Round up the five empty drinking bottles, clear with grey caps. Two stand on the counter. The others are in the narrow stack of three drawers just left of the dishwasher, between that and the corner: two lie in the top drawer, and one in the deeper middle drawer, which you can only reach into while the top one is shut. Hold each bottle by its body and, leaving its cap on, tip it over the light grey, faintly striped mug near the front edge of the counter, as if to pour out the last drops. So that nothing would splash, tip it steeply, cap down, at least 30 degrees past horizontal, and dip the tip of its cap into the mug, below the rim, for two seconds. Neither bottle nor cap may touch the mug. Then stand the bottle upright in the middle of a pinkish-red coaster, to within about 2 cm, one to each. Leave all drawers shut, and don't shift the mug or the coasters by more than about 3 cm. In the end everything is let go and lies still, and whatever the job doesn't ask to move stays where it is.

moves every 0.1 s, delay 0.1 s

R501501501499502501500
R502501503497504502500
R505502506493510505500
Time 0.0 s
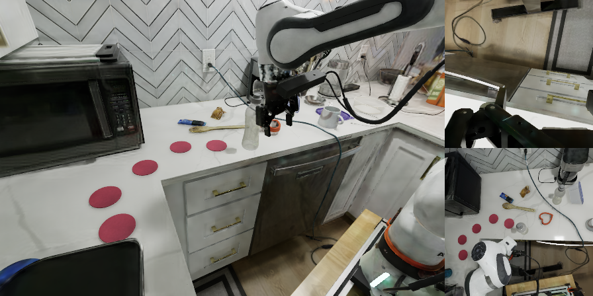C533 R551585405523597497416518449087e624495329

R508503509490516507500
R510504513487520509500
R510504514486523510500
R508503514485523510500
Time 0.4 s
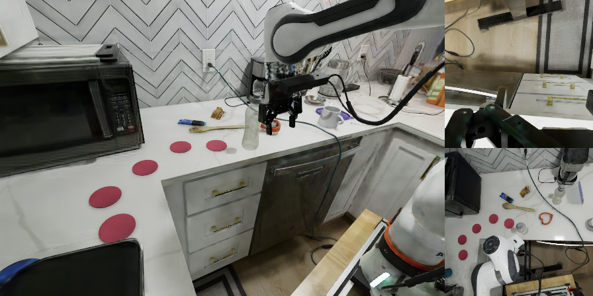C533 R554587407515598487409508460087e624495331

R507501514485524510500
R506500513484524510500
R506499513484523510500
R506498513484523510500
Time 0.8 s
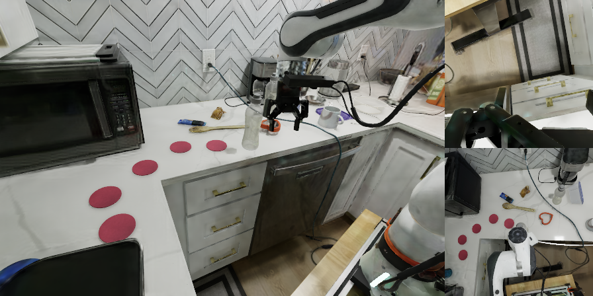C533 R557589412499596471402493481087e624495335

R506498514484523510500
R506498514483523510500
R506498515483523510500
R506498515483523510500
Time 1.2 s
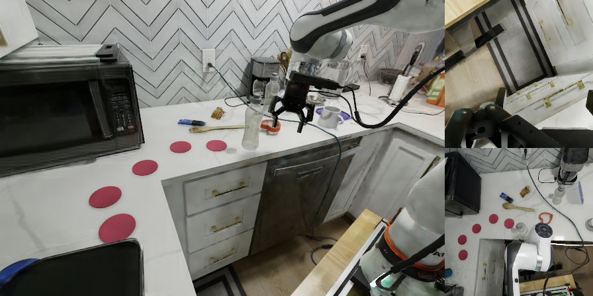C533 R560591416481590460402481505087e623495339

R506498516483523510500
R505498516483523510500
R505497517483523510500
R504498518483523510500
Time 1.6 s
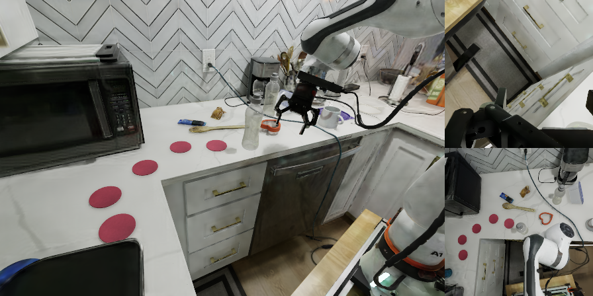C533 R563592420462580454408474531087e623496344

R504498518483523510500
R504499518483523511500
R504499518483523511500
R503500518483523511500
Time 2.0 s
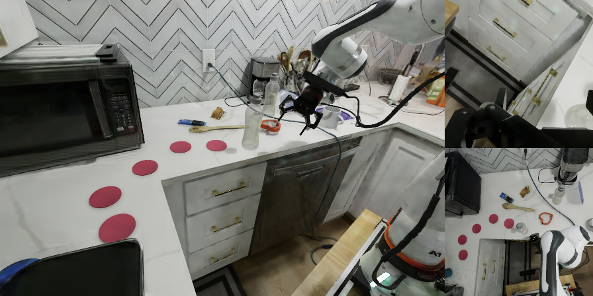C533 R564593426443568454421471554087e623497350

R503500518483522511500
R502500518483522511500
R502500519483522512500
R502501519483522512500
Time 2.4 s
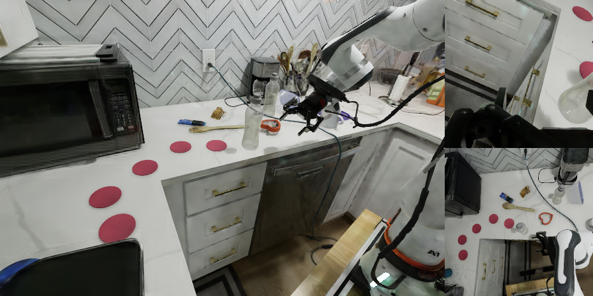C533 R565594431429557459436472572087e623498354

R502501520483522512500
R501501520482522512500
R500500521482522512500
R497501521482522513500
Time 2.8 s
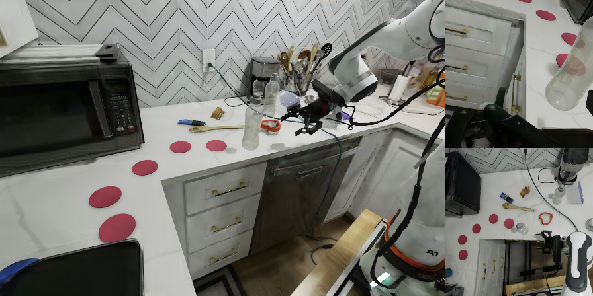C533 R566597438414541471460479589087e623500360

R495501521483522513500
R492501518485519512500
R490501515487516510500
R490500512489513508500
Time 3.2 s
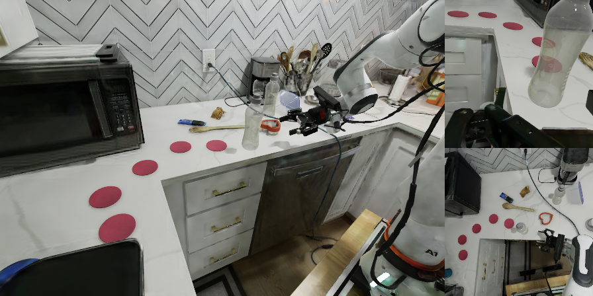C533 R564599444405527485481489598087e623501364

R491499510491510506500
R492498508493508504500
R491498507494506503500
R490498507495506503500
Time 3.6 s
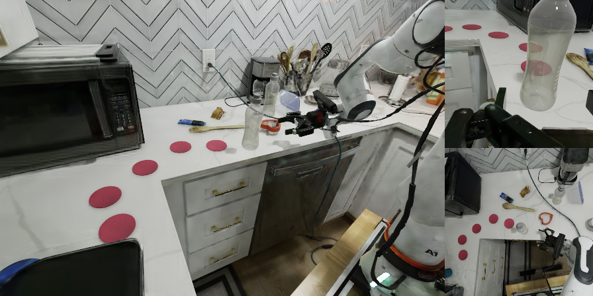C533 R562600446403521491490495599087e622502366

R489499507495506503500
R490501507495506502500
R493501506496504501500
R495501504497503500500
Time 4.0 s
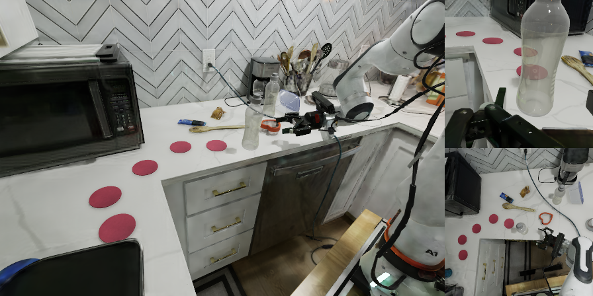C533 R560600447402518494494497600087e621502367

R496500504497503500500
R497499504497503500500
R497499504497503500500
R497499504498502500500
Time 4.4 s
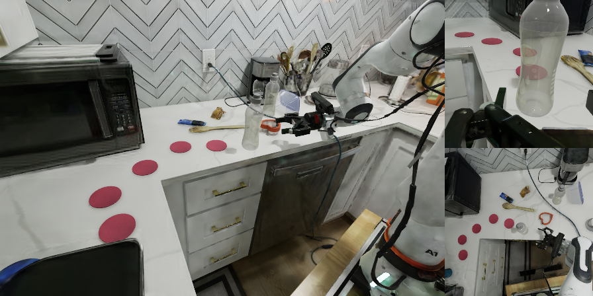C533 R559600447402517495495498600087e621502367

R497499503
R498499501
hold
hold
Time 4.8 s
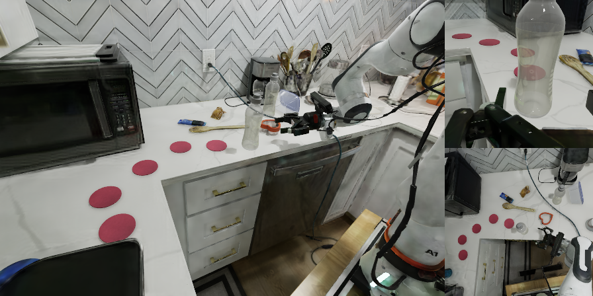C533 R558600448402517496496500600087e621502367

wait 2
R494499500
R487499499500501500500
R473501498
R461502496500502500500
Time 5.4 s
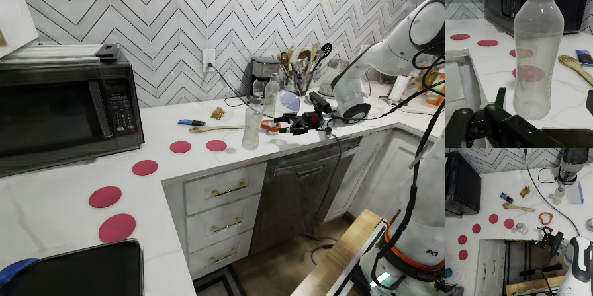C533 R556600449402517497497500600087e620503367

R465502495
R463503495
R462503496
R471503498
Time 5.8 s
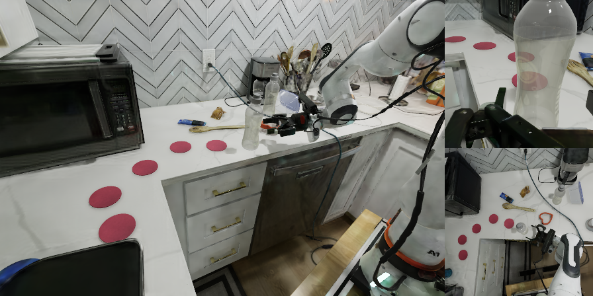C533 R544601448402517498498501600087e617503366

R471504499
R472506501
R477506502
R481506503
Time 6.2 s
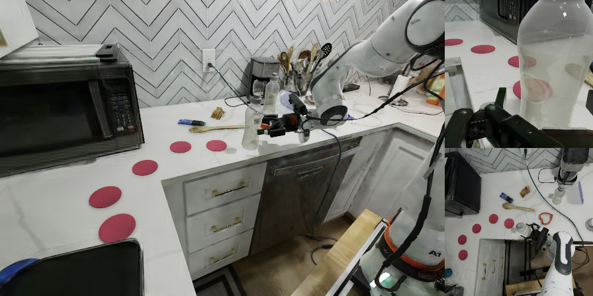C533 R535601446401517499499501600087e615503366

R488505505
R494504507
R498503507
R499503507
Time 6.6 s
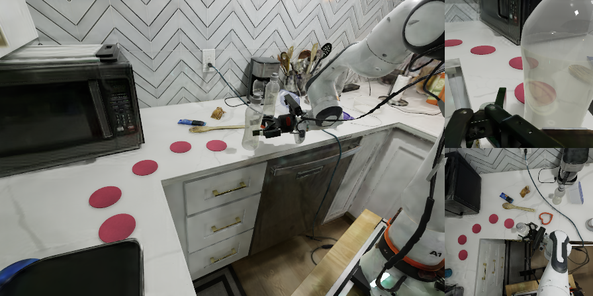C533 R532602445402517499499501600087e614503366

R499503506
R499503506
R499503505501500500460
R499502504501500500460
R500501502501500500460
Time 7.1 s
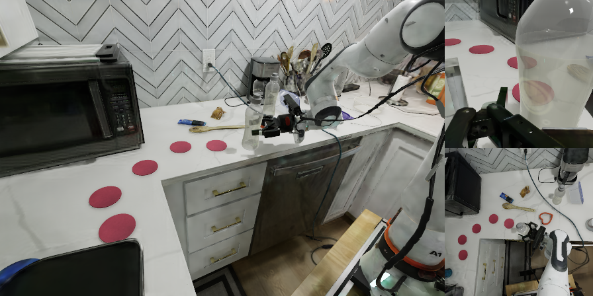C533 R531603447402518499499501600080e613504367

R500500501501500500460
R500499500501500500460
R501499499501500500460
R501500499501500500460
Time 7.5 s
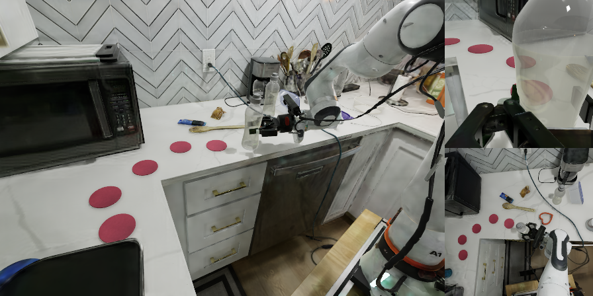C533 R531603447402518499499501600061e613504368

R501500499501500500460
hold
hold
hold
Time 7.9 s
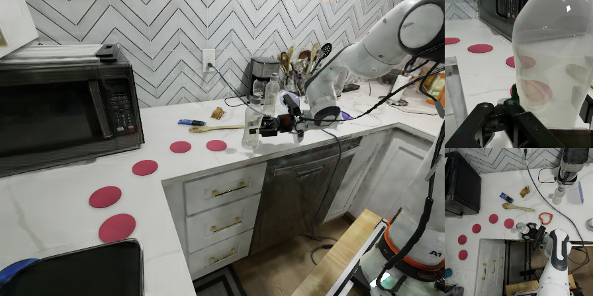C533 R531603447402518499499500600061e613504367

hold
R501494499
R501488499
R502473499
R504459499502500499490
R514444501506499498490
R524435501510499496490
R529442500510499495490
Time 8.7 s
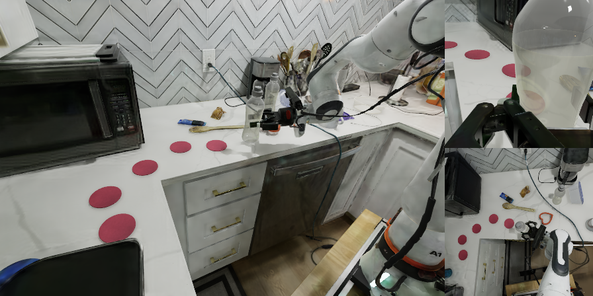C533 R531596449401517500499495600061e615502364

R529452499508499495490
R521471495504499496490
R513487491500499497490
R507498490498499497490
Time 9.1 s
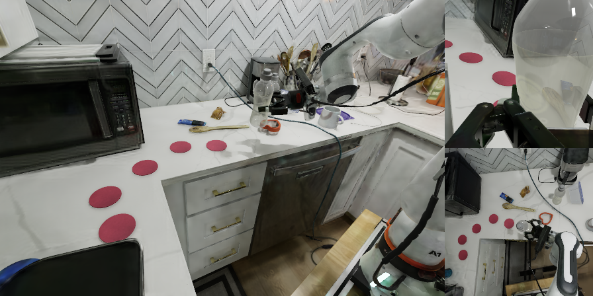C533 R538579452402519503499482598061e621498354

R505502490497498497490
R504502491497498497490
R504501492497498498490
R504499494497499499490
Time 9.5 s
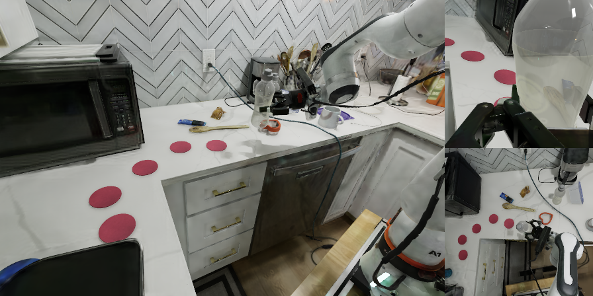C533 R539580451402521502498482598061e621498352

R503497496
R503497497
R502497498
R501499499
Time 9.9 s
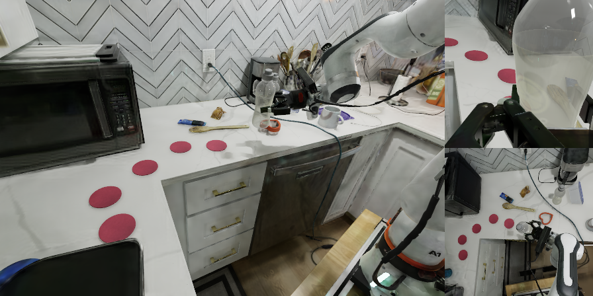C533 R539580450402522501497484599061e622497352

hold
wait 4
R503499504503500499490
R508499508506500498490
R518498516513499496490
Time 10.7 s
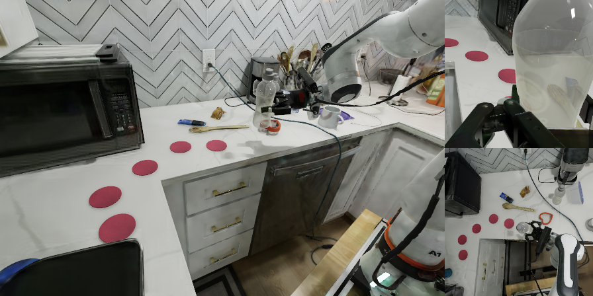C533 R540579449402522501498484599061e622497351

R527496525520499494490
R534495532524499492490
R536494535527499491490
R526496528521499493490
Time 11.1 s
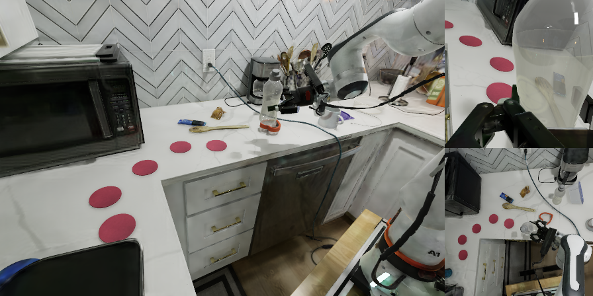C533 R549579455404526504496469595061e623497351

R525497528522499493490
R526498529523499492490
R520500525519499493490
R524499528521499492490
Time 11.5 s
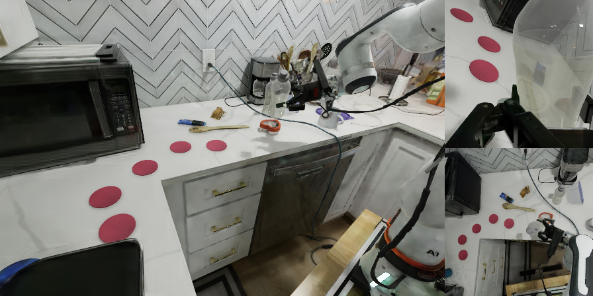C533 R557577462405531510493451587061e624497351

R528500531523498491490
R522501527519498492490
R526500530520498492490
R528501534523498491490
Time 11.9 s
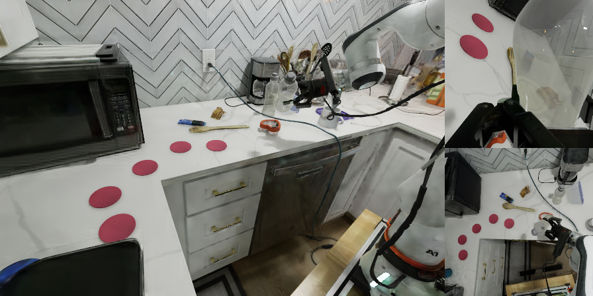C533 R566575468407534515489437577061e625497351

R522503530519499492490
R525503532520499491490
R528503534522498490490
R523503530519498491490
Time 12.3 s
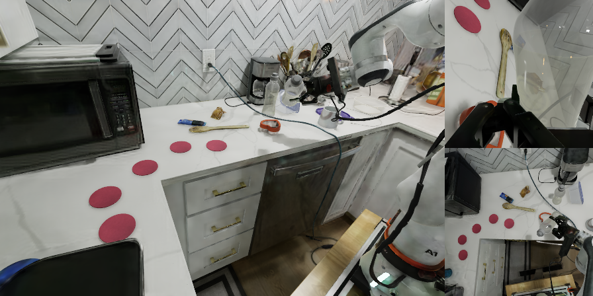C533 R574574474410537521484425564061e626497352

R526503532520498491490
R529503535522498490490
R523503530519498491490
R526502533520498490490
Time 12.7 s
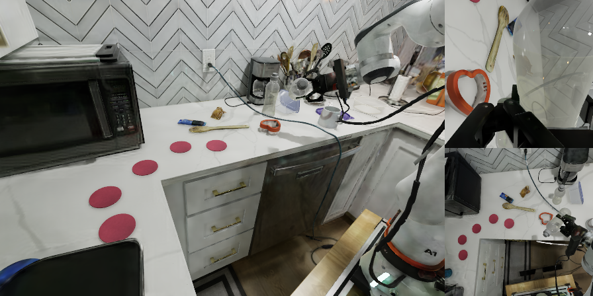C533 R583573481412539528478415549061e627498354

R529501535522498489490
R524502531519498491490
R527502533520498490490
R529501535522498490490
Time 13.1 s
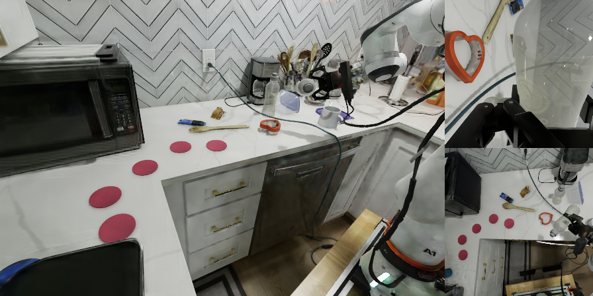C533 R591572487415540534471410533061e627498356

R523501532519498491490
R526500535521499491490
R529499538523499490490
R523499534520499492490
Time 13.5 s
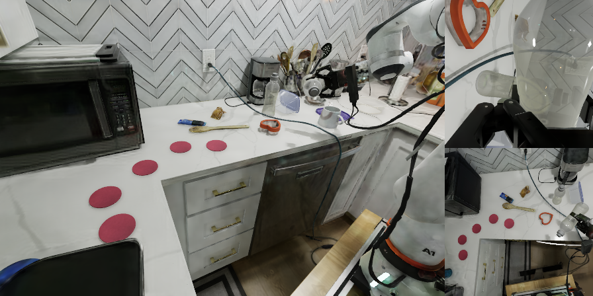C533 R599572492417541538464409519061e628499359

R526498536521499492490
R528498538523499491490
R522498534519499492490
R526498536521500491490
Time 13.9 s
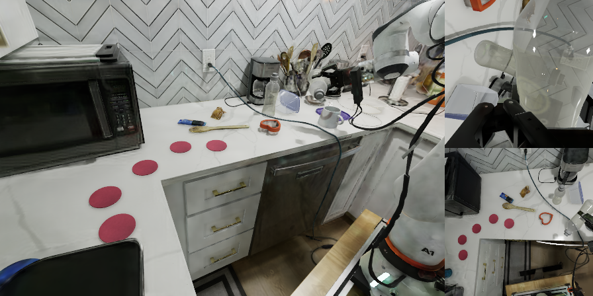C533 R609570500420539546455410499061e628500362

R529497538523499491490
R523498533520500492490
R527498535521500491490
R529498537523499490490
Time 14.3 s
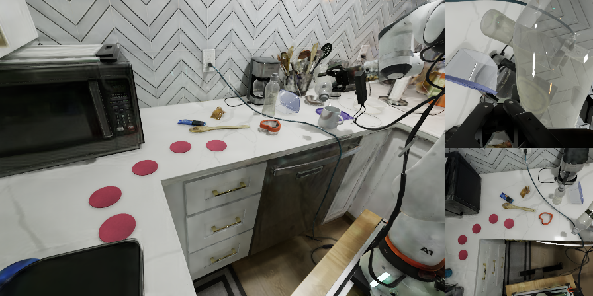C533 R617569506423537552449416484061e629502366

R523498533519499492490
R526498535521499491490
R528497536523498490490
R521498531520498492490
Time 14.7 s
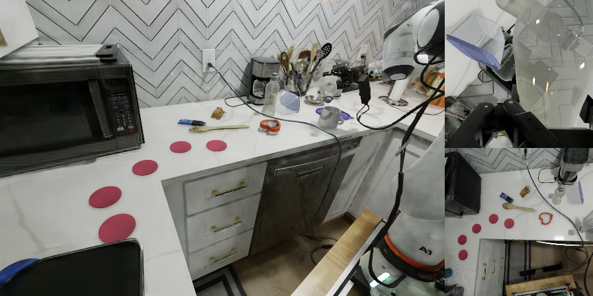C533 R626568512426534558442425470061e630504370

R524498531520498491490
R524498531521498491490
R522498530520498492490
R520499528518498493490
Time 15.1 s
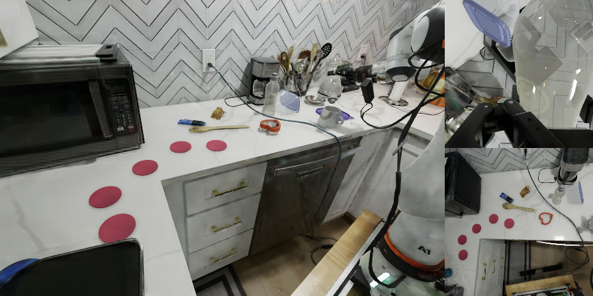C533 R634567518429529564436436458061e632506374

R517500526517498493490
R514500525515498494490
R511500523514499494490
R508500521512499495490
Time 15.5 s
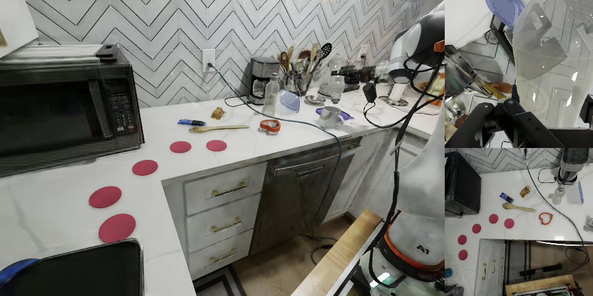C533 R640566522430525567433445450061e633509378

R506500518510499496490
R505499517510498497490
R506499516510498497490
R506500517510499496490
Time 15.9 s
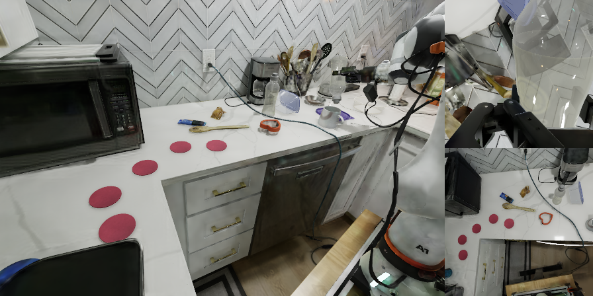C533 R642566525431524568431451447061e634510380

R505501516509499497490
R502501514508499498490
R500500513507499498490
R499500512506499499490
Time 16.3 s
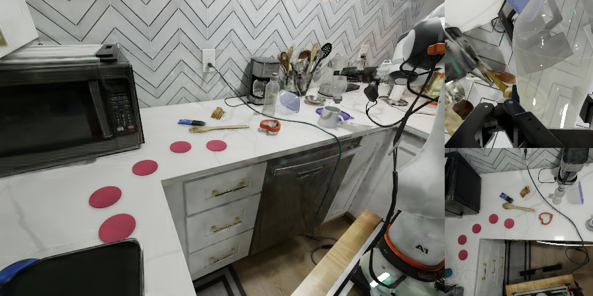C533 R644566526431522569430454445061e635511381

R498500511505499499490
R498500511505499499490
R498501510505499499490
R499502509504499499490
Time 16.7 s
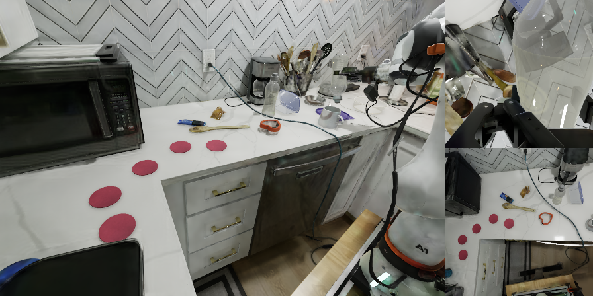C533 R644566527431521569430455444061e635512382

R499502507
R500501504
hold
R500498499
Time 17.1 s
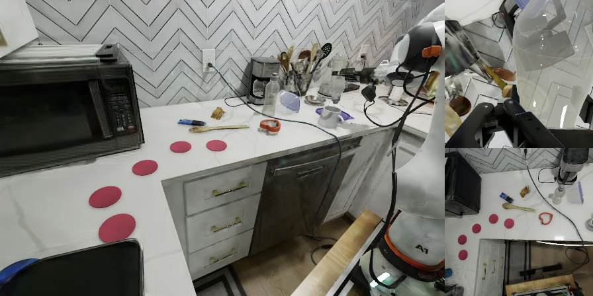C533 R644567529431520569430458442061e635513384

R500498498
R500498498
R499499498
R499499498
R499499498
R499499498
R499499498
R499499498
R499503498
R499506497
R499515497
R498521497
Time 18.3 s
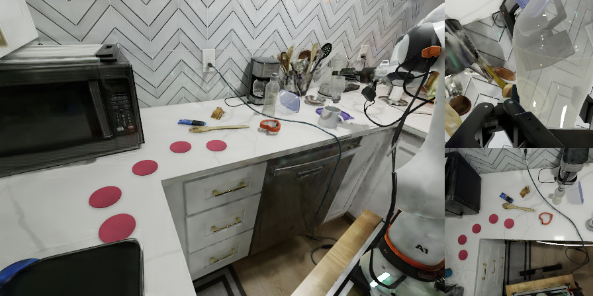C533 R644567529431520569430458442061e635514384

R498522497
R498522499
R499520500
R500517501
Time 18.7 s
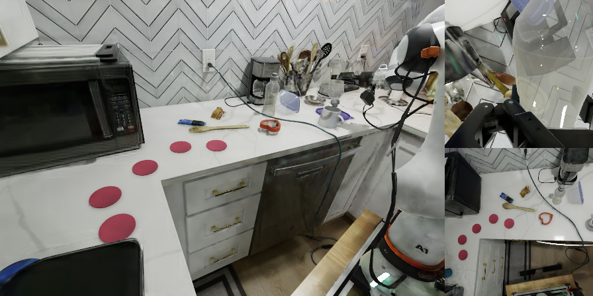C533 R644572528431520569430457442061e635514385

R500516501
R500514501
R500514501
R500514501
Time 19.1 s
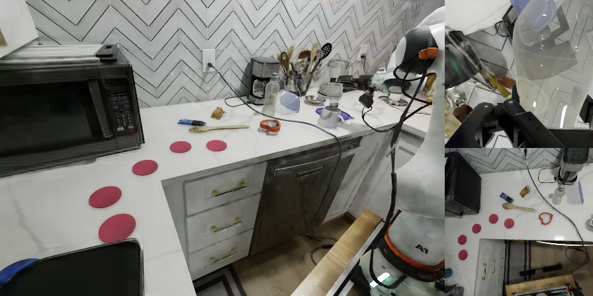C533 R644575528431520569430457442061e635515386

R500512501
R500509501
R500507501
R501506501
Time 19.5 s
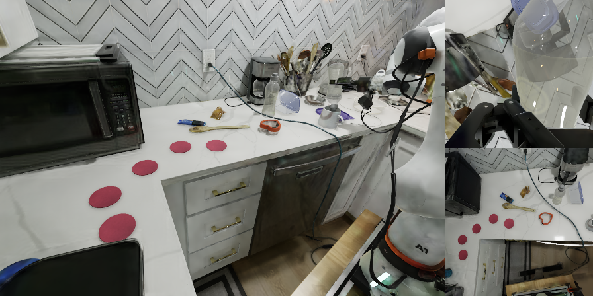C533 R644577528431520569430457442061e635516387

R501505500
R501504500
hold
hold
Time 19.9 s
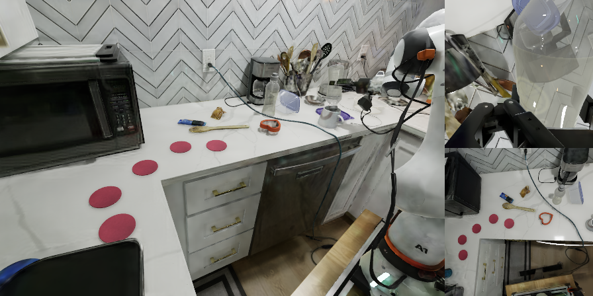C533 R644578528431520569430458442061e635516387

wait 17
R499491500
R499484500
R495472498499500500490
R491463496497500500490
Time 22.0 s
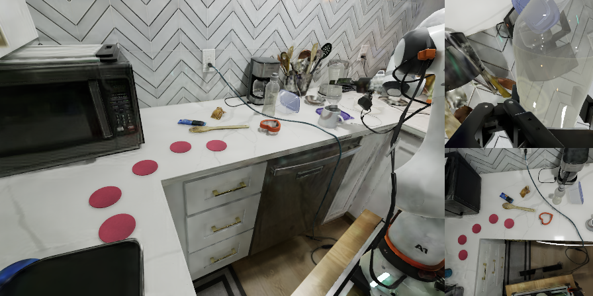C533 R644576528431519569430458442061e635515386

R478470489492500502490
R466482482487500503490
R458494477484500503490
R454503473483500503490
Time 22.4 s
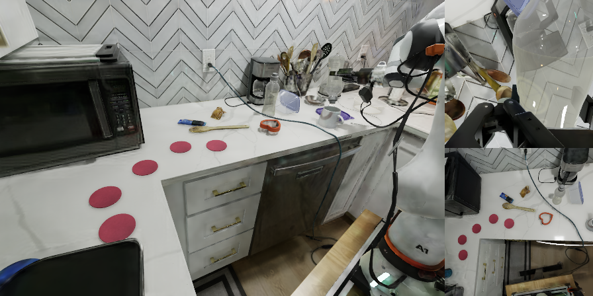C533 R638566527429519568433454442061e634512382

R454507471483501504490
R456509469483501504490
R467508473486502503490
R468508473486501502490
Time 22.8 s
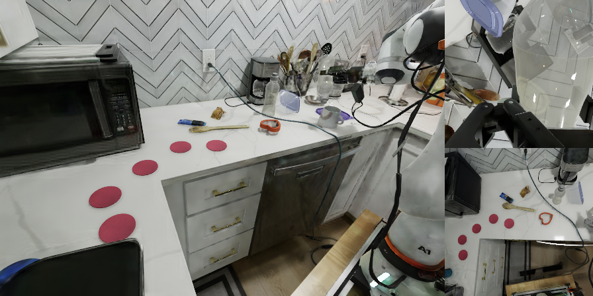C533 R625566522427523564436445447061e630507376

R467508472485501503490
R462509470484501503490
R469508474486502502490
R467508474486502502490
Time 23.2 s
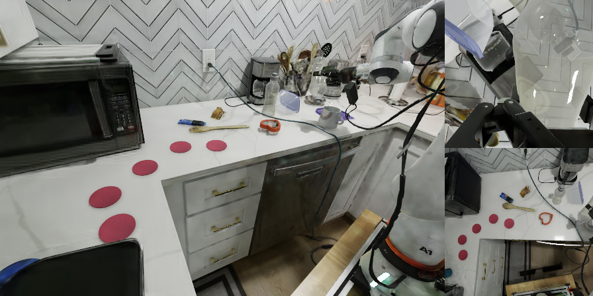C533 R613567515425526560440435453061e628504370

R467508472485502502490
R463509470484501502490
R470508474487501501490
R470508474487501501490
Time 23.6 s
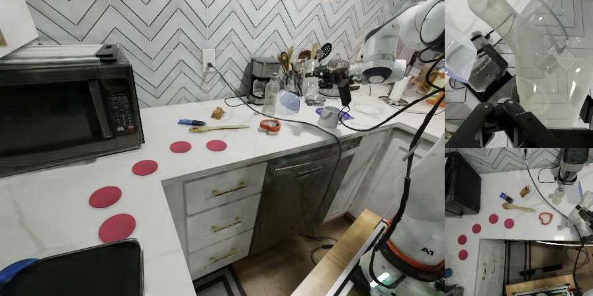C533 R602569509423529557443428460061e626501365

R469509473486502502490
R466510471485502502490
R472509474487502501490
R470508474487502501490
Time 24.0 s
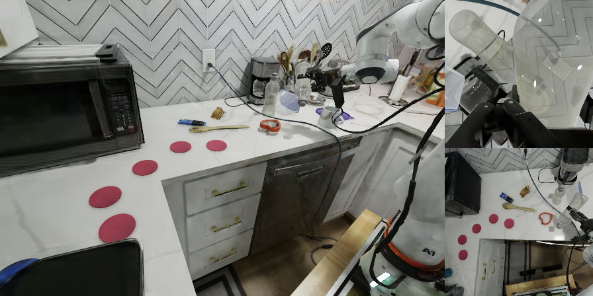C533 R591570502422532553447422468061e625500361

R469508473486502502490
R466509471485502502490
R473508475487501501490
R472508474487501501490
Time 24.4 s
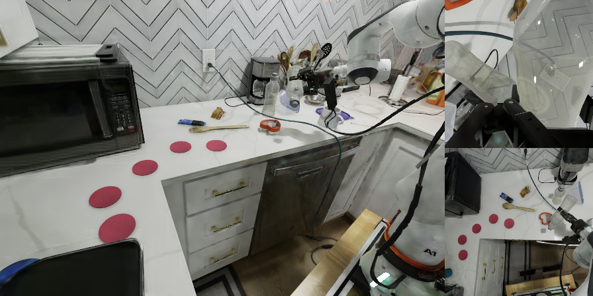C533 R580572496420534549450417476061e624499357

R471508473486502501490
R467509471485502501490
R473508475487502500490
R472508475488502500490
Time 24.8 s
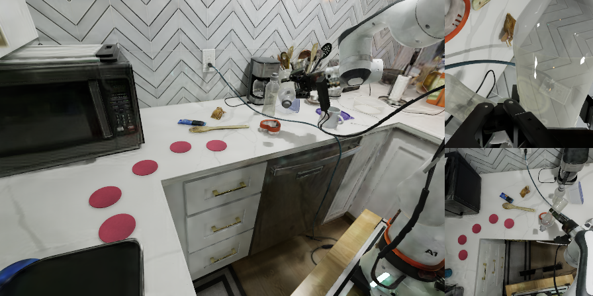C533 R571573490418535546453413484061e623498354

R471508474487502501490
R468508472486502502490
R474507476488502501490
R473506476488503501490
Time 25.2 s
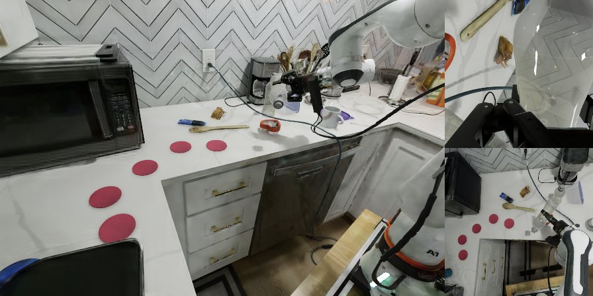C533 R559575482417538540456410494061e622497351

R471506476487503501490
R467506473486503502490
R474505478488503502490
R473505477488504502490
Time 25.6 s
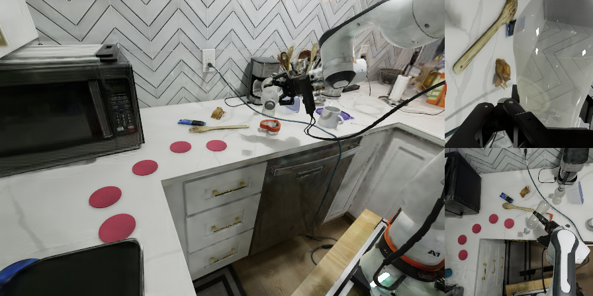C533 R549577475415540535459409503061e621497349

R472505477487504502490
R468505474486504503490
R473504479489504502490
R473504478488504502490
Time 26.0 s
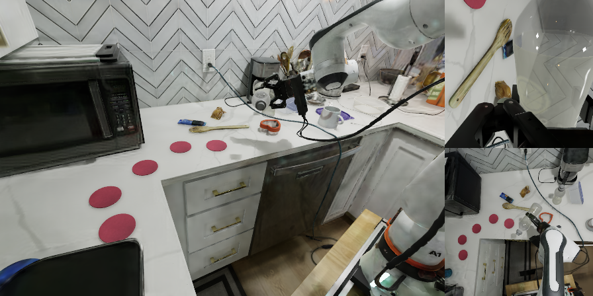C533 R540578469414541531461409512061e620497348

R471504477487504502490
R468505474486504503490
R474504479489504502490
R473504478488504502490
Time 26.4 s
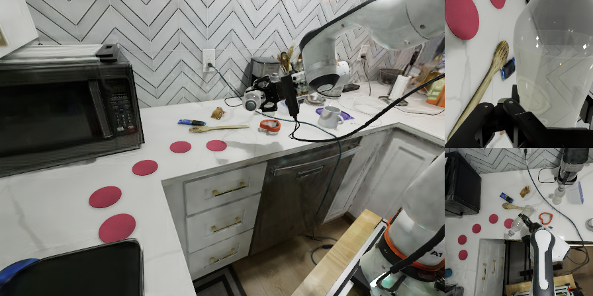C533 R529579461412541526464409522061e619497347

R472504477487505502490
R468505475486505502490
R474505479488504501490
R473505479488504501490
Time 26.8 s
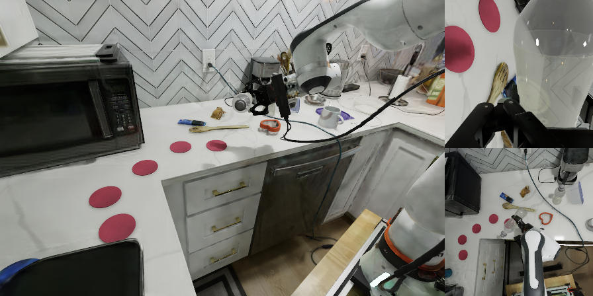C533 R519580454411541522467411532061e617497346

R471506479487504501490
R467507477486504502490
R472507481488504501490
R471508482488504501490
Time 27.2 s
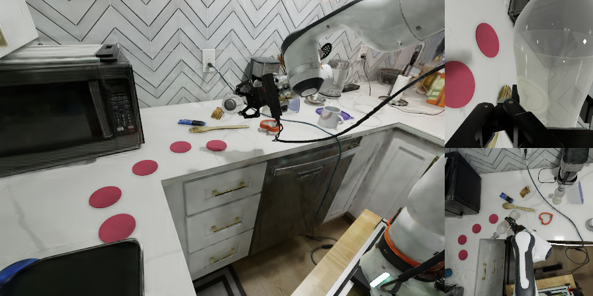C533 R509580446410540518470414541061e616497345

R469508482487504501490
R464508480485504501490
R469507486488504501490
R467506486488504501490
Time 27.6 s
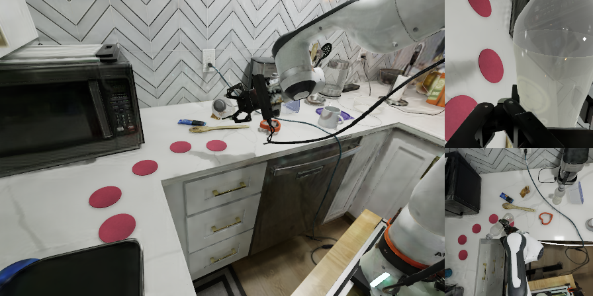C533 R501581437409540513472418550061e614497345

R465506485487504501490
R461507482485504501490
R467507487487504501490
R466507486487504501490
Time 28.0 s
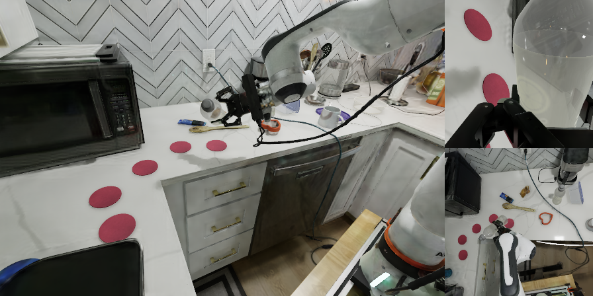C533 R491582430408539509474423558061e611498346

R465507485487504501490
R461507482486504501490
R466507486488504500490
R465507485487504500490
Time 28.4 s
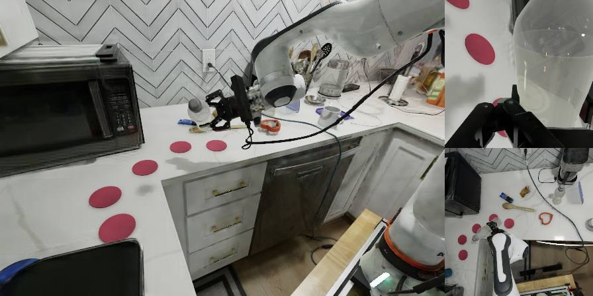C533 R482583423407537505476429566061e608498348

R464507484486504500490
R460508481485504501490
R466508485487504500490
R465509484487504500490
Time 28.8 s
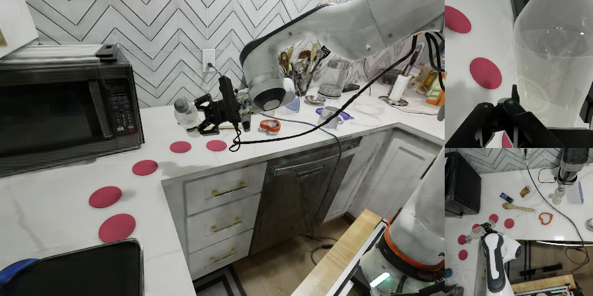C533 R472584415406535501477437574061e604500349

R464508483486504500490
R460508481485504500490
R466508485487503500490
R465509484487503500490
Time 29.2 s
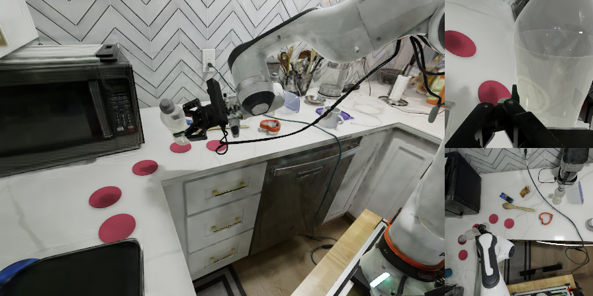C533 R463585407406533497478445581061e600501351

R463510483486504500490
R460510480485504500490
R465510484487504499490
R464511483487503499490
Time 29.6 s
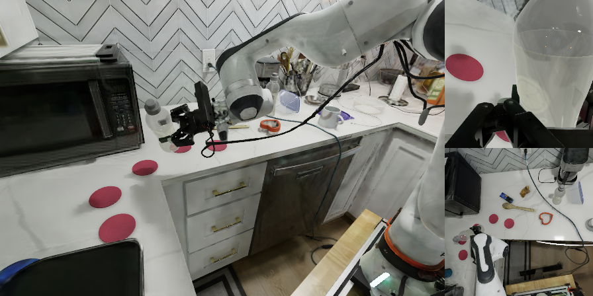C533 R453586400405530494480454586061e596504353

R463511482486503499490
R460511479485503499490
R465511483487504499490
R465512482486504499490
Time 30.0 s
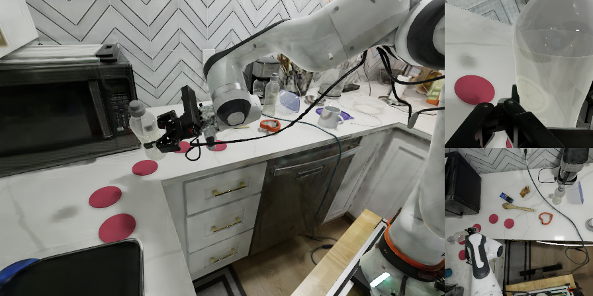C533 R444587392404527490480463591061e590507355

R466513483486504499490
R467513484487503499490
R470513486488503498490
R473512490490503498490
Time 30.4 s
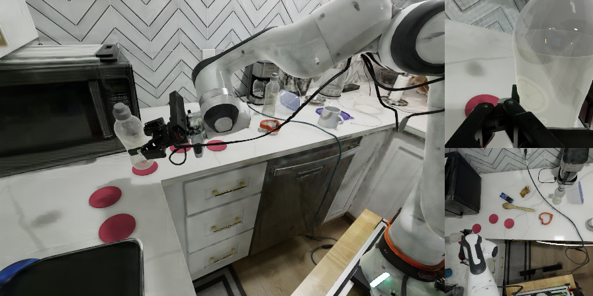C533 R436588385404524487481473594061e585510357

R481510496492503498490
R483509497493503498490
R485509498493503498490
R486508496494503497490
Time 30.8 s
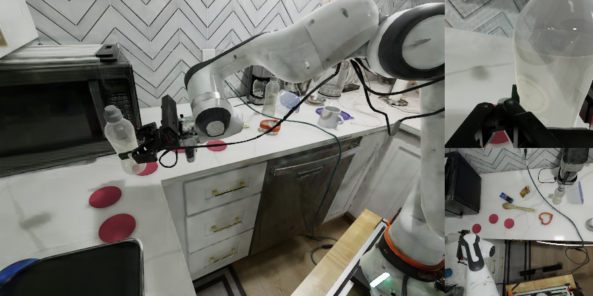C533 R431590382404523486481478596061e582513358

R486509496494503497490
R487509495494503497490
R487509496494503497490
R488509496494503497490
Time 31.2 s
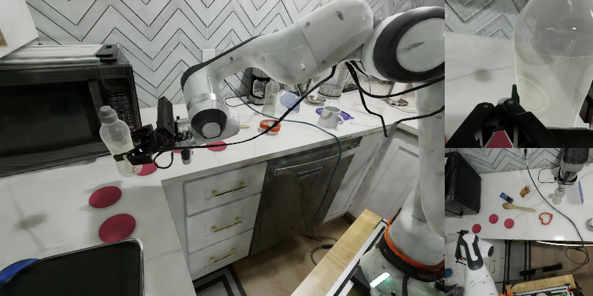C533 R429590380403522486481481596061e580514358

R490509498495502497490
R492508500495502497490
R494508501496502497490
R495507502497502497490
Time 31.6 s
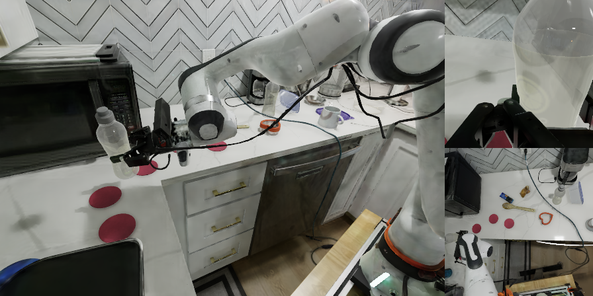C533 R427591379403521485481483597061e579515359

R495507502497502497490
R495507501497502497490
R496507501497502497490
R497505500
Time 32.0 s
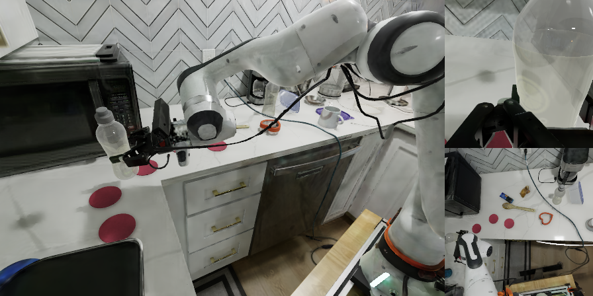C533 R427591379404522486482484597061e579516359

R498503501
hold
R500500502
R501500502
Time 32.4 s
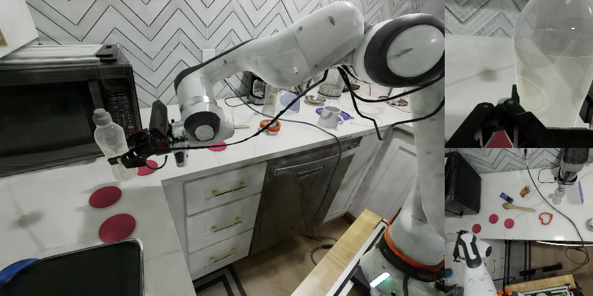C533 R425592379404524487483487598061e577517359

hold
hold
hold
R501499498
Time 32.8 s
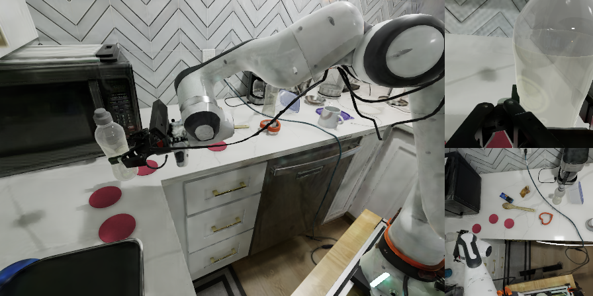C533 R425593379404524487483487598061e577517359

R501499499
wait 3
R495501494498500501490
R489504488496500501490
R480508481493500502490
R474512478491500503490
R472514479490501503490
R474513484491501503490
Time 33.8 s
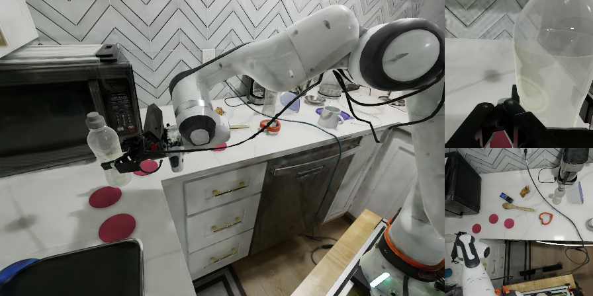C533 R422594373404523485482491598061e575519358

R478512490492501503490
R482510494494501503490
R485509497495502503490
R487507497495502503490
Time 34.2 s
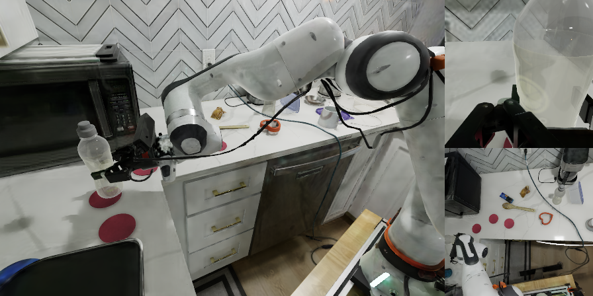C533 R417599369404522483482497598061e570523359

R489506497496501503490
R490504497497501503490
R492504499497501503490
R493505499498501503490
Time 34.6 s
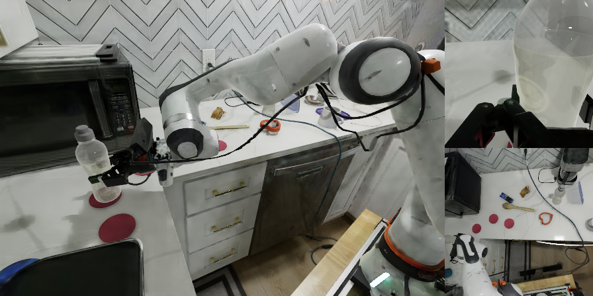C533 R415601368404521483483500598061e568525359

R494505500498501503490
R495503500499501503490
R495503500499500503490
R496503500499500503490
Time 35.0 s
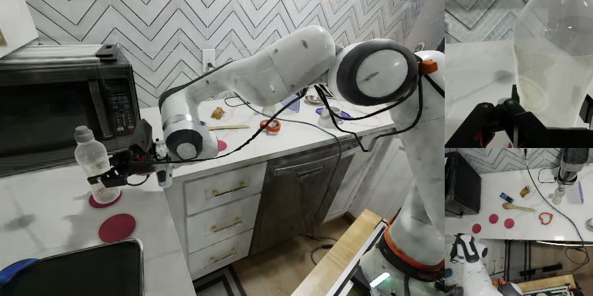C533 R415602368404521483483501599061e568526359

R496503500499500503490
R496503500
R497503501
R498504501
R499504501
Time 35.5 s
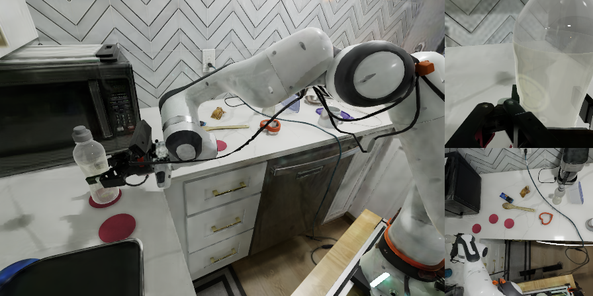C533 R414602368403519483483502599061e567527360

R500504501
R500504501
R501504501
R501504501
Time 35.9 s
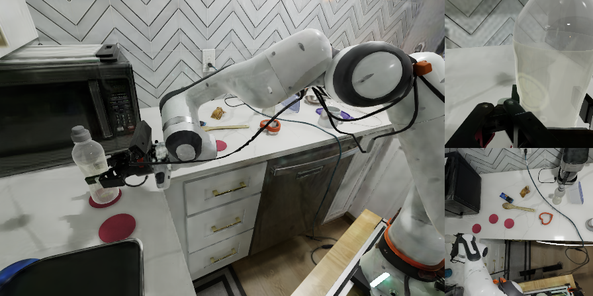C533 R413602368403518483483502599061e567527360

R501504501
R501504501
R501504501
R501504501501501499527
R501504501501501499527
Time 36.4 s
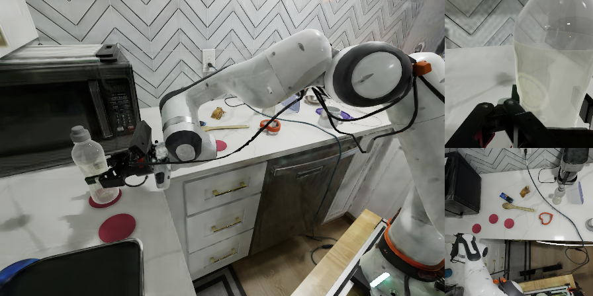C533 R413602368403517483483501599061e567528361

R502504501501500499527
R501502501500500499520
R501494501500500500511
R500489501
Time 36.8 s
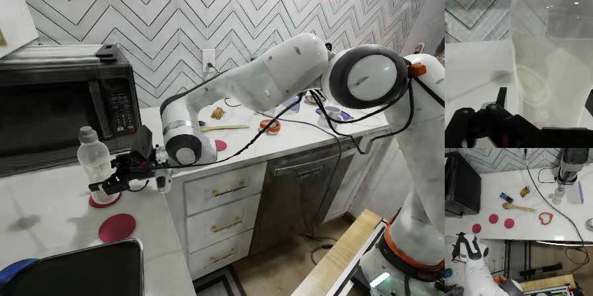C533 R414606368403519483483501599087e566529361

R500489501
R502492499
R503495498
R503497498
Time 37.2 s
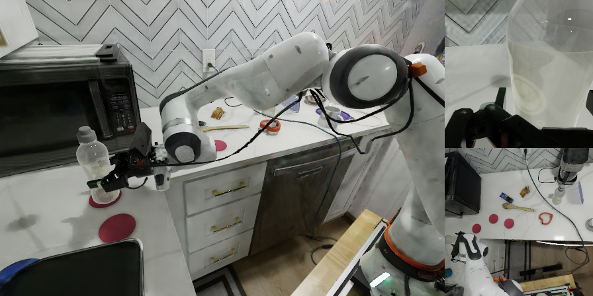C533 R413603368403517484484501599087e567529361

R504500498
R504502498
R504503497
R509501499
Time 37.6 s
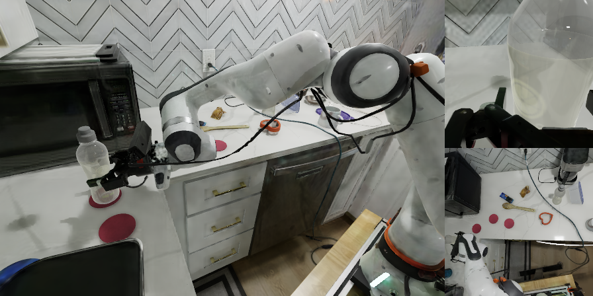C533 R413602368403518484484500599087e567528361

R513499500
R526495504
R538491508
R546489513
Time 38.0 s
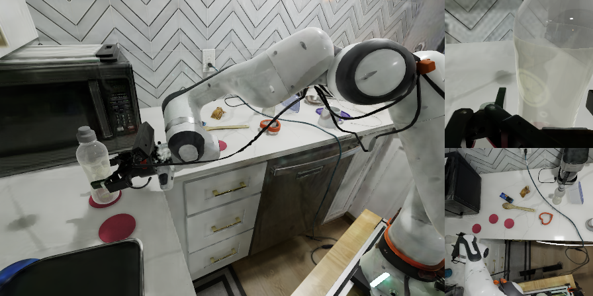C533 R417603368403520484483501599087e569525360

R550487517499501502500
R546488515
R544489517499502502500
R542489519498502502500
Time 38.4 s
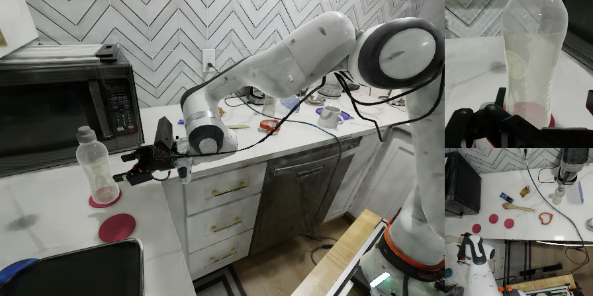C533 R428602373403521485485500599087e576518360

R542489523498503502500
R532490518498502502500
R532490520499502502500
R532490521499502502500
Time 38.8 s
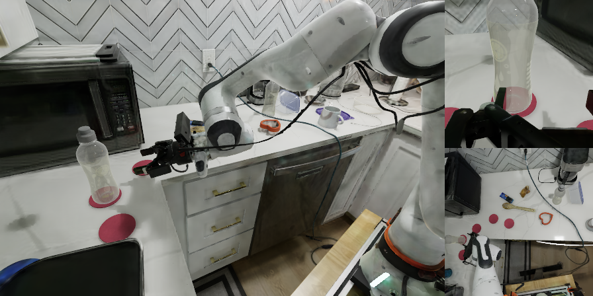C533 R441601382403523489489501599087e584512359

R535491524499502502500
R528491520
R529491521499501503500
R530491522499501503500
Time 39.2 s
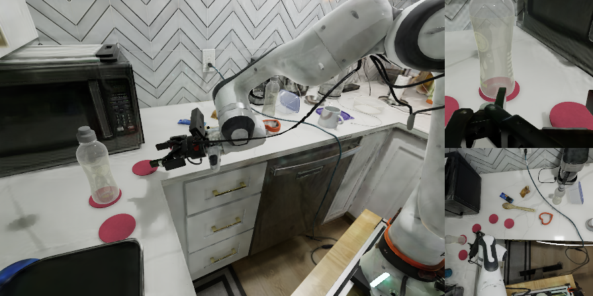C533 R450600390403523493493501600087e590508358

R533491525499501502500
R527491520
R527490521500501502500
R528490521500501502500
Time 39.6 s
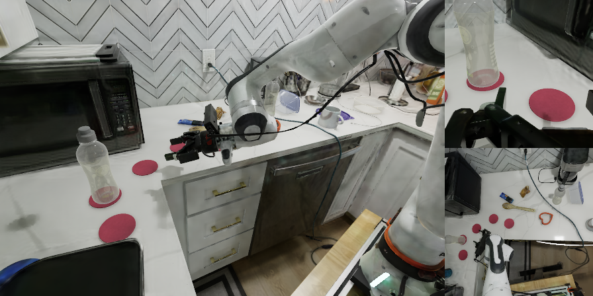C533 R460600398403524497497502600087e595505357

R531491524500502502500
R525491519
R526491521499501503500
R527491522499501503500
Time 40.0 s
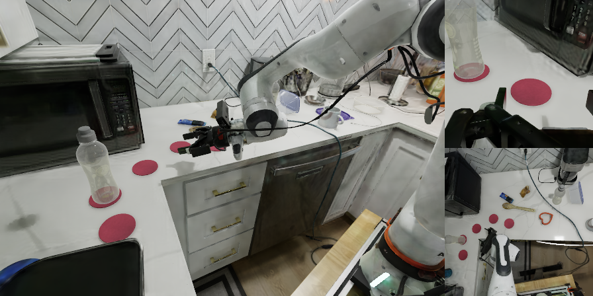C533 R469599406403525501502502600087e599503356

R530491526499502502500
R525492521
R525491521500501502500
R526491521500501502500
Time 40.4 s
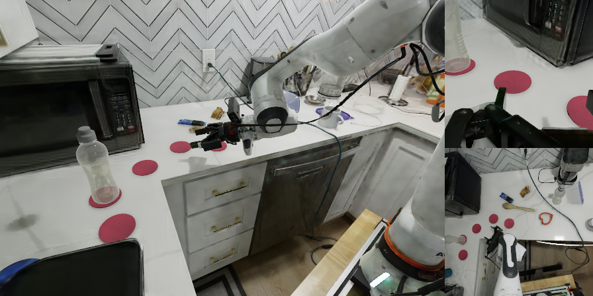C533 R478599415404526505506502600087e602502355

R529491525500502502500
R524491520
R525491521500501503500
R526491522500501502500
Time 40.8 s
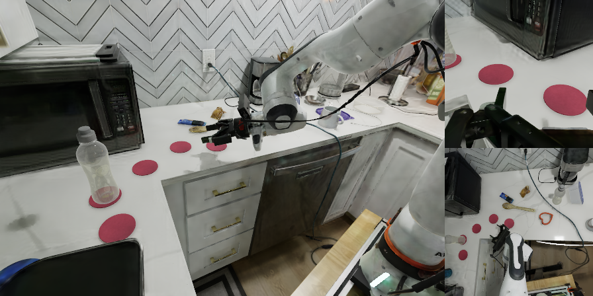C533 R487598423404527510511502599087e605501354

R529491526500502502500
R523491521
R524491521500501503500
R526492522500501502500
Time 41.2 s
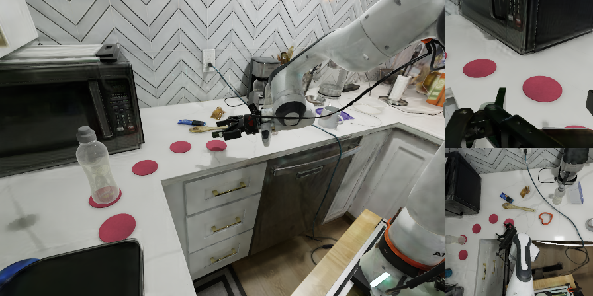C533 R496598431405528514515502599087e608500354

R529492526500502502500
R523492521
R524491521500501502500
R526492522500501502500
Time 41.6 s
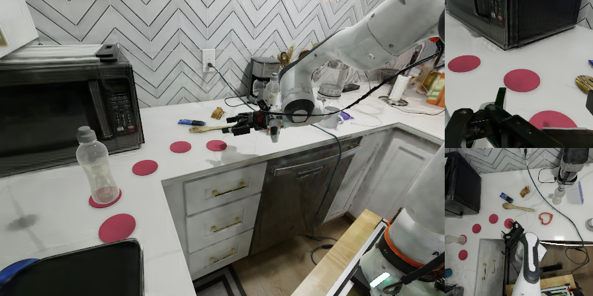C533 R506597440406529518520502598087e611499354

R529492526500502502500
R523492521
R524492522501501502500
R525492523501501502500
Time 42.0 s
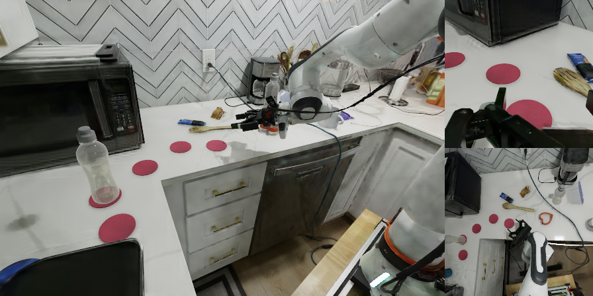C533 R515597448407529523525502597087e613499354

R529492526500501501500
R523492522500501502500
R524491523501501502500
R525491525501501502500
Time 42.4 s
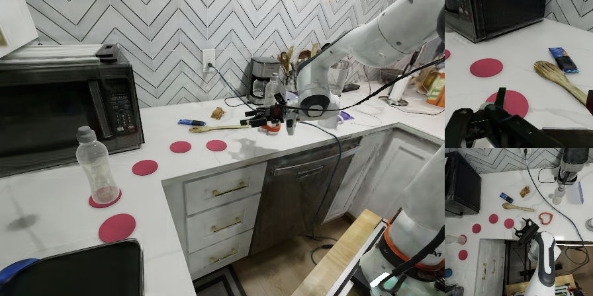C533 R525596455409530527529502596087e615499355

R528491528501502501500
R522491525
R522491527501501502500
R523491529501501502500
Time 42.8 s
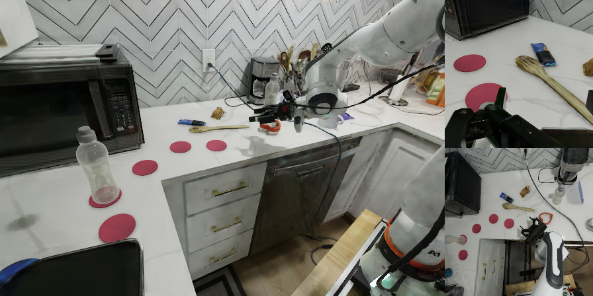C533 R533596461410531531533502594087e616499355

R527492532501502501500
R521493528
R522494529500501501500
R523496531500501501500
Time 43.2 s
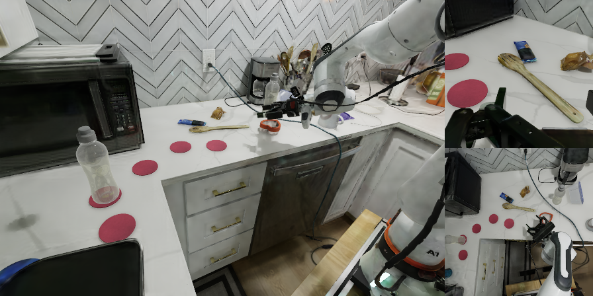C533 R544594469412531536539502592087e618499356

R526497535500501501500
R521498532
R522499533501501501500
R523500535501501501500
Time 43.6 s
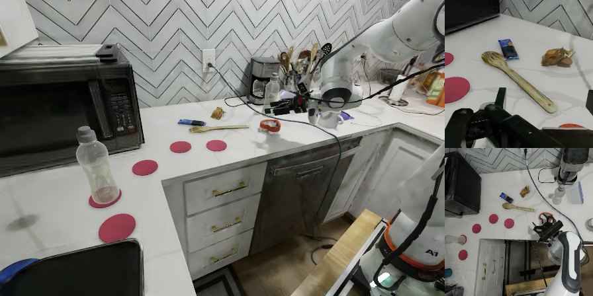C533 R553592476414532540543502590087e619499357

R526500537501502501500
R521500533
R522500534500500500500
R523500536500501500500
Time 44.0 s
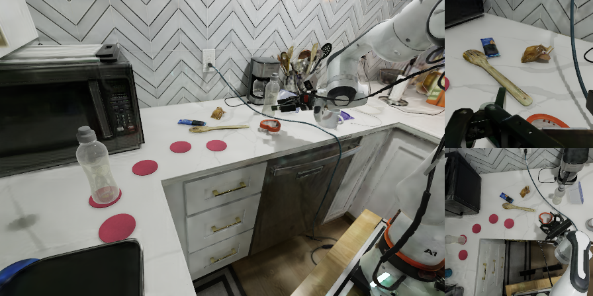C533 R563592484417532545548501588087e620500360

R526500539500501500500
R521500534
R522502536501500500500
R523503538501501500500
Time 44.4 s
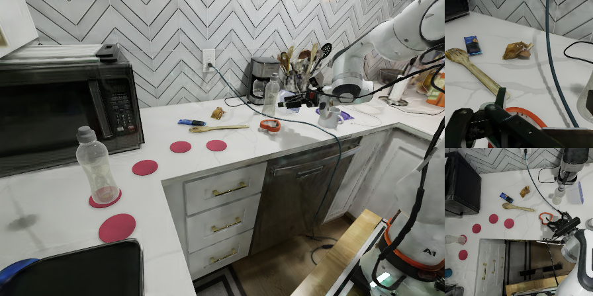C533 R572591492419533548552501586087e621501364

R525503542501502500500
R519503536
R516505537500500500500
R513506536500500500500
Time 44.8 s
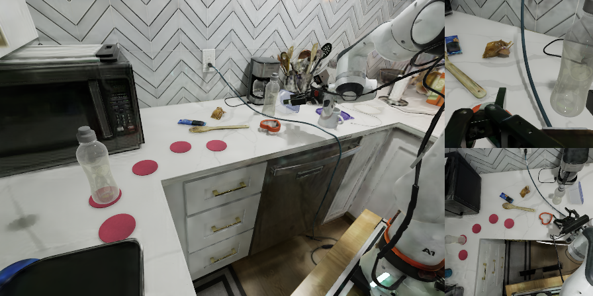C533 R580590500422534553556501583087e622503368

R511506535
R509506533500499500500
R507506530
R504506525501498500500
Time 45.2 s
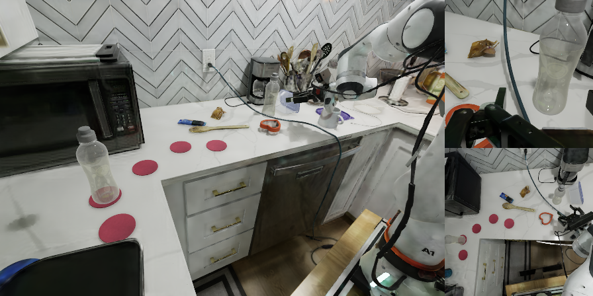C533 R585590508424534555559501581087e622505372

R501506522
R500506520501498500500
R499506520
R500505520
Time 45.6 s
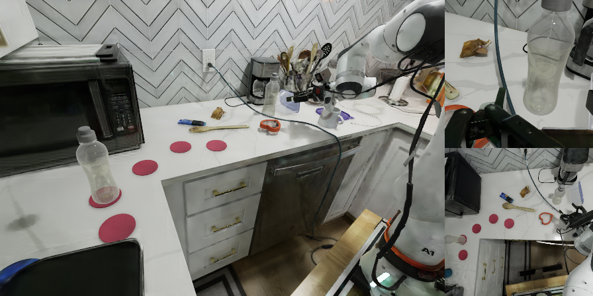C533 R587591511425534556560500580087e622507375

R500505520500498500500
R500506519
R499506515
R498506513
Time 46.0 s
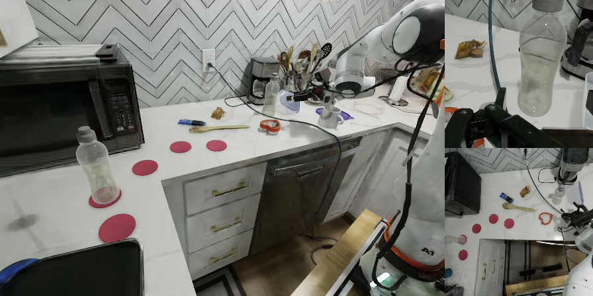C533 R588591514425534557561501580087e622508377

R497506511
R497505510
R497505509
R497505509
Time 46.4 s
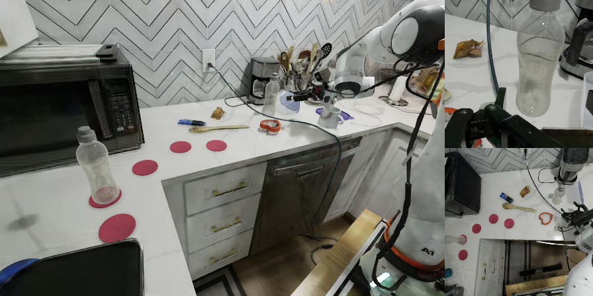C533 R588591515425534557561501580087e622509378

R497505508
R497503506
R497502503
R498500501
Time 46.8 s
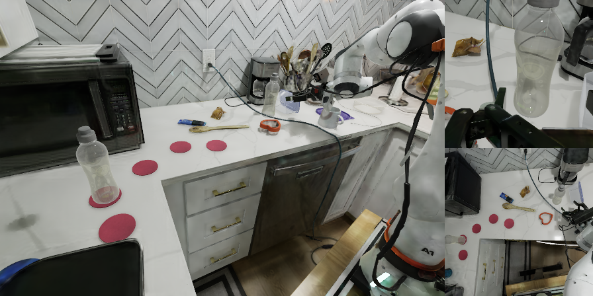C533 R588593517424535555559500581087e621510380

R499498499
R499497498
R499497498
R499498497
R500498497
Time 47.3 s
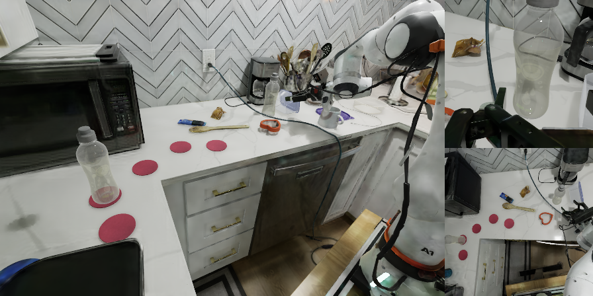C533 R587593518424534555558500581087e622511381

R500498497
R500498497
R500498497
R500499497
R500499497
R501500497
R501501497
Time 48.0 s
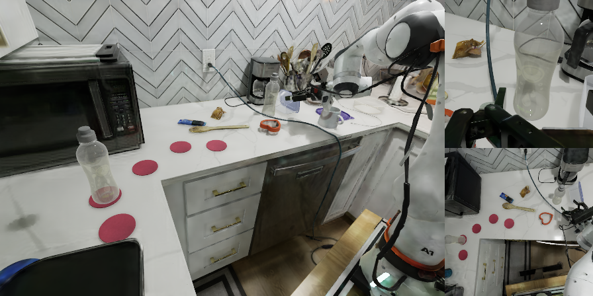C533 R587592518424534555558500581087e622511381

R501501498
hold
hold
hold
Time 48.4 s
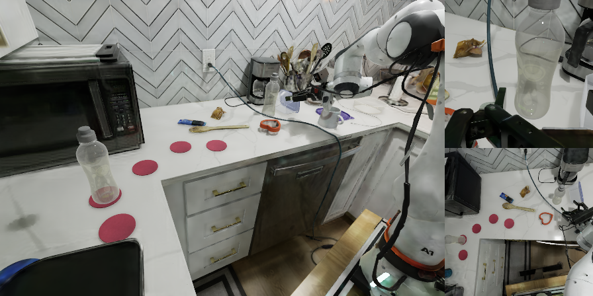C533 R587592517424534555558501581087e622510381

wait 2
R495503504
R490505508
R479510516
R470515525
R473515528501500499500
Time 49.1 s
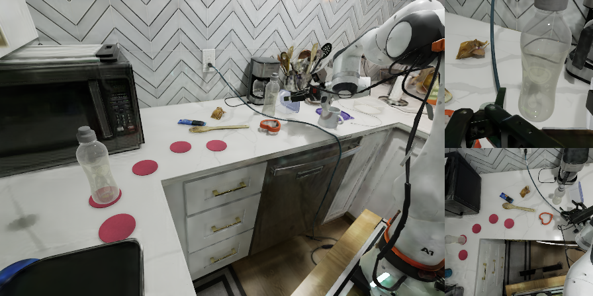C533 R584593517423534554557501582087e621511381

R469518535
R467520540
R473518537
R473518536
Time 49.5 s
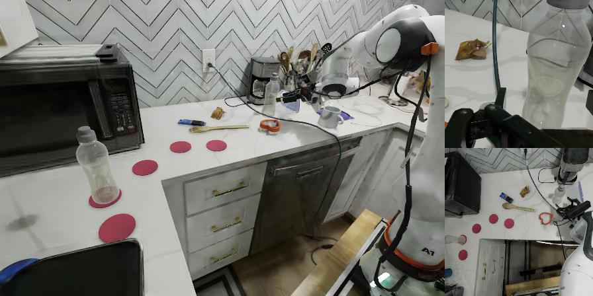C533 R575596521422535552555500583087e619514385

R473517535500503501500
R478514532501503501500
R481512529501503501500
R488509524501503501500
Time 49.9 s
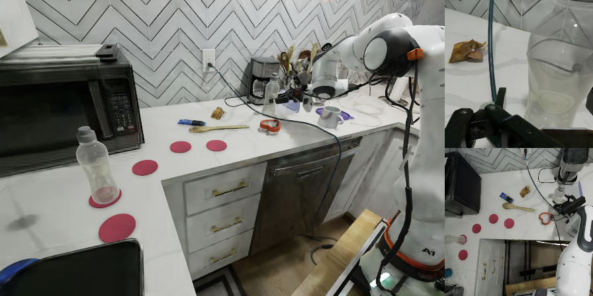C533 R569600527422535552555500583087e616519390

R493507520501503501500
R495505517501503501500
R496504515501503501500
R496504514501503501500
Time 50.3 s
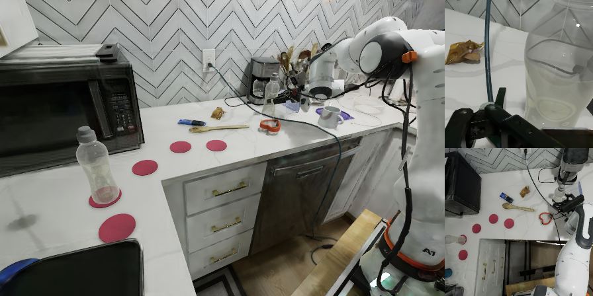C533 R567601529422535552555500583087e615521392

R496505513501503501500
R496505511500503501460
R497505508500502500460
R499503505500501500460
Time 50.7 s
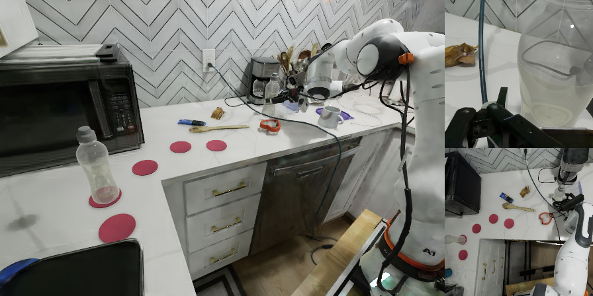C533 R566601531423534554557501582080e615523393

R501500502501500499460
R502498500500500500460
R502499499500500500460
R501499498500500500460
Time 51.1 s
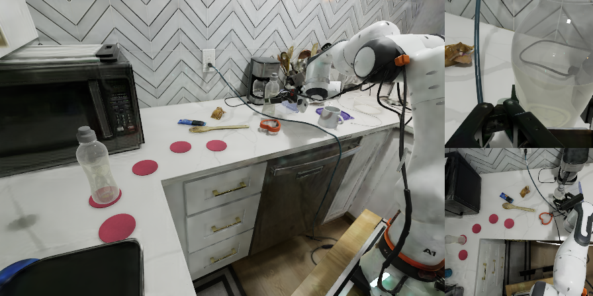C533 R566602533423534554558500582062e614524394

R500499498500500500460
R500499498
R500499498
R500499498
R500499498
R500493498
R500488498
R500473498501499500490
R501461497
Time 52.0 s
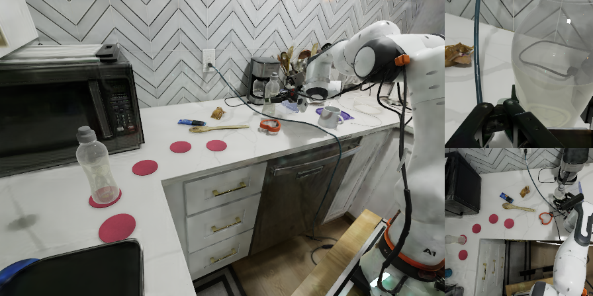C533 R566601533423534554558500582061e614523394

R503447494505498496490
R505440491509497493490
R506448489510496491490
R506460487510496491490
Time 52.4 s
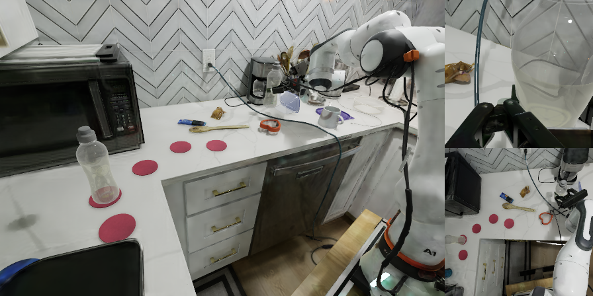C533 R566586534423531556557494582061e614519390

R505480487507497492490
R504496488504497494490
R503505489501498495490
R502508490501498495490
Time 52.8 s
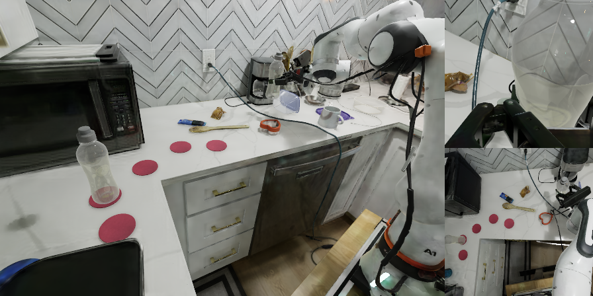C533 R567576533424530557556486582061e615515386

R502507491501498495490
R502505491501498495490
R501502493500498497490
R501500494
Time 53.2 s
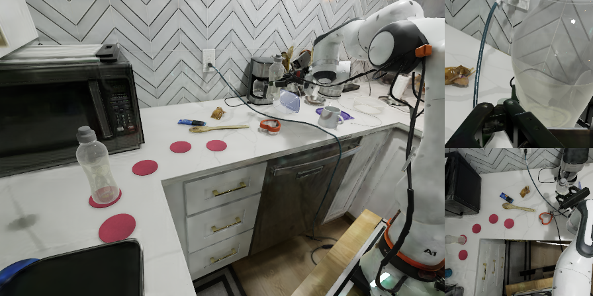C533 R568578532424532557555484582061e615515386

R500499496
R500499498
hold
hold
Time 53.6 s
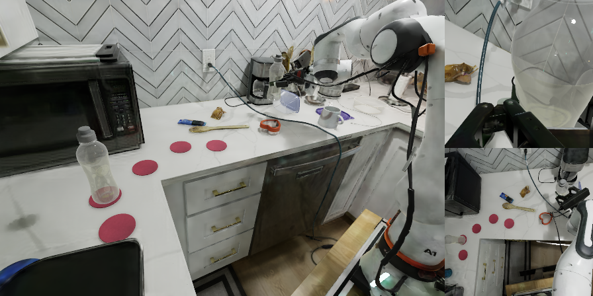C533 R568578530424533556554484583061e615514384

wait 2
R502498501502499499490
R504496501505499497490
R510490500510498493490
R515484499515497490490
R521480498519496488490
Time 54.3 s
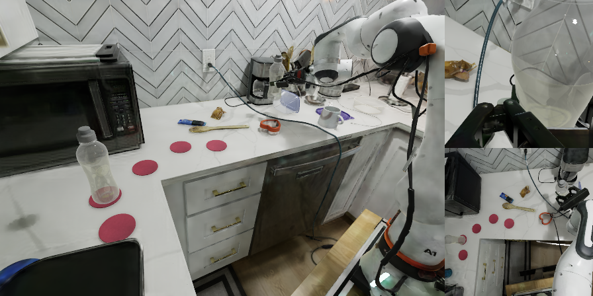C533 R569577530424533557552477582061e616513384

R525478497521495486490
R527480496522495485490
R528481496522495485490
R528484496522495485490
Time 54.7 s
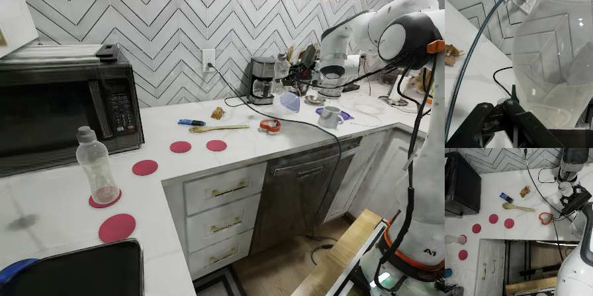C533 R575571530426531560542453577061e617511381

R528486496522495485490
R528488497522495485490
R529489497522494486490
R529490498523494486490
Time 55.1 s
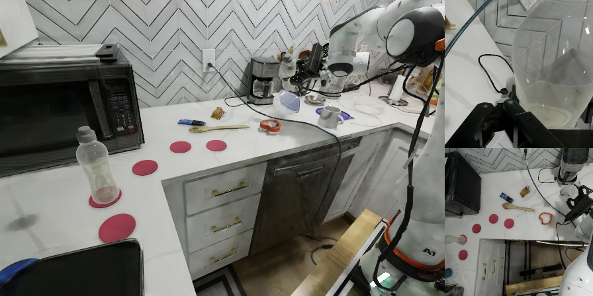C533 R583567530429531563528431566061e619509378

R529490498523494487490
R530490499523494487490
R530490499524494488490
R530491500524494488490
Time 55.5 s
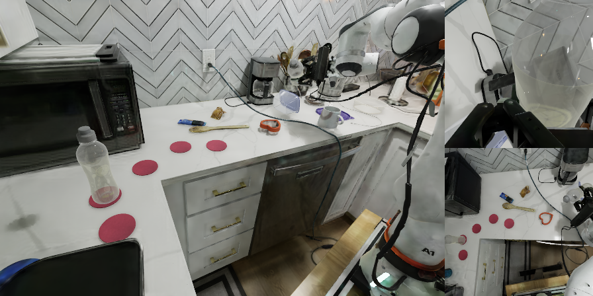C533 R593566529430529565511414551061e622508377

R530491500524495487490
R530492500524495487490
R529492500524495487490
R529492500525495487490
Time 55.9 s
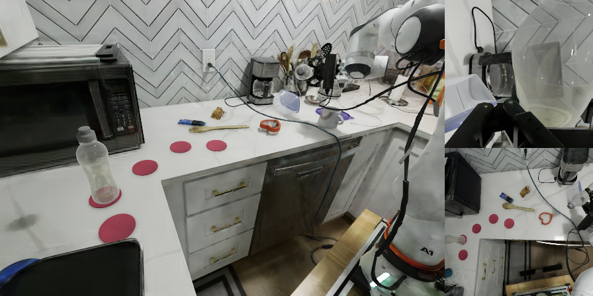C533 R602566529431526567494405531061e624508377

R530492500525495487490
R530493500525495487490
R530494501525495487490
R530494502525495487490
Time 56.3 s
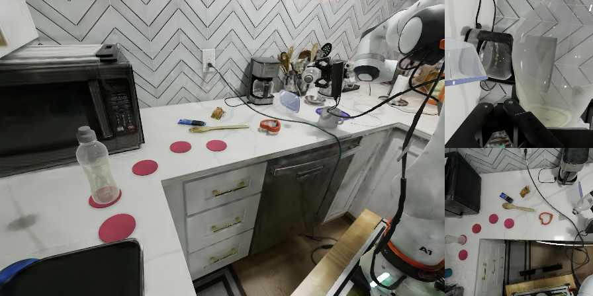C533 R611565528431522569477403508061e626508377

R531496503525496486490
R531497504525496486490
R531498505525496486490
R531499505525496486490
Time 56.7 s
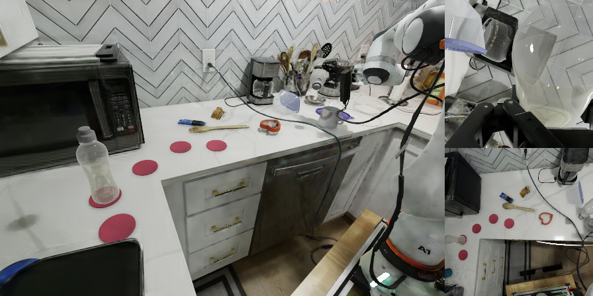C533 R620565527431517570462409485061e629508377

R531499506525496486490
R531499506525496486490
R531499507525496486490
R531499508525497486490
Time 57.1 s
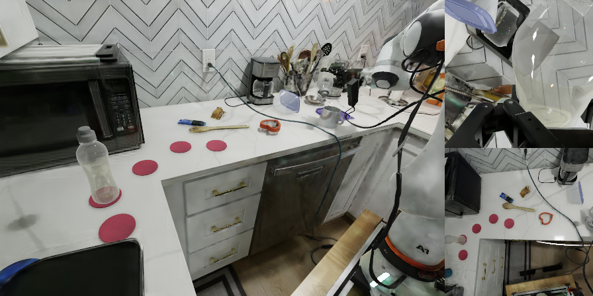C533 R628566526430513570449422464061e632509379

R528499509524497487490
R523498510520497490490
R520497511517498491490
R517497511515498493490
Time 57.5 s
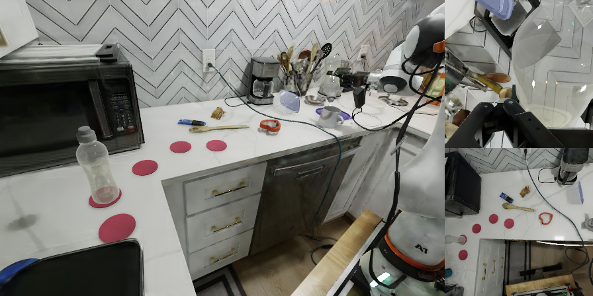C533 R635567525429510570441437449061e634510380

R515496511514498494490
R515496511513498495490
R514496511512499496490
R514497511512499496490
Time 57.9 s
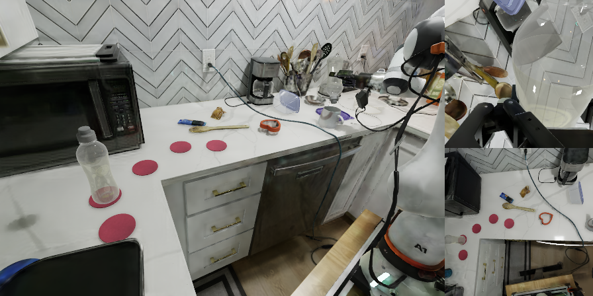C533 R638568525429508570438447443061e635512382

R514497510512499496490
R512496510510499497490
R510496511508499499490
R508495511506500500490
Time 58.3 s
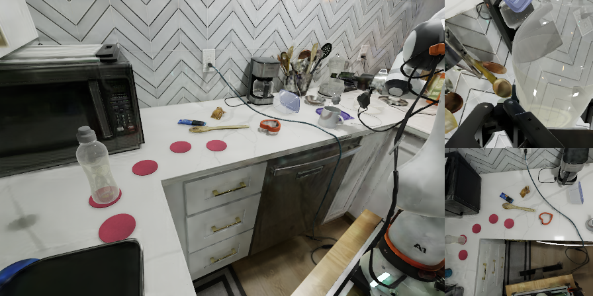C533 R641568525428507569436453439061e636512383

R506495511505500500490
R506495511505500501490
R506495511505500501490
R505497509504500501490
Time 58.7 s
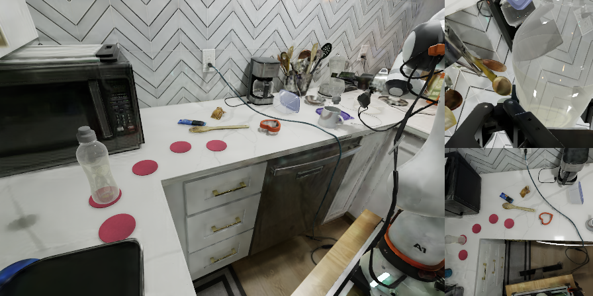C533 R641568525429506570436455438061e637513383

R504499506
R502500503
R501499501
hold
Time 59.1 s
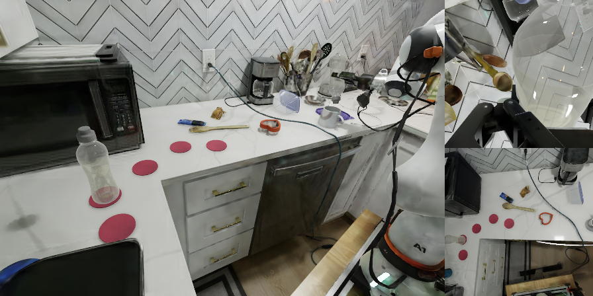C533 R642567528428503570436456437061e637515385

R500498499
R499498499
R499499498
R499499498
R499499498
R499499498
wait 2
R499503498499500499490
R498507498
R497515498499499498490
R496522498
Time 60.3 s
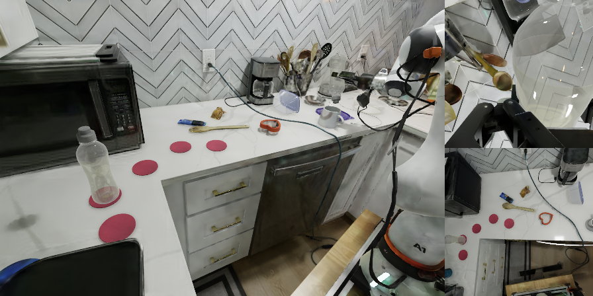C533 R642567528428503570436456436061e637515386

R496524498499499497490
R495524499499499497490
R495522499
R495519500
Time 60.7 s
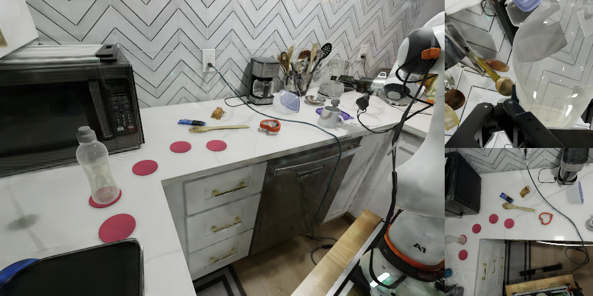C533 R643572527428505570436457437061e637516387

R495518500
R495516500
R495516500
R496516500
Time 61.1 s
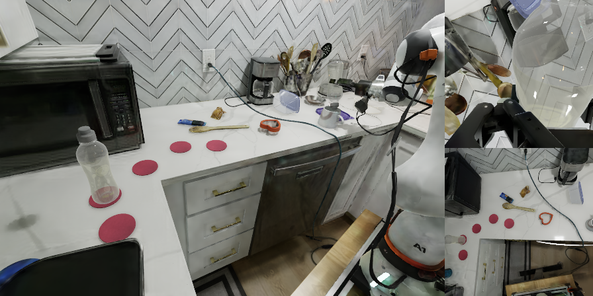C533 R642576527428506570435457437061e637517388

R496513500
R497509500
R497506500
R497505501
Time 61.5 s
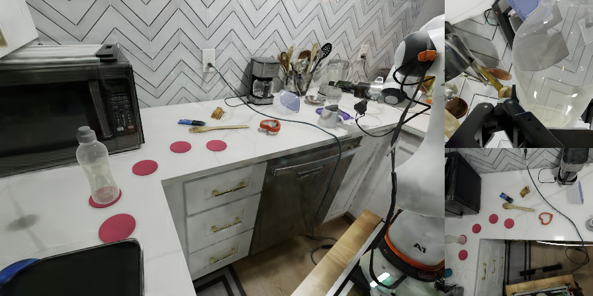C533 R642578527428506569436457437061e638518388

R497505501
R497505501
R498504501
R499503500
hold
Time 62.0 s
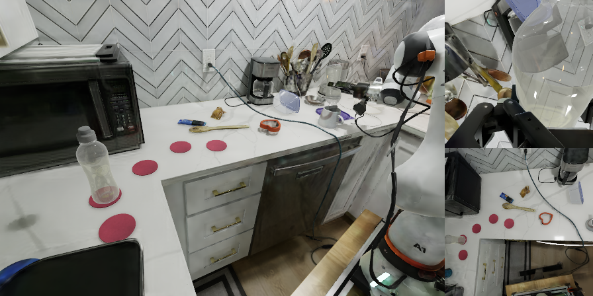C533 R641579527428506569436457436061e638518389

hold
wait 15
R500492500
R500485500
R496472497499500500490
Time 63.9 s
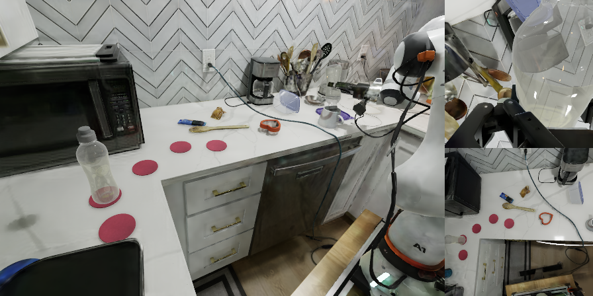C533 R641579527428506569436458436061e638518389

R492462495497499500490
R480468487491498500490
R468479479486497499490
R460491473482497499490
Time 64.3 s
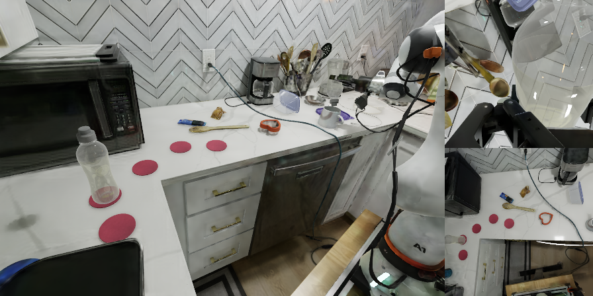C533 R639569526427505568437457435061e637514385

R456499470481498498490
R457503468480498498490
R458505466480499498490
R470504472484500499490
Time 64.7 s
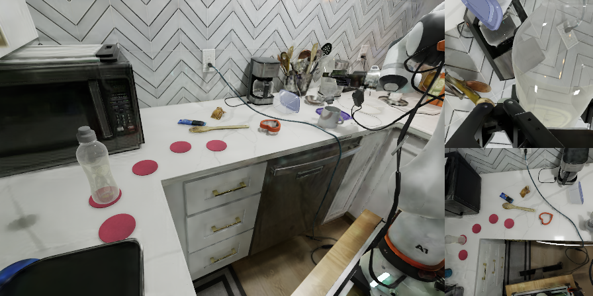C533 R626567519423515563440448439061e633508377

R471505472484500499490
R470506471483499498490
R466507469482499498490
R472505475485500498490
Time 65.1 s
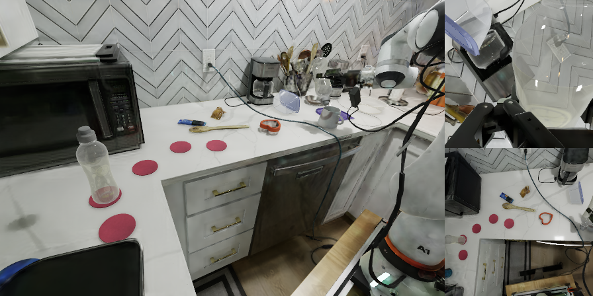C533 R616568511421522558442440445061e630504370

R471505474485500498490
R471506472484500497490
R468507470483500497490
R474505475486500497490
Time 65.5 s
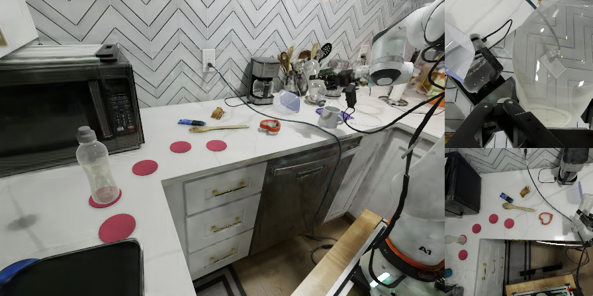C533 R605570504420529552444433451061e628501364

R473504475486501497490
R473505473485501497490
R470506471484501497490
R476505476487501497490
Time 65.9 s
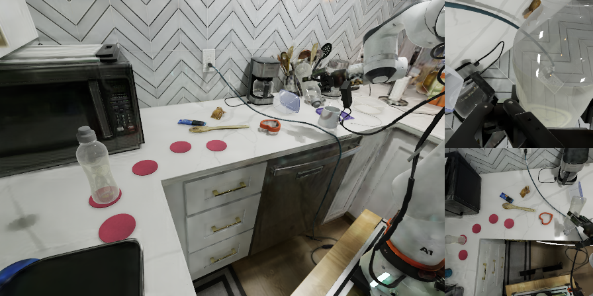C533 R596571497419535547445429457061e627499359

R475505475487501497490
R474506474486501497490
R471506471484501497490
R477504477487501497490
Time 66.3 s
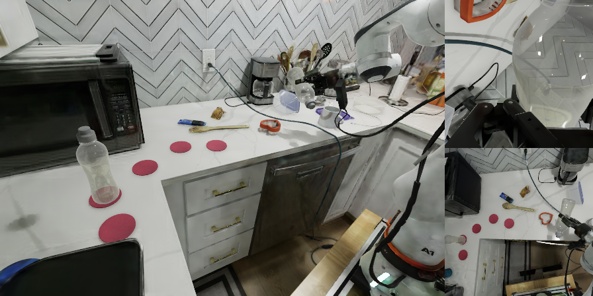C533 R585573488417541539446423465061e626498354

R476504476487502496490
R475505475487502496490
R471506472485502496490
R477504477488502496490
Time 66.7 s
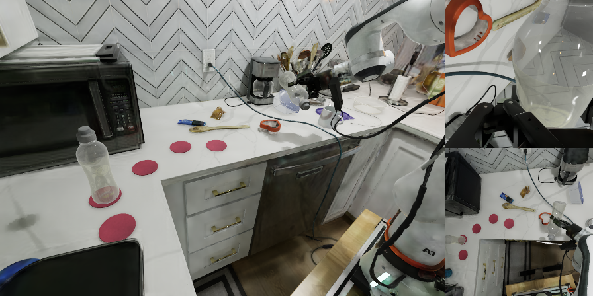C533 R576574481417546532446420474061e625497350

R477503477488502496490
R476504476487502496490
R473505473486502496490
R478504478489502496490
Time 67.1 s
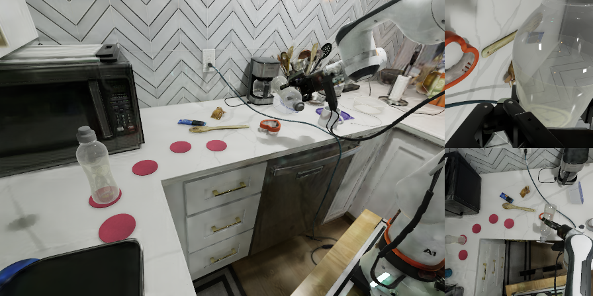C533 R566576473417550525446418482061e625496346

R477503478489502496490
R476503476488502496490
R473504474487503495490
R478503479489503495490
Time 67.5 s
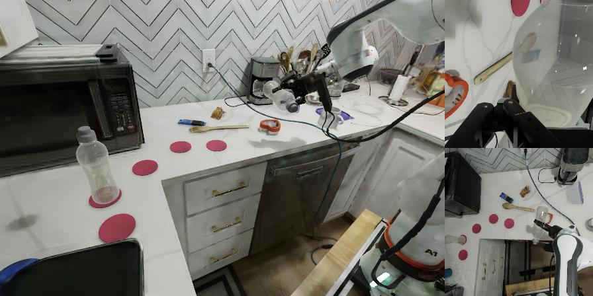C533 R557577464417553517445417490061e624496344

R477503478489503495490
R476503477488503495490
R473503474487503495490
R479502480490503496490
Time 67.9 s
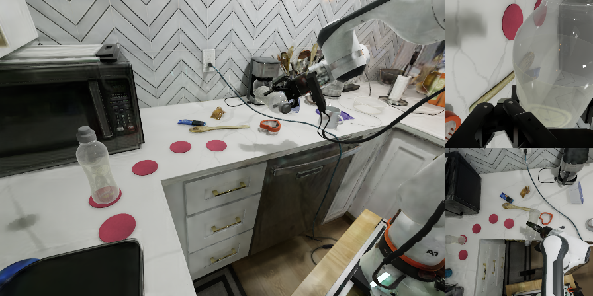C533 R549579457418556511444417497061e623496342

R477502479490503495490
R476503478489503495490
R473503474487503495490
R478502480490503495490
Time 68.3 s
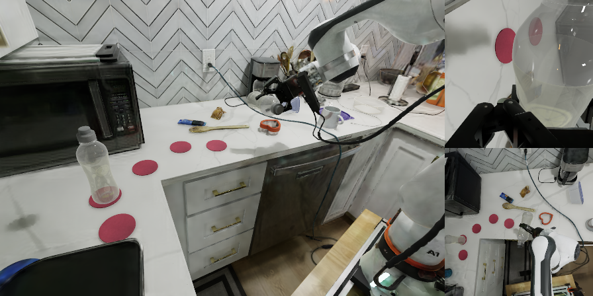C533 R539580448418558503442419506061e622495340

R477502479490503495490
R476502478489503495490
R473502474488503495490
R478501480490503495490
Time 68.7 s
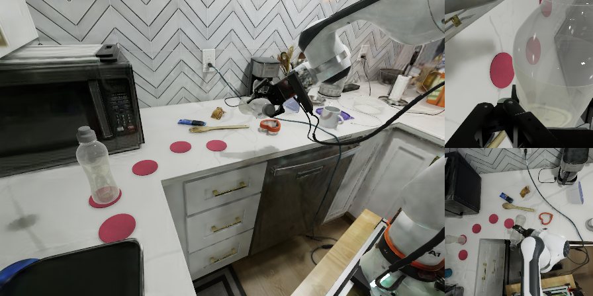C533 R531581441419559497441420513061e621495339

R477501479490503495490
R476502478489503495490
R472502475488502494490
R477502480490502495490
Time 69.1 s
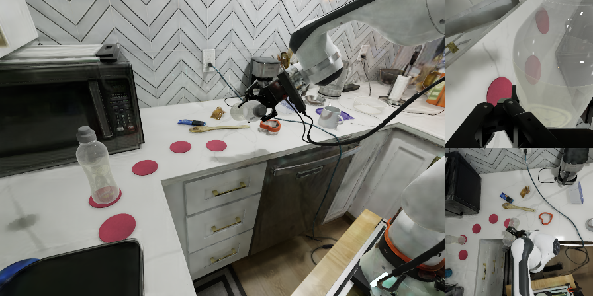C533 R521582431421560489439424522061e620496339

R475502479490502495490
R473503479489503495490
R469503476488503495490
R473503482490502495490
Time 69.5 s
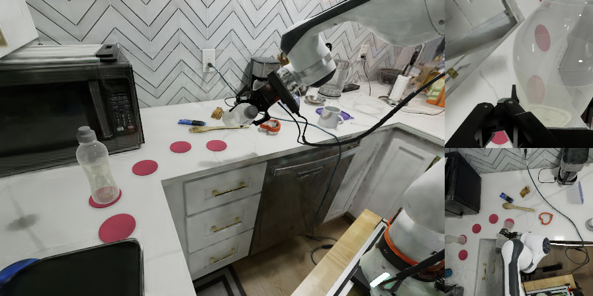C533 R514583421423561482437428529061e619496338

R471503482489502495490
R469502482488503495490
R464501480487503495490
R468500485489503496490
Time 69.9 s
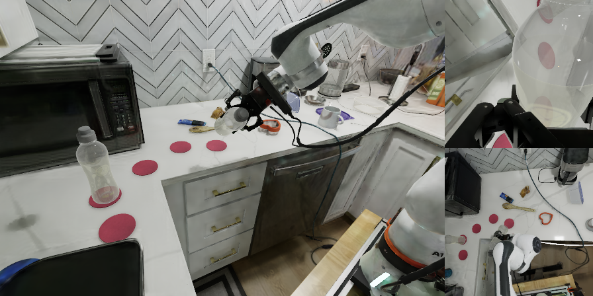C533 R506584412425561475434433535061e618496338

R467500484489502496490
R465500483488503497490
R461500479487503496490
R466498484489503497490
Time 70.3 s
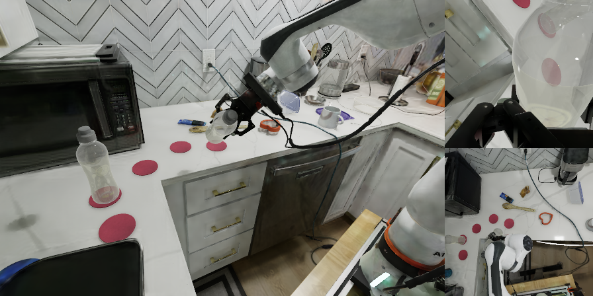C533 R499586403427561469432439541061e615496340

R464498483488503497490
R462498482487503497490
R459498478486504497490
R464498483488503498490
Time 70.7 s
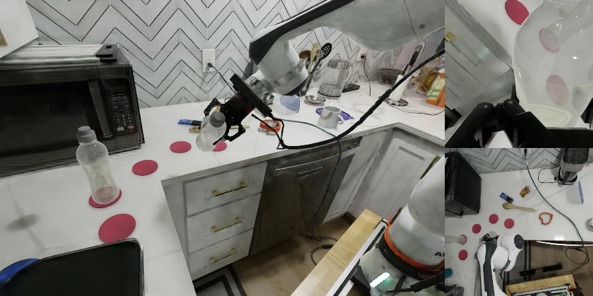C533 R491586395429560463430446546061e613497342

R463498482488503497490
R462499481487503497490
R458499477486504496490
R463498482488503497490
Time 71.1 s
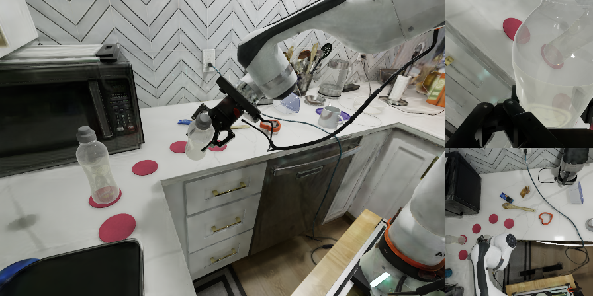C533 R483587386431557456428453551061e609498344

R462499481488503497490
R461499480488504496490
R458500477486504496490
R463500482488504496490
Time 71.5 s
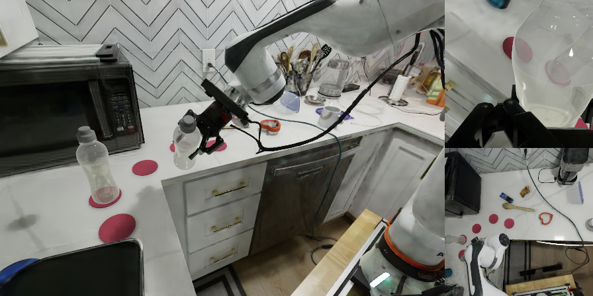C533 R475588377433554450427460555061e605499347

R462502482488504496490
R460502481488504496490
R456503477487504496490
R461502483489504496490
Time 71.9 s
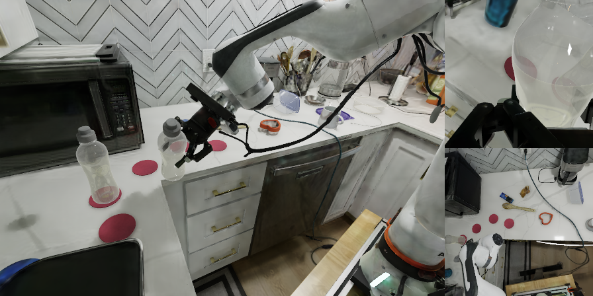C533 R467588367435550444425468558061e601501350

R460504482489505495490
R461504484489505495490
R462504484490505495490
R465504486491505496490
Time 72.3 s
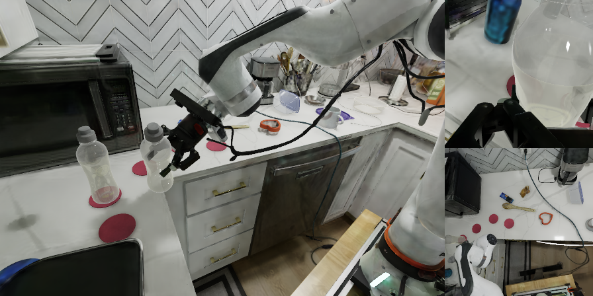C533 R459590359436547439424476561061e596504353

R468504490492505496490
R474503497494505497490
R477502499494505497490
R478501500495505497490
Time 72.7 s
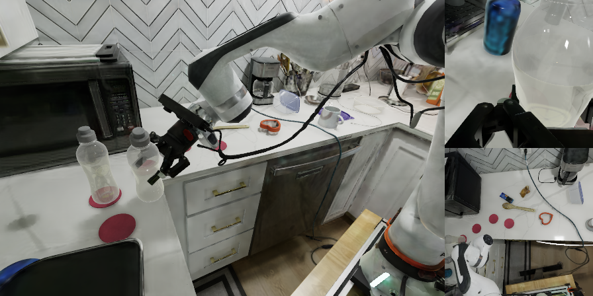C533 R454591353437544436424482562061e592506355

R479501500495504497490
R479501499496504497490
R479501499496504497490
R480502499496504497490
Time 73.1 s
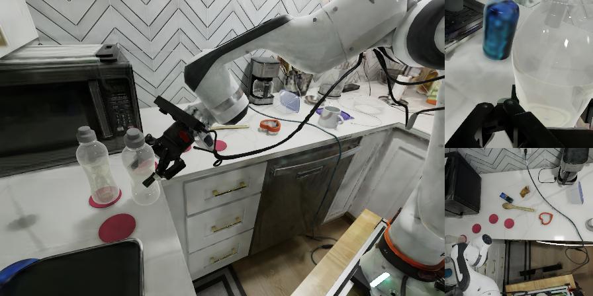C533 R452591352437543435424484563061e590507355

R480502499496505497490
R482502501496505497490
R484502503497505497490
R485501505498504497490
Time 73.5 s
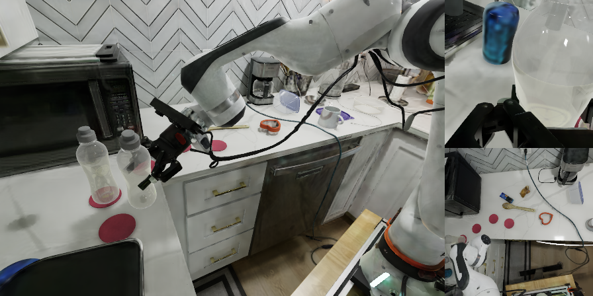C533 R450591350438541434424486563061e589508356

R486501506498504497490
R487500506498504497490
R487501506498504497490
R489502505499504498490
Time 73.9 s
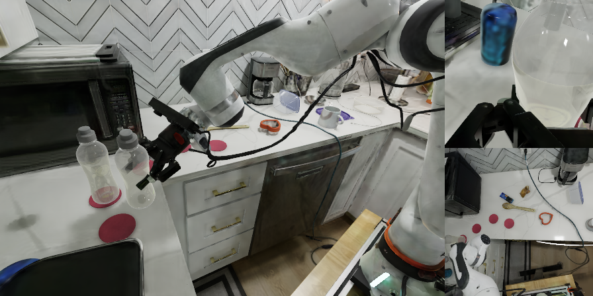C533 R449591350437541434424487564061e588508356

R493502504
R497502503
R499500502
R501499502
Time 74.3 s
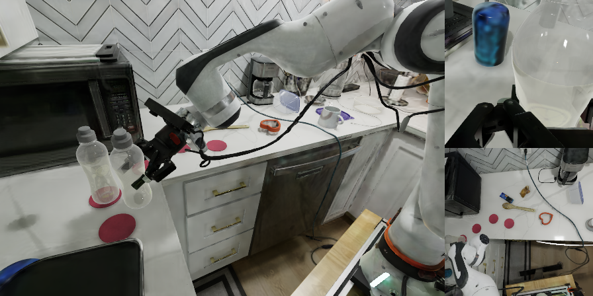C533 R446592351436542436426489566061e587509357

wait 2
R502499499
R502499499
R502499499
R502499499
R502499499
R502499499
R498501495499499499490
R495502491498499499490
R486506482494499498490
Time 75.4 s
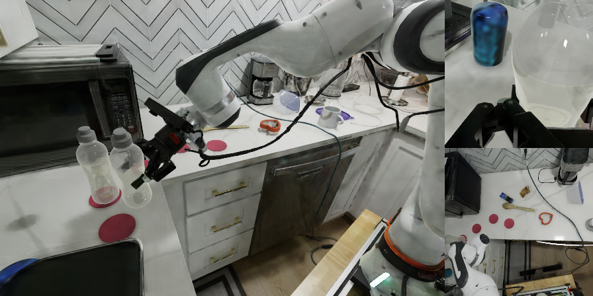C533 R446592351436542436426489567061e586510357

R478509475491500497490
R478509479492500498490
R476511481492500498490
R475511484493501498490
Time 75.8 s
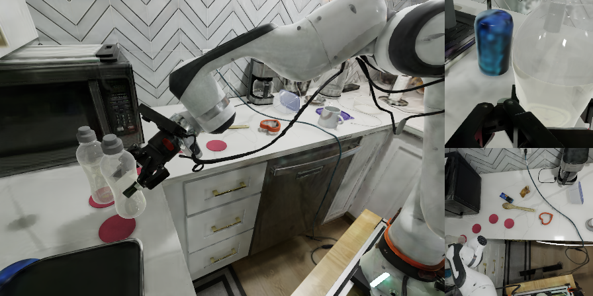C533 R443593344437539433425495566061e583511357

R475510486493501498490
R479508490494501499490
R482509493495501499490
R485510495496501500490
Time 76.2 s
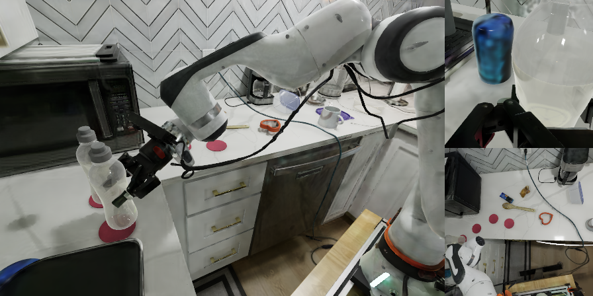C533 R439596339438537431425499566061e579515358

R487510497496501500490
R489510498
R490510499
R491510500
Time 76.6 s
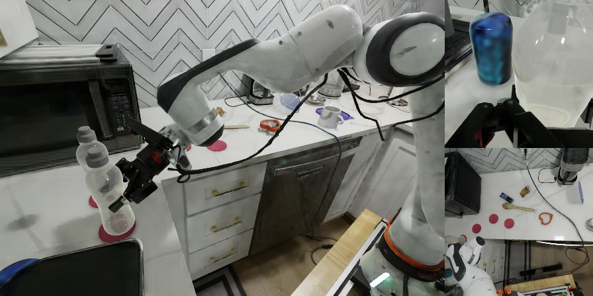C533 R437599338438535430426502567061e577517359

R491509500
R492508500
R492506500
R493504501
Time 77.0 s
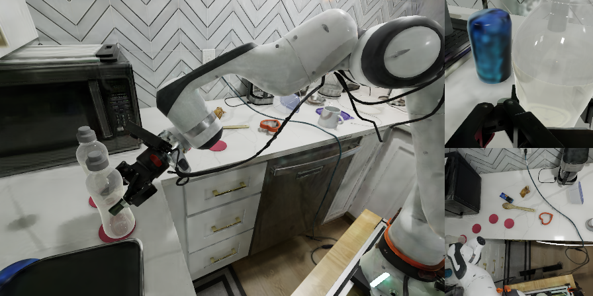C533 R437601338438535430426503567061e576518360

R493503501
R493502501
R493502501
R493502501
R494502500
R496502501
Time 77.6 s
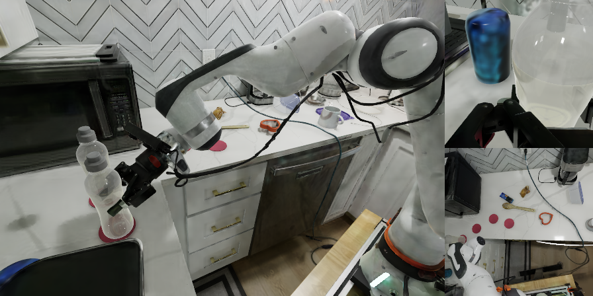C533 R436601337438535430426503567061e576519360

R498502502
R500502503
R501502503
R501502502
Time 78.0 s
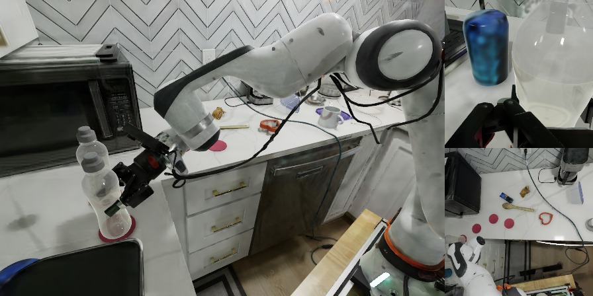C533 R435601337437534430426502567061e575520361

R501502502
R501502502
R501502501
R501502501
R501502501
R501502501
R501502501501500499526
R501502501501500499526
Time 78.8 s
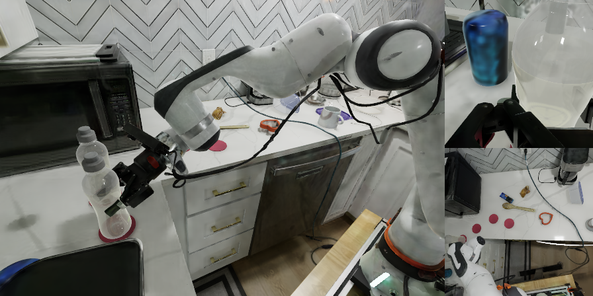C533 R435601337437534430426502567061e575520361

R501502501501500499526
R502500499500499499520
R502497497500499500510
R501494496
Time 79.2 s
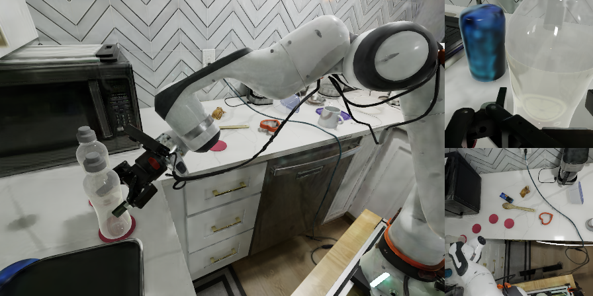C533 R435603339437535431427502568087e575520361

R501494496
R501494496
R502495496
R502496495
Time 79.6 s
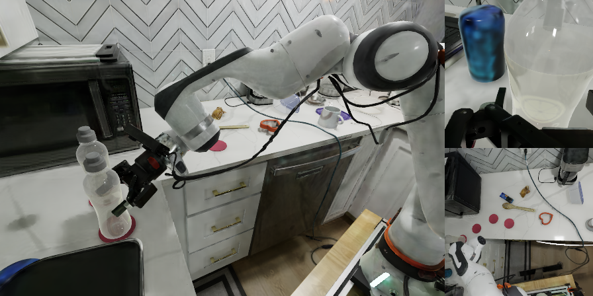C533 R434603339437534431427502568087e575520361

R503497496
R503499497
R503500499
R512496510
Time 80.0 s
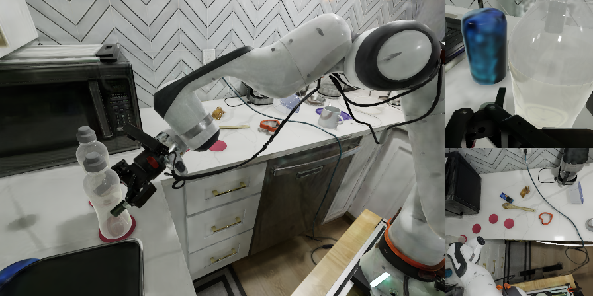C533 R434602338437534430426501567087e575520361

R521491521
R532488531501498499500
R539487537502497498500
R539489533503497498500
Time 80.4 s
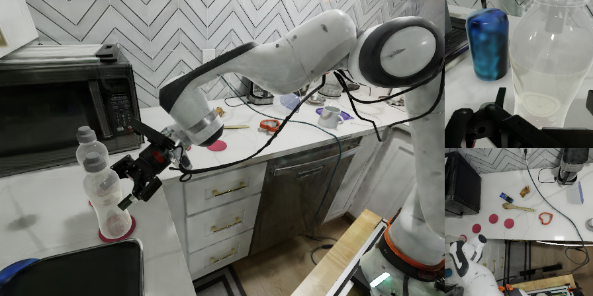C533 R438599343438534429425500566087e578518361

R542497528507492497500
R544505522511486497500
R533506514509489497500
R531509513510487497500
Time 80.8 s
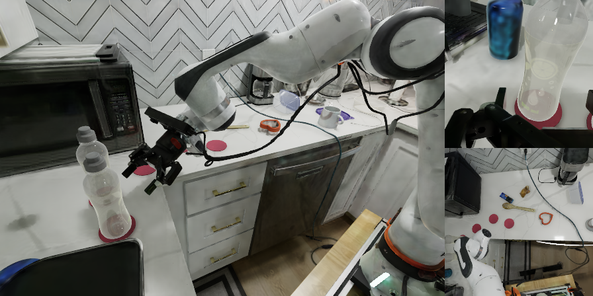C533 R450598352446541427418496558087e583514362

R532512512512485497500
R535514513515481498460
R534513515516480498460
R531512516516479499460
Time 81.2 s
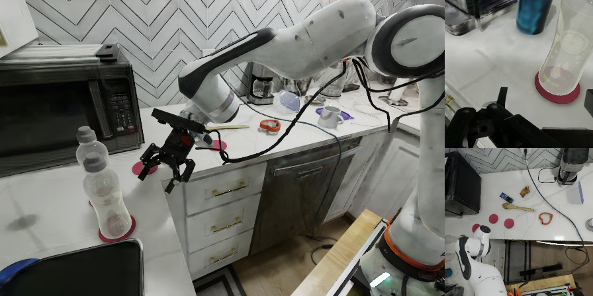C533 R461603355461554425410493542079e585513362

R529512515516478500460
R527513514515477500468
R525514513515477500478
R523514512515477499487
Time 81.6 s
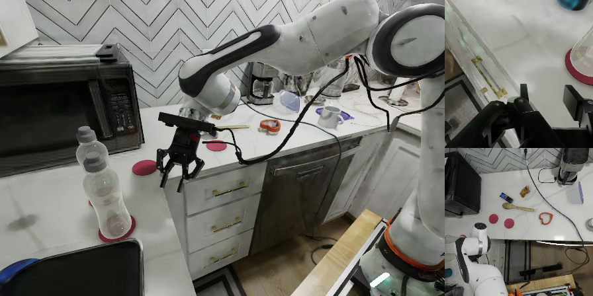C533 R472607359479567429402491520040e585513362

R521515511516476499500
R520515511515476499500
R520515511515476499500
R519515512514475499500
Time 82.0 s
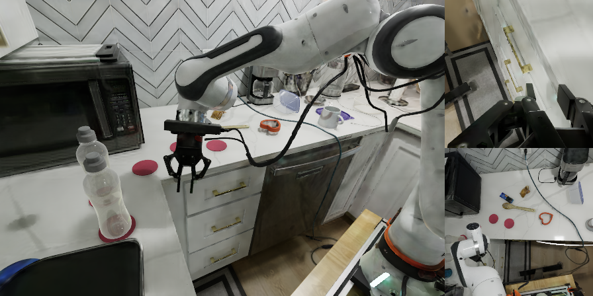C533 R480612363498579439400493495032e584513361

R518515512514475498500
R518515512514475498500
R517515512514475498500
R516515512514475497500
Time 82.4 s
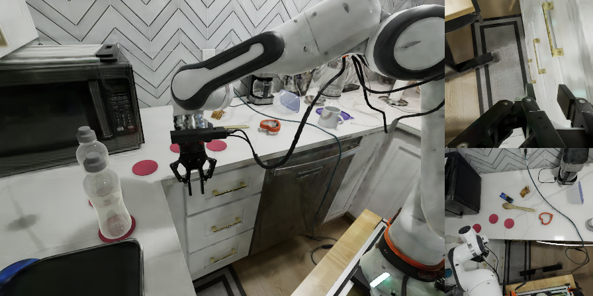C533 R487617366512587452403499474032e583513359

R516515511513474497500
R516516511513474496500
R517517510513474496500
R517518510512474495500
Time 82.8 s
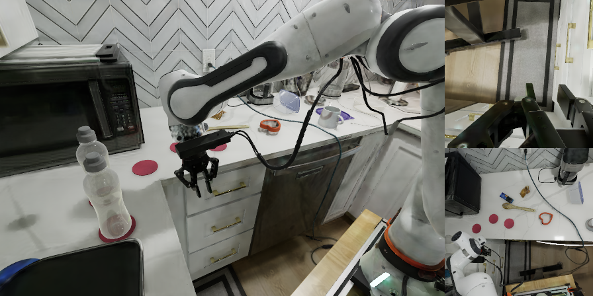C533 R494622371527593474414512450032e581513356

R517518510512474495500
R515518511512474495500
R514518511512474495500
R513519511512474495500
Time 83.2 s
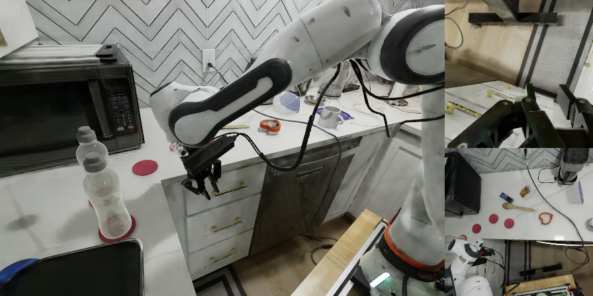C533 R499626375537593493427524436032e580513354

R511520511512473495500
R510520511511473495500
R510520511511473495500
R509520511510473495500
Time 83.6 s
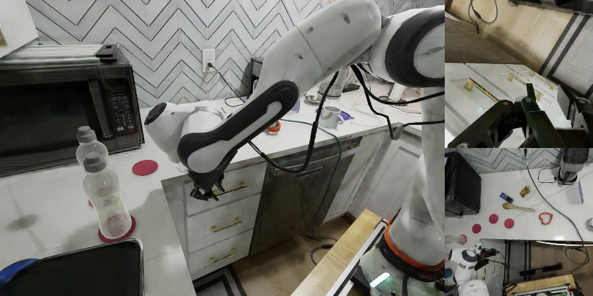C533 R505631380544588520449542425032e579513351

R509520511510473495500
R509521512510473494500
R509521512510473493500
R509521512510473493500
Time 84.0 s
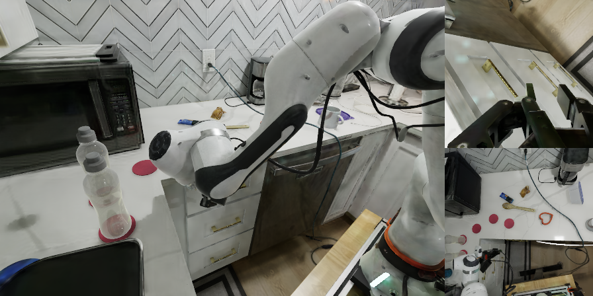C533 R508636386542580543472557423032e578513348

R508523511510473493500
R507525512509474492500
R506527513510475492500
R504529514509477493500
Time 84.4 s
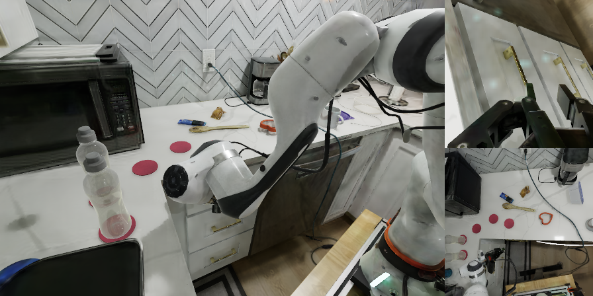C533 R512640392535569564497569427032e577513346

R503529514507480494500
R502528512505483495500
R500524507502488496500
R498521504501490497500
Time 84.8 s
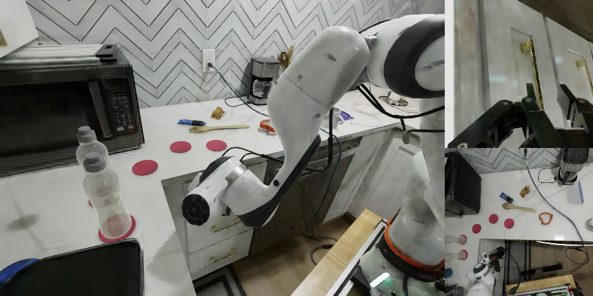C533 R514645398527559576514575436032e575515346

R496519502500492498500
R496518501500493499500
R497519500499494499500
R497519500499494499500
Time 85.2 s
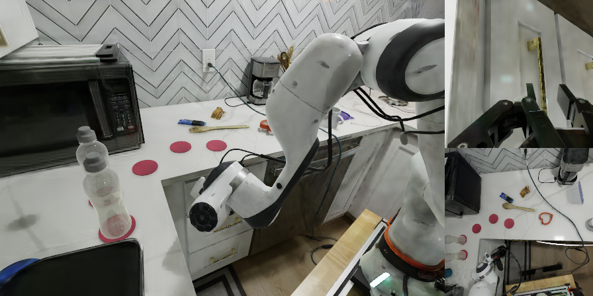C533 R515647402523555580522578441032e573516347

R497519500499494499500
R497519499499494499500
R497517497498496499500
R497516494498497500500
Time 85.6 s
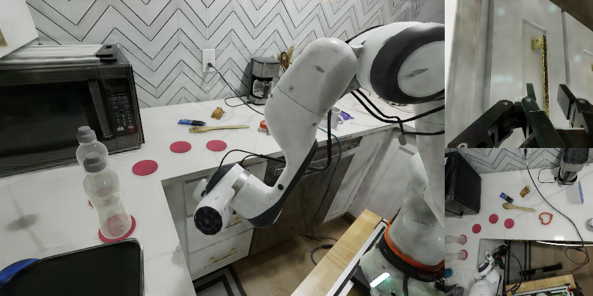C533 R515649405520553583525579444032e572517347

R496514492497498500500
R496513492497498500500
R496513492497498500500
R496513492497498500500
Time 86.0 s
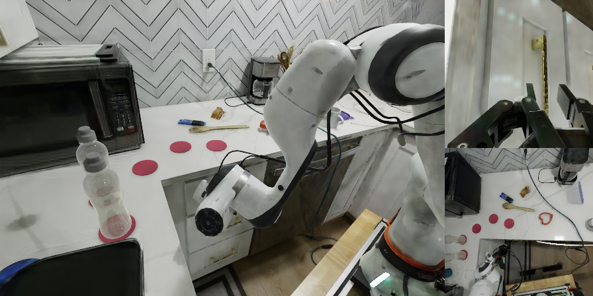C533 R515650405520552583526579444032e572518347

R497511494497498500500
R498508496
R499504499
hold
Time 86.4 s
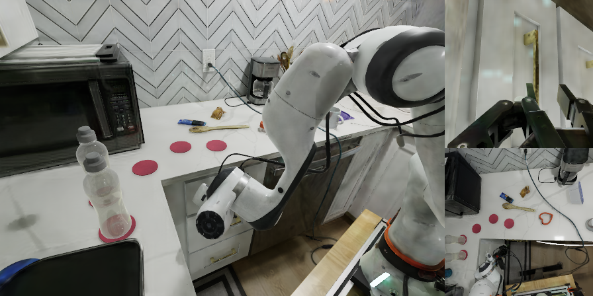C533 R515653403519555582527577442032e571518347

hold
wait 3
R499502504
R500505508
R501512518
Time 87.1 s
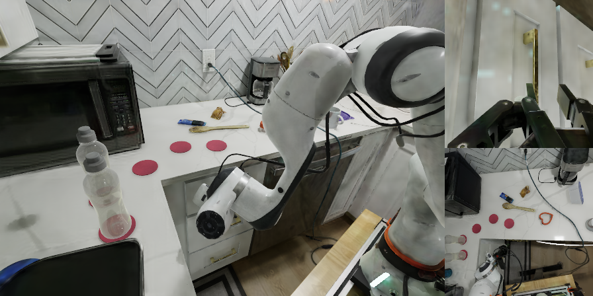C533 R514653403518555582527577442032e571519347

R501519527500499501500
R502524531
R503526532
R502523527
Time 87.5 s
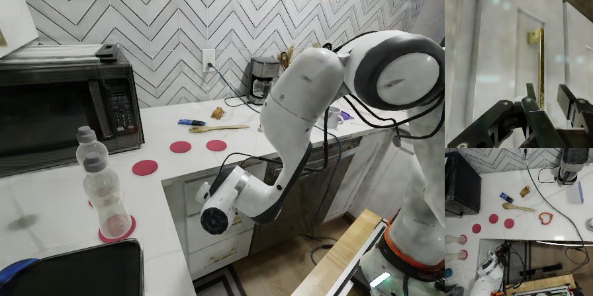C533 R515657410516554582527578443032e569521349

R501519522
R499514515
R499511511
R498507507
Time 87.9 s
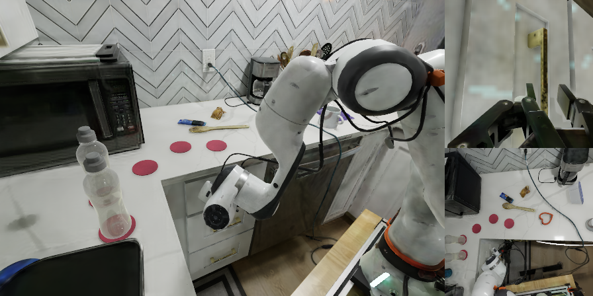C533 R516661416517554582527578443032e567524353

R498505504
R498504503
R499503502
R499503502
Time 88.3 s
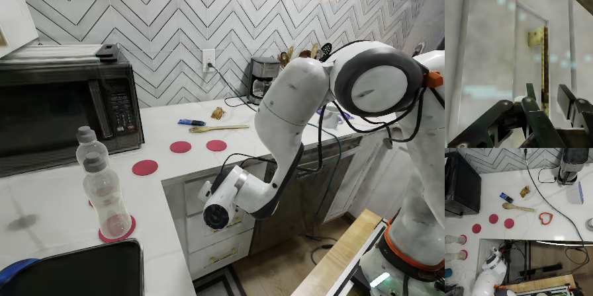C533 R516662417517554582527578443032e567525353

R500503502
R500503501499500500468
R500502500499500500468
R499501499499500500471
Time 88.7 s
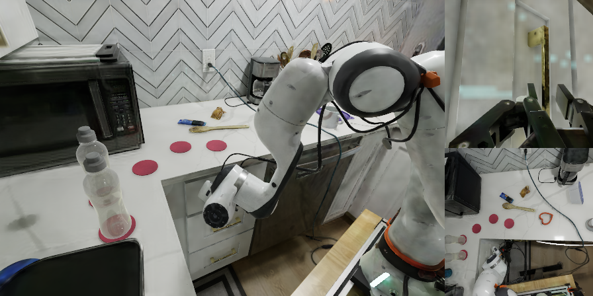C533 R516663418517555582527577443024e566525354

R499500499499500500481
R499500498500500500490
R499500498500500500490
R499500498500500500490
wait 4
R501500494
R503500491
R508500480
R513500470
R518501458
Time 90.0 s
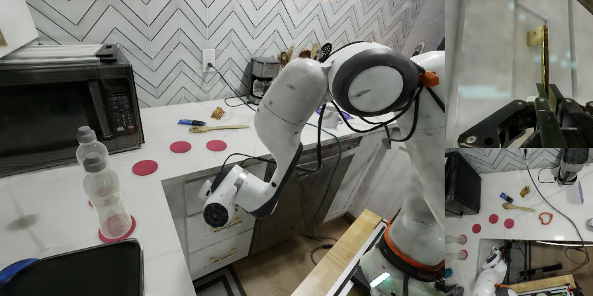C533 R516663418517555582527577443010e567525354

R523501448
R527501439
R530501433
R525501443
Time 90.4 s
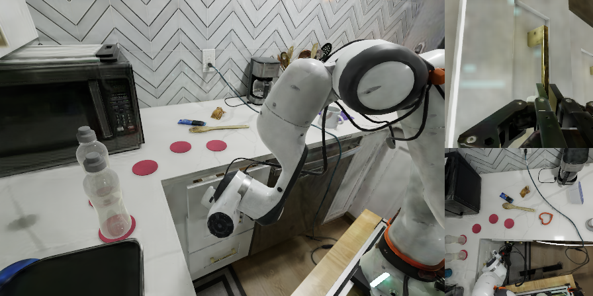C533 R520663410516554583526578444010e567524352

R526501442
R526501442
R523500448
R525500444
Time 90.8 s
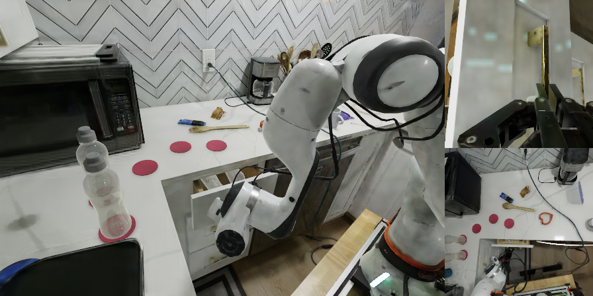C533 R525663399516554583526578444010e568521348

R526500441
R524500446
R525500443
R526500441
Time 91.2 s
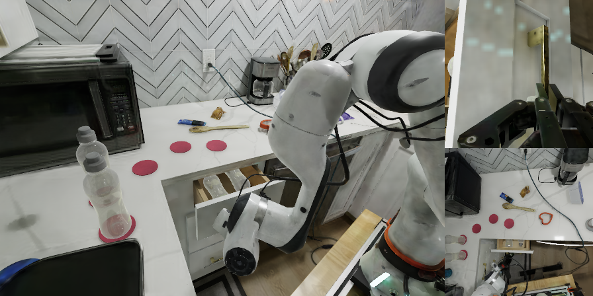C533 R530664388516554583526578444010e569520344

R523500447
R525500445
R525500443
R523500449
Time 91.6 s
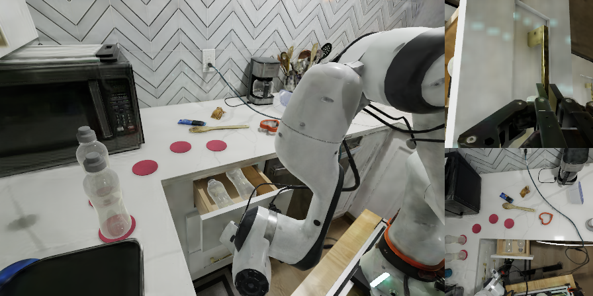C533 R535664377517554583526578444010e569519340

R524500446
R525500444
R523500449
R524500447
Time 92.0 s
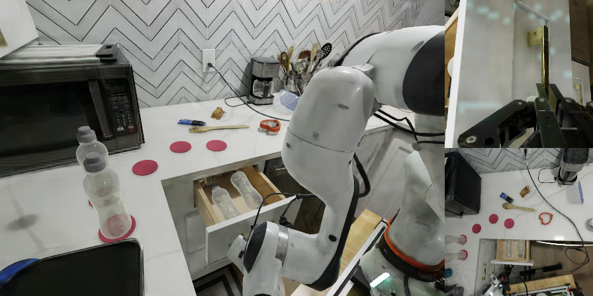C533 R540664366517554583526578444010e569518336

R524500446
R522500451
R521499453
R519499458
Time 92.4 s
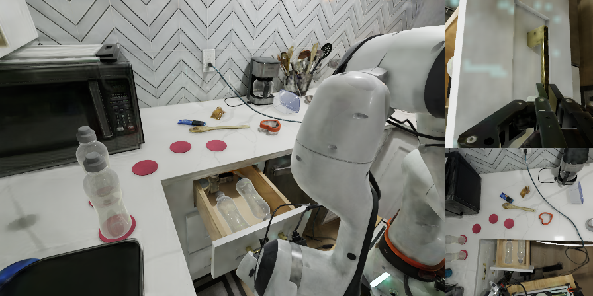C533 R546664355517554582526578443010e570518332

R516499463
R514499467
R511499474
R510499477
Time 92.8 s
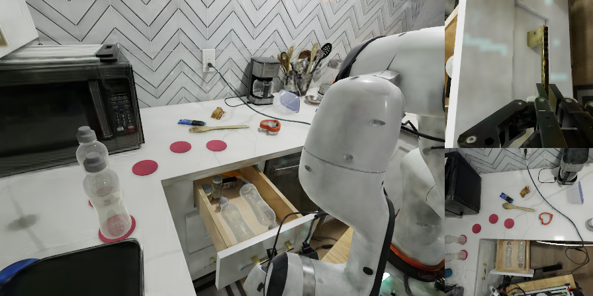C533 R549665348516555582526578443010e570518329

R509499478
R509499478
R510499477
R509499478
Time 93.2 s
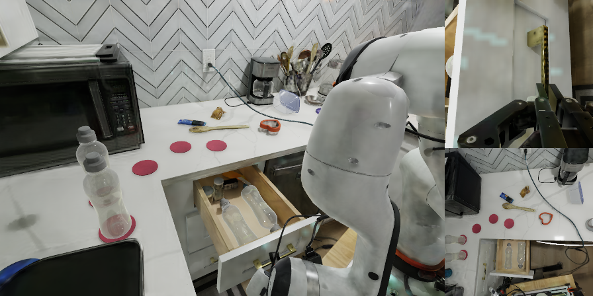C533 R550665346516555582526577443010e570518328

R508499481
R506498485
R505498488
R504498490
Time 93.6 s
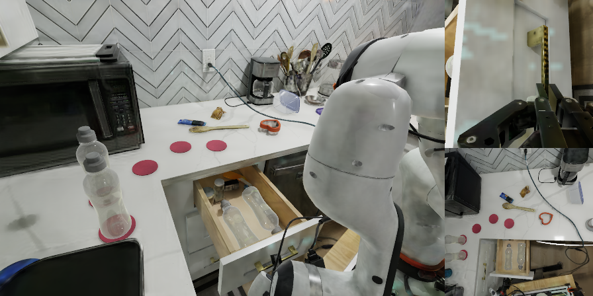C533 R551665344516555582526577443010e570518327

R504498490
R504498490
R504498490
R504498490
R504498490
R503498491
R502498494
R500498498
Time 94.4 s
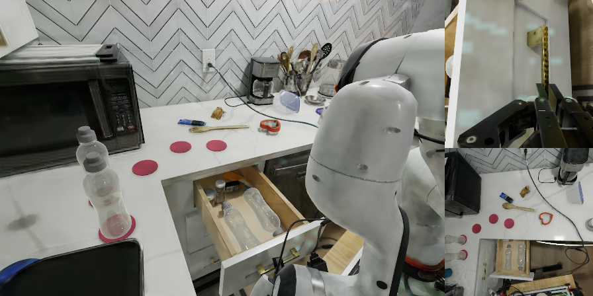C533 R552665342517555582527577442010e570518326

R498498502
R497498504
R497498505
R497498505
R497498505
R497498505
R497498505
R497498505
R498498503500500500514
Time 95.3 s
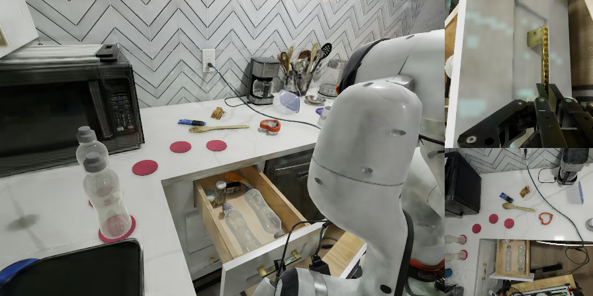C533 R553665341517555582527577442010e570518325

R499499502500500500514
R499497495500501500514
R504495490501502500506
R511486488502508500508
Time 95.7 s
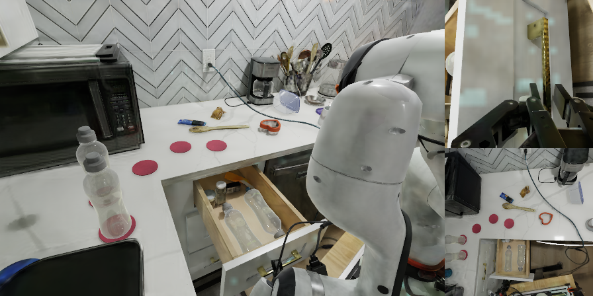C533 R550664340517556581525577441024e570518325

R516477486503512501508
R520469491505518504508
R523463497506521507500
R526462503507523508500
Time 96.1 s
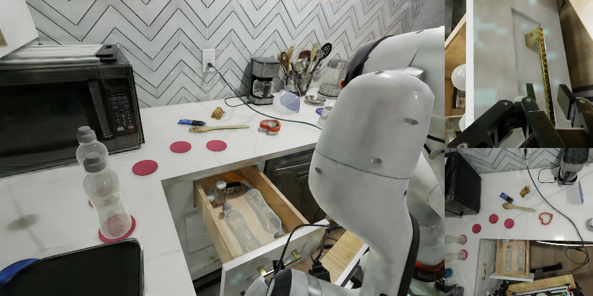C533 R551659336526555579514579440032e572516325

R527462506507524508500
R527463508507525508500
R526465510507526508500
R525466511507527508500
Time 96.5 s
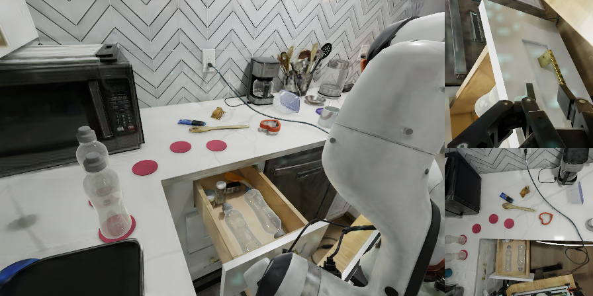C533 R555648336540553574493583445032e579511326

R524468512507527508500
R522469512507527507500
R521470512507528507500
R519471511507528506500
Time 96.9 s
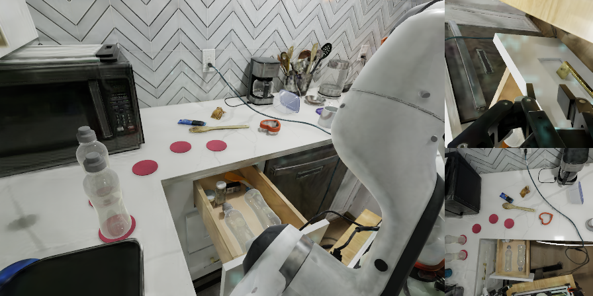C533 R559638339555553565472584454032e585506328

R518472510507528506500
R516474510507528506500
R515476509507528505500
R514478509506528505500
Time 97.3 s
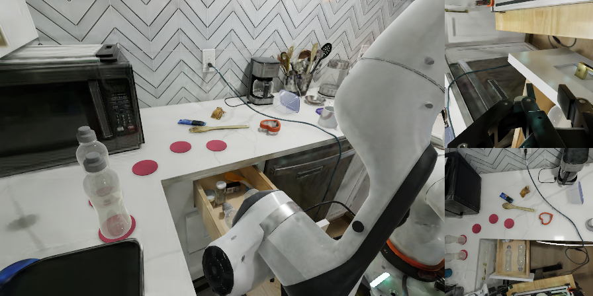C533 R560630341566555551454584469032e591503330

R513480508506528505500
R511483508506529504500
R510486508506529504500
R509489508506529503540
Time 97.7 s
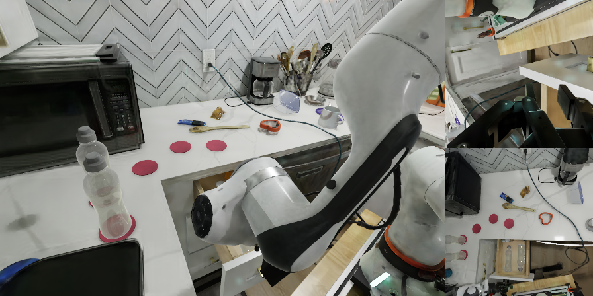C533 R561624344573558536444581485032e595502333

R508492508506529502540
R507495508506529502540
R506498508506530502537
R505500507506530501527
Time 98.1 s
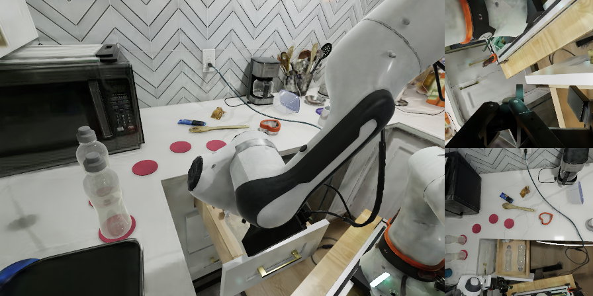C533 R560621347578561515437578508058e596501336

R505501507506530501518
R503503507506530501508
R502506507505529501500
R501508507505529501500
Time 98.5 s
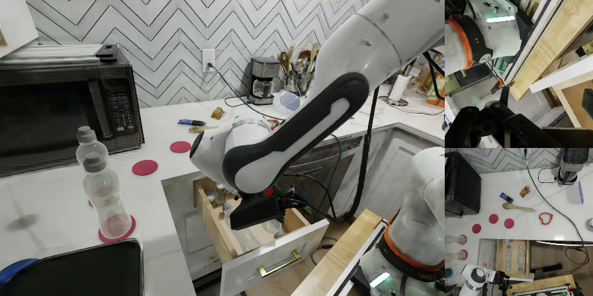C533 R558620350577564495440574530081e597501340

R500511507505530501500
R498514507505530502500
R498516507505530502500
R497516508505530501500
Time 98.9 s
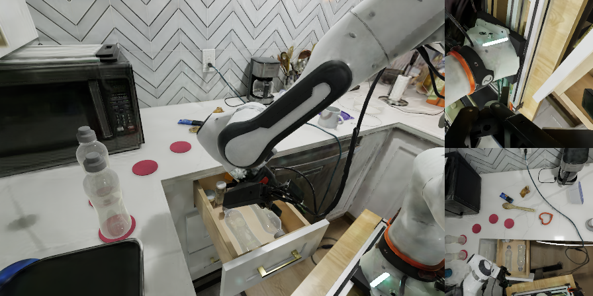C533 R556621353570567477448571548081e597501343

R497517507505530501500
R497518507505530501500
R498519507505530501500
R499520507505530500500
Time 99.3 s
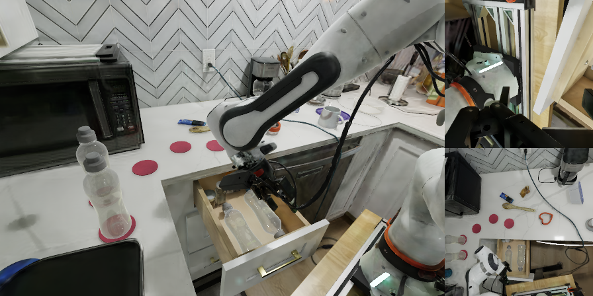C533 R552623357559571461462566564081e599501346

R500520506505530500500
R500520506505530500500
R501519505504529500500
R504516502503523499500
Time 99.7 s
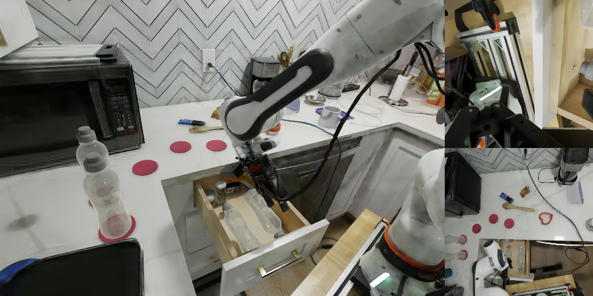C533 R548626360544575450480563575081e600501348

R506514501503520499500
R506513499503518499500
R506512499503518499500
R507511499503516499500
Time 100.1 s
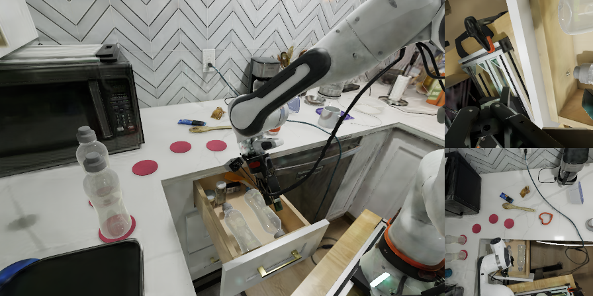C533 R546628363533576444493561579081e601501349

R508511499502516499500
R508511499502516499500
R509510497502513498500
R511509496501509498500
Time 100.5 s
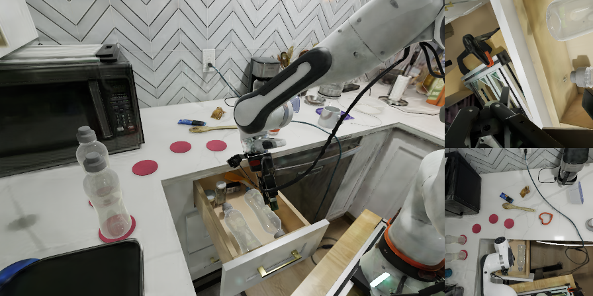C533 R545630365525578442502559580081e602500349

R511508494501506498500
R511508493501505498500
R512508493501505498500
R512508493500504498500
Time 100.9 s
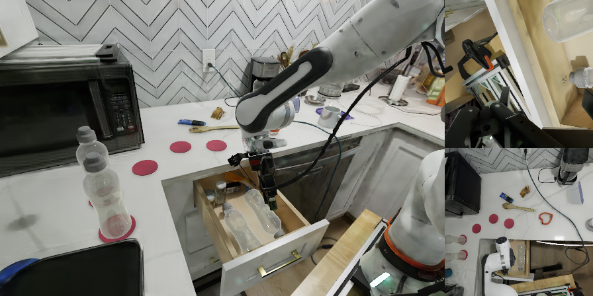C533 R545630365523578442505559581081e603500349

R511506494500503498500
R507504497
R503501498
hold
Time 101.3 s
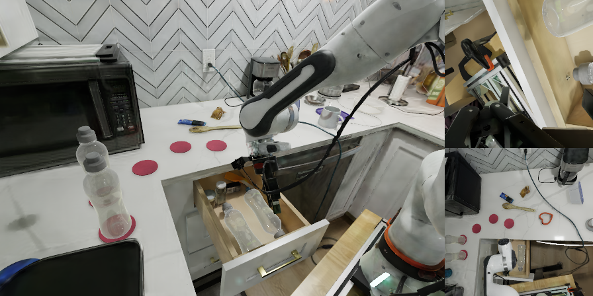C533 R548632364522578441509559581081e603500349

R498499500
R498500500
hold
hold
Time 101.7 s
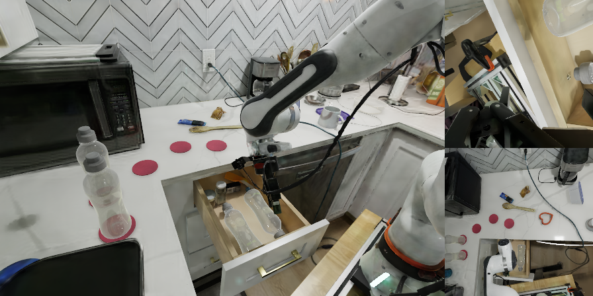C533 R548632363522578441509558581081e604500348

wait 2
R498501502500503500500
R497502504501505500500
R494505507502512501500
R493507509503518501500
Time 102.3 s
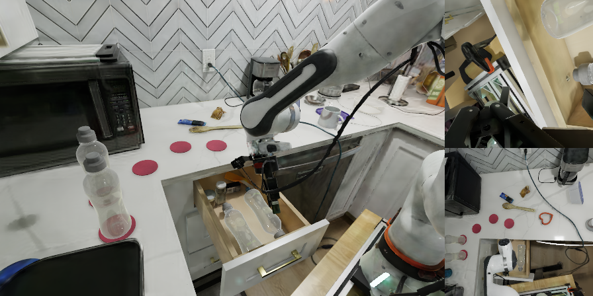C533 R547632364520578441511558581081e604500349

R492509510503522502500
R493509511503525502500
R493508512504526502500
R494507512504527501500
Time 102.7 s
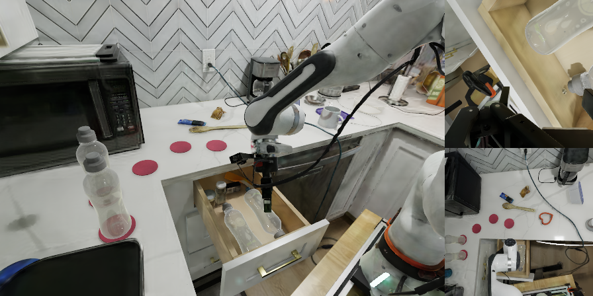C533 R543635367505581441528556578081e605500349

R493507512504527501500
R493507511504526501500
R493508511505526501500
R493509510505526500500
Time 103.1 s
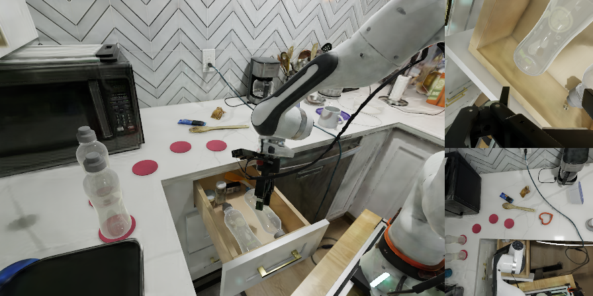C533 R539638372487583446548553570081e607499349

R492510509505527500500
R491511507504525499500
R493508502503518499500
R493508499503514498500
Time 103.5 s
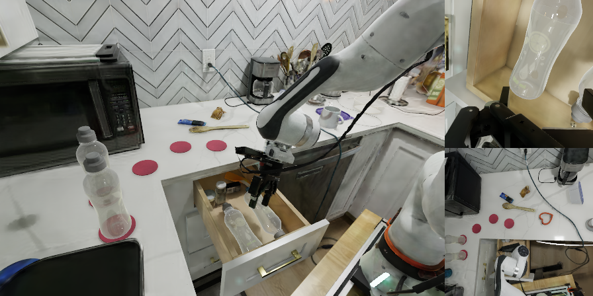C533 R536642376473585455566550556081e608498348

R493508498503511498500
R493508497502510498500
R493509497502509498500
R494508497502507498500
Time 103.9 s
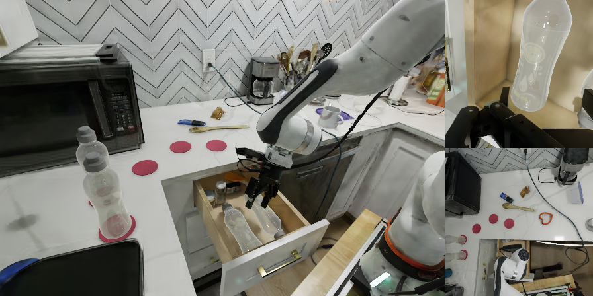C533 R535644377469587461574548548081e608498347

R494510497502506498500
R494511497502506498500
R494511497501505498500
R495509497501503498500
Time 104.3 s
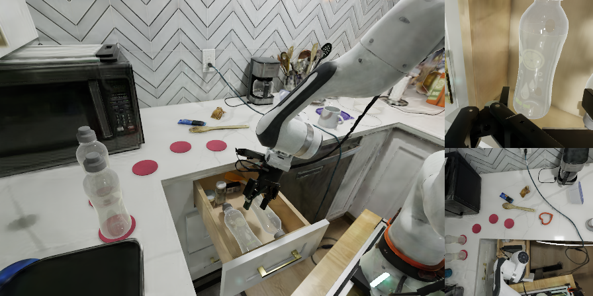C533 R533646377467588465578546542081e607499347

R496507497
R497505498
R497504497
R497504497
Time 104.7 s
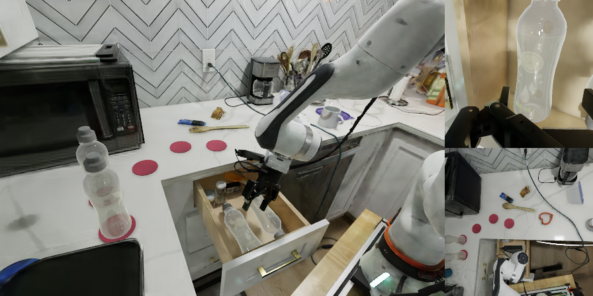C533 R533647377467588466579546541081e606499347

R497504498
R498503499
R499502501
R499500502
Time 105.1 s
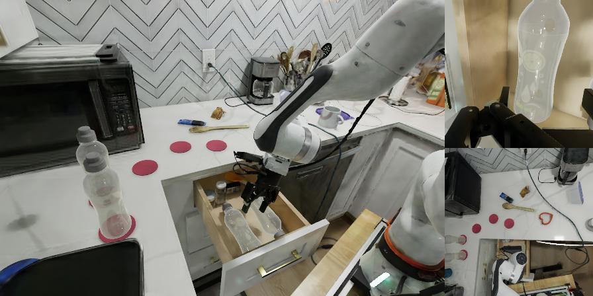C533 R533648375468588466579545541081e605499347

R499499503
R498499503
R498499501
hold
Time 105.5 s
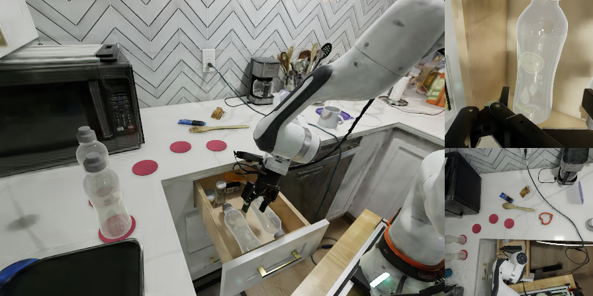C533 R533648376468589467580545541081e605499347

hold
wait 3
R498505498
R495510496500500499500
R489522492501501497500
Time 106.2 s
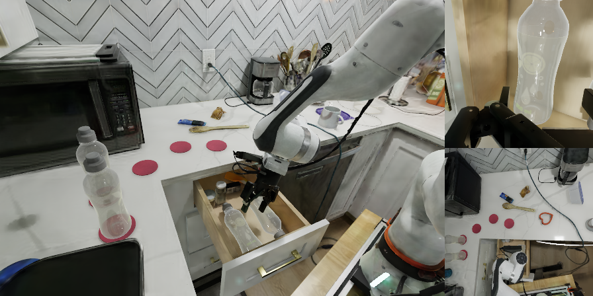C533 R532648376468588466580545541081e604500347

R485534489502501496500
R486531490503501496500
R486537489502500496500
R486540490502500498500
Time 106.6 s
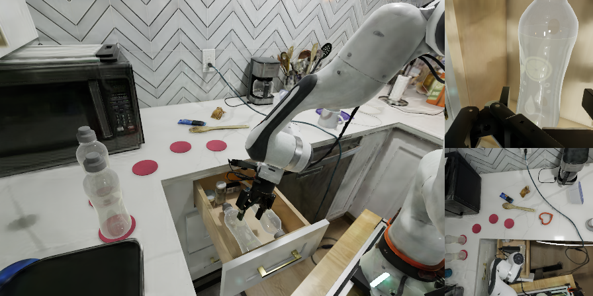C533 R529654373469589467582542539081e598502349

R489531494
R490531495
R490529495
R491524496
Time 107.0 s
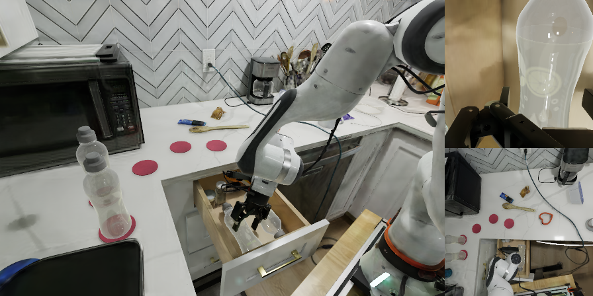C533 R526664369471590468583541538081e588507353

R493519497
R495512499
R497506501
R498502501
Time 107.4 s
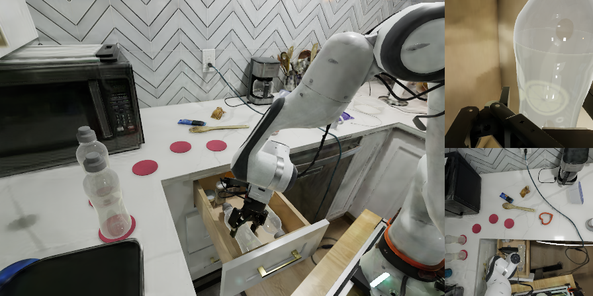C533 R524670368471590467583540538081e583511355

hold
hold
hold
R500499500502499500460
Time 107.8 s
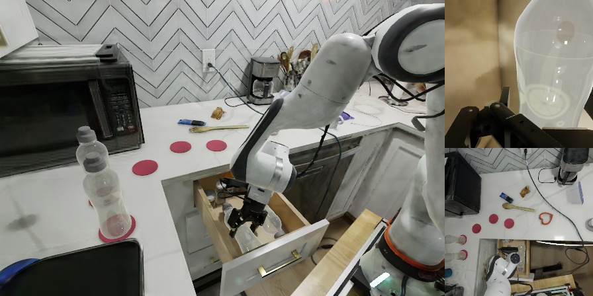C533 R524670368471590468583540539081e583511355

R500499500501499500460
R501499501500500500460
R501499501500500500460
R502499501500500500460
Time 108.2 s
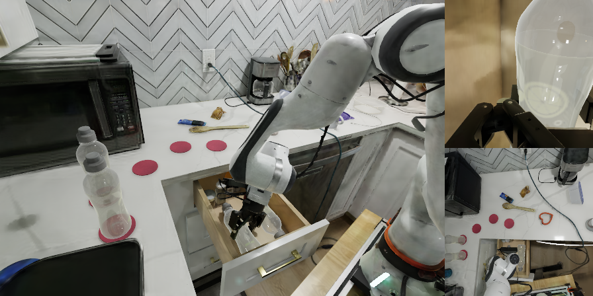C533 R523670368471591469583540540062e583511355

R501499501500500500460
R501499501500500500460
hold
hold
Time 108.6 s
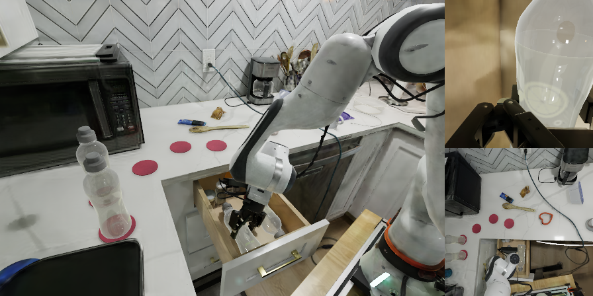C533 R523670368471591469583540540061e583511355

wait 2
R501495500
R500491500
R501482503500498500490
R501472504
R506466507500494501490
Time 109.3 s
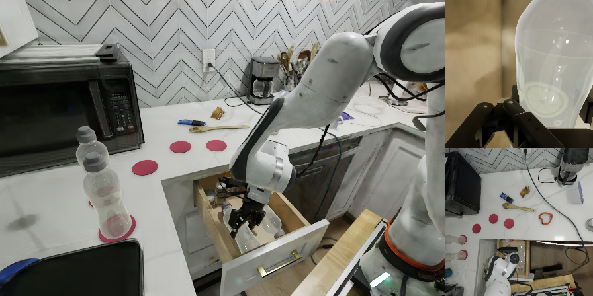C533 R523670369471591469582540541061e583511355

R510462507500491502490
R516463507500487502490
R519464507500485503490
R521465507501483503490
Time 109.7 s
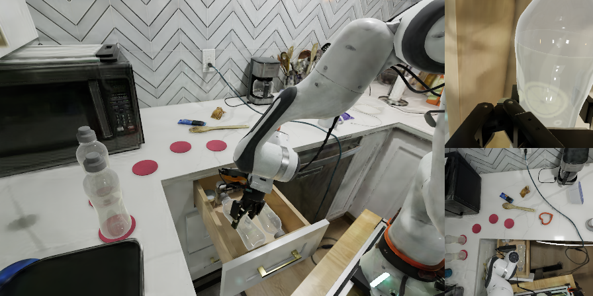C533 R524661373472591470575540552061e590506352

R522466507501481503490
R524466509502480503490
R525465511502480503490
R526465512503481503490
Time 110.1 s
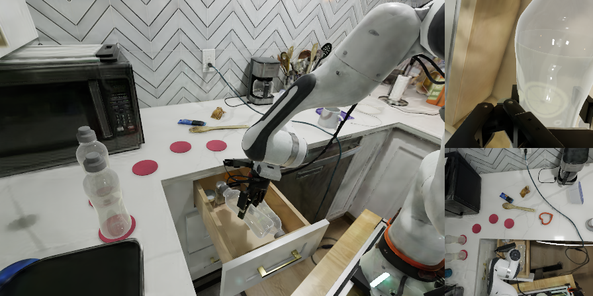C533 R528652378475592469563540567061e599502350

R527465512503481503490
R523470508502485503490
R520476504500488502490
R515484499499492501490
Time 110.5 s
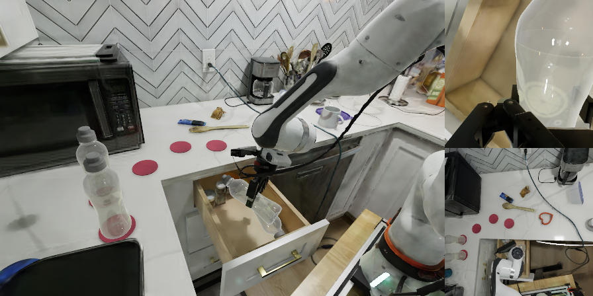C533 R534644384477593470549538578061e606499347

R511491495498495500490
R508495494498497499490
R507497494497498499490
R507497494497499499490
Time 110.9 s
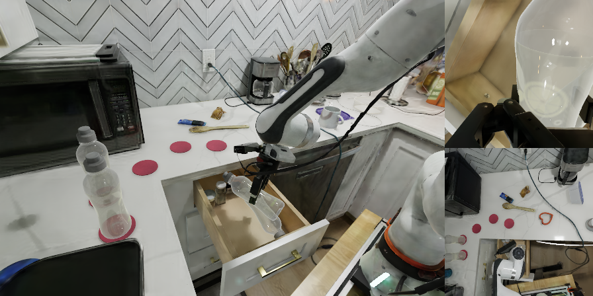C533 R535642384477592470545538581061e609498346

R506496494497499499490
R505496496
R503496498
R501497498
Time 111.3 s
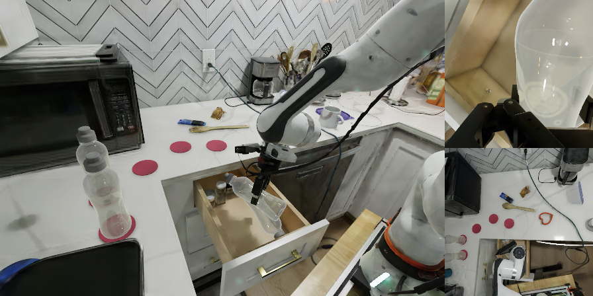C533 R537641383478592467545539580061e609498346

R500499498
hold
hold
hold
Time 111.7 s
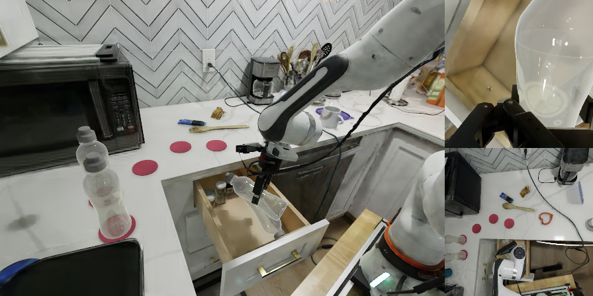C533 R537641383478592467544540580061e610498345

hold
hold
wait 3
R503496507502498500490
R507492513504496501490
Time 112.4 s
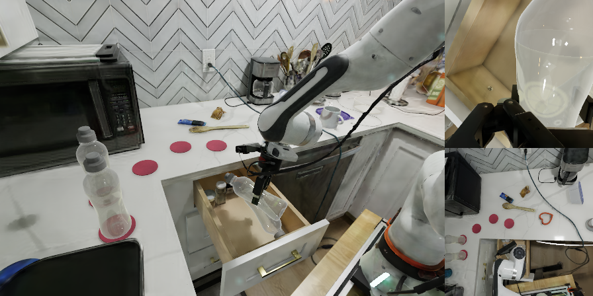C533 R537641383478592467544540581061e611498345

R517480528508490503490
R524470540511485505490
R532461551513480506490
R537456555513478507490
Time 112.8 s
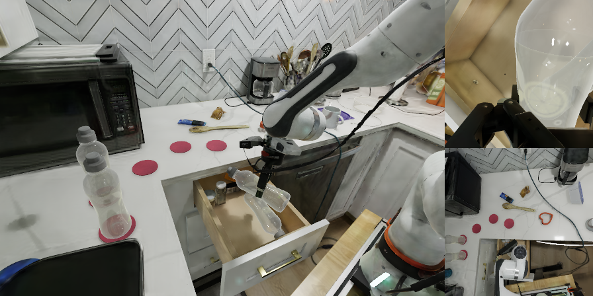C533 R541637391480594473536533587061e614497344

R534459550512479506490
R530463544511481505490
R525469539510483504490
R517478528507486503490
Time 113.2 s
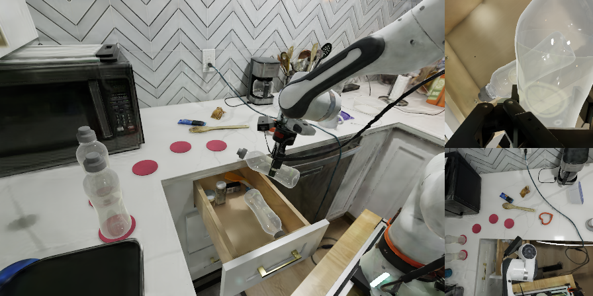C533 R551625406479596482517522596061e623495340

R517480528507487502490
R519480532507486501490
R522478537508485501490
R518481531506487501490
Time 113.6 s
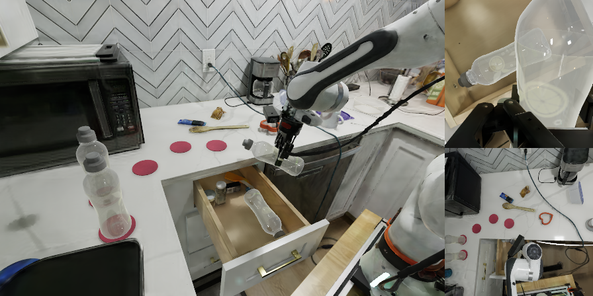C533 R556619415479597488506514599061e627495338

R519481532507487501490
R520481534508486501490
R522479538509485501490
R518482532507487501490
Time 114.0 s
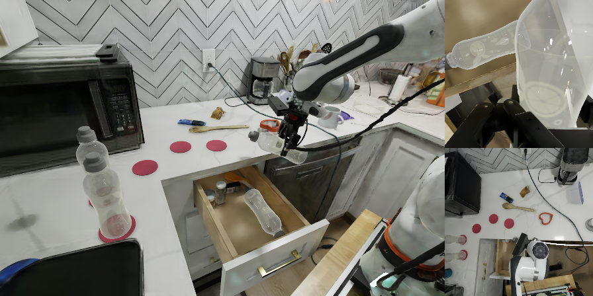C533 R562614424479597493494505600061e629495337

R519482534507487500490
R520482536508486500490
R522481540509485500490
R519485533508488500490
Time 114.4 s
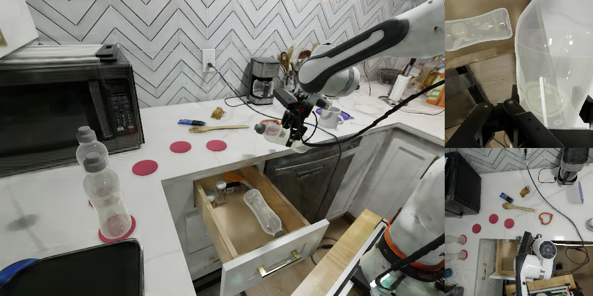C533 R567609434478597499483497599061e630495337

R519486535508487499490
R520487538509486499490
R522485544511485499490
R518489539509488499490
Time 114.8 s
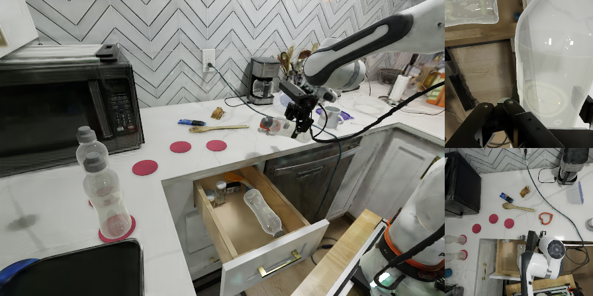C533 R573604442477597505472489595061e631495338

R519491541510488498490
R520492544511487498490
R522491549513485498490
R519494542510488498490
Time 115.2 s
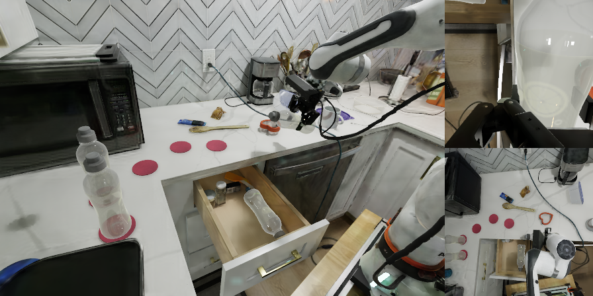C533 R579600452475596511462480590061e631495339

R519493543511488498490
R519492545512487498490
R521491550513486498490
R516494540510489499490
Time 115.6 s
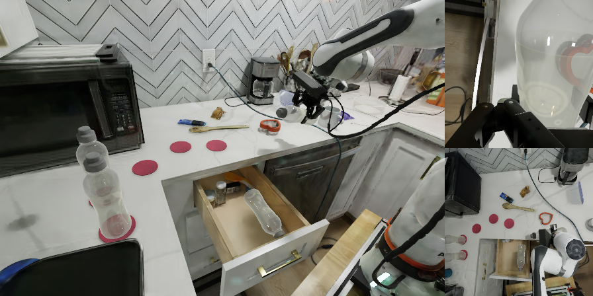C533 R585597462475595519452471583061e630496341

R517494541511489499490
R518493544512487499490
R521491547514486498490
R525490550515486498490
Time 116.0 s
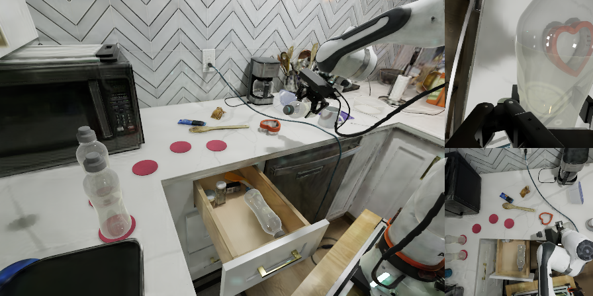C533 R591594471473593526443463573061e629496344

R527489551516486497490
R526490548516486497490
R527489548517486496490
R528489548517486495490
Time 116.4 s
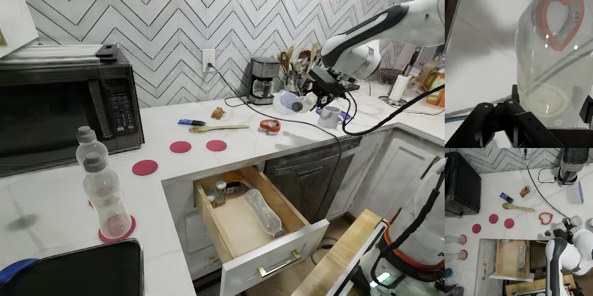C533 R599590482470589535434454559061e628496347

R526490544516487495490
R527488544517487494490
R529487545519487494490
R526489541517489494490
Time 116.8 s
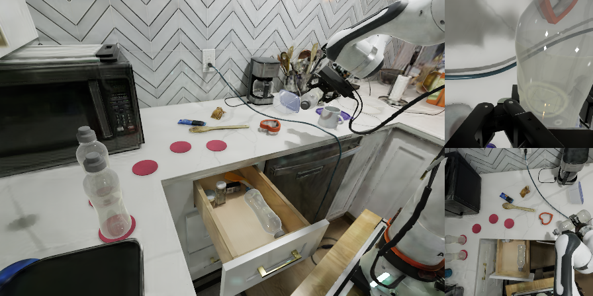C533 R606585492467583545426448543061e627497351

R529488541518489493490
R531487542519488492490
R527489537517490493490
R530488538519490492490
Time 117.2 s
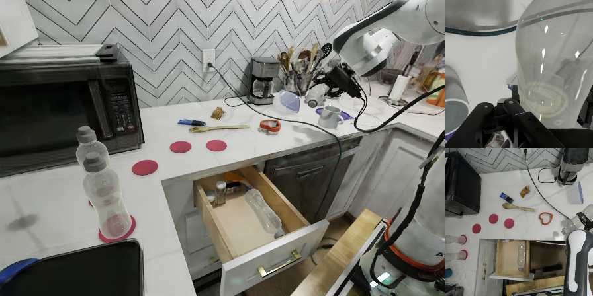C533 R614581500464576554421444525061e625498354

R531487540520489491490
R526490534517491492490
R529490536519490491490
R529489537521489491490
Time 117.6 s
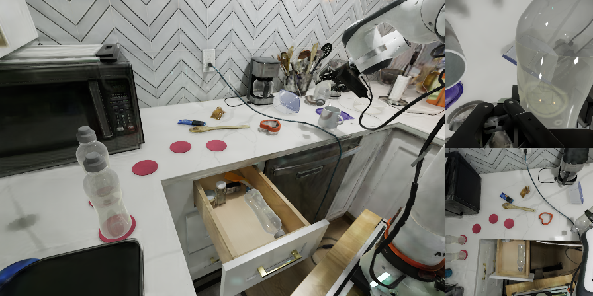C533 R622576508462567563417445508061e624499358

R522492531516491493490
R525492532518490492490
R527490535520489492490
R521494530517491493490
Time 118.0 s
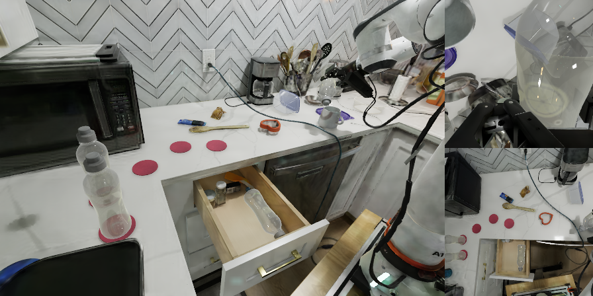C533 R629572514459558571414450491061e624500361

R524495530517492493490
R522496529518493492490
R520497528517493493490
R519499527516494493490
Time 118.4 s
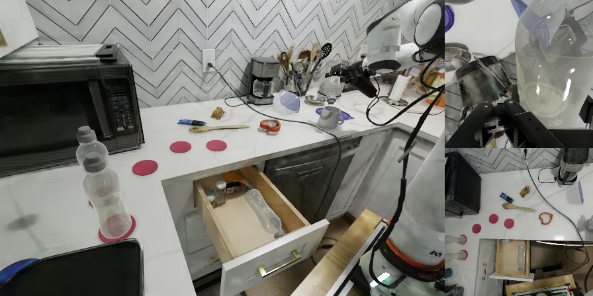C533 R635568519456547576413457477061e624502366

R518500525515495493490
R515501523513495494490
R513502521512496495490
R512503520510497495490
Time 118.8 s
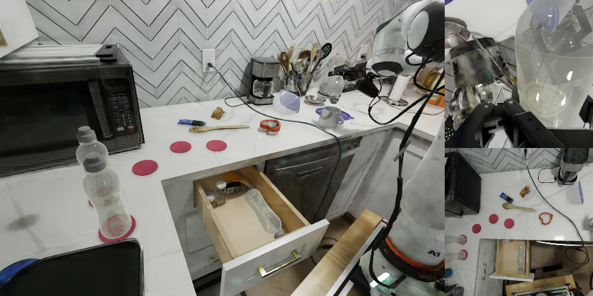C533 R640567523454539579413463467061e624504370

R510503518508498496490
R509504517508498496490
R509503517509498496490
R510504516509498496490
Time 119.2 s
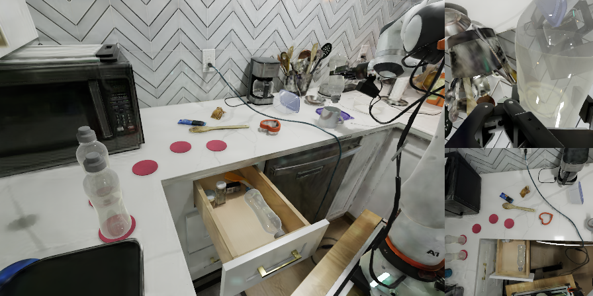C533 R642566525453535581413468463061e625505372

R509505515507498497490
R508505513505499497490
R506505512504499498490
R504505511503500498490
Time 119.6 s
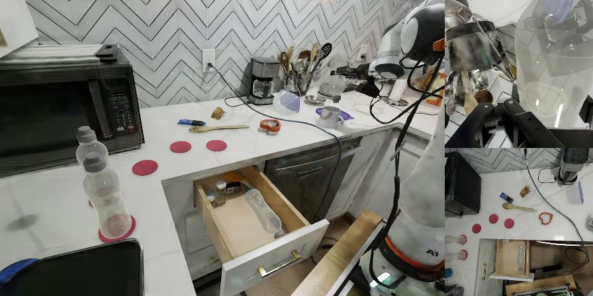C533 R643565527452533581413470460061e625506373

R504506511503500498490
R504506511503500498490
R504506510
R503505507
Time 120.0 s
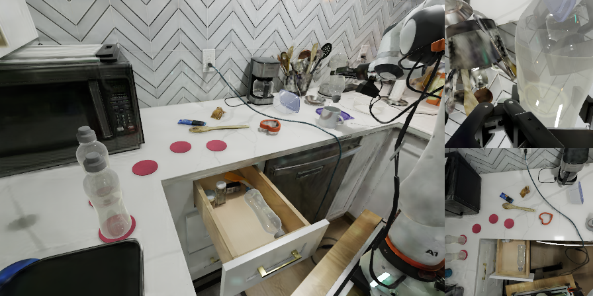C533 R644566528452531582413472460061e625506375

R501502504
hold
R499498499
R499497498
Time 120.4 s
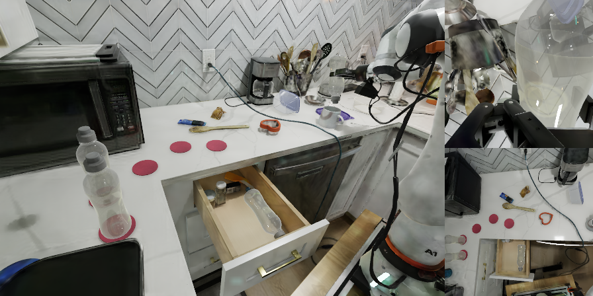C533 R644567530452531582413473459061e625508377

R500498498
R500499498
R500499497
R500499497
R499499497
R499499497
R499499497
R499503497
R499507497
R499515496500498501490
R499521496
R500522497
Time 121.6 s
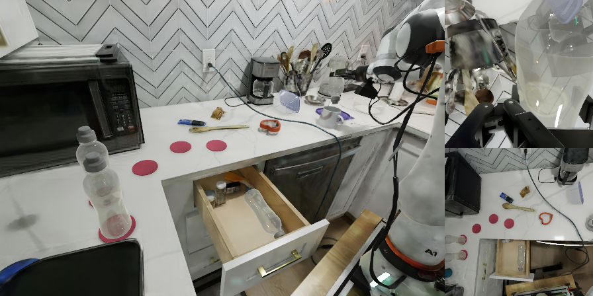C533 R644568529451531582413473459061e625508377

R501522499
R500520501
R499518501
R499517502500499499490
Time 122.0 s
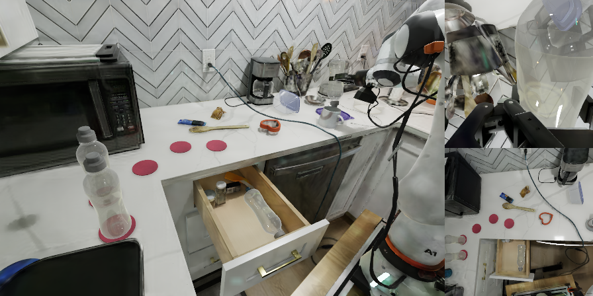C533 R644572528451530582414472458061e625508378

R500516502
R501516502
R501516502
R501514502
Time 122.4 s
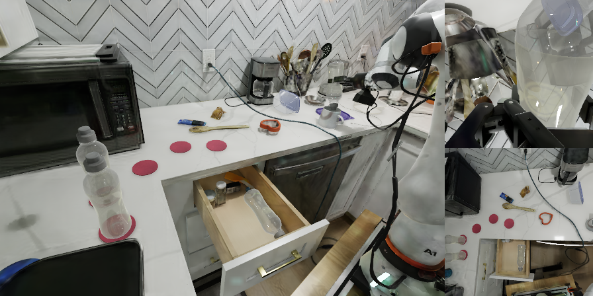C533 R644576528450530581414473457061e625509379

R501511502
R501508502
R501507501
R501506501
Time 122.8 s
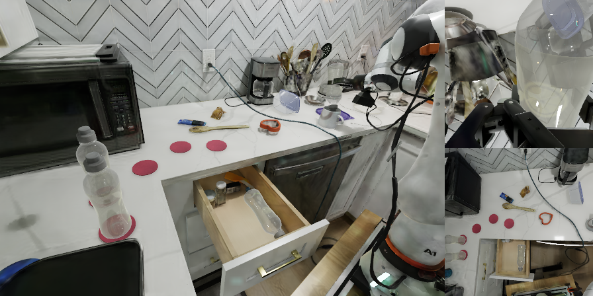C533 R644577528450530581414473457061e625509380

R500506501
R500505501
R500503501
hold
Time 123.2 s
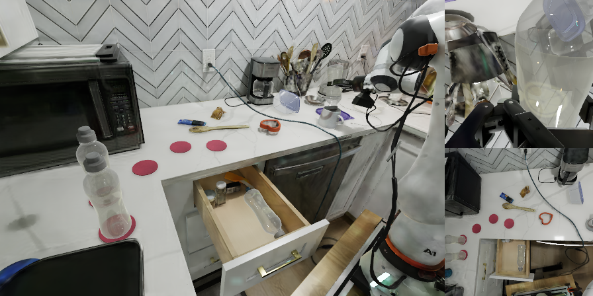C533 R644579528450531581414473457061e625510380

hold
R500498501
R500498501
R500498501
R500498501
R500498501
R500498501
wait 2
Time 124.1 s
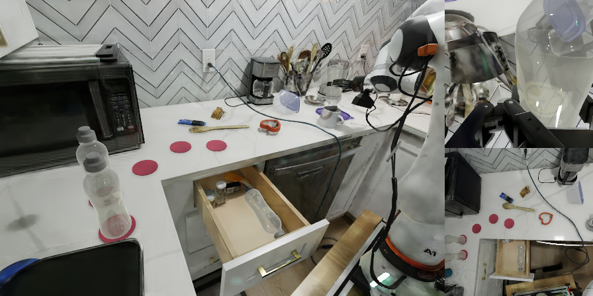C533 R644579529450531581414473457061e625510380

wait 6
R500493500
R500486500
R496474498498500501490
R493465495496500502490
R479470487492499504490
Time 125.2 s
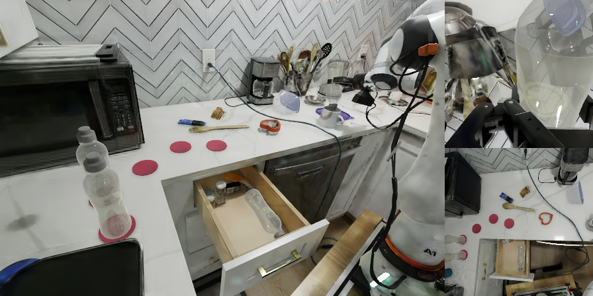C533 R643575529450529581414473456061e625509380

R467478481488499505490
R459488478485499505490
R454498474483499505490
R453504471483499506490
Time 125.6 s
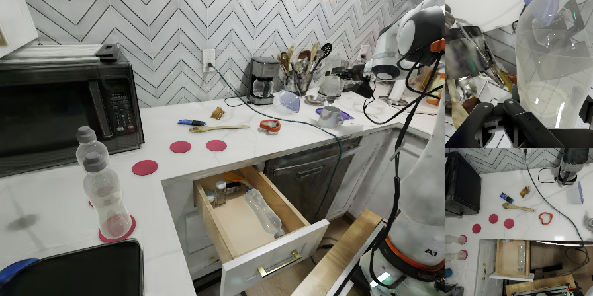C533 R635567527446533577417465457061e625506375

R454506469483500506490
R466506473486500504490
R467506472486500504490
R466507471485500505490
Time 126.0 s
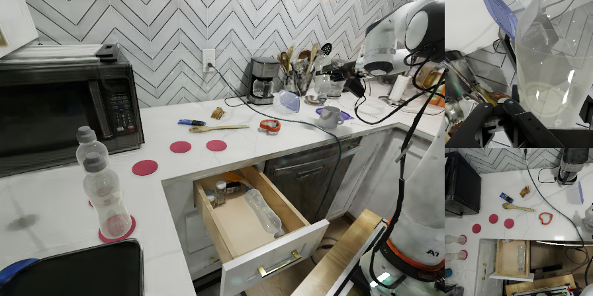C533 R622567522441540571421454460061e623504370

R461508469484501505490
R468507473487501503490
R466507473487501503490
R465507471486501504490
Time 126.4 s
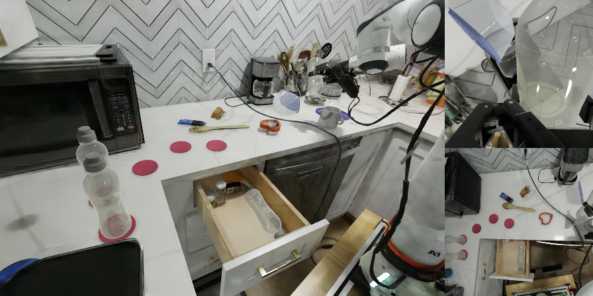C533 R611568517438544565424445465061e623502366

R461509469484501504490
R469507473487501503490
R468507473487501503490
R467508472486501503490
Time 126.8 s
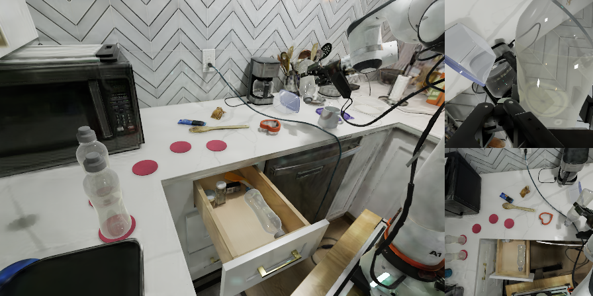C533 R600570511435548558428437471061e622501363

R463509470485501503490
R471508474487501502490
R470507473487501502490
R468508472486501503490
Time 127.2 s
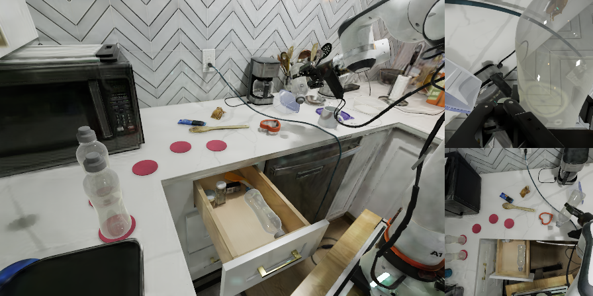C533 R589571506432552551431431478061e621500361

R464508470485501503490
R471507473488501502490
R469507472487501502490
R468508471486501502490
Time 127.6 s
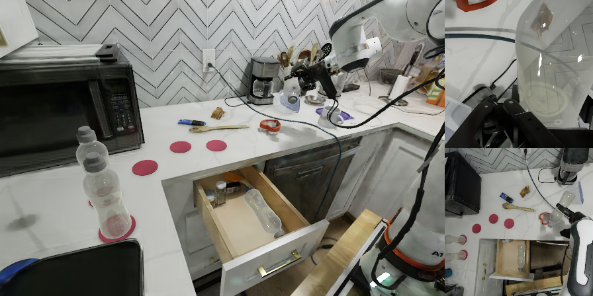C533 R578573500429554544434426486061e621499359

R464508469485501503490
R471507473487501502490
R470507472487501502490
R469507470486501502490
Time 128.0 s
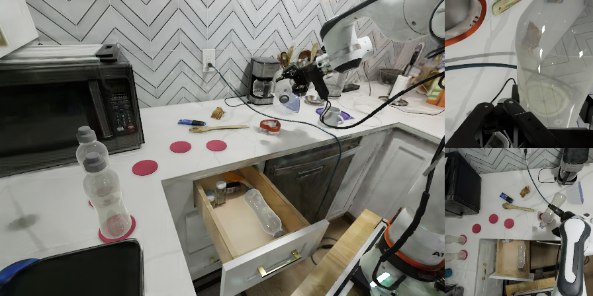C533 R567574495427556538438422494061e620499358

R465507468485500502490
R472506471487500501490
R471506471487500501490
R469507469485500502490
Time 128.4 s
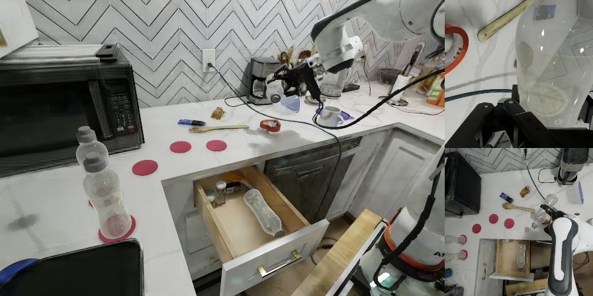C533 R557576489425558531440420503061e618499357

R465507466484500503490
R472506471487500501490
R472506471486500501490
R470507469485500501490
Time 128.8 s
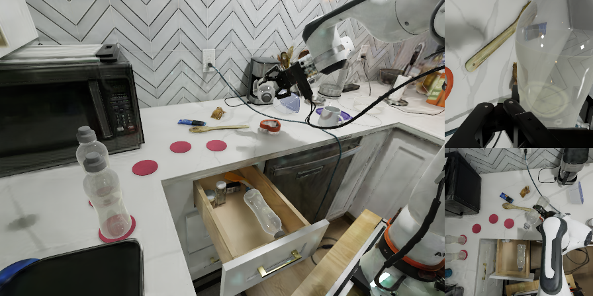C533 R546577483422558524443419513061e617499357

R466507467484500502490
R473507473487500501490
R472508473486500500490
R469509472485500501490
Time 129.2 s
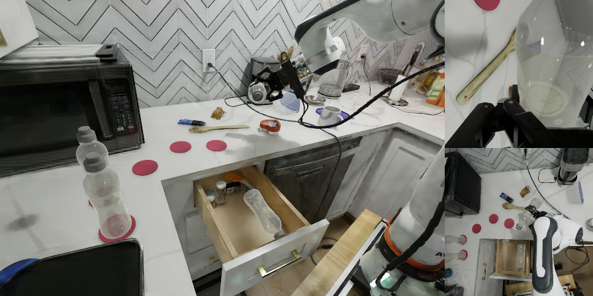C533 R536577476420558517446419522061e616499356

R465510470483500501490
R472509476486500500490
R470509477486501500490
R467508477485501500490
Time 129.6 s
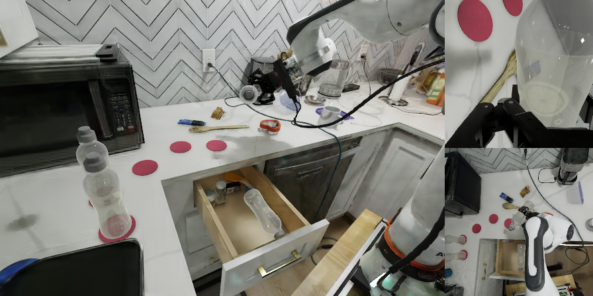C533 R527578468419558509448421532061e614499356

R462507475484501501490
R468506481487501501490
R467506481486501501490
R465506480485501502490
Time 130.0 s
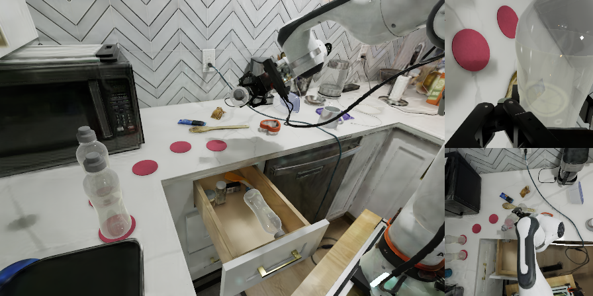C533 R517580461418557502448425541061e612500356

R460505477484501502490
R467505482487501502490
R465505481486501502490
R463505480485501502490
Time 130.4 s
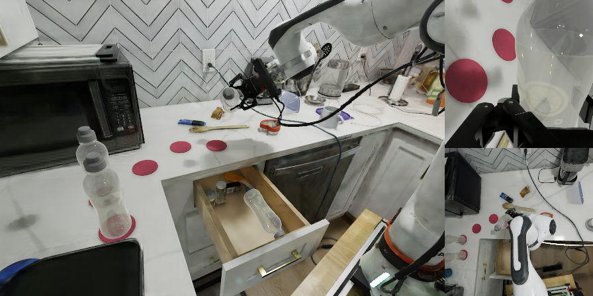C533 R507581454417555495450429549061e609501358

R459505478483502502490
R466505482486502501490
R465506481485501501490
R464506480484501501490
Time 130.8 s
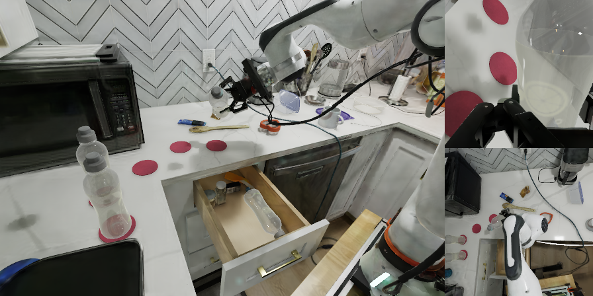C533 R497582448416552488451434558061e606502359

R460506477483501501490
R467506482486501501490
R465506481486501501490
R463507479485501501490
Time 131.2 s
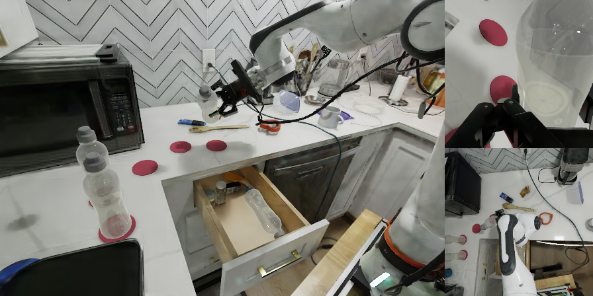C533 R487583441415549482452441565061e602504361

R460507476483501501490
R467507481486501500490
R465508480485501500490
R464508479484501500490
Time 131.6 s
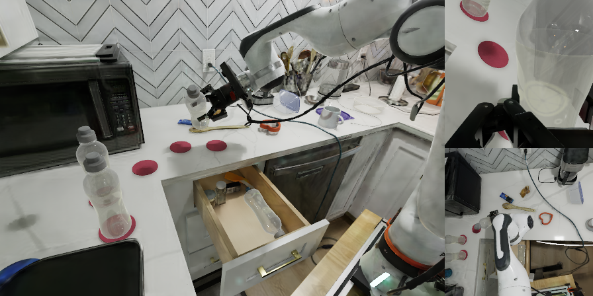C533 R477584434414544476453449572061e598506363

R460508476482501501490
R467508481485501500490
R465510480485501500490
R463510479484501500490
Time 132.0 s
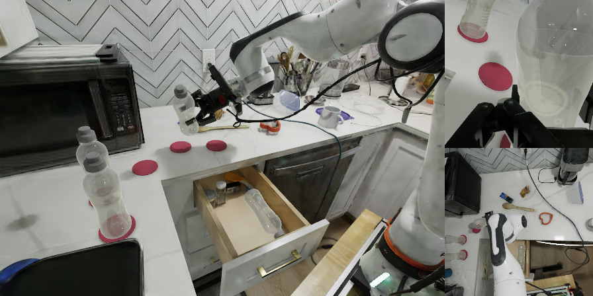C533 R468585428413539471454458578061e594509365

R460511475483501500490
R467510480486500500490
R466512479485500499490
R464512479484500500490
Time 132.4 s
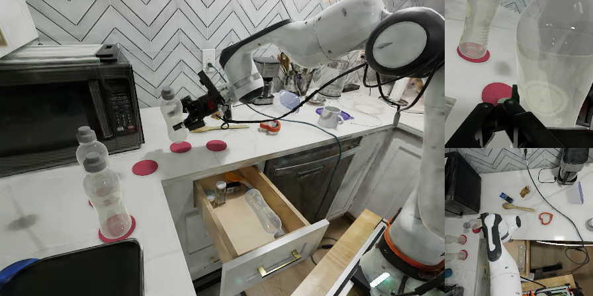C533 R458588421412534466455467583061e589512367

R460513476482501500490
R467512480485500499490
R466515478485500499490
R464516478485500499490
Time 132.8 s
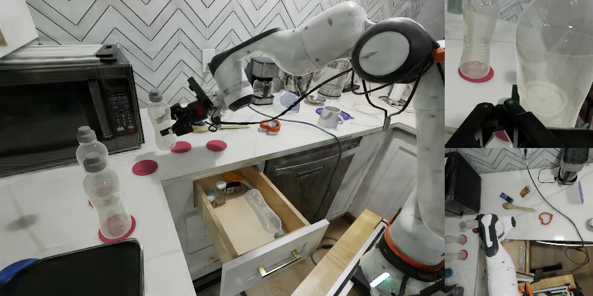C533 R450590415412528462455477587061e585516369

R463517476484500500490
R467516479486500499490
R472518483488500499490
R477518487489500499490
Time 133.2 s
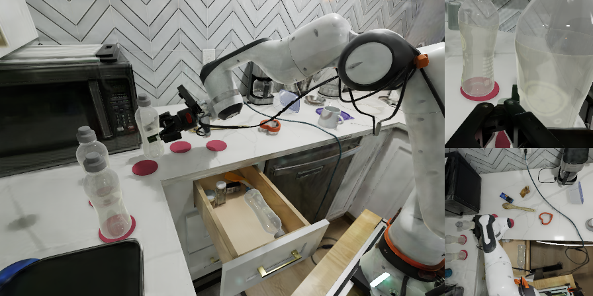C533 R440594408412522459456488589061e579521371

R481517489491500499490
R484516490492500498490
R486514491493500498490
R487512491493500498490
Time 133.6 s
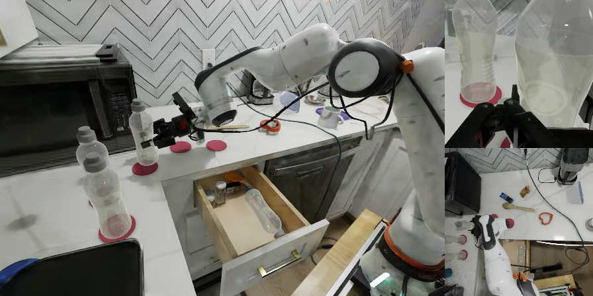C533 R435597406411519458456493589061e576525372

R490512492494500498490
R493513493496500498490
R494514494496500498490
R495514495497500498490
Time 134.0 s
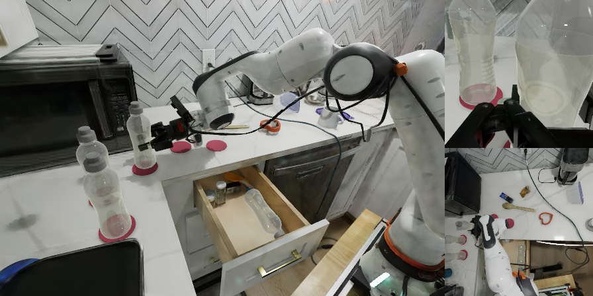C533 R434600405411517457456496590061e575528373

R496511495497500498490
R496509495
R496507495
R496506495
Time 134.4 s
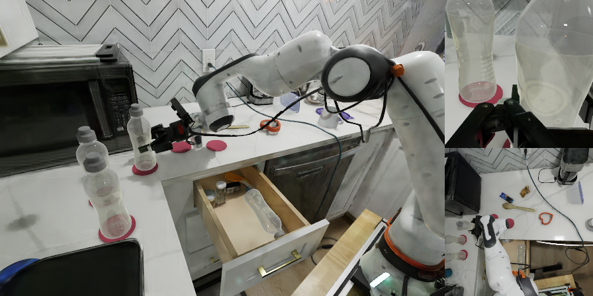C533 R434601405411517458456497590061e574528374

R496506494
R496506494
R497506495
R498504497
R499503499
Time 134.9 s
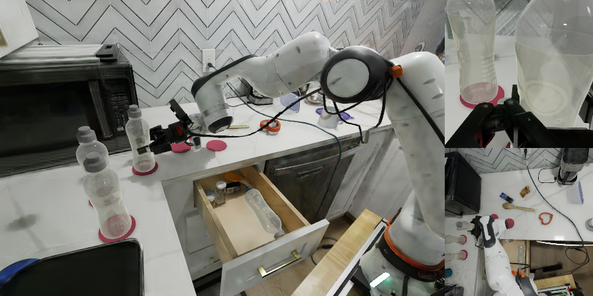C533 R433602404411517457456498590061e574529373

R500503499
R501503499
R501503499
R501503499
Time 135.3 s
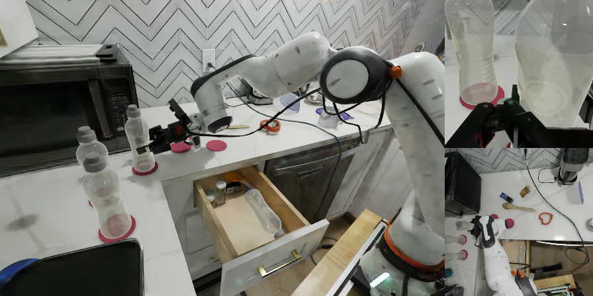C533 R432602404411517457456499590061e573529373

R501503499
R501503499
R501503499
R501503499
R501503499
R501503499500499500527
R501503499500499500527
R501503499500500500527
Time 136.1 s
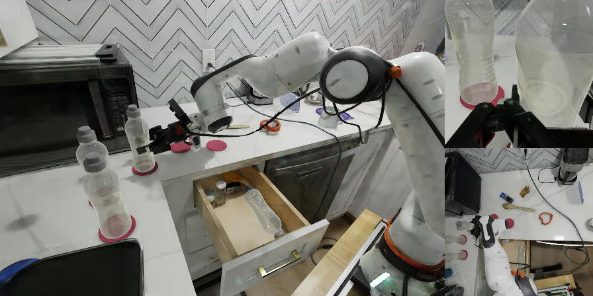C533 R432602404411517457456499590061e573529373

R501500500501500500520
R501493502501500501511
R501489503
R501489503
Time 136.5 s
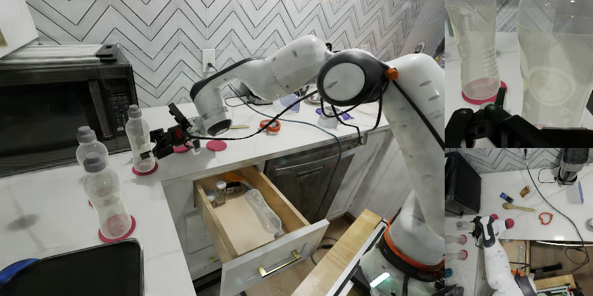C533 R432605403412518456456501590088e572530373

R501491502
R502494501
R502497501
R502500500
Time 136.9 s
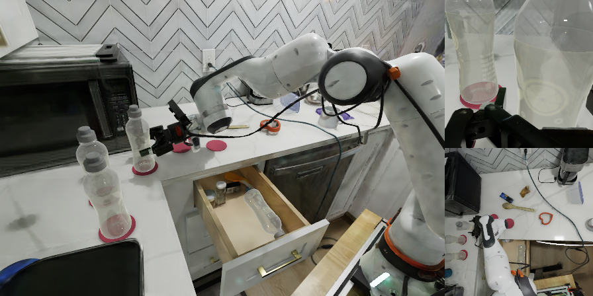C533 R432603403412517457456499590088e573530373

R502502500
R502502499
R507501501
R511500503
R523497508
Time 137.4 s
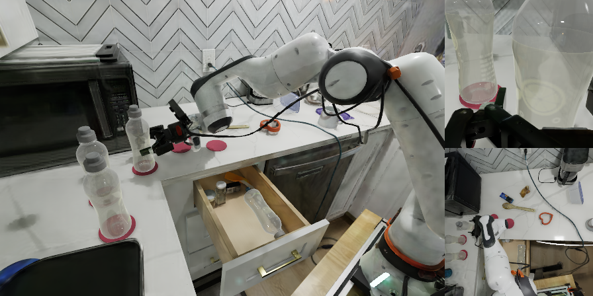C533 R433603404411517457456499590088e573529373

R533494512
R543493512503498498500
R550493510505496497500
R543494504505496497500
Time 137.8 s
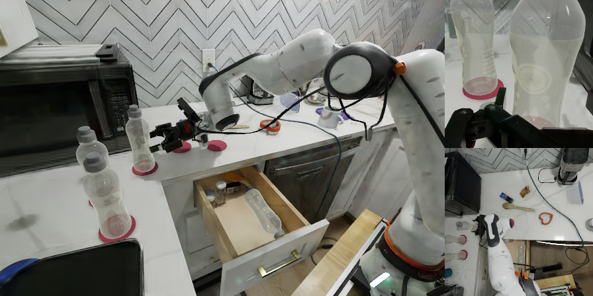C533 R441602409412517457456499590088e577526374

R544496497508494495500
R546500491510491493500
R543501488511491492500
R545502486513489491493
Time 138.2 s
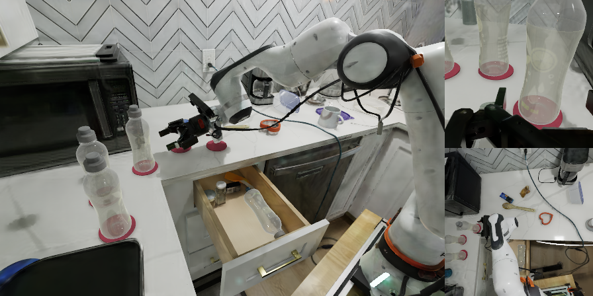C533 R453601410415525453450495587087e583520373

R547503484515488490493
R538502486512490492495
R539503485513489491500
R541505483515487490500
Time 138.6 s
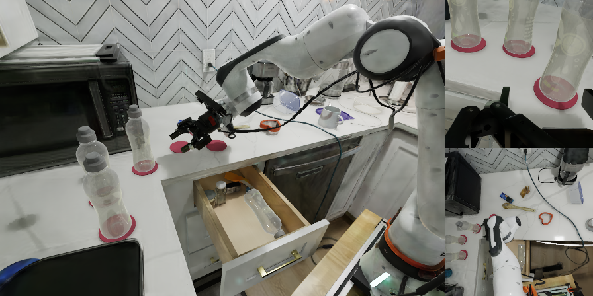C533 R465602407424538448441489580080e588514369

R544508481518485488500
R544508480519484488500
R542508479519484488500
R541508480519484488500
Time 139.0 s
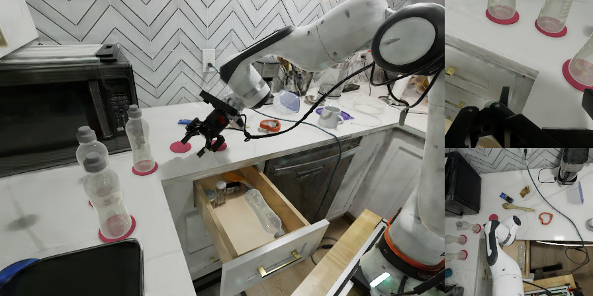C533 R478605403437555445428485567081e592510365

R539509482520484488500
R537510484520484488500
R535511486521484488500
R533512487521485488500
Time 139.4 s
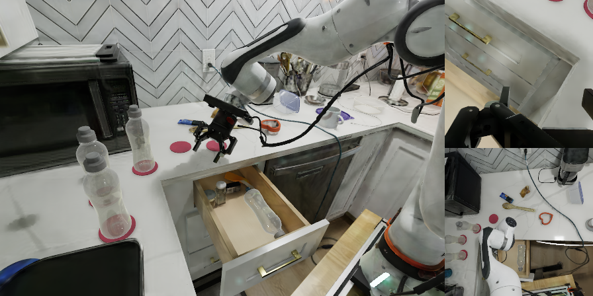C533 R491608397456571446415485550081e596505359

R531512488521485488500
R529512489521485488500
R528512491520485488500
R527512492520486488500
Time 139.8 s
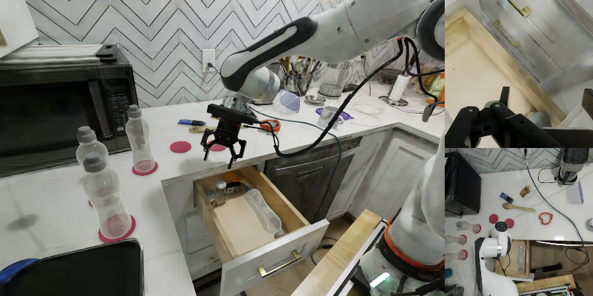C533 R502613393476585454405490530081e600502354

R525513492520486489500
R523513493520485489500
R522514492520484489500
R520514492520484490500
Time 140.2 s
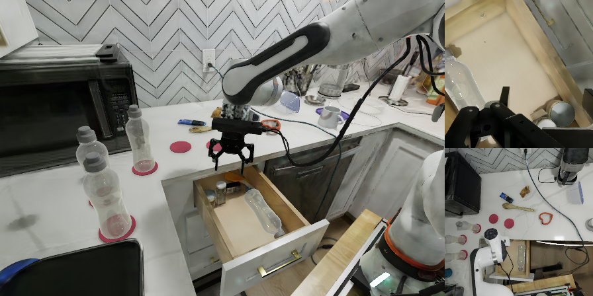C533 R513618390496594467401500512081e602501349

R519515493520484490500
R518515493520484490500
R517516494519483490500
R515517495519483491500
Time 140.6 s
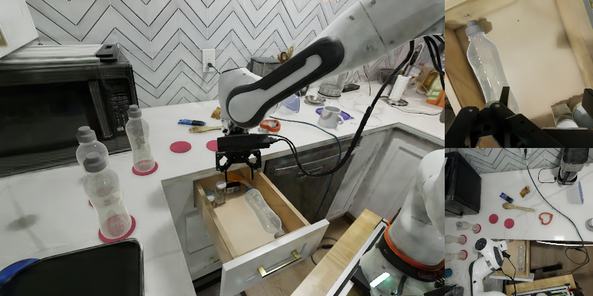C533 R522624388514598485401514495081e603500346

R514520496519483491500
R514521496518482491500
R514525496518482491500
R512527497517482492500
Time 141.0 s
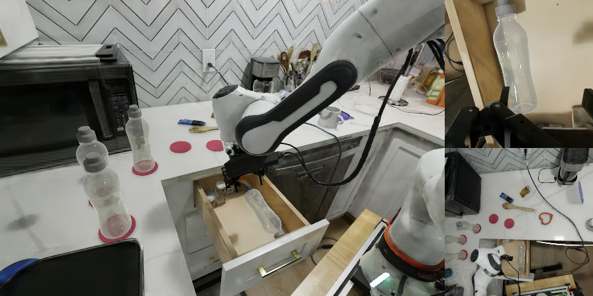C533 R531631387529596505406529481081e602500344

R504522498512487495500
R500522499509489497500
R496520501508491498500
R495520502507491499500
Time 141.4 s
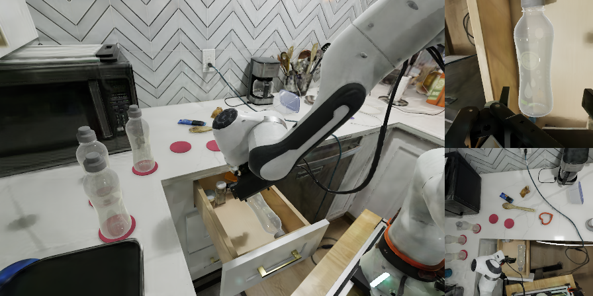C533 R538637387536591521413541473081e600500343

R493519500506492499500
R492517499505493500500
R488513498504495501500
R487511498504496502500
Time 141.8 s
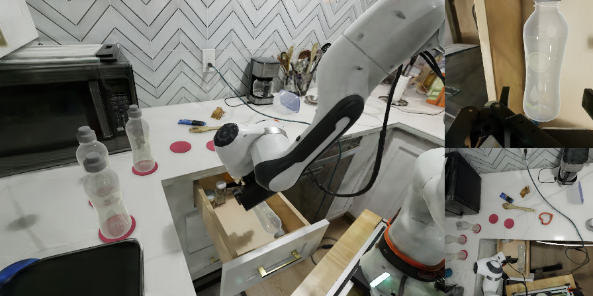C533 R541642388539588528417547470081e598501344

R487510498503496502500
R488511498503495502500
R488512498503495502500
R488512498503496502500
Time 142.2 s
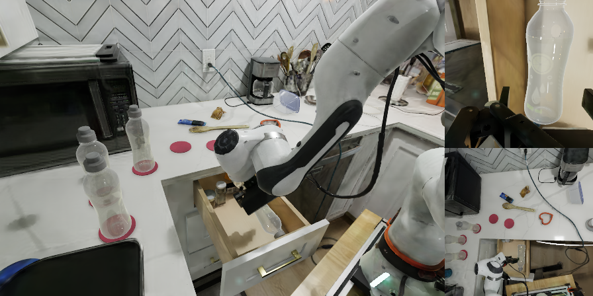C533 R542644388540586531419549469081e596502345

R486509497502497503500
R484507497502497503500
R483505497501497504500
R483504497501497504500
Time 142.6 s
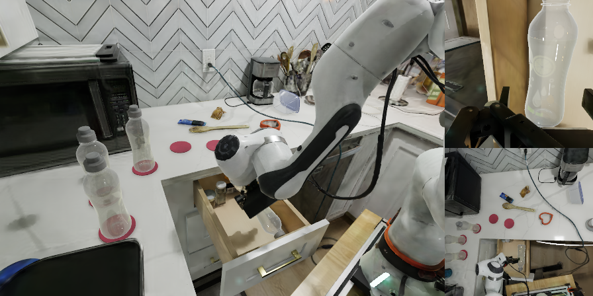C533 R543645388541585533420551469081e595502345

R484504497501498504500
R484504497501498504500
R487503497501498503500
R490502498
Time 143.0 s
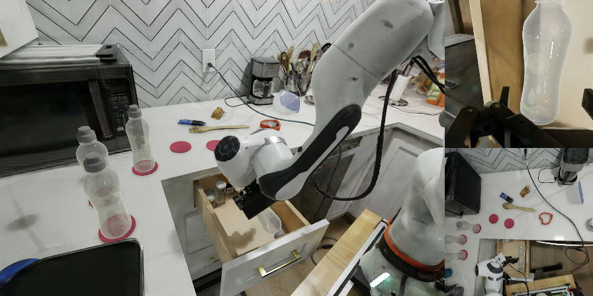C533 R541646388538586534419549468081e595502345

R494501500
R496500501
R497500502
R498500502
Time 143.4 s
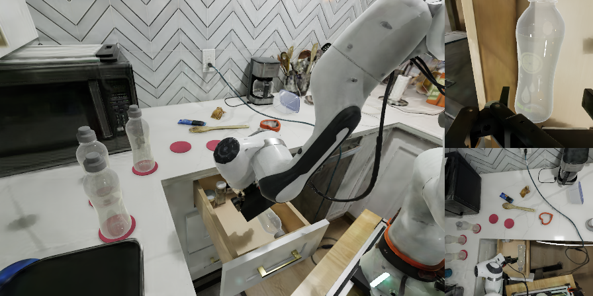C533 R539646387537586535419548467081e594503345

hold
hold
hold
hold
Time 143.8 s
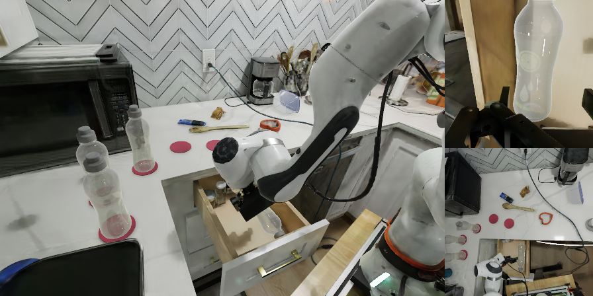C533 R539647387537586535419548467081e594503345

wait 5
R504505502
R507511504
R512523508501500499500
R516535511
R515534509500499500500
R516538509
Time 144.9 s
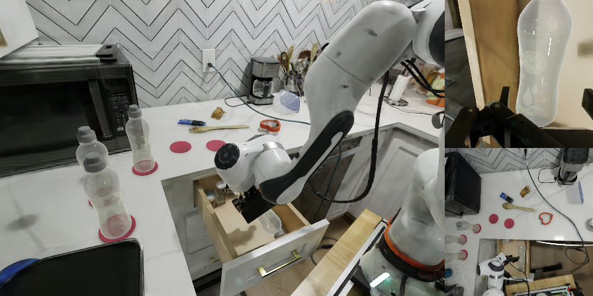C533 R541652390538585537420550468081e591505347

R517540511
R513532508
R513531508
R512529507
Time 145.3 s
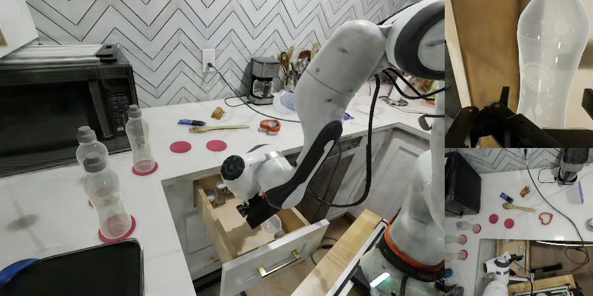C533 R546661394538585537420551467081e586508351

R509524506
R507519504
R503512502
R500507500
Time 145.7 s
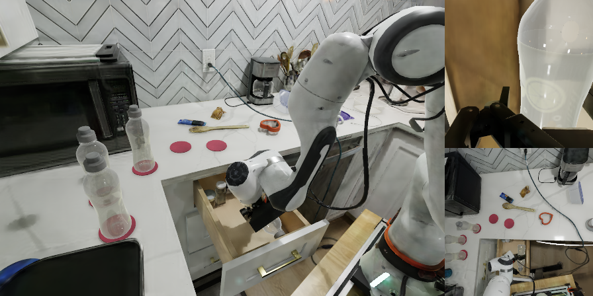C533 R549668396539585537420551467081e582512355

R498503500
R497502500
R497502500
R498502499
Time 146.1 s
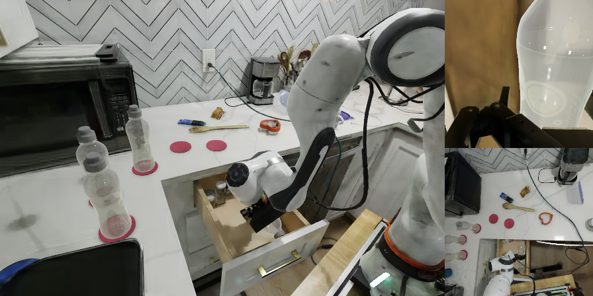C533 R549669397539585537420550467081e581512355

R499501500499500502460
R500501500499500501460
R501501499500500501460
R502500499500500500460
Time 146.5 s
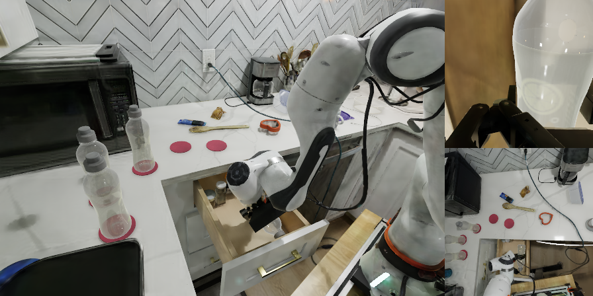C533 R549670397537586536419549467065e581512355

R502500498500500500460
R502500498500500500460
R502500498500500500460
R502500499
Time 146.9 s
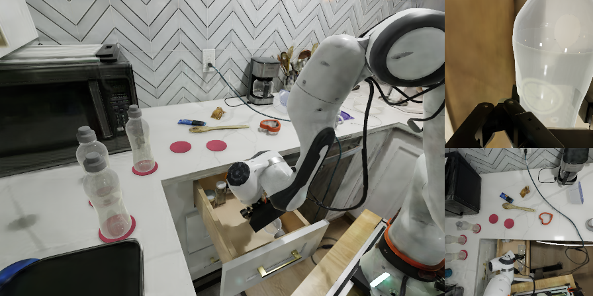C533 R549670397537586536419549467061e581512355

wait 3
R500494499
R500489499
R501473499
R501458499
R503439498499499501490
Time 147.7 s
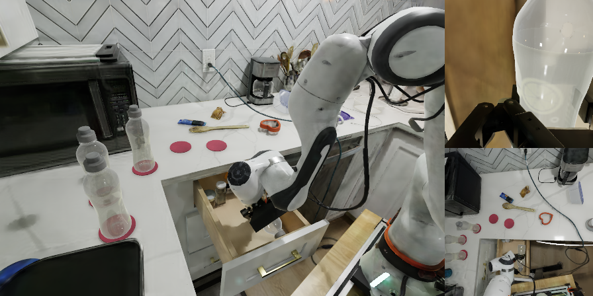C533 R549668397536586537419548467061e583511354

R507425496498499501490
R513417495497499502490
R519414496497498502490
R521428496497498502490
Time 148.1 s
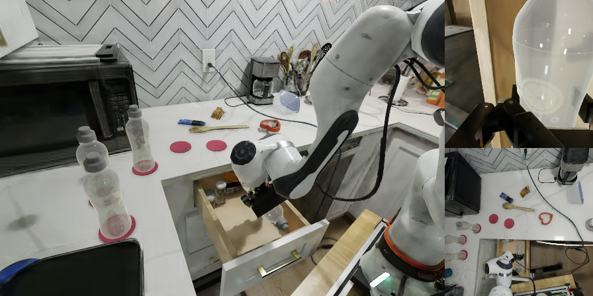C533 R548651398533587536417545467061e596503348

R520442495497499501490
R516464493
R512480493497499498490
R508490493497499497490
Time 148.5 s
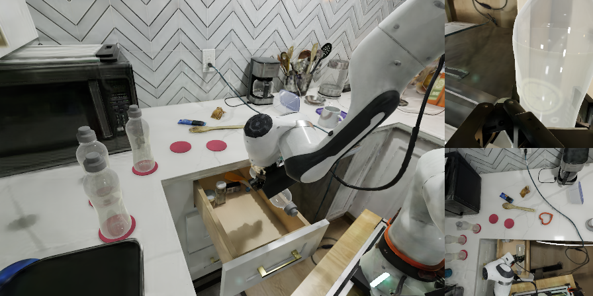C533 R551636399529588537416542466061e611497341

R506494494497499497490
R505495495497500497490
R504494495497500497490
R502494496
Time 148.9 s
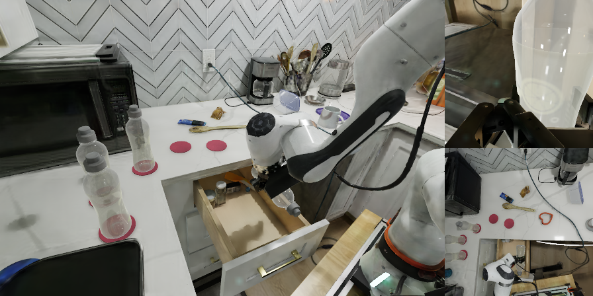C533 R553636398530589536416542466061e613496340

R500494498
R499495500
R499497502
R499499502
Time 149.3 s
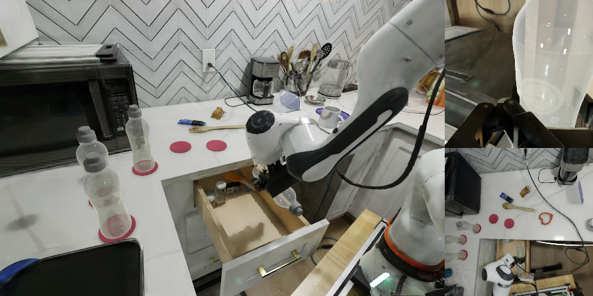C533 R553634396531589534417543465061e614496339

R499501501
hold
R499502500
hold
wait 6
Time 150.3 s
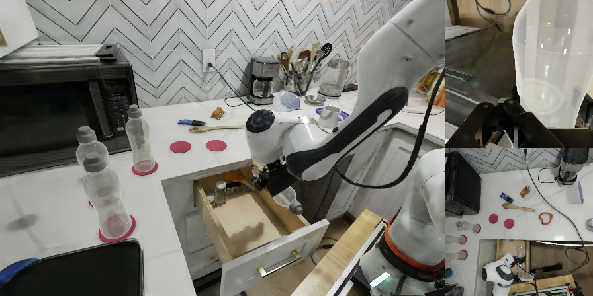C533 R553634397531589534417543465061e614496339

hold
hold
hold
hold
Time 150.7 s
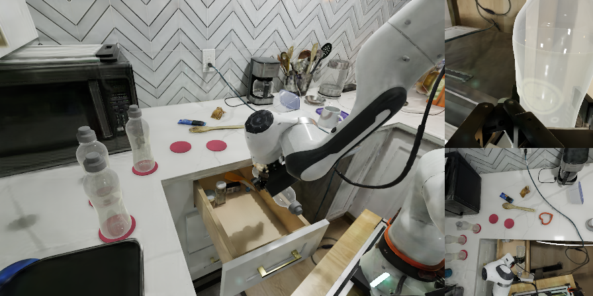C533 R553634397532589534417543465061e614496339

hold
R502493504501500501490
R504486509501500502490
R510470521500500504490
R517455532500500505490
R523444544499499507490
R526440550499499508490
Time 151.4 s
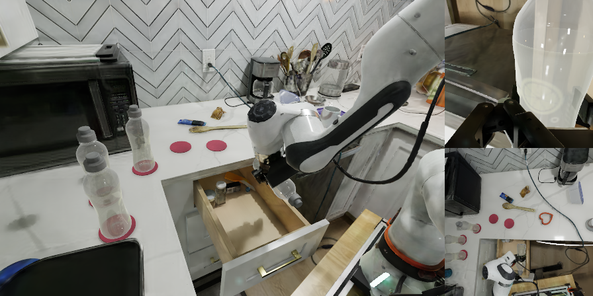C533 R554628403529589534416541466061e618496338

R527444555498499508490
R526449557498498508490
R522461552498498507490
R518471547498498506490
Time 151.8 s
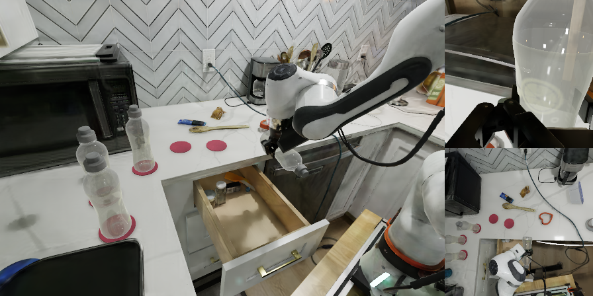C533 R561612421522592533412534466061e629495334

R514478542498497506490
R508486531498497505490
R507488533499497506490
R507488537499497506490
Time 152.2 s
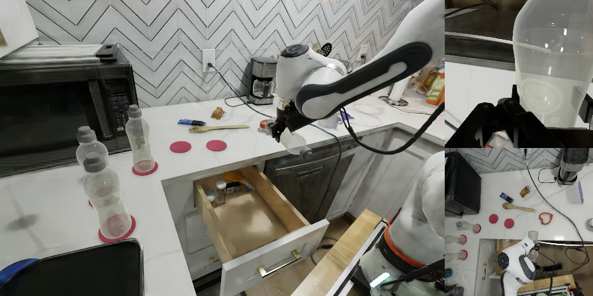C533 R566604433518593532411529465061e631495334

R509488544499497507490
R508491538500497506490
R509491540500497506490
R509491541500497506490
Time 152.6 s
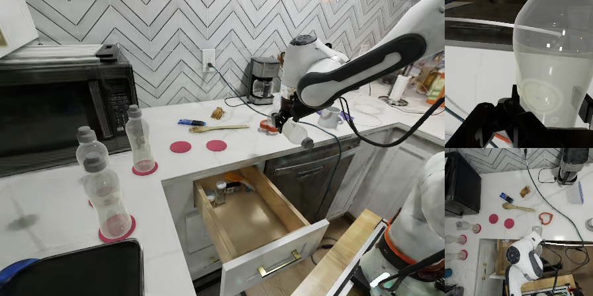C533 R569600442513594531410525464061e631495336

R511490546501497507490
R509492539501497505490
R511492541502497505490
R512491542502497506490
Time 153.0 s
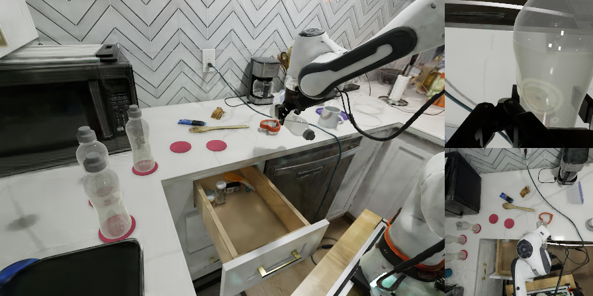C533 R573597453507595530409519463061e630495339

R514490547502497507490
R513492540502497505490
R515491541503497505490
R516490543504497506490
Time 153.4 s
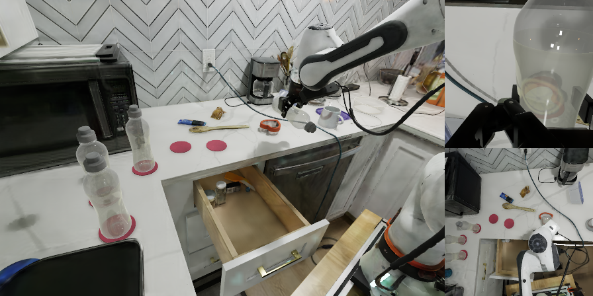C533 R577594464501595530409514461061e628496343

R519489547504497507490
R517491540504498506490
R520490541505498506490
R521488541506497506490
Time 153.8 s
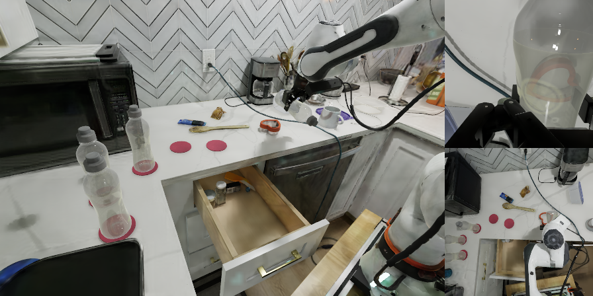C533 R581591474494595532409508460061e626496346

R524486545506497507490
R522489538506498505490
R524488539507498505490
R526487539508497506490
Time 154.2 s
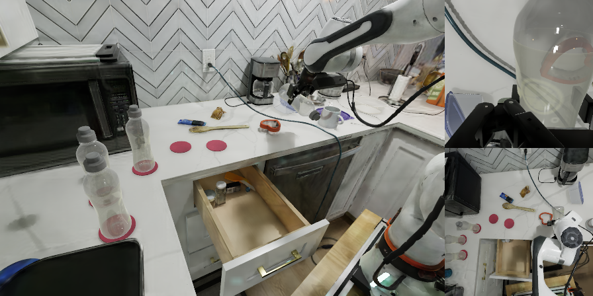C533 R587587483486593534409502459061e624497350

R530484542508497507490
R528487536507498505490
R531486536509499505490
R532485536510498506490
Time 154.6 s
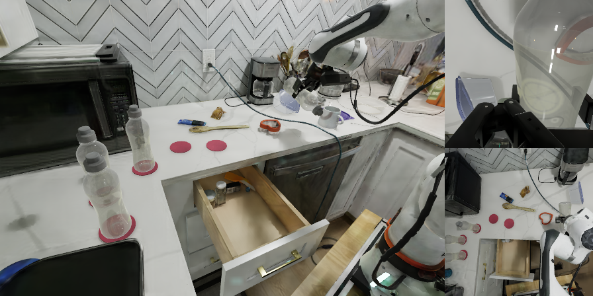C533 R593583492477589539410496457061e623498353

R536483538511498508490
R533486533509499505490
R536486532510499505490
R536485532510499506490
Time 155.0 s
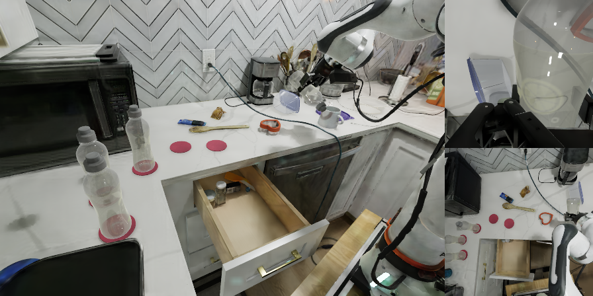C533 R600579501468583545411491455061e621499356

R540484533511498508490
R536488527509498506490
R538488527510498506490
R539487528511498507490
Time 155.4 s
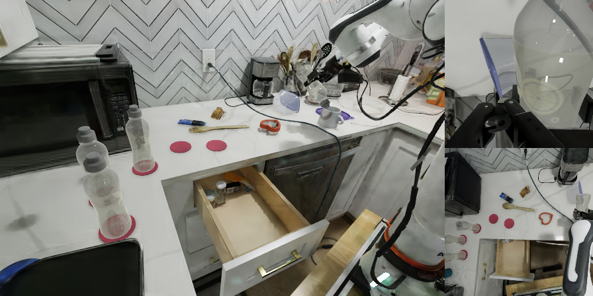C533 R608575508459575552413486452061e621500360

R543486530512498509490
R548486531514499510490
R550488531515499510490
R546490528514499508490
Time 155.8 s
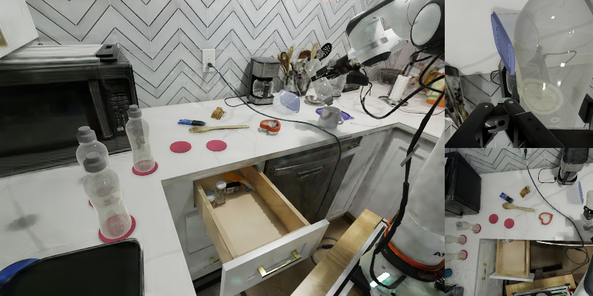C533 R618570516449562560416481448061e621502365

R541494525513499507490
R534496522512499506490
R529499519510500504490
R526500516508500503490
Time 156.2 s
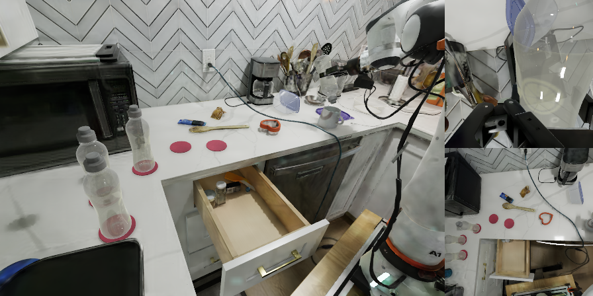C533 R628567522442548566419480445061e623505372

R523500513506500502490
R520500510505500502490
R520500509505501501490
R519501508505501501490
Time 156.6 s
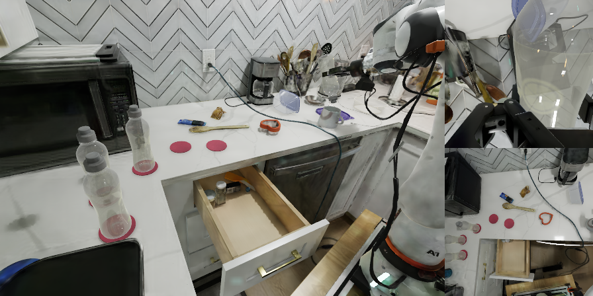C533 R632566525440541568421479442061e624507376

R519501507504501501490
R519502507504501501490
R518502505503501500490
R515503504
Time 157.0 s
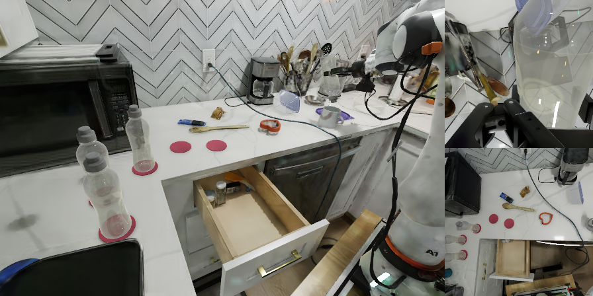C533 R634566527438537570421480442061e624508378

R513503502
R511502502
R511502501
R511502501
R510502501
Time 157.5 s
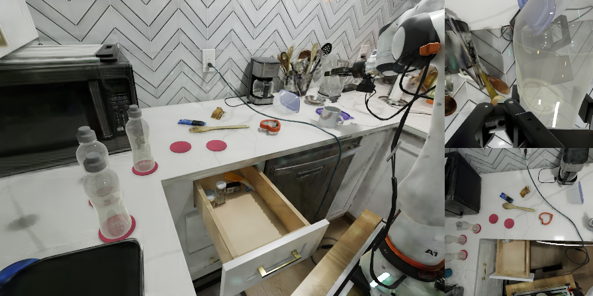C533 R635566527438536570421480441061e625509378

R507502501
R503501501
hold
hold
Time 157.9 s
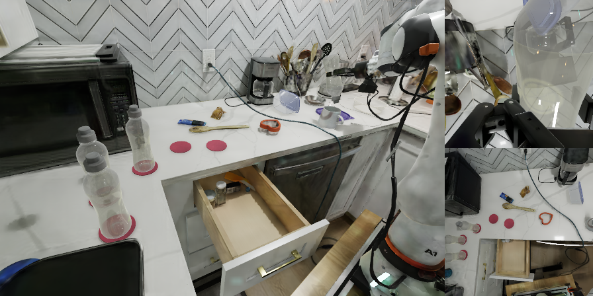C533 R638567528439536571421481442061e625509379

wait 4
R501504500
R502507500499500501490
R503516499499500502490
R504520499499500503490
R503520498499499503490
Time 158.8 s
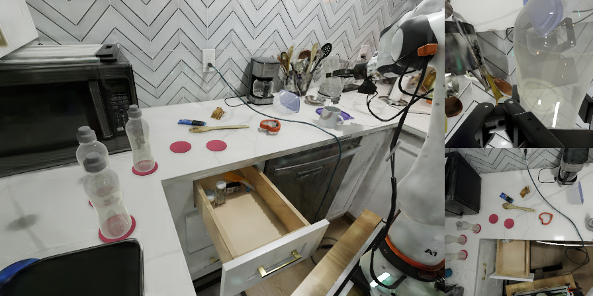C533 R638569528439536571421480442061e625510380

R501519497
R500516497
R499512497
R498510496
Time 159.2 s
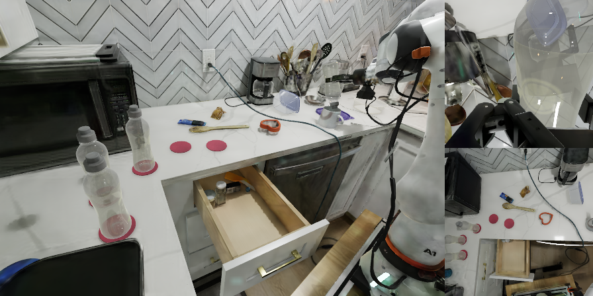C533 R639574529439536571421478443061e626512383

R498509496
R498509496
R498510495
R498507495
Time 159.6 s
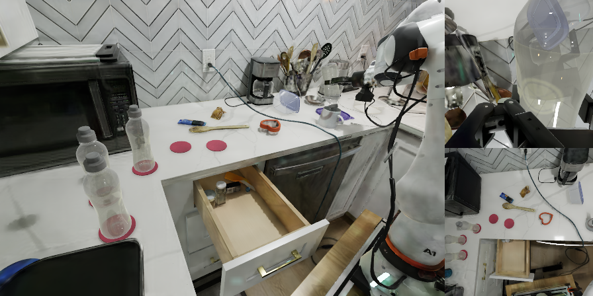C533 R639577529439536571421479443061e626512384

R498505494
R498502494
R498500494
R498500494
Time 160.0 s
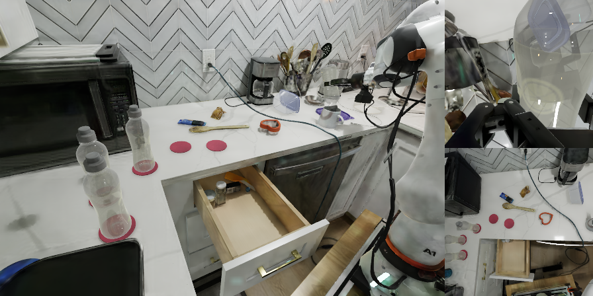C533 R639579529439536571421479443061e626513384

R498500494
R498500494
R498499495
R498498496
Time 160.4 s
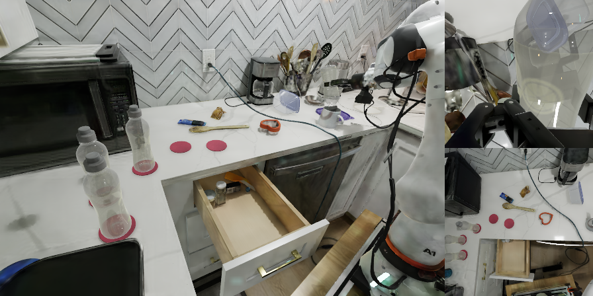C533 R639579528438536570422478442061e626513384

R499497497
R499497498
R499497498
R500498499
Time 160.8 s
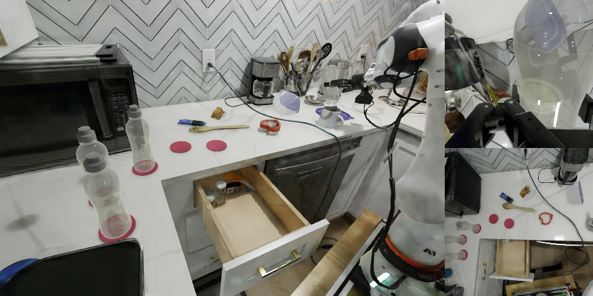C533 R639579528438535570422478442061e626513384

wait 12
R500497500
R500492500
R499481500
R498471500499500500490
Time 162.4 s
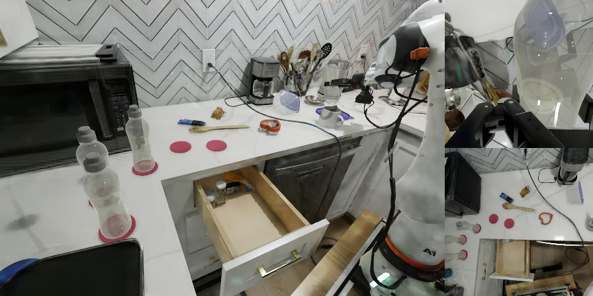C533 R639578528438535570422478442061e626512383

R487467496494501503490
R477468492489501505490
R464477488485502507490
R456486486483502507490
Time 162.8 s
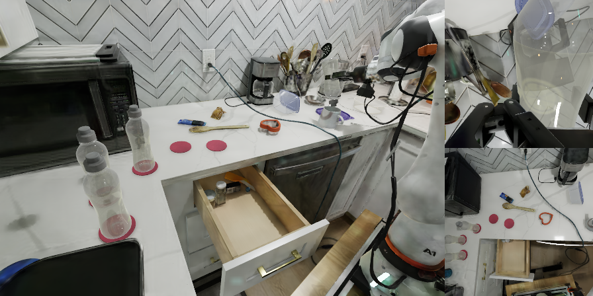C533 R635569526436534569423473442061e626509380

R454494483482503508490
R454500480481503508490
R456502478481503509490
R457503478481504509490
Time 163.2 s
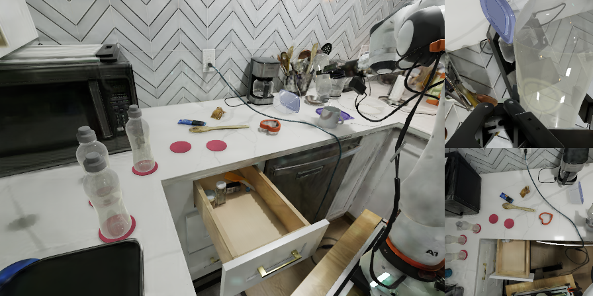C533 R623566524433538564426461446061e624507375

R457503477480504509490
R457504477480504508490
R457504477480504508490
R457504477481504508490
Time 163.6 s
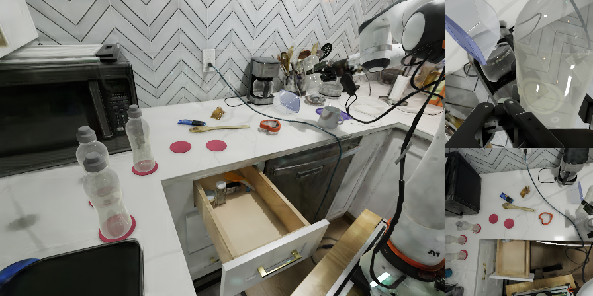C533 R607567518429543557430443456061e622504370

R457505476481504508490
R458506476481505508490
R472505482485504505490
R472504482485504505490
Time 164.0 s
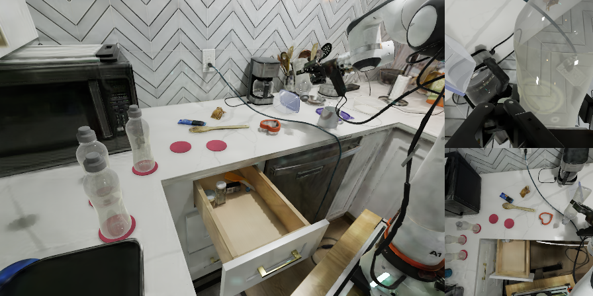C533 R593568512426545550435431467061e621503367

R470504481484504506490
R464505479482505507490
R473505483486504505490
R471505482485504504490
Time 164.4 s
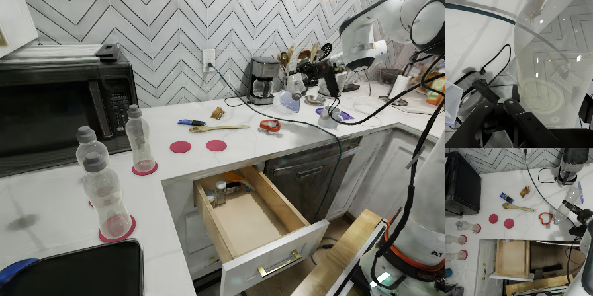C533 R583568507423546545440423477061e620502365

R469506481484505505490
R464506479482505506490
R473505483485504504490
R472505482485504504490
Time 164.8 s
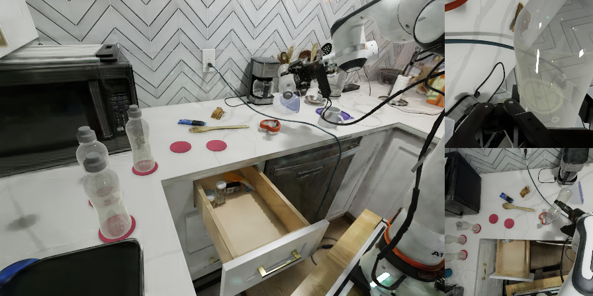C533 R572569502421546540445417488061e619501363

R470505481484505504490
R464505479482505505490
R473504483485504504490
R472505483485504504490
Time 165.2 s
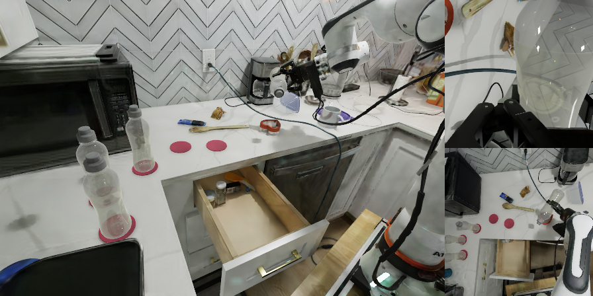C533 R562570497419546535451413500061e618501362

R471505482484505504490
R465506479482505505490
R473504483485505504490
R471504483485505504490
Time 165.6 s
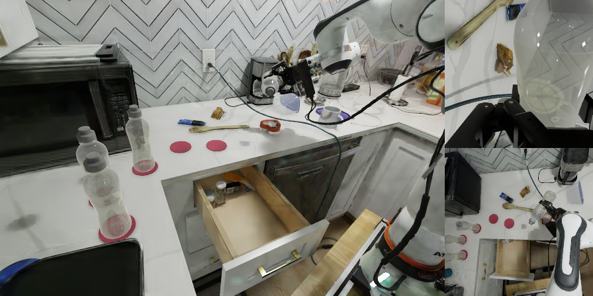C533 R552571492417546530455411512061e616501361

R470504483483505505490
R464504480482506506490
R473503485485505505490
R471503485485506506490
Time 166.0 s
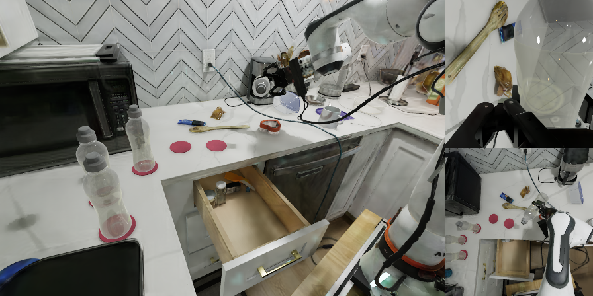C533 R542573486415546524459412525061e615501360

R469502485483506506490
R463503482481507507490
R471503487485506505490
R470504487485506505490
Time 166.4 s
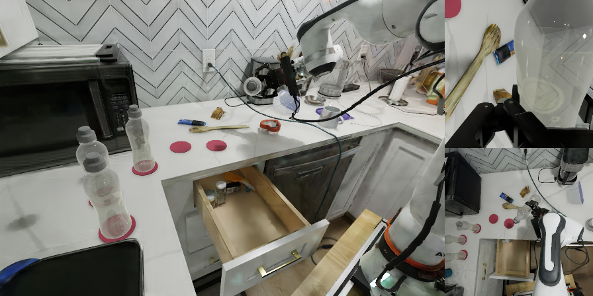C533 R532573481413544520465414537061e613501360

R468505486483506506490
R463506484481506506490
R458508483480506506490
R456509483479506506490
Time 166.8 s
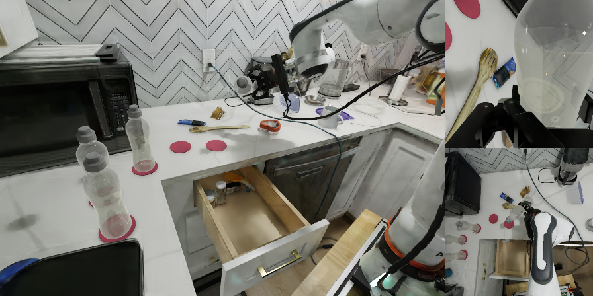C533 R521573475410542515470418549061e612501359

R456509484479506506490
R457510485478506506490
R457509486478507506490
R457509488479507506490
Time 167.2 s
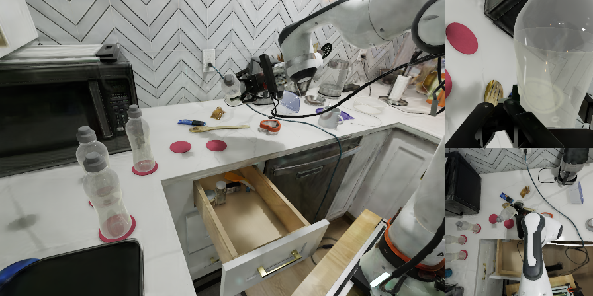C533 R509574467408538510476427564061e609501360

R456509489479506506490
R455510489478506505490
R456510490478506505490
R455511490478506505490
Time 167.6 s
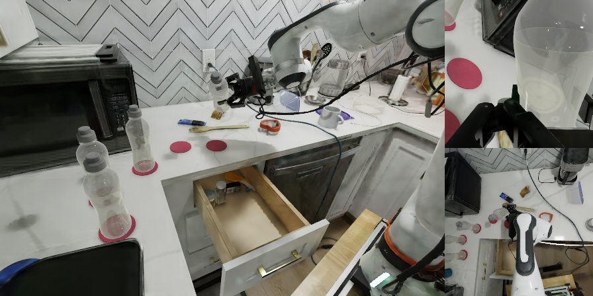C533 R497576459406533505483438577061e605503361

R454512490478506505490
R456513491479506504490
R456516491478506504490
R456519491477506504490
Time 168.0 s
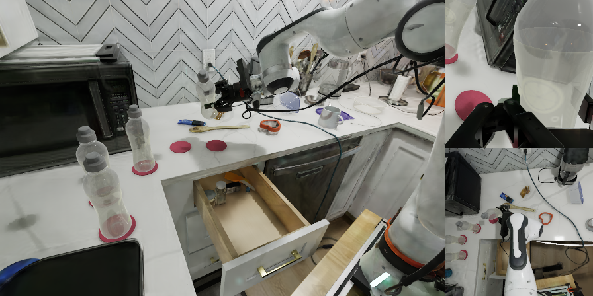C533 R484578453404528502487453587061e601505362

R459520493478506504490
R460524493478505504490
R460528493477505504490
R462528494478505503490
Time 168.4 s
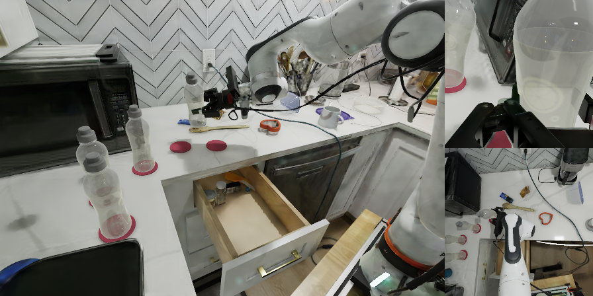C533 R474583447403524499492469595061e596508365

R464531494479505503490
R468531496480504503490
R472530498482504503490
R476525500485504502490
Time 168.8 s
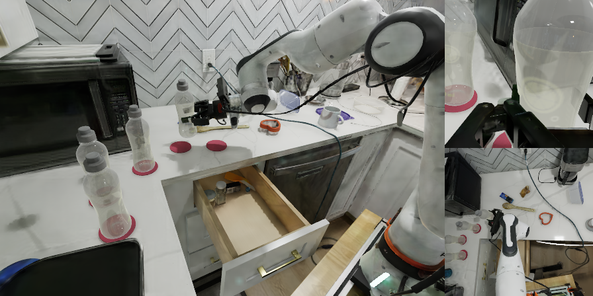C533 R466590443402520498495484599061e591511368

R481522502487503502490
R485519502490502502490
R487517503491502502490
R489515503492502501490
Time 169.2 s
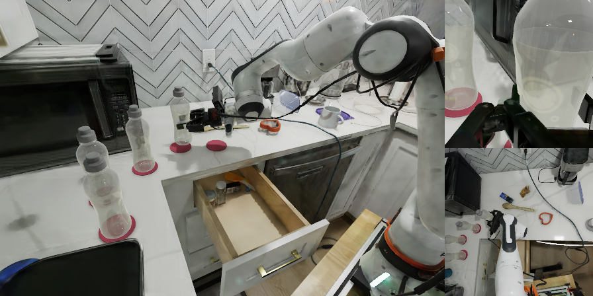C533 R461597441402519499497493600061e587515370

R490513503493501501490
R490512503493501501490
R491512503494501501490
R492513504494501501490
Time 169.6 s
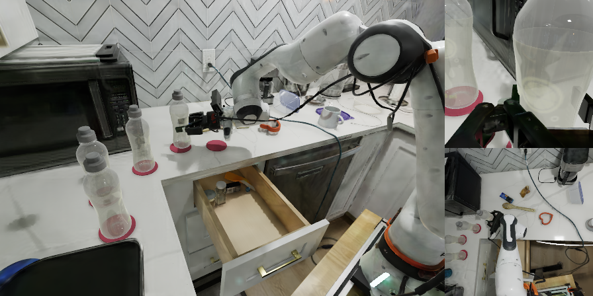C533 R460600441402518499498496600061e586517371

R493511504495501501490
R493509504495501501490
R494506504495501501490
R494504504496501501490
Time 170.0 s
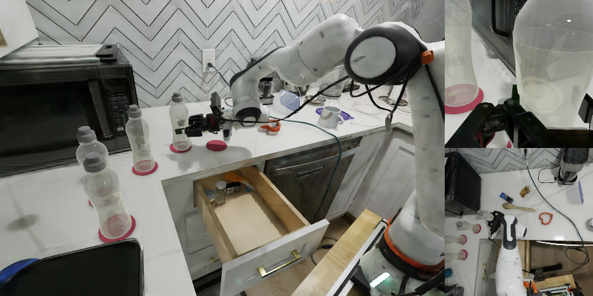C533 R460602441402518499498497600061e585518372

R494504504496501501490
R494504504496501501490
R495505503496501501490
R496504502497500500490
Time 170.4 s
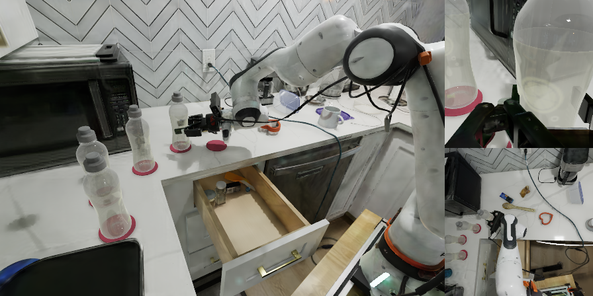C533 R459602441402517499499499600061e585518373

R498504501
R499504500
R500504499
R501504499
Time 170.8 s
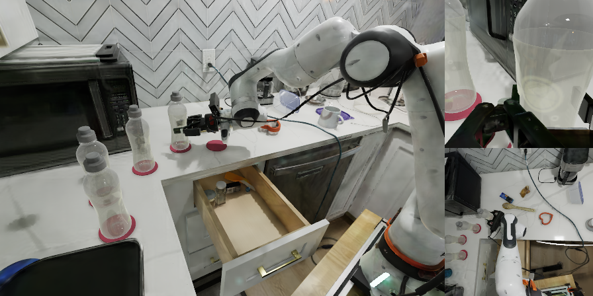C533 R458602442401517499499501600061e584519373

R501504499
R501504499
R501504499
R501504499
R501504499
R501504499
R501504499500500499527
R501504499500500499527
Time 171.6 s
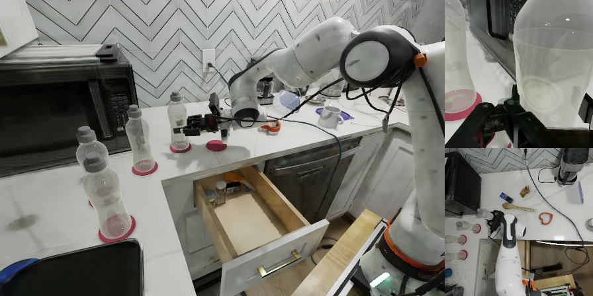C533 R458602442401517499499501600061e584519373

R501504499500500499527
R501500500500500500520
R501492501501500501511
R500487502
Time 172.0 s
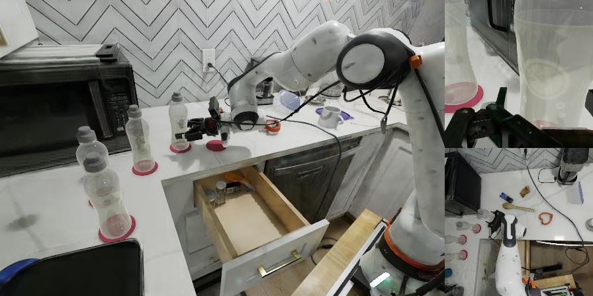C533 R458606441402518498499502600087e583520374

R500487502
R501490501
R502493499
R503496499
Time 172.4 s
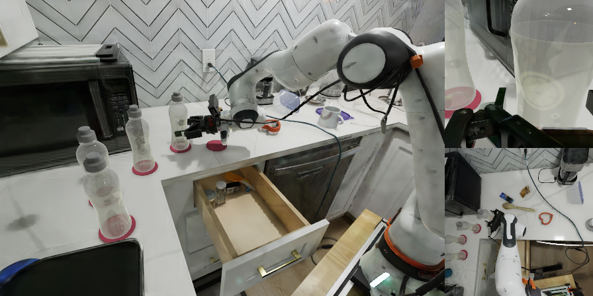C533 R458604442401517498499501600087e583520373

R503499499
R503501498
R503502498
R508501498
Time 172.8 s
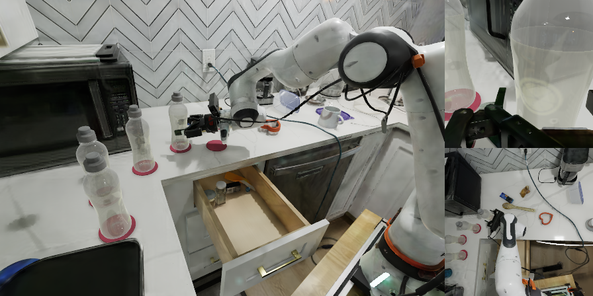C533 R458603442401517499499501600087e584520373

R513499499
R525495499
R536491499
R544490493502497499500
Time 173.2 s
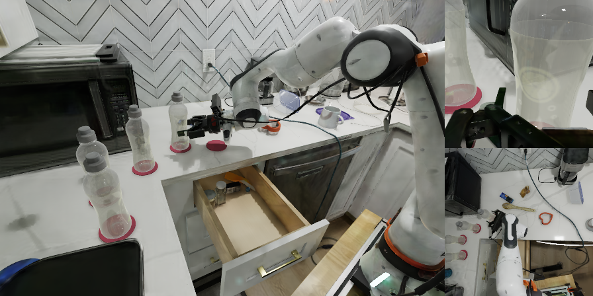C533 R462604442402518499499501600087e585518373

R549490486504495497500
R535491485503496498500
R530493475505493495500
R527496466507489491500
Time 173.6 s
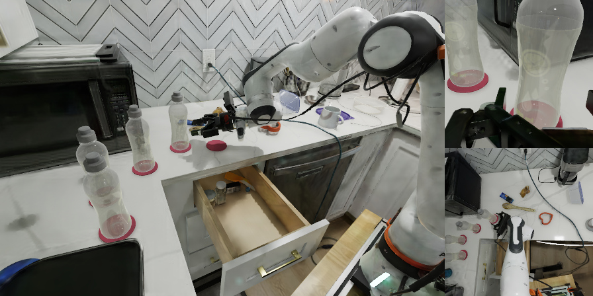C533 R474602441403522497496499600087e592513370

R521498469507490492500
R520499466508489490500
R520502462509488487500
R515503470507491489500
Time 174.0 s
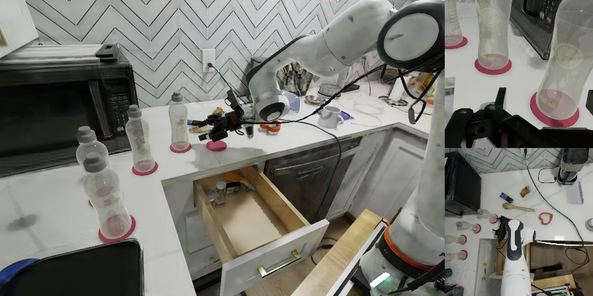C533 R481603431406532487483491598087e596508365

R512503467508491488460
R512504462509489486460
R508504470507492489460
R507503467508491488460
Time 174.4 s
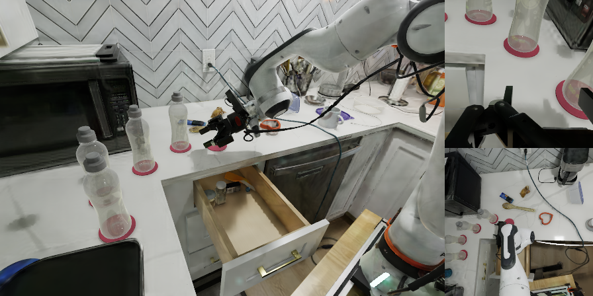C533 R486605421413545479470485594069e599504360

R507505463509489487460
R505504471507492489460
R504504467508491489460
R505505463510489487465
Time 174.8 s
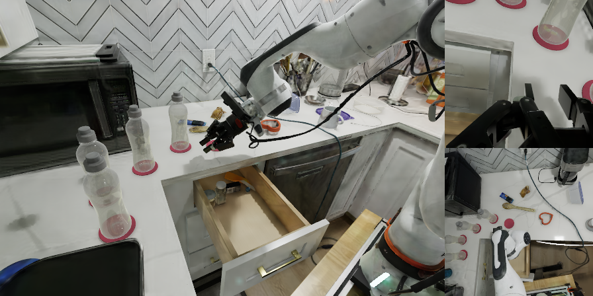C533 R488607412422557474457482588030e602502355

R504504471508492490475
R503504467509491489485
R504506463510489488495
R503505470508492490500
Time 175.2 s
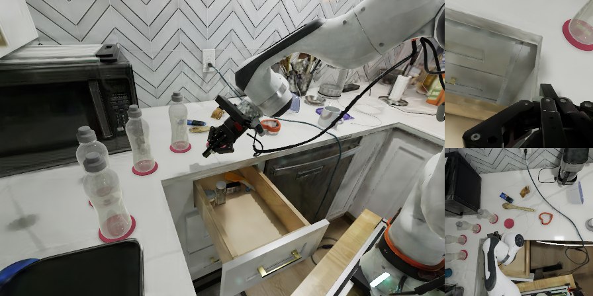C533 R491609402433568471445479581000e604500350

R502505466509491490500
R504506463511489489500
R503505470509491491500
R503505466510491491500
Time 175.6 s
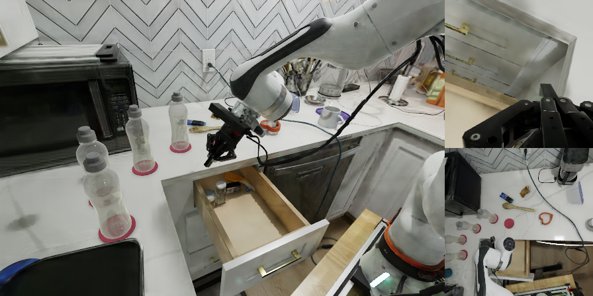C533 R493612392445578471433479571000e605499347

R504506462511489490500
R504505469509491492500
R504505465510490492500
R505507462511489491500
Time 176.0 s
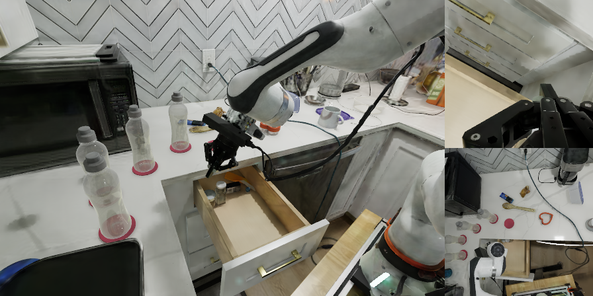C533 R495614382457586473422480560000e607498343

R504506468510491492500
R504506464510491492500
R505507462511489492500
R504505467510491493500
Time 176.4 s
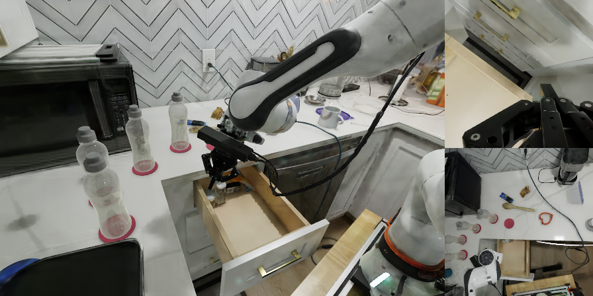C533 R498617371469593478414482547000e608497340

R505506464511490493500
R507507461512489493500
R505506467510490494500
R506507463511489494500
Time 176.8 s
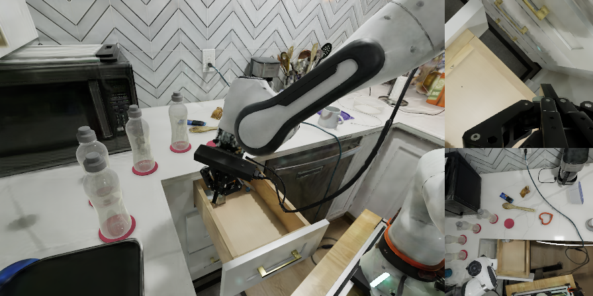C533 R501620361480597486407486534000e609497337

R508508462512488494500
R507506466510490495500
R508507463511489494500
R510508462512488494500
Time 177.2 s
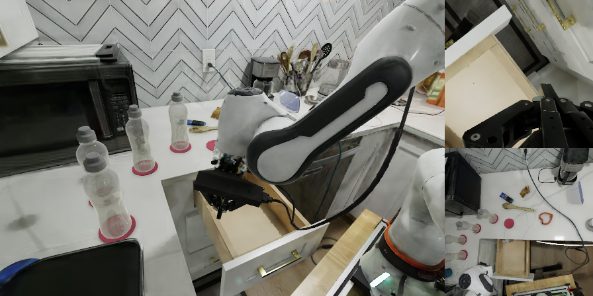C533 R504623352488599495403489522000e610497334

R509507467510490494500
R512509464510489494500
R514510463512488493500
R512508469510490493500
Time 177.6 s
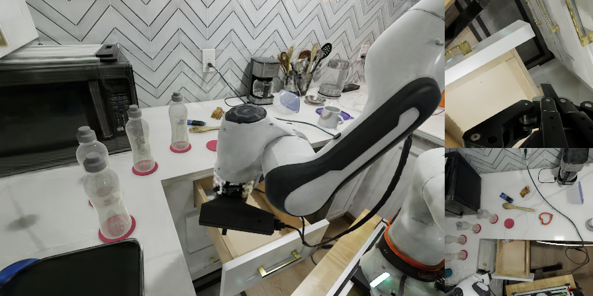C533 R508627341494600507400494507000e610497332

R513512466511489493500
R514515465513487493500
R511514471510489494500
R512520470511488493500
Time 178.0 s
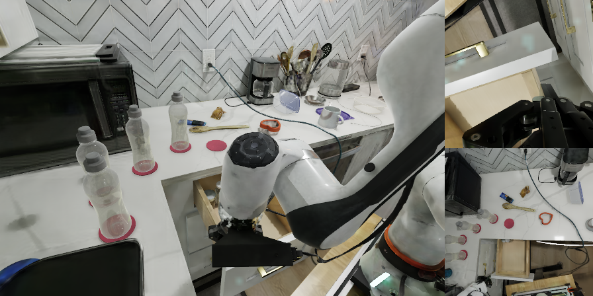C533 R514631333498598521400500493000e610497330

R513525471512487493500
R509522476509490494500
R509528477509489494500
R508529482510489494500
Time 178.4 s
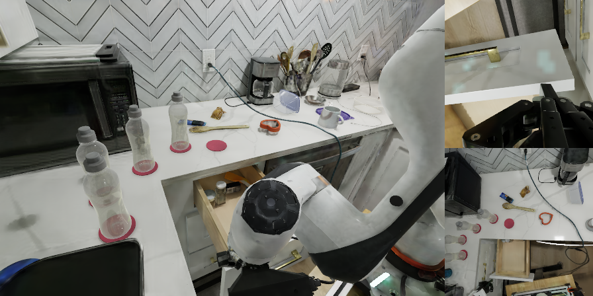C533 R519636327500595532402506482000e606498329

R506528485509490494500
R504528487507492495500
R501525490506493495500
R498522492505495496500
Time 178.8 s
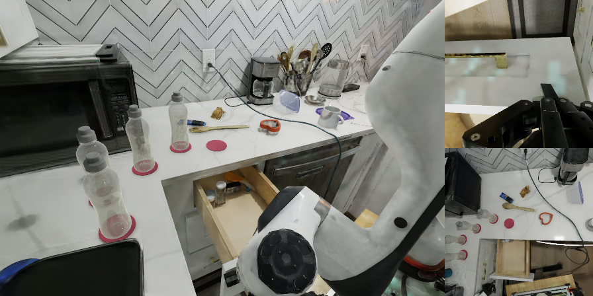C533 R523644324500591542405514470000e599500330

R496518492504496497500
R494515492504497498500
R493512492503497498500
R493511493503498498500
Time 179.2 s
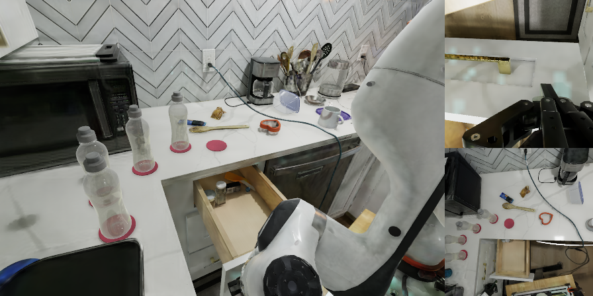C533 R525649325500589546408517466000e594502331

R493511493502498498500
R493512494502498498500
R493511494502498498500
R493509494
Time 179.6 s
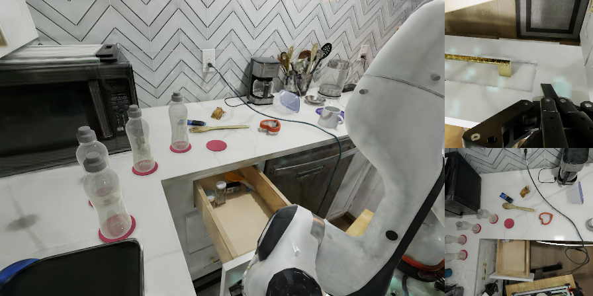C533 R526652325499587548409519464000e591503331

R492506494
R491504493
R491503494
R491503493
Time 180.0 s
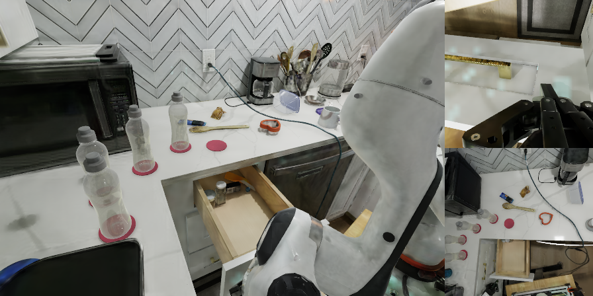C533 R526653325500587549409520463000e590504332

R493503494
R495503496
R498503498
hold
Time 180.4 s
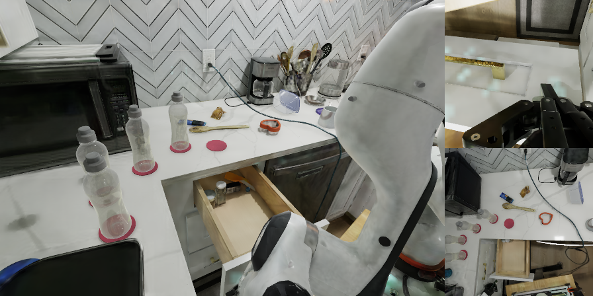C533 R524654323500587549409521463000e588505331

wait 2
R500498501
R500498501
R500498501
R501498501
R501498501
R501498500
R501498500
R500498502
R499498504
R497500508501499500500
R496501512
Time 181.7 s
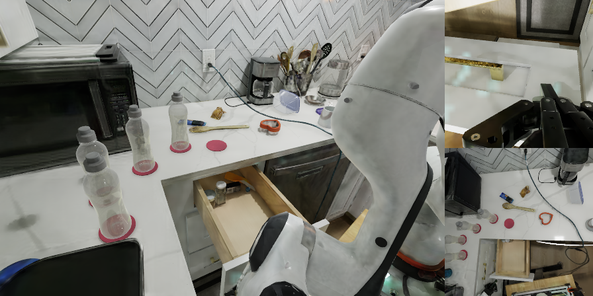C533 R523654323500587549409521463000e587505332

R494503515502498500500
R494504516
R493505517501498499500
R492506518501498498500
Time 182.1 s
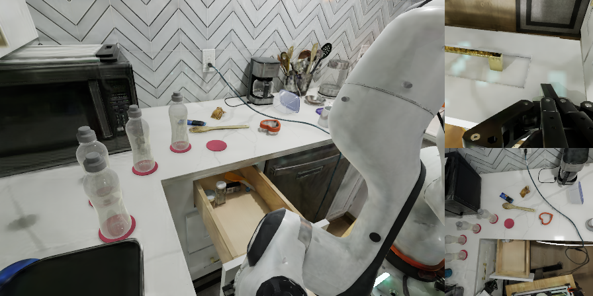C533 R522654327499586552410521462000e586506332

R489507524501498498500
R484507534502498498500
R479506546502498497500
R476506554502498497500
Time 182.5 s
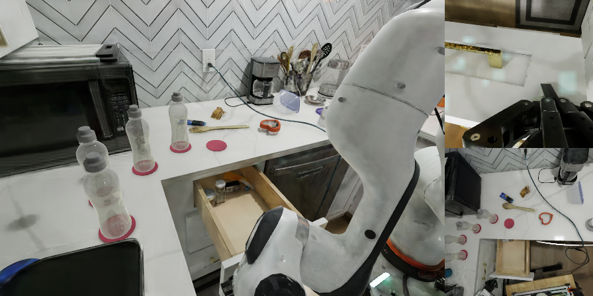C533 R520654331497585553410522461000e586506333

R473506559502497497500
R472506562502497497500
R478506548500498497500
R479507547500498497500
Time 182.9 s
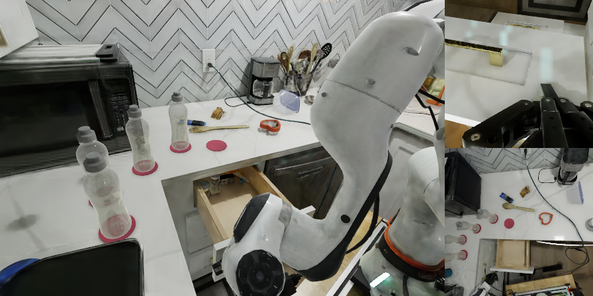C533 R514654343497583556411523461000e584507336

R479507547500497497500
R482507541500497497500
R480507546500496497500
R478507550500496497500
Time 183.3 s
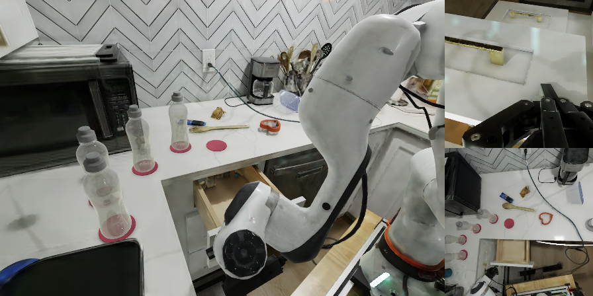C533 R510654353496581558412525460000e582508339

R479508547500497497500
R478508551500497497500
R476508553501496497500
R479508548500496497500
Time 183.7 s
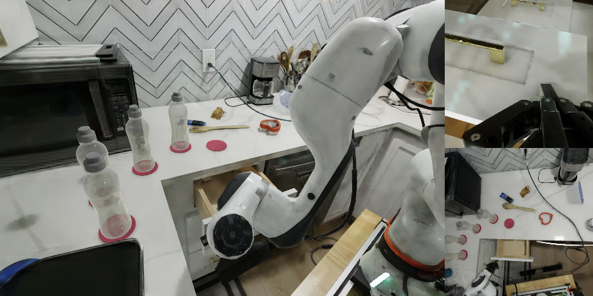C533 R505653364496580560413526459000e581510342

R478508550501496497500
R477509553501496497500
R479509547500496497500
R478509550500496497500
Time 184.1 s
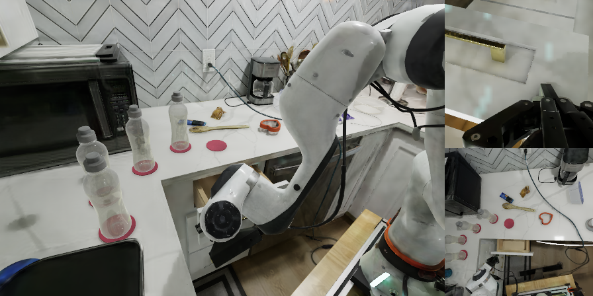C533 R500653375495578562414528458000e578512346

R477509553500496497500
R479509548500496498500
R478509550501496498500
R478510550501496498500
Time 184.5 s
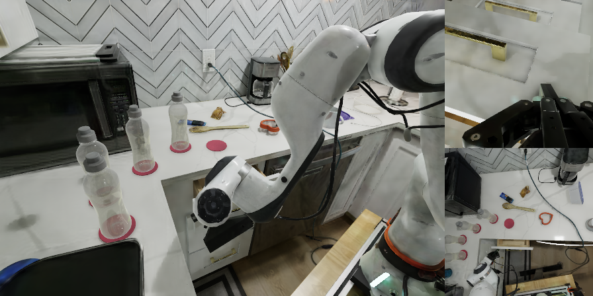C533 R495653385494577564415529457000e576514349

R482510541500496498500
R483510538500496497500
R485510536500495497500
R488510529500496498500
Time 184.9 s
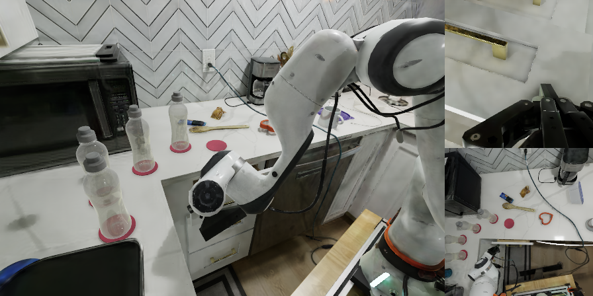C533 R491653394493575565416531456000e574517352

R488510528500496498500
R488510527499496498500
R490510524499496498500
R490510524499497498500
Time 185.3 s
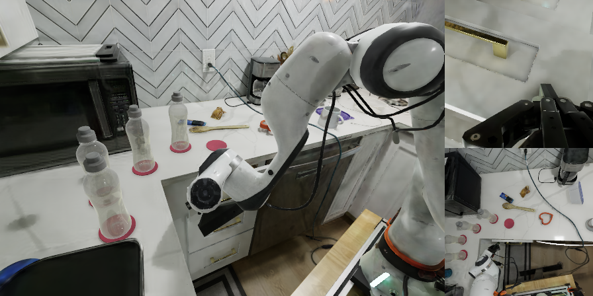C533 R489653398493574567417532455000e573518353

R490510524499497498500
R490510523498497498500
R490510523498497498500
R490510524498496498500
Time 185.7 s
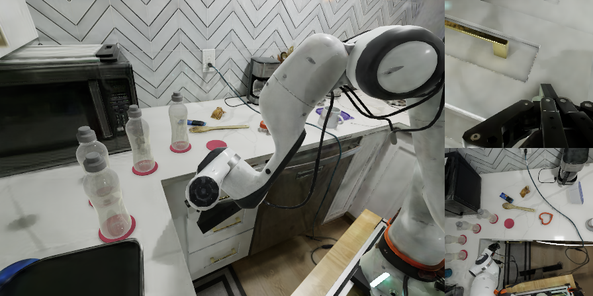C533 R488653401492573567417533455000e572519354

R491510523499496498500
R491510522499497499500
R492510520498497499500
R493510518498497499500
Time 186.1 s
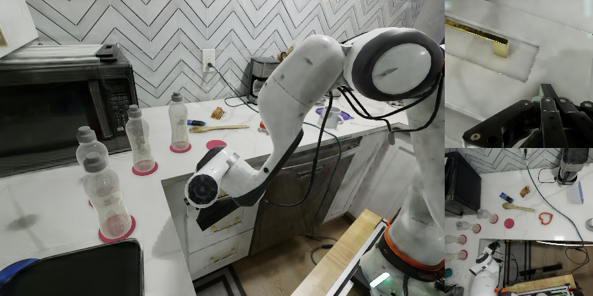C533 R487653403492573568417533454000e572520355

R494510516498497498500
R494510515498497498500
R494510514498498498500
R495510514498498498500
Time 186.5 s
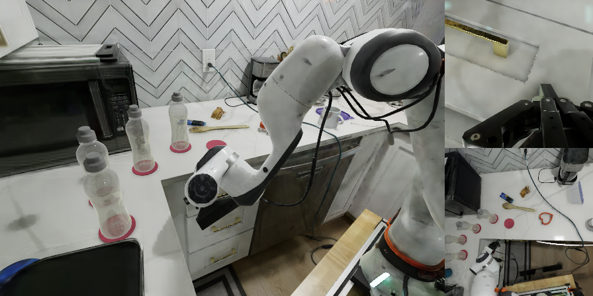C533 R486653404492573568418533454000e572520355

R495509513
R496507511
R497504507
R498502505
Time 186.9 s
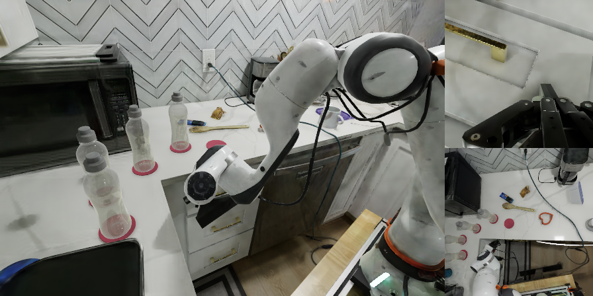C533 R485655406492574567419534452000e571522357

R498499505
R498499505
R498499505
R498499505
R498499505
R498499505
R498499505
R498499505
R498499505
R500497501
R502496496
R509495485500499499500
R515494473500498498500
R524500465501494494500
R532507457501490489500
R539515457502486485532
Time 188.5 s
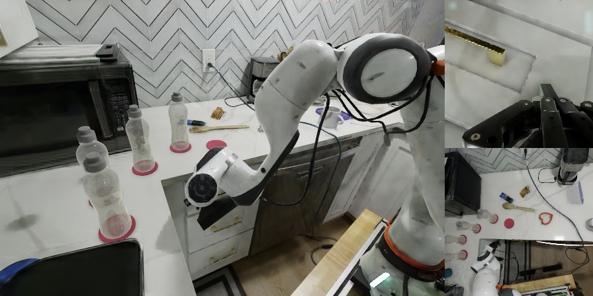C533 R486657404491574566422536449000e571522357

R542521461502484481532
R542524469503483480529
R540527474503482479520
R537530479504482478510
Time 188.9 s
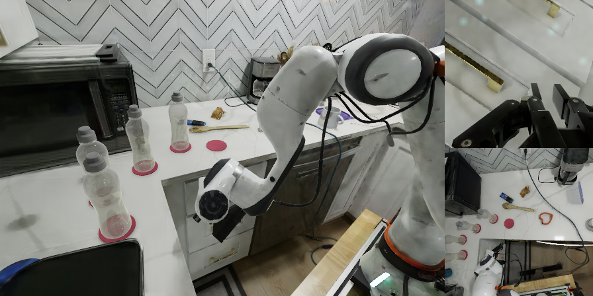C533 R495664397493575565438548438026e570522355

R534533481504482478500
R531534484504482478500
R528535486504481478500
R525535490504482478500
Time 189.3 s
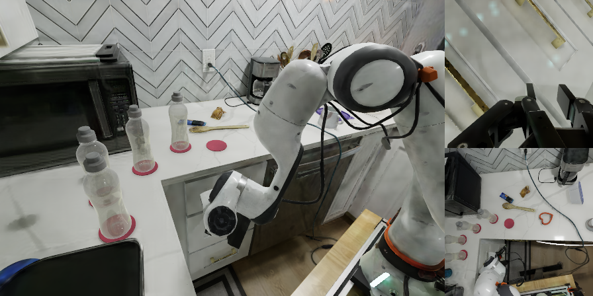C533 R502675395496575566463560429032e566527357

R522535492504482478500
R516536494504482478500
R512538496504482478500
R507541498505483477500
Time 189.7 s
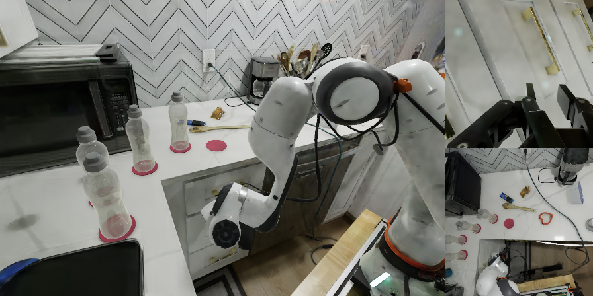C533 R508685395500574567487567426032e562533358

R504542500505485478500
R501532497504489484500
R499528498504492487500
R499522499504494490500
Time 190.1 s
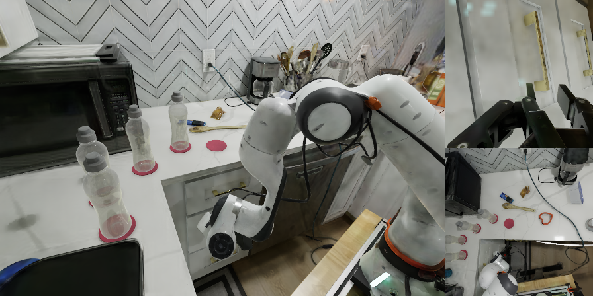C533 R509698398504572570515568429032e556544360

R499518499503496491500
R500515498503497492500
R501512496503498493500
R502508493502499495500
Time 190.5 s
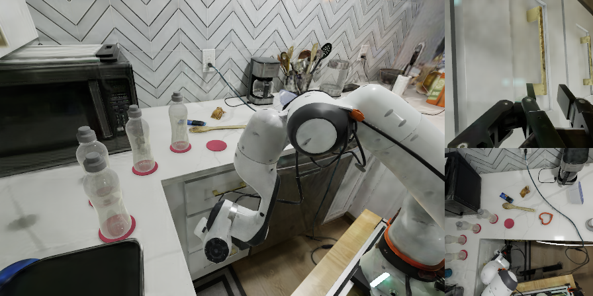C533 R508704402506570571525568431032e554552360

R503506492502500496500
R503505491502500496500
R504504492502501496500
R504505492502501496500
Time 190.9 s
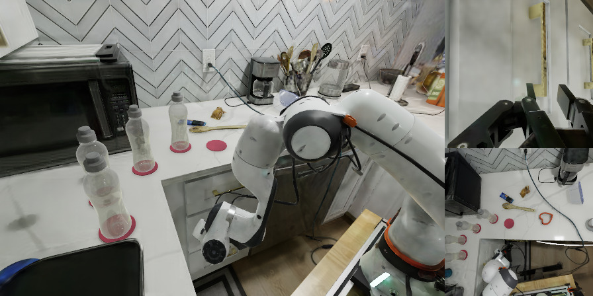C533 R507707404506569572529568432032e553555361

R505504491502501497500
R506502489501502497500
R506500488501502498500
R506498487501502498500
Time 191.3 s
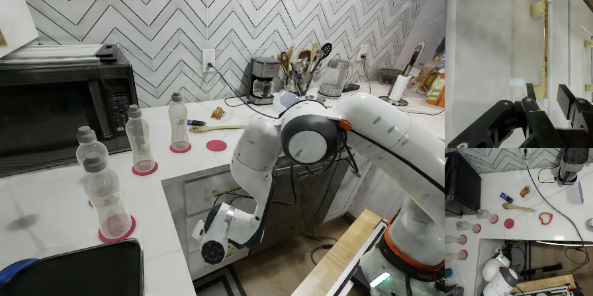C533 R506709405507569572531568433032e552558361

R506497486501502498500
R507496486501502498500
R507496486501503498500
R507496486
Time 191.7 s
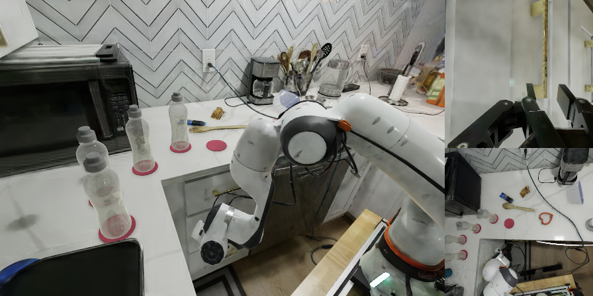C533 R506709405507568572531568433032e552558361

R506497489
R505497493
R505497498
R503497501
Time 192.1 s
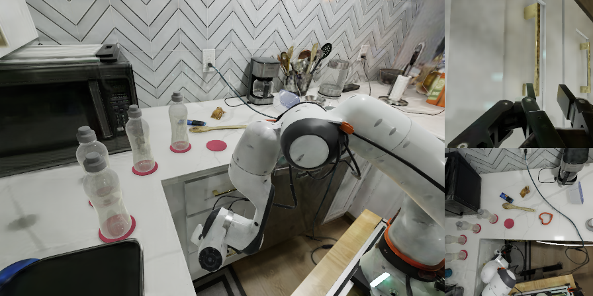C533 R507709401509567573531568433032e551558358

R502497502
R501497502
R501497502
R501498501
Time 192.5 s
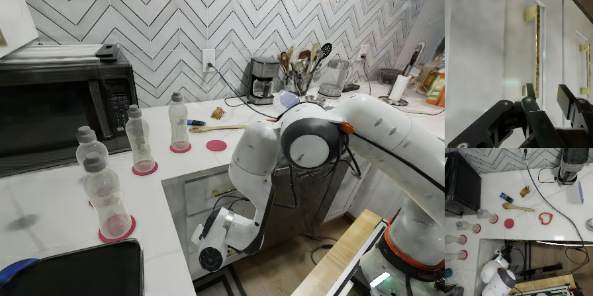C533 R507709402510567573531568434032e551558358

hold
hold
R499501497
R499502497
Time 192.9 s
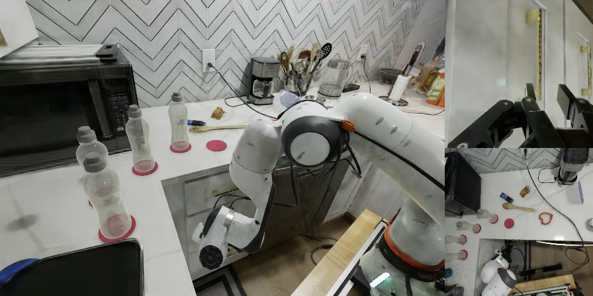C533 R508708402510567573531568433032e551557359

R499501498
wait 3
R500504504
R500508508
R501517517
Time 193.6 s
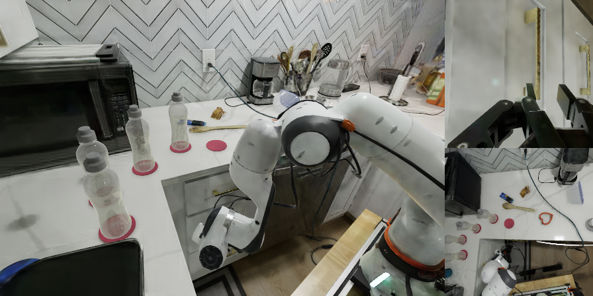C533 R508708402510568573531568433032e552557359

R501526525
R500532530
R497537532500497501500
R495535529500497501500
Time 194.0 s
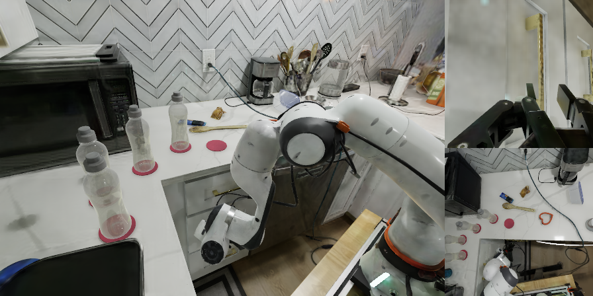C533 R510711406512568572529567432032e552559361

R493532524501497501500
R491525518501496501500
R490520513501496501500
R490516509501496501500
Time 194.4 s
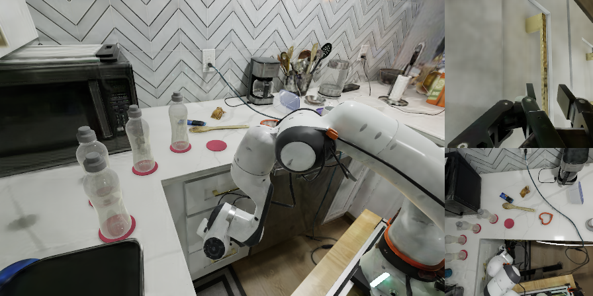C533 R512718414512568572529567432032e552565365

R490512507501496501500
R491511506501496501500
R491510505501496501500
R492510505501497501500
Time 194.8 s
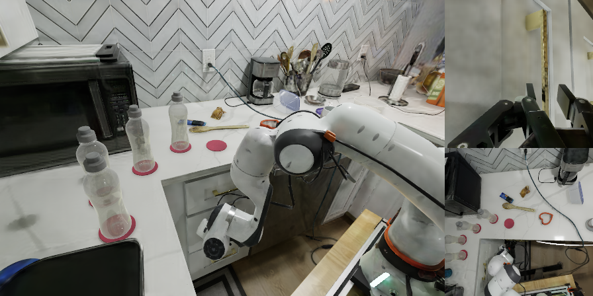C533 R511719414512568572529567432032e552567365

R492510505501497501500
R494509504501497501468
R495507503501498500468
R496503502501499500471
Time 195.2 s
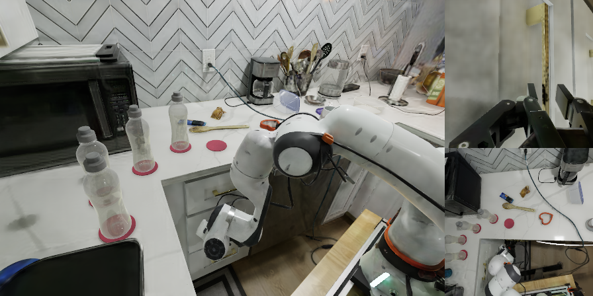C533 R510721415510568573530567433023e552569365

R497500500501499500481
R498498499500499500491
R498498499500500500490
R498498499500500500490
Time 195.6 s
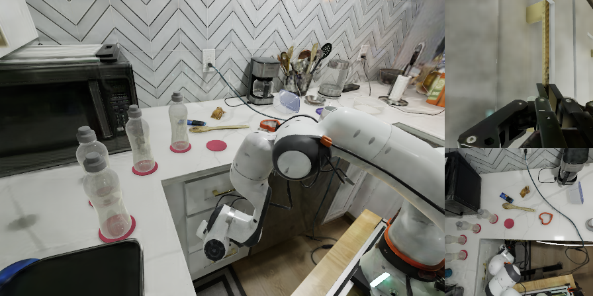C533 R510722416509568573531568433009e551570365

R498498499
R498498499
R498498499
R498498499
R499498495
R501498491
R506498480
R511498470
R516498458
R521498448
R525498439
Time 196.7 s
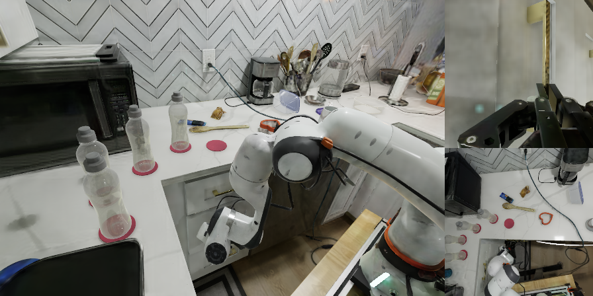C533 R511722413509567574531569434010e551570363

R527497434
R523497444
R523497444
R523497443
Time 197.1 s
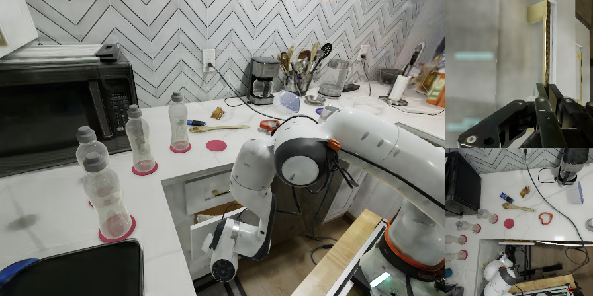C533 R517722401509566575531569435010e549567357

R520497449
R522497446497501500490
R523497442497501500490
R522497447497501500490
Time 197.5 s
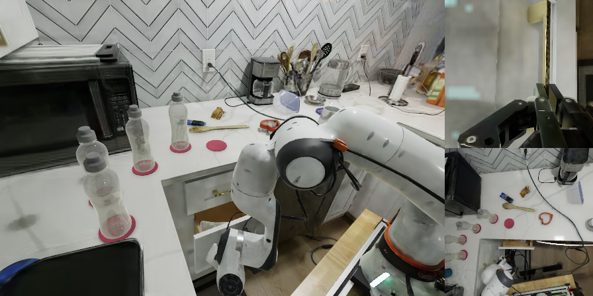C533 R521722391508566575531569435010e548565353

R523497443497502500490
R523497443497502500490
R522496447497502500490
R520496450
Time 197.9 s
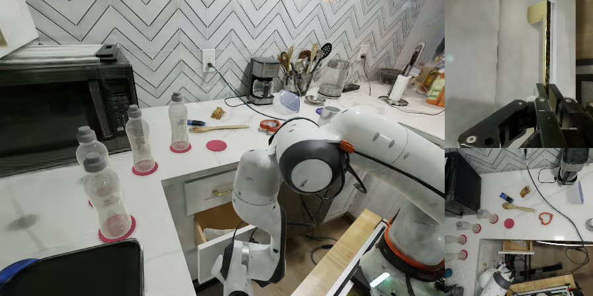C533 R526722380508566575531569435010e547564348

R518496454
R516496459
R514496464
R512496468
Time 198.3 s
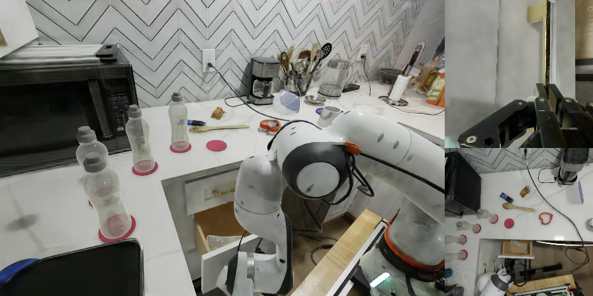C533 R530722371508567574531569435010e547564345

R510496472
R509496474
R508496477
R506495481
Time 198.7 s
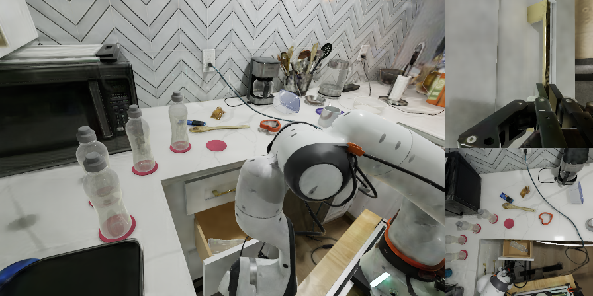C533 R532722368508567574531569435010e546564343

R504495485
R503495488
R502495489
R502495489
R502495489
R502495489
R502495489
R502495489
R502495490
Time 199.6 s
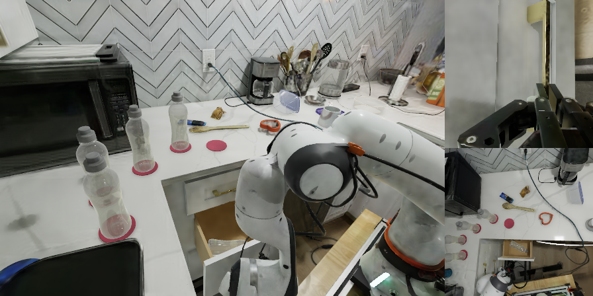C533 R532722367508567574531569434010e546564343

R501495492
R501495493
R501495493
R501495493
R500495494
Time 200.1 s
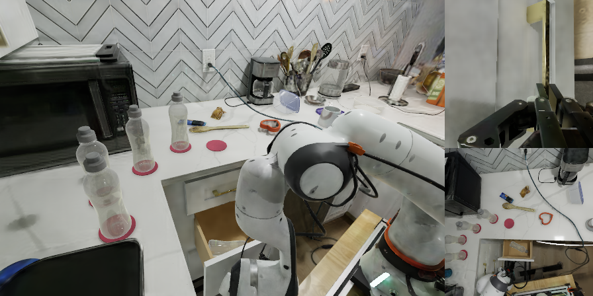C533 R533722366509567573531568434010e546563343

R500495495
R500495495
R499495496
R499495496
R499495496
R499495496
R500495496
R499495496
R499495496
R499495496
R500496495499500500514
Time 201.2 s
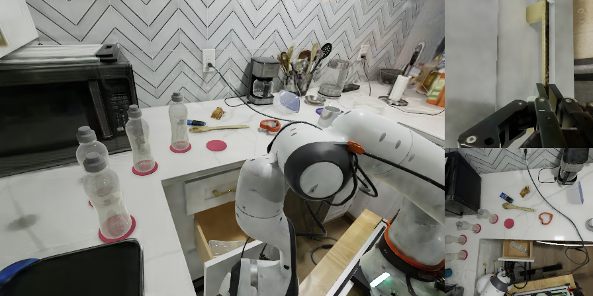C533 R533722365509568573531568433009e546563343

R500497495499500500514
R500496493498500499514
R503496496498501498506
R506490497496502496500
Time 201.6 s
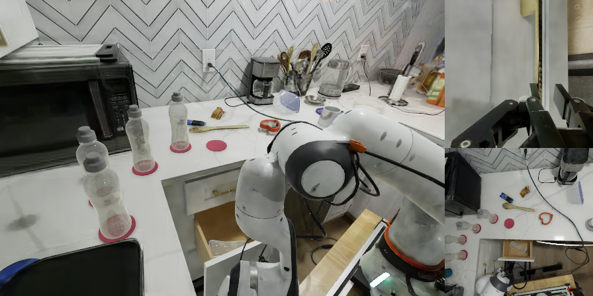C533 R531722361508569572530567432024e547562343

R508485494493502493500
R507476488488501492508
R506468486485500491508
R506458486484499491506
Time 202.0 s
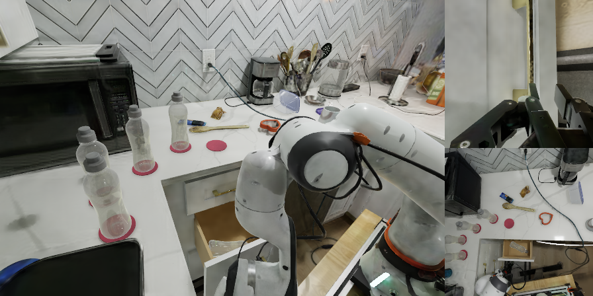C533 R529719355510575565531560426029e548558345

R508451487483498492500
R511441487483497494500
R514433487484496495500
R516425495486496497500
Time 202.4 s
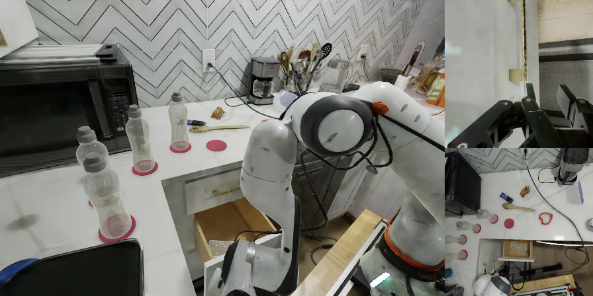C533 R526707347512586550534544417032e554545351

R516421503488496498500
R513425522490497501500
R510432537492497502500
R509450549494498503518
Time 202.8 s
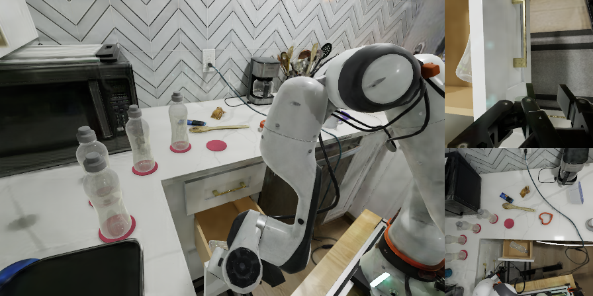C533 R524686345509592538536532413032e566526355

R508466554495498503518
R507478553495499502515
R509489539497499500506
R506496539497499501500
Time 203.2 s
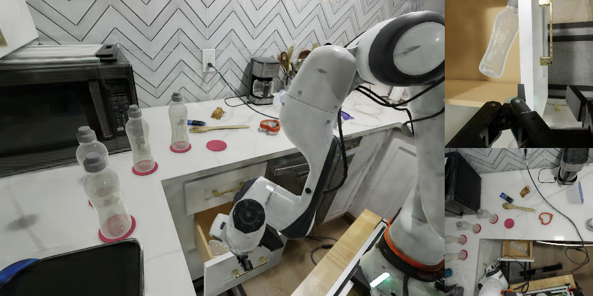C533 R521675358503595532535529411050e578516359

R504500541497499501500
R501501548497498502500
R501501543498498502500
R500508545498498502500
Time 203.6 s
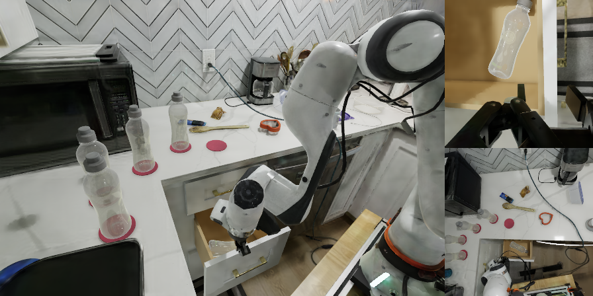C533 R520674368501596528534526410050e581515362

R499515546498498502500
R498521548497498502500
R499534545495498502500
R500545541494498501500
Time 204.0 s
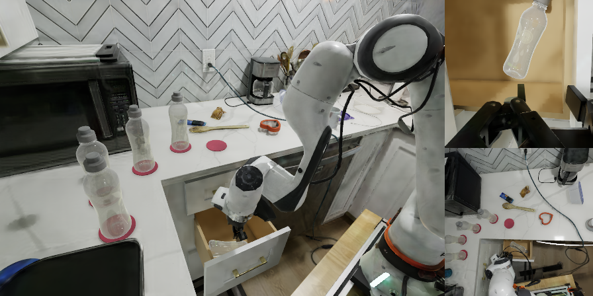C533 R518674379496596526533526409050e582517367

R502552537494498500500
R503558529494498500500
R503561524494498500500
R504563521494499500500
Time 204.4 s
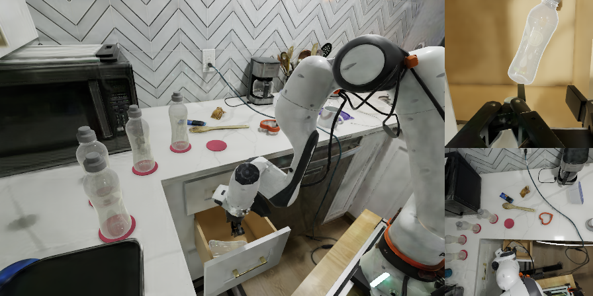C533 R517685388494598521532521408050e579526376

R504550516495499500500
R506550515495500500500
R507551515495501501500
R508553515495501501500
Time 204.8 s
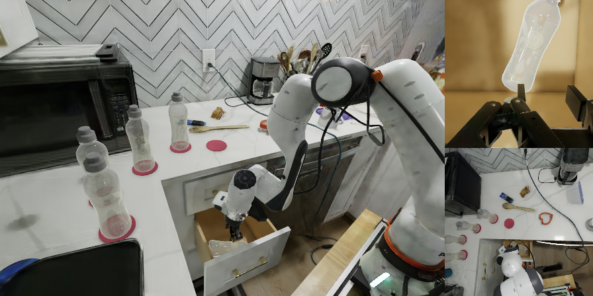C533 R517698390494599515532516407050e575537383

R509546514496501500500
R510544513496501501500
R509539512496501501500
R510536513496501501500
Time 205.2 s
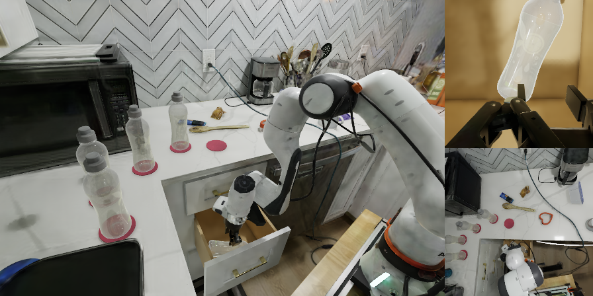C533 R517707392493599511531512406050e573546387

R510533513497501501500
R511530512497500501500
R511527511
R511521509
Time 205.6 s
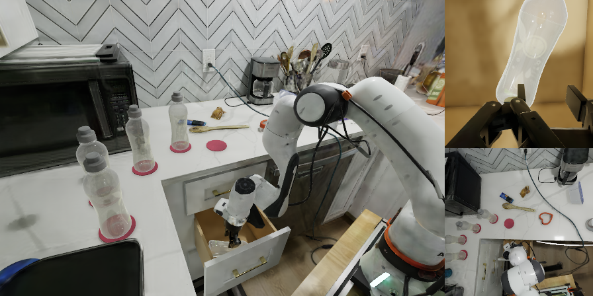C533 R517714394490599507528509405050e573553391

R511520509499499500500
R511519509
R512520510499499500500
R513521510498499500500
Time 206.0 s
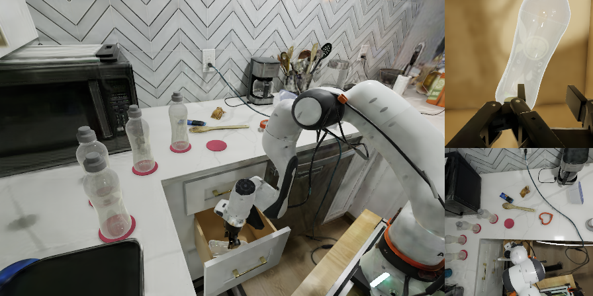C533 R517717394489599505528508404050e573557392

R514519509
R514517509
R513514508
R512512507
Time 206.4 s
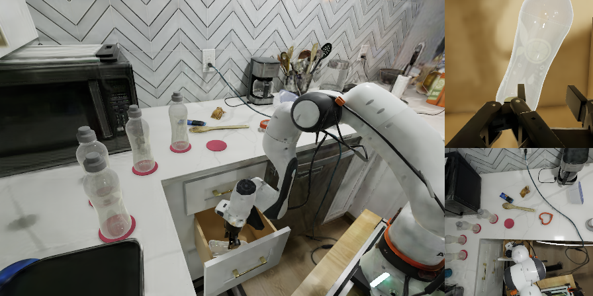C533 R517719395488599504527507404050e574559393

R512511506
R512511506
R512510505
R508508504
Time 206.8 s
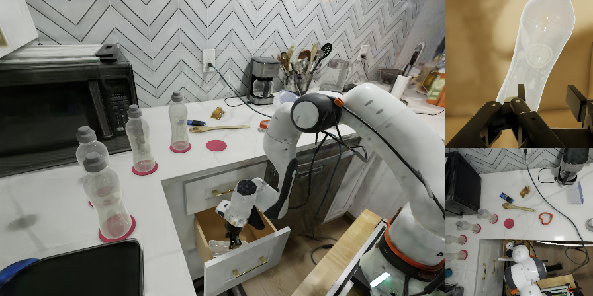C533 R519721396489599504528506404050e574560394

R504504502
hold
hold
R499498500
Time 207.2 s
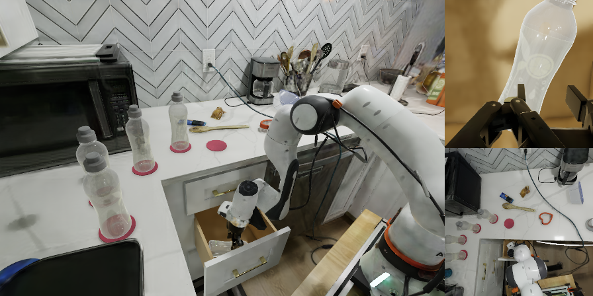C533 R520722397489599503528506404050e575562395

hold
hold
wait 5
R499504502500501501531
R498509504499500502531
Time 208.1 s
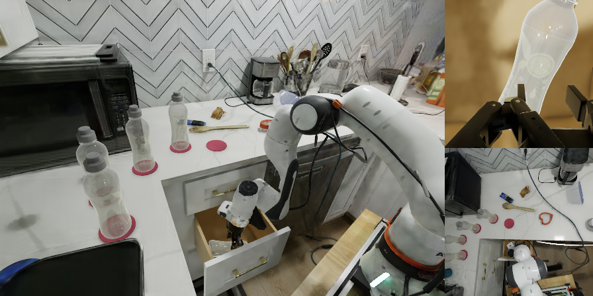C533 R520722397489599503529506404051e575562395

R496522507499501503528
R495536510498502504519
R493546508498505504509
R492552505498509505500
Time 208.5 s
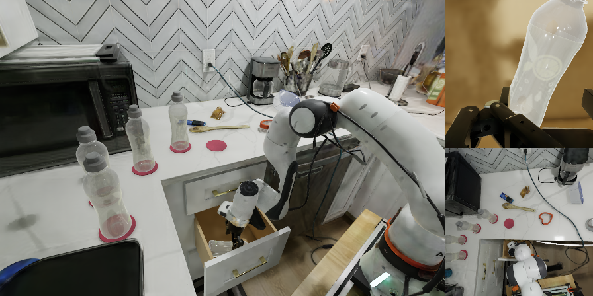C533 R520726399487599503529507405081e575566396

R491548502498512505500
R491542502498515504500
R491531503498514504500
R490522503499512503500
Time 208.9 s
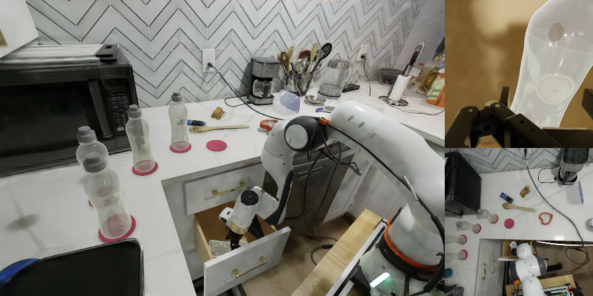C533 R519738399485599503519506402081e575578396

R491514502499508503500
R492509501499505502500
R494506501499504502500
R496505500499503501500
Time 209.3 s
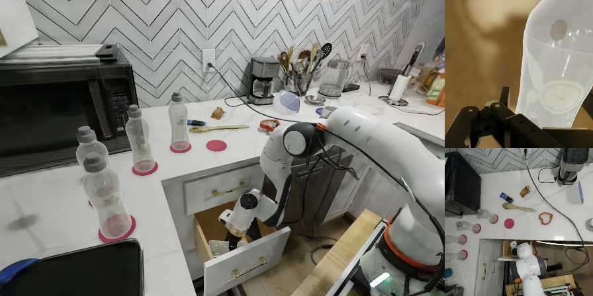C533 R518741400483599504513506401081e575582396

R497504499499503501500
R497504499
R498504499499502501460
R499504500499501501460
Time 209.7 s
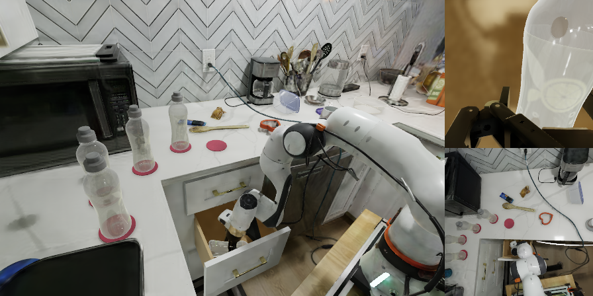C533 R517741400483598504512506401079e575583396

R500502500499501501460
R500501501500501500460
R500500501500500500460
R500499500500500500460
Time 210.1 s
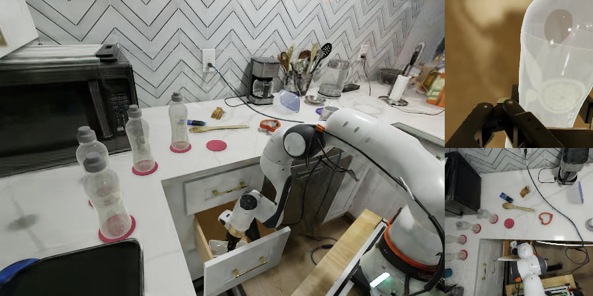C533 R517742400482598503510505401062e575584397

R500499500500499500460
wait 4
R500496500500497499490
R501493500501494499490
R502483500502491497490
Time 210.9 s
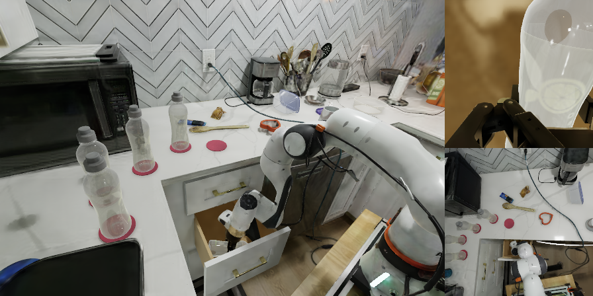C533 R516742400482598503512505401061e575584397

R504474500504488495490
R511460501507492490490
R518448502510498485490
R526439503514504481490
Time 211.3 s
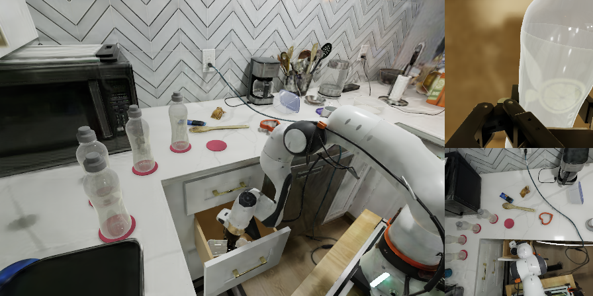C533 R515738400483599503520507402061e574579396

R531432502517508478490
R534429497517509479490
R535428493515510481490
R535430490513510484490
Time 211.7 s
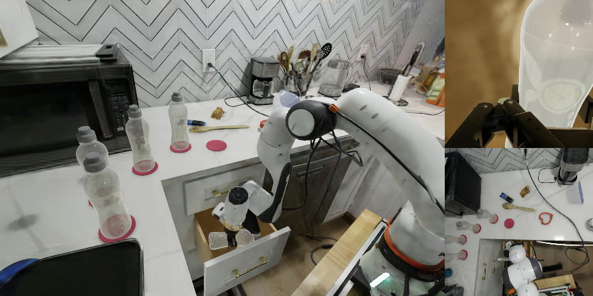C533 R518723401499599517517517403061e570561390

R535433489512510486490
R532444491510508488490
R529454492508507490490
R524468494506506493490
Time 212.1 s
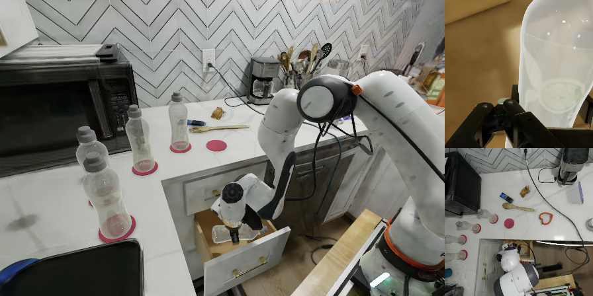C533 R523708399510596526513525404061e570546383

R520479496504505494490
R517486497503504495490
R515490498503504496490
R513490498503503496490
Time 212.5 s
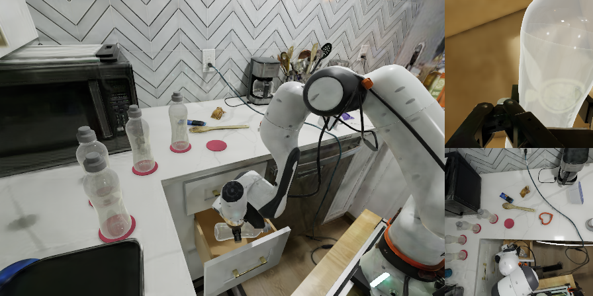C533 R525704398513595528512526404061e571541381

R512490498503503496490
R509490498502502497490
R505492499
R503494500
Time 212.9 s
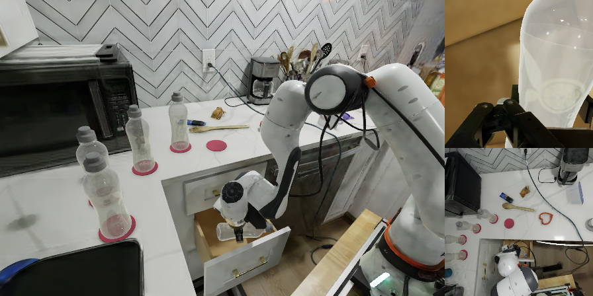C533 R528702397516594529510527404061e571539380

R502498501
R501501501
R501503501
R500503501
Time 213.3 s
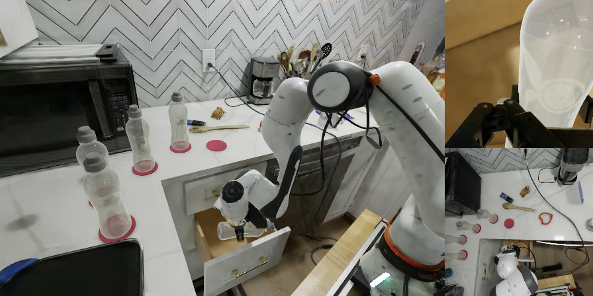C533 R528700397517594530510528405061e571537379

R499503501
R499503501
R498503500
R498503500
R498503500
R498503499
R501495499500500500490
R504487499500501499490
R513467499499502498490
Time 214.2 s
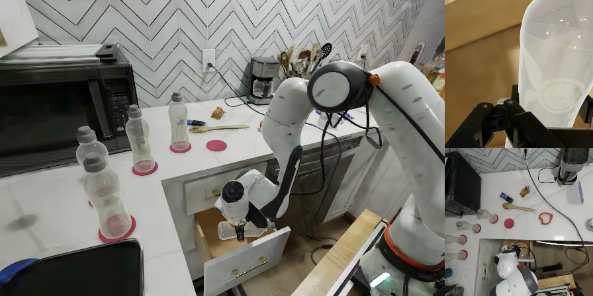C533 R529700398517594530510528405061e571537379

R521447499499503497490
R530427500500503496490
R537415501500503495490
R533432500500501495490
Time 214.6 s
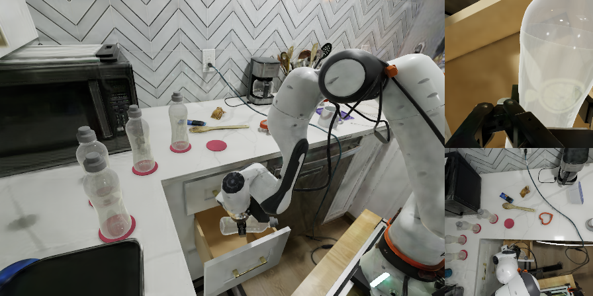C533 R532690398520594527505527404061e576529376

R537432501500501495490
R540431501499502495490
R543425504498503495490
R544418509498504496490
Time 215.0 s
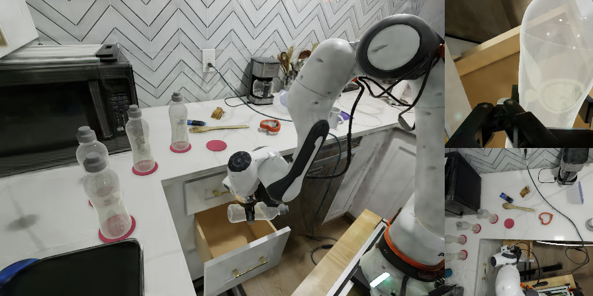C533 R539672398524594525502526403061e587514368

R536437508499502497490
R538437509499502497490
R541437509498502498490
R545431512497503500490
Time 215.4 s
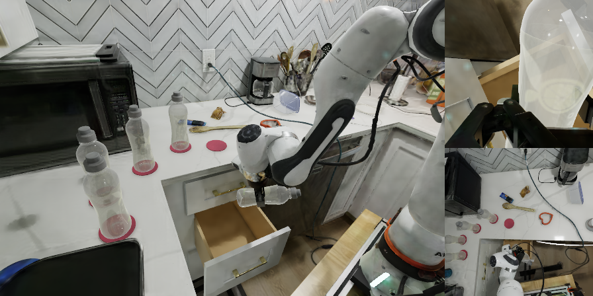C533 R547654401527594521496523403061e601503356

R549426516497504502490
R540443512
R543445514499502503490
R546446515498502505490
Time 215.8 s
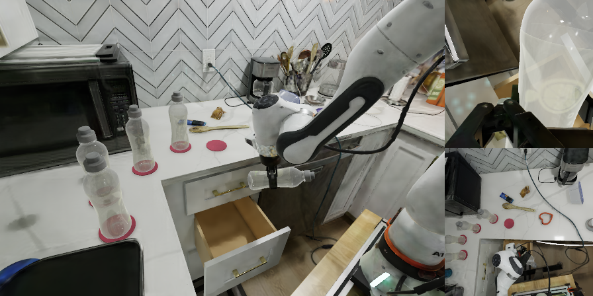C533 R556636406525595516490519402061e612497340

R550443523498503509490
R553439531498504512490
R552442539499504515490
R549446543500504516490
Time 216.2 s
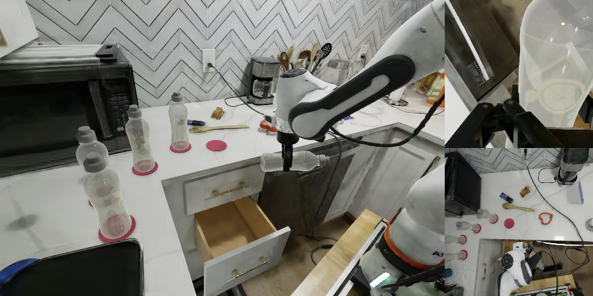C533 R567620414516598512482515403061e623495328

R542457541500504515490
R534467538500503512490
R527472537500502511490
R518480529500501507490
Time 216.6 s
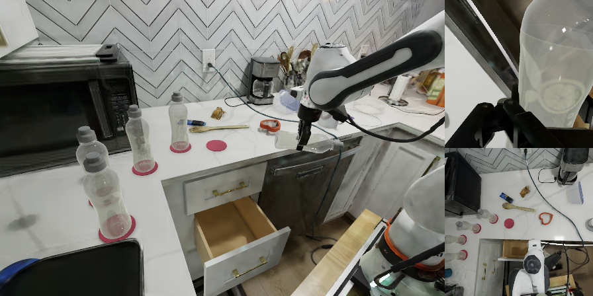C533 R579607427500599512474511404061e631496321

R517481532500501508490
R518481535501501508490
R520480541501502509490
R518484537501501507490
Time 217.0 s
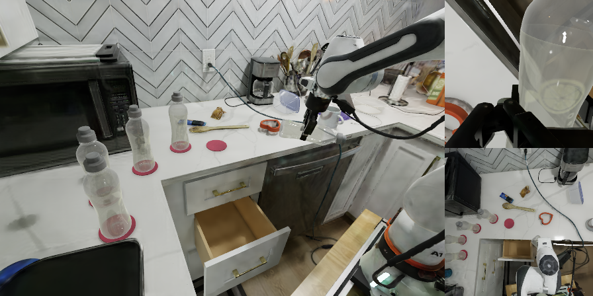C533 R584602435490599513470509405061e633496322

R519485539501502508490
R519485542501502508490
R521483546502502509490
R518486540502501507490
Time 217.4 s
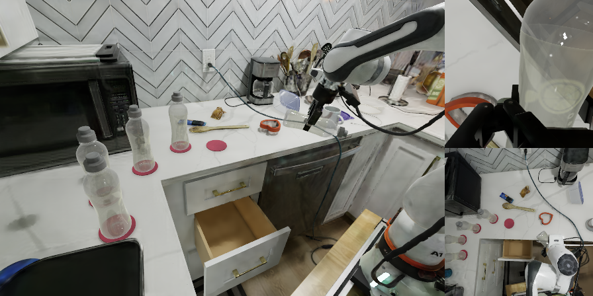C533 R588596444481597514465507407061e634496326

R519485541503501507490
R519485542503502508490
R521482546504502510490
R518486539503501507490
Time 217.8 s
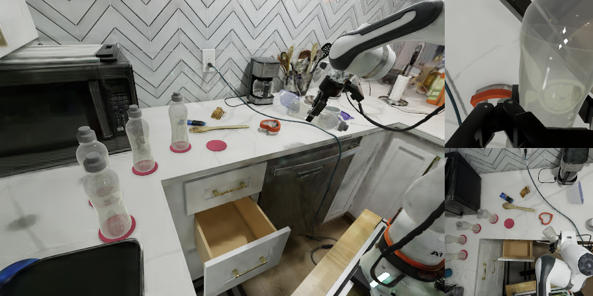C533 R593592454471594517460505408061e633495330

R518486540503502507490
R517485541503502508490
R519483545504502510490
R517486538503501507490
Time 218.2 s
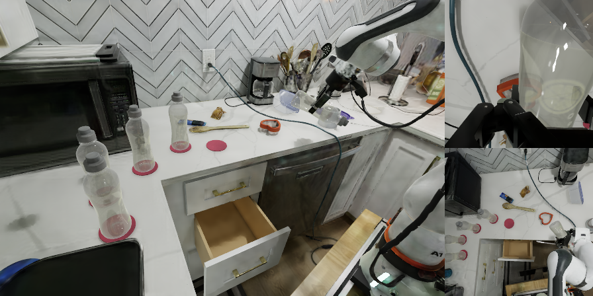C533 R599587465463590523455504411061e633495335

R518486538504501507490
R518485540504501508490
R520482543505502510490
R518486536504501508490
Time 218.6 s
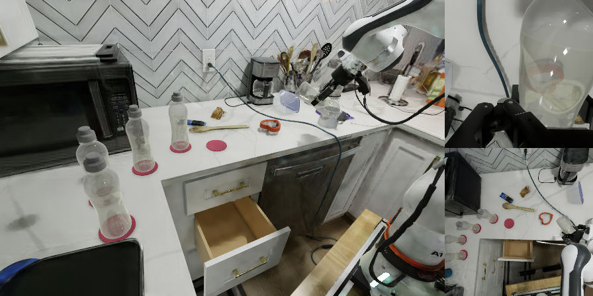C533 R604582475455585528450503413061e631496341

R520486538505501508490
R520486540505502508490
R523484544506502509490
R521488537505501507490
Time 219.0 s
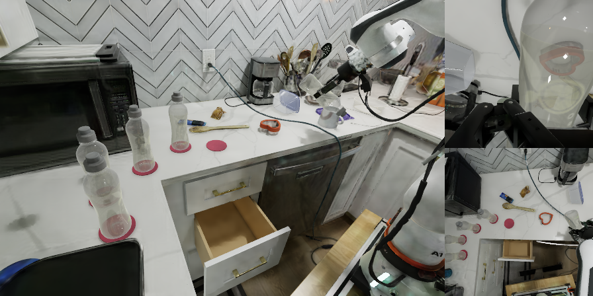C533 R608577485447578535446501416061e630496347

R523488538506502507490
R524488540506502509490
R527486544507503510490
R525490537506502507490
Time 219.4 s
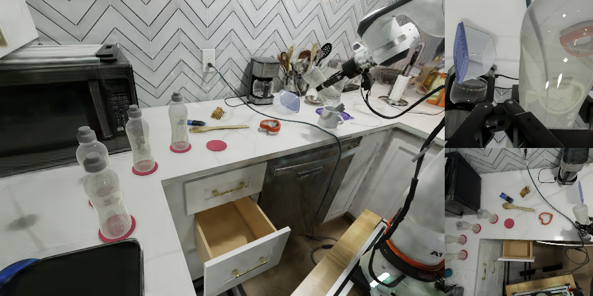C533 R613573495441569542442499419061e628498354

R526492539507502507490
R526492541507502509490
R529491545508503510490
R526495538507502507490
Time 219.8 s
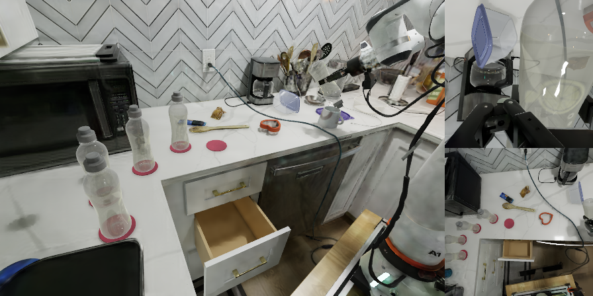C533 R619569505436559549438497422061e626500362

R526498537507502506490
R523499535507501506490
R521499533507501506490
R521500529506501506490
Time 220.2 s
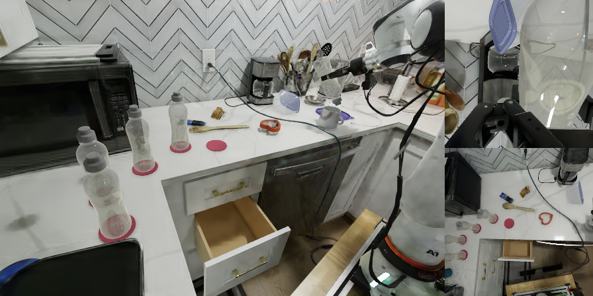C533 R625566514433550556434496425061e626504370

R518501525505501505490
R515501521504500503490
R513502518504499502490
R511501516504499502490
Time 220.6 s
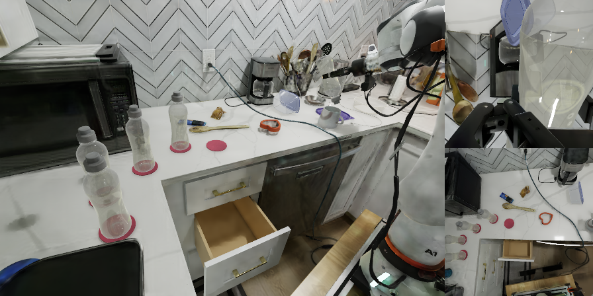C533 R629566520432544559432495427061e626507375

R511502514504499502490
R512502513504499502490
R512503513504499502490
R511503512503499501490
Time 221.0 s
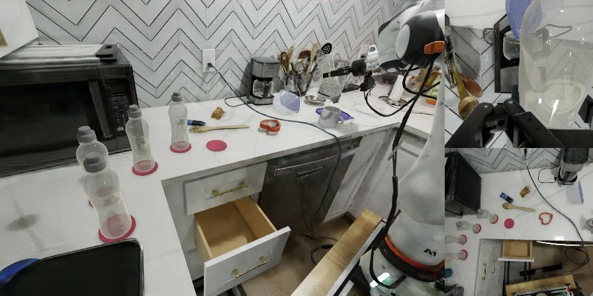C533 R630566523432540561432494427061e626508378

R509503509
R507503507
R506502505
R506502504
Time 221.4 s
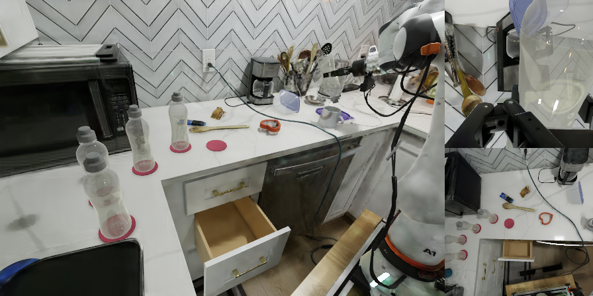C533 R631566525432539562431494428061e626509379

R506502504
R506503503
R504503503
R502502502
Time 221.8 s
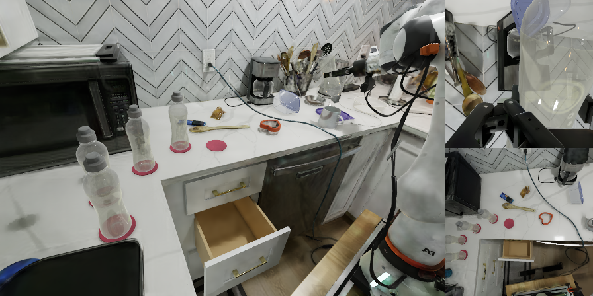C533 R633566525431539561432495427061e627510380

hold
hold
R499498499
R499499499
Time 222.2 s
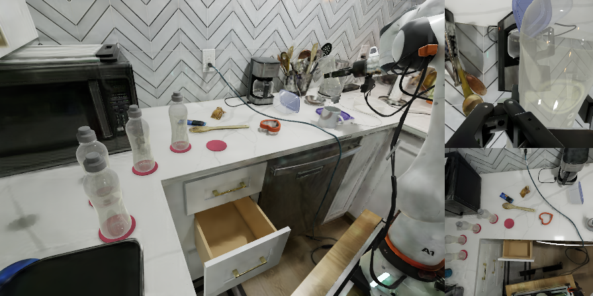C533 R633567526431539561433496426061e628511381

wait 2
R501503499500501501490
R502507498499501502490
R503515498499502503490
R504521498498502503490
R504522497498502503490
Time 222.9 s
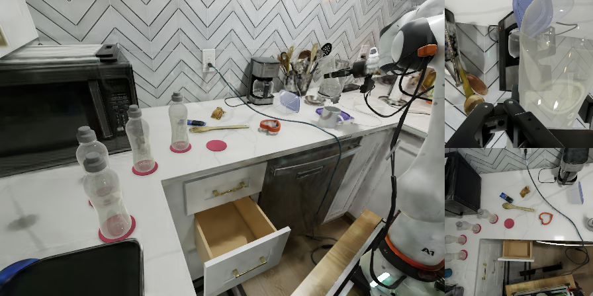C533 R633568527431538562432495427061e628511382

R503521497
R502517497
R501514496
R500512496
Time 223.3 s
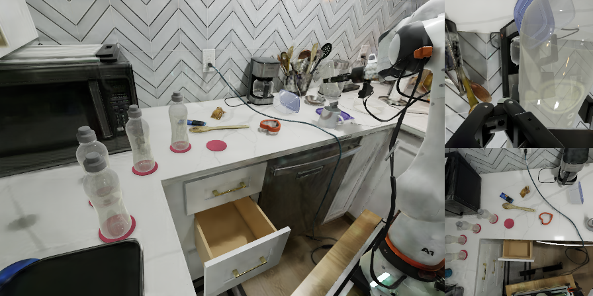C533 R634573527431538562431492428061e628512384

R500511496
R500511496
R500512496
R500509496
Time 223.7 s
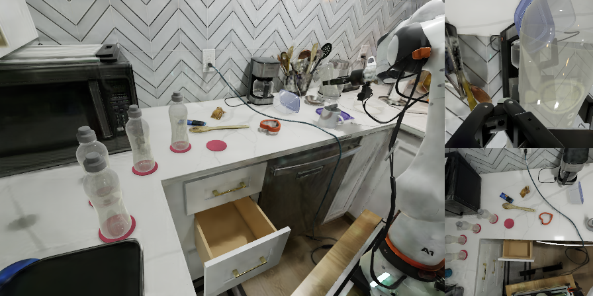C533 R634576527431538562431492428061e628513384

R500507496
R500504496
R500502496
R499502496
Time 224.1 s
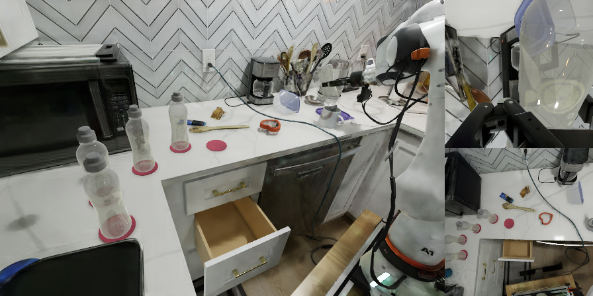C533 R634578527431538562431492428061e628513385

R499502496
R499502496
R500501496
R500499497
R500498498
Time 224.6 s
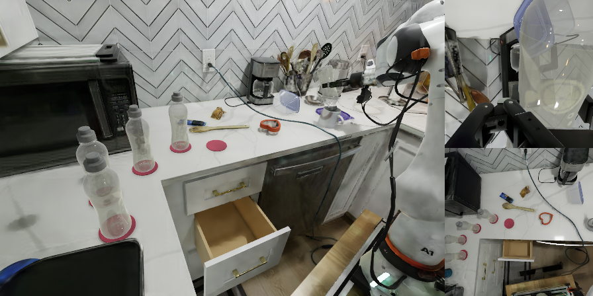C533 R634579526431537562431492428061e628513385

R499497498
R499497499
R499497499
hold
hold
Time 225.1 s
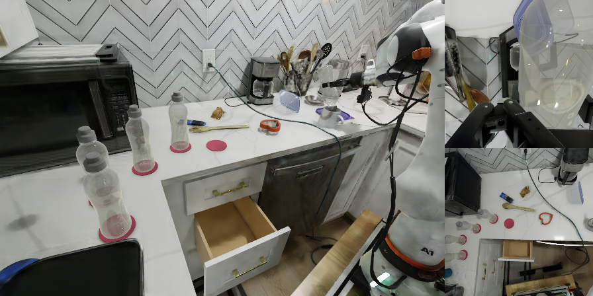C533 R634578526431537562431492428061e628513385

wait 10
R500497500
R500493500
R500482500
R499472500
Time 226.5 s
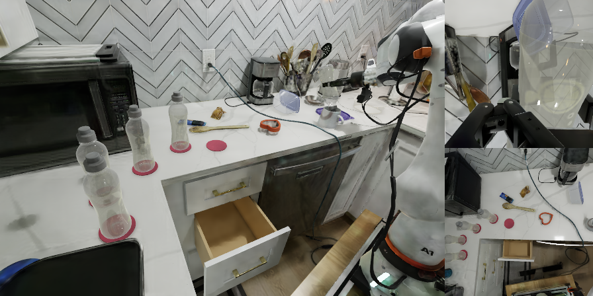C533 R634578526431537562431492428061e628513384

R492468496495501502490
R485468493490501503490
R472475489483502505490
R462482485478502506490
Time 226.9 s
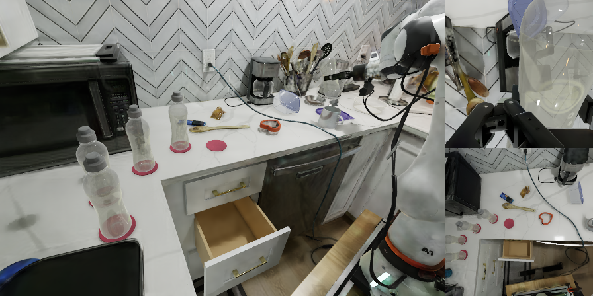C533 R633569525430535562431490428061e629510381

R469492489481503504490
R468497487480504505490
R467502483478505506490
R474504485481504505490
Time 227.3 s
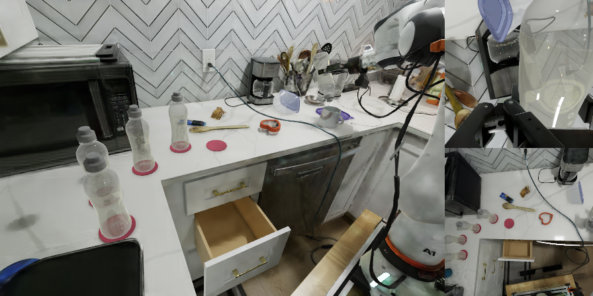C533 R621563521427542555432471432061e626507376

R471503483480504505490
R467503481478505506490
R473503484481505504490
R469503482480505505490
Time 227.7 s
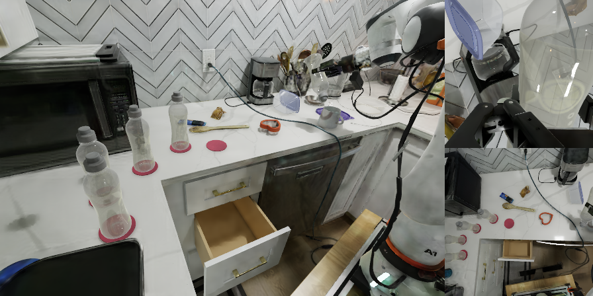C533 R612564516425546548434455440061e625505373

R467503480479505506490
R474504483482505504490
R471504481480505504490
R468504479478506505490
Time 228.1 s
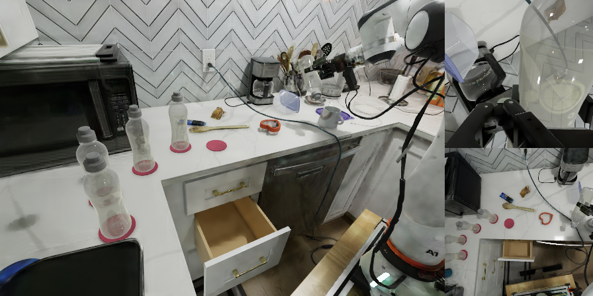C533 R603564512423548542436442449061e624504370

R473504482481505504490
R470504480480505505490
R468505479479506505490
R473505481481505504490
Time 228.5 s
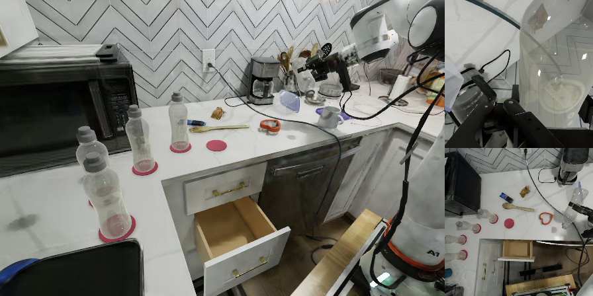C533 R592564506421551535439429464061e623503368

R470505479480505504490
R468505477478506505490
R473504480481505504490
R470504478480505504490
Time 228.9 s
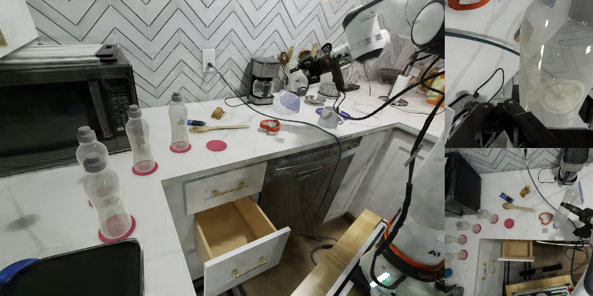C533 R582565501419551529443421480061e622502366

R468504477478505505490
R474504480480505504490
R471505478479504504490
R468505476477505505490
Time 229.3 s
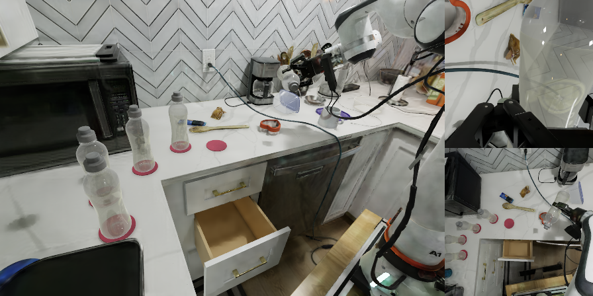C533 R572565495417551523447415496061e621501364

R473504478480504504490
R470503476479504505490
R468502475478504505490
R474502478480504505490
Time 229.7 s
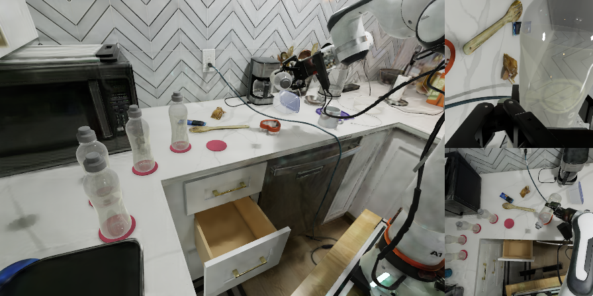C533 R563566490415550517451413510061e620501363

R470502478479504506490
R467501476477505507490
R472500480480505506490
R468500479479505507490
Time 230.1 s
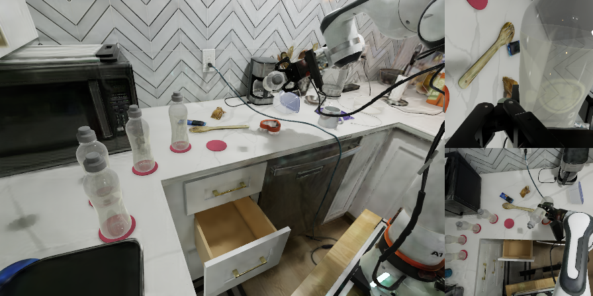C533 R553567483413548510456415529061e618501362

R466500478477506507490
R472500481480505506490
R469501479478505507490
R466501478476506507490
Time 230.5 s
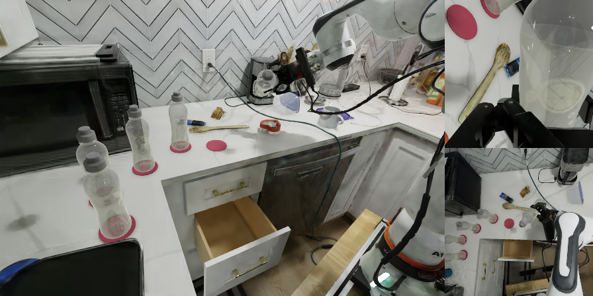C533 R544568477411545505461419543061e617500361

R472501482479505506490
R470502480478505506490
R467503479477505507490
R473502483480505506490
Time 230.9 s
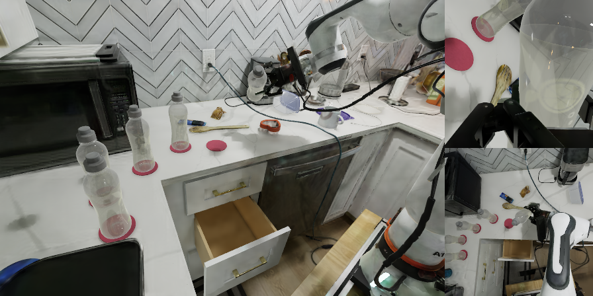C533 R535569471409541501467426559061e616500360

R470505481478505506490
R467507481476505506490
R473507485479505505490
R470511484478505505490
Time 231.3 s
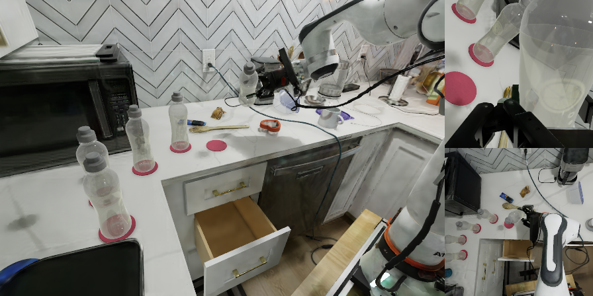C533 R524570464406534496474438574061e614501360

R468515485476505505490
R472515489479505504490
R470521489478505504490
R468524488477505504490
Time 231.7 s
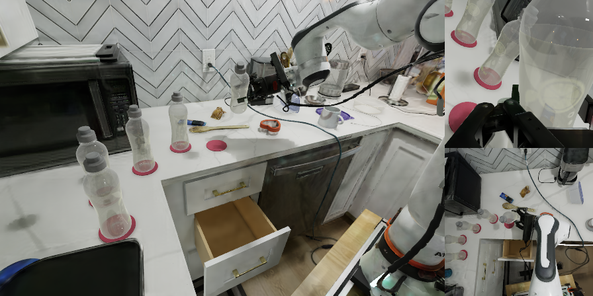C533 R515573458404529493479451584061e612501360

R471524490479505504490
R471530490479505503490
R472534491479505503490
R474535492480505502490
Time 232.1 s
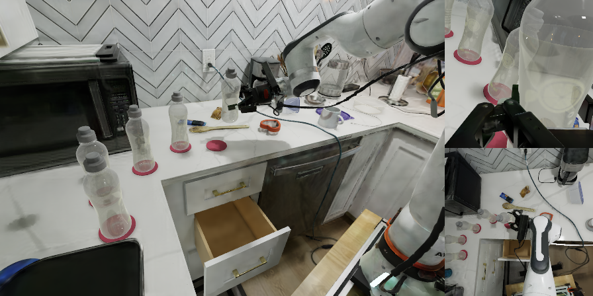C533 R507580452403523491483465592061e609503363

R475539493481504502490
R478539494482504502490
R481536496484504501490
R485530498486503501490
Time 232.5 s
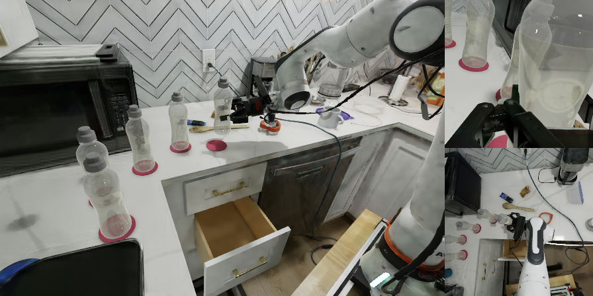C533 R500590448402520491487479597061e604505366

R488525501489502501490
R491520503491502501490
R493517504492502501490
R493514504493502501490
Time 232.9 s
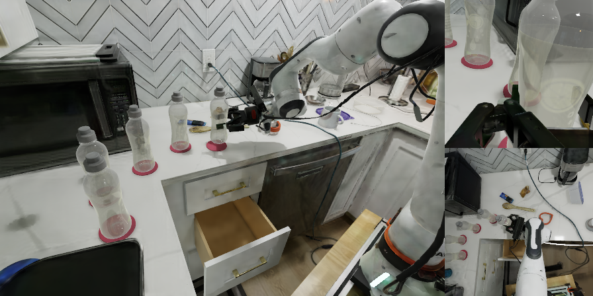C533 R498598446402519491488486598061e601508369

R493512504494501501490
R493511504494501502490
R494512505495501502490
R495512505495501501490
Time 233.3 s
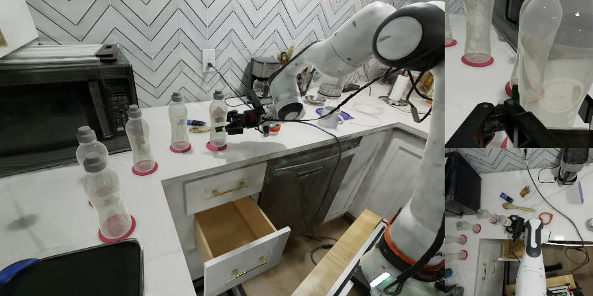C533 R497601446402519491489488599061e600509371

R495511506496501501490
R495507506497500501490
R495505506497500502490
R495503506497500502490
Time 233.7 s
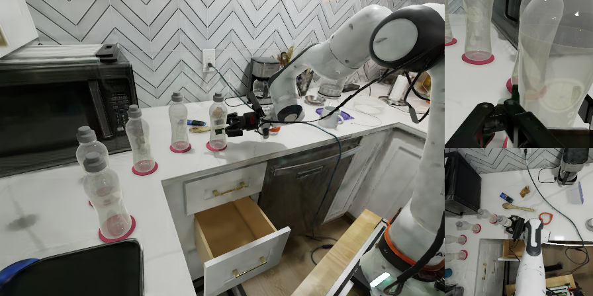C533 R497603445402519491489490599061e600510372

R495503507
R496503507
R496504507
R498503506
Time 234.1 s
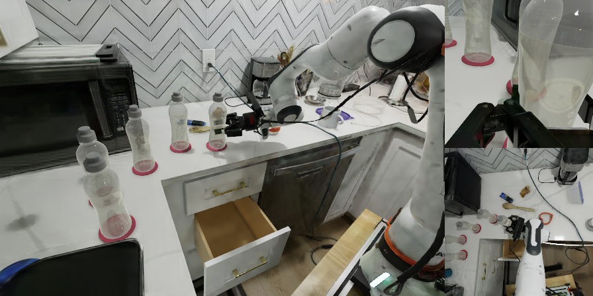C533 R496603446402517491489490599061e599510372

R499503505
R500503503
R500503502
R500503501
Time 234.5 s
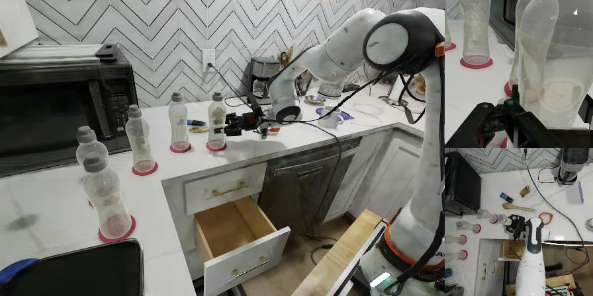C533 R496603447402516491489492599061e598511374

R500503500
R500503500
R500503500
R501503500
R501503500
R501503500
R500503500
R500503500
R501503500501501499527
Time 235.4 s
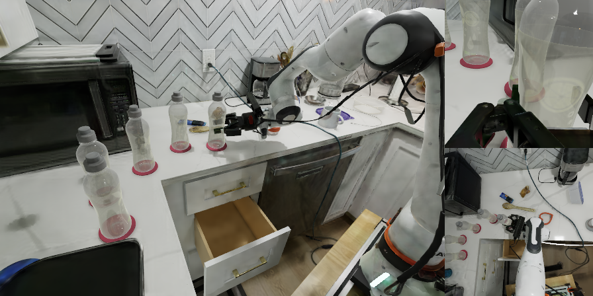C533 R496603447402516491489492599061e598511373

R501503500501501499527
R501503500501501499527
R500498498501500500520
R499493498501499501510
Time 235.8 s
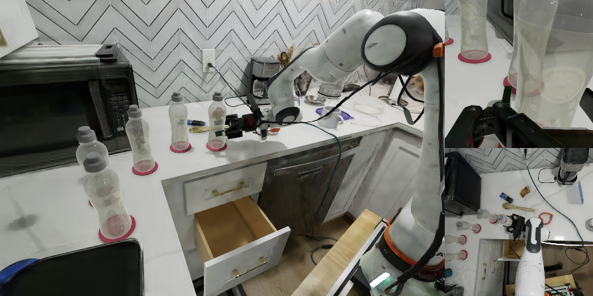C533 R496606447402518492490493599077e598512374

R500491499
R500491499
R500492498
R501493497
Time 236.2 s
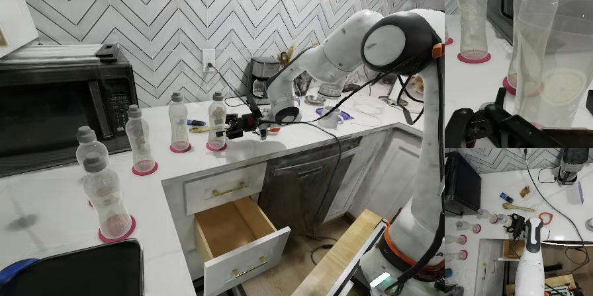C533 R495605448402518492490492599087e598512374

R501495497
R502497497
R502499497
R502500496
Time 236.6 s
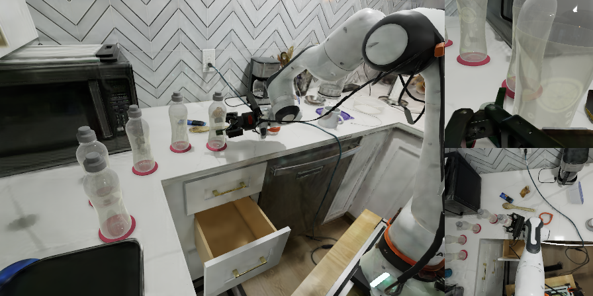C533 R495604448402518492490491599087e598511373

R507500497
R512499497
R526496499
R538493501
R548493496501498498500
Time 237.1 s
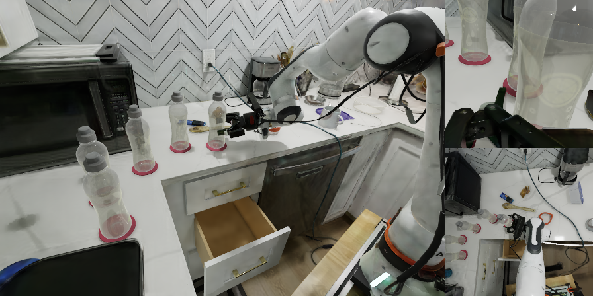C533 R498604448402518492490492599087e599511373

R552494491502496495500
R548498478505492490500
R542501467507489487500
R528500471506490489500
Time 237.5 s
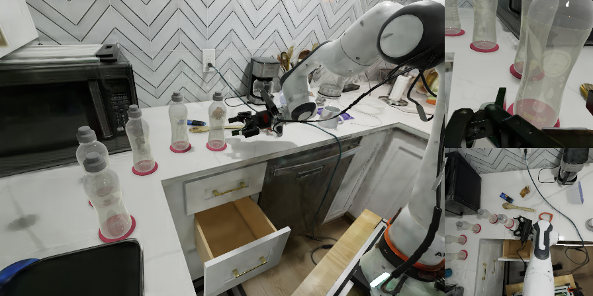C533 R512603446404524488485489598087e605507370

R522504467507490487500
R520511465508489483500
R517516460510487480460
R513517457511486478460
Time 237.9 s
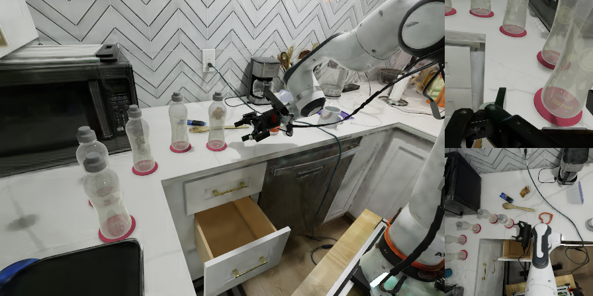C533 R519605436409537478471485595086e609503364

R508517457511486478460
R506518457511486478460
R504519458511486478460
R503521460512486478460
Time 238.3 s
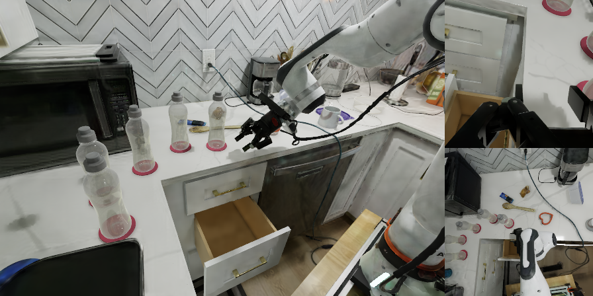C533 R521610422423557469452482586049e611500356

R502523461512486478460
R501524462513486479465
R501526463513487479475
R500527465514487479485
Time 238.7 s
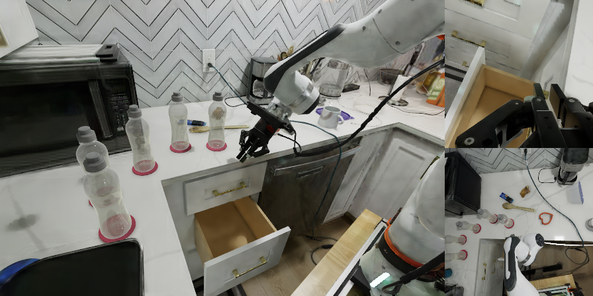C533 R522618409443574465434484574010e611498351

R500518477510492485495
R499520479511491486500
R500523480512490485500
R500519486510493488500
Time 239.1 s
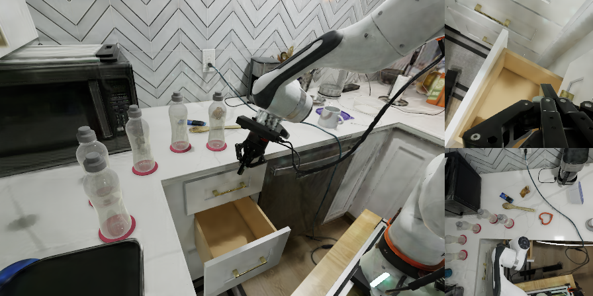C533 R522625398461586467423489563000e610498348

R497523483511492488500
R496529481512491487500
R496525487510493489500
R494530484511491488500
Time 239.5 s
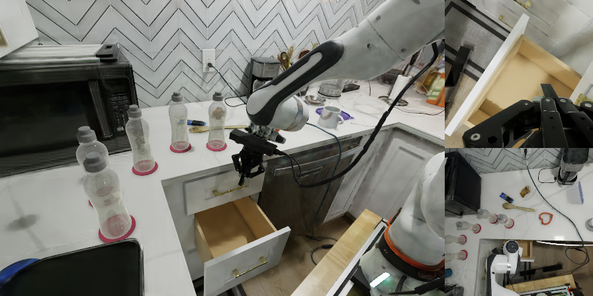C533 R523631391475593473415493553000e608498346

R494534484512490487500
R494529488510492489500
R493533484511491489500
R494536483513490489500
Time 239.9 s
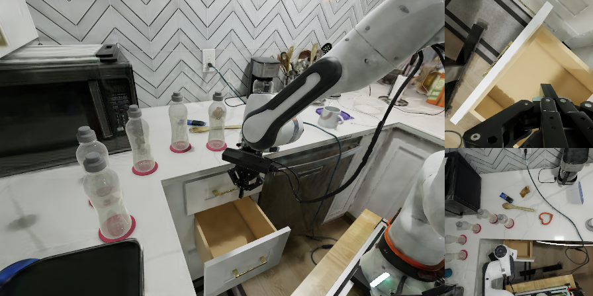C533 R523639385490597480410499543000e604500347

R494530487511491491500
R494533483512490491500
R495535482513489491500
R495531485511491493500
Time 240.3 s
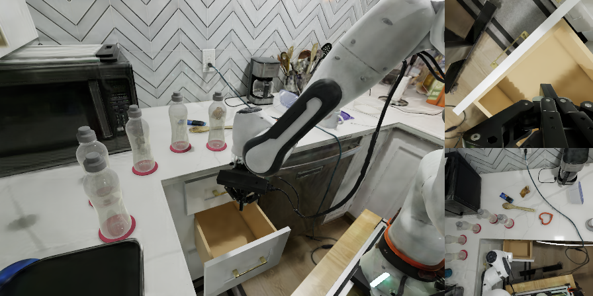C533 R524648379503600491405506532000e598502347

R497534482512490493500
R498537483513489493500
R498532487512491494500
R498535484512490495500
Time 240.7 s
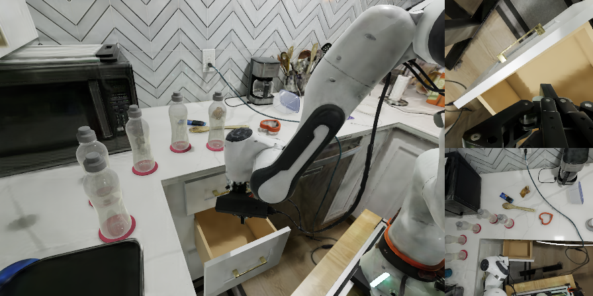C533 R526657373513599504403512521000e591505347

R499538483513488495500
R498534486512490496500
R499537485513489496500
R499540485514488496500
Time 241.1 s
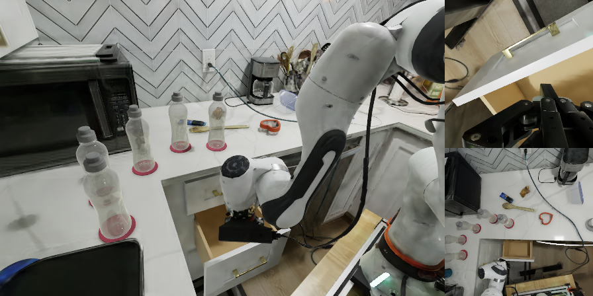C533 R529666367519597518402517511000e583508344

R496535489513489497500
R496539489514488498500
R494540492514488498500
R494538494513489499500
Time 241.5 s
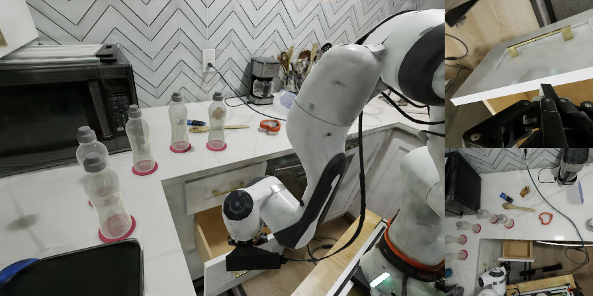C533 R533675362520592533402521502000e575514338

R493536496512490499500
R492532499510491500500
R491528501509492500500
R491524502508493501500
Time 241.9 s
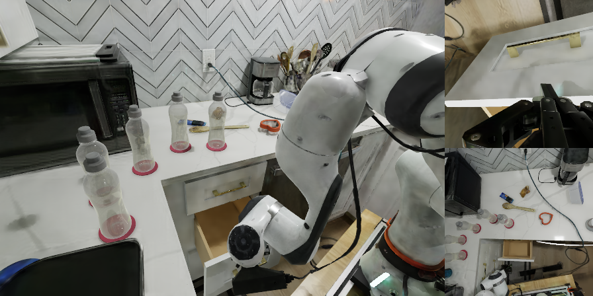C533 R534684360519588544403524494000e567520331

R491521502507494501500
R491517502506495501500
R491516502506496501500
R491515502506496501500
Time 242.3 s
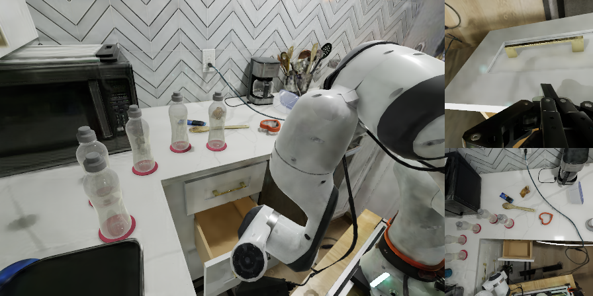C533 R535689360517585550404525491000e564525327

R492515503506495501500
R492514503506496501500
R492511503505497501500
R491508503504497501500
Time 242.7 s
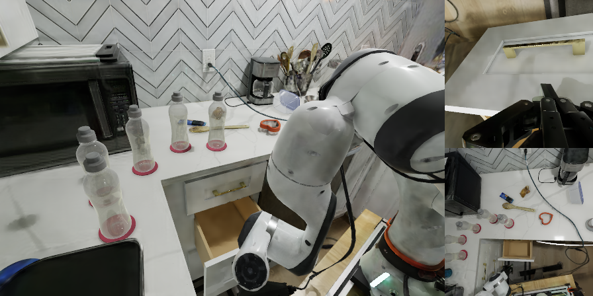C533 R535691360516583553404525489000e562528325

R490506503503498501500
R491505503502498501500
R493504502
R496503501
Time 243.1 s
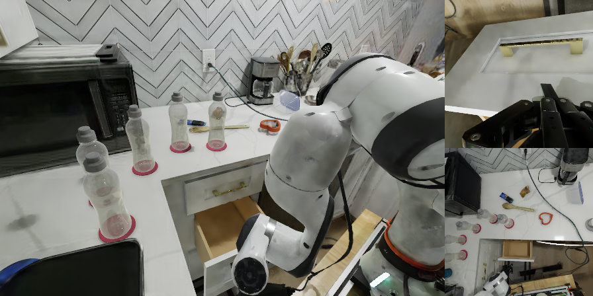C533 R534692360515582555404525488000e561529324

R498502500
hold
hold
hold
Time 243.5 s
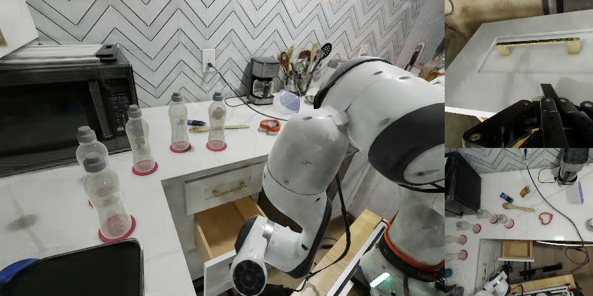C533 R533693360514582556404525487000e560531323

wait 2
R500499502
R499499504
R497500508501500500500
R495501511
R493502514
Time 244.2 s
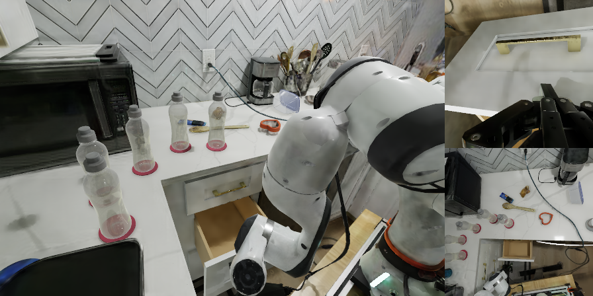C533 R532693362514582556404525487000e560531323

R492503516
R491504519500500500500
R491505521
R487505528500499500500
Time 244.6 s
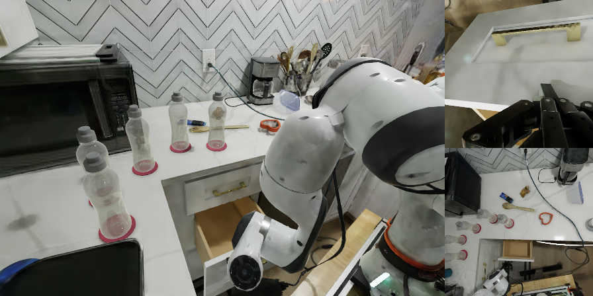C533 R530693365513581558404524488000e559532324

R483504537
R479504546501499500500
R476504553
R480504543
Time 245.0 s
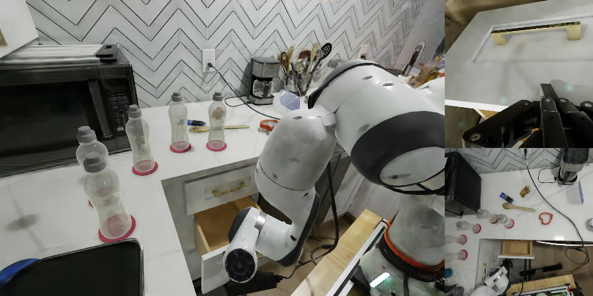C533 R527693373513579560403523489000e558533326

R480504544
R480504544499498500500
R482504538
R480504541
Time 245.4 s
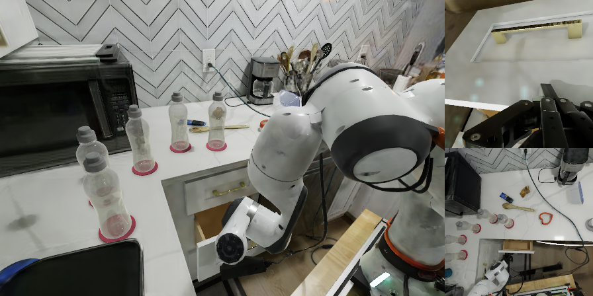C533 R522693383512578561403523490000e556536330

R479504544499498500500
R480505541
R478505545499497500500
R478505546500497500500
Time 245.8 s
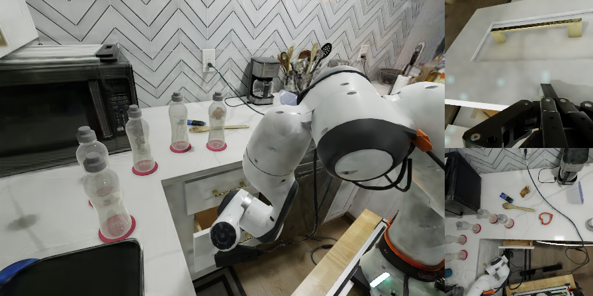C533 R517693395512577562403523490000e554539334

R482505537499497500500
R483505535499497500500
R484505531499497500500
R488505524498497499500
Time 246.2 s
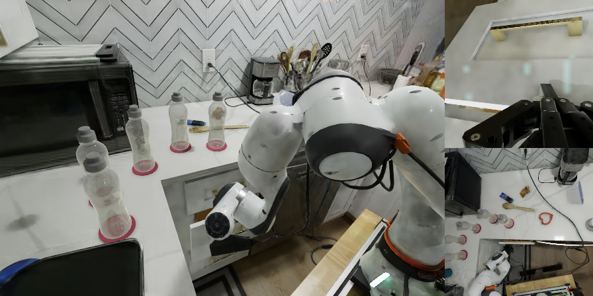C533 R513693404511576564403522490000e553542338

R488505522498497499500
R489505521498498500500
R490505517498498500500
R490505517497498500500
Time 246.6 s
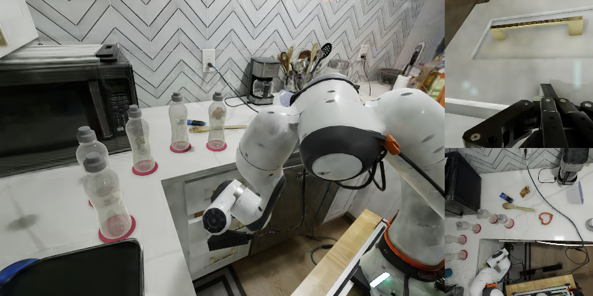C533 R511693409511575565403522490000e552544340

R491505517497498499500
R491504515497498499500
R491504515497498500500
R491505515497498500500
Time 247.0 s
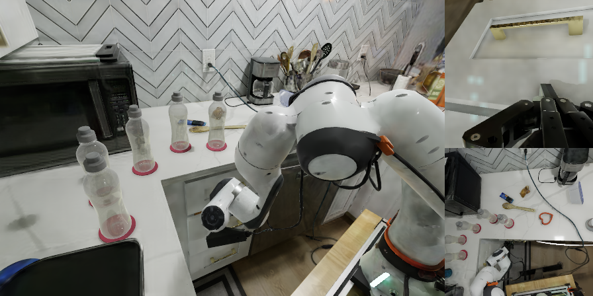C533 R509693412510575566403522490000e552545341

R492505514497498500500
R492505513497498500500
R492504513497498500500
R493504511497498500500
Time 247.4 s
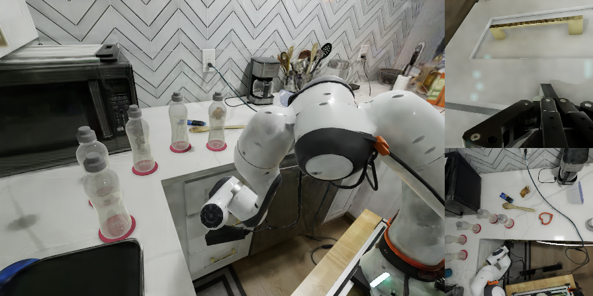C533 R508693415510575566403522490000e552545342

R494504509497498500500
R495504507497498500500
R495504506496498500500
R495504506496498500500
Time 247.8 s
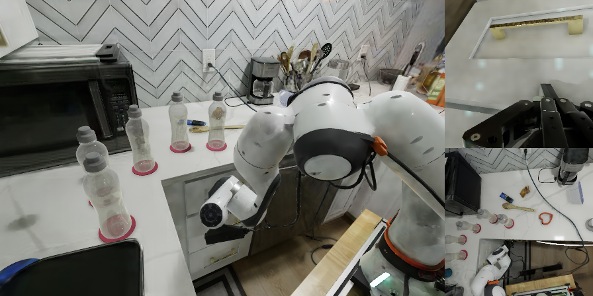C533 R508693415510574566403522490000e551546343

R495504506496498499500
R496504506497499500500
R497503505
R497502506
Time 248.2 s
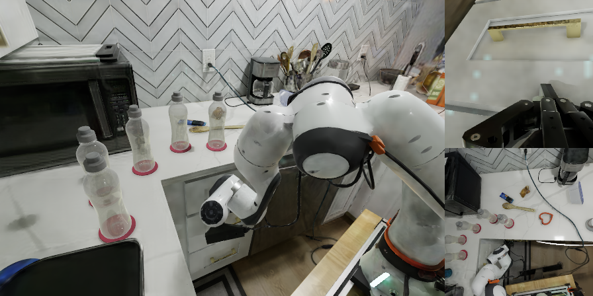C533 R507694416509576564403522488000e552546344

R497501506
R497500505
R498500506
R498500506
R498500505
R498500506
R498500506
R498500505
R500499501
R502497497
R506492486
R510487475
R511476465500501500540
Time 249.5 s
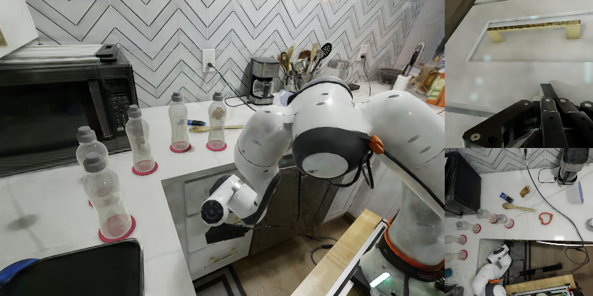C533 R507694415509577564403522487000e552545344

R513464457500501500540
R514453455501502499540
R516446457501502499540
R518452463500503499540
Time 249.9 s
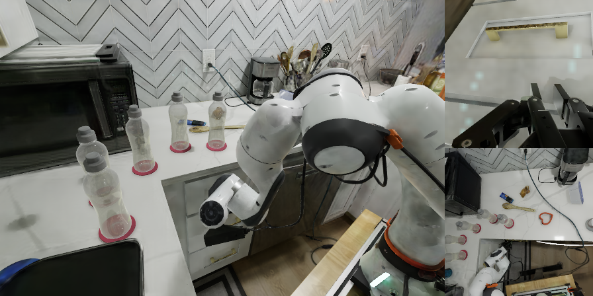C533 R505687409506576564403521485026e554540341

R521462468500503498540
R523475475499503497540
R523486479499503497538
R521492482499503497529
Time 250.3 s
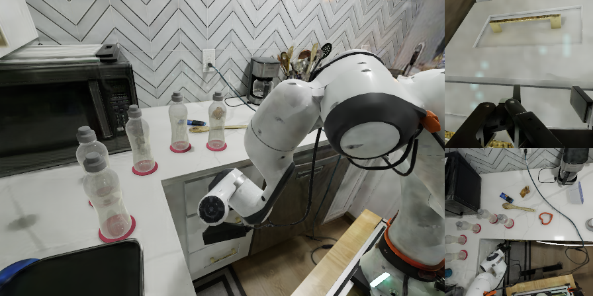C533 R504677404506576564403519485063e559531338

R520495483500503497519
R518495483500503497510
R517495483500502497500
R514494485
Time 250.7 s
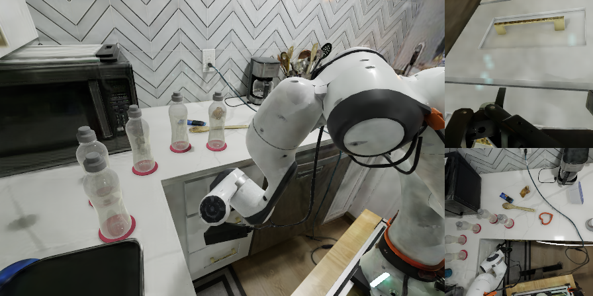C533 R507677403507576564403520487087e560530338

R510494490
R506496495
R503498500
R500500502
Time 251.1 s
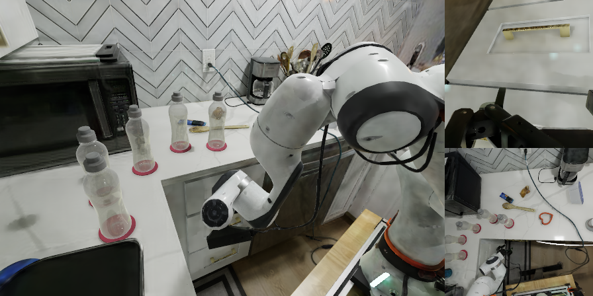C533 R510675399509576564403522487087e561528337

R499502503
R498502503
R498502503
R498502503
R498502503
R498502503
R498502502
R497502502
R497502501
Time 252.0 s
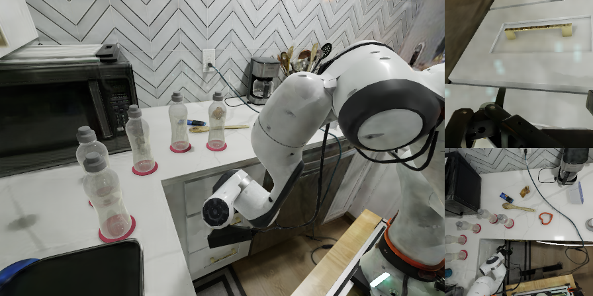C533 R510675400509576564403522488087e562527337

R497502501
R498503500
R499503500
R499503500
hold
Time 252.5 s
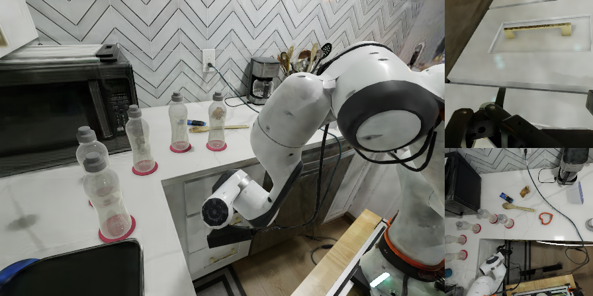C533 R510675400509576564403522488087e561528337

hold
hold
hold
hold
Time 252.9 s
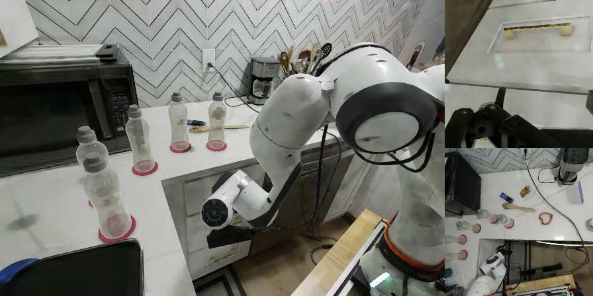C533 R510676400509576564403522488087e561528337

hold
hold
hold
hold
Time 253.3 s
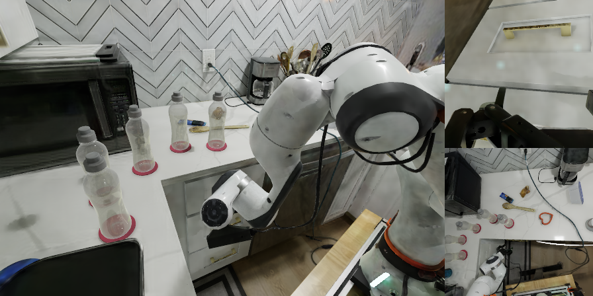C533 R510676400509576564403522488087e561528337

hold
hold
hold
hold
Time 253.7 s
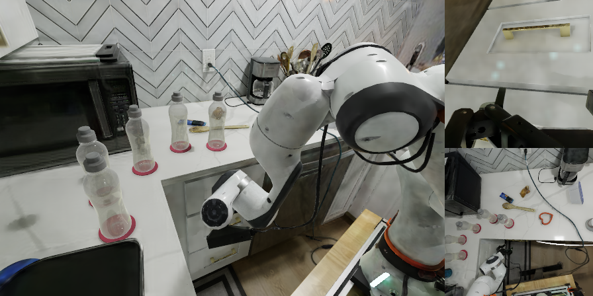C533 R509676400509576564403522487087e561528337

hold
hold
hold
hold
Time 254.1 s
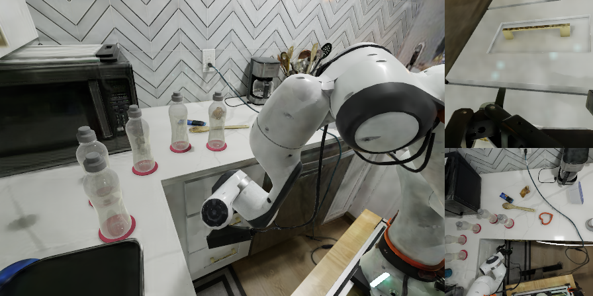C533 R509676400509576564403522487087e561528337

done
